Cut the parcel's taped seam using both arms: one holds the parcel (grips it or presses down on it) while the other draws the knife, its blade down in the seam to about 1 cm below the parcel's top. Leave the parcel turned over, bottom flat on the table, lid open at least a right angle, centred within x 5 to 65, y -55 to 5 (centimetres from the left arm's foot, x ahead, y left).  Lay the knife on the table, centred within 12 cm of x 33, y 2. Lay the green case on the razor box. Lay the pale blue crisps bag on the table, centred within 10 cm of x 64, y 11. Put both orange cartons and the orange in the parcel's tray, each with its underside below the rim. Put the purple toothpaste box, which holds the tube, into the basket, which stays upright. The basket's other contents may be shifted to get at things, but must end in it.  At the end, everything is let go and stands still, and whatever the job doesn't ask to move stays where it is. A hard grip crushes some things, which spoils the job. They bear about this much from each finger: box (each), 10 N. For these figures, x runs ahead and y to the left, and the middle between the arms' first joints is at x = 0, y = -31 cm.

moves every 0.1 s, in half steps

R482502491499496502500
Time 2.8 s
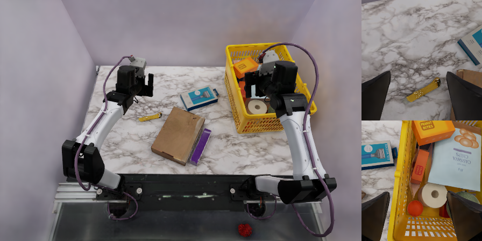C560 R581659385493549587597484517081 L462683402521548585597499477081

R465504483498490503500
R421520458485488516500
R384532433472488529500
R368558412452502541492
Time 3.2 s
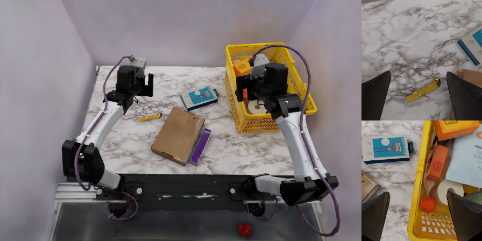C560 R572661381485553583596489524081 L462683402521548585597499477081

R374578402437520547492
R395598404425542545488
R407610411421556542494
R421622414422570530490
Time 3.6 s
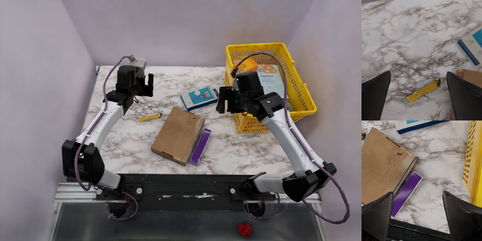C560 R549677366477576561597519513068 L462683402521548585597499477081

R428632414424580521494
R437650412431582509491
R445660415437582498495
R457658425455568492494
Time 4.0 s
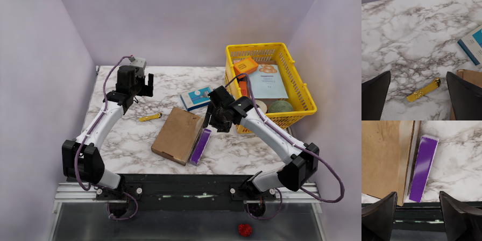C560 R537699352489593535595521475059 L462683402521548585597499477081

R465648438469556491500
R477608464488538493500
R480570489500524497500
R485530509509514502500
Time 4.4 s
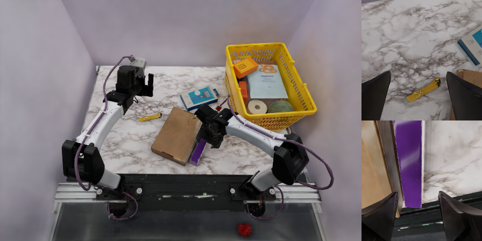C560 R533717344498597524590512458057 L462683402521548585597499477081

R490512513509508502500
R498504509506506499500
R502502504504504498500
R504502501
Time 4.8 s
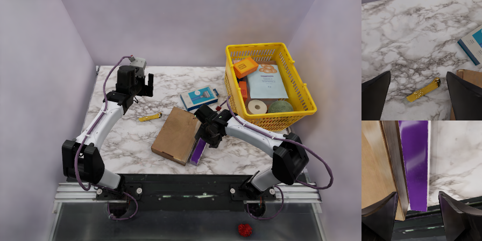C560 R532718346497596526588515456057 L462683402521548585597499477081

R506502499
R506502499
R504502498
R504502498
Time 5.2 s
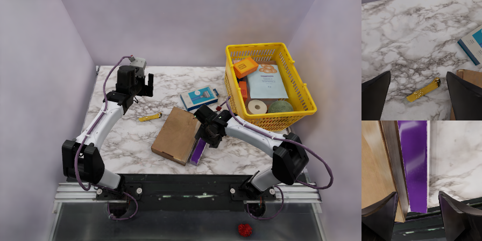C560 R532718346498596528588515455057 L462683402521548585597499477081

R502502497
hold
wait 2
R501506498
R500510500498498499500
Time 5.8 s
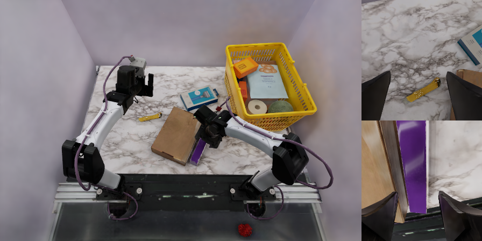C560 R532718345499596528588514455057 L462683402521548585597499477081

R499518502
R496522505
R495526506500496500500
R494522508
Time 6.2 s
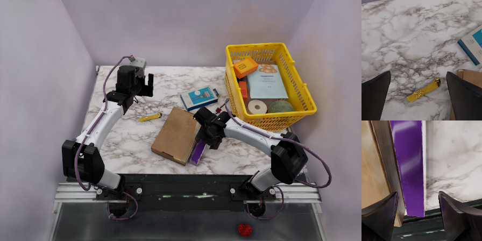C560 R533721345500596527588513455057 L462683402521548585597499477081

R493518509
R491518511
R494516508
R494516508
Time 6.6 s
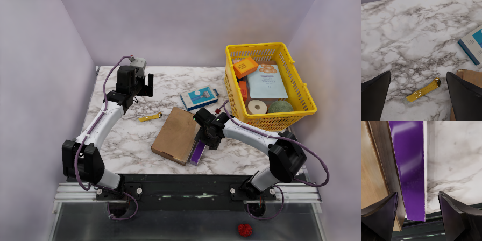C560 R532723345499596527588513455057 L462683402521548585597499477081

R495512506
R495510506
R496508505
R496506505
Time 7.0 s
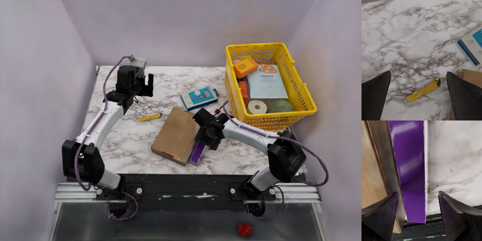C560 R532724346499596527588514455057 L462683402521548585597499477081

R496504505
R496504505
R498504503
R498502503
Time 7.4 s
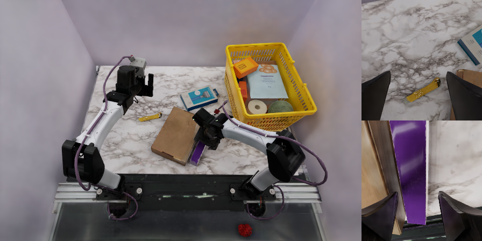C560 R532725346499596527589513456057 L462683402521548585597499477081

hold
hold
hold
hold
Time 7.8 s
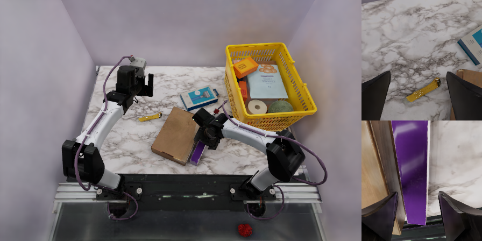C560 R532725346499596527589514457057 L462683402521548585597499477081

R500500500
R499502502
R499508502
R496512502
R496518502
R497522500
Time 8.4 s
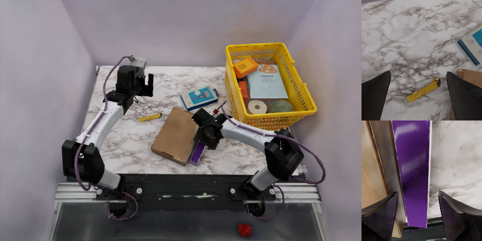C560 R531726347499596527589514457057 L462683402521548585597499477081

R497526500
R496526502
R495526503
R495528503
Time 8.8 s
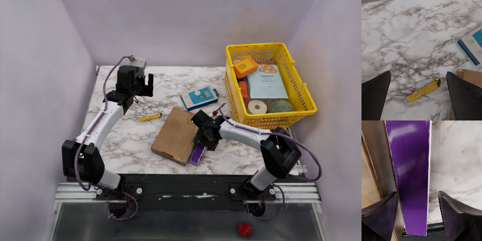C560 R531731347499596527589513457057 L462683402521548585597499477081

R496520502
R496512502
R496504502
hold
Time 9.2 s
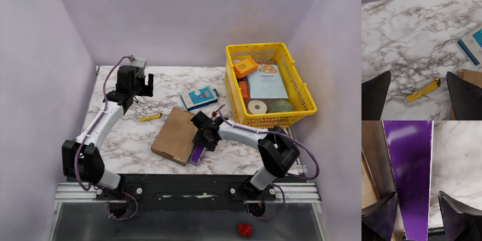C560 R531733347499596527589513457057 L462683402521548585597499477081

hold
hold
R501502498500500500495
R500500497500500500495
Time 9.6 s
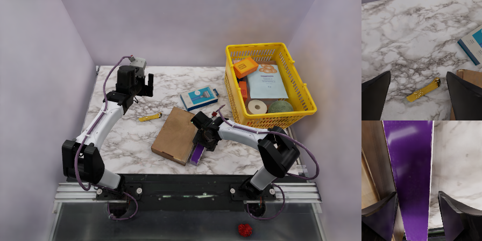C560 R531733347499596528589514457056 L462683402521548585597499477081

R500500497500500500494
R500498500500500500494
R500498500500500500495
R500498500500500500494
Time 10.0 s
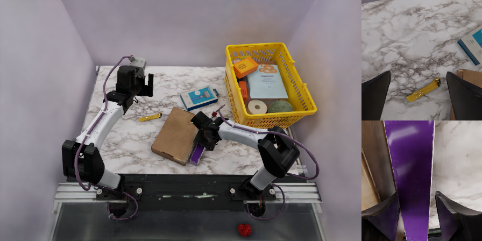C560 R531733347498596528589514457048 L462683402521548585597499477081

R501498498500500500494
R501498498498500499494
R501498498498500499494
R502500497498500499494
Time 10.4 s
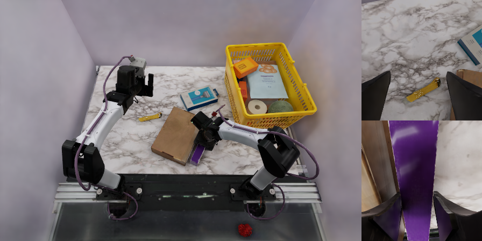C560 R530733347498596528589514457042 L462683402521548585597499477081

R502500497498500499495
hold
R501498498498500499507
hold
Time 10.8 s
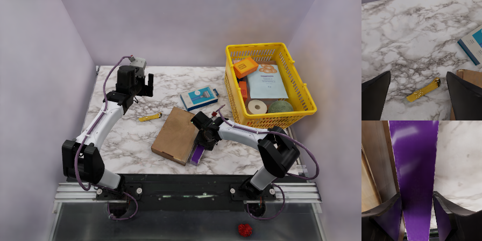C560 R530733347498596528589514457041 L462683402521548585597499477081

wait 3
R500496500
R500494500
R500490500
R501484498
R504474498
R506462499
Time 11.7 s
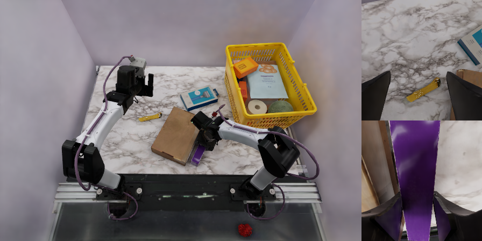C560 R531732346500597526589512457040 L462683402521548585597499477081

R504460501
R502458504506500505500
R497464507507500508507
R494470511507500508500
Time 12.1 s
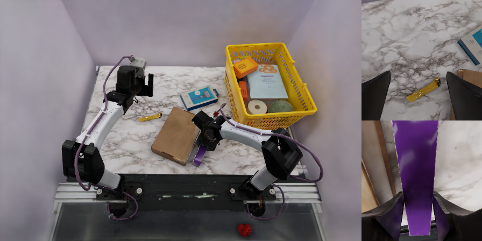C560 R533730345501597525590510457039 L462683402521548585597499477081

R491476511507500508500
R488476516508500509500
R486476517508500509500
R485476519510500510500
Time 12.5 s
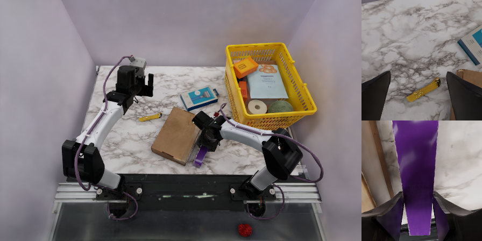C560 R534730344502597523590508457039 L462683402521548585597499477081

R485476519509500507500
R488480516508500506500
R490488513506500505500
R496498505
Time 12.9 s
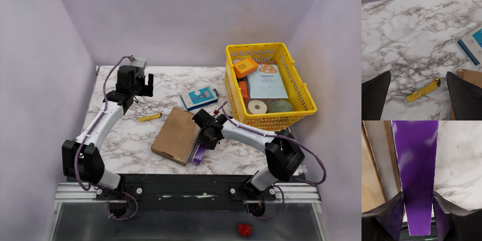C560 R532727346499596526589513457039 L462683402521548585597499477081

hold
R500504503
R500504503
R502504501
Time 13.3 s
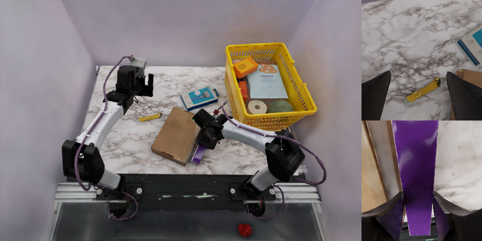C560 R532726346498596527589514457039 L462683402521548585597499477081

R503504500
R502504497
R504504495
R504504495
R504504495
R514498498498496496500
R523492500497492495500
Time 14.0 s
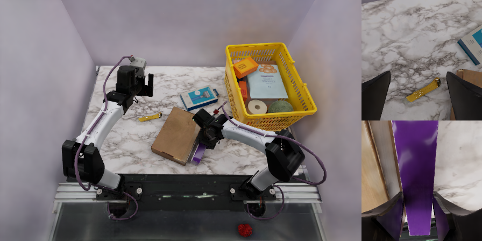C560 R532726347498596528590514458039 L462683402521548585597499477081

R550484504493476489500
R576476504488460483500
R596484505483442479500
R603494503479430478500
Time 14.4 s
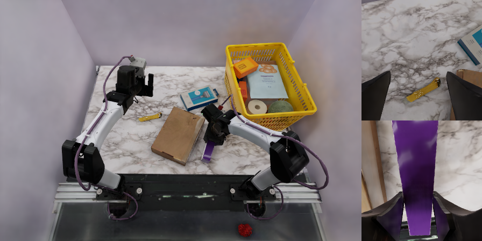C560 R544725349501597525595506470039 L462683402521548585597499477081

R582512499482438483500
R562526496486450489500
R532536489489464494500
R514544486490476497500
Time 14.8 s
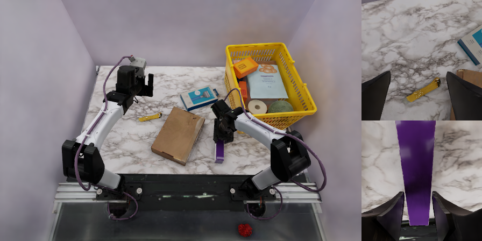C560 R553726351503598521599500489038 L462683402521548585597499477081

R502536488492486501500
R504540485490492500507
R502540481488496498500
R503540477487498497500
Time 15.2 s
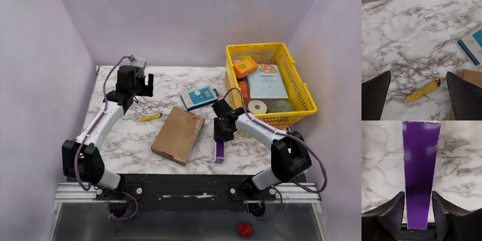C560 R553726353500597525600501494037 L462683402521548585597499477081

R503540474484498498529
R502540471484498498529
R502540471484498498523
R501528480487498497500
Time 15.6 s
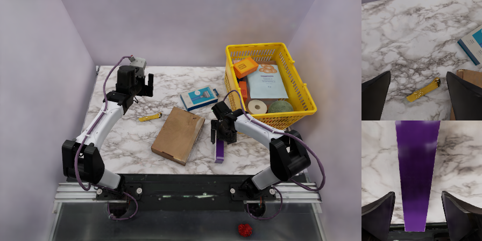C560 R554730350501598521600500494066 L462683402521548585597499477081

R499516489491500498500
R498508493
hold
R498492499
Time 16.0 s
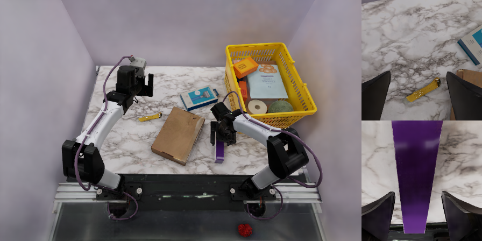C560 R554731350502598518600499495066 L462683402521548585597499477081

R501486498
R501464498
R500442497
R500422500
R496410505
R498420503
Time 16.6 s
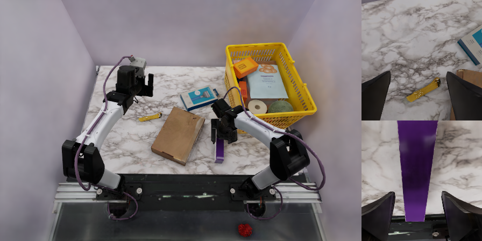C560 R554724350502598518600499495066 L462683402521548585597499477081

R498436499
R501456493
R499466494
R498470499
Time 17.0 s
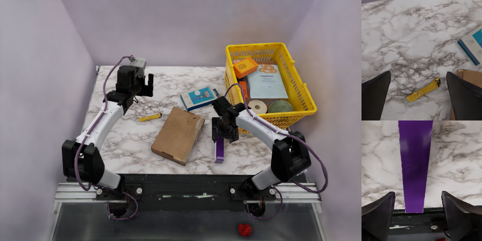C560 R555721349503599516600498495066 L462683402521548585597499477081

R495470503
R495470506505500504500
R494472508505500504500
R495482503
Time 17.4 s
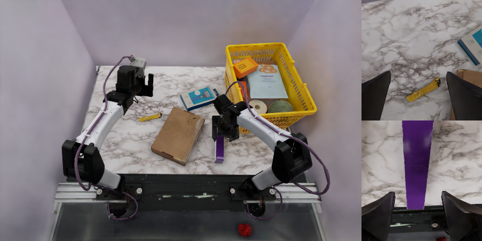C560 R554718350501598518600499495066 L462683402521548585597499477081

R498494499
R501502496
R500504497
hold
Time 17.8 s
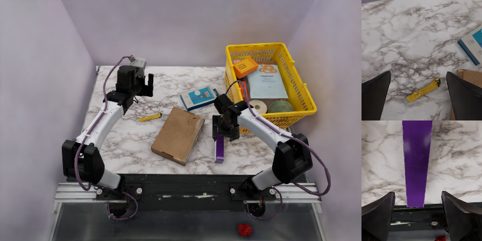C560 R554717349501598517600500495066 L462683402521548585597499477081

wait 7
R493488502500496503500 L498506499498504503500
R486474504501490506500 L495510496495508506500
R470450509502472520500 L490526490488518518495
R455426518508456532500 L485540483482530526495
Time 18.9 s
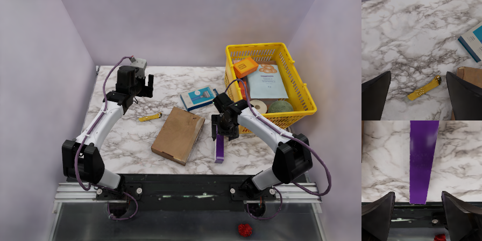C560 R552714350496598517600504500066 L462685401522551583596501474078

R447418522512440543500 L481554479475540534492
R445418520518430548500 L479556478474548538495
R448422517524424550495 L479556475473554537492
R449426518530422552495 L480556471473560537495
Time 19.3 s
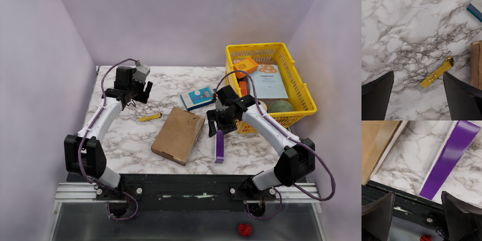C560 R545704351471594517593523529064 L457694399527565571589512455069

R446428523539420554494 L479560468472564532492
R442426531548420556500 L480564464472566529495
R438424535556420555495 L481566459473570522491
R438422535560422556500 L481568457473572517494
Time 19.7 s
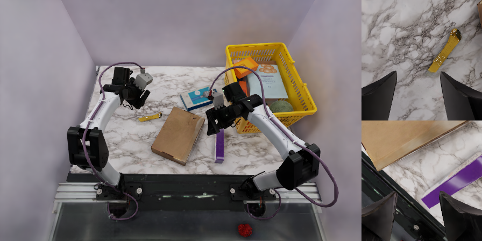C560 R540698352448584515574535558059 L453703395533577555574515435062

R436420536564422554495 L479570455475574508492
R434418534567424554500 L481570454477576500495
R429418535567428551500 L482570452479574491500
R423414536565432550500 L485568452482572483500
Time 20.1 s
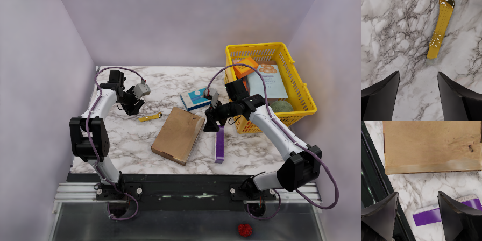C560 R531691355425565511538530588055 L446716390544585530547507412054

R427420534554446541500 L494548459487560482500
R430432533542456534500 L503530467492548481500
R449454526530470524500 L513506477497534485500
R465470518520480516500 L518492484498522486500
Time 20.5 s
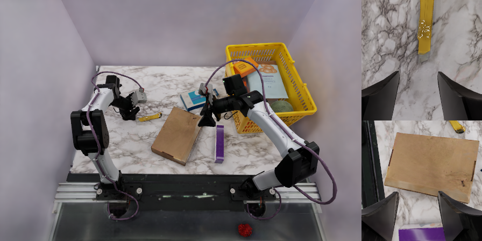C560 R524684358416554506519519596055 L443723387552584517529501404054

R480476512516488512500 L517488488499514489500
R484476513514490511500 L513490490497508488500
R486478512513492510500 L512492489496506489500
R486478512511492512500 L512492489496504489500
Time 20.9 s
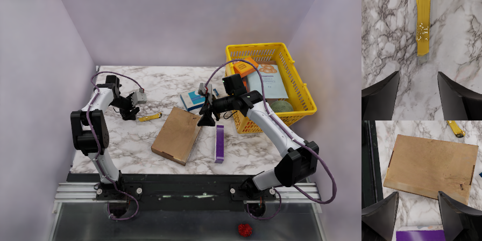C560 R523684359415553506517517597055 L444723386554583516526502403054

R487480510510494510500 L509494489495504491500
R491486508508496506500 L506496492497502495500
R495494506 L504498495
hold
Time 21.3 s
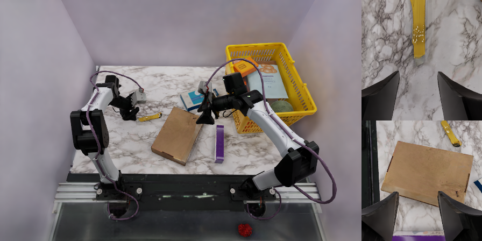C560 R521681360413549506514513598055 L445722385557581514525499403054

hold
R501504498
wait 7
L503510502
L506518505
L515542507
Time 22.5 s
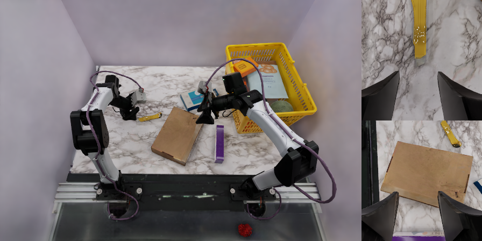C560 R521681360413549506514513598055 L445722386557581515525501403054

L522564507
L527580504
L529580505
L522566507
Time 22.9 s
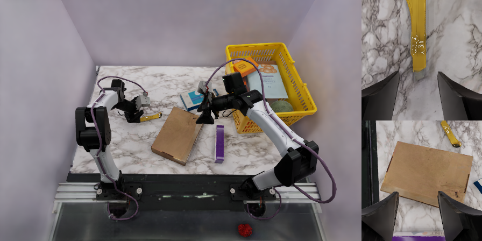C560 R521681360413549506514512598055 L449731387558581513524499403054

L518554509
L512542507
L507536503
L504528498
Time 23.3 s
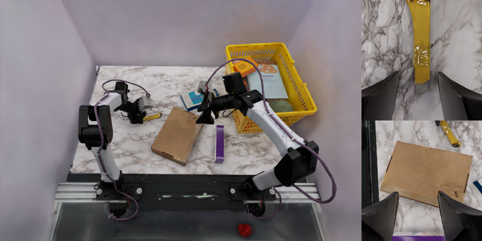C560 R521681360413549506514512598055 L451736388558580515524500403054

L501522496
L501518493
L499518492
L500518490
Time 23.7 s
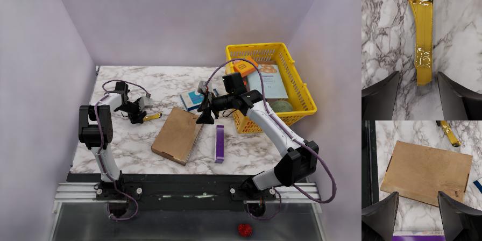C560 R521681360413549506514512598055 L452736389558580515524501403054

L499518489495500503500
L499516489
L498510493
L498504496
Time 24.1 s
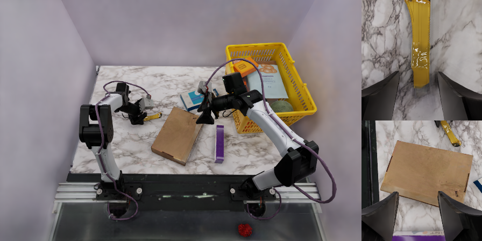C560 R521681360413549506514513598055 L452738388557581514524499403054

L497504498
L497504498
L498502496
L498502496
L497502498
L497502498
L497502498
L498502496
L498502496
L498502496
L498502496499500502460
L498502496499500502460
L498502499500500500460
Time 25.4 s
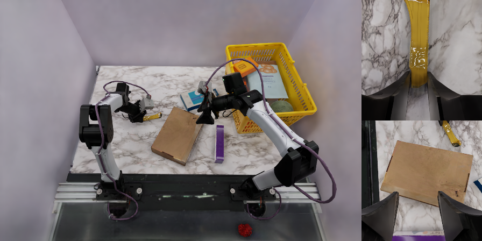C560 R521681360413549506514513598055 L452738388557581514525499403023

L499502502500500500477
L499502502500500500477
L499502502500500500477
L498456499
L498410499
L500370500
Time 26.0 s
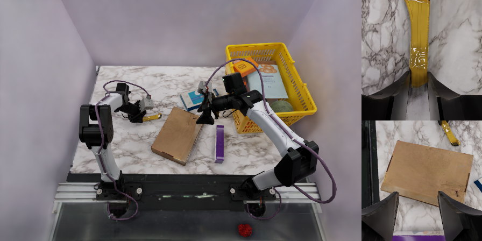C560 R521681360413549506514513598055 L451737386556582510525495403023

L505332507505502497490
L532318505511506486490
L554326490507510478490
L596356459499516463490
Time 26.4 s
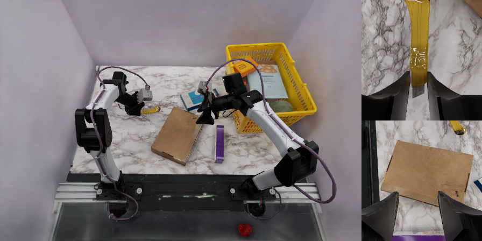C560 R521681360413549506514513598055 L452718386555583510523496403023

L633378440493522448490
L661388426490526436490
L674386424491526428490
L663390421491524428490
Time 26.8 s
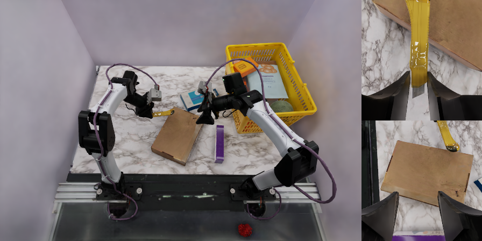C560 R521681360413549506514513598055 L472711377570571496508486401023

L649398416489520430490
L618406426492516437490
L598412432495512442490
L571416452500508452490
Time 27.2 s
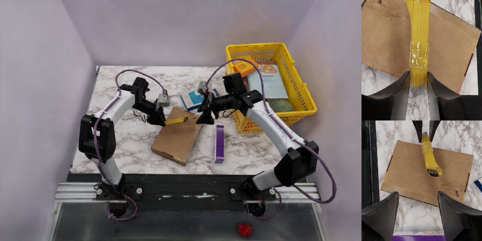C560 R521681360413549506514513598055 L487707364581556485497477403023

L556422465502506458490
L541426484505504465490
L532432495507504469490
L525436497506502474490
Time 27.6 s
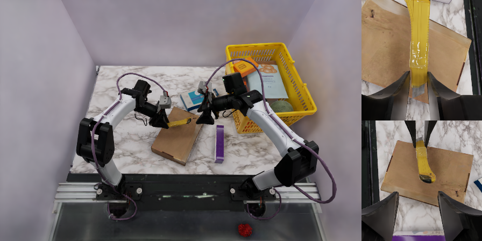C560 R521681360413549506514513598055 L490706361585551484495477403023

L522438497504502475490
L521438496504504475490
L521438496504504475490
L520442498505504478490
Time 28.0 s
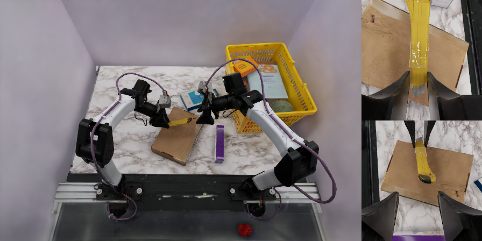C560 R521681360413549506514513598055 L491703361586548484494478403023

L517450498504502483490
L513464503503502487490
L509478505502502491490
L506490505
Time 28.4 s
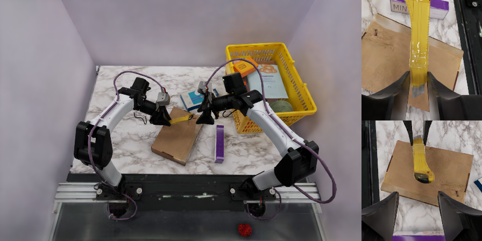C560 R521681360413549506514513598055 L493698361589542484492480402023

hold
L499508502
L499508502
L499508502
L499508502
L499508502
L499508502
L499508502
L499508502
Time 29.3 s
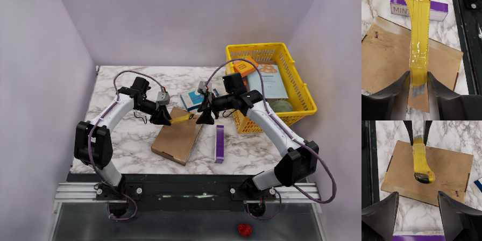C560 R521681360413549506514513598055 L493697361590541484491480402023

L499506502
L499504502
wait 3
R495504503500496500500
R489506507498494499500
R468518511498492499500
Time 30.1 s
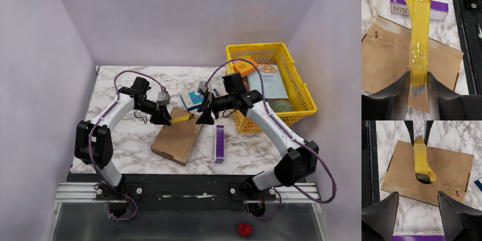C560 R521682360413550505514513598055 L493698361590541484492479403023

R449528516498488499500
R429536518500490500500
R420534523505496504500
R418520522508498506500 L504494498
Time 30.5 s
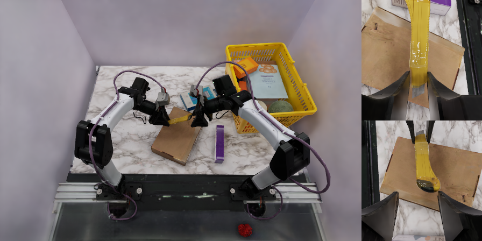C560 R516688360416554501512517598055 L491699361588545485494478403023

R415516517510496510500 L512488497505504491490
R420512510507490513500 L519482495504506488490
R431510503506490512500 L522480495506506487490
R466508511501496508500 L506488499502502491490
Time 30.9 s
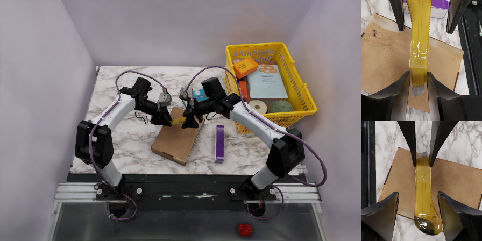C560 R506691360414552501509514599055 L494698361589542483491480402023

R485504516502500507500 L496494502
R489504514 L493498499
R490508513 L492502501
R491508511 L492502501
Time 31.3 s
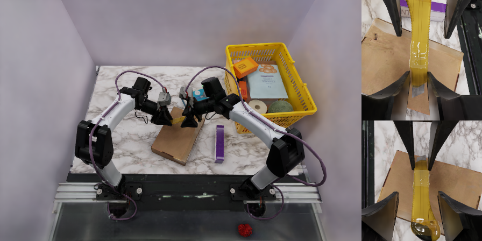C560 R505690361414550502509513599055 L494698361590541483490480402023

R491508511 L493502499
R494508508499500502460 L495502496
R497506507499500502460 L497504495
R499502504499500502460 L497502495
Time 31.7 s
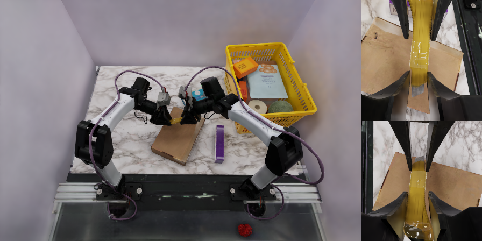C560 R504691362413549501509513599028 L494698361590541483490480402023

R500500500500500500473
R502500501500500500473
R500500503500500500473
hold
hold
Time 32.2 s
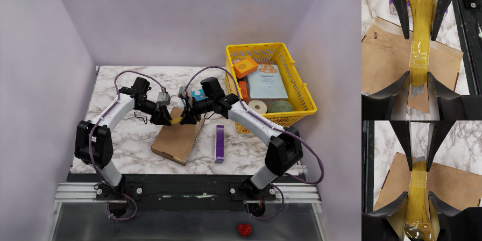C560 R504691361413549500508514599027 L493698361590541483490480402023

hold
hold
hold
hold
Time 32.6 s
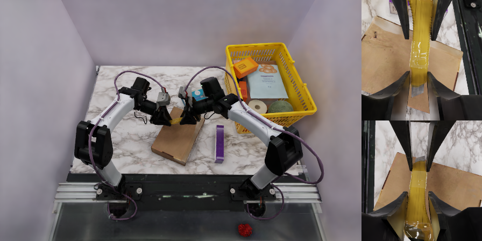C560 R504691361413549500508514599027 L493698361590541483491480402023

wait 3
L502502501500500500522
L502502501500500500522
R519490502 L469504503499500502521
R534478499 L437506506
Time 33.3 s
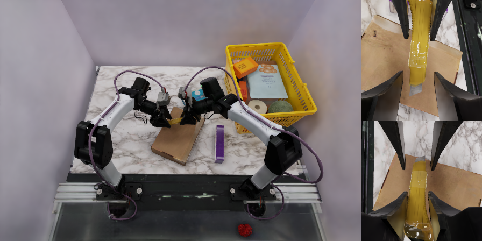C560 R504692362413550500509515599027 L492698361589542484492479403043

R552470486499502492490 L434516506480492512490
R567460471498502486490 L451520504461488520490
R561458436497504472490 L491534498434480532478
R553460412495506458490 L515546491414472544485
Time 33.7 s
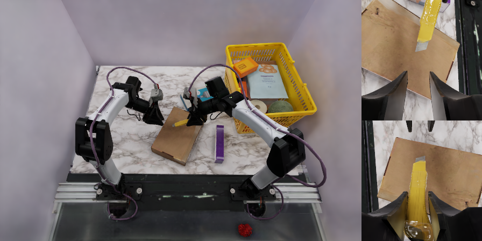C560 R512692359419558501514518597027 L485699362587546484503462407026

R548476395492510445490 L525550492403462551477
R544494381486512438490 L529548492401454557486
R552508380481518431490 L527548496403446561489
R561510385479524427490 L526548500404440562500
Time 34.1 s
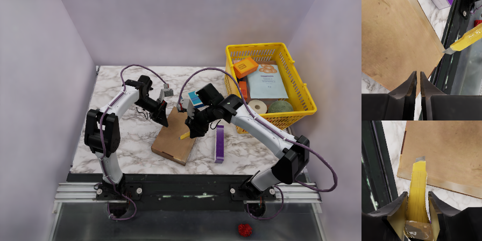C560 R515691345435576499519517597027 L489704361580556478528433431004

R561508395484526431490 L520558501422448553496
R556508404486524435490 L514564501439458544500
R543522427487522446490 L506566505463474530500
R530528450489520456490 L503566505481486518500
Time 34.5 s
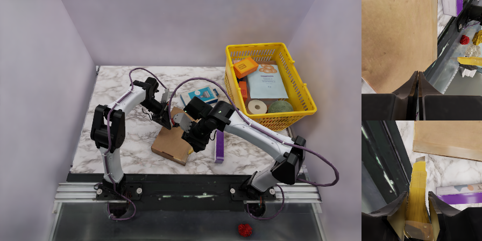C560 R520694329463593496532517593027 L493710361572565475556425465000

R512534476494516469490 L500554503490494510500
R497534490498512483490 L498544499494498508500
R493526497499508492490 L499532502495502506500
R491520498 L499528502498504506500
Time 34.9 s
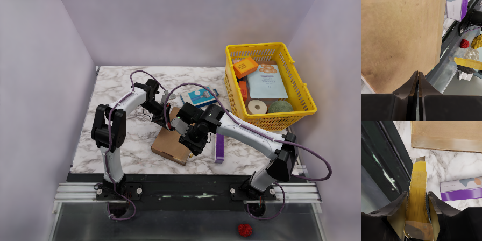C560 R519698328471596496538515591027 L493713361572565476558425469000

R495516496 L498526499496504505500
R499512492 L498526499496504505500
R503510490 L498522499498504503500
R506508489 L500514500
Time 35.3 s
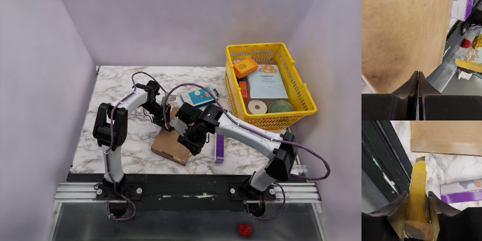C560 R518699328471596497539515591027 L493716361570566474560425471000

R506508489
R506508489
R506506489
R505502494
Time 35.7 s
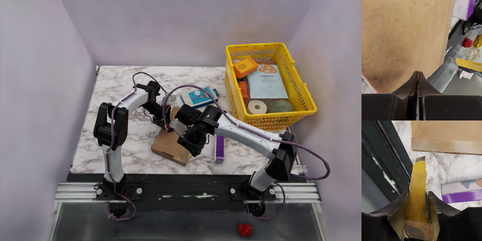C560 R519700327472596496539515591027 L493717360570567473560426470000

R502500497 L502496501
L502496501
L502496501
hold
L500496500
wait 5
L502506501
R500500500 L502518501
R497502500 L502528501
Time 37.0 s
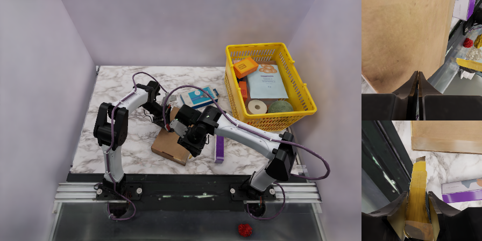C560 R519700327473596496539515591027 L493717361570567474559426469000

R495506503 L500536500
R492508504 L498546496
R492510504 L496550492493500502500
R491510505 L497548490493500502500
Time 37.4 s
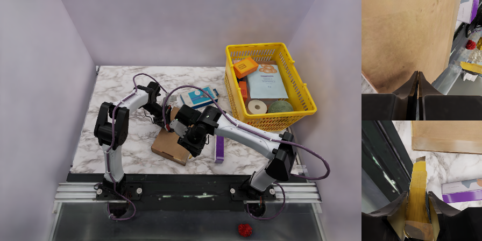C560 R519700327473596496539515591027 L493720362570567475559426467000

R491512505 L497544490493500502500
R491512505 L496540492
R491514505 L496538492
R491516505 L497534490495500503500
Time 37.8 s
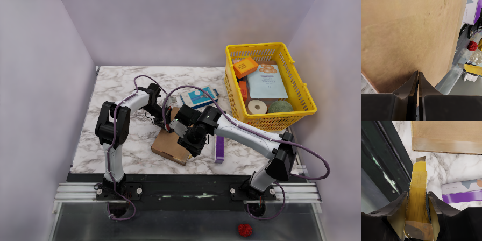C560 R518700327472596496539515591027 L493722362571566475558426467000

R491518505 L496532489495500503500
R491516505 L496532489495500503500
R492516504 L496532489495500503500
R492516504 L496532489495500503500
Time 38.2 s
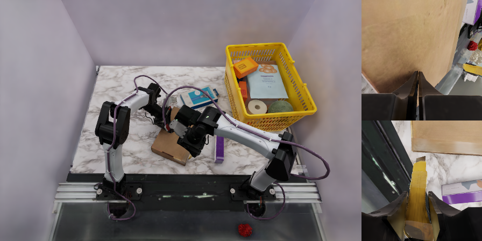C560 R518701327472596496539515591027 L493722362571566475558425468000

R492518504 L496532489495498503500
R491516505 L495530491495500503500
R491514505 L492530491497500507500
R492512507 L489530494498500509500
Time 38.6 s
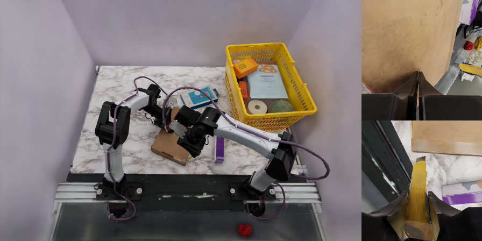C560 R518702327472596496539515591027 L494722361573563475556423469000

R493512505 L489528494498500509500
R493512505 L489528494498500509500
R493512505 L489528494498502512500
R495510503 L489528494498502512500
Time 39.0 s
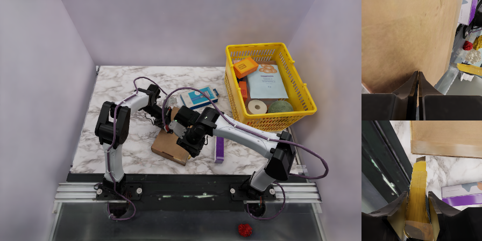C560 R518703327472596496539515591027 L494722361574563475555423469000

R498506503 L488528496498502512500
L488528496498502512500
L488528496498502512500
L488528496498502512500
L488528496498502512500
L488528496498502512500
L488528496498502512500
L489528494498502512500
L489528494498502512500
R500498500 L488528496498502512500
R499498502 L488528496498502512500
R496498502 L488528496498502512500
R496498502 L489528494498502512500
R493496502 L489528494498502512500
R493496502 L488528496498502512500
R492496504 L488528496498502512500
R492496504 L488528496498502512500
R492496504 L488528496498502512500
R492496504 L488528496498502512500
R492498504 L489528494498502512500
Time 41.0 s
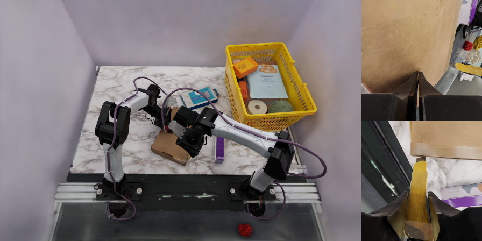C560 R517704327473596496539515591027 L494722361574563475555423470000

R492502504 L488528496498502512500
R493504502 L488528496498502512500
R493506505 L488528496498502512500
R493508505500498500490 L488528496498502512500
R491510508497498495490 L488528496498502512500
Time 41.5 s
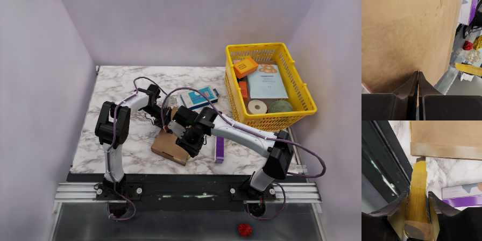C560 R517704328474596495539515591027 L494722361574563475555423470000

R488510511493498492490 L489528494498502512500
R487512513490498490490 L488528496498502512500
R487514513489498488490 L488528496498502512500
R488516511487498490490 L488528496498502512500
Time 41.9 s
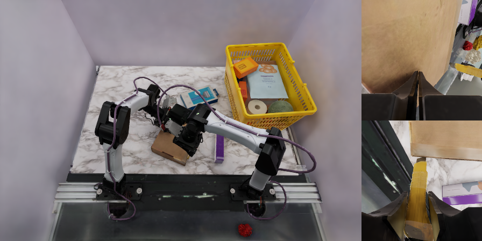C560 R516703328479597492540516590027 L494722361574563475555423470000

R490518513486496489490 L488528496498502512500
R494520511489496491490 L489528494498502512500
R495520509491496493490 L488528496498502512500
R498520506494496495490 L488528496498502512500
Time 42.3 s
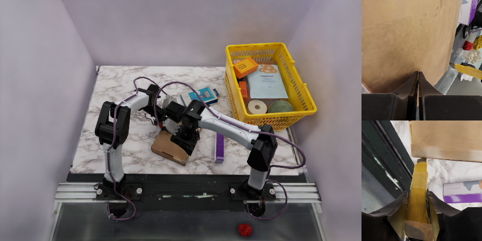C560 R514703329483598487541519589027 L494722361574563475555422470000

R498520506495496496490 L488528496498502512500
R499520504 L488528496498502512500
R501520506 L488528496498502512500
R501520506 L489528494498502512500
R501520506 L489528494498502512500
R501520506 L488528496498502512500
R499520504 L488528496498502512500
R501520506 L488528496498502512500
R501520506 L488528496498502512500
R501520506 L488528496498502512500
R501520506 L488528496498502512500
R499520504 L488528496498502512500
R499518504 L489528494498502512500
R499518504 L488528496498502512500
R496514505 L488528496498502512500
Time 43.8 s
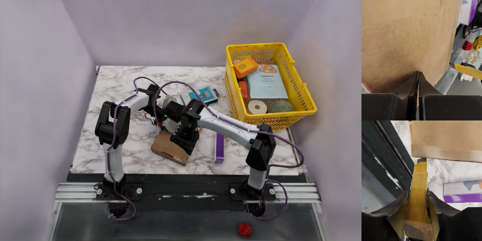C560 R514703330484598486542520589027 L494722361574563475555422470000

R495510503 L488528496498502512500
R493506505 L488528496498502512500
R492502504 L488528496498502512500
R493502505 L488528496498502512500
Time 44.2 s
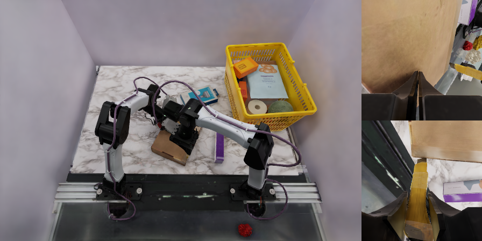C560 R513703330485598485542520589027 L494722361574563475555422470000

R493500505 L488528496498502512500
R493498505 L488528496498502512500
R493496505 L488528496498502512500
R493496505 L488528496498502512500
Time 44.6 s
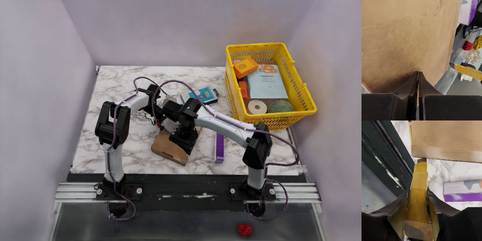C560 R513703330486598484542520589027 L494722361574563475555422470000

R495496506 L488528496498502512500
R496496505 L488528496498502512500
R495496506 L488528496498502512500
R496496505 L488528496498502512500
R495496503 L488528496498502512500
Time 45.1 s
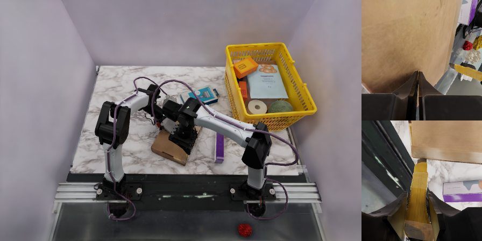C560 R513703330486598484541520589027 L494722361574563475555422470000

R496496502 L488528496498502512500
R497496500 L488528496498502512500
R499496502 L489528494498502512500
R498496499 L489528494498502512500
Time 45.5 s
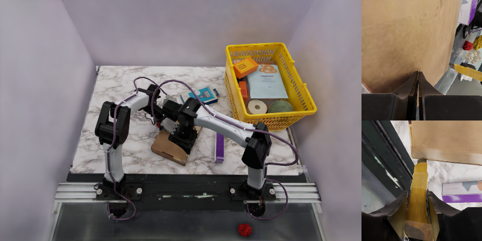C560 R513703330485598485540520589027 L494722361574563475555422470000

R498496499 L489528494498502512500
R498496499 L488528496498502512500
L488528496498502512500
L488528496498502512500
L488528496498502512500
L488528496498502512500
L488528496498502512500
L488528496498502512500
L488528496498502512500
L488528496498502512500
R498500499 L488528496498502512500
R498502499 L488528496498502512500
R500504500 L488528496498502512500
R500506500 L488528496498502512500
R500508500 L488528496498502512500
R501510498500500503490 L488528496498502512500
R503512500 L488528496498502512500
R504514501502500504490 L488528496498502512500
R510516500 L488528496498502512500
R513516500500500503490 L488528496498502512500
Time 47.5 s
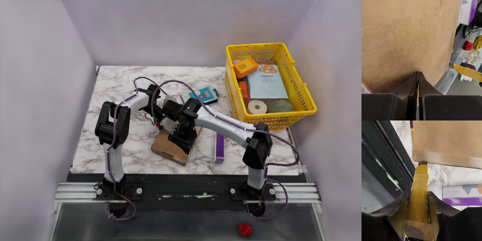C560 R512703330483597485540521589027 L494722361574563475555422470000

R514518501 L488528496498502512500
R514518501500500503490 L488528496498502512500
R513518503 L488528496498502512500
R512516502 L488528496498502512500
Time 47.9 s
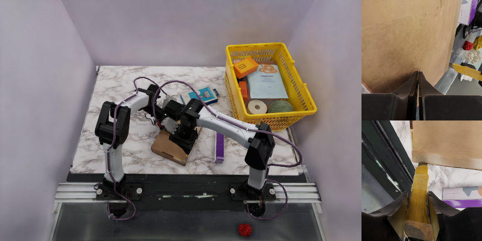C560 R512704331481597485539522589027 L494722361574563475555422470000

R512514502 L488528496498502512500
R512514502 L488528496498502512500
R513514500 L488528496498502512500
R512512502 L488528496498502512500
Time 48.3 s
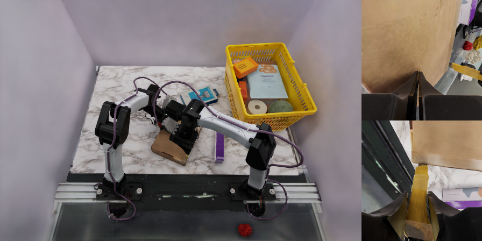C560 R512705331479597485539522589027 L494722361574563475555422470000

R510510500 L488528496498502512500
R510510500 L488528496498502512500
R509508502 L488528496498502512500
R509508502499500494490 L488528496498502512500
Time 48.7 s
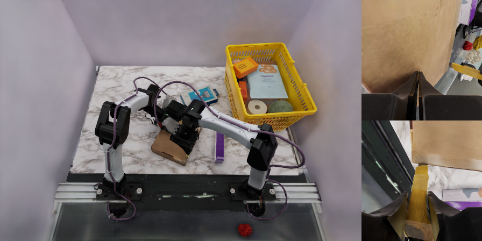C560 R512705331479597485539522589027 L494722361574563475555422470000

R507508501499500494490 L488528496498502512500
R507508501 L488528496498502512500
R507508501 L488528496498502512500
R507508501 L488528496498502512500
R507508501 L488528496498502512500
R507508501 L489528494498502512500
R507508501 L488528496498502512500
R506506499 L488528496498502512500
R506506499 L488528496498502512500
R506506499 L488528496498502512500
R506506499 L488528496498502512500
R504506501 L488528496498502512500
R504506501 L488528496498502512500
R503506502 L488528496498502512500
R503506502 L488528496498502512500
R503506502 L488528496498502512500
R503506502 L488528496498502512500
R503506502 L488528496498502512500
R505506504 L488528496498502512500
R505506507 L488528496498502512500
R508506512 L488528496498502512500
R511504519500500500490 L488528496498502512500
R514504524 L488528496498502512500
R514504527502500501490 L488528496498502512500
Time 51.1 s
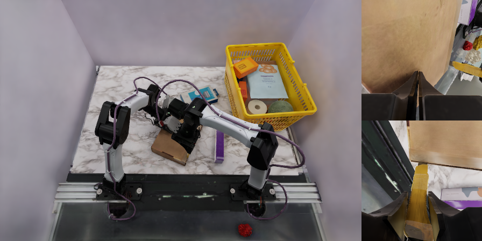C560 R514705332479596484539524589027 L494722361574563475555422470000

R516502528 L488528496498502512500
R512500527503500502490 L488528496498502512500
R500486523501500511490 L488528496498502512500
R495478519502498514490 L488528496498502512500
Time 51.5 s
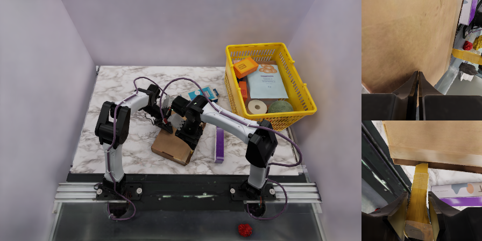C560 R519708338483597486541520589027 L494722361574563475555422470000

R495476522500498516490 L488528496498502512500
R494476523499498514490 L488528496498502512500
R493476525499498514490 L488528496498502512500
R490474528499498514490 L488528496498502512500
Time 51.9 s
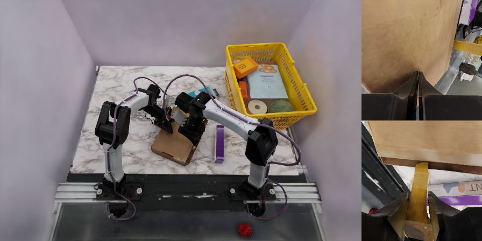C560 R522709342483598486541520589027 L494722361574563475555422470000

R488468531500498516490 L488528496498502512500
R487462536502498517490 L488528496498502512500
R490458538502498517490 L488528496498502512500
R492458539502498517490 L488528496498502512500
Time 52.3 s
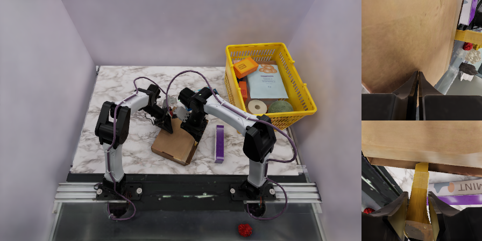C560 R525710349483598486541520589027 L494722361574563475555422470000

R493458541502498517490 L488528496498502512500
R493460541502498517490 L488528496498502512500
R492460542500498516490 L488528496498502512500
R493460543500498516490 L488528496498502512500
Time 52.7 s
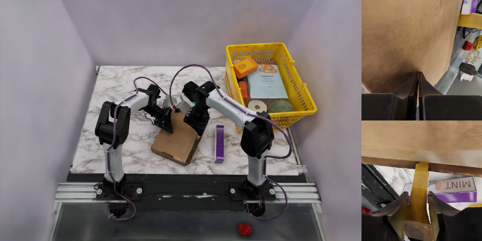C560 R528710356483598486541520589027 L494722361574563475555422470000

R493460543500498516490 L488528496498502512500
R496460543502498517490 L488528496498502512500
R496458540502498517490 L488528496498502512500
R496458540502498520490 L488528496498502512500
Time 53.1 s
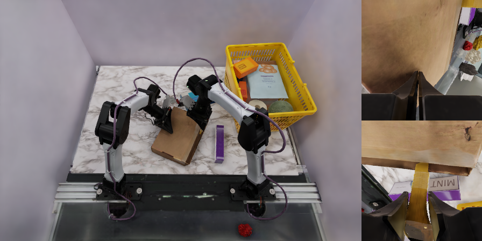C560 R532710364483598486541520589027 L494722361574563475555422470000

R496458540502498520490 L488528496498502512500
R499460540504498521490 L488528496498502512500
R499458540504496524490 L488528496498502512500
R497458539504496527490 L488528496498502512500
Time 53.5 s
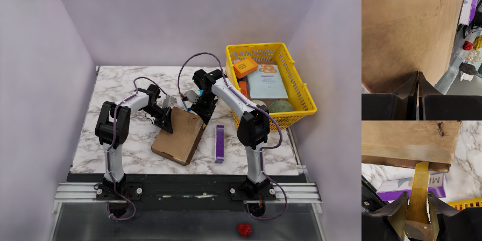C560 R536710372481597487541520589027 L494722361574563475555422470000

R494458539506496528490 L488528496498502512500
R493460538506498528490 L488528496498502512500
R486460527506498525490 L488528496498502512500
R479458519504498524490 L488528496498502512500
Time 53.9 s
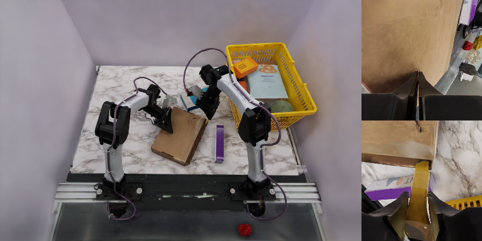C560 R541710378478597488540520589027 L494722361574563475555422470000

R473458509504498521490 L488528496498502512500
R469458501504498521490 L488528496498502512500
R467458499505498519490 L488528496498502512500
R467458499505500519490 L488528496498502512500
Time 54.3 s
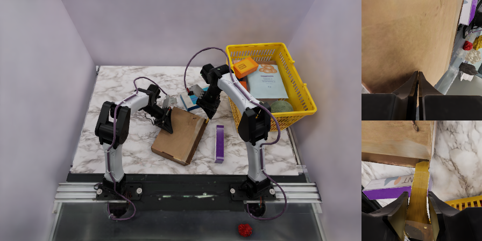C560 R541710378477597488539521590027 L494722361574563475555422470000

R467458499505500519490 L488528496498502512500
R467458499505500519490 L488528496498502512500
R470460499503500518490 L488528496498502512500
R476466498503500515490 L488528496498502512500
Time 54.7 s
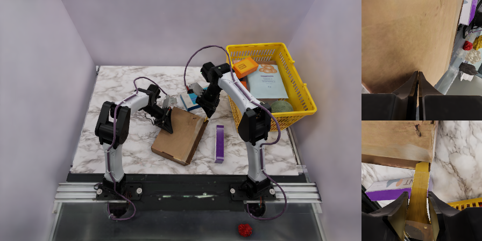C560 R539708379473596488538521590027 L494722361574563475555422470000

R484476495501500511490 L488528496498502512500
R486482499503502510490 L488528496498502512500
R488486503504502508490 L488528496498502512500
R489486504505502507490 L488528496498502512500
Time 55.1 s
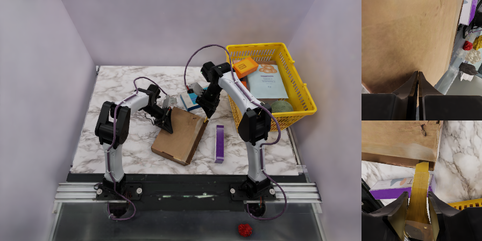C560 R539707378472595487537524590027 L494722361574563475555422470000

R492486504505500507490 L488528496498502512500
R493488505506502505490 L488528496498502512500
R495492506505502504490 L488528496498502512500
R495496506 L488528496498502512500
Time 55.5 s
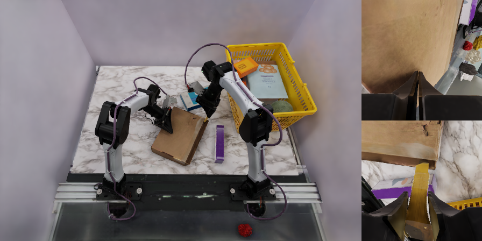C560 R538705377470595488538523590027 L494722361574563475555422470000

R494502508 L488528496498502512500
R497506507 L488528496498502512500
R497506507 L488528496498502512500
R497506507 L488528496498502512500
R497506507 L488528496498502512500
R498506506 L488528496498502512500
R498506506 L488528496498502512500
R498506506 L488528496498502512500
R498506506 L488528496498502512500
R502506504 L488528496498502512500
R504506501 L488528496498502512500
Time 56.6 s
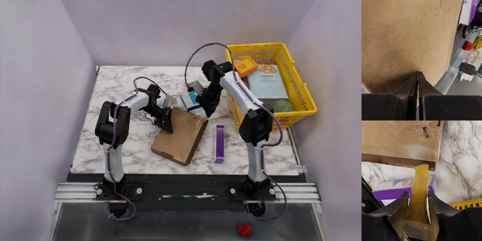C560 R538705377469594489538523590027 L494722361574563475555422470000

R512494494502498504490 L488528496498502512500
R521482486504498508490 L488528496498502512500
R533456475508498516490 L487492494498502512500
R537430470511498524490 L485456493500500513500
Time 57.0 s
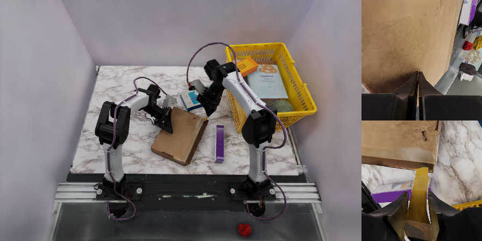C560 R538702378462592494536521591027 L494722361573563475556423470000

R511428468516494525490 L451436481508496519514
R483446461514488521490 L418418471514492524507
R423492456513482510490 L374408456526482528508
R374530456512478504490 L339410445533474532500
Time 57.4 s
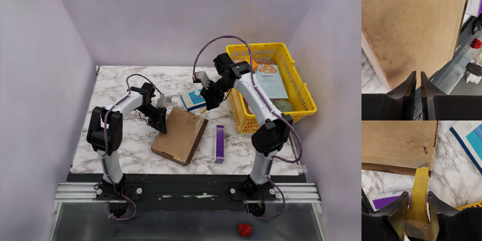C560 R535689378448585507532512594027 L487717358567571479564430467006

R337550457515480504490 L319424438534466537510
R331552465517486504490 L316436435532462541508
R339548484521498509490 L320446433526456544511
R345546499522506510490 L321452429521448547507
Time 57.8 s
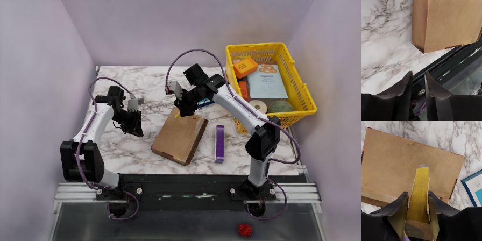C560 R502690370436576508513501599027 L456707349551585510584453474018

R343562505518514512490 L319454425516438551510
R340576505514516514490 L320454420511430550506
R337586505511520519490 L322454419504422552507
R337586505510522523490 L324456416498418550500
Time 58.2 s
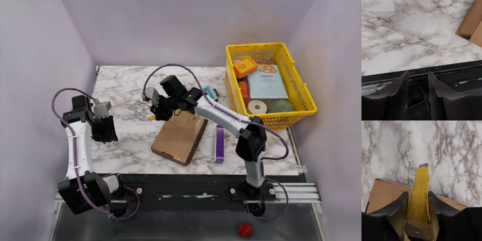C560 R473694368425565513513495599027 L428700340520592533597477507027

R336584510509526527490 L337458419493420548500
R333582510506528531490 L347454426494424546500
R330578510503528535490 L398456452498450534500
R326566512502528540490 L443462472501474524500
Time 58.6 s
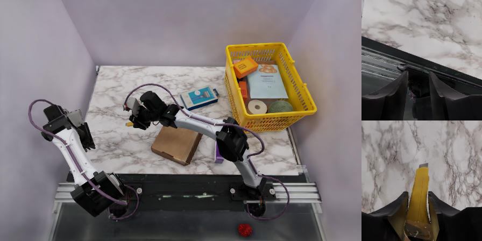C560 R447706364416551517517496598027 L408698330491595529591496541029

R323544517501528547490 L479468491504490514500
R323528517502530552490 L491468498505496509500
R354530519499528546490 L494468501507496508500
R388542518498526534490 L494468501508496506500
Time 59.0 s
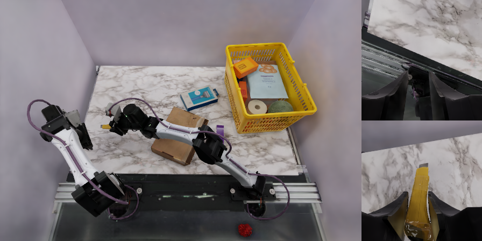C560 R419711362406528520521501598027 L406697329487595528590499543029

R440560521496524517490 L497474500508498506500
R473568530497522507490 L501486498
R493574531497520500490 L504496498
R496576530498520499490
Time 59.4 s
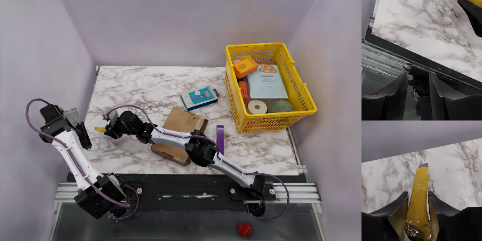C560 R413718362405523522523504597027 L406694329485594531590500543029

R498580529500518497490
R499590527501518496490
R503578525499518494490
R504562524499518494490
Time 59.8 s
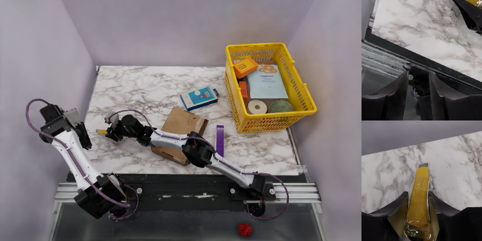C560 R411726363405522522524505597027 L406694329485594531590500543029

R506542525499518494490
R504526524501516496490
R505524522501516496524
R508532522499516494524
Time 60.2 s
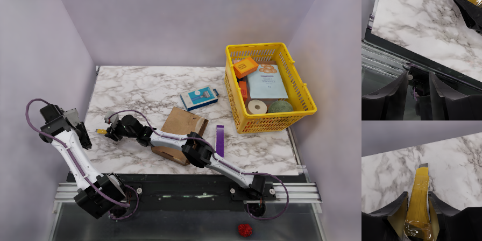C560 R411726363405520523524504597037 L406694329485594531590500543029

R509540520499516492523
R511544519497516490500
R511544519497516490500
R510538513498512493500
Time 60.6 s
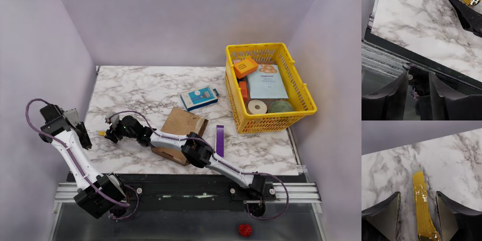C560 R411729365406521527528504596049 L406694329485594531590500543029

R508526509498508493500
R505512504498504496500
R503506500
R502506497
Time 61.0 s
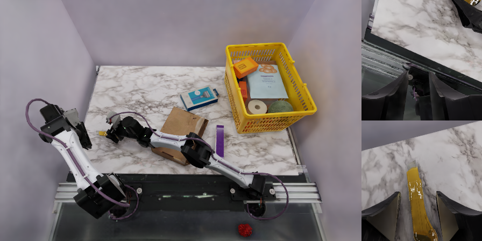C560 R412730366407522530531504595049 L406694329485594531590500543029

R501506496
R501504496
R501502496
R500500497
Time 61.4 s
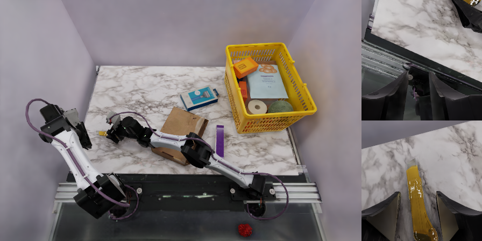C560 R412731366407523530531504595049 L406694329485594531590500543029

R500500497
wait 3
R502488497
R505476497
R517448495 L504500498500500497500
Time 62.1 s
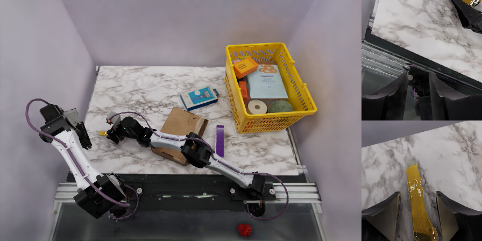C560 R412731366408524530531504595049 L406694330485594531590500543029

R526416493501500498500 L508502499501500496500
R557384502509496489495 L543510501508498481495
R580348518515494484495 L580520502516498467495
R619348536522490472488 L613528503519500454490
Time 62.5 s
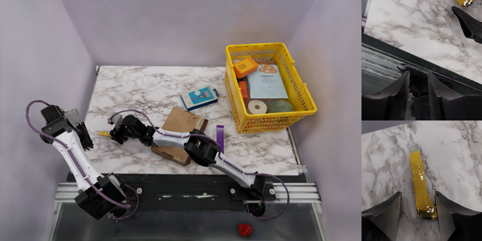C560 R419729363410534527530503595046 L408695330488594533589496545025

R648372552525486459492 L632532501521504445494
R677416564525484446486 L637528505517508440490
R689456564520480437492 L640530504513512436494
R695482548514476432486 L641530503505516433491
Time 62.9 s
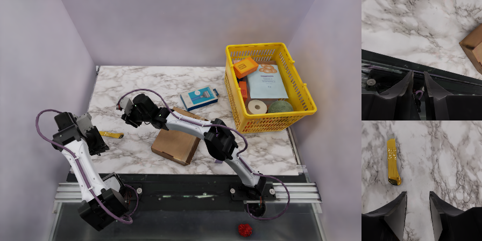C560 R443708374417549528524485596029 L428700330514590542587469539013

R696490534508472429492 L642528501502516433495
R698492525500468433486 L638524503498516432494
R696484524497468439491 L637520505495516432500
R692482528493468448487 L634516505490514433500
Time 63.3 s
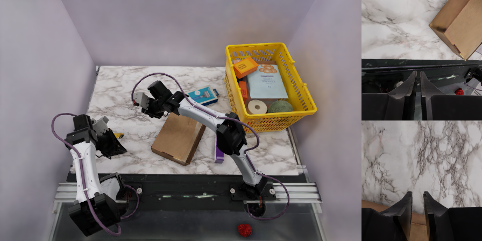C560 R470711382435573520508481598014 L446705330543583536578446531004

R694484527491468454493 L633516506485510432500
R692488523486468460494 L629516506480506435496
R691494520482468465500 L625516507476504437496
R687496519477470474494 L603518508480500445500
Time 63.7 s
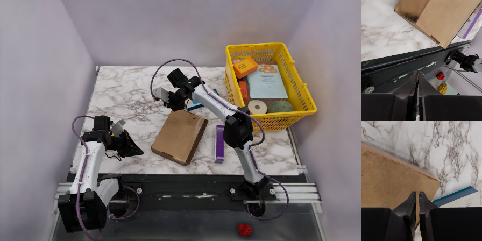C560 R498713390450586509496487599002 L464709330565572524564431533000

R683502518473470479500 L584520511483498453500
R665518511470474483500 L554528510491496467500
R650536505466476485500 L534532509496496476500
R602558484464478487500 L520538503499498482500
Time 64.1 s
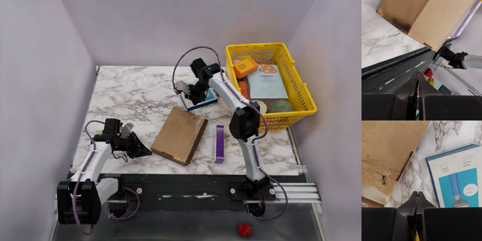C560 R521712397457590501490494599000 L471715332573565521555426539000

R561564475468482492500 L513542500501500486500
R528550468475486496500 L512532497502502488500
R505532468482488501500 L511522496500504490500
R503518474486492502500 L511508496502504491500
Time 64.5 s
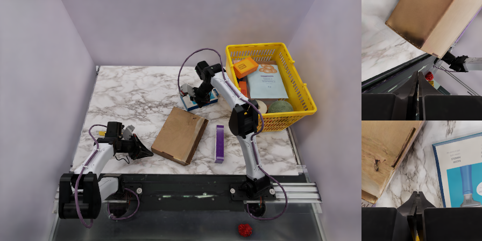C560 R529720398461592492485503599000 L471721333573564523553425540000

R503514474486494502500 L509502492500504490500
R503514474486494502500 L508500486499504492500
R503514474486496502500 L509500482497504490500
R503514474486496502500 L509500482496504492500
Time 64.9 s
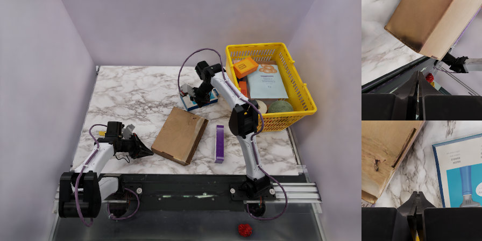C560 R529720398461592491484503599000 L472721334574563524553424538000

R504514473486496502500 L509500482495504491500
R504514475487496500500 L508498483496504492500
R506514479488498498500 L506496489498504493500
R504510488493498499500 L503498493
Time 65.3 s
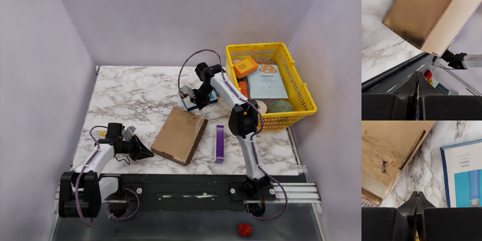C560 R529722395461591486483507598000 L472721332576561522551423539000

R505504494
hold
hold
R500496503
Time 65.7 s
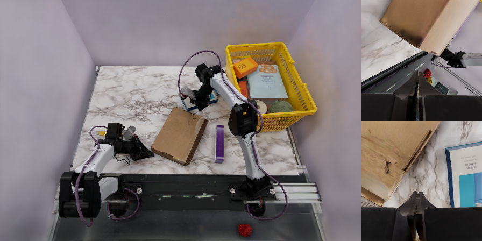C560 R529723394461591484482509598000 L473721332577560521550423539000

R499494504
R500494503
R500494503
R500494503
R499496502
R499494502
R499494502
R499500502 L500506503
R500506500500502500500 L502512504
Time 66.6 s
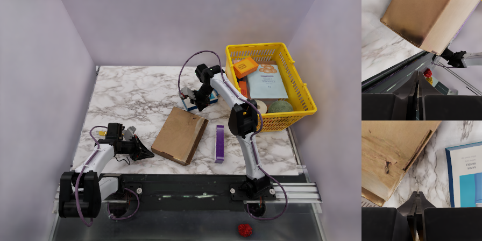C560 R529723394461591483482510598000 L473721331577560521550423539000

R498522496497502498500 L504528508
R495532496497502498500 L506540515
R493542492495502496500 L508546522
R492552488494502495500 L508546532509498502500
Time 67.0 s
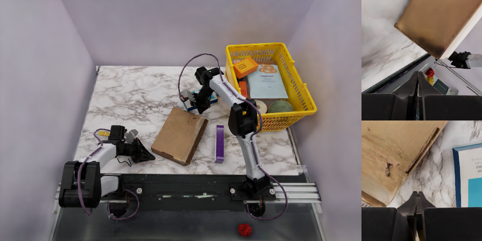C560 R530727392462591480482514597000 L473728330577561517551424541000

R487544482494502498500 L509530543513496503500
R480534477494502498500 L509518553516496502500
R475522467492502501500 L504504559519494502500
R470504463492504504500 L498498560519494502500
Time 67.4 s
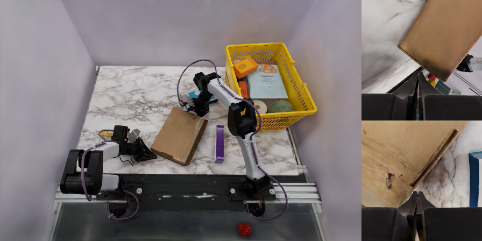C560 R530734388464590476483519597000 L475732333578560518551423539000

R468494457485512509500 L475494557526498503500
R467484448479520517500 L455490556534502502500
R464480433471526520500 L440486559544508502500
R461478430467528525500 L436482554550516504500
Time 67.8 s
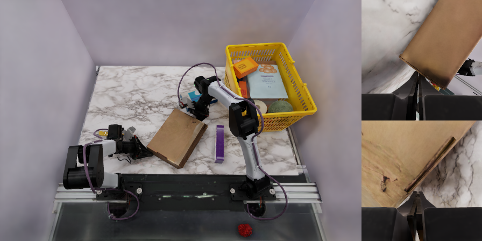C560 R528735381459587471490527596000 L468733338576560525551421533000

R461476433468532528500 L443478546552526508500
R460474438471534530500 L448478543554532510500
R460474438471536530500 L451478543554536512500
R458470443474536533500 L455478541552538511500
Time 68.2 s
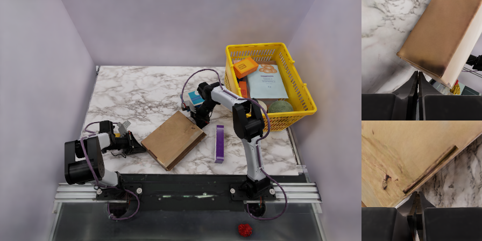C560 R527735370448578465501542591000 L459733342576559528559420510000

R454470448474536533500 L460480537548538510500
R452468451474536533500 L463480534545540511500
R451468456474536533500 L468482533541542510500
R448468456474536533500 L471480533538542510500
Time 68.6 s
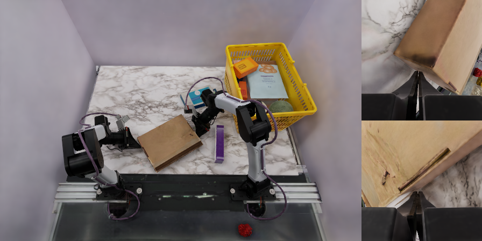C560 R525735360436568464512555583000 L453732347576559525564425483000

R447468458473534530500 L474482533535542507500
R444466458475532528500 L475482531532542505500
R441468458479530527500 L478484528529540505500
R439468454482526526500 L479484527527540504500
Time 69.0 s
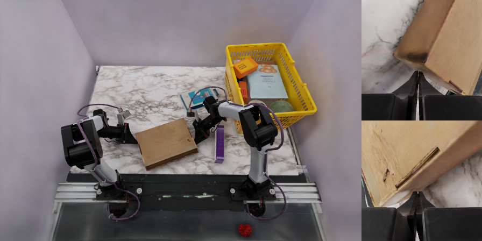C560 R521734350426558466521567571000 L449732352578559519561432459000

R437470454487522526500 L481486523529540505500
R436470462493520525500 L483486522531540507500
R438470469498518524500 L483490518531538507500
R440470473503518522500 L485490516528536507500
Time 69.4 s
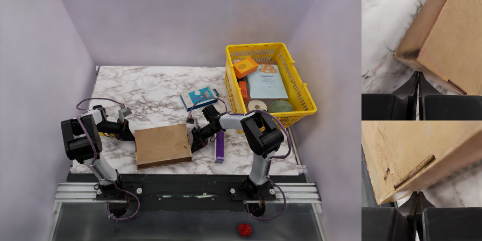C560 R517734341421553469524573564000 L446731356579559514555441441000

R455472492505512519500 L483492509518526507500
R468472511508508516500 L479496504509516507500
R488478524508506512500 L468500498503508510500
R505486522507506508500 L458504495500504510500
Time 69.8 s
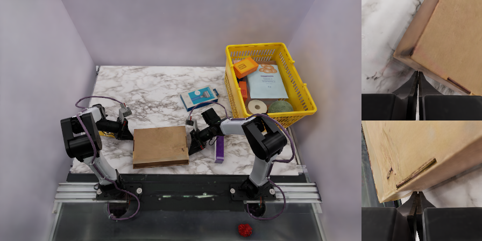C560 R514733338418550473525575562000 L444731357579560511549448430000

R512492517505504507500 L459506475498498506500
R514496514503504505500 L465508454497494500500
R509500507506500505500 L484510418496488492500
R503504502505498507500 L502510389495484483500
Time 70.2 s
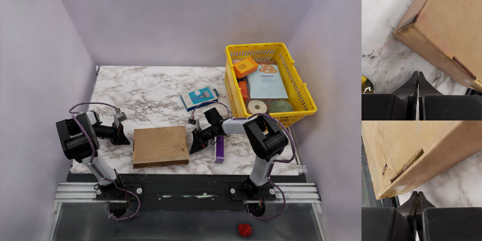C560 R516734340417550475527574561000 L439734351579560513551447432000

R500506500503498505500 L512502382499482479500
R497508500505498507500 L514494393505480478500
R496508505505498507500 L513492423506484479500
R495508506505498507500 L512490443507490482500
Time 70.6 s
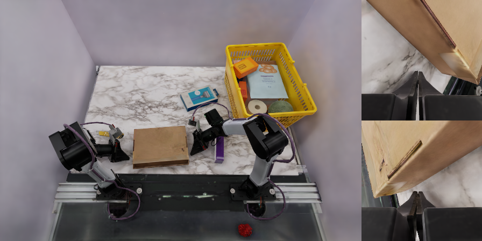C560 R517735338417550475527574561000 L441737332583552522553440440000

R494504508505498507500 L510486475506496489500
R494504508505498507500 L510484487506500492500
R495504506503498505500 L509486495502500494500
R495506506503498505500 L508486496499498494500
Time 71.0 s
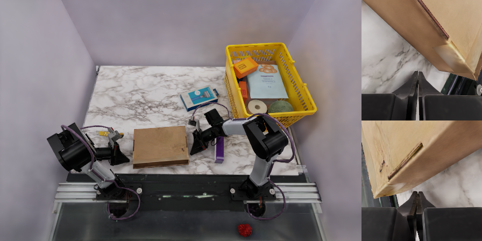C560 R517735339417550475526574562000 L441737330583550523552442438000

R496506505 L507486495498498493500
R496504505 L507486495497498495500
R499500504 L505486497497498495500
L504490498
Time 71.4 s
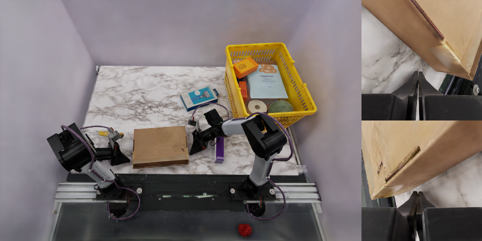C560 R516736339416549475524574563000 L442736329584548523551440438000

L502492501
L499496502
hold
hold
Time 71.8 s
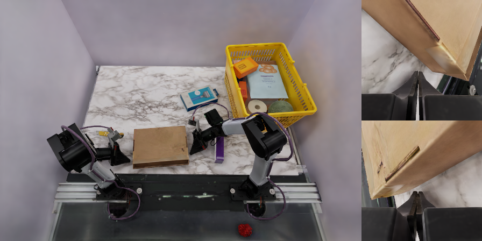C560 R516736340416548475524574563000 L442735329585548523551439439000

L498502503
L498502503
L498502503
L498502503
L498502503
L498502503
L498502503
R498500499 L499502504
R495500496500504500500 L503502505
R491500493500506500500 L513502510502504501500
R487500487500508500500 L523500513502506501500
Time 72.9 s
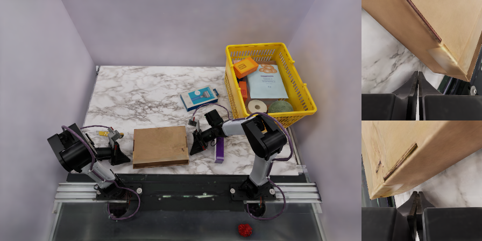C560 R517737339416548476525575562000 L443735330585548523551439439000

R483496492501510498500 L532500515503510500500
R478490493506510499500 L532500515501508498500
R474482500510508503500 L527498508498502496500
R477478507512506504500 L523494503496498492500
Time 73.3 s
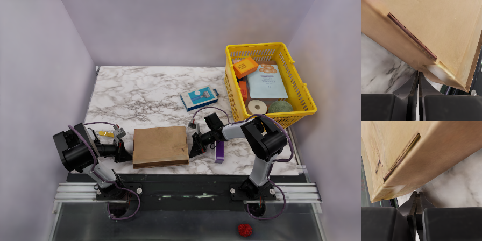C560 R515737336415548477526576559000 L447735332586548518548440436000

R479476514512504507500 L518492497495496491500
R480476515514502508500 L519488492494496488500
R483462515499508504500 L518474494483490486500
R483446518489514501500 L518458499471484482500
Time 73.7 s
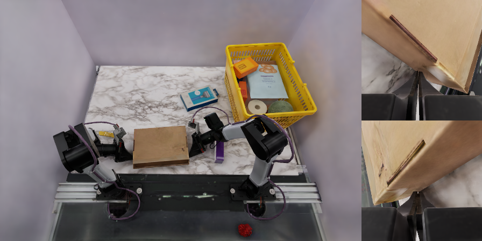C560 R515736336415547478527576559000 L447735332586548519548439437000

R484430520476518498500 L517442504458476479500
R483418525467522497500 L518430507449472474500
R483414530463524496500 L518428507444472473500
R485414532457524496500 L521426506440470473500
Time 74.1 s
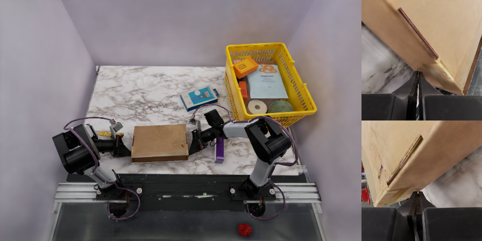C560 R514730337415548478536584541000 L446727335585548521552427455000

R485414532457524496500 L521428506437470473500
R485414532454522497500 L520430511437470473500
R485416532454520497500 L517432514439470474500
R485418532453518495500 L518434517439470474500
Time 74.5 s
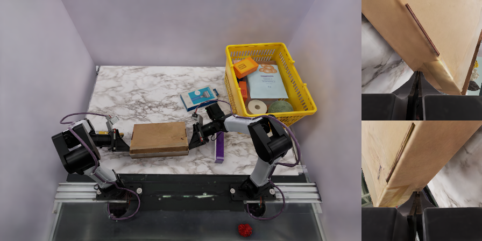C560 R513721342415547477544588517000 L446720338585548521552417481000

R487426533453516495500 L518438519436468474500
R486434530450512496500 L518440522434468473500
R488442528447510496500 L518446525434468473500
R487444526447506496500 L516450528434470473500
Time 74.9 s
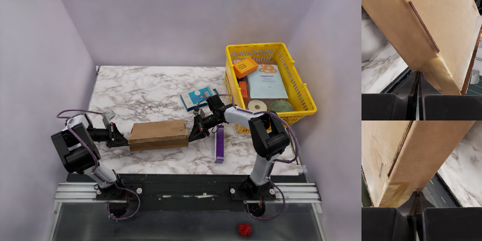C560 R513714348414545474548588494000 L445713343585549522548413508000

R488452521454504497500 L518456522440474473500
R489458514463502498500 L519462515449478474500
R496470505474502497500 L513472506463484478500
R503478500483500499500 L508480499474490484500
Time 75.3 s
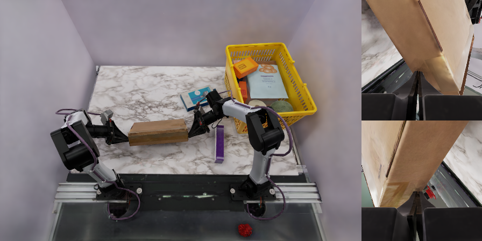C560 R513711351415543470550584480000 L445710346585548521542414528000

R513484500488500498500 L494490498483494489500
R522488505494502498500 L480498499489498494500
R526490503507498498514 L470504499494500498500
R530490504520496498506 L463508498
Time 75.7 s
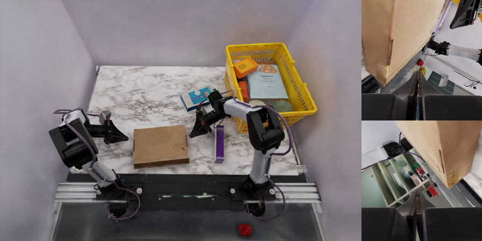C560 R516711351415543469550583477005 L443708347586547522539414533000

R527482496547486499510 L459510493
R523474490571478501500 L460512489499506504500
R521466486594472501513 L461512484499508504500
R518466484606468502509 L463510483498508503500
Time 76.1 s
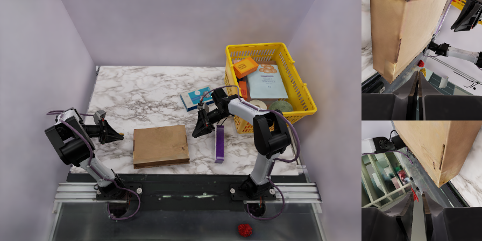C560 R520707350416549475549587506015 L437708348585546524538413532000

R514480486610464501515 L475510483496508502500
R504492488611462499510 L485510483496508502500
R501498493612460497515 L495510483496510502500
R501496498614462499509 L497508485496510502500
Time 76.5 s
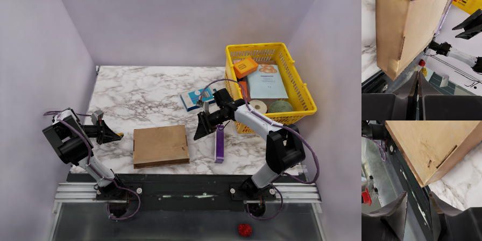C560 R521705346419556486542573554032 L435708347585546524538413532000

R499490504617462498515 L497510488495508503500
R497486510618464500510 L497510488495508503500
R494484513620464501516 L497510490496506502500
R493482515620466501510 L498506493
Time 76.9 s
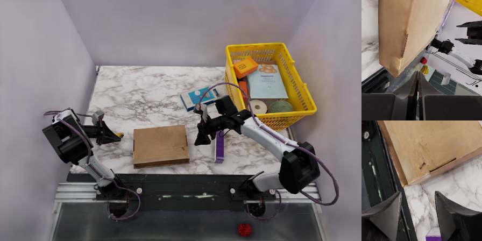C560 R521704343419559498528542586046 L435709346585548521540414532000

R492480517620466501515 L498502496
R489474520620468504509
R485470522622470505515
R484466523620472506510
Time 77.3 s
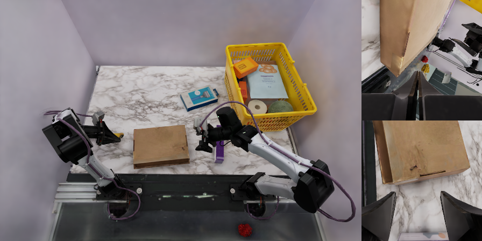C560 R521704340417554512507488599066 L435710346586548519541414532000

R475460521618474510515
R470452522614478511509
R470452525595484512509
R474452526578492511500
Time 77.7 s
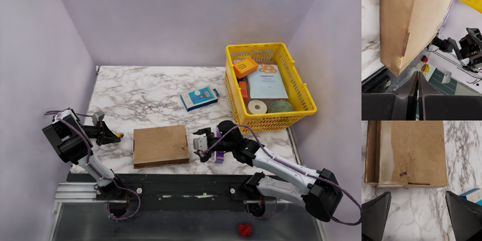C560 R519704339413546519493450586078 L435710346586548519541414532000

R483454530554500512500
R489460527535504510500
R493464522524506509500
R495470516517506508500
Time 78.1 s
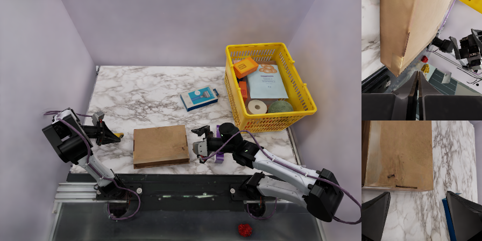C560 R517701341412540524491435576080 L434710346586548519541414532000

R496474515514506508500
R496474512512506507500
R497478510511506506500
R498486506506504505500
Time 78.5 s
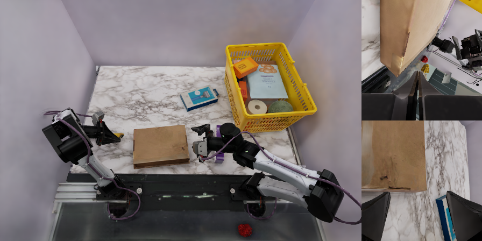C560 R516698343411536528495431573080 L434710346586548519541414532000

R499494504
hold
R500504500
R501504498
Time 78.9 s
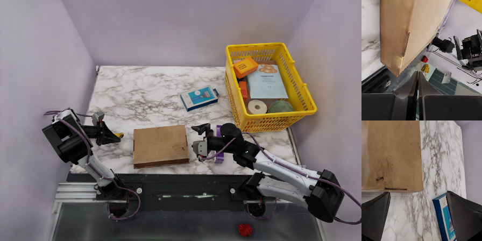C560 R516697343411535529496430571080 L434710346586548519541414532000

R501506498
R500504497
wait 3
R502516497493498497500 L504506495506502502500
R505528497485498493500 L506512489512506502500
R509558495462494487482 L513528474528516507500
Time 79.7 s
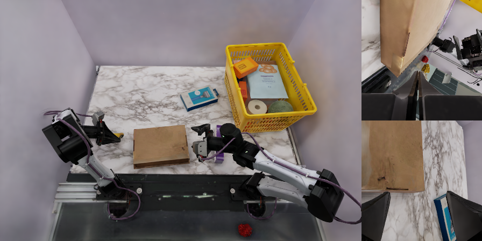C560 R516699343411537528495432573078 L435710345586548519541414530000

R513582490438492481482 L518542461545524511500
R516590490415492478470 L521552458560530515500
R510574485404492482482 L516554464572534519500
R502554478399494491472 L511558473578536521500
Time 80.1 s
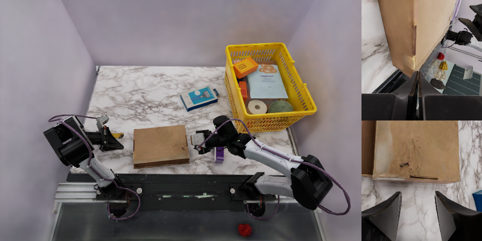C560 R519715344417555510488464593044 L438716338586547519547412506000

R502550471396496496483 L510560478581536524500
R503554464392498498473 L512562479581534524500
R502550466391502502483 L512562479581534524500
R497550469398504506481 L517566482578536521500
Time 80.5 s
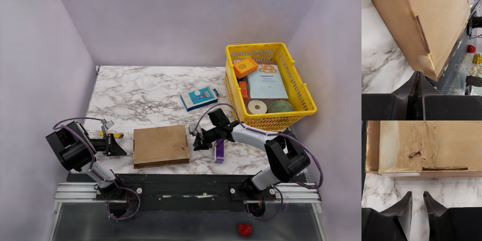C560 R520728342420558485490513599014 L440725333585548521552420470000

R492548471406506509491 L521572483573538520500
R489532476427504511488 L519564489562532516500
R485516483447502512500 L515552494548528513500
R485490493469500513500 L509534502535518510500
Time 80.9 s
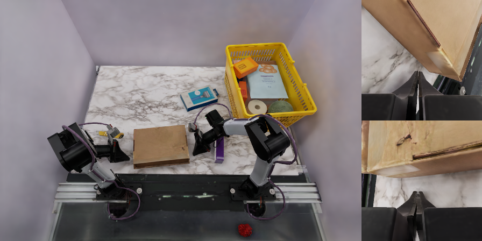C560 R520737338418549469493545589000 L442733331585548522552434445000

R490486497483500509500 L507522503523512506500
R494486501488500506500 L508514499513508503500
R496486502491500505500 L508510499508506499500
R496486502491500505500 L510508497506504499500
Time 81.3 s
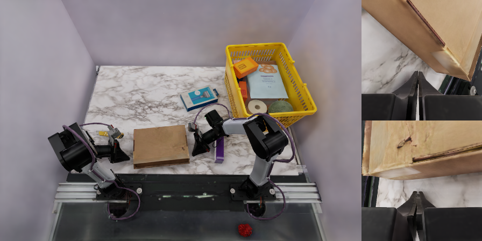C560 R519737338418547467492548588000 L442734331584549522552439439000

R496486502491500505500 L511506496
R496486502492500504500 L509506495
R499488502495500503500 L507502495
R501490498 L503500500
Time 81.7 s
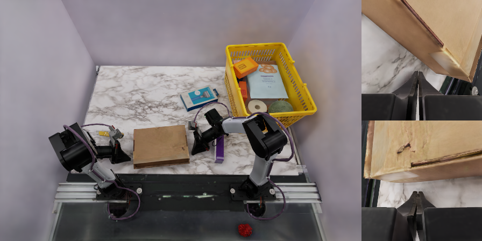C560 R518736339417544466491549587000 L443735331585549522551440438000

R502496497
hold
hold
hold
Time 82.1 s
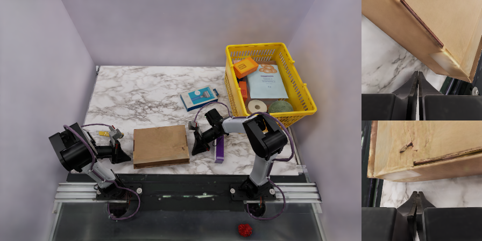C560 R519735338417544466491551586000 L443735331585548522550440437000

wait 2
R496500502 L503500500
R493500502 L506500499
R486500502 L513500500
R479500501 L519500502
R472500503 L523498506500496500500
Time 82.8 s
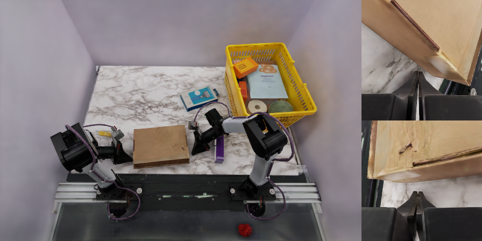C560 R518735338417543466492551585000 L446735330585548520549439437000

R465500503503498500500 L524496509
R468498502503496502500 L518494509500492497500
R472496506505496504500 L512492507498492496500
R479494507507496508500 L509490505496492492500
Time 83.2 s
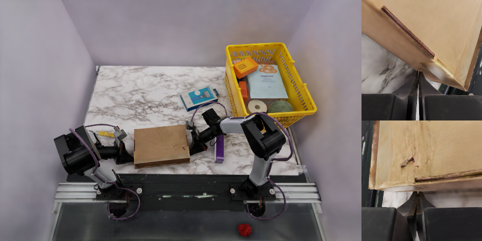C560 R515735338417543465491552585000 L448735330585548521550439438000

R477490507508494509500 L513486503496492489500
R477490507510494510500 L514484501497494488500
R477490507510494510500 L514484501497494488500
R475486508507496511500 L513480503496492486500
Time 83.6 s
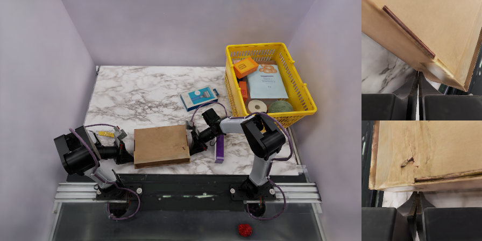C560 R515735338417543465491552585000 L448735330585548521550439438000

R475482508504498508500 L513478503493490487500
R476470511493502505500 L512464507482484483500
R475458516483506502500 L513452510472480480500
R475446518476510498500 L513440513463476478500
R475442518471512498500 L513430513459472475500
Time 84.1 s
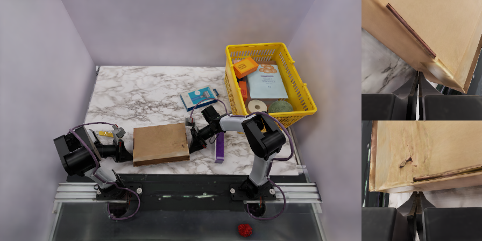C560 R515731340417543465497559580000 L447733332584549522552434446000

R479444514467514497500 L514428511454472474500
R481444511464514494500 L517426511453472473500
R481444511464514494500 L516426512451470471500
R481442511461514494500 L517428514451470471500
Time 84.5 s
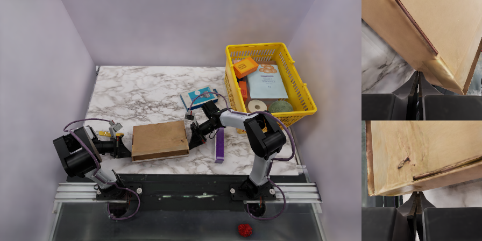C560 R514725343417543466508571570000 L447727333584549522554424465000

R483446512459514493500 L518428517453470473500
R483450509458514492500 L516428518453472473500
R483450509459514493500 L515430520453472473500
R482452506458514495500 L514432521454474474500
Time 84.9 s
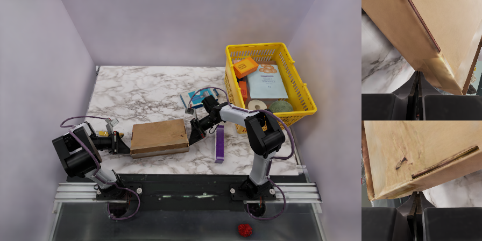C560 R514720346417544466520581556000 L447721336584549523553416485000

R485458503466512498500 L515440517462476474500
R484464500472508500500 L517448514467480477500
R484472495480504502500 L517458508476486478500
R482476493485500506500 L517464508484490482500
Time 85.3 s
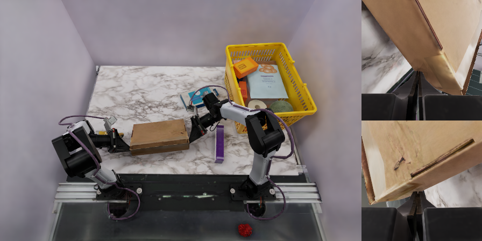C560 R514717347417544466527585545000 L447718337584549523550414498000

R482478493491498508500 L515466507488492483500
R482480493494496508500 L516468505490492484500
R482482493495496509500 L516470505490494484500
R481482495497496510500 L515470507492494484500
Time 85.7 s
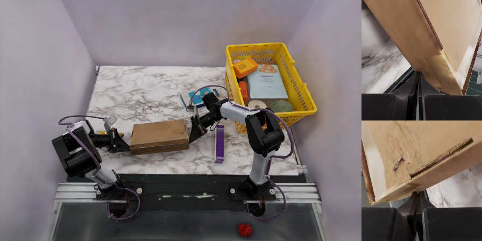C560 R514716347417544466528586543000 L447717338584549523550413500000

R481484495498496512500 L516472505492494484500
R481484495498496512500 L515474504492494484500
R481484495498496512500 L515474504492494484500
R481484495498496512500 L515474504492494484500
R481484495498496512500 L515474504492494484500
R481484495498496512500 L516474502494494485500
R481484495498496512500 L516474502494494485500
R481484495498496512500 L516474502494494485500
R481484495498496512500 L516474502494494485500
R481484495498496512500 L516474502494494485500
R482488493503494512500 L516478502497496485500
R482492493507492513500 L517480501501498486500
R480502489518488519500 L517492498512504489500
R480512487530482524500 L518502497522510492500
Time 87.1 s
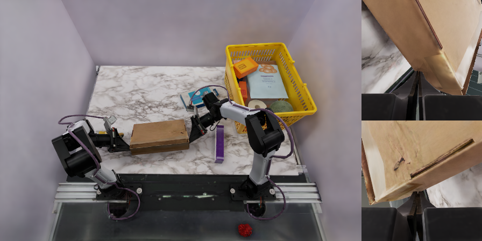C560 R514716347417544466527586544000 L447717338584549523550414497000

R480522484539478528500 L519512492532516495500
R482530478544474528500 L520520491538518497500
R480534477549474529500 L519524492541520497500
R479534478552472528500 L517526495541520497500
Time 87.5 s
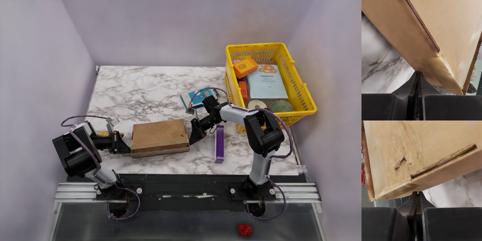C560 R514722345416542465517580557000 L447722336585548522553418479000

R479534481552474528500 L518526497541520497500
R478528485552474528500 L519526495538518497500
R480528487552474528500 L518524494538516497500
R479528488550474527500 L517524495537516496500
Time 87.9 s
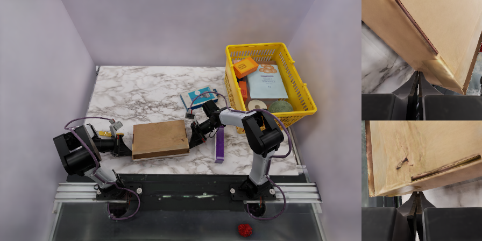C560 R514727344416542465507572569000 L447727335585549521553424462000

R479528488550474527500 L517524495537516496500
R480532487550476527500 L517526495535516497500
R480528487544478522500 L518520497531512497500
R479522488538480520500 L517514498527510496500
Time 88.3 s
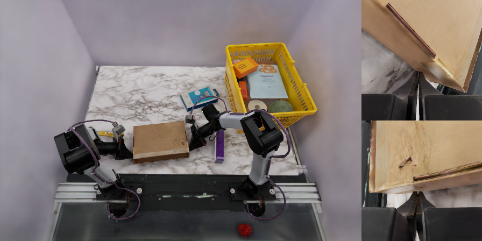C560 R514732343416542465496559581000 L447733334585549521551434445000

R482512493530484517500 L513506500518506494500
R487510494523488513500 L510500500512502492500
R500512490517492508500 L498498499506502492500
R512516489510494503500 L488500498507500495500
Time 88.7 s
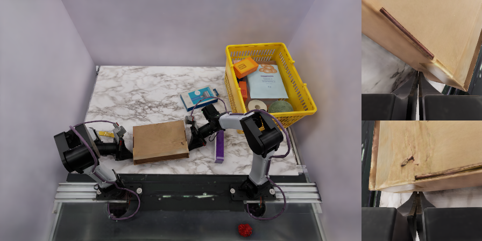C560 R514733344416542466492553584000 L447735334585549521550438440000

R522518489508496499500 L478498498504500498500
R530518488505498497500 L466496501506500505500
R532518482502498494500 L463476496508512516514
R530518475501500493500 L463458486508522525507
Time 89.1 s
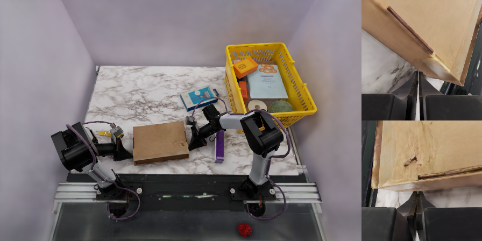C560 R515733344416541466489549586000 L445732334586546522549438439005

R527518470499500494500 L477440468509550540511
R522516466499500494500 L488430454510574554500
R517510472 L500436449511596560512
R513504477 L504448444510602562508
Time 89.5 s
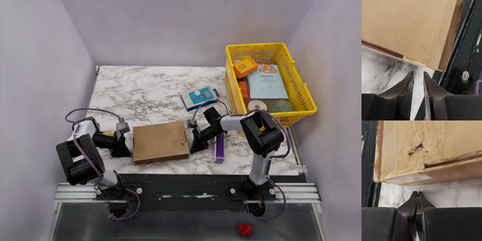C560 R517735340416542464490553584000 L445722332580560504540452422013

R510502485505500497500 L498466448509600559512
R509502489505502497500 L495474455514598560507
R510504490505502497500 L491478467522596556511
R510504490 L489480478527596552507
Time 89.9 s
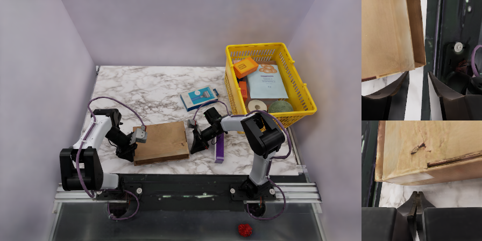C560 R517735340416542465490552585000 L451716324555578470498465407028

R510504490 L487482490534592547511
R510504490 L490484497538592546506
R509504492 L493484505544590541510
R505506497 L497484513550588537506
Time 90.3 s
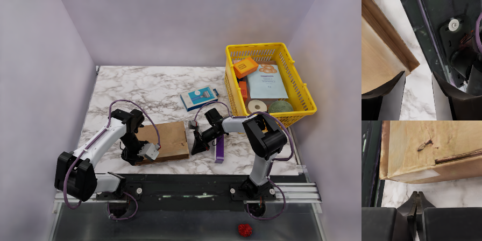C560 R518734339416542465490551585000 L455714321528588461463473411037

R504508501 L504484521553586532511
R503508502 L509484527557586528507
R502506501 L518486535561584523511
R501504498 L529486541564584516507
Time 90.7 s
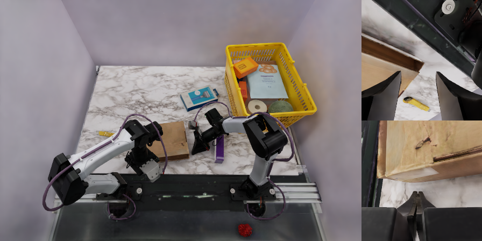C560 R518735339416544466492550586000 L459712317499597474424482437051

L543492545569582509512
L554500548573582505508
L561518551570574499511
L567532554567564497506
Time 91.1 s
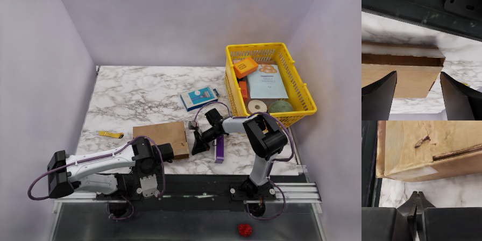C560 R519735339417544467492550586000 L466713317491600497405491469062

L561532559553544494505
L556524558543528491500
L543510552533514491500
L531500545527508491500
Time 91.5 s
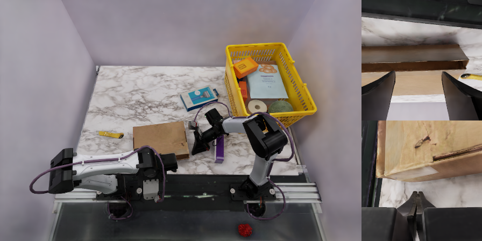C560 R518735339417544466492550586000 L472719319494599513401496486066

L520494539523504493500
L514492537521504496500
L511492534520502498500
L509492533520502498500
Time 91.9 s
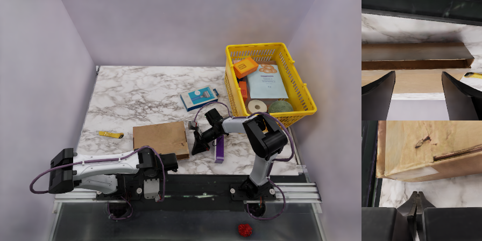C560 R518735339417544466492550586000 L473719321496599515401498487066

L508494529517502498500
L504496524513502500500
L500496516510500500500
L500498510
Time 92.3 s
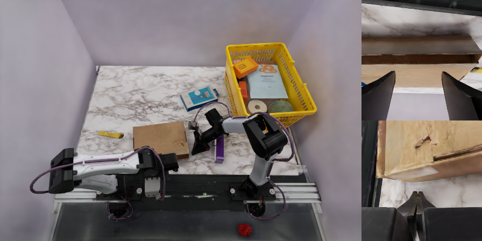C560 R518735339417544466492550586000 L474718323497598521401499489066

L498498506
L497500500
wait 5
R499500502 L498504499
L499506502
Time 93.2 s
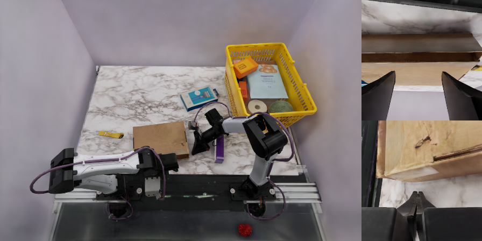C560 R518735339417544466492550586000 L474718324497597523401499489066

R498500503 L498514503
R497500507 L498522506497496500500
R495500509500498500500 L502528507
R494500511 L505530507
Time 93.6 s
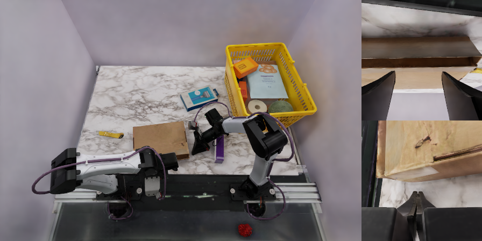C560 R518735339417544466492550586000 L473721325494597522401497486066

R493500512 L510530503
R492500517 L512530502
R489498520 L513530500
R489498520502496501500 L512530497
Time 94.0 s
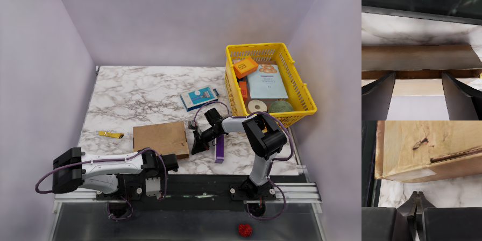C560 R518735339417544466492550586000 L472726325493597522401497485066

R489498520 L512530494
R491500518 L513530490
R493500515 L512530484
R493498512 L513530480
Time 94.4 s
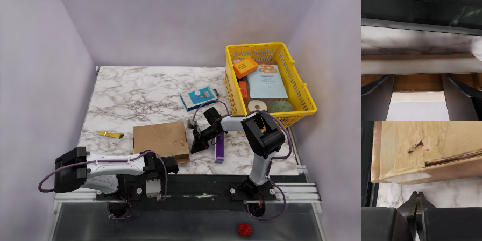C560 R517735340417544466491550586000 L472730324493597522401496486066

R493498512 L515528478
R493498512 L513528477
R493498512 L513526477499498494500
R495498509 L512526479499498494500
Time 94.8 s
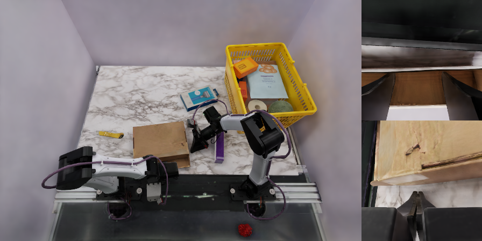C560 R517735342417544466491550586000 L473735321494597522401496488066

R498498503 L512524482499498494500
L511524483499496494500
L511518486497496495500
L510516487497498495500
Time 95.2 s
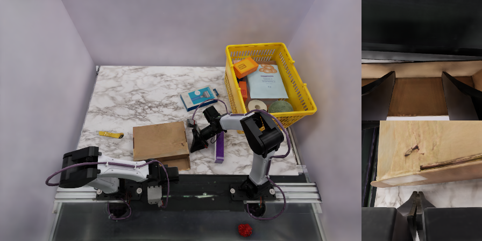C560 R517735342417544465490550586000 L473738320494597523401497487066

L509510489497498495500
L507508491
L507508491
L506508492
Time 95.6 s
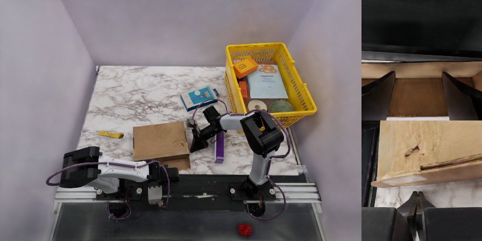C560 R517735342417544465490550586000 L474738319494597523401497486066

L506508492
L506508492
L506508492
L506508492
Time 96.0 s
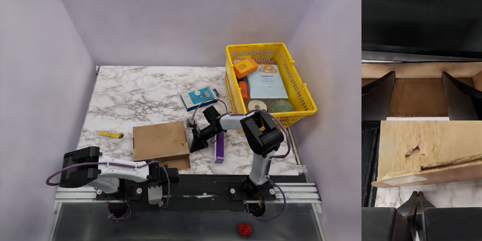C560 R517735342417544465490550586000 L474738319494597523401498485066

L506508492494502498500
L506508492494502498500
L506508492494502498500
L506508492494502498500
L506508492494502498500
L506508492494502498500
L506508492494502498500
R500500500 L507508491494502498500
R497500500 L506510489494502498500
R494500498 L507512488491502498500
R490500497 L507516485490502497500
R487500494 L508520483488502496500
R484500498 L508522481485502496500
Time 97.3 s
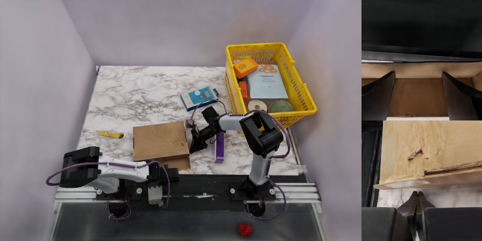C560 R515735341418544464489551585000 L474738319494597523401498485066

R484500500502500501500 L509524479485502496500
R487500500 L509524479485504496500
R488498503502498504500 L510524478485504496500
R485494503505498507500 L509524479485504496500
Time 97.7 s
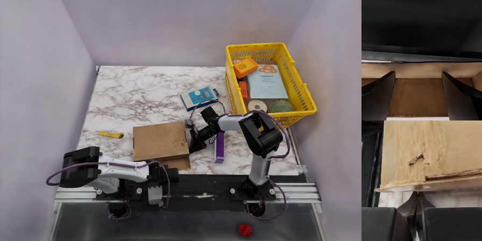C560 R515735340418544464490551585000 L474738319495597523401498485066

R482492503505496509500 L509524479485504496500
R480488502507496511500 L509524479485502496500
R480490502507496511500 L509524479485504496500
R482490503507496511500 L509524479485504496500
R481478508499500507500 L509524479485504496500
R478468511491502505500 L509524479485504496500
R479452517482508501500 L509524479485504496500
R478440521474512500500 L509524479485504496500
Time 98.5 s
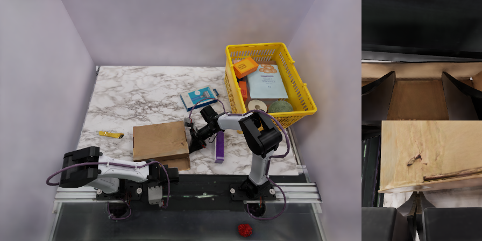C560 R514733341418544463494558581000 L474738319495597524401498485066

R477432525472514500500 L509524479485504496500
R476428530472516500500 L510524478485504496500
R477426533470516499500 L509524476484504498500
R478428531467516499500 L509524476484504498500
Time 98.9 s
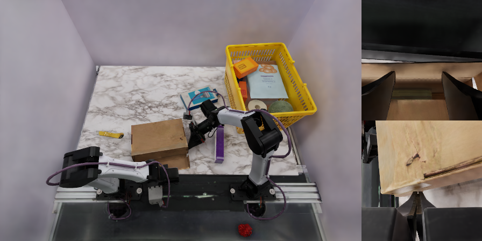C560 R513726344418544463504569572000 L474738320495597525401499484066

R483434528464516497500 L509524476483504496500
R486440527461514497500 L510524475483506496500
R489442527461514497500 L508524473481506498500
R488444528461514497500 L508524473481506498500
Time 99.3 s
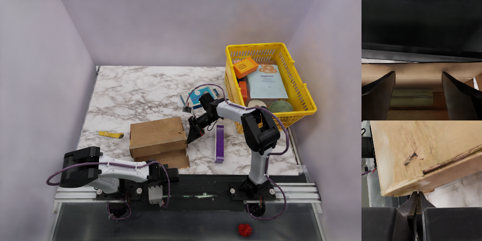C560 R512720347418543462513579560000 L474738320495597525401499484066

R490448528461514494500 L508524473481506498500
R491450531461512494500 L510524472481506498500
R492452532460510496500 L510524472481506498500
R492456532458510495500 L508524473481506498500
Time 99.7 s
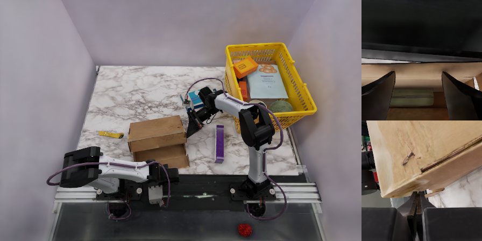C560 R511713353418540459522588542000 L474738320495597526401499484066

R495458529458508495500 L510524472480506497500
R496460527458508495500 L510524472480506497500
R499466520465506495500 L510524472480506497500
R500474513471506498500 L508524471480506497500
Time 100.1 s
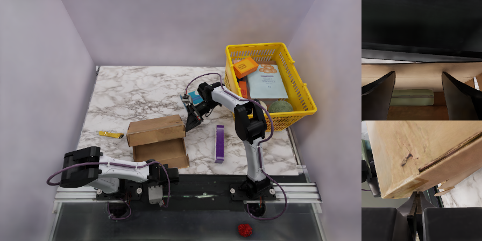C560 R510709358419537455527592527000 L474738320495596526401499484066

R502482504480504499500 L511524470480506497500
R502484501486504502500 L511524470480506497500
R502484501490504503500 L508524471480506497500
R502484501492504504500 L508524471480506497500
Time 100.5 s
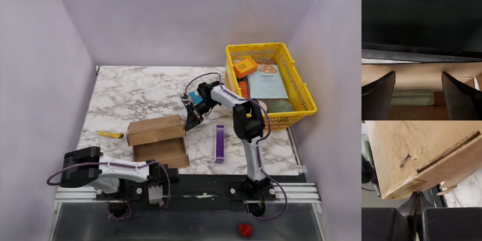C560 R510709358419536454528593523000 L474738320495596526401499484066

R502484501492502504500 L508524471480506497500
R502484501492502504500 L508524471480506497500
R502486501495502503500 L508524471480506497500
R501492498 L508524471480506497500
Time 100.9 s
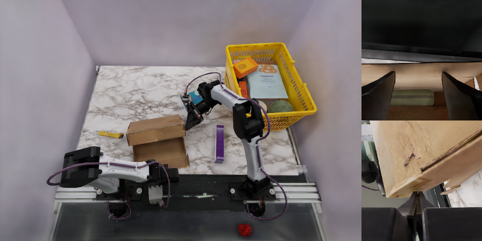C560 R510707359418534453527594520000 L474738320495596526401499484066

R501496498 L510522472480506497500
L508524471480506497500
L508524471480506497500
L509524469480506497500
L508524471480506497500
R504504498 L508524471480506497500
R508506499501498498500 L508524471480506497500
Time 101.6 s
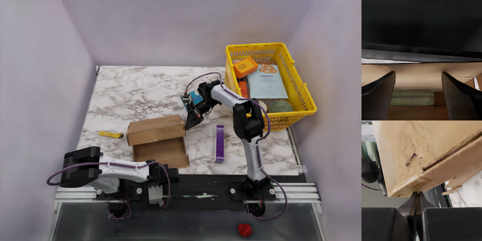C560 R510707359418533453527594519000 L474738320495596526401499484066

R517514498501494496500 L508524471480506497500
R525520497501492493500 L508524471480506497500
R530524498514488496514 L508524471480506497500
R536528500527486496507 L508522471480506497500
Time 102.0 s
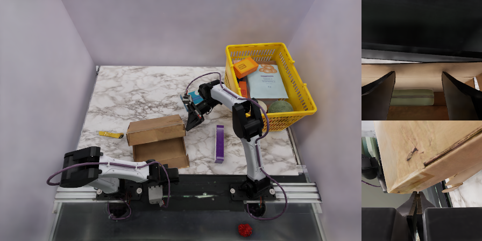C560 R511707358419531451524595520005 L474738320495596526401499484066

R537518499553484504513 L508524471480506497500
R538512494577482510500 L508524471480506497500
R535502492596480515515 L508522471480506497500
R528492500609480521510 L508522471480506497500
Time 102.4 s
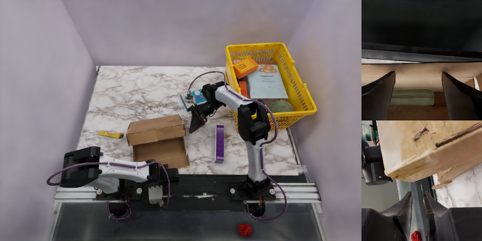C560 R515707355419536454517590539015 L474738320495596526401499484066

R518496512616480521516 L508524471480506497500
R512510514613482519509 L508524471480506497500
R508520519610484516515 L508522471480506497500
R505520522607484516509 L508522471480506497500
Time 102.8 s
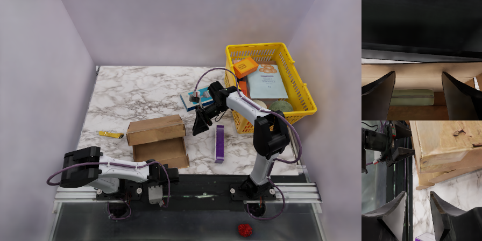C560 R518703352416543466502564577032 L474738320495596526401499484066

R498514524607484516515 L508524471480506497500
R494508526607486516509 L508524471480506497500
R493506528604490517514 L508522471480506497500
R493502531602492517508 L508522471480506497500
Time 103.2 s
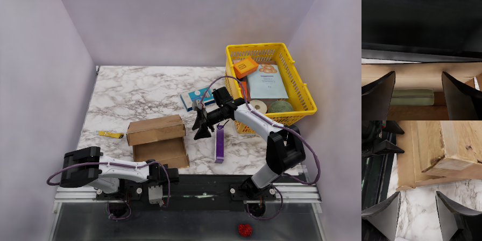C560 R519703350412544480488522597051 L474738320495596526401499484066

R492498532600494516513 L508522471480506497500
R491496534597496516508 L508522471480506497500
R488494534596498515513 L508524471480506497500
R488490534594498516508 L508522471480506497500
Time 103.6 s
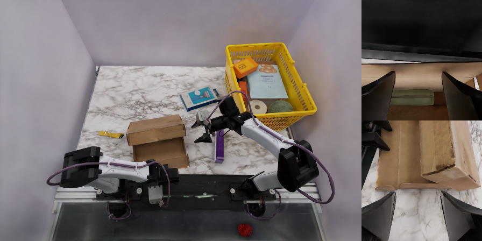C560 R518703349409540490482483597065 L474738320495596526401499484066

R484488536592500517511 L508522471480506497500
R483484535587502519506 L508524471480506497500
R481482533582504516509 L508524471480506497500
R479478532577506518506 L508522471480506497500
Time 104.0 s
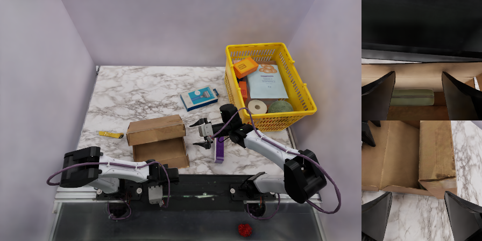C560 R516703348406533497481451585076 L474738320495596526401499484066

R483476535564508516506 L508522471480506497500
R487478536554510512500 L508522471480506497500
R491478537539512508500 L508522471480506497500
R494484533529514505500 L508522471480506497500
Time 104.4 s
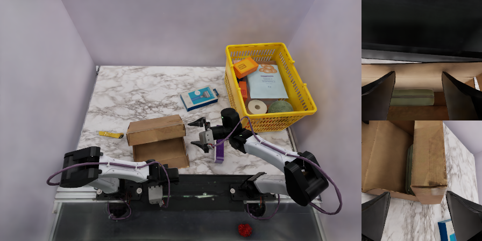C560 R514701349404528501482436575079 L474738320495596526401499484066

R498490529522514502500 L508522471480506497500
R500494526517514501500 L508522471480506497500
R501498524516514500500 L508522471480506497500
R503498522513514500500 L508524471480506497500
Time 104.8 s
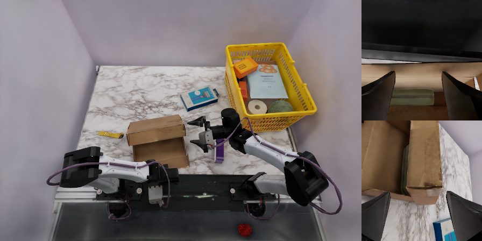C560 R514700350404526503484433572079 L474738320495596526401499484066

R503498522513512500500 L508522471480506497500
R502496520510512500500 L508522471480506497500
R502496517507508501500 L508522471480506497500
R501498508503506500500 L508524471480506497500
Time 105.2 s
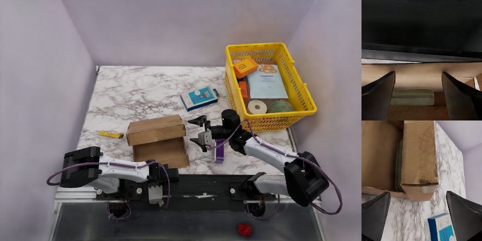C560 R514700352404526508487429570079 L474738320495597526401499484066

R502500504 L508522471480506497500
L508522471480506497500
L508522471480506497500
L508522471480506497500
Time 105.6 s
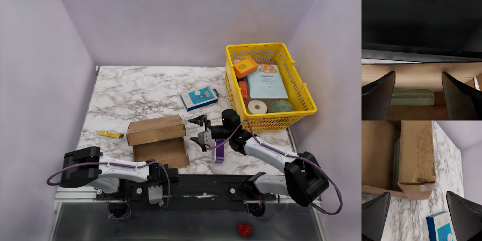C560 R514700353404526510488428569079 L474738320495597526401499484066

L508522471480506497500
L508522471480506497500
L508522471480506497500
L508524471480506497500
L508522471480506497500
L508522471480506497500
R497504498 L508524471480506497500
R493504499 L508522471480506497500
R482506501 L508522471480506497500
R473508504498498499500 L508522471480506497500
R466510511 L508522471480506497500
R464506520 L508524471480506497500
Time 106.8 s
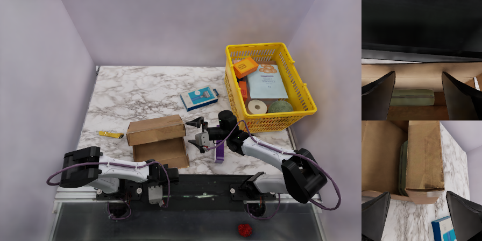C560 R512702351404527507485431571079 L474738320495597526401499484066

R461496523 L508522471480506497500
R460488524506502505500 L508524471480506497500
R453494517 L509524469480506497500
R448498510 L509524469480506497500
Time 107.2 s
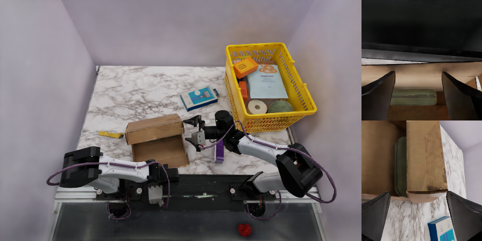C560 R508703354404526511488429569080 L474738321495596526401499484067

R446500503 L509524469478506498500
R443502501 L509524469478504498500
R442506499497496500500 L509522469478504498500
R439508500496496499500 L511522468478504495500
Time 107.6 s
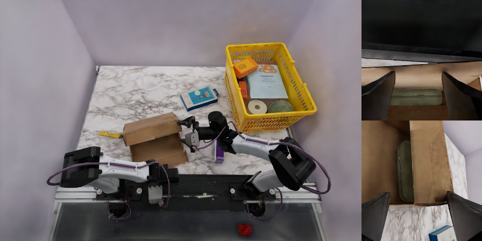C560 R502704353404526508486429569080 L473738321495596527401499485067

R457500512 L511522468478504495500
R474488526500506503500 L511522468478504495500
R486490527502508501500 L509522469477504497500
R488492524502506501500 L509522469477504497500
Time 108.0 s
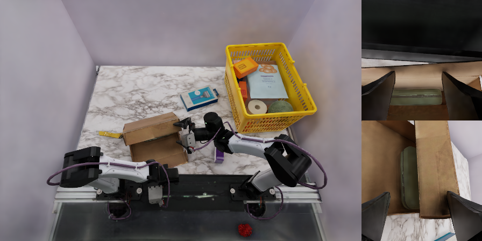C560 R498706352404526505484430570080 L473738321495596527401499485067

R488492524502506501495 L509522469477504497500
R488492524502506501495 L511522468477506497500
R491494521502506501495 L511522468477506497500
R497500513500506500494 L511522468477506497500
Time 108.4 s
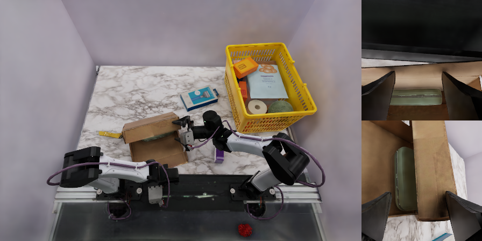C560 R496704354403525507486429569075 L473738321495596527401499485067

R501504506498504499495 L511522468477506497500
R503506502497502498494 L511522468477506497500
R503508500497502498494 L511522468477506497500
R503508500497500498495 L511522468477506497500
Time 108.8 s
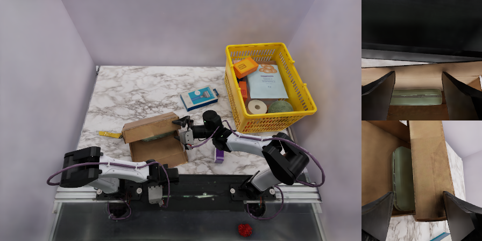C560 R496703355403524508488428568068 L473738321495596527401499485067

R504510498497500498494 L511522468477506497500
R504510498497500498494 L511522468477506497500
R504510498497500498495 L511522468477506497500
R504512495495500496494 L511522468477506497500
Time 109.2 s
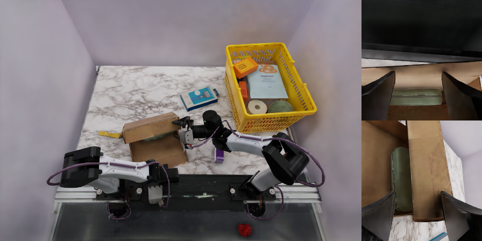C560 R496703355403524508488428568062 L473738321495596527401499485067

R504512495495500496494 L511522468477506497500
R504512495495500496495 L511522468477506497500
R505512497497500495500 L511522468477506497500
R504512495497500495500 L511522468477504497500
R504512495 L511522468477506497500
R502510497 L511522468477506497500
R502510497 L511522468477506497500
R502508497 L511522468477506497500
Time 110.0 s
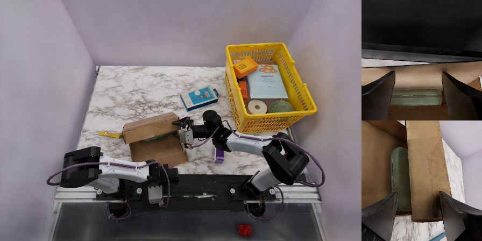C560 R496703355403524508488428568058 L473738321495596527401499485067

R502510497 L511522468477506497500
R502508497 L511522468477504497500
R504508498 L511522468477506497500
R498496519484500495500 L511522468477506497500
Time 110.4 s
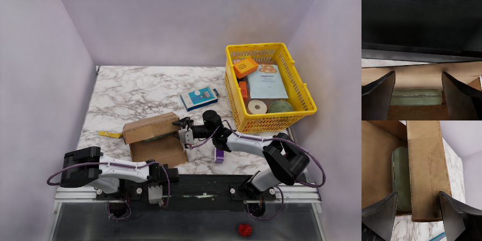C560 R496703355403525508487428568058 L473738321495596527401499485067

R494484539469500493500 L511522468477506497500
R490478554458500492500 L511522468477504497500
R491480559451500491500 L511522468477504497500
R495488555449500490500 L511522468477506497500
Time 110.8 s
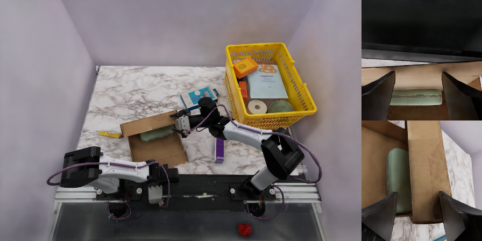C560 R493698363405530503484440579058 L473738321495596527401499485067

R496490553446500490500 L511522468477506497500
R499496553446500490500 L511522468477506497500
R499500556446500490500 L511522468477506497500
R501506557446500490500 L511522468477504497500
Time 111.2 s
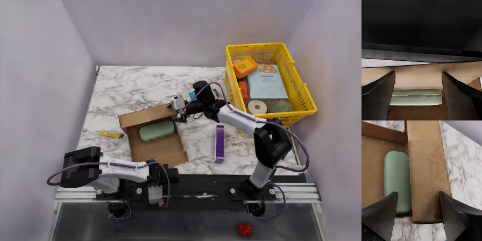C560 R490695372406534495481460590058 L473738321495596527401499485067

R501510557445500489500 L511522468477504497500
R503516557445502489500 L511522468477506497500
R505518555443502488500 L511522468477504497500
R507522552443502488500 L511522468477504497500
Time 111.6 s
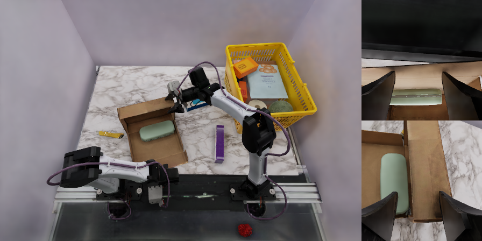C560 R488694382407536489480477595058 L473738321495596527401499485067

R507522549443502488500 L511522468477504497500
R511522534452502490500 L511522468477504497500
R511526524462502490500 L511522468477504497500
R516530512473502492500 L511522468477504497500
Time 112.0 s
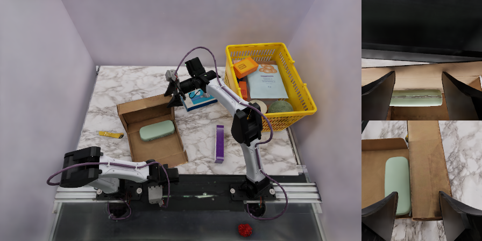C560 R487692388409535480478498598057 L473738321495596527401499485067

R514532511483504492500 L511522468477504497500
R514534511489504494500 L511522468477506497500
R513534516492506494500 L511522468477504497500
R512534520495506493500 L511522468477504497500
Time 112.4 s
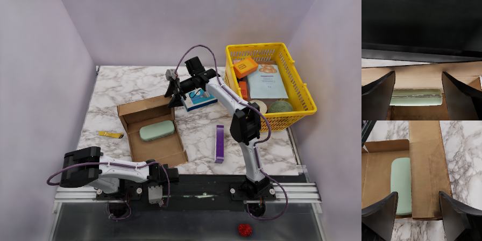C560 R487692386409535477477504597057 L474738321495596527401499485067

R511536522497506495500 L511522468477504497500
R511536522497506495500 L511522468477504497500
R510536523498506496500 L511522468477504497500
R510534523499508494500 L511522468477504497500
R510536523499508494500 L511522468477504497500
R510536523499508494500 L511522468477504497500
R510536523499508494500 L511522468477504497500
R510536523499508494500 L511522468477504497500
R500500500500500500500 L511522468477504497500
L511522468477504497500
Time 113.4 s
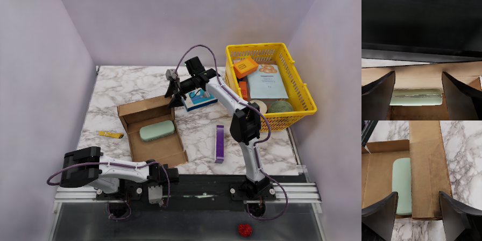C560 R487692386409535476477505597057 L474738321495596527401499485067

L511522468477504497500
R499502504 L511522468477504497500
R499502507 L511522468477504497500
R499502507 L511522468477504497500
R499502507 L511522468477504497500
R501498506 L511522468477504497500
R501496506 L511522468477504497500
R505490504 L511522468477504497500
R509482502 L511522468477504497500
R513474500 L511522468477504497500
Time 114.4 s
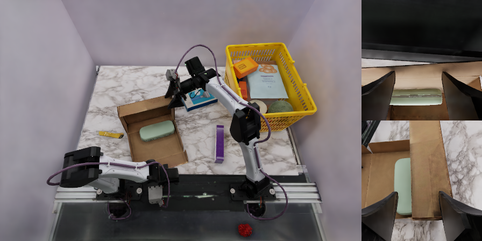C560 R488692385409535475476507597057 L474738321495596527401499485067

R518466497 L511522468477504497500
R526464487507506495500 L511522468477504497500
R533460478509510492500 L511522468477504497500
R544464464517522482500 L511522468477504497500
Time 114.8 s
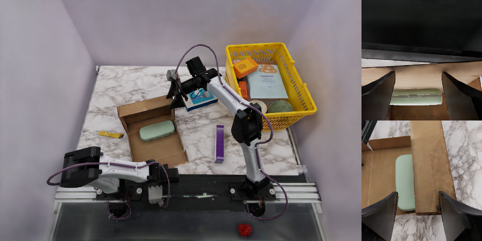C560 R489692385410538477479508597057 L474738321495596527401499485067

R549468455522532479500 L511522468477504497500
R541476461529544477500 L511522468477504497500
R532486479534554476500 L509522466477504497500
R522498505538562482495 L509522466477504497500
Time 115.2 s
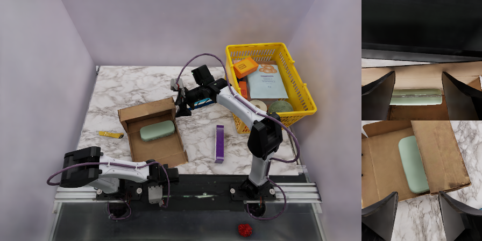C560 R500694374417556498500504600056 L474738321495596527401499485067

R513502518537564489495 L509522466477504497500
R493480528545560505500 L509522466477504497500
R477446535555556518500 L509522466477504497500
R469422542559556529500 L509522466477504497500
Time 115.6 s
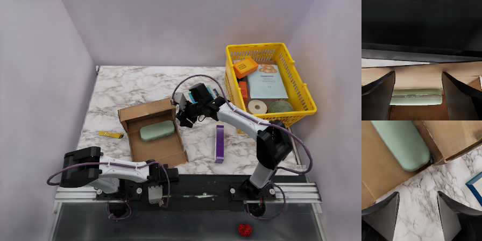C560 R506708371433570525529494595053 L474738321495596527401499485067

R463412547558554536500 L509522466477504497500
R458412549556554542500 L509522466477504497500
R458416546555552546500 L509522466477504497500
R456416542553552550500 L509522466477504497500
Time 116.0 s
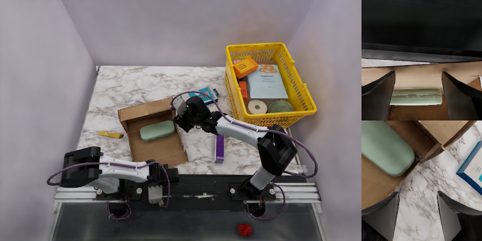C560 R506713372442566549550482584053 L474738321495596527401499485067

R455410541553550555500 L509522466477504497500
R453402542552550560500 L509522466477504497500
R452406541550548563500 L509522466477504497500
R453416539548546564500 L509522466477504497500
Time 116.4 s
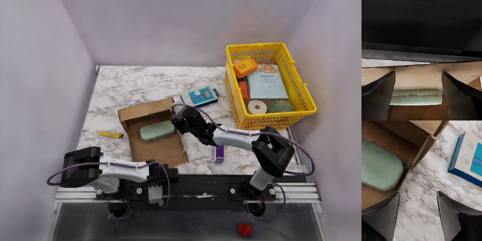C560 R505715375454550573574475563053 L474738321495596527401499485067

R454428535544544563500 L509522466477504497500
R458438530541542564500 L509522466477504497500
R456434529540540568500 L509522466477504497500
R455436528540536568500 L509522466477504497500
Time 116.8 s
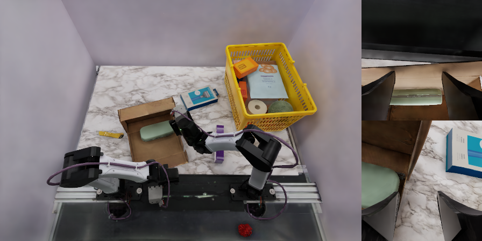C560 R504720377465538586587478545053 L474738321495596527401499485067

R452442525538532568500 L509522466477504497500
R454438522534522560500 L509522466477504497500
R456430516530514555500 L509522466477504497500
R460414514527506547500 L509522466477504497500
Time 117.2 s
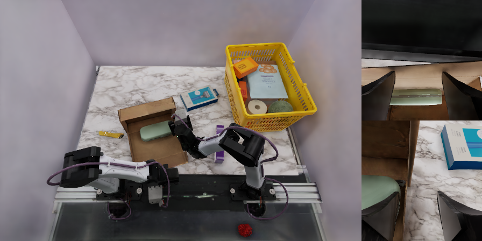C560 R502726379476526594595487528053 L474738321495596527401499485067

R461408510525500543500 L509522466477504497500
R459410506521496537500 L509522466477504497500
R459418503519494533500 L509522466477504497500
R459422500519492531500 L509522466477504497500
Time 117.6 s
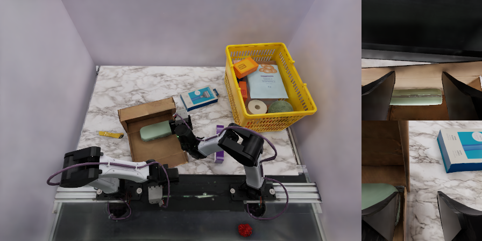C560 R502724380478523595597491524053 L474738321495596527401499485067

R459422500518490529500 L509522466477504497500
R462426503517492527500 L509522466477504497500
R468434505514492524500 L509522466477504497500
R475440506514494521500 L509522466477504497500
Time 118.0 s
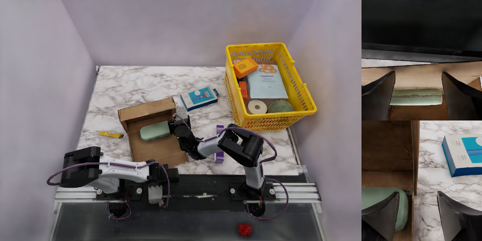C560 R499721380475518595596495526053 L474738321495596527401499485067

R479446507512496517500 L509522466477504497500
R485456506510496513500 L509522466477504497500
R491472505507498508500 L509522466477504497500
R495488503 L509522466477504497500
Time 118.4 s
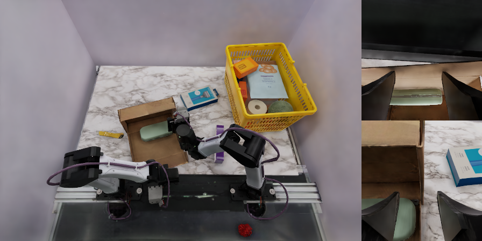C560 R497715380472512595596502528053 L474738321495596527401499485067

L509522466477504497500
R502506501 L509522466477504497500
R503508500 L509522466477504497500
R503508500 L509522466477504497500
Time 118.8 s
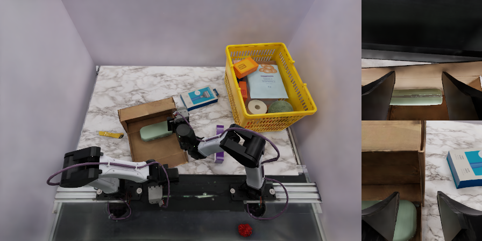C560 R496714381472511595596502528053 L474738321495596527401499485067

R503508500 L509522466477504497500
R503508500 L509522466477504497500
R503508500 L509522466477504497500
R503508500 L509522466477504497500
R503508500 L509522466477504497500
R503508500 L509522466477504497500
R503508500 L508522468477504497500
R503508500 L507522469478504498500
R507510501497500498495 L507520472480504497500
R510512500497500498495 L506518474480504497500
R508512506497498498493 L503516477481502498500
R507512513 L502516481481502498500
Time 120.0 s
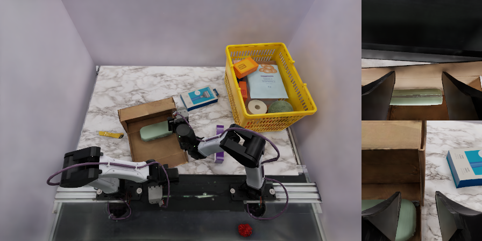C560 R496714381472512595596501528048 L474738321495596527401499485067

R503512522497500498493 L501514483483502499500
R501514531 L500512487483502499500
R497514539498500499494 L498512486484502500500
R495520542 L498512486484502500500
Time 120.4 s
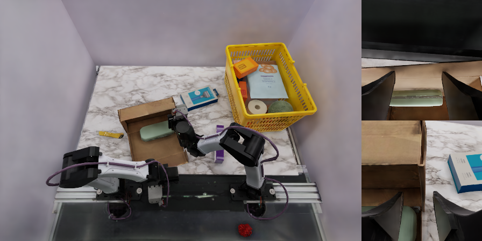C560 R495714384471511595596502529040 L474738321495597525401499486067

R497524536 L498512486487502500500
R496522530 L500512487487502500500
R499516520 L498512486487502500500
R500516513 L498512486487502500500
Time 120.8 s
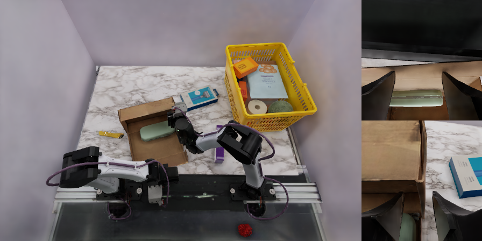C560 R494715387471511595596502529039 L474738321495597525401499486067

R503516510 L498512486487502500500
R505516509 L498512486487502500500
R505516509498502496495 L498512486487502500500
R505516509498502496495 L498512486487502500500
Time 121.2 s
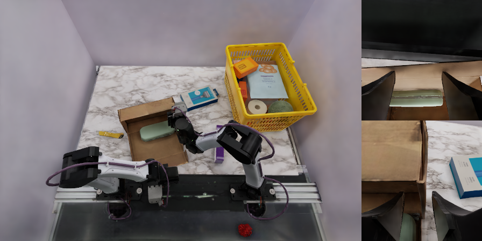C560 R494715388470512595596502530036 L474738321495597525401499486067

R505516509498502496493 L498512486487502500500
R503510505500502497493 L498512486487502500500
R502504501500500500493 L498512486487502500500
R498498499500500500493 L498512486487502500500
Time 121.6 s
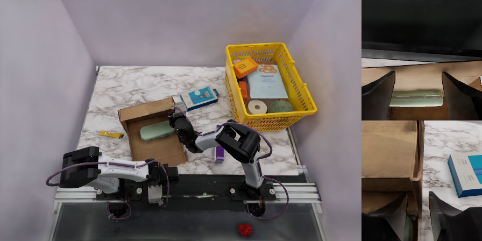C560 R495717389471513595596500529028 L474738321495597525401499486067

R498496499500500503493 L498512486487502500500
R498496499502500501493 L498512486487502500500
R498496499502500501493 L498512486487502500500
R498496499502500501493 L498512486487502500500
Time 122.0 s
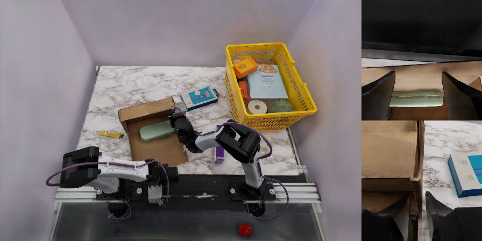C560 R495717389471513595596500529020 L474738321495597525401499486067

R498496499500500503493 L498512486487502500500
R498496499500500503493 L498512486487502500500
R498496499500500503494 L498512486487502500500
R498496499500500503495 L498512486487502500500
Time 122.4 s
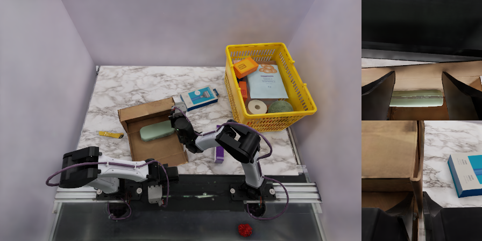C560 R495717389472513595596500529009 L474738321495597525401499486067

R500496500502500501495 L498512486487502500500
R500496500500500500495 L498512486487502500500
R497496500500498500495 L498512486487502500500
R499498502500498500495 L498512486487502500500
R497498500 L498512486487502500500
R497496498500498500507 L498512486487502500500
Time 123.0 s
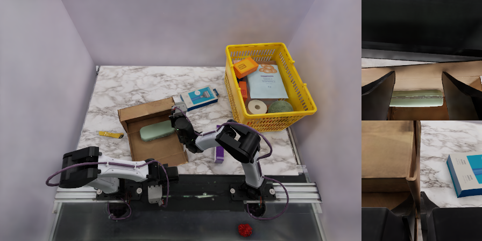C560 R495717389472513595596500528005 L474738321495597525401499486067

R497496498 L498512486487502500500
L498512486487502500500
L498512486487502500500
L498512486487502500500
L498512486487502500500
L498512486487502500500
L498512486487502500500
L498512486487502500500
L498512486487502500500
L498512486487500500500
L498512486487502500500
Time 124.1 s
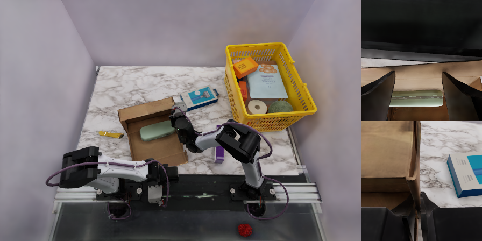C560 R495717389472513595596500528005 L474738321495597525401499486067

L498512486487502500500
R502498504497502500500 L498512486487500500500
R503498505496502499500 L498512486487500500500
R507500513487506497500 L498512486487500500500
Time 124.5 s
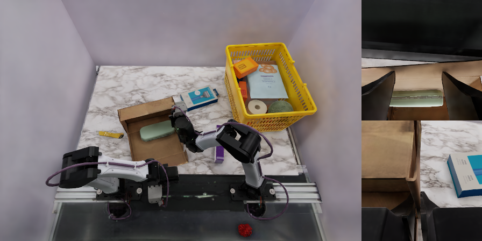C560 R495717389472515595596500529005 L474738321495597525401499486067

R509500517481508495500 L498512486487500500500
R513498523474510494500 L498512486487500500500
R518496525472514493500 L498512486487500500500
R524496524471516495500 L498512486487500500500
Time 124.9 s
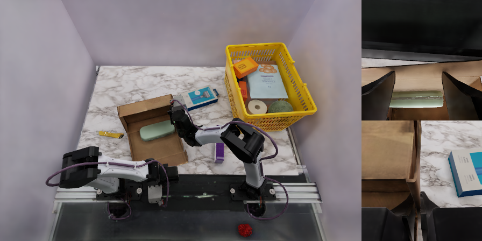C560 R495717391472526592596500529005 L474738321495597525401499486067

R531496525472518493500 L500512484487502500500
R538500526471520492500 L498512486487500500500
R544500525469522493500 L498512486489500501500
R550502524469524493500 L498512486487500500500
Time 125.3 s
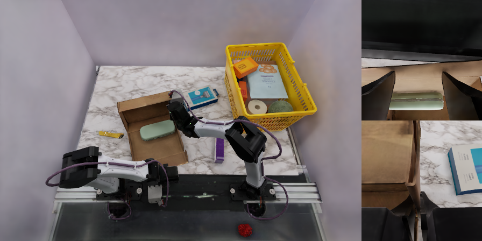C560 R495716394475540588596501527005 L474738321496597525401499487067

R554506525469526493500 L498512486487500500500
R552508524469526493500 L497512485487498500500
R548508526471524492500 L497514485489498501500
R546516526471524492500 L497514485489498501500
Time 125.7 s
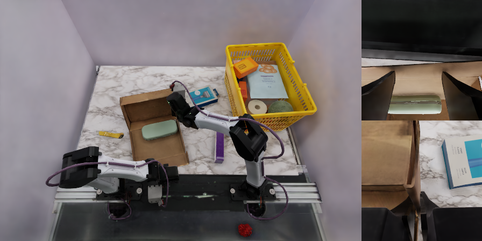C560 R498714395480554582597501523006 L474738321496597525401499488067

R542526528471522492500 L494514485489498501500
R540542530469522491500 L494514485487498500500
R540550530468522489500 L495514483487496500500
R539550528468522489500 L495512483487496500500
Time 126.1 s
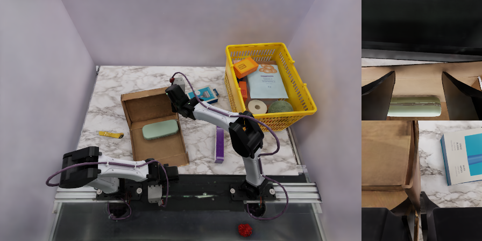C560 R499714397482564575598502522006 L474738321496597525401499489067

R537548524468520489500 L494514482487496500500
R535548523468520489500 L494514482487496500500
R535550520468518489500 L494514482487496500500
R535552517469518488500 L494514482487496500500
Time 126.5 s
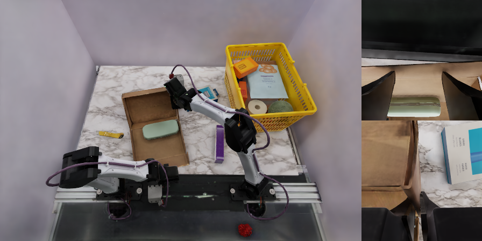C560 R499717399484576563598503521006 L474738321496597525401499489067

R534558515469518488500 L494514482487496500500
R534560512472518488500 L494514482487496500500
R535562510473518489500 L494514482487496500500
R535562507479518488500 L494514482487496500500
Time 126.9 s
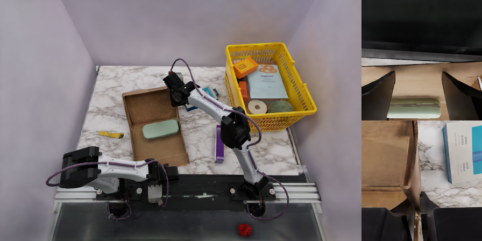C560 R499717401485581556598503521006 L475738321496597525401499489067

R536560506483518489500 L494514482486496502500
R536558503487518490500 L495506481487496500500
R536558503487518490500 L495498481489496501500
R536558503487518490500 L497484478489496501500
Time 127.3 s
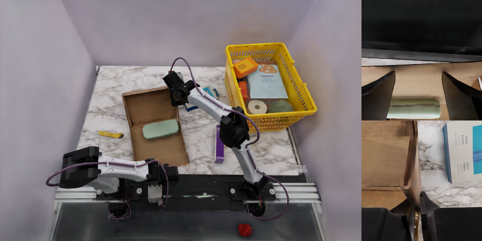C560 R499717401486583554598503521006 L475738321496597525401499489067

R536558503487518490500 L499468476492496501500
R535558505489518488500 L502448476493494499500
R532556502490514490500 L503430477494494498500
R527552496490508487500 L505408481497494498500
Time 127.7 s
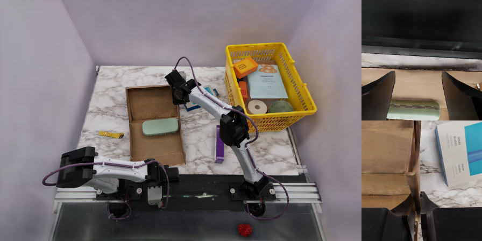C560 R501719404488583554599506511005 L475734318496598522401499489067

R517544482491500485500 L503394487501494498500
R510540478492494484500 L484382500501482498500
R509538479492492484500 L465376515500470500500
R511536480494494485500 L442388538493440492500
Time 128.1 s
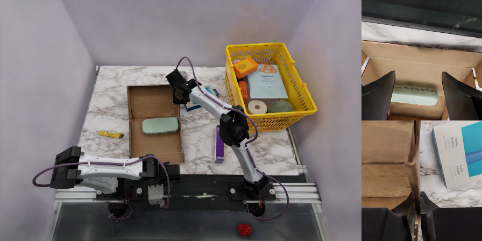C560 R502720405489583555599507509005 L476720318499598520402503482067

R512534482492494484500 L428400552488414486500
R513532480491494485500 L421418554484398475500
R513530480493494487500 L427428547484394469500
R513524477492494488500 L439432541486396460500
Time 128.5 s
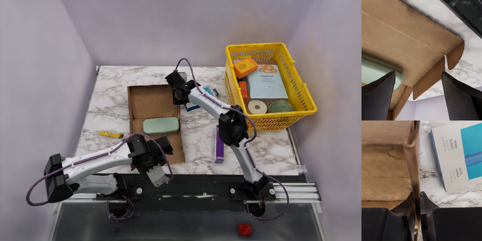C560 R502722405491583555599504510005 L467711326502599514420509441067

R512520476490494490500 L449434538488398454500
R510514478491496493500 L454436538492402450495
R506510479491496495500 L460436537494404447495
R501506483493498499500 L464436538498410442494
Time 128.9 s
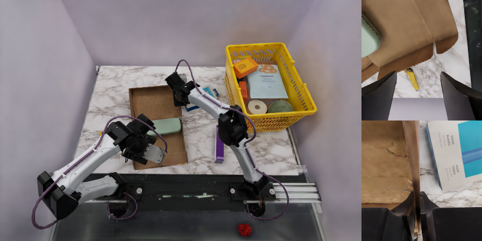C560 R504724404494584554599500511005 L457706332515598512464517408063

R497502485494498501500 L469436542502412440500
R496500486 L474434548509416438500
R496500489 L476430552514420437500
R494500488 L477424561520424434500
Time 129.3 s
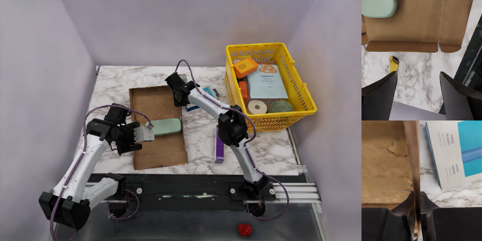C560 R504724404495584554599500511005 L449702338531592523515519403061

R494500488 L474420564525428433500
R496500489 L470412573531432430495
R496500489 L468408579536436429495
R496498489 L460400588542440428493
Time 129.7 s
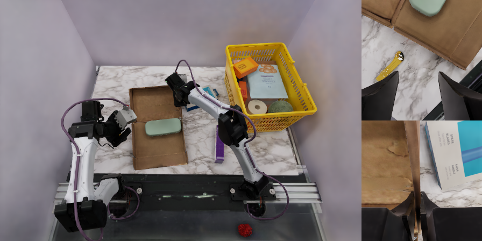C560 R504724404495584554599500511005 L440695347543576549563514423056

R496500489 L454396596546446429500
R496498489 L453396598548458436495
R496498489 L453402598545466444500
R494500488 L454410596539476454500
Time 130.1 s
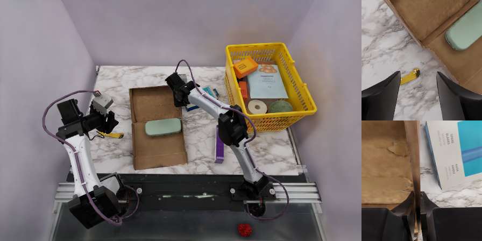C560 R504724404495584554599499511005 L431686361545551573584504445051

R495498491 L450410598536480462500
R495498491 L457420589527486476500
R495498491 L463422578523490487500
R495498491 L479422552522494497500
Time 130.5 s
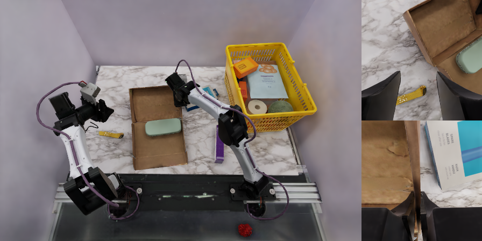C560 R504724404495584553599499511005 L424683373545541579588495453051

R495498491 L488426531522496502500
R495498491 L498438516517498504500
R495498491 L500446510515500504500
R495498491 L499448507515500504500
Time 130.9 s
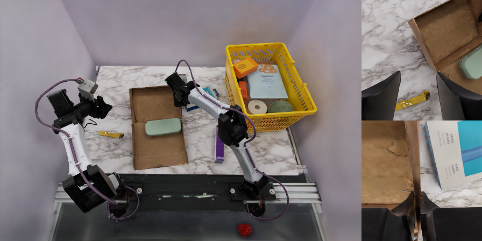C560 R504724404495584553599499511005 L423681375544539581589495454051

R495498491 L498448506515500504500
R495498491 L501452506512500504500
R495498491 L502466501509500505500
R495498491 L501482498
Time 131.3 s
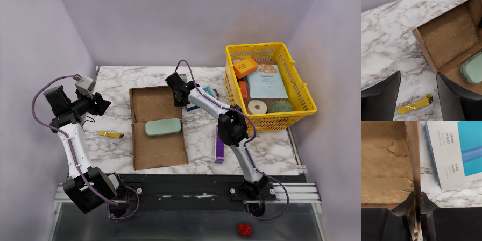C560 R504724404495584553599499511005 L423674376543535583589500454051

R495498491 L500496497
R495498491 L500504500
R495498491 L500506500
R495498491 L500506500
R495498491 L497506500
R495498491 L498506499
R495498491 L500506500
R495498491 L500506500
R495498491 L500506500
R495498491 L497506500
R496500489496498502509 L497506500
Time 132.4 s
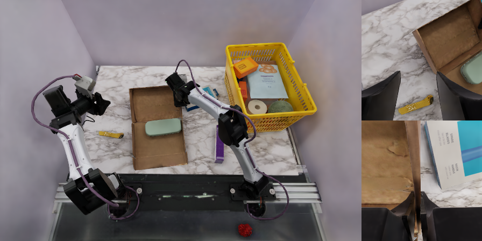C560 R504724404495584553599499511005 L423674376543534584589501454051

R496502489493498502500 L497506500
R500508484492498501500 L500506500
R496506492493500505500 L500506500
R494502498495500506500 L500506500
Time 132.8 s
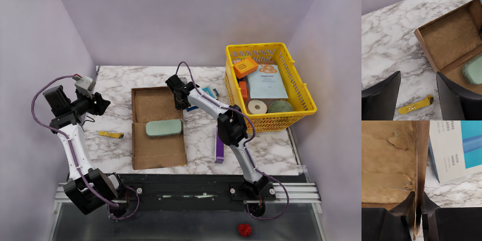C560 R506728400497588547599497511007 L423674376543534584589501454051

R494502498494500508500 L497506500
R493504499492498507500 L497506500
R493506497489498507500 L498504499
R490500503494498508500
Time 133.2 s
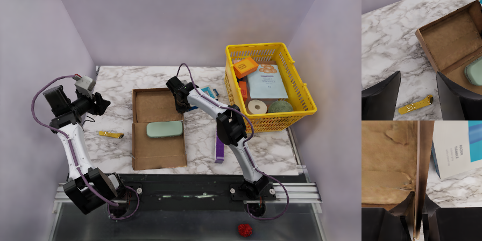C560 R507731397498591541599497511007 L423674376543534583589500454051

R488490508498498509509
R486480514504496508500
R483478518507498508500
R481472523510498510500
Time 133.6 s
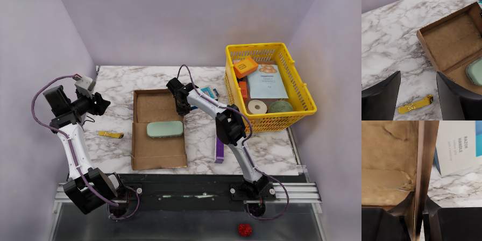C560 R508734395499593536599496512009 L423674376543535583589500454051

R480468528513498510500
R481466531514498511500
R479464532514498511500
R479466532514498511500
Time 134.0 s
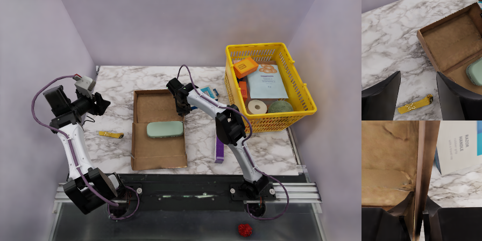C560 R508734394499594535599496512009 L423674376543535583589500454051

R479466532514498511500
R481466531514500511500
R483468528514502511500
R486472524513502510500
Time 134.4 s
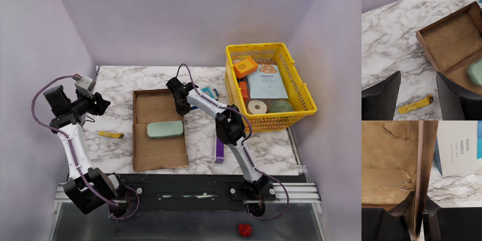C560 R507733395498593536599496514008 L423674376543535583589500454051

R488476521511504509500
R488476518509504507500
R488476516509504507500
R489480514509504507500
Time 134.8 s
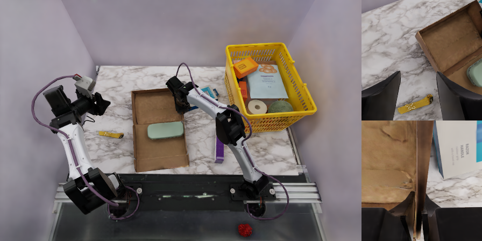C560 R507732396497593537599497514007 L423674376543535583589500454051

R494486511506504505500
R497488507505504504500
R500488503
R500490500
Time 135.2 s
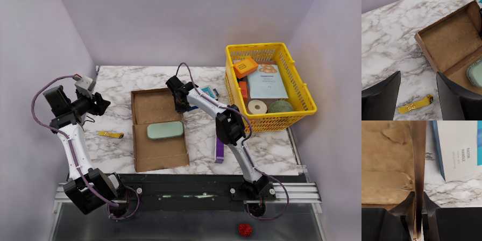C560 R506731398496592539599499514007 L423674376543535583589500454051

R500490500
R503490500
R504496498
R504500498
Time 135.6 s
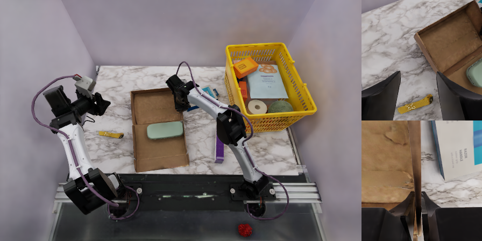C560 R505729398495591541599500513007 L423674376543535583589500454051

R504506495
R504510495
R504510495
R504510495
R504510495497498498527
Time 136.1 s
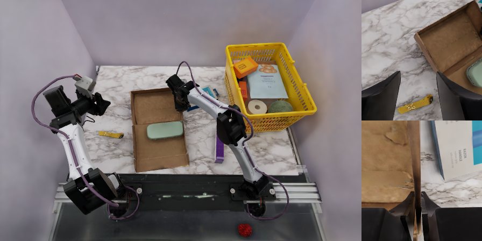C560 R505729398495591541599500513007 L423674376543535583589500454051

R504510495497498498527
R504510495497498498520
R504508495
R504508495
R504508495
R504508495
R503496490
R504484485
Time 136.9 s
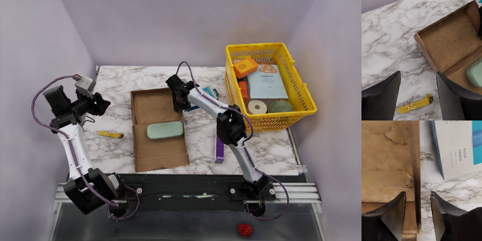C560 R505729398495591541599500513034 L423674376543535583589500454051

R506466477
R506448474
R505422468
R500404464
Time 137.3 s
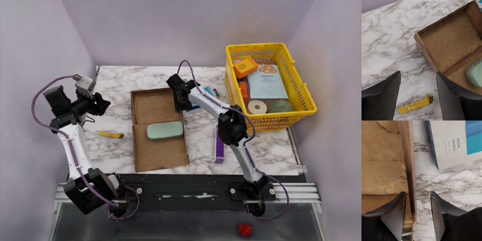C560 R507727396497592538599498513034 L423674376543535583589500454051

R491392447503478502506
R483386435506456502506
R472400429509428502513
R467424423510408500509
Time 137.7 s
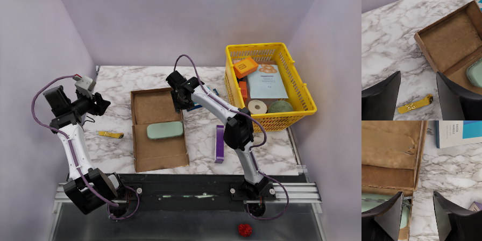C560 R507713388492591540597497526041 L423674376543535583589500454051

R463458424512394497515
R454480435516388500510
R447488445522386502515
R440486450528384507509
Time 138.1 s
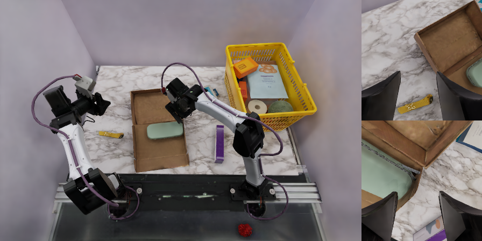C560 R506710375477592533568491573061 L423674376543535583589500454051

R433482452532384511514
R429480451536384516509
R419486451537388517513
R416496448536392519508
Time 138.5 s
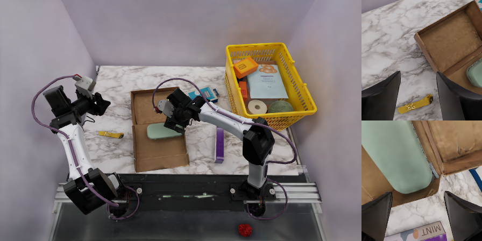C560 R502712366461588527524482595076 L423674376543535583589500454051

R418500458532412518507
R424502467526430518500
R438490484518456519500
R451482494512472517500
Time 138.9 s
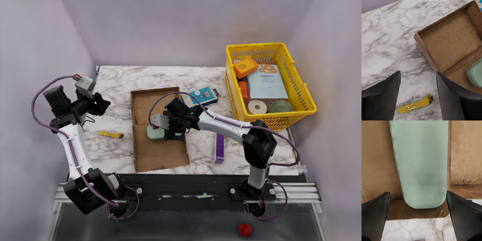C560 R497716361452585521495474596080 L423674376543535583589500454051

R461474497508484516500
R467476497506488515500
R471478495504492514500
R471478495502492514500
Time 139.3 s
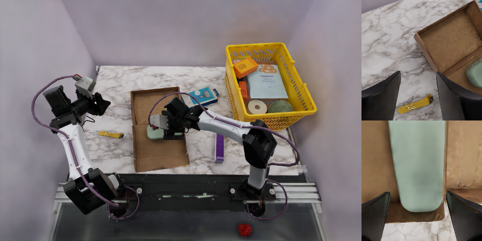C560 R495714362449583521492471595080 L423674376543535583589500454051

R475482493501494511500
R484488495499496507500
R490494497
R496496499
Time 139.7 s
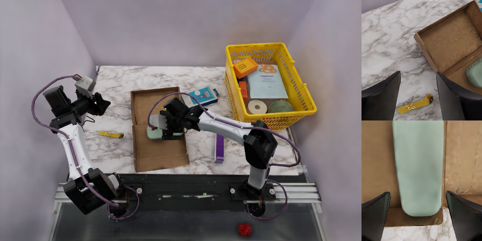C560 R492713361445581520490470595080 L423674376543535583589500454051

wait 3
R500500503500500500500
R501502506499498502500
R498508509496496505500
R498514512493496505500
R498520516493496505500
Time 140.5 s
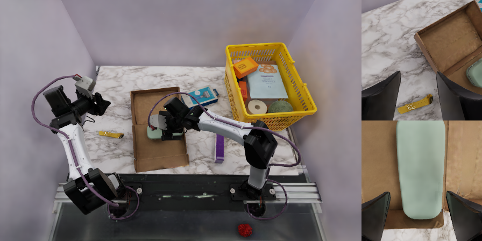C560 R491712360443580518489471595080 L423674376543535583589500454051

R499528517495496503500
R501532518494498501500
R499538514
R497546513494500495500
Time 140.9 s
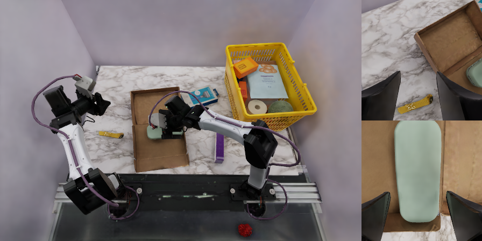C560 R489712361440578516488471595080 L423674376543535583589500454051

R498548512494502495500
R500544513494502495500
R500538513495502496500
R501534511
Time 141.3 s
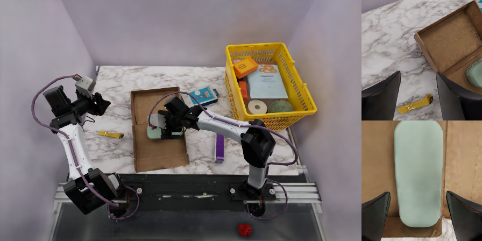C560 R489714362440578515488472595080 L423674376543535583589500454051

R504534511497502495500
R505534509497502495500
R505534509495502493500
R507532508495502493500
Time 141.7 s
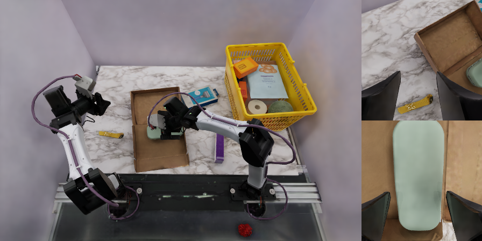C560 R488715362440578515488472595080 L423674376543535583589500454051

R508522506
R505504504
R502494501
R500492500
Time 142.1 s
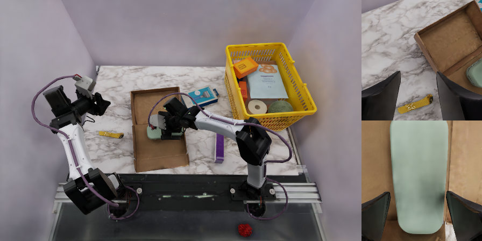C560 R489719363442580514488474596080 L423674376543535583589500454051

R500492500
R500494500
R500494500
R500494500
R500494500
R500494500
R500494500
R500494500
R499492502
R499492502
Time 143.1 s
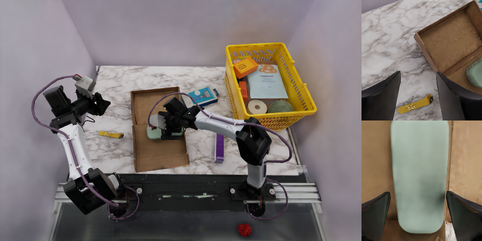C560 R489719363442580514488474596080 L423674376543535583589500454051

R498494503
R499496504
hold
R500502503
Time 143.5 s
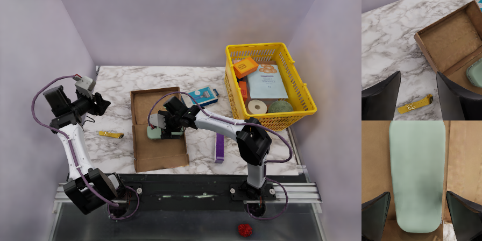C560 R489718364442580514488474596080 L423674376543535583589500454051

R499504502
R495512503
R489520504
R486526504
R482534506
R478542508
R475542508
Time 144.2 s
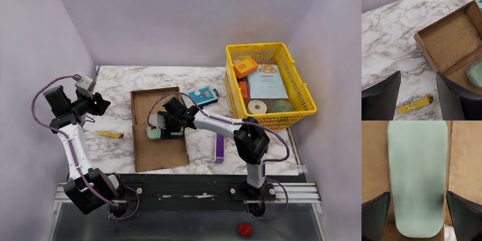C560 R488721364442581514488475596080 L423674376543535583589500454051

R478532508
R481520508
R484512508
R487510507
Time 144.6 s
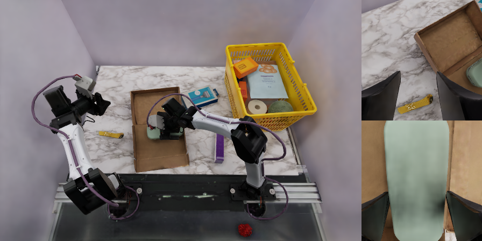C560 R487723365443581514488475596080 L423674376543535583589500454051

R488512506
R489514504
R492514504502502501495
R493510502502502501495
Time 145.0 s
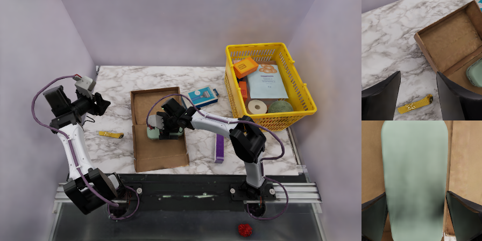C560 R486724365442580514488474596078 L423674376543535583589500454051

R496506499502502501495
R498504499500502500492
R501504496500502500495
R504506495498502499492
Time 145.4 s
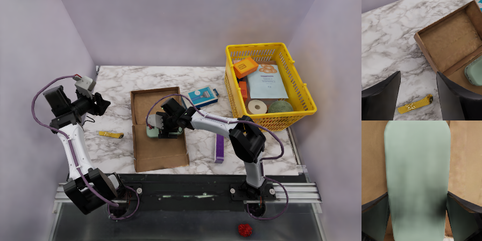C560 R485723366441579515489473596073 L423674376543535583589500454051

R504506495498500499495
R505508494500500497495
R506506492498500496506
R506502492
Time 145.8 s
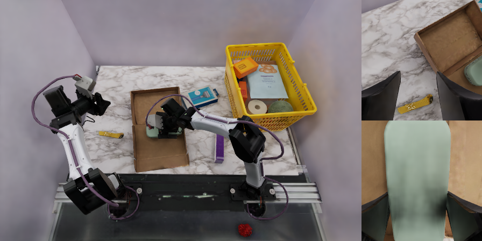C560 R485723366441579516489473596073 L423674376543535583589500454051

R507488491
R510476487
R511448483
R512420479496504499500
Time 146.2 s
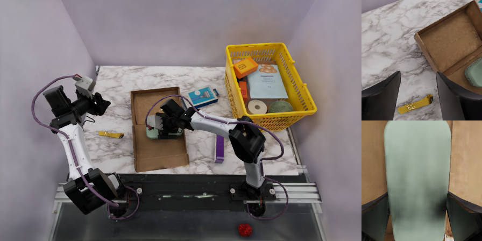C560 R485724365442580515489474596073 L423674376543535583589500454051

R512398489492516501500
R506378505489528504500
R503372522487540507500
R506380528481550505500
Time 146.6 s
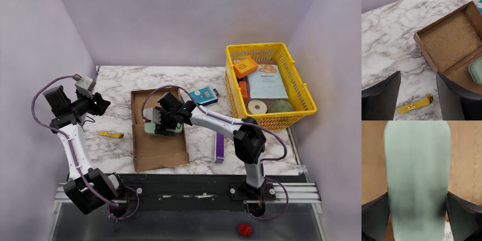C560 R484711365443580517500479598073 L423674376543535583589500454051

R515402530476556501500
R521424532470560496500
R526448528465558493500
R533458529463560491500
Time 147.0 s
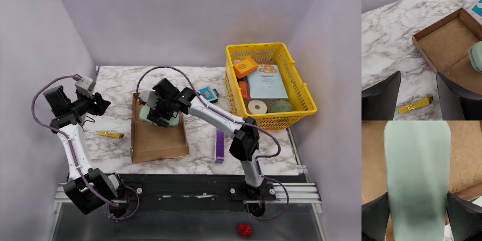C560 R481697370445580523525489596073 L423674376543535583589500454051

R537466522469550491500
R536468513475540493500
R534480502482526493500
R531490499488516493500
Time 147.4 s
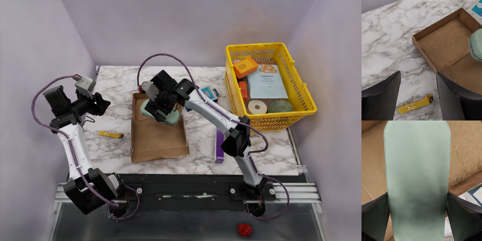C560 R482693372449583524540498592073 L423674376543535583589500454051

R530494501492510494500
R523490506495506496500
R518486509
R517484511
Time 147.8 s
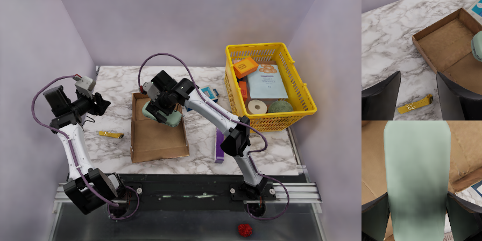C560 R483694370452585522542500591073 L423674376543535583589500454051

R514488511
R511494506
R506498499
R500496497
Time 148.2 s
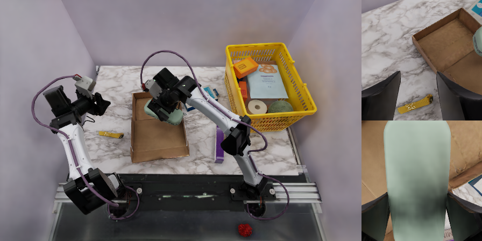C560 R486693372453585523544500590073 L423674376543535583589500454051

R497496498
R497496498
R496496499
R497496500
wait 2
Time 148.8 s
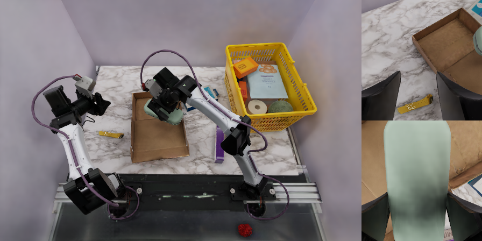C560 R486692372453585523544500590073 L423674376543535583589500454051

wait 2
R511506512500504500500
R523508523500508500500
R550518556500518500500
R579528586500528500500
R605532612502536501500
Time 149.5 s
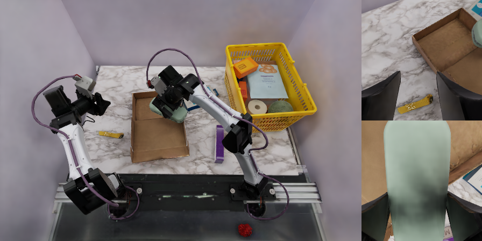C560 R493697380457587525551501586073 L423674376543535583589500454051

R615524622506540505500
R610518621509538507500
R604516616512538507500
R597522613512536507500
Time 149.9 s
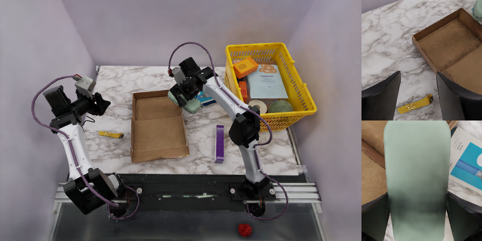C560 R511704399463587534568501573073 L423674376543535583589500454051

R595538615511536506500
R595558612507534503500
R593580610504532501500
R572598586500526500500
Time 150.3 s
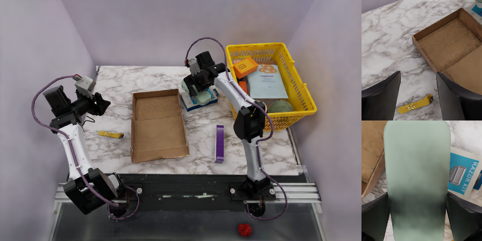C560 R527710415468584543580500560073 L423674376543535583589500454051

R550598563500518500500
R520582536502510501500
R503574518504504501500
R493564509
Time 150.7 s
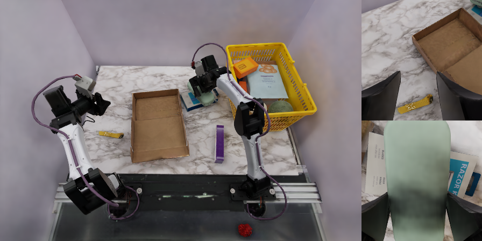C560 R533721421471585544583500555073 L423674376543535583589500454051

R495558506
R495536506
R495526506
R497524500
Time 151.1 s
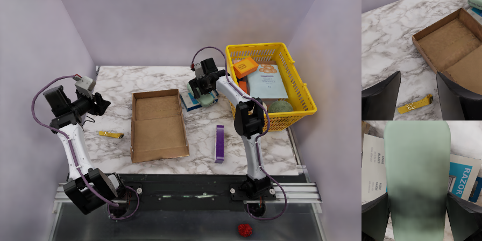C560 R532724422470584546583499555073 L423674376543535583589500454051

R500524497
R499526494497502500514
R499526494497502500508
R499522494497502500507
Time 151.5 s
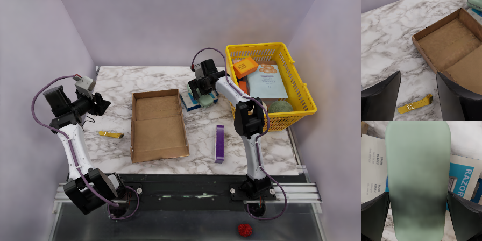C560 R532725422470584546584500555080 L423674376543535583589500454051

R499514494
R500506497
hold
R501482496
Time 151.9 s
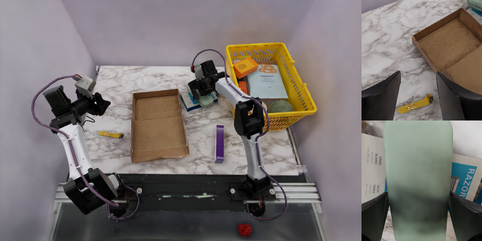C560 R532727422470584546584500554080 L423674376543535583589500454051

R503464493
R504442488
R506422487
R505412491
R504410495
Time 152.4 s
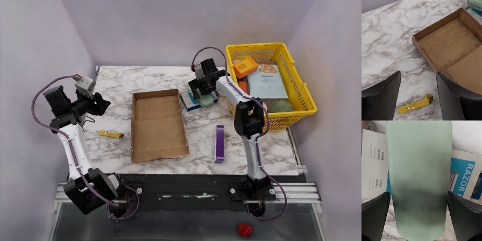C560 R533724421471585544584501554080 L423674376543535583589500454051

R505426494
R505436494
R502438497
R502438501507500501500
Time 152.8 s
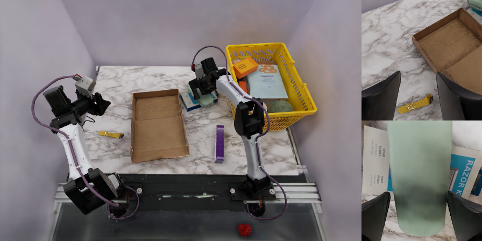C560 R533723420472586542584501554080 L423674376543535583589500454051

R500436503509500502500
R500438503509500502500
R500446500507498503500
R501460498506498502500
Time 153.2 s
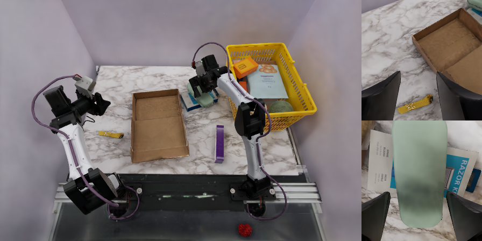C560 R533717420471585544584500554080 L423674376543535583589500454051

R500476500
R500494500
R500508500
R500512500
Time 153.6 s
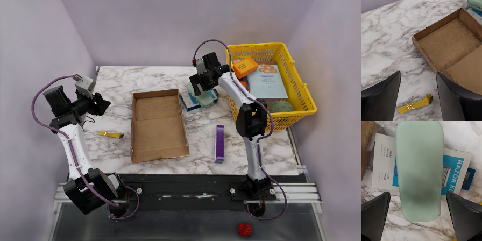C560 R533714420470584546584500554080 L423674376543535583589500454051

R500512500
R500512500
R502512501
R500512500
R500510500
R500510500
R500510500
R501494498
R502480497
R510428490502504501495
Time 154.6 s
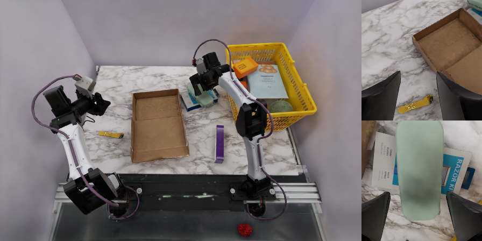C560 R533712420470584546584500555080 L423674376543535583589500454051

R517382485505506504495
R536342480508510509495
R554318474511514512492
R577324472514520514495
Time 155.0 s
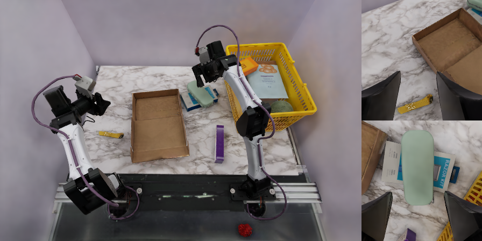C560 R534696420469580551584499554073 L423674376543535583589500454051

R598330473516526518492
R627358479515534520492
R641376490517538521495
R650416502515542520492
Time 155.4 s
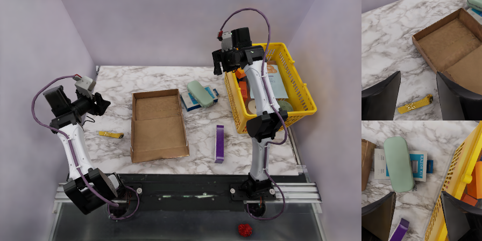C560 R552674419472573563591499541063 L423674376543535583589500454051

R651448510516542518492
R640486520516538518492
R632504534520536516492
R628516548526534516492
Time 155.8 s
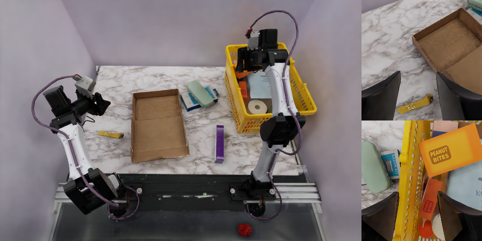C560 R576671419484569570598503520054 L423674376543535583589500454051

R627522555530534514492
R627532558531532512492
R626536560531530509492
R597526555529522505492
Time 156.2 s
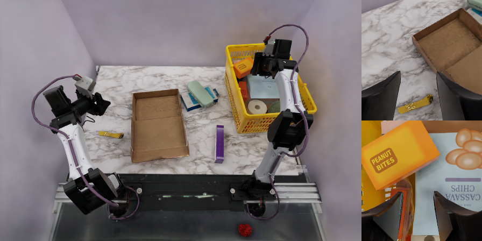C560 R600683426496564577600506501041 L423674376543535583589500454051

R569516548525516504492
R533502536520508503492
R512502527513504506492
R503508518508502506492
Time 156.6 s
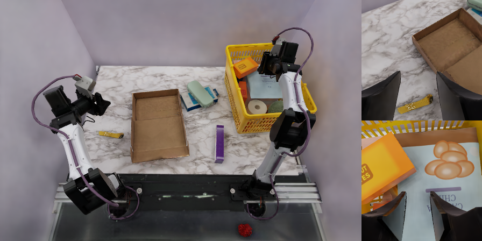C560 R607683430500557582600505496031 L423674376543535583589500454051

R501512511505500507492
R500514510502500507492
R498516509501500506492
R498514506501500506492
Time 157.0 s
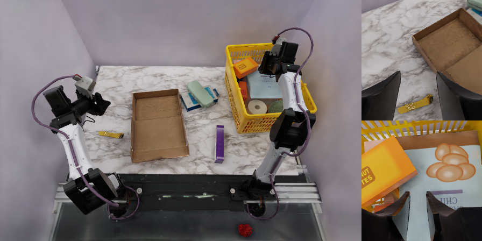C560 R606683431499556583600506497020 L423674376543535583589500454051

R499514504500500503492
R500514503499500502492
R502508501499500502493
R502500501500500500494
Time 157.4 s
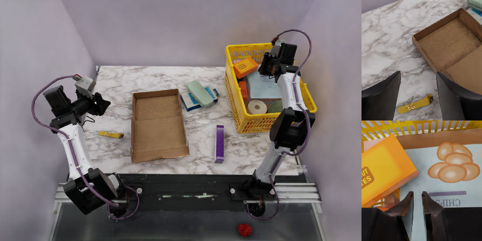C560 R606685431498556583600508497010 L423674376543535583589500454051

R503496500500500500495
R503496500501502498495
R503496500501502498495
R503496500
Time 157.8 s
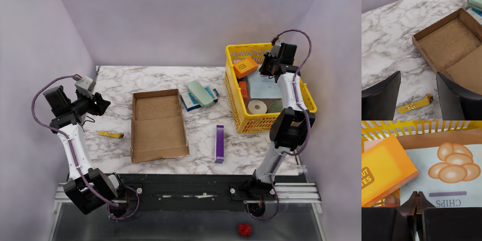C560 R605685431498556583600508497000 L423674376543535583589500454051

R504496498
R504496498
R504496498
R504496498500500500506
R501496498
R504502501
R505508504500502500500
R506520512
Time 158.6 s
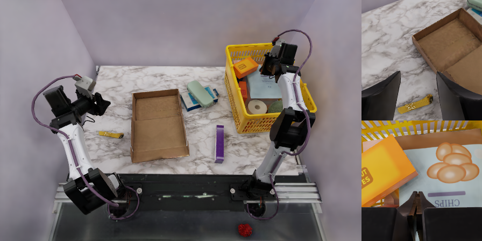C560 R606685431498556583600508497000 L423674376543535583589500454051

R505530519
R499538527
R492542529
R487538533
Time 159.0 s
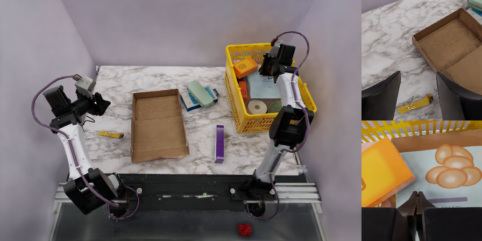C560 R607689434499556583600508496000 L423674376543535583589500454051

R484524536498498499500
R485506542501492498500
R481488549507484498500
R477478548507478498500
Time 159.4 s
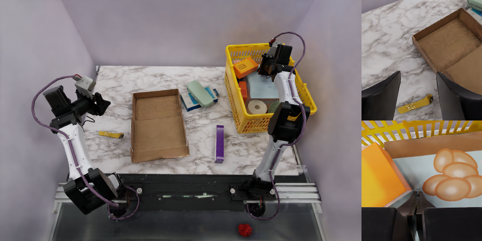C560 R608693439499557582600508495000 L423674376543535583589500454051

R473482543504474498500
R470488538498472499500
R468496533496470499500
R471502520496474499500
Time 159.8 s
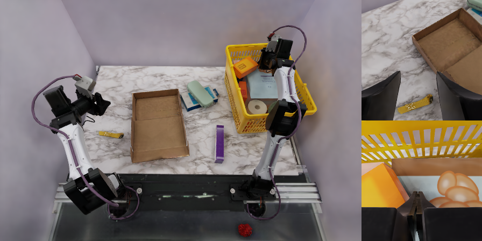C560 R607690446493554584600507504000 L423674376543535583589500454051

R473504509494476501500
R485492490494484501500
R496476486496488502500
R492454484495506506516
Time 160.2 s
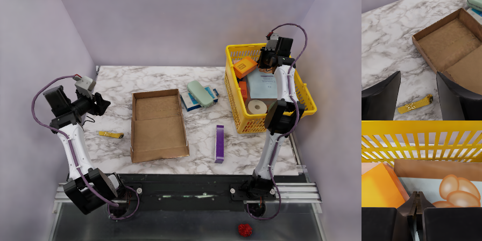C560 R606690447489556582599507509001 L423674376543535583589500454051

R487436487494522511516
R479434491496540515534
R472448490495554519522
R453474488495562522535
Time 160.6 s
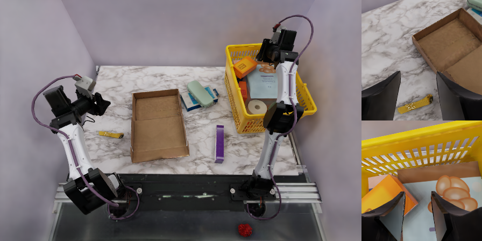C560 R606680447501554584599513491038 L423674376543535583589500454051

R446476488498566522521
R446474490502566520533
R452476487505566519519
R464480484506556515520
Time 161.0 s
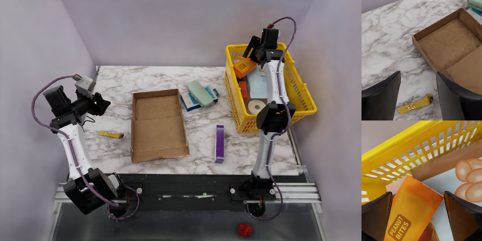C560 R597680448517556581592520467073 L423674376543535583589500454051

R473486486504546511508
R487486487503530505505
R497486488500520503500
R500486490502512501500
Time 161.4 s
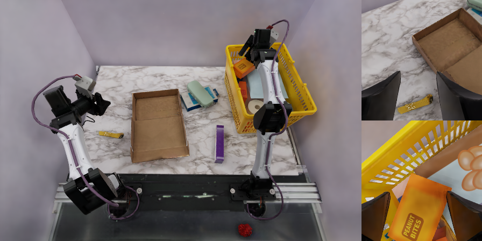C560 R594680447528556578584525452080 L423674376543535583589500454051

R497486490500506500500
R495490493
R493490492
R492490494
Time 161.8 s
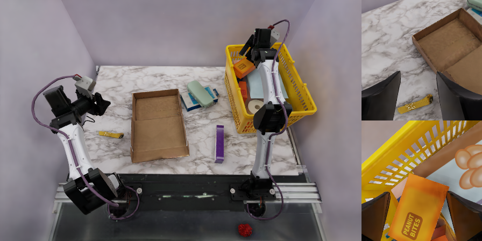C560 R594679447530556577583525450080 L423674376543535583589500454051

R493490497
R491494498
R496498499
hold
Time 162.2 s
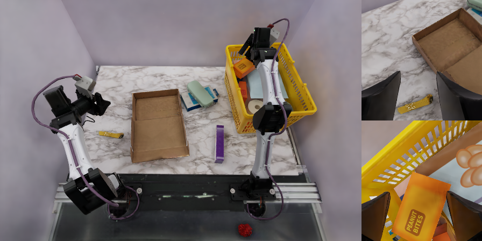C560 R593678446530555578583525450080 L423674376543535583589500454051

R502506501
R502506501
R502506501
R502506501
R502506501
R502506501
R502506501
R502506501
R503504500500504500500
R504506498501508498500
R507506495503520500500
R507506491504530498500
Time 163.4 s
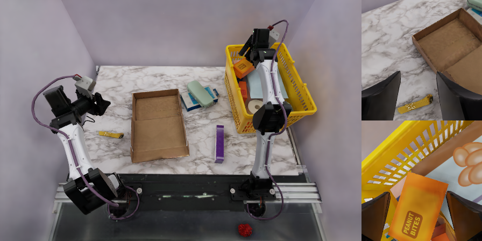C560 R594680446534556575581524446080 L423674376543535583589500454051

R507492488508540499500
R507488485511546499500
R512492484511548499500
R521494486511548499500
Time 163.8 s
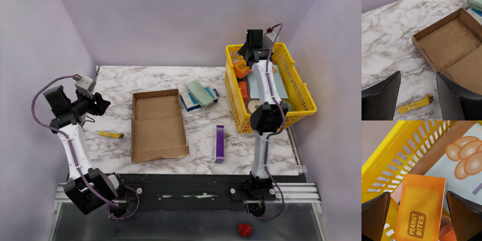C560 R594679445548553570570526433080 L423674376543535583589500454051

R525498494510536497500
R526498500507526498500
R521498499507514498500
R516500502504510498500
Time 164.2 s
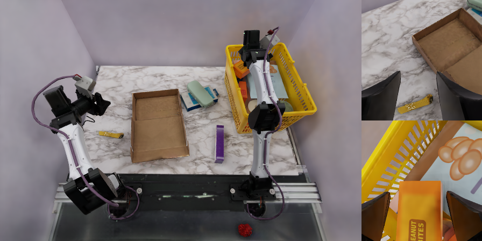C560 R597681446555551566562527427080 L423674376543535583589500454051

R512504502500506500500
R510494500
R510496500
R510502497
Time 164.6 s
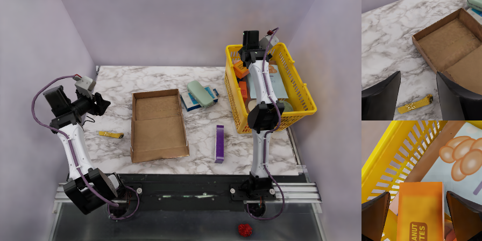C560 R597682446556551566562528426080 L423674376543535583589500454051

R509500495
R508498496
R508498496
R508500496
R509498495
R508496496
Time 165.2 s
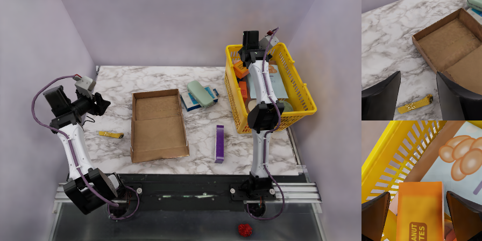C560 R597682446556551565561528426080 L423674376543535583589500454051

R505496497
R502496497
R501496498
hold
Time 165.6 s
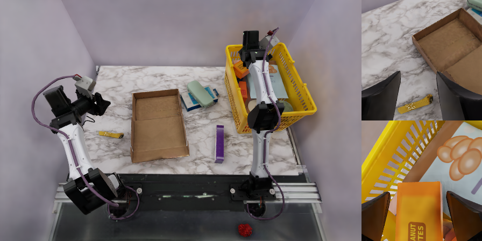C560 R597682446557551565561527425080 L423674376543535583589500454051

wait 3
R500498500
hold
R501498498
R501498498
R501500498
hold
hold
R501490498
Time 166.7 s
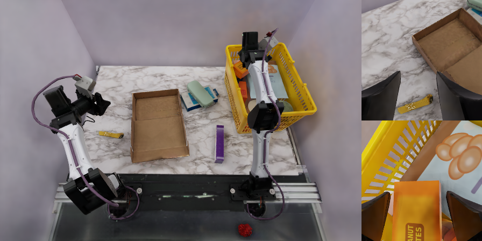C560 R597684446557552564561526425080 L423674376543535583589500454051

R503484500
R503486500501500498500
R503490500
R503494500497500500500
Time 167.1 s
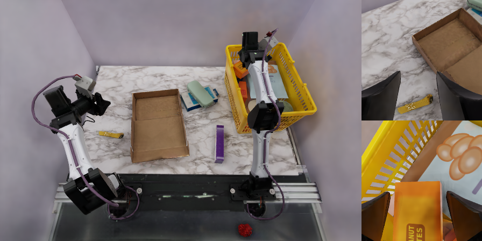C560 R597684446557552564561527425080 L423674376543535583589500454051

R503500502
R502508504494500501500
R502542504487500500500
R502568504483500499500
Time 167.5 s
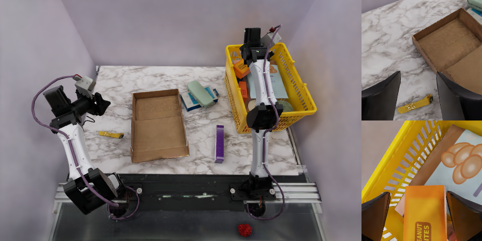C560 R597678447557548567560530426080 L423674376543535583589500454051

R500578503480500499500
R499572502484500500500
R499556504490500500500
R498558506493500499500
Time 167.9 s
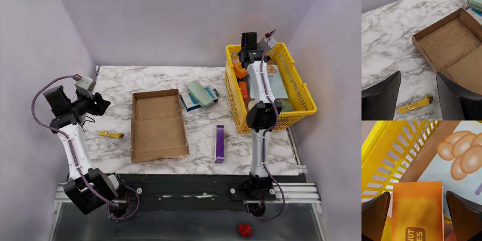C560 R597686447557553563561525424080 L423674376543535583589500454051

R497536507
R497510507
R496492505507500501500
R498486503
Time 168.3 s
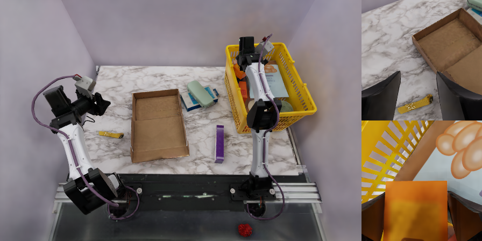C560 R597693448557554562561523424080 L423674376543535583589500454051

R496486502
R496486502
R497488500
R497490500502500501495
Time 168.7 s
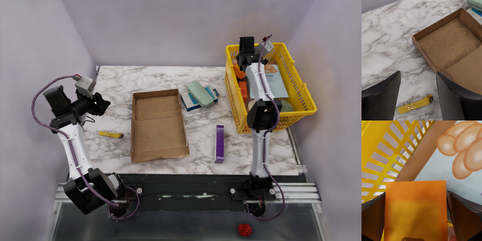C560 R597693448557554562561524424080 L423674376543535583589500454051

R497488500502500501495
R497490500502500501495
R497490500502500501507
R497490500
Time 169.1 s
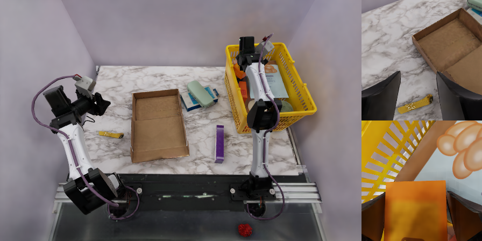C560 R597693448557554562560524424080 L423674376543535583589500454051

R499490502
R500494500
hold
R500512500
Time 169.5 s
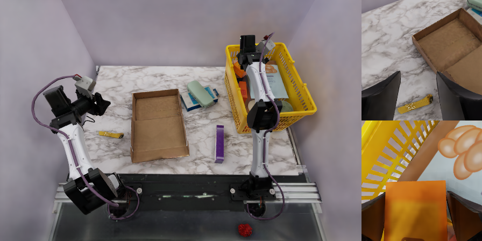C560 R597690448557553563560525424080 L423674376543535583589500454051

R500512500
R500506500
R499502502
R497498500
R498496503
R499510504
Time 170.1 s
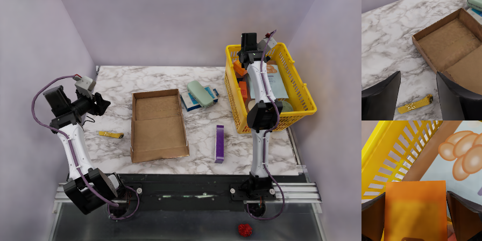C560 R597686447557552564560527425080 L423674376543535583589500454051

R500522503494500498500
R499530504493500499500
R500532503493500499500
R500532503493500499500
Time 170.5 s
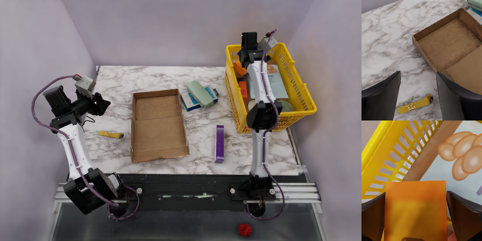C560 R597686447557552564560527425080 L423674376543535583589500454051

R501530506
R499528504
R499522504
R499506502
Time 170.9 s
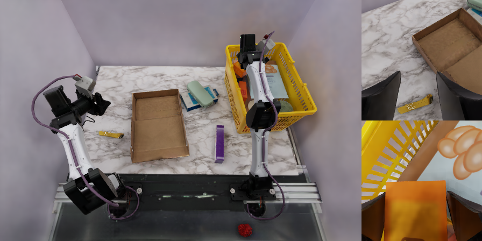C560 R597690448557554562560524424080 L423674376543535583589500454051

R500494500
R500490500
R502490501
R500492500
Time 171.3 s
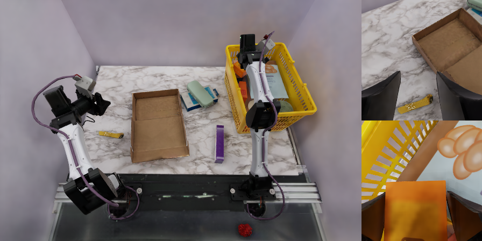C560 R597690448557554562560524424080 L423674376543535583589500454051

R500492500
R500496500
R500496500
R500496500
R500496500
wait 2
R500496500
R500492500503500500500
R500486500504500498500
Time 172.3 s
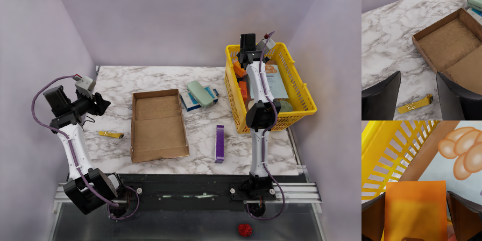C560 R597689448557553562560525424080 L423674376543535583589500454051

R500484500506500499500
R501470498510500497500
R503458500514500498500
R501428486511494493500
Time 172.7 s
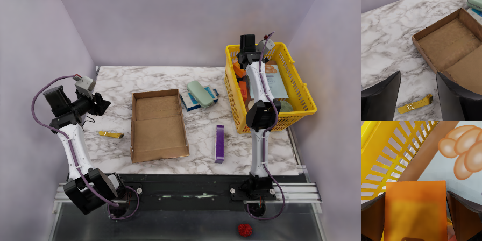C560 R597690448557553563560525424080 L423674376543535583589500454051

R503390477512488489500
R502362458506474479500
R501350444500462472500
R499354438496458466500
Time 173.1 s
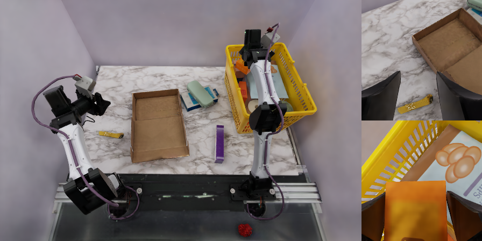C560 R597678444555549567567521429080 L423674376543535583589500454051

R495364442496458466500
R494404459496466473500
R494442475493474479500
R493478489492482488500
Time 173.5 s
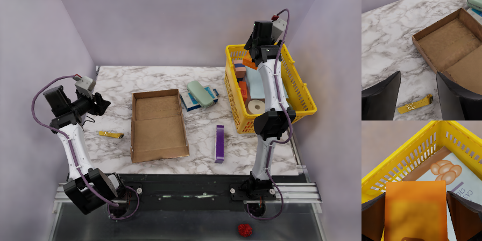C560 R597659436550542576580511441080 L423674376543535583589500454051

R494490495493486492500
R494490498498490496500
R494500501497492498500
R494502501498494499500
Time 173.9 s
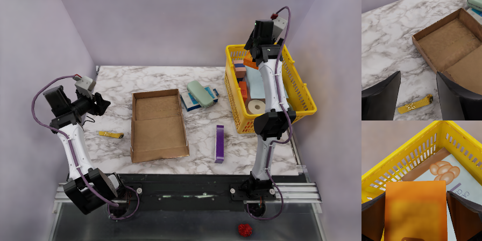C560 R597658436549542576582508443080 L423674376543535583589500454051

R494502501
R497502500
R497500500
hold
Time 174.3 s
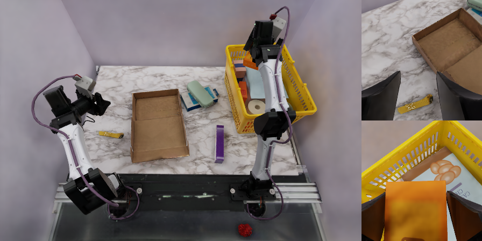C560 R597659436547543577583507445080 L423674376543535583589500454051

R500494500
R501494498
R501492498
R501490498
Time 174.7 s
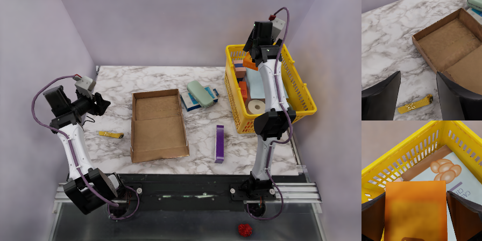C560 R596660436547544577583506445079 L423674376543535583589500454051

R501486498
R501486498
R501490498
hold
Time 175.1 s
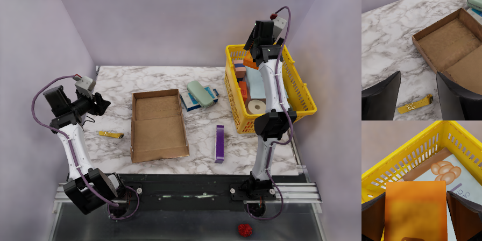C560 R596658435547542578583508445079 L423674376543535583589500454051

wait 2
R484494495498498499500
R467486487498494499500
R417490472497484500500
R372496459497476500500
R328514450497468500500
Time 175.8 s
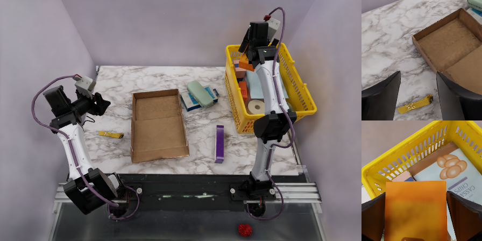C560 R590658433543544579586506449079 L423674376543535583589500454051

R308524455499464502500
R316540468500468503500
R325558478500472503500
R330574482499474502500
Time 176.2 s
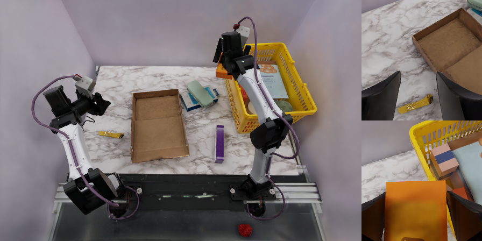C560 R556664425523546586596506471079 L423674376543535583589500454051

R330578479496474502500
R328572478499474502500
R327574482499476502500
R328600488496478499500
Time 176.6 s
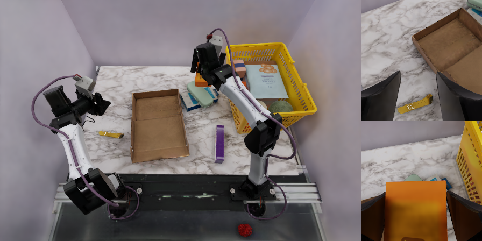C560 R529669419507545589599508489079 L423674376543535583589500454051

R325626491490478497500
R327640492488478496500
R328632491491480495500
R329614494496480499500
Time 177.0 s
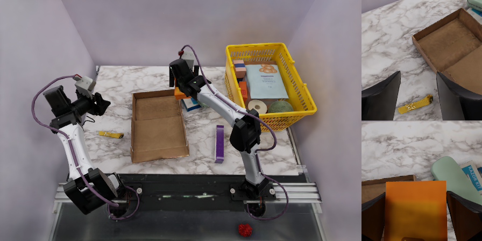C560 R504689416496551586600503503079 L423674376543535583589500454051

R329600496500482503500
R338608501502484504500
R347624503500486503500
R383640506497492500500
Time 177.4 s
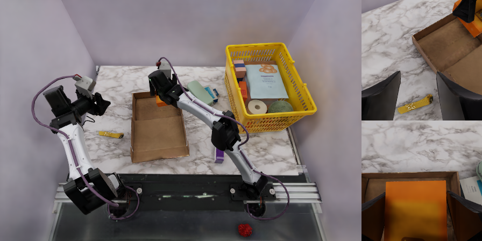C560 R479704416486550585599505513079 L423674376543535583589500454051

R416648509495496496500
R455636505492500494500
R478616505494502495500
R486594502495502496500
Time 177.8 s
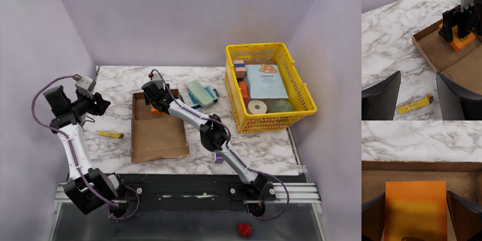C560 R473723416486554583599501515079 L423674376543535583589500454051

R488582503496502499500
R490582500
R493590497494502495500
R497580495494502495500
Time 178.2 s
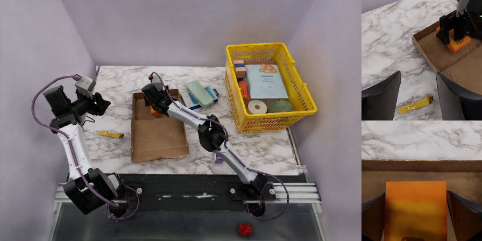C560 R471728417486554583599502515079 L423674376543535583589500454051

R498566493495502496500
R498552493
R498548493
R502548491494502495514
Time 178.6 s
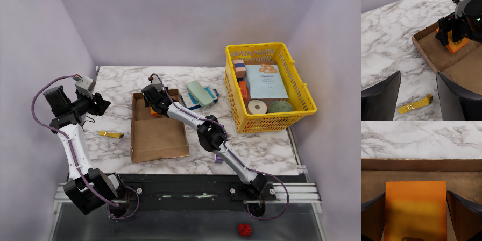C560 R471729417486553583599503515080 L423674376543535583589500454051

R502548491494502495500
R502546491494502495500
R502542491494500495500
R502532491497500495500
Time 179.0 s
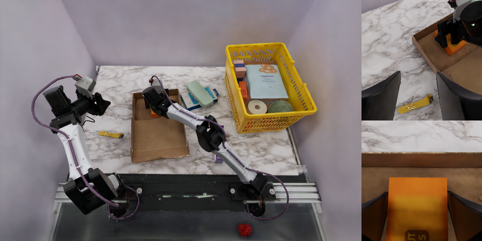C560 R471734417487555583599502514080 L423674376543535583589500454051

R502488488
R501452486
R504428483
R505404481
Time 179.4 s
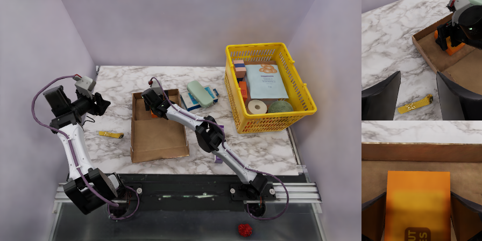C560 R471736415488557581599500515080 L423674376543535583589500454051

R506392487
R503378493505502504500
R502388497507502508500
R503400500507502508500
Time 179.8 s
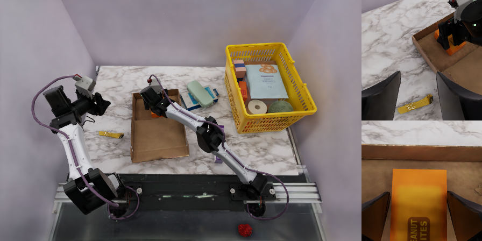C560 R471731414488558581599499515080 L423674376543535583589500454051

R506420499506500505500
R506430499
R506430499505500504500
R504430498505500504500
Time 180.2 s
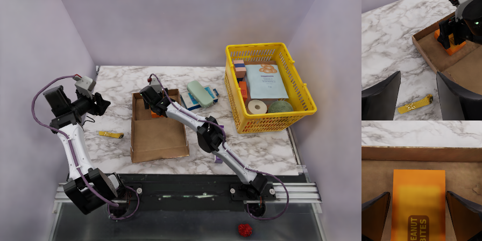C560 R471729414488558580599499515080 L423674376543535583589500454051

R503432500505500504500
R500442503506500505500
R499460504505500504500
R499484502
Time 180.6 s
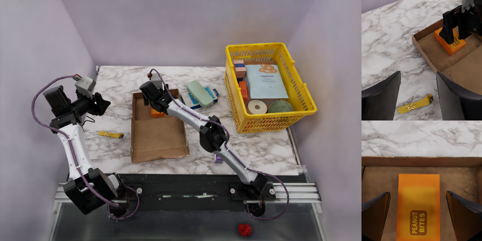C560 R472720414487556582599502514080 L423674376543535583589500454051

R499504502
R500518500
R500518500
R500520500
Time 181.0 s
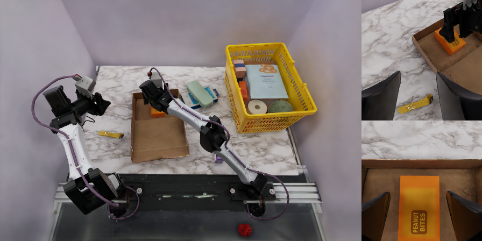C560 R471719414487555582599502514080 L423674376543535583589500454051

R500522500
R500522500
R500522500
R500520500
R500520500
R500518500
R500514500
R500506500
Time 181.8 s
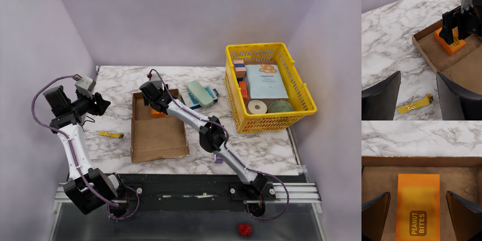C560 R472721414488556582599501514080 L423674376543535583589500454051

hold
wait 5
R508488499
R520478498502502501500
R551448494500502497500
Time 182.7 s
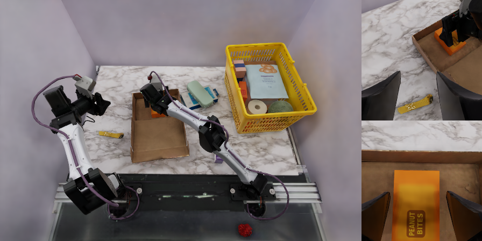C560 R473726413489558581599499515080 L423674376543535583589500454051

R576398494504504498500
R611354496505496491500
R632332501507490485500
R651332506506482477500
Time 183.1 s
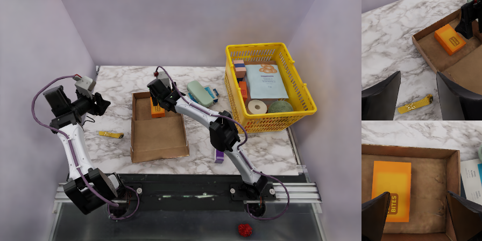C560 R484714409492560580598492516080 L423674376543535583589500454051

R658348501502474468500
R658376488497464459496
R658398475492456450500
R660410469489450443495
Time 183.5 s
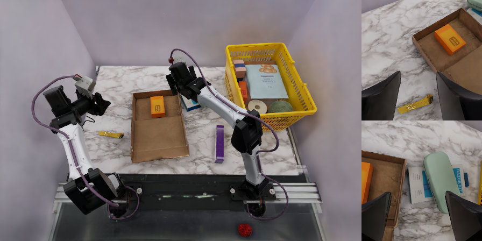C560 R511689411492558581592474528077 L423674376543535583589500454051

R663412466486448440500
R666414466487446439500
R665418463487444439500
R668426460487444439495
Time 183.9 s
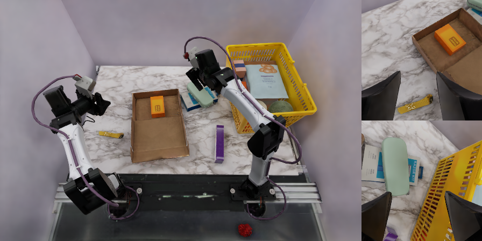C560 R537673409492561579575451545075 L423674376543535583589500454051

R667432457487442439495
R667440457488446442494
R667448457487448443500
R666458459487452446500
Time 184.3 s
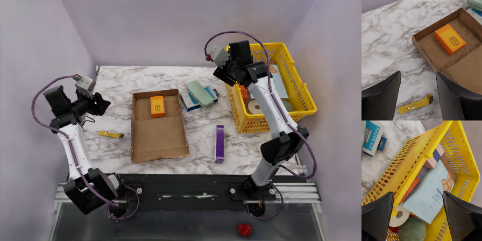C560 R566662406496564576549435558069 L423674376543535583589500454051

R666464459487454449500
R665476460491460454495
R662486461492466458495
R651522462493470464495
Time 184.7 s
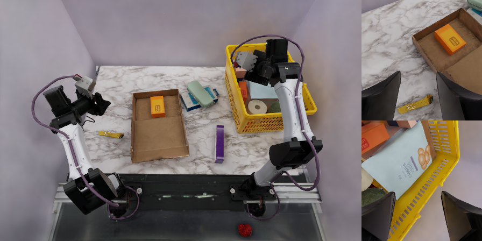C560 R592657403503567574528428564065 L423674376543535583589500454051

R639558467491474467500
R603594480493474474500
R574604497501474480500
R537604509507476488500
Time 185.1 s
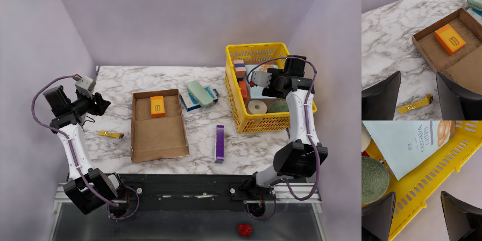C560 R615672396510573567514432572064 L423674376543535583589500454051

R520592516512482494500
R504558521517486498500
R503530522520492501500
R501500518519494502500
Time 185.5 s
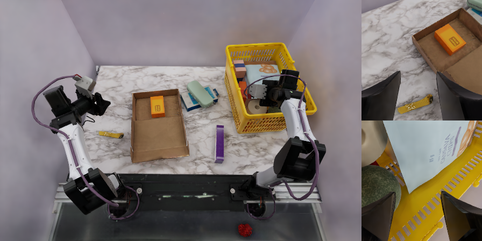C560 R617689397508573568506432573064 L423674376543535583589500454051

R499484514516496502500
R497480507512496504500
R496484502508496506500
R496490499505496507500
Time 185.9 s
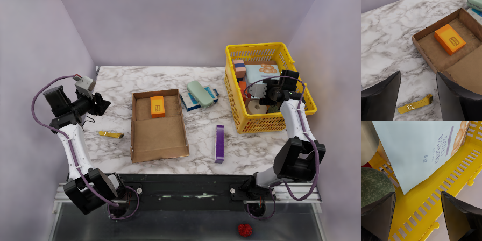C560 R617688399509570571505429570064 L423674376543535583589500454051

R494492498505496507500
R497492498505498507500
R497496498
hold
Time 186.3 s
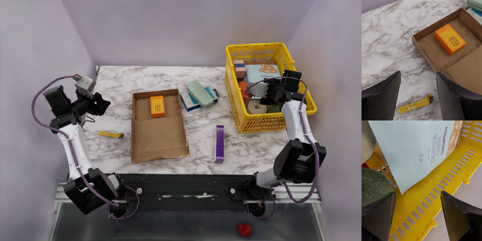C560 R617686398506568573505427568064 L423674376543535583589500454051

R498508499
R498508499
R500506500
R500504500
R500504500
R500504500
R500504500
R500504500
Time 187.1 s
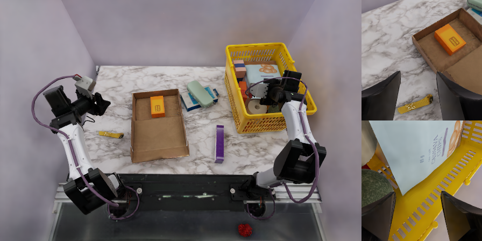C560 R617686398505568573506427568064 L423674376543535583589500454051

R502510501
R502516504
R503532510
R505546517498504499500
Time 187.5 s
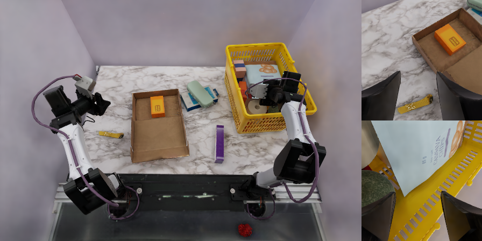C560 R617688398505569573506427568064 L423674376543535583589500454051

R505556522
R507560526500506497500
R509550527502506497500
R508538532505504497500
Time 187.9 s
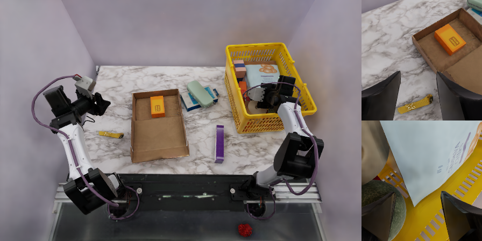C560 R618697400507570571508429570064 L423674376543535583589500454051

R505524535505502497500
R503516538
R501514537
R501514537
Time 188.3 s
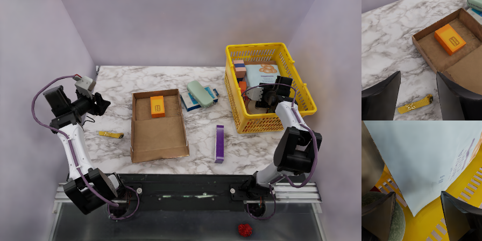C560 R618701404507569572508427568063 L423674376543535583589500454051

R502508530
R505500522
R508492516
R508488512
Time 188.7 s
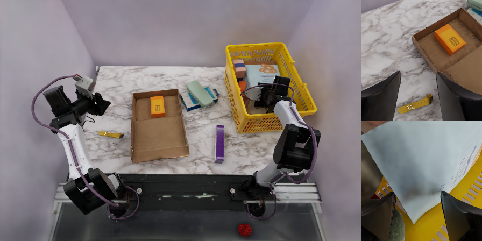C560 R618703406506569573508427568063 L423674376543535583589500454051

R508468516508504496495
R508448519517502495495
R507428523525502494494
R506410528533502493494
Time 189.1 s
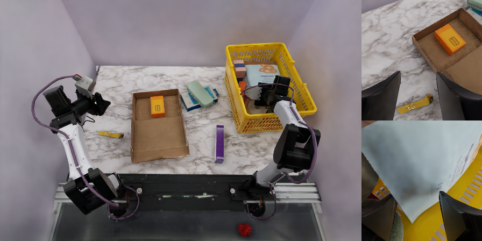C560 R618702407507567574509425566057 L423674376543535583589500454051

R505394529542502492495
R505384529549502493494
R502396530549500493494
R502414530546500493495
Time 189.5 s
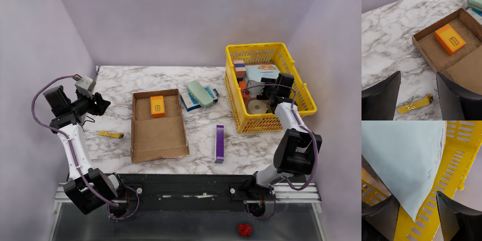C560 R619691410509554584507416553051 L423674376543535583589500454051

R501440534538500494494
R501456537532500495494
R500466536524498496494
R499480533518498497500
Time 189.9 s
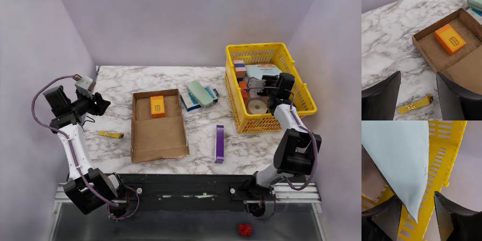C560 R620686414511541590506409541043 L423674376543535583589500454051

R497492526511498499500
R495492519508498499500
R494488513507498498495
R494488513507498498495
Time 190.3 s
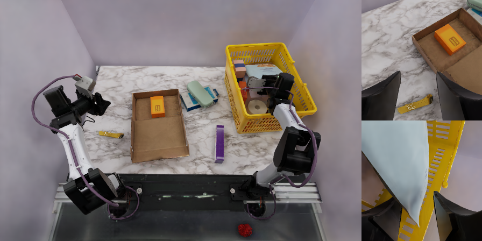C560 R620686415511540591506408539041 L423674376543535583589500454051

R494490511507498498494
R493490512507498498494
R494494511504498498495
R494498508501498498494
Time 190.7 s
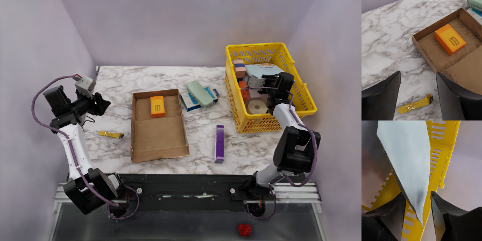C560 R620685416511537592505407537034 L423674376543535583589500454051

R496500505500498500494
R498498503500498500494
R499496502501500498494
R499496502501500498494
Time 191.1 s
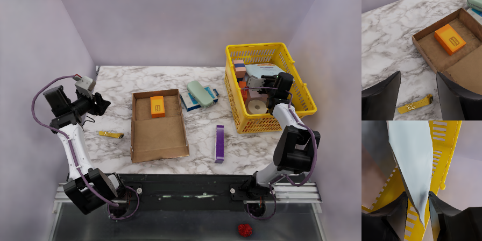C560 R619685416511537592505407537027 L423674376543535583589500454051

R499496502501500498494
R500496500500500500494
R501498498500500500494
R501498498500500500494
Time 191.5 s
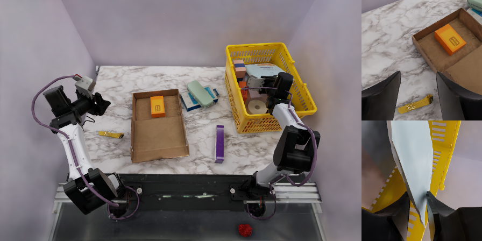C560 R619685417510537592505407537022 L423674376543535583589500454051

R501498498500500500494
R501498498500500500495
R501498498500500500495
R501498498500500500507
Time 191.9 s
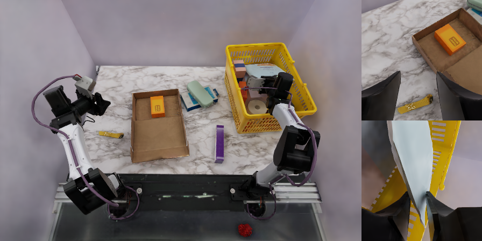C560 R619685417510537592505407537021 L423674376543535583589500454051

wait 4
R500482497504500498500
R497468495508500499500
R493434489518500497500
R489400481528500497500
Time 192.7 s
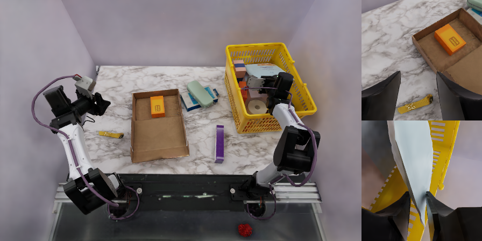C560 R619683416511536593505407536021 L423674376543535583589500454051

R483372476537496496500
R478360473544494497500
R474368472547488499500
R468386472547484499500
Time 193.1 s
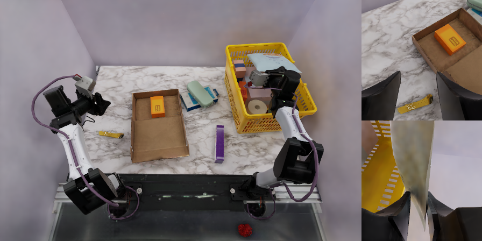C560 R617665413508518598501402518020 L423674376543535583589500454051

R468402472544482499500
R470404471546482501500
R477414474540484501500
R482424478534488502500
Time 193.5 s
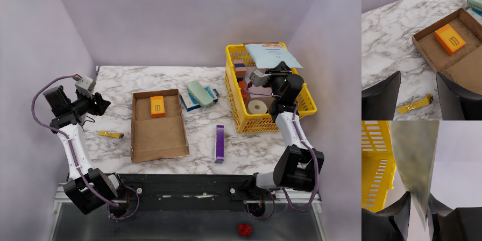C560 R612655410499501600500400501020 L423674376543535583589500454051

R490444484524492502500
R498466486516498502500
R504480488509500502500
R506486489507502503500
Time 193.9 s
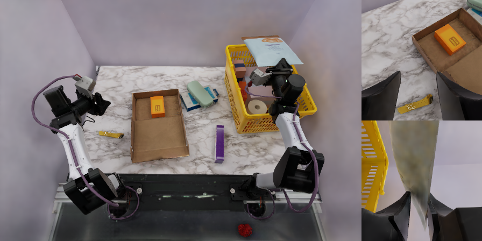C560 R610651410496496600500400496020 L423674376543535583589500454051

R507486488506502502500
R507486488506502502500
R507488488506502502500
R506490492
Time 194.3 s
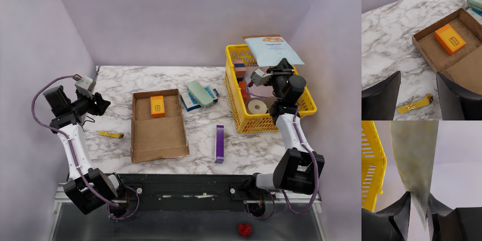C560 R611649409496494600501400494020 L423674376543535583589500454051

R504496498
hold
R500504503
R500506503
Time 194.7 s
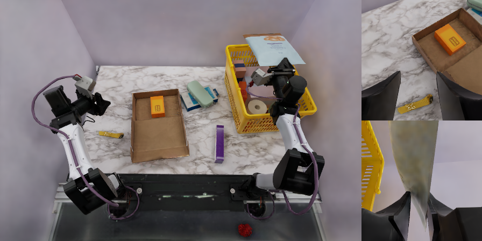C560 R611648408496492600501400492020 L423674376543535583589500454051

R502506501
R502506501
R502504501
R500506503
R500504503
R500504503
R484502498498498499500 L513498500497500490500
R467498494498494499500 L526496500495500483500
R419494479500488500500 L558490498486498463506
R378488464501484498500 L589484497480496445506
R343492444501482498500 L610480493474494430510
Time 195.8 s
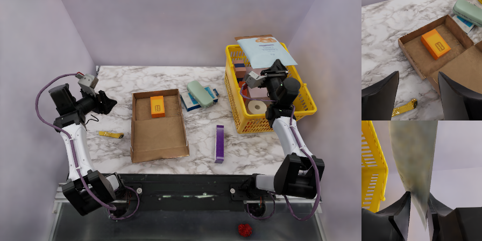C560 R599649406489492599502400492020 L433673376550533580587483453057

R342496432504486498500 L616478493468490421506
R354516427501492498500 L611476496464488417510
R364532430498498499500 L608474499462488416506
R368538431500498497500 L603472503459488416510
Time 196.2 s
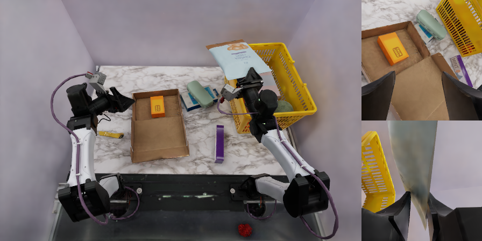C560 R571651395476491597504400492020 L452671373561526575573444460067

R374534430501498498500 L600468503459490416506
R378526428504494498500 L599464505459492416509
R380518430507492501500 L597462506459492416505
R394504441509488502500 L595460506458494418507
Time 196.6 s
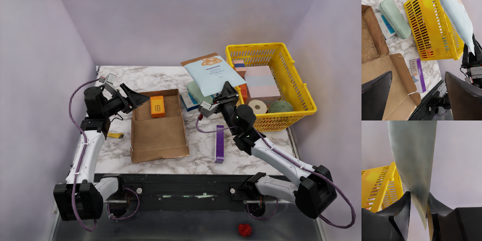C560 R547658383465493594504400494020 L470668372570518569545414476077

R407498456509488502500 L592456510458496418500
R448496479506494502500 L588458511457498419500
R476496491 L588462514454500420500
R497492498 L579464522460498432500
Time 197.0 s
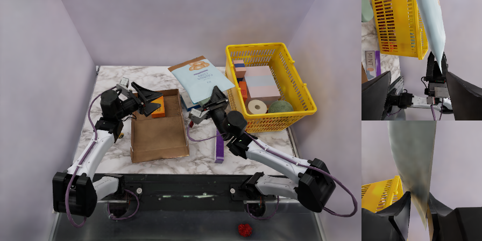C560 R538659379461491591505400492020 L486665371578508563512401498079

R500490497 L572462529468498441500
R497494498 L556464542482494458500
R496496499 L547468550492490471500
R494498498 L534470547501490483500
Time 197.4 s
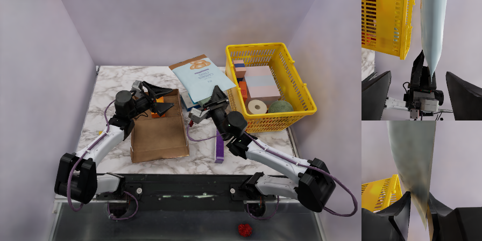C560 R538658379462489592506401491020 L496666375580504561494401514079

R496500499 L523460542507490488500
L508452529513490490500
L501456521512490492500
L499464514511492493500
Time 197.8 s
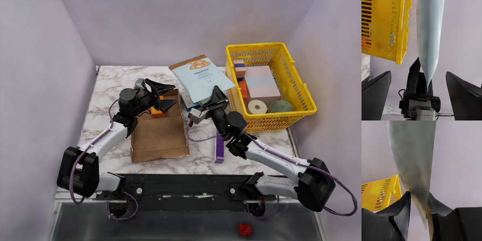C560 R538658379462489592505401491020 L498664378578502562492401514079

L500468513509494495500
L498468512509494495500
L498468512509494495500
L500472510508496496500
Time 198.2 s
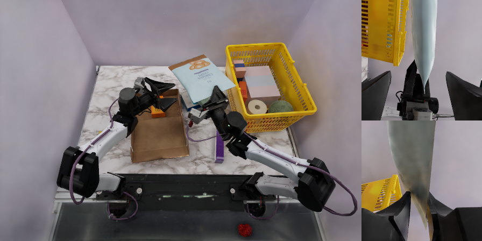C560 R538658379462489592505401491020 L498662379577500563490401511079

L499482507507496498500
L500494503
hold
L500506500
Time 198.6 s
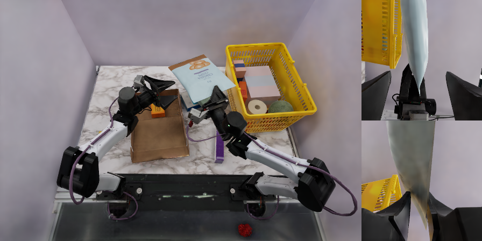C560 R538658379462489592505401491020 L498659379576497564489401508079

L500508500
L500508500
L500506500
L498506499
L498506499
L498506499
L498506499
L498506499
L507504503
L514504508
L531504522497502500500
L545498533
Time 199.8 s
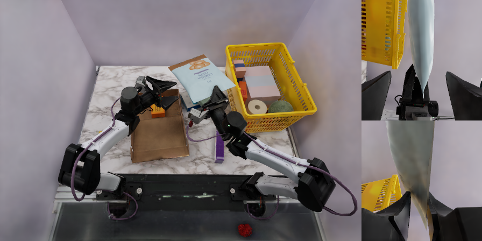C560 R538658379462489592505401491020 L501662381577500564490401512079

L556486545501500498495
L561476549502498497495
L561474551504496495494
L562474554504494495495
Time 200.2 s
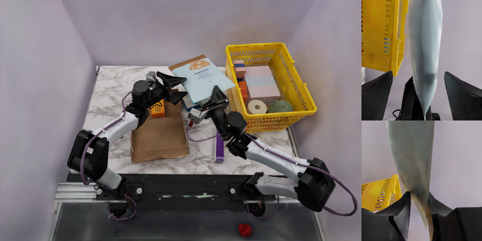C560 R538658379462489592505401491020 L511663388578501563491401513074

L543478542501494496495
L525478530501494496500
L506478515501496496500
L501478508
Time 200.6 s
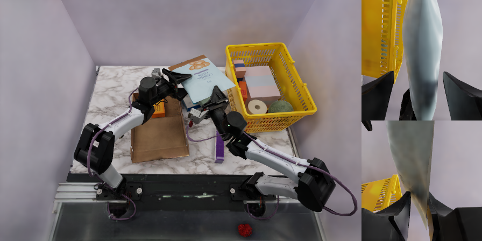C560 R538658379462490592505401491020 L515662392577500564490401512070

L501482506
L501484506
L501484506501498496495
L501486506500498497495
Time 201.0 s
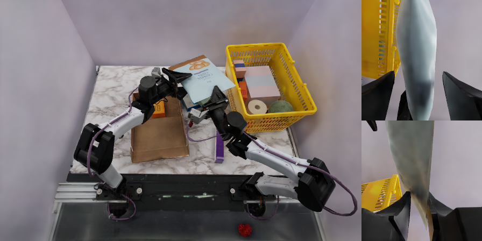C560 R538658379462490592505401491020 L515661392577499564489401512068

L502494504501498498494
L502498501500500500494
L503504500500500500494
L501502498500500500494
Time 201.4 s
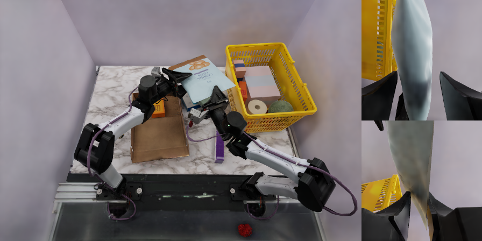C560 R538658379462490592505401491020 L515660393576498565488401511061

L501502498500500500494
L501500498500500500494
L501500498500500500495
hold
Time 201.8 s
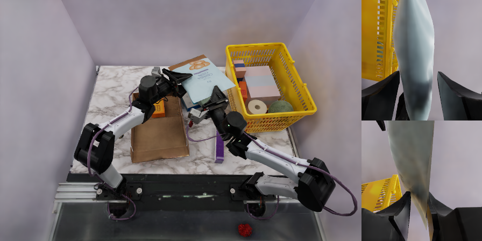C560 R538658379462490592505401491020 L515660393576499565488401512054

hold
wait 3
L498500499500500500495
L498500499500500500495
L498500499500500500494
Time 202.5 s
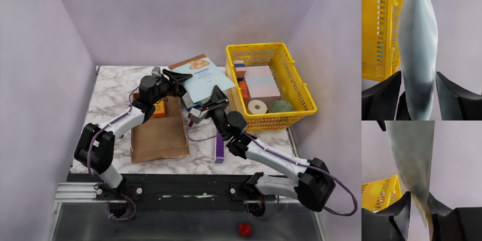C560 R538658379462489592505401491020 L515660393576499565488401512049

L498500499500500500494
L498500499500500500494
L498500499500500500494
L498500499500500500494
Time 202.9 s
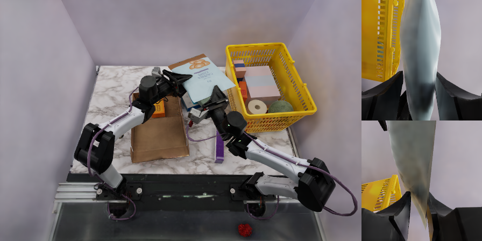C560 R538658379462489592505401491020 L515660393576499565488401512043

L498500499500500500494
L498498499500500500495
L498498499500500500495
hold
L498498499500500500507
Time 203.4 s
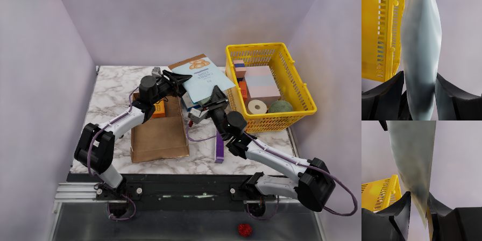C560 R538658379462489592505401491020 L515660393576499565489401512042

hold
hold
hold
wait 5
R500502500501500498531
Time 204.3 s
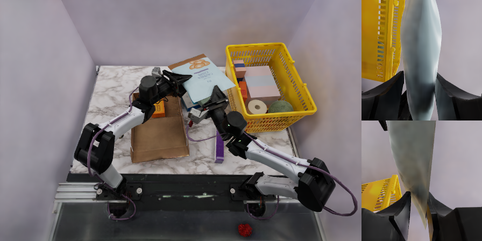C560 R538658379462489592505401491020 L515661393576499565489401512042

R500502500501500498531
R500502500501500498523
L500496500
L500494500
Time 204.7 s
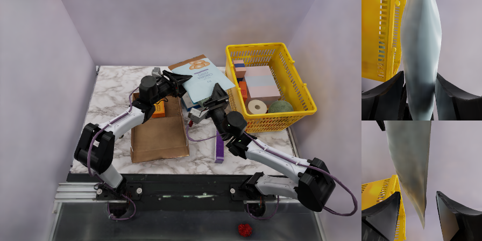C560 R538657379462489592506401490050 L515661393576500565489401513042

L500494500
R500504500 L500494500
R512508476 L477498520
R520512452 L453502539
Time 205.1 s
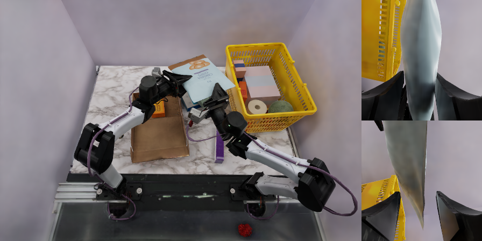C560 R538657378462488592506401490050 L514661393576500565489401513042

R541512446497506498500 L432506556
R559510452494512498500 L420510572503498500500
R577510500483522502500 L406526573500490503500
R582522538469528503500 L394538572499482504500
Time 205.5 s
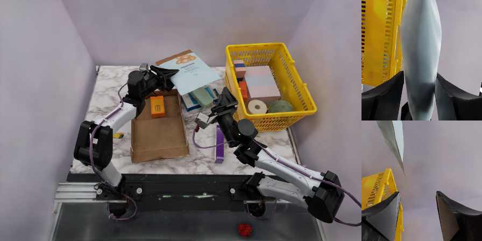C560 R545654372465485593509401488050 L499663403572501570488401513042

R577532564458528508500 L371550571497470507500
R570520569453526517500 L353566575494460511500
R557512561453520524500 L343586574490456515500
R550518556451518530500 L338594575488452516500
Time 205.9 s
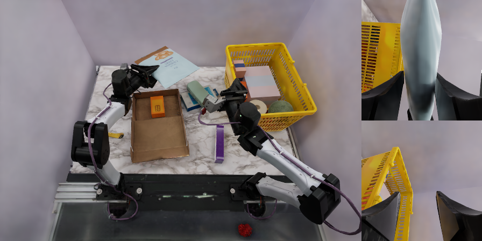C560 R557653382481500598516401503050 L477667413557504582489401512042

R546528552448516533500 L335596578486450517500
R544534551446514536500 L332604579483448518500
R543538545444516538500 L331608580481448518500
R543538542443516542500 L328606580479448517500
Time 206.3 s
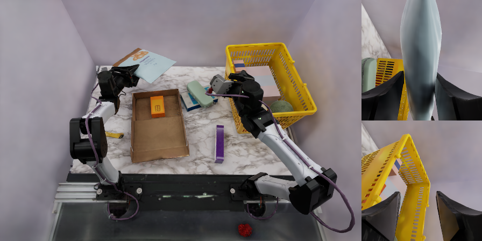C560 R564653392489518598533408520050 L451678424533512594491402515042

R540540537444518545500 L327598582479450517500
R541544535443520549500 L324582582482450516500
R539548531443524552500 L334588577483454518500
R540550527442526553500 L344604570483458518500
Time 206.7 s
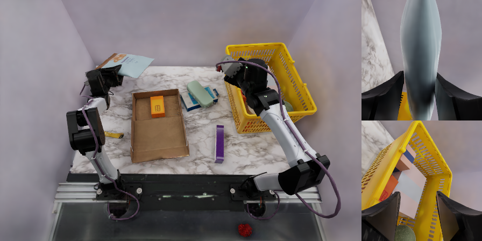C560 R571655401494537593554423534050 L426689435509521597492403521042

R538552523444528555500 L369636559479464517500
R538552520442530556500 L388658551478470515500
R536556516444532558500 L417646536484478513500
R534558512444534558500 L439620528490484513500
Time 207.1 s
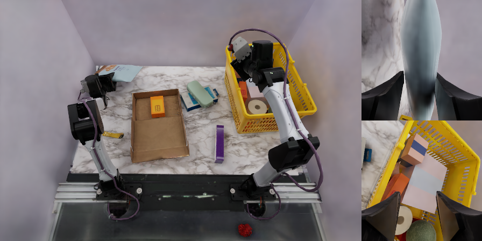C560 R577660410496554584576447538050 L411712441494534594492406533042

R532564505445536556500 L461582520501490511500
R527564501444538555500 L474558520507494511500
R527572501445542559500 L479548519510496510500
R527580501446546562500 L483558515508498509500
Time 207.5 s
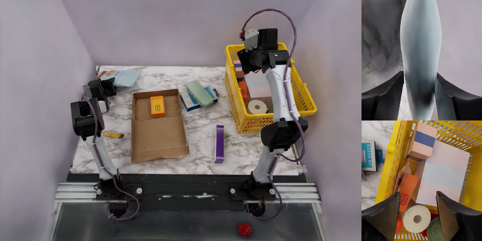C560 R582667418495569573592475530050 L409722442491534594494406534042

R529608495445552566500 L486550512505498507500
R526622493444558570500 L485538509505498507500
R515634484443550559500 L486532504
R504632483445540546500 L488532503
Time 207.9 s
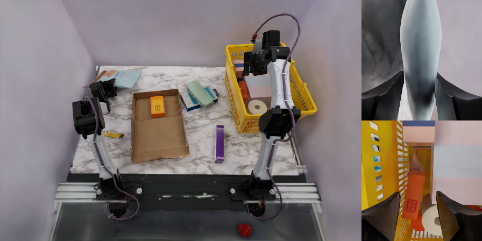C560 R588686421491582556600506507050 L409724443491531595495405530042

R495586478461524530500 L488530503498498503514
R490542474474514520500 L488530503498498503510
R493498474487508513500 L488530503498498503507
R495480478495504509500 L489530501
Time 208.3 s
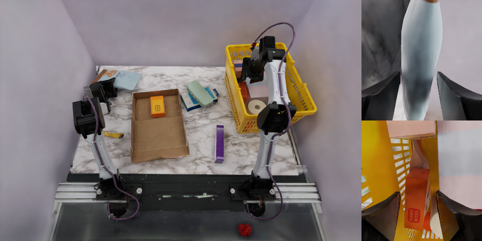C560 R587695421487587547599515499050 L409726443491531595495405530052

R496484479495504506500 L489526501
R497492478493502505500 L490514503
R499492479493502505500 L494496498502498504513
R501490483 L497488490503500502513
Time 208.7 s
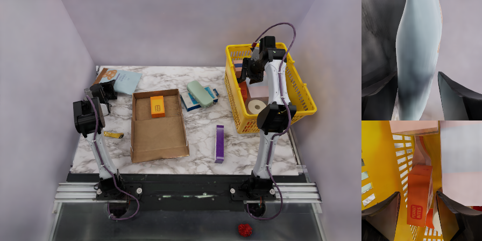C560 R586695419486588545598517498050 L407729443490532594496405532060

R503488490 L503486467502500501510
R504488495 L508488442
R503488500 L512486420
R500490500 L515470417
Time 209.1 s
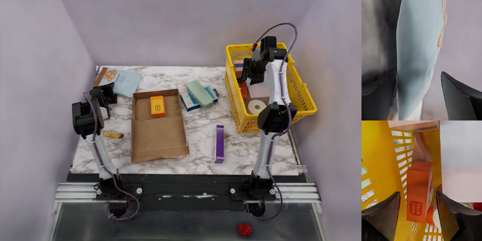C560 R587695418485589544598518497050 L407730438488532594496405532065

R499490502 L518462417501506506500
R499490502 L520452421501510511500
R499490502 L524432422499524527500
R500492500 L528420423498536542500
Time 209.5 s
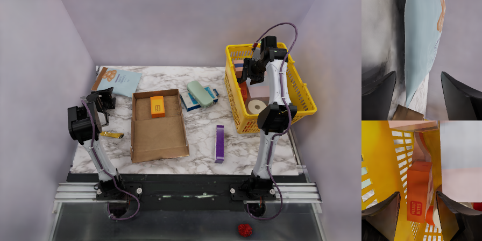C560 R587694418485588544598518497050 L408725425489533594503406533065

R500494500 L534412419493548556496
R500496500 L540422412489554565500
L548438405484560569495
R500508503 L551456400481562569500
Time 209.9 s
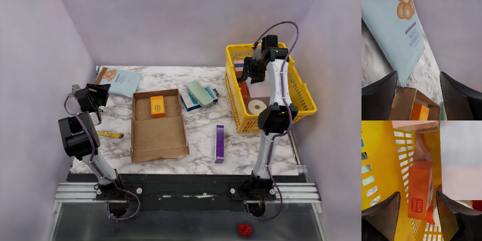C560 R587692418485588546598518497050 L409708418496527596535410527061

R500510503 L552466396479564568495
R500510503 L552472393480564566495
R500510503 L555468393486566566494
R500510503 L555456396492566565500
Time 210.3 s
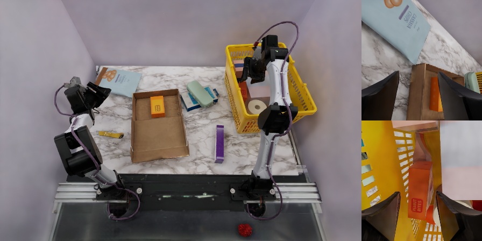C560 R587692418485588546598518497050 L412698404512533594573434514055

R500510503 L557444400499568566500
R500510503 L556436401506568566500
R500508503 L557434400510568564500
R499508502 L557438397513566561500
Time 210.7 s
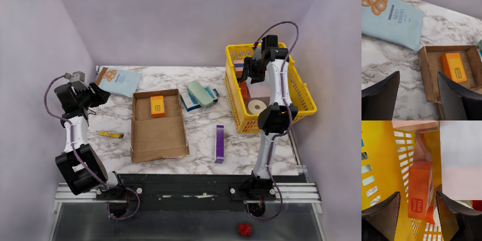C560 R587692418485588546598518497050 L416686392525533591593464488054

R499508502 L558440398515564558500
R500508503 L560442399516562557500
R500508503 L555458416512552543500
R500508503 L549474429506544531500
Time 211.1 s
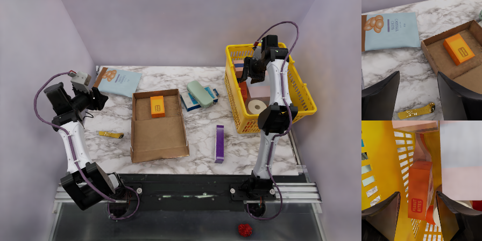C560 R587692418485588546598518497050 L419674381535532588593497464054

R499508502 L540498450500530513500
R500508500 L534514463493520502500
R502506501 L531516471492514494500
R502506501 L530514475492512491500
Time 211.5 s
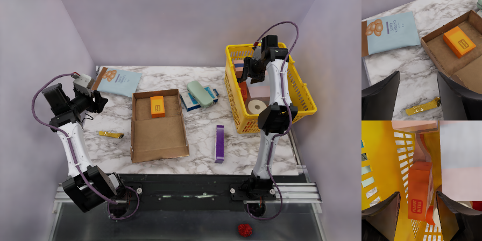C560 R587693418485588546598518497050 L420673379538534586590505458054

R500506500 L529510477493510489500
R498504499 L529510477493510489500
L525508479493508489500
L518508484493506492500
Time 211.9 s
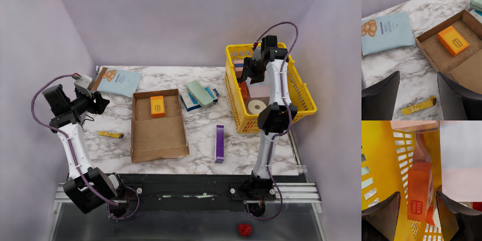C560 R587693418485588545598518497050 L423673377542534584589502454054

L510510490494502495500
L504512498
L500508500
L499506502
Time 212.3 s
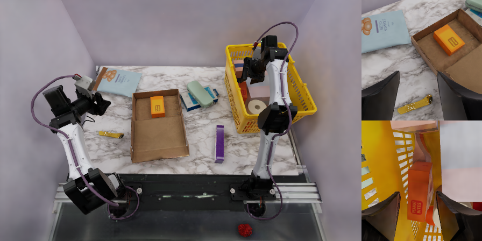C560 R587693418485588545598518497050 L424674376544534583589500454054

L499506502
L499506502
L499506502
L499504502
L498504503
L496502502
L496502502
L496500502
hold
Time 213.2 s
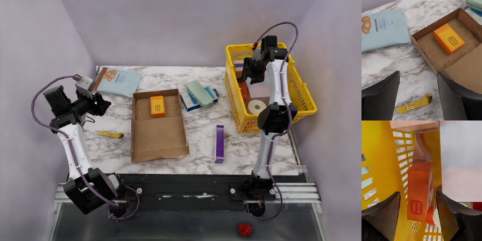C560 R587694418485588545598518497050 L424674376544535583589499454054

hold
hold
hold
hold
R501502498
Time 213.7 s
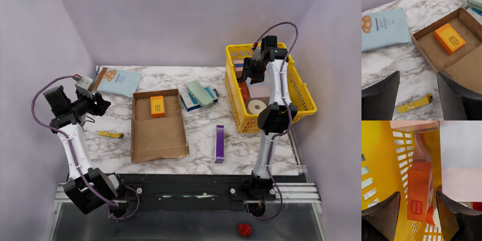C560 R587694418485588545598518497050 L423675376543535583589499454054

R500506500498502499500
R498516499494502498500
R497516500494502498500
R497526498491502498500
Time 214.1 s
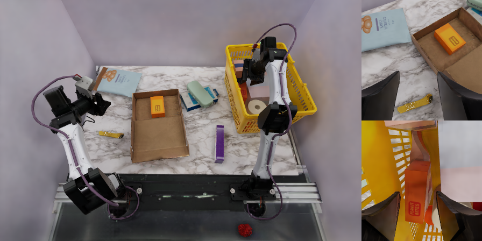C560 R587696418486589543598517496050 L423674376543535583589499454054

R494536498488502498500
R493542497487502500500
R488548496484502500500
R485550496484502500500
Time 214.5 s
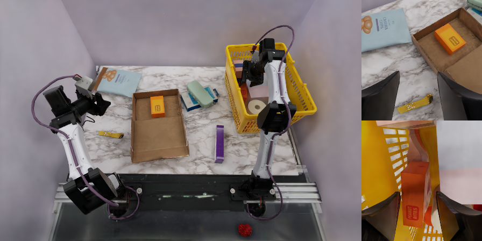C560 R587699418487591540598516495050 L423674376543535583589500454054

R485550496486500502500
R484548495486500502500
R484556495484500500500
R487556494483500499500
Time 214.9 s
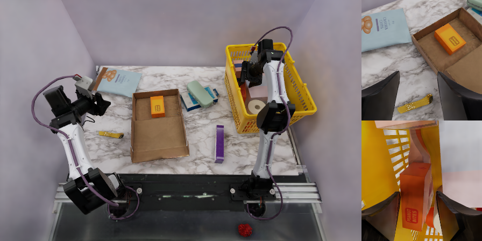C560 R586700418486591540598517494050 L423674376543535583589500454054

R488556493483498499500
R492554491483498499500
R493554492484498498500
R495554491484500498500
R493554492484500498500
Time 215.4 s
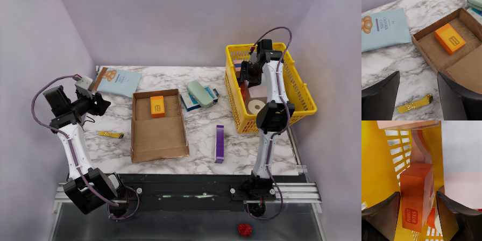C560 R586701419486591540598518494050 L423674376543535583589500454054

R495552491484500498495
R497544490484500498495
R502538488487500497495
R504538488485500496493
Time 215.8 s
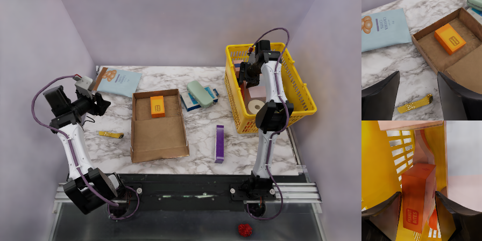C560 R584702419485591539598519494045 L423674376543535583589500454054

R504538488485500496495
R507538488485500496494
R510538487487500494500
R510538487487500494500
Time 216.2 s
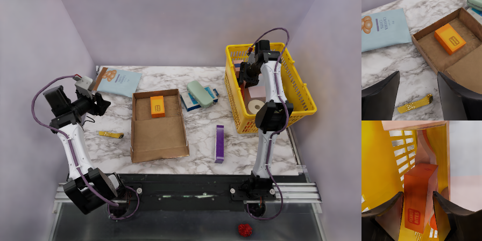C560 R584702419484591539598519495040 L423674376543535583589500454054

R511538486487500494500
R511538486487500494500
R511538486487500494500
R510538487487500494500
R510538487487500494500
R511538486487500494500
R513538487487500494500
R511538486487500494500
R511538486487500494495
R511538486487500494495
R513538487487500494495
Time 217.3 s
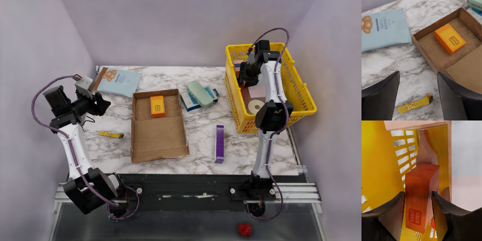C560 R583702419483591539598520495036 L423674376543535583589500454054

R516538487485502493500
R516540487485502493500
R516540487486502492500
R516538487486502492495
R516538487486502492507
R516540487486502492500
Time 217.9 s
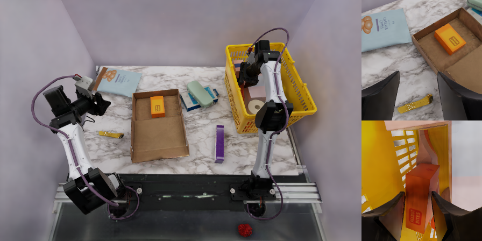C560 R583702419483591539598520495036 L423674376543535583589500454054

R516538487486502492500
R516538487486502492500
R516534487486502492500
R516530487486502492500
R516526487486502492500
R516524487486502492500
R516522487486502492500
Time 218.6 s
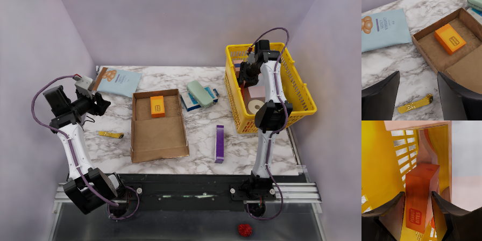C560 R583702419483591538598520495036 L423674376543535583589500454054

R516522487488502493500
R516522487488502493500
R516522487489502491500
R516522487489502491500
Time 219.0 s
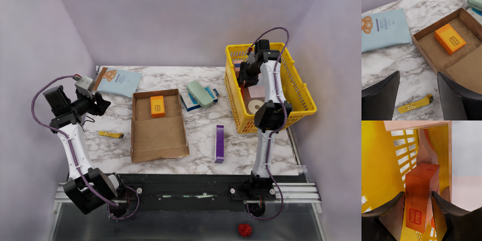C560 R583702419483591538598520495036 L423674376543535583589500454054

R516522487489502491500
R516522487489502491500
R516522487489502491500
R516522487489502491500
R516522487489502491500
R516522487489502491500
R516522487489502491500
R516522487489502491500
R516522487489502491500
R516522487489502491500
R516520487491502493500
R516516487491502493500
R516510487493502492500
R516504487496502492500
R516492487499502492500
R516480487502502491500
R517450482509500492500
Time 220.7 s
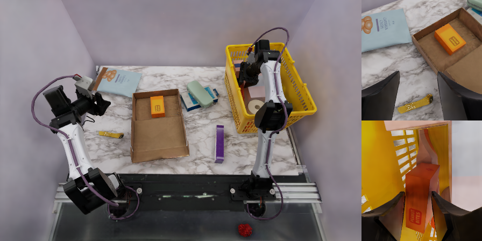C560 R583702419483591538598520495036 L423674376543535583589500454054

R517420478516498490500
R519384469525490484500
R520350462533482481500
R517322460546472478507
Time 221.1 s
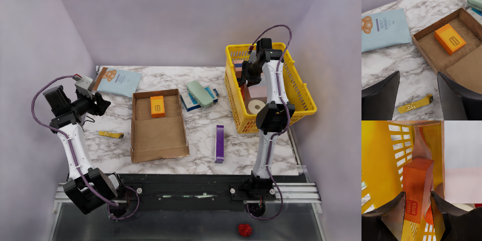C560 R585698417487591540599515497034 L423674376543535583589500454054

R512306459557468477500
R511308458562466473500
R509312466567466471507
R509314479567468471500
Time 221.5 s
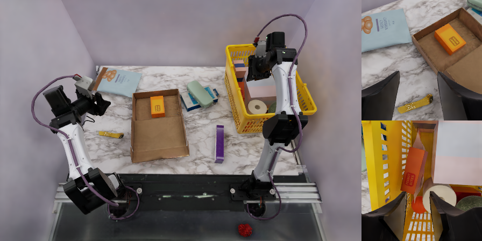C560 R587676409490581557599502515030 L423674376543535583589500454054

R507318482564470472500
R506340487552476477500
R502354484542482482500
R500372487534488489500
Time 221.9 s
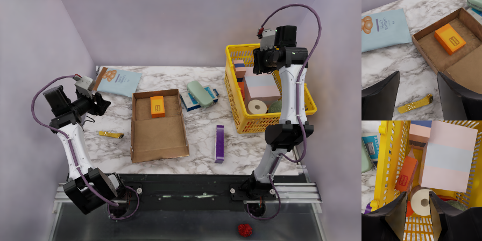C560 R589659408491570571596488524029 L423674376543535583589500454054

R498398483526492493500
R497442485514494496500
R496468486507496498500
R496468489507496498500
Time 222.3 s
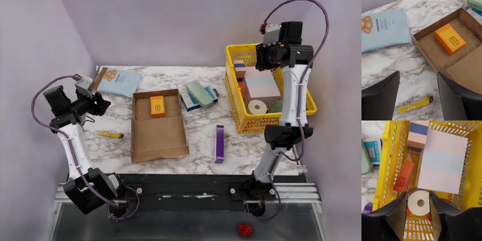C560 R589654408491568573596486525029 L423674376543535583589500454054

R496458489511496499500
R496450489514496498500
R496450489516496500500
R495454491516496500500
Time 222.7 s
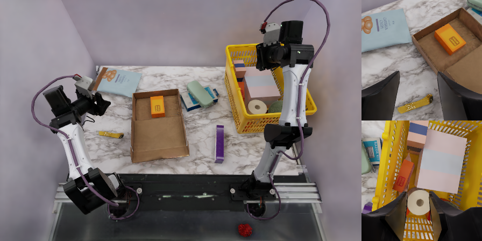C560 R589653407491568573596485525029 L423674376543535583589500454054

R496464492510498500500
R496468492510498500500
R496472492510498500500
R497492495
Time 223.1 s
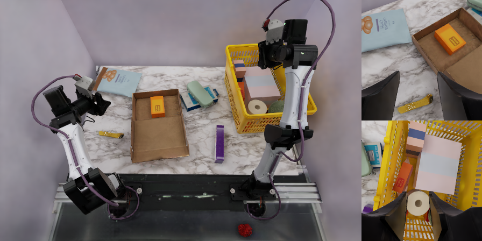C560 R589649406492564576595483525029 L423674376543535583589500454054

R496504502
R497508510
R498514512
R500516510
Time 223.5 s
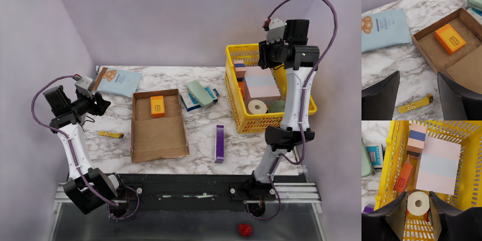C560 R589647405491563577595483525029 L423674376543535583589500454054

R500516510
R501510506
R501506506
R501506506
R501506506
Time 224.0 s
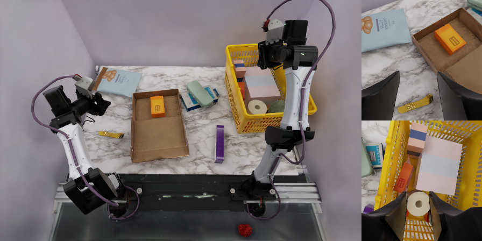C560 R589649406491564577595483526029 L423674376543535583589500454054

R500504503
hold
R500496497
R500494497
R500494497
R500494497
R500494497
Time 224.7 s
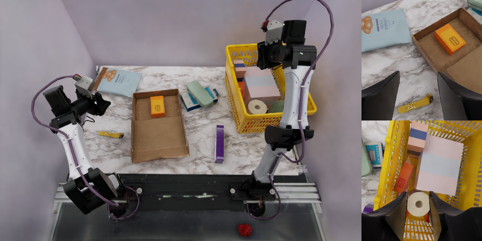C560 R589650407491564576595484526029 L423674376543535583589500454054

R499506502499502502514
R499516504498502503500
R496544515490506510500
R494572521482510516493
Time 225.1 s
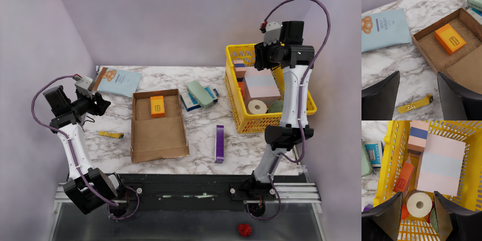C560 R589653408490566574596485526042 L423674376543535583589500454054

R495556516486510514495
R494568523481512521500
R495580529476516524500
R495598532468520531510
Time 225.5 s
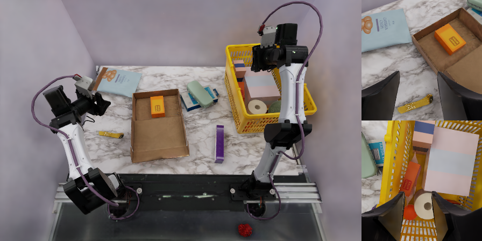C560 R587662411488571569597495522038 L423674376543535583589500454054

R498606532464524533510
R498598524464526533513
R499588517465528531507
R503560505473524524505
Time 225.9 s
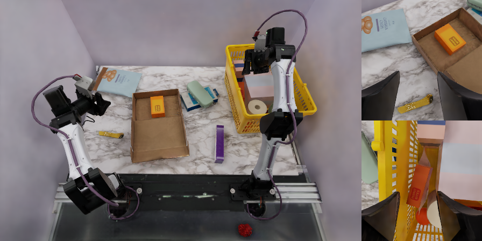C560 R585676417484579560599509515052 L423674376543535583589500454054

R506564502477520520500
R507566501479518517500
R507562501482514513500
R506564505481512511500
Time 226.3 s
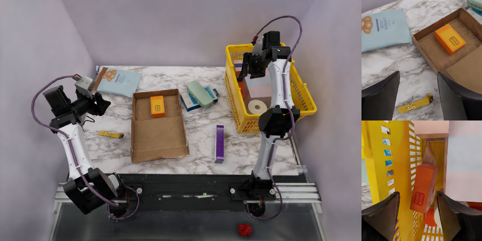C560 R583685419482583553598517507052 L423674376543535583589500454054

R505562507481510508500
R505556504482508506500
R504550501483508505500
R502534497485506503500
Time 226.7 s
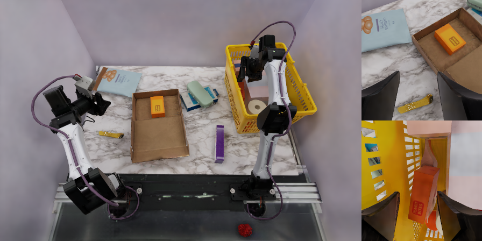C560 R583693420481586548598519503052 L423674376543535583589500454054

R502524494488506503500
R505522491488506503500
R505530484485506503500
R505530484486506502500
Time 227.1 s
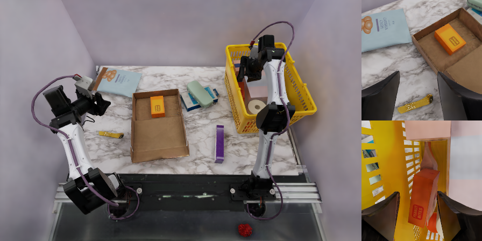C560 R583694422481586548598520503052 L423674376543535583589500454054

R504536483483504502500
R504536483484504500500
R505536484484504500500
R505536484486504502500
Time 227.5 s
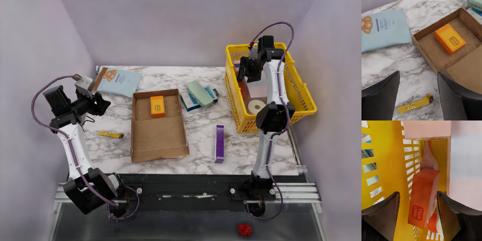C560 R583695422481586547598520502052 L423674376543535583589500454054

R504532485486504502500
R504532485487504500500
R504522488490504500500
R504520488490504500500
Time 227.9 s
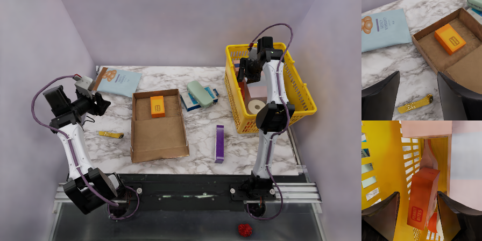C560 R583697421481587545598520502052 L423674376543535583589500454054

R504520488492504501500
R504518488492504501500
R504518488492504501500
R505504491
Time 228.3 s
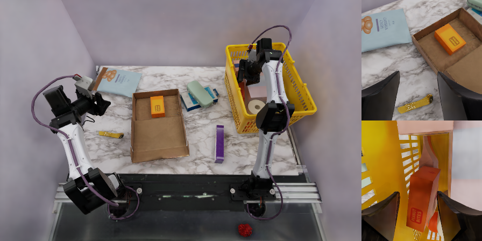C560 R583699420481588543598521500052 L423674376543535583589500454054

R505500494
R505500494
R505496497
R505494497
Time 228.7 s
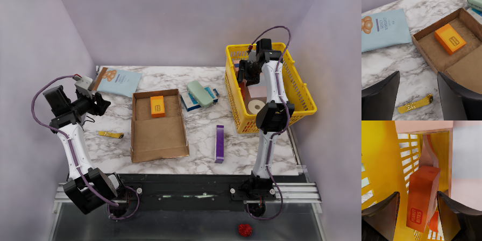C560 R583700420481589542598521500052 L423674376543535583589500454054

R502494497
R501494496
R500494497
R500494497
R500494497
R501494498
R500494500
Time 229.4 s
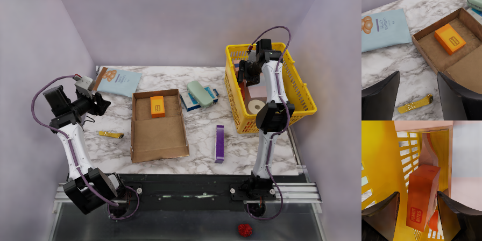C560 R583700420481589542598521499052 L423674376543535583589500454054

R500494500
R499496502
R502498501
R502504501
R500510500
R500516503
R500516510
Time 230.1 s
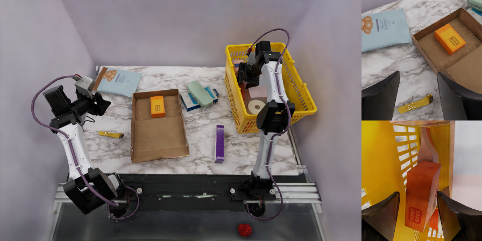C560 R583702418481590539598521499052 L423674376543535583589500454054

R500514516508500499500
R500512516508500499500
R500506516508500499500
R503504515508500499500
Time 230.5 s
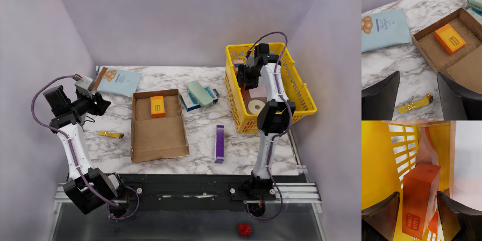C560 R583705418481590539598521499052 L423674376543535583589500454054

R504504514508500499500
R504504511508500499500
R506504512507500501500
R507504513508500499500
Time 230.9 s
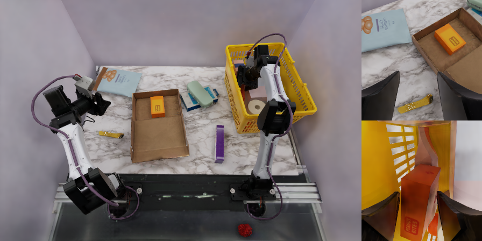C560 R583707418481590539598521499052 L423674376543535583589500454054

R507504513508500499500
R510504510506500499500
R510500510506500499500
R508496512507500501500
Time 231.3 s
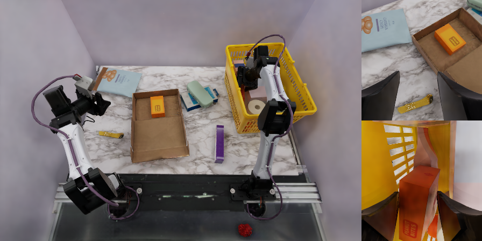C560 R583708418482590539598521499052 L423674376543535583589500454054

R508496512507500501500
R506496512507500501500
R505496509
R504496508
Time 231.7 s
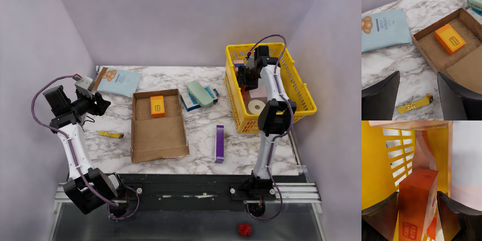C560 R584708419482590541598521499052 L423674376543535583589500454054

R503496505
R499496504
hold
hold
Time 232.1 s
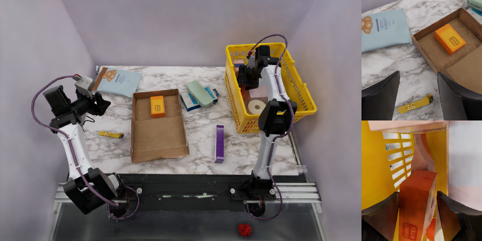C560 R584708420482589543598521499052 L423674376543535583589500454054

hold
hold
R498500499498498499495
R498500499498498499495
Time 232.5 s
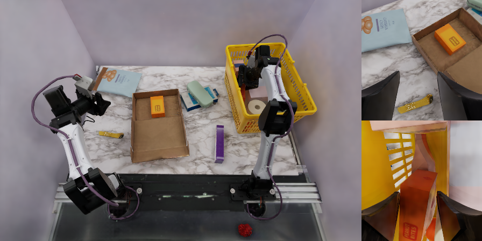C560 R584708420482589543598521499052 L423674376543535583589500454054

R498500499498498499495
hold
hold
hold
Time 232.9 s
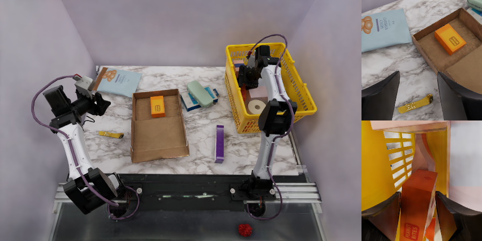C560 R584708420481589543598521500047 L423674376543535583589500454054

R500500500500500500495
R502500501500502500495
hold
hold
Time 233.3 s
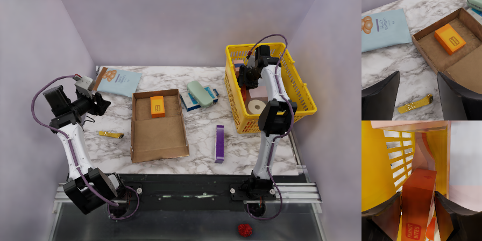C560 R584708419481589542598521500043 L423674376543535583589500454054

hold
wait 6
R502500501500500500495
R502500501500500500495
R500502500500500500495
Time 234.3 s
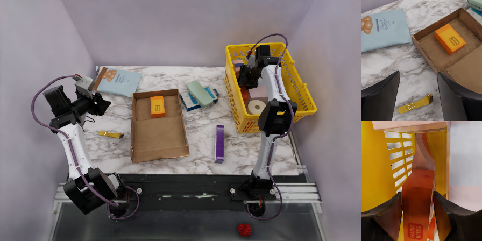C560 R584707420482589543598520500040 L423674376543535583589500454054

R498504499
R498504499
R498506499
R498506499497500500495
R498506499497500500495
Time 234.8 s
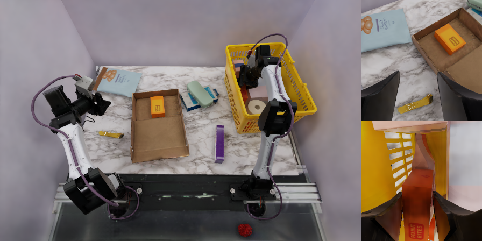C560 R584707420482589543598520500039 L423674376543535583589500454054

R501504498497500500495
R501506498499500502507
R498506499
R498506499
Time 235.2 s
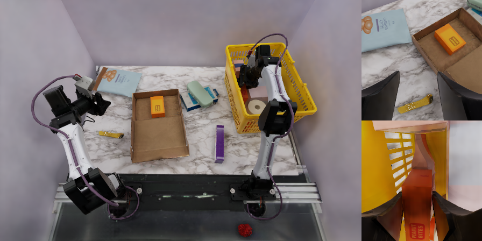C560 R584707420482589543598520500038 L423674376543535583589500454054

R497506498
R498506499
R498506499
R498506499
R497506498
R498504499
R498504499
R498500499
R498496499
R498492499
R498488499
R498486499
R498486499
R498486499
R498486499
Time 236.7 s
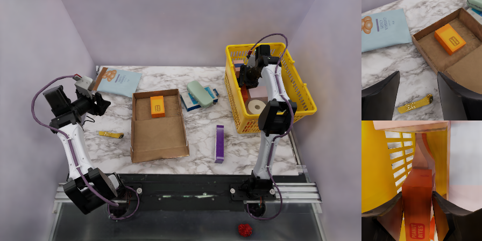C560 R584707419481589542598521500038 L423674376543535583589500454054

R500486500
R500488500
R500490503501500498507
R502494501
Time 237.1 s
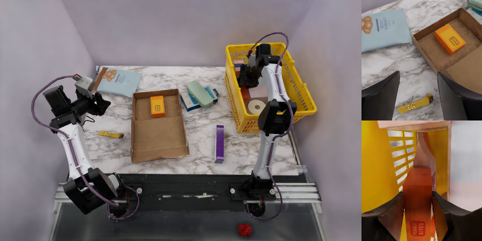C560 R584705419481589542598521500037 L423674376543535583589500454054

R500496503
R503498502
hold
R504500501
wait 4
R502496501
R502494501
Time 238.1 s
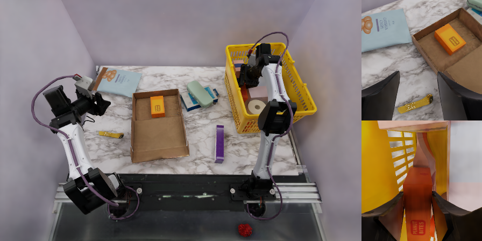C560 R584705419481589542598521500036 L423674376543535583589500454054

R502488501
R502480501
R500472500
R500472497499500502507
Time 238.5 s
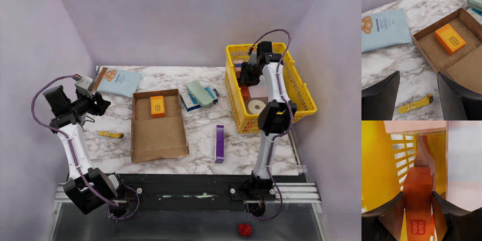C560 R585702420482588544598520500036 L423674376543535583589500454054

R499466494497500500500
R499460489497500500500
R501436480505494497500
R502416468511492496500
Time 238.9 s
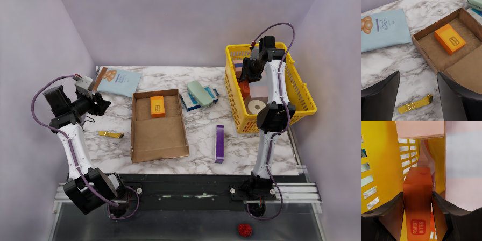C560 R585696421482587546598520500036 L423674376543535583589500454054

R504398463520484491500
R504370460532478485500
R504344460547474479500
R507342459553472476500
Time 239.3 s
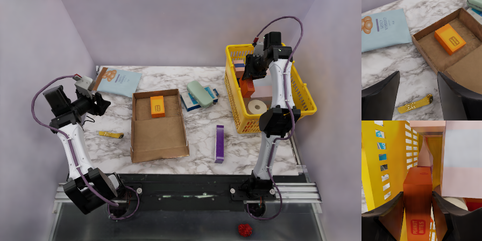C560 R585682415483583553599514510036 L423674376543535583589500454054

R509354469557472474500
R511368483557472471500
R510380490554474471500
R512378492552478470500
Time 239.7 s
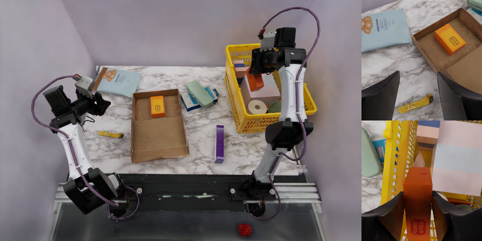C560 R587664410485571569597499523036 L423674376543535583589500454054

R511384493543482475500
R507388491536486480500
R505408494527490486500
R503430493519494489500
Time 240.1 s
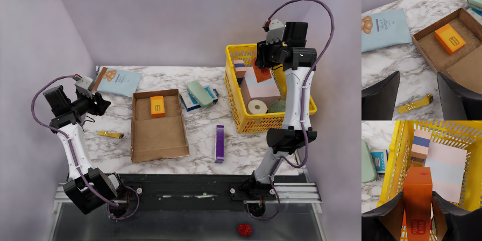C560 R588648408486559580595487527036 L423674376543535583589500454054

R502466497508496493500
R502494501499496494500
R501506506
R502506504
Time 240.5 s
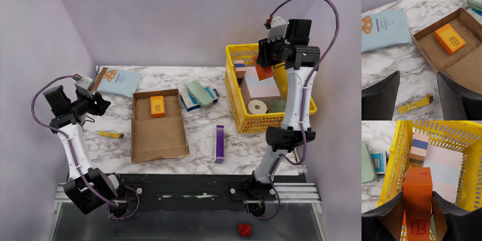C560 R588646408486559579595486528036 L423674376543535583589500454054

hold
R500490503505498497500
R502488504507498498500
R502490504507500498500
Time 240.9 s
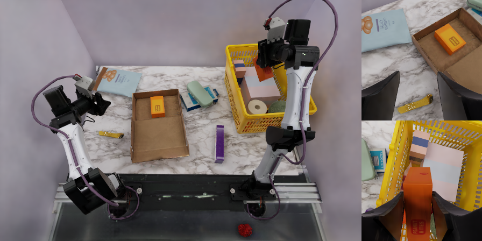C560 R588647408486560579595485528036 L423674376543535583589500454054

R502490504506500499500
R499490504
R500492500
R500494500
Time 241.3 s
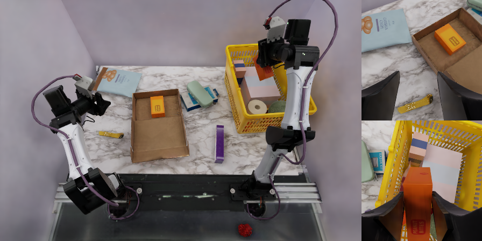C560 R588646409486559580595484528036 L423674376543535583589500454054

R500494500
R500496497
R498498496
R498498496
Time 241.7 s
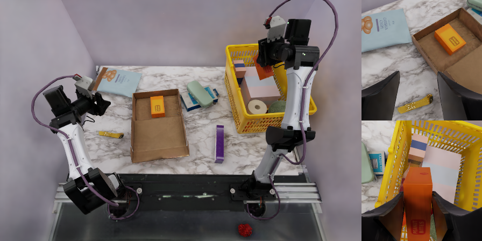C560 R588646409486558580595484528036 L423674376543535583589500454054

hold
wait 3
R490486500506498499500
R479472501511494499500
R429472502510488503500
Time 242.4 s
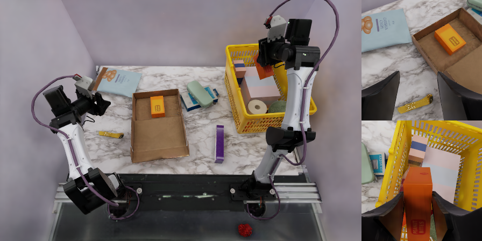C560 R588644408486557581594483529036 L423674376543535583589500454054

R382476503508480506500
R347504506497480510500
R340526508490484513500
R348560514482492513500
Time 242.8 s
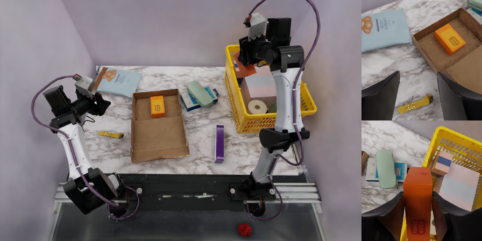C560 R564642407472554579590486541036 L423674376543535583589500454054

R353596521472500513500
R360610524468506511500
R365612528467510509500
R365618528470514509500
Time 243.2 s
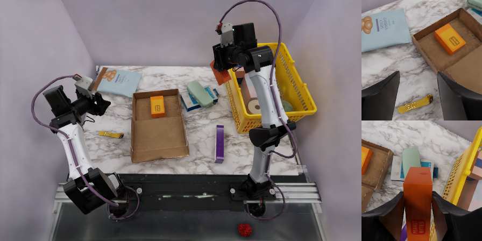C560 R541655408467563571589496545036 L423674376543535583589500454054

R363616524473516509500
R361616514478518508500
R354614516483518509500
R354626522484520508500
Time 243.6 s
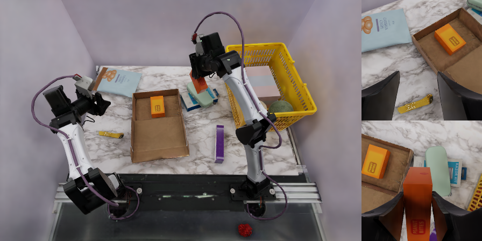C560 R522667408467568565590503543036 L423674376543535583589500454054

R356638526485520506500
R379624524491518508500
R401596521500516510500
R413590520504512508500
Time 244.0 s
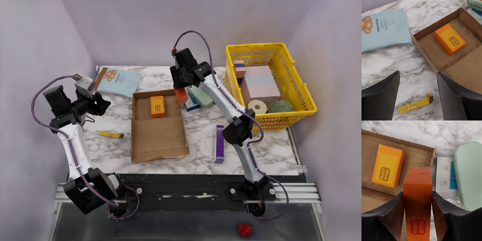C560 R501690409469573560592508538036 L423674376543535583589500454054

R412600524503508505500
R431610522496506499500
R450630514486504492500
R478622508483504486500
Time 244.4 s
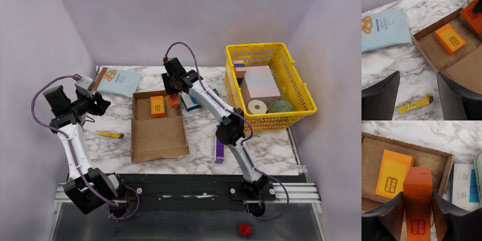C560 R491704411469574559592509537036 L423674376543535583589500454054

R493594505486504489500
R500570500489504488500
R501564498489504488500
R503568500490504490500
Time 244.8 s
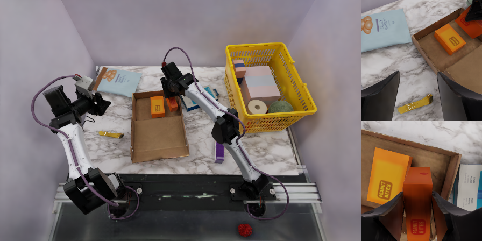C560 R490713412471577557593507537036 L423674376543535583589500454054

R505576494489504488500
R510574490489504488500
R508570493492504491500
R505560497495504493500
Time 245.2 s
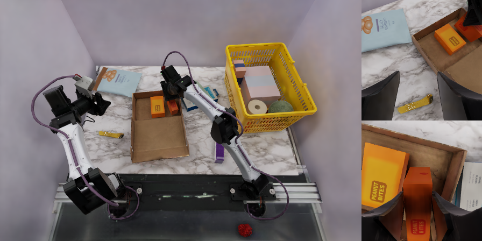C560 R490720411474580554593506537036 L423674376543535583589500454054

R504550498497504495500
R502526501
R502512501
R503512500497504498517
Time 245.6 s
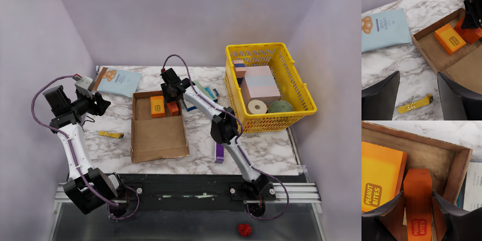C560 R490723412474580554593506536036 L423674376543535583589500454054

R504512498497504498517
R505512497497504498513
R505512497498504496500
R505512497
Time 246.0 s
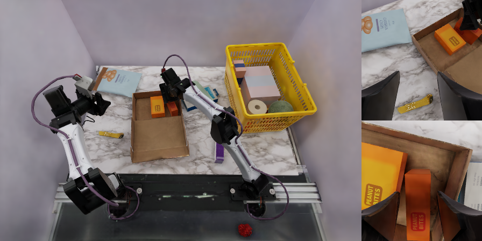C560 R490723412474580554593506536052 L423674376543535583589500454054

R505512497
R503496493
R505482491498500499500
R504456488502500501500
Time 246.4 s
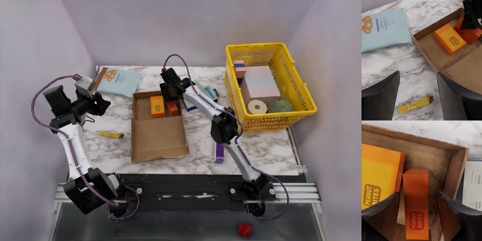C560 R491723412476580554594505534052 L423674376543535583589500454054

R503434487505498504500
R503414487506498505500
R503390487509498507500
R500388490511498509500
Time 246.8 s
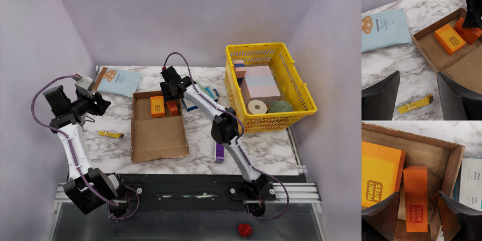C560 R491718411475580555594505534052 L423674376543535583589500454054

R499398489509498507500
R500424487506498505500
R500448487
R501468486
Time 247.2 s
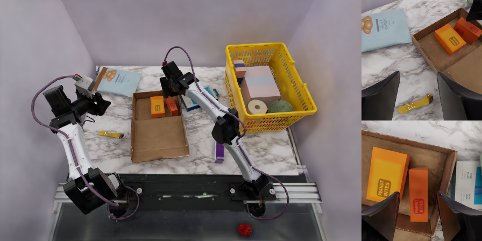C560 R491711411474578557594507534052 L423674376543535583589500454054

R501472486
R499470489
R497468490
R498468493
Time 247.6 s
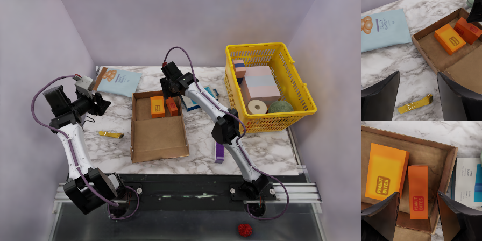C560 R491711410474579556594506535052 L423674376543535583589500454054

R498468496
R500472500505500504500
R500482500
hold
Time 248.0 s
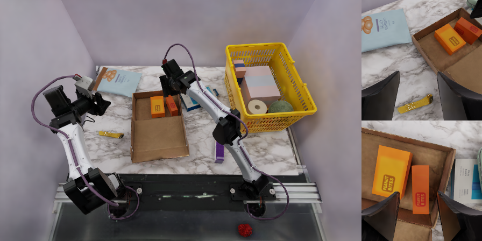C560 R491706410472577558593507535052 L423674376543535583589500454054

R502512501
R499522502
R499524502
R499524502
R499522502
R499522502
R499520502
R499520502
R501500498500500500500
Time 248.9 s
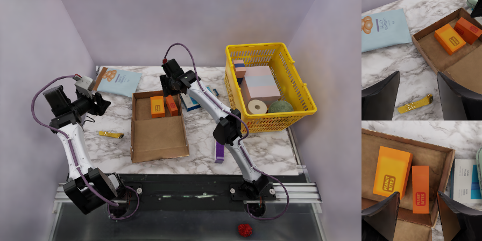C560 R491705410472576558593507535052 L423674376543535583589500454054

R505478497503500502500
R516422490508498506500
R527360483517498511500
R539308477525496517500
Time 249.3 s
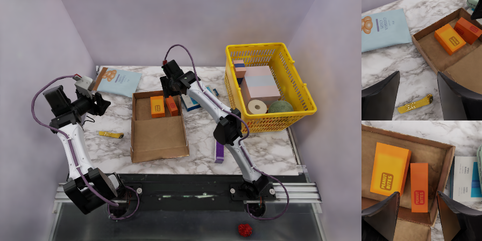C560 R492704409473577558593507535052 L423674376543535583589500454054

R552276473532494521500
R572268468535494520500
R587288465532494515500
R588332473524494509500
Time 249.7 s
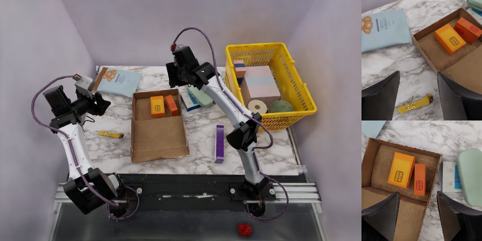C560 R500672403464563569592511538052 L423674376543535583589500454054

R590372480513494503500
R609394472508496496500
R626390460509496495500
R641394449509498495500
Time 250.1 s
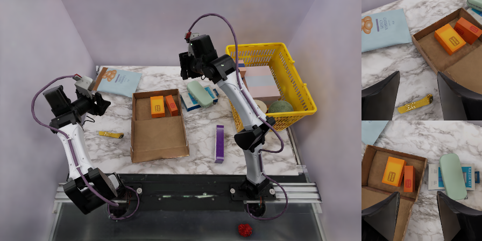C560 R511660403465560572592509538052 L423674376543535583589500454054

R650390441511500496500
R661410439506504492500
R666436443498506486500
R658478450488508483500
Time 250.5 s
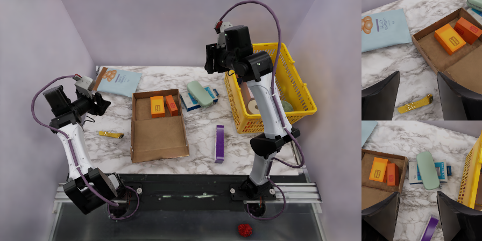C560 R539643397472556578595504531052 L423674376543535583589500454054

R647504454481508482500
R651526449475510483500
R660536444470514483500
R666566443458516485500
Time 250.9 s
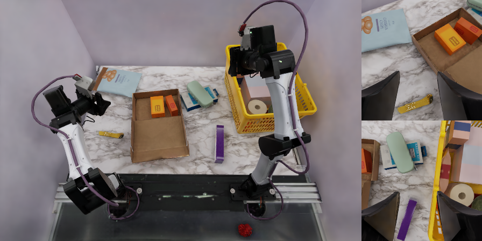C560 R563648393486567573598499519052 L423674376543535583589500454054

R658590450452516487500
R631624458443510491500
R606642464441506497500
R574634475456502501500
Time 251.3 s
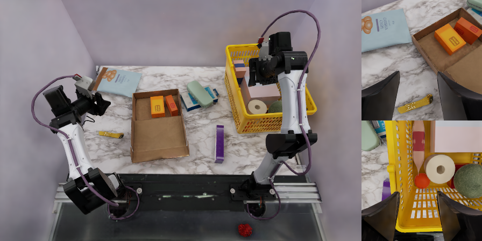C560 R586666389499585553600497507052 L423674376543535583589500454054

R555628485469498503500
R540624501483496505500
R533606513502494504500
R524588524515496504500
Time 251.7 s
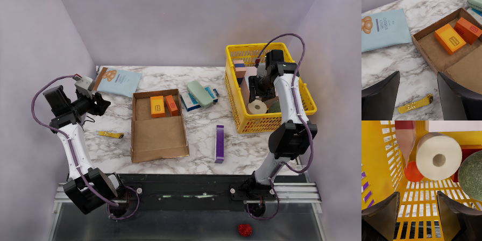C560 R592692386499594535600499506052 L423674376543535583589500454054

R518582532520496503500
R511556537520496503500
R510536536520496503500
R508506529517496504500
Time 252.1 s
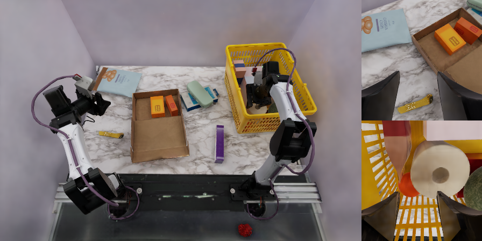C560 R594704389499592539600499506052 L423674376543535583589500454054

R507492521513496503500
R504484511510496503500
R502486504507496503500
R503486500505496504500
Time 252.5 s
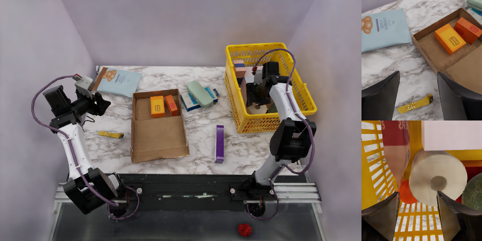C560 R594705391499591542600498506052 L423674376543535583589500454054

R501488496503496505500
R501488496
R501488496
R498490496
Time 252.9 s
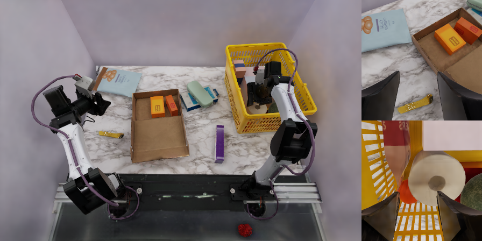C560 R595703391497590544600500507052 L423674376543535583589500454054

R498494496
hold
R500502497
R501502496
R500502497
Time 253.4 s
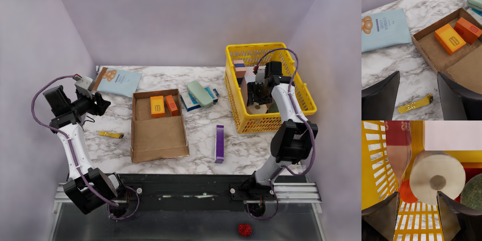C560 R594703391496590544600500508052 L423674376543535583589500454054

hold
hold
hold
hold
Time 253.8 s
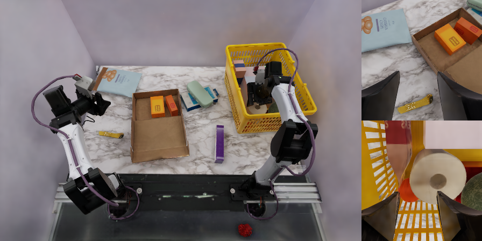C560 R594703390496590544600500508052 L423674376543535583589500454054

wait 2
R500504503
R502506504
R502514507
R502524507
R503532510
R503542512
R504542514
R505544517
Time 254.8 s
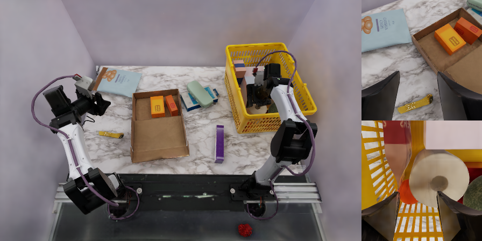C560 R594706390496590543600500508052 L423674376543535583589500454054

R503546515
R503546515
R503546515
R504544514
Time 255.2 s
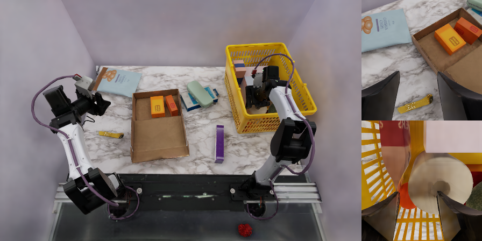C560 R594710391496590544600500508052 L423674376543535583589500454054

R503540512
R503534510
R503528510
R503526510
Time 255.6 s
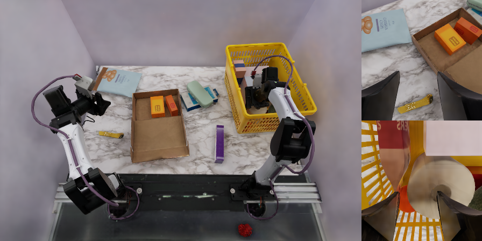C560 R594711392496590544600500508052 L423674376543535583589500454054

R504526508
R502526507
R502526507
R502522504
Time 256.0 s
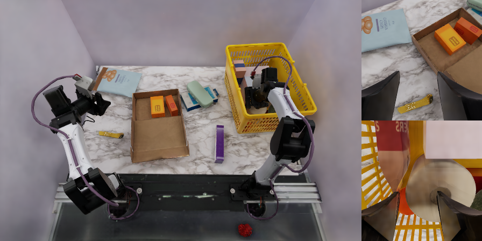C560 R595713392496590544600500508052 L423674376543535583589500454054

R502514504
R502506501
hold
hold
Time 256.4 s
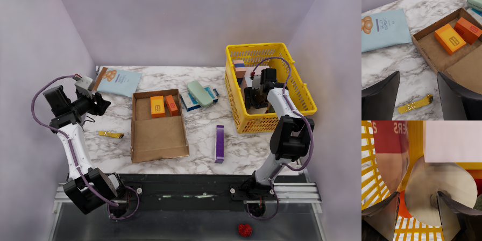C560 R595714393496590544600500508052 L423674376543535583589500454054

hold
hold
R501500498498500499492
R501500498498500499492
R501500498498500499484
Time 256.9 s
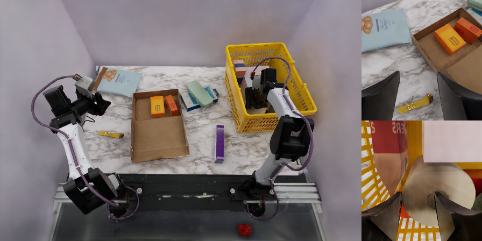C560 R595715393497590544600500508044 L423674376543535583589500454054

R498498499500500500484
R498498499500500500484
R498498499500500500484
R498498499500500500484
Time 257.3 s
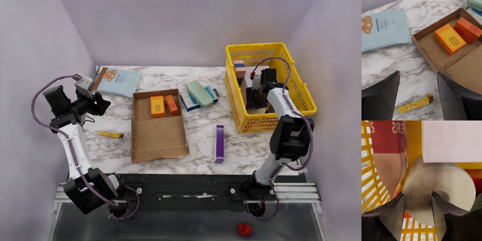C560 R595715393497590544600500508035 L423674376543535583589500454054

R498498499500500500492
R498498499500500500492
R498492499500500500492
R496484499
R496466499
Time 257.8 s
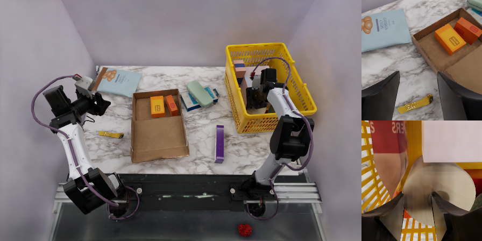C560 R595715393497590544600500508035 L423674376543535583589500454054

R494450498
R494424498
R495406503
R495386506
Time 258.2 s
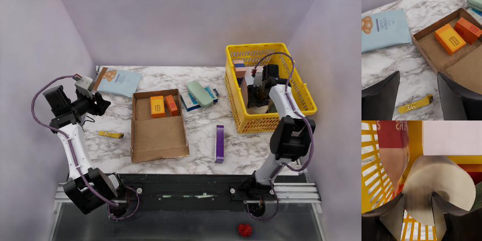C560 R595707392497591542600500508035 L423674376543535583589500454054

R495380503
R493380499
R494384495
R492394491
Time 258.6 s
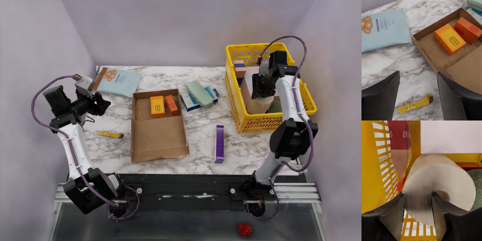C560 R595692394497589545600500507035 L423674376543535583589500454054

R490400490
R492418488
R490436487
R490464484
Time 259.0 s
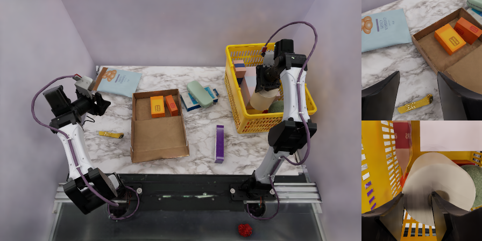C560 R596680394497589545600500507035 L423674376543535583589500454054

R490478487
R491484493
R491482498
R492478504506500499490
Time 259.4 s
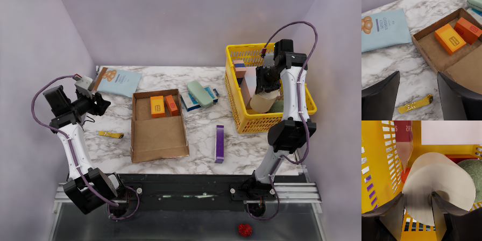C560 R595680392497591541600500507035 L423674376543535583589500454054

R492476507508500499490
R492478507507500501490
R495488503
R499494502
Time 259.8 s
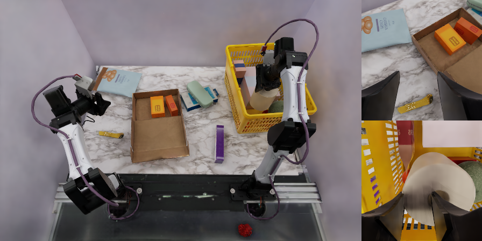C560 R594677393497590543600500507035 L423674376543535583589500454054

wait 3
R507498508503502500490
R512498514504504498490
R528498538511512499490
R545498562517518498490
R560500581521524499490
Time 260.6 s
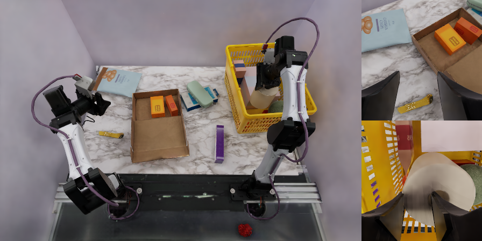C560 R595677395497589545600500505035 L423674376543535583589500454054

R572498596525528497490
R578496598527532496490
R577492600529532495490
R570492589527528496490
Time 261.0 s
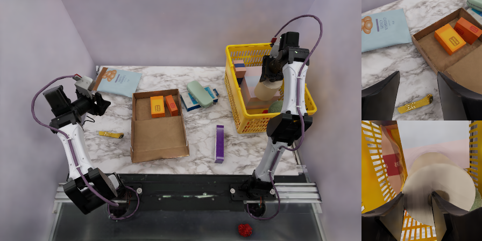C560 R603678407504585553600500492035 L423674376543535583589500454054

R566496581525526497490
R556502565520522498490
R547506553517518498490
R536510539512512497490
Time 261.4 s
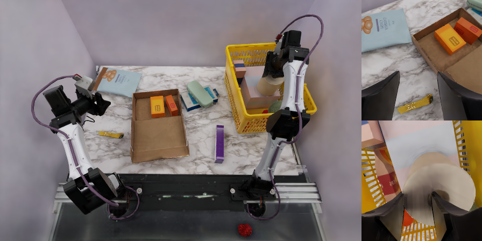C560 R609680416510581558598501482035 L423674376543535583589500454054

R529514528510510497490
R525516520507506498490
R524524514502506497490
R522514510502506497490
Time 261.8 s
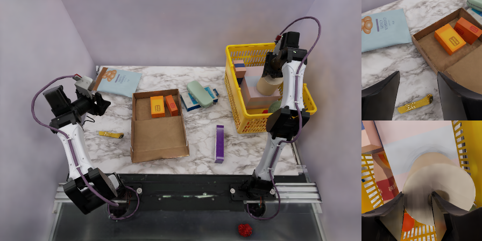C560 R610683418511581558598501481035 L423674376543535583589500454054

R522504510505506497490
R521502509505504497490
R521502509504504498490
R521504506504504498516
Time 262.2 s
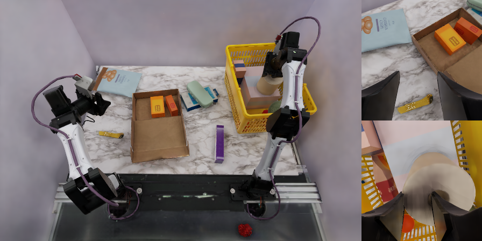C560 R610682419511580558598501480036 L423674376543535583589500454054

R521504506504504498516
R518504507504504498513
R511504499
R505502491
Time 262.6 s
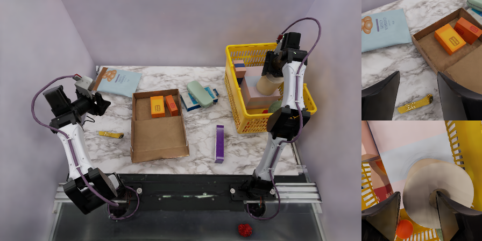C560 R612683421513578561598501479050 L423674376543535583589500454054

R502500488
R502496488
R500486490
R500476490501500498500
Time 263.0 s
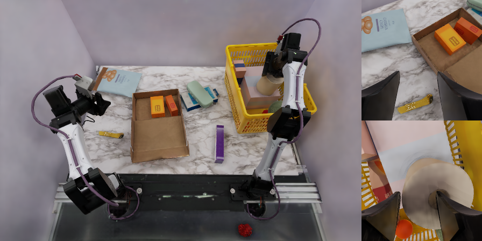C560 R613684420513579560598500479050 L423674376543535583589500454054

R497462490506500499500
R497452495510500497500
R497438495512500497500
R497426495515498497500
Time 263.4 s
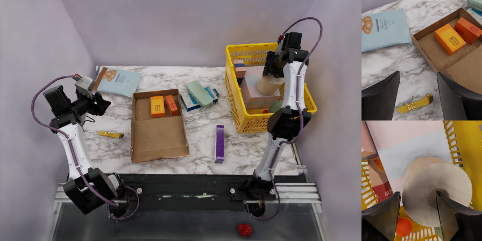C560 R613681420514579560598500478050 L423674376543535583589500454054

R495420496518498497500
R495426496518498497500
R494440495512498497500
R494448498511498499500
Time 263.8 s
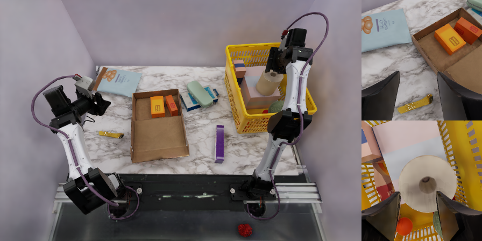C560 R613674419515575565598500478050 L423674376543535583589500454054

R494458501510498497500
R494478501
R494492501
R493492502
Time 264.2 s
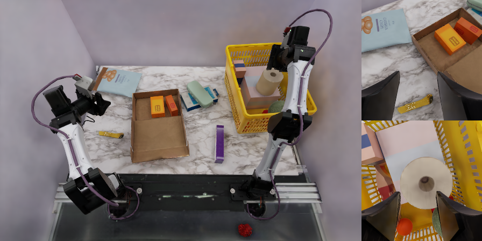C560 R613671419516573566597500478050 L423674376543535583589500454054

R493492502
R493492502
R493492502
R493492502
R495492503
R495492503
R498492503
R498496503
hold
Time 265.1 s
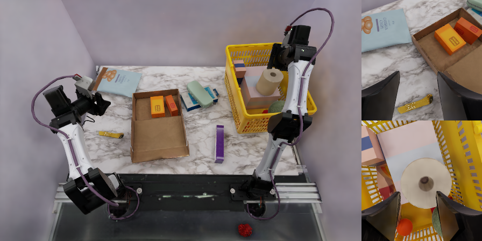C560 R613669419516572568597500478050 L423674376543535583589500454054

R499506502
R499508502
R499506502
R500506500
R500506500
R500506500
R499506502
R499506502
R499508494
R497510488497498500500
R494518469494496501500
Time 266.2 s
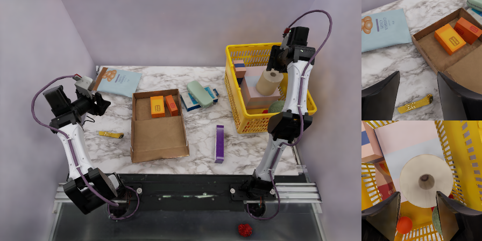C560 R613673417515575564598499478050 L423674376543535583589500454054

R488508454497492500500
R479518427489478501500
R472530411481464505500
R466558399468450511509
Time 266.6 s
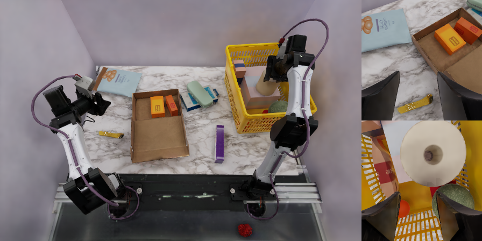C560 R609678406507581558599499488051 L423674376543535583589500454054

R466586391455442518509
R461610382446434526511
R452618377444430535505
R444624378448434543508
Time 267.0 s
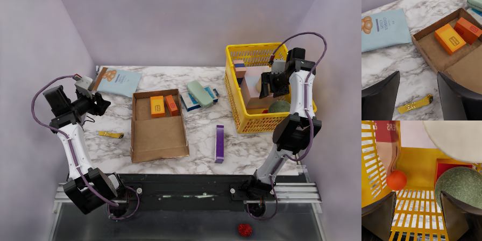C560 R607690393489591540599507512062 L423674376543535583589500454054

R440628380454438548505
R436630400463448547506
R436628420471456543500
R446600452484468533500
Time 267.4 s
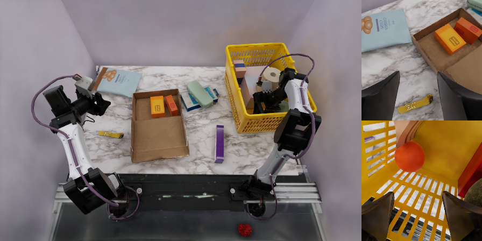C560 R599711376462592512589532534068 L423674376543535583589500454054

R456580478493478522500
R471548495499486514500
R478528498500492510500
R483520499498494509500
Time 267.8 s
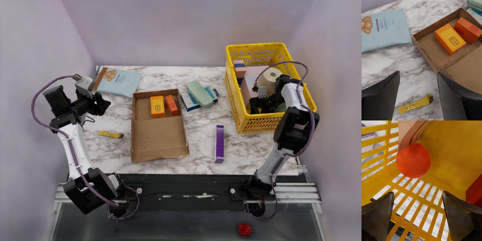C560 R597716375457590509585536538068 L423674376543535583589500454054

R484518495497496507500
R485518493495496506500
R486518492495496506500
R486516492495496506500
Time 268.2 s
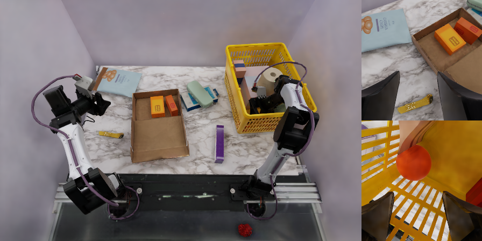C560 R596717375456590509584537539068 L423674376543535583589500454054

R489512491493498505500
R494506495
R498502496
R500498497
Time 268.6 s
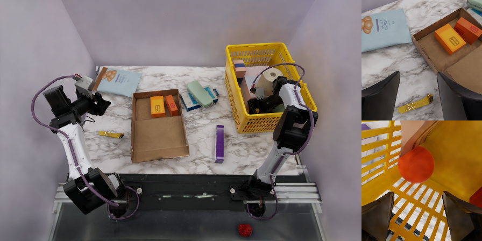C560 R595719375454589507583539540068 L423674376543535583589500454054

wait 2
R498502499
R496506499
R490516500
R484526500
R482530503
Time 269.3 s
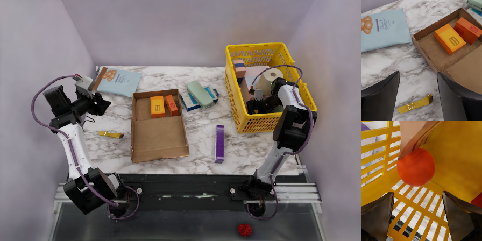C560 R594722374454589506582540541068 L423674376543535583589500454054

R481528505
R484522508
R489514507
R492512504
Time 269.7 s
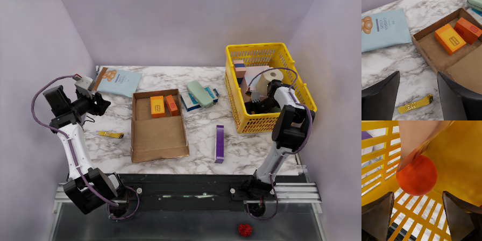C560 R592725375455589507582539541068 L423674376543535583589500454054

R490514503
R489516501
R489514501
R490510503
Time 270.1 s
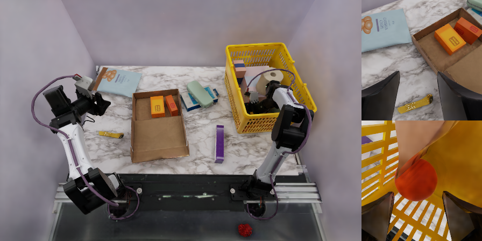C560 R591727375455589507582539541068 L423674376543535583589500454054

R492510501
R493506499
R494504498
R494502498
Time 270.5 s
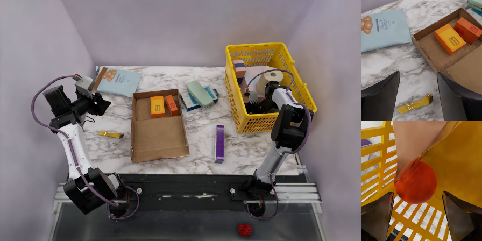C560 R591728375455589508583539541068 L423674376543535583589500454054

R494502498
R494502498
R496500499
hold
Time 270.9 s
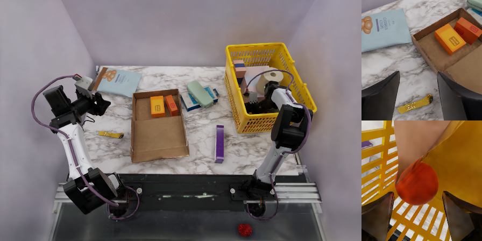C560 R590728375455589507583539540068 L423674376543535583589500454054

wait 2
R500500500
R500502500
R497508500
R494512501
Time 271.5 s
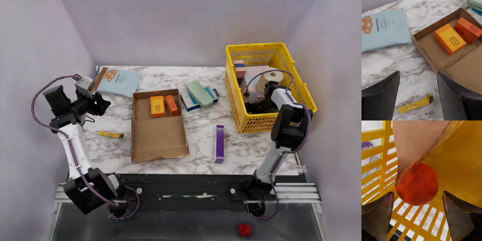C560 R590728375455589507583539539068 L423674376543535583589500454054

R492516501
R492518501
R493514502
R495514503
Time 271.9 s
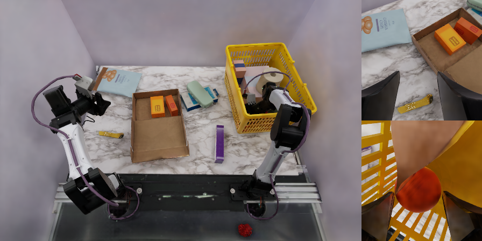C560 R588731375455589507583540539068 L423674376543535583589500454053

R495514503
R495512503
R496510502
R498506503
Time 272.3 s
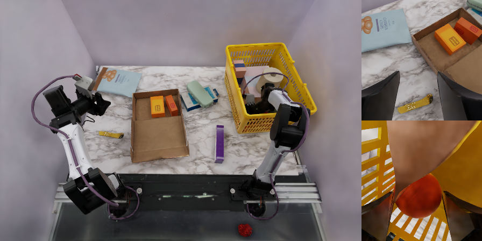C560 R588732375455589507583539539068 L423674376543535583589500454053

R499504502
hold
hold
hold
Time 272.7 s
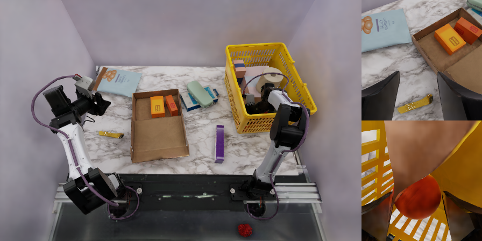C560 R588732376455589507583539539068 L423674376543535583589500454053

hold
hold
hold
R498500499500500500494
R498500499500500500494
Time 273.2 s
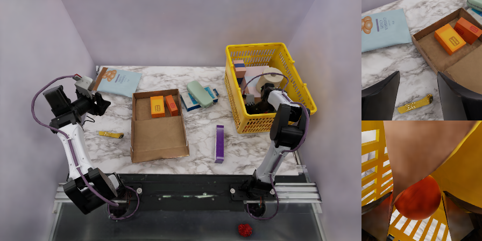C560 R587733375455589507583539540066 L423674376543535583589500454053

R500500500500500500487
R503498502502500501487
R503498502502500501487
R503498502502500501487
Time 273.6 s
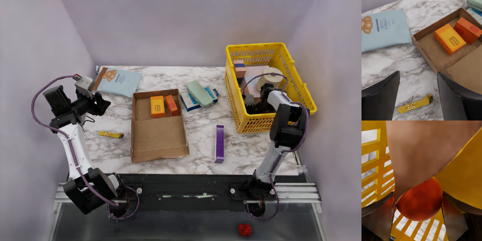C560 R587733375455589507583539540061 L423674376543535583589500454053

R503498502502500501487
R503498502502500501494
R503498502502500501494
R509486502502500501494
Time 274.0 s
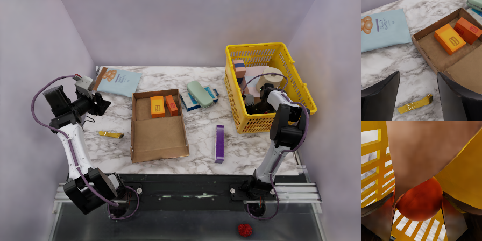C560 R587733375454589507583539540060 L423674376543535583589500454053

R514474501500500500504
R522454497
R532434498
R536410503505500497500
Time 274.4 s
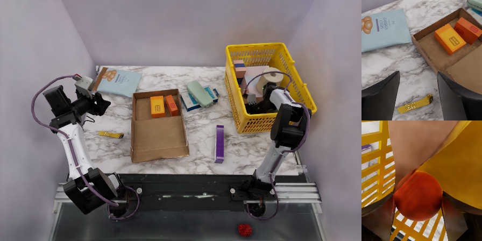C560 R590729375454589506583540539060 L423674376543535583589500454053

R536392503507502495500
R524364509513504487500
R516338512522506479500
R509318517535512469500
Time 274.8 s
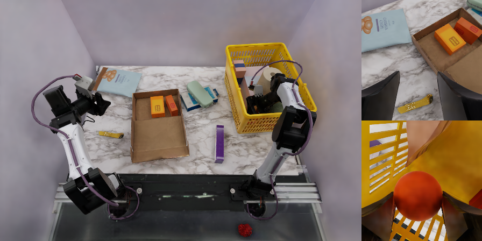C560 R593717378456589511584537539060 L423674376543535583589500454053

R506312518541520461500
R499318520547528461500
R498324524550534463500
R504330527549538470500
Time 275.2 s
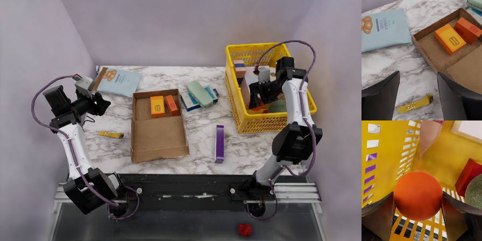C560 R591689381472589536592513537060 L423674376543535583589500454053

R509328533551542474500
R511340534546536481500
R510354526537530486500
R512388514524522489500
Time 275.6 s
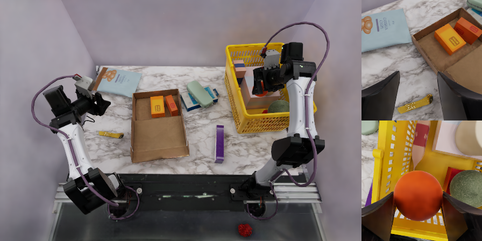C560 R590667387484581557596500527060 L423674376543535583589500454053

R511422506513516493500
R510466503502512494500
R510490500498510493500
R508490499501508493500
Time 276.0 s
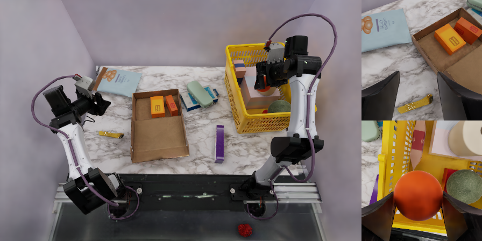C560 R590663387486580558597499524060 L423674376543535583589500454053

R507482501505506494500
R507478503508506493500
R507476503509506495500
R507478503509506495500
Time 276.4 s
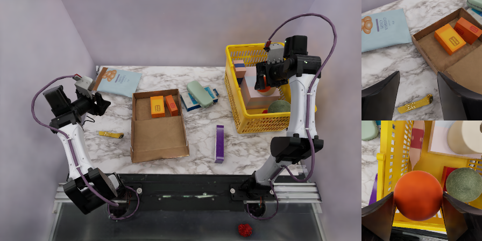C560 R591663387488581558597498522060 L423674376543535583589500454053

R505482504508504496500
R505484504508502496500
R502484504507502498500
R502484504507500498500
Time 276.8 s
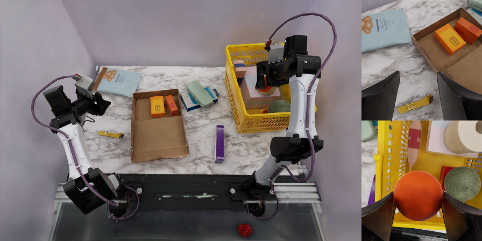C560 R591662387490581558598497521060 L423674376543535583589500454053

R500486503506500499500
R499492502
hold
hold
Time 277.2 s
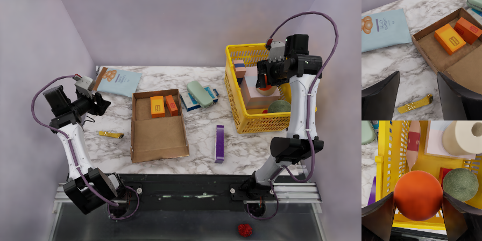C560 R591661387491580560598496521060 L423674376543535583589500454053

hold
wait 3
R484494498500494500500
R467488497500490500500
R420490498502476501500
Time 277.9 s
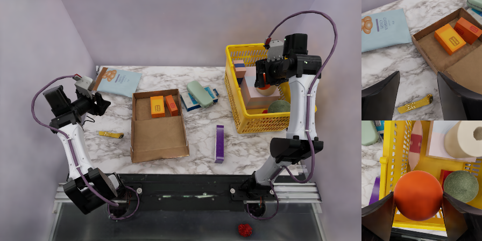C560 R590659388490579561597495522060 L423674376543535583589500454053

R382498500503464500500
R353524505501456498500
R342538512506454499500
R346554520508456499500
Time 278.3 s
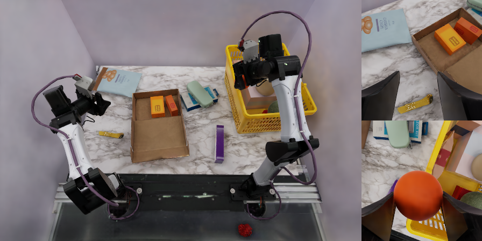C560 R564660387474576559588494547060 L423674376543535583589500454053

R348558530513460500500
R348556540519462502500
R345554543525464504500
R344558547526468506500
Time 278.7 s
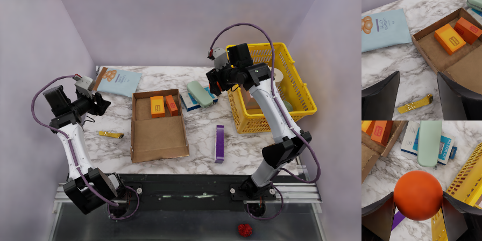C560 R542667389461573557577493563060 L423674376543535583589500454053

R344562552526470506500
R343568556525474507500
R340580559523476506500
R341592558521478506500
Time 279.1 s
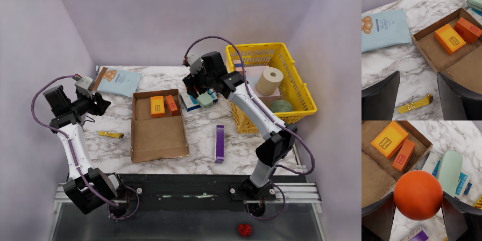C560 R514675393446562557565487575060 L423674376543535583589500454053

R341592555522480507500
R342590553522482507500
R344590552521482509500
R344590552521484509500
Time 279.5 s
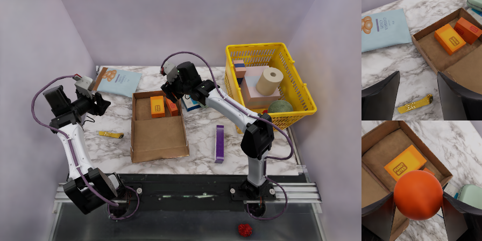C560 R490689398437556554556484581060 L423674376543535583589500454053

R342580553522486510500
R343564556523488513500
R347558554524488514500
R364560552520490511500
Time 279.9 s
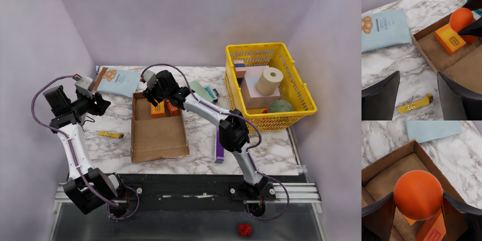C560 R465701404430548553551481584060 L423674376543535583589500454053

R381574546515492507500
R415582539507496501500
R442588531
R477588520497500490500
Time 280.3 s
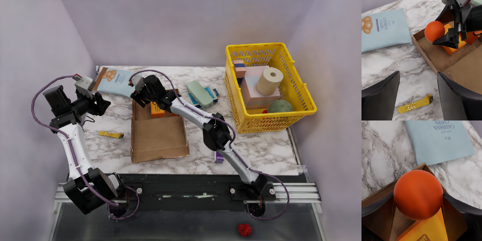C560 R450709408426542552549479585060 L423674376543535583589500454053

R497586513494502488500
R507584508492502484500
R508584506492500484500
R506588505492500484500
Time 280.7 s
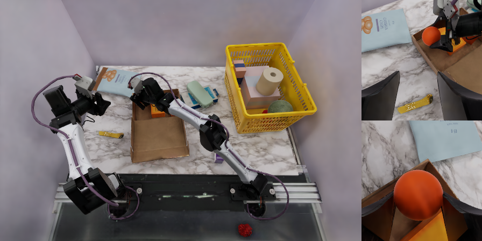C560 R449717410427545552548480585060 L423674376543535583589500454053

R510596503491500483500
R512596502492500484500
R512590502493500487500
R512574502494500488500
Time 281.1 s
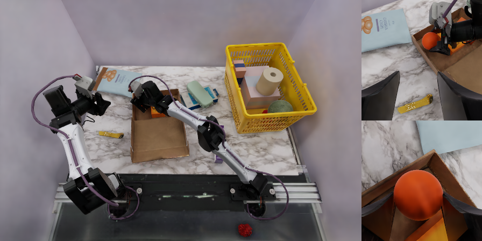C560 R449724409429549550547481586060 L423674376543535583589500454053

R510568503496500489500
R510566503497500490500
R510562503497500490500
R510554503497500490500
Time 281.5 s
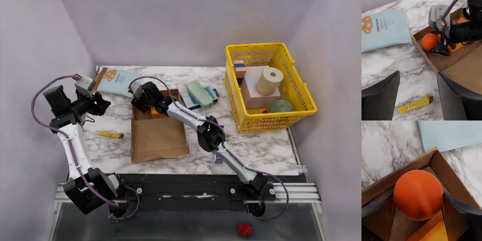C560 R449726409429550550547481586060 L423674376543535583589500454053

R510554503497500490500
R510554503497500490514
R510552503499500492511
R510548503498500493509
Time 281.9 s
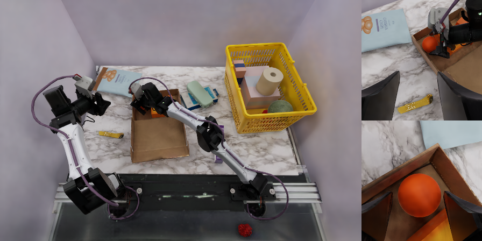C560 R449728409430551550547480586072 L423674376543535583589500454053

R509536502498502493500
R506524502
R506514502
R503494502
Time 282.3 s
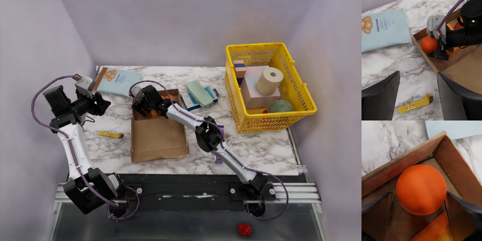C560 R450734409431553549546479586072 L423674376543535583589500454053

R504474501500500503500
R506452499
R510430497502500504500
R509408495503500505500
R511390493502500507500
R509382495504500508500
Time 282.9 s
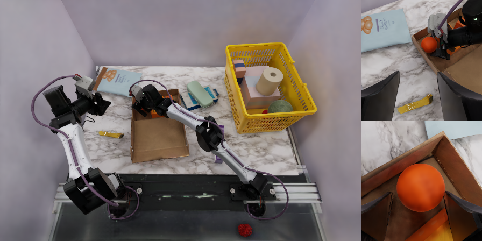C560 R451731409432554549546479586072 L423674376543535583589500454053

R508386496505500509500
R505402497504500508500
R505420497502500507500
R507436495
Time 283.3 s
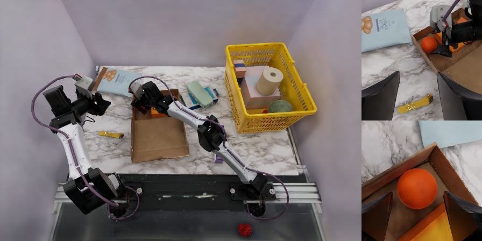C560 R451725409431552550546479586072 L423674376543535583589500454053

R505438497
R504436498503500505500
R503436500505500507500
R500442500505500507500
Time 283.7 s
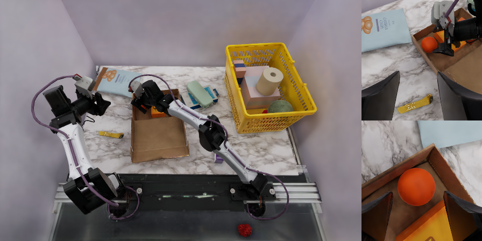C560 R451721408431552550546479586072 L423674376543535583589500454053

R500462500503500505500
R500496500
R501524498
R500538497495500496500
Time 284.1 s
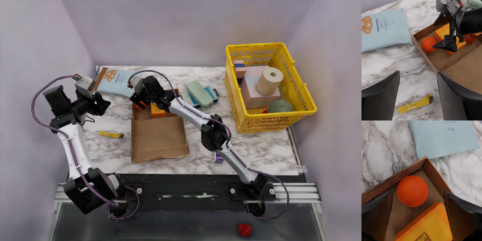C560 R451713408429548552547478585072 L423674376543535583589500454053

R500536497495500496500
R498532499
R499526502
R499524502
R497524500
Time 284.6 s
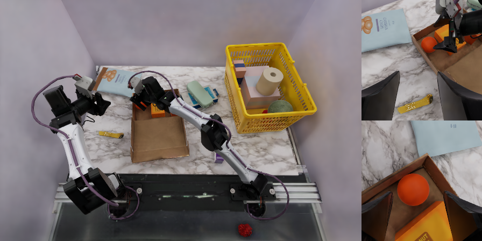C560 R451715408430549551547478586072 L423674376543535583589500454053

R497522500
R497516500
R499504502
R497490500
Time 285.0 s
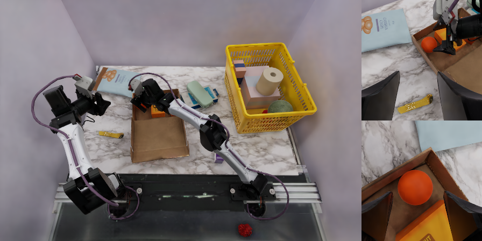C560 R451719408431551550547479586072 L423674376543535583589500454053

R499486502
R499484502
R499486502
R497486500
R497486500
R500488500
R500488500
R500488500
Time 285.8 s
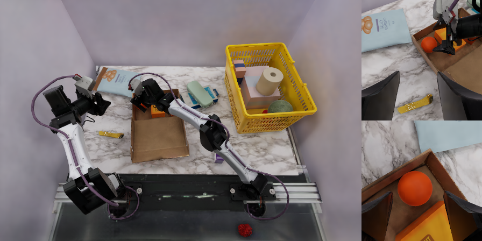C560 R451719408430551551547479586072 L423674376543535583589500454053

R500490500
R500490500
R507482495
R512472492
R535454479497504500500
R552424470496506502500
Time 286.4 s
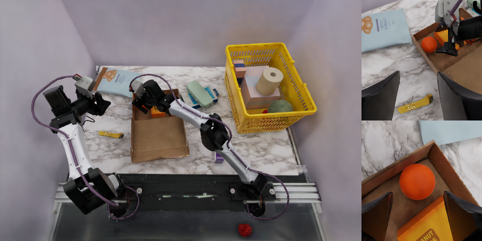C560 R453721406431554549546480586072 L423674376543535583589500454053

R577404454490514503500
R593390451488522506500
R611406445481530505500
R624432441473538502500
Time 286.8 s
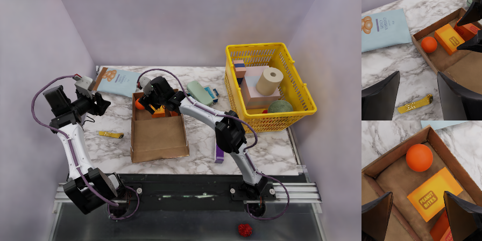C560 R465707397434557549551487585072 L423674376543535583589500454053

R635464436464544494500
R642488431456548488500
R647502425453554483500
R655512419451556481500
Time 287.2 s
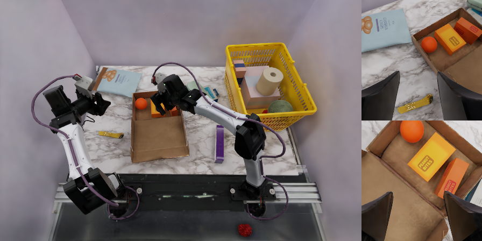C560 R482698387442563551566500575072 L423674376543535583589500454053

R660516412451560478500
R664518411451562478500
R664520411453566478500
R665528409455566477500
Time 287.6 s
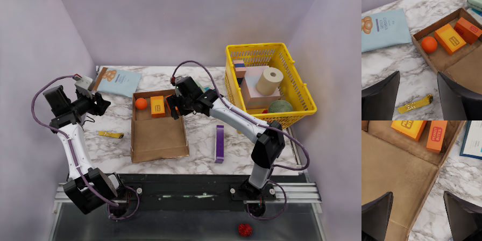C560 R502695375458576550583510554072 L423674376543535583589500454053

R666536407459566475500
R666540405460566473500
R665548406466564473500
R665552406468562472500
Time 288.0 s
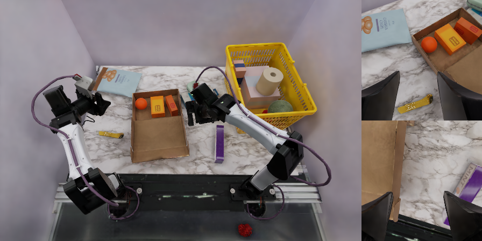C560 R525697361478586545597512522072 L423674376543535583589500454053

R659568410471560472504
R654578413474556474500
R630598427479546475500
R610612439483538479500
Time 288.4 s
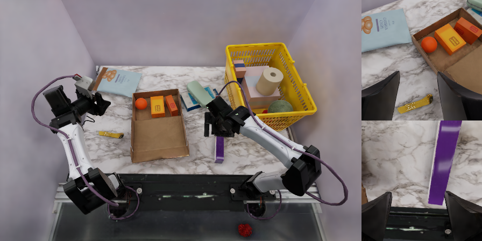C560 R545707348494592539600507497075 L423674376543535583589500454053

R573598463489524481500
R544578484496516486500
R522540502500508490500
R517522508502506491500
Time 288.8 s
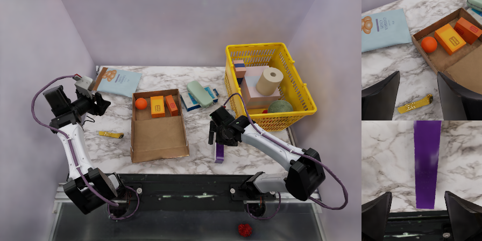C560 R550717345499593536599505490075 L423674376543535583589500454053

R519512505500504490500
R521514499497504488500
R525514494496504486500
R526516493496504486500
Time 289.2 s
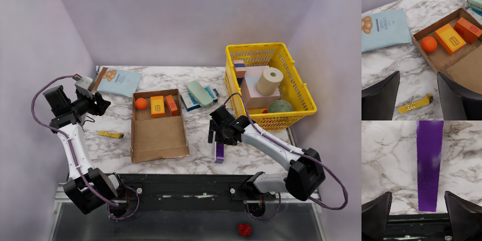C560 R549717346499592538599506489075 L423674376543535583589500454053

R523514493494504488500
R520514491493502489500
R513510490493502492500
R507508491495500493500
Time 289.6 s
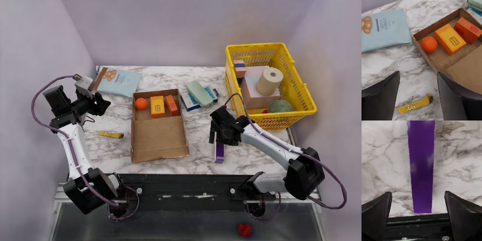C560 R551718346503593538599502488075 L423674376543535583589500454053

R505506494
R501502496
hold
hold
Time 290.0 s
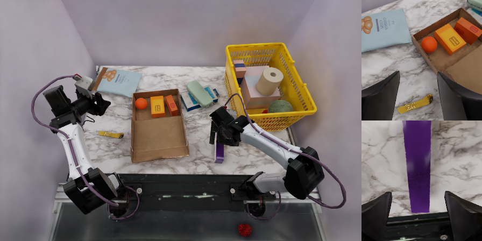C560 R552719345505593536599500487075 L423674376543535583589500454053

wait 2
R501500508
R503500515
R503504528
R502508540
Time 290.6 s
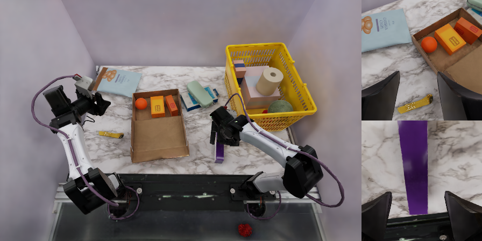C560 R554720346507594534599498486075 L423674376543535583589500454053

R496516540502496504500
R488520537505494507500
R482522532508492509500
R483528525508492509500
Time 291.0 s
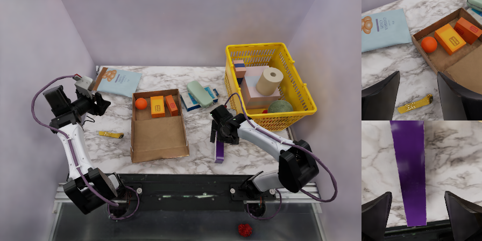C560 R555725349508594534599497485075 L423674376543535583589500454053

R485530519507494508495
R485528516505496507495
R483526518505496509495
R483526518505496509493
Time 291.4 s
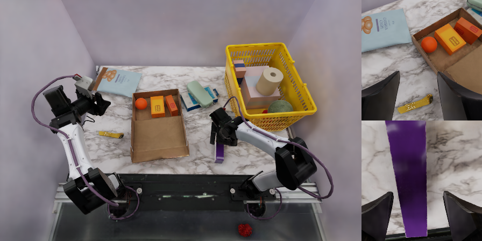C560 R555730349508594534599496486070 L423674376543535583589500454053

R485526516507496508495
R485524516507496508493
R485514516507496508495
R485506516507496508495
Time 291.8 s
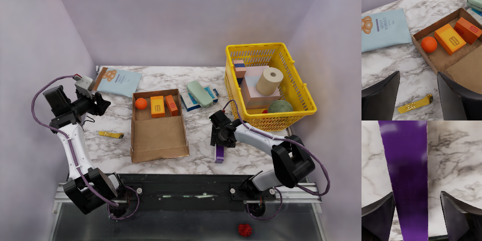C560 R555734349508594534599497486062 L423674376543535583589500454053

R485498516507496508500
R486496514505496507500
R488498511503496505500
R488498511502494507500
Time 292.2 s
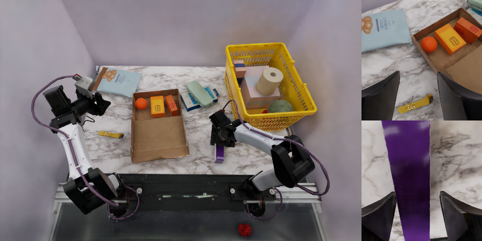C560 R554734350507593535599498486061 L423674376543535583589500454053

R490498510502496507495
R491498508502496504495
R495498503500498503493
R496498502500498500493
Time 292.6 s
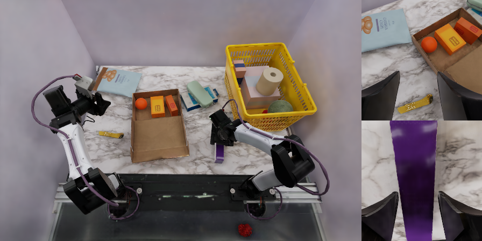C560 R553734351504593536599500488054 L423674376543535583589500454053

R497498500500500500493
R499498502500500500493
R499498502500500500493
R499496502500500500493
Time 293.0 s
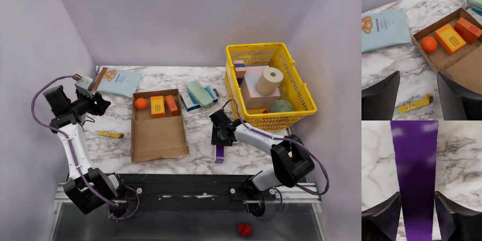C560 R553734351504593536599500488046 L423674376543535583589500454053

R499496502500500500493
R499496502500500500493
R499496502500500500494
hold
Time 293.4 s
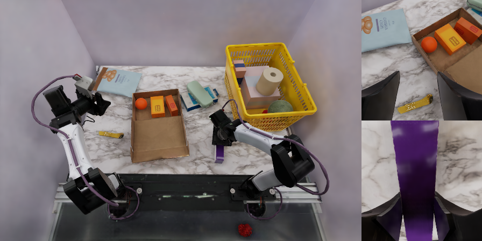C560 R553734351504593536599500488039 L423674376543535583589500454053

hold
hold
R499496502500500500495
R499496502500500500507
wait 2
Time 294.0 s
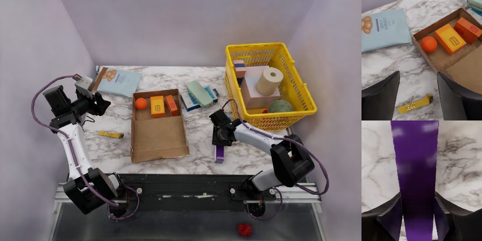C560 R553734351504593535599500488039 L423674376543535583589500454053

hold
R499494502
R498492503
R498488503
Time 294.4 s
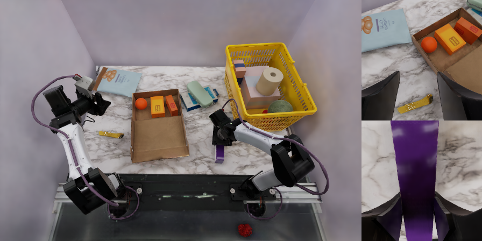C560 R553734351505594535599500488039 L423674376543535583589500454053

R499486504
R500480503
R499474502
R499460502
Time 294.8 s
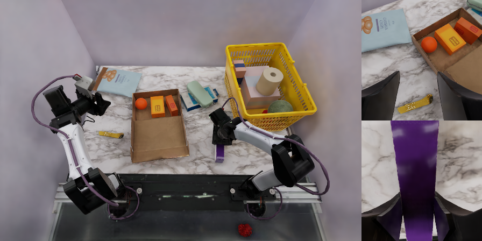C560 R553732351505594534599499488039 L423674376543535583589500454053

R499448502
R506420492506500502500
R511398483507500503500
R518378471509498505500
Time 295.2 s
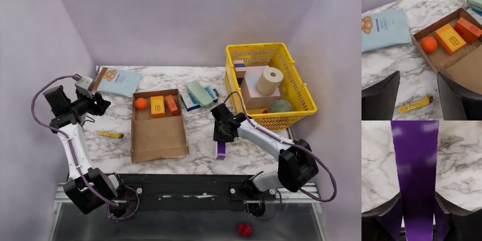C560 R553721351503593537599501488039 L423674376543535583589500454053

R523368465511496506500
R528368458512494504500
R531370455512492504500
R531372458513490503500
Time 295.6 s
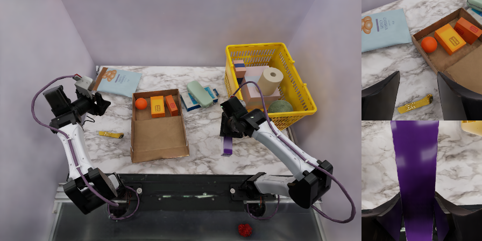C560 R556699348498589545599507490039 L423674376543535583589500454053

R530372462515490504500
R529372470515492504500
R529372477517492504500
R527376496517496504500
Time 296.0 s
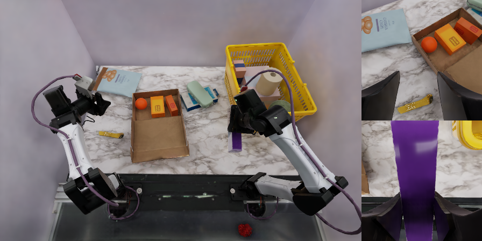C560 R559677345493584554599512496039 L423674376543535583589500454053

R528380512517500504500
R523400549516504502500
R512422581513506500500
R497444597510504497500
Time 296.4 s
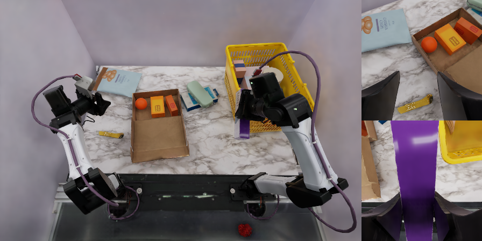C560 R562660353494579562599514493039 L423674376543535583589500454053

R487452600508500499500
R484458574509498502500
R490462551509498502500
R495474522506498502500
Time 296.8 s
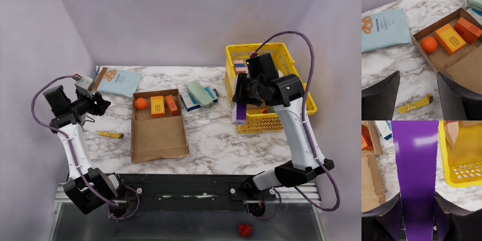C560 R560656364494578563599513493039 L423674376543535583589500454053

R498482509
R501492506
R499494507
R498492509506500502500
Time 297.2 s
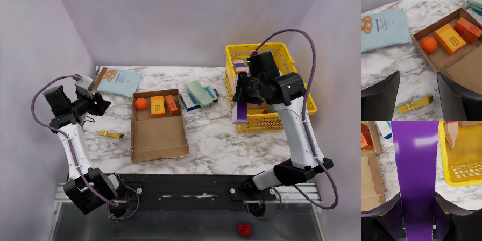C560 R560655364494578562599513493039 L423674376543535583589500454053

R497492510506500502500
R497492510507500503500
R497492510507500503500
R497492510506500502500
R497494507
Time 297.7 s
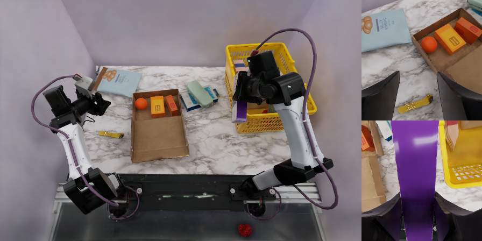C560 R560654365494577563599513493038 L423674376543535583589500454053

R499496504
hold
hold
hold
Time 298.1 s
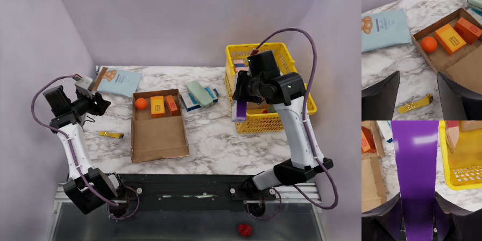C560 R560654365493576564599514494038 L423674376543535583589500454053

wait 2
R502484494505500504500
R505468491509502505500
R514426488522500507500
R522386485534500509500
R542362502544502509500
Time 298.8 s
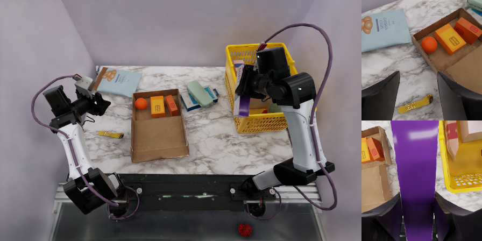C560 R561645366491570571598518495038 L423674376543535583589500454053

R556362519547504505500
R570416563531506497500
R570468602514506488500
R556538629492496484500
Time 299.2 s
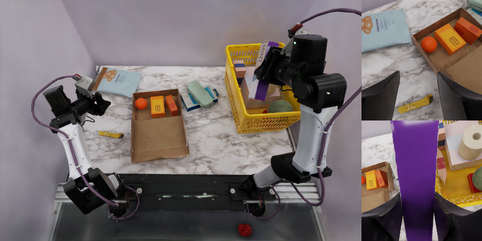C560 R575626374497551586598520491039 L423674376543535583589500454053

R545582636478488483500
R529612615468476485500
R521624599464472487500
R511634583459466490500
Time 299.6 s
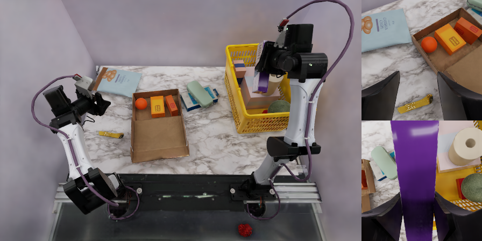C560 R582642391497564576599511494039 L423674376543535583589500454053

R505644571455466492500
R501654560453466495500
R499656543453466498500
R496654527452468503500
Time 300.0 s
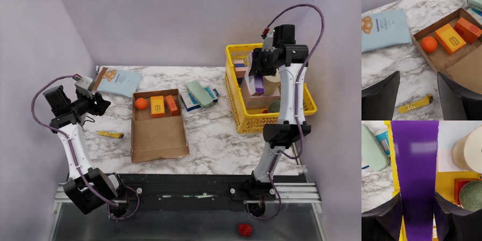C560 R584661402492578562600508504039 L423674376543535583589500454053

R493662518448472504500
R493670512449478506500
R490672503449484506500
R490646490462490506500
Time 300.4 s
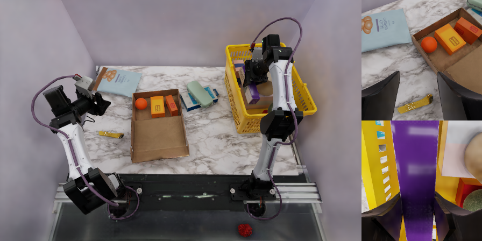C560 R585688406486591539599510512039 L423674376543535583589500454053

R491616493481494505500
R491598495492496504500
R493580497
R493544499507498503500
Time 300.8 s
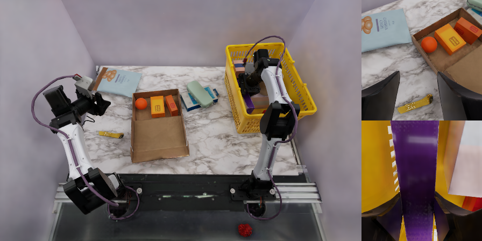C560 R585708405485595529598512513039 L423674376543535583589500454053

R493524502512498504500
R493512499510498503500
R492512494507498503500
R493506489
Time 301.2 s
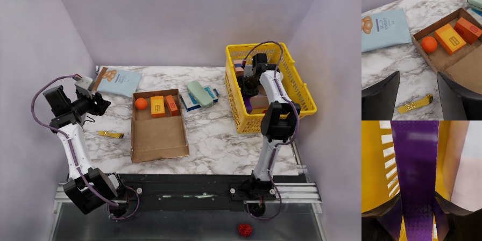C560 R585712407485593534598511513039 L423674376543535583589500454053

R491502485
R492500484
R492500484
R492500484496500505514
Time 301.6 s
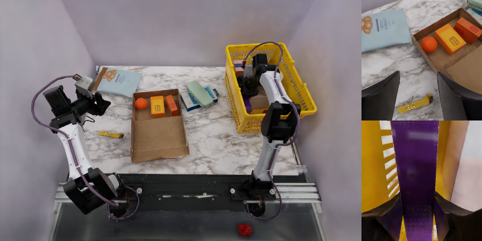C560 R585713407485592535598511514040 L423674376543535583589500454053

R492500484496500505514
R492500484496500505511
R494500482495500503500
R496498486
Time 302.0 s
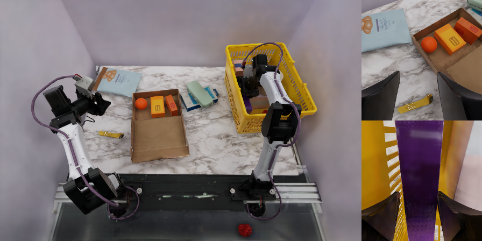C560 R584712407483592535598512514052 L423674376543535583589500454053

R497500490
R499502492
R500504490
R499504492
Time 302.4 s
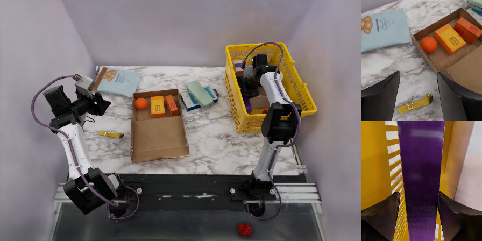C560 R584712406483592535598513514052 L423674376543535583589500454053

R501502493
R501502496
hold
hold
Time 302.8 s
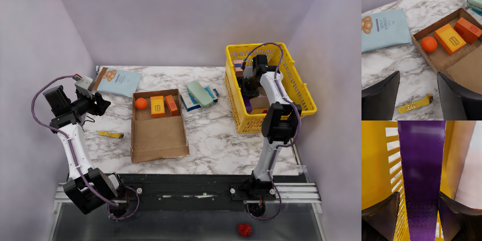C560 R584712405483593533598513514052 L423674376543535583589500454053

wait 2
R500498503
R500496503
R502490501
R503484502
R503478505
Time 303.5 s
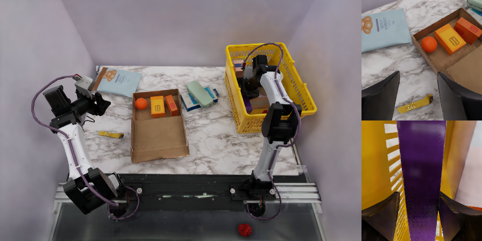C560 R584712404483593532598513514052 L423674376543535583589500454053

R504470508
R503464512
R503466512
R504468511
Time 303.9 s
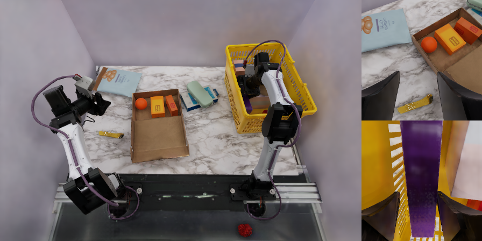C560 R585708404483593533598513513052 L423674376543535583589500454053

R504472508
R505464507
R503460505
R503442502
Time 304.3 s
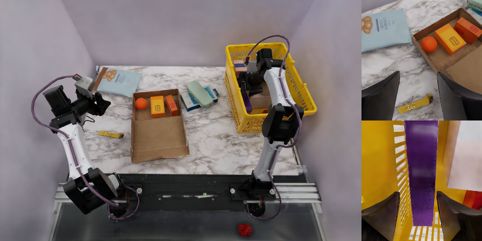C560 R585702405483592535598513513052 L423674376543535583589500454053

R503432500
R501420496501500498500
R499416492504500498500
R495408478509502495500
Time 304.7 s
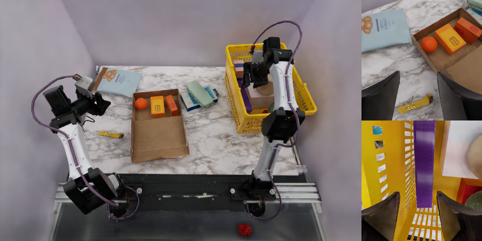C560 R586685405484589542598511514052 L423674376543535583589500454053

R491398470516504492500
R483400451519506489500
R478384434524506489500
R465388416527504488500
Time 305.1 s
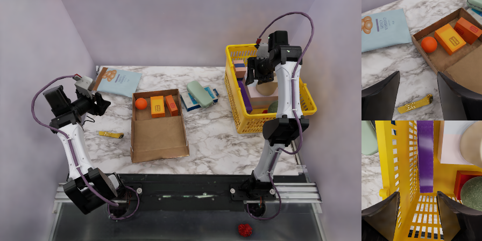C560 R584670398488586550599507512052 L423674376543535583589500454053

R461412405523502490500
R462456406517500491500
R465480426519498492500
R465482438521496493500
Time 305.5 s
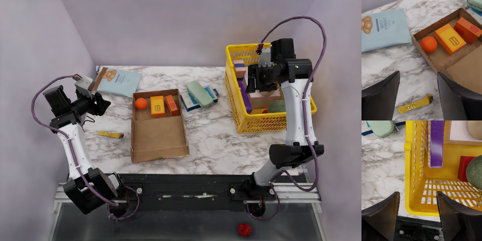C560 R579661380489583555599504514052 L423674376543535583589500454053

R462470444522494495500
R471458469521494496500
R480458487515496497500
R493478509508500496500
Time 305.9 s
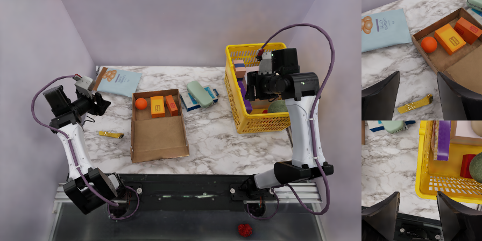C560 R574656369487577562598502518052 L423674376543535583589500454053

R495492519
R495498522
R495500522
R495500522
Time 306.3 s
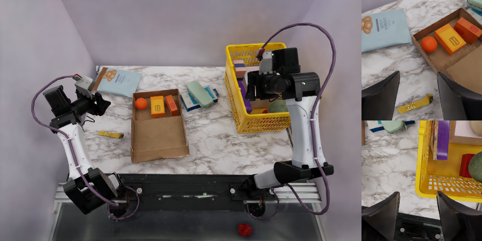C560 R574655368487577562598502518052 L423674376543535583589500454053

R494498523
R494498521
R496496515
R499496507
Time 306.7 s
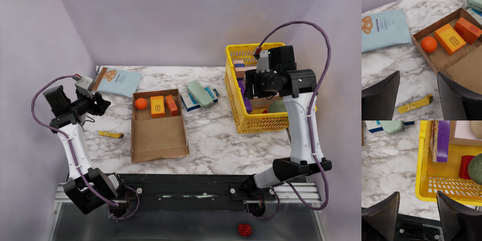C560 R573656370488578562598501518052 L423674376543535583589500454053

R501492506
R499494504
R499494504
R500496503
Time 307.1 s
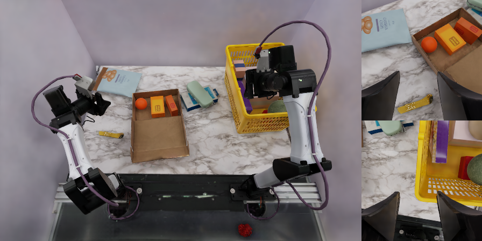C560 R574655371489577562598500518052 L423674376543535583589500454053

R499496502
hold
hold
hold
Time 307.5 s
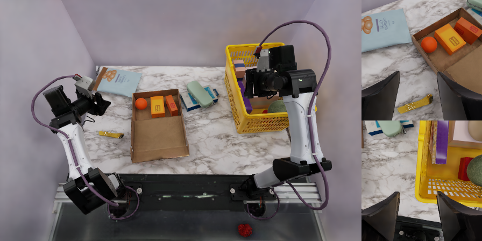C560 R574655371489577563598500518052 L423674376543535583589500454053

hold
hold
hold
hold
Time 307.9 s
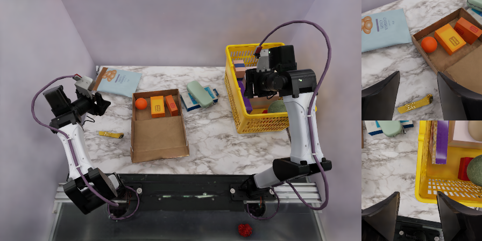C560 R574655371489577563598500518052 L423674376543535583589500454053

hold
hold
hold
hold
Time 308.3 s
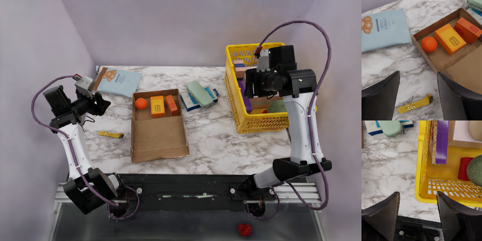C560 R574655371489577563598500518052 L423674376543535583589500454053

hold
hold
hold
hold
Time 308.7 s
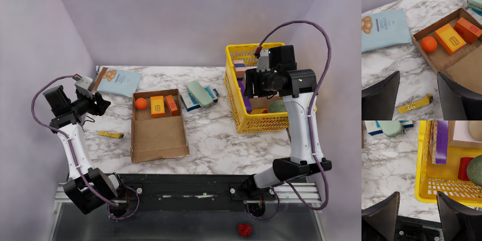C560 R574655371489577563598500518052 L423674376543535583589500454053

done
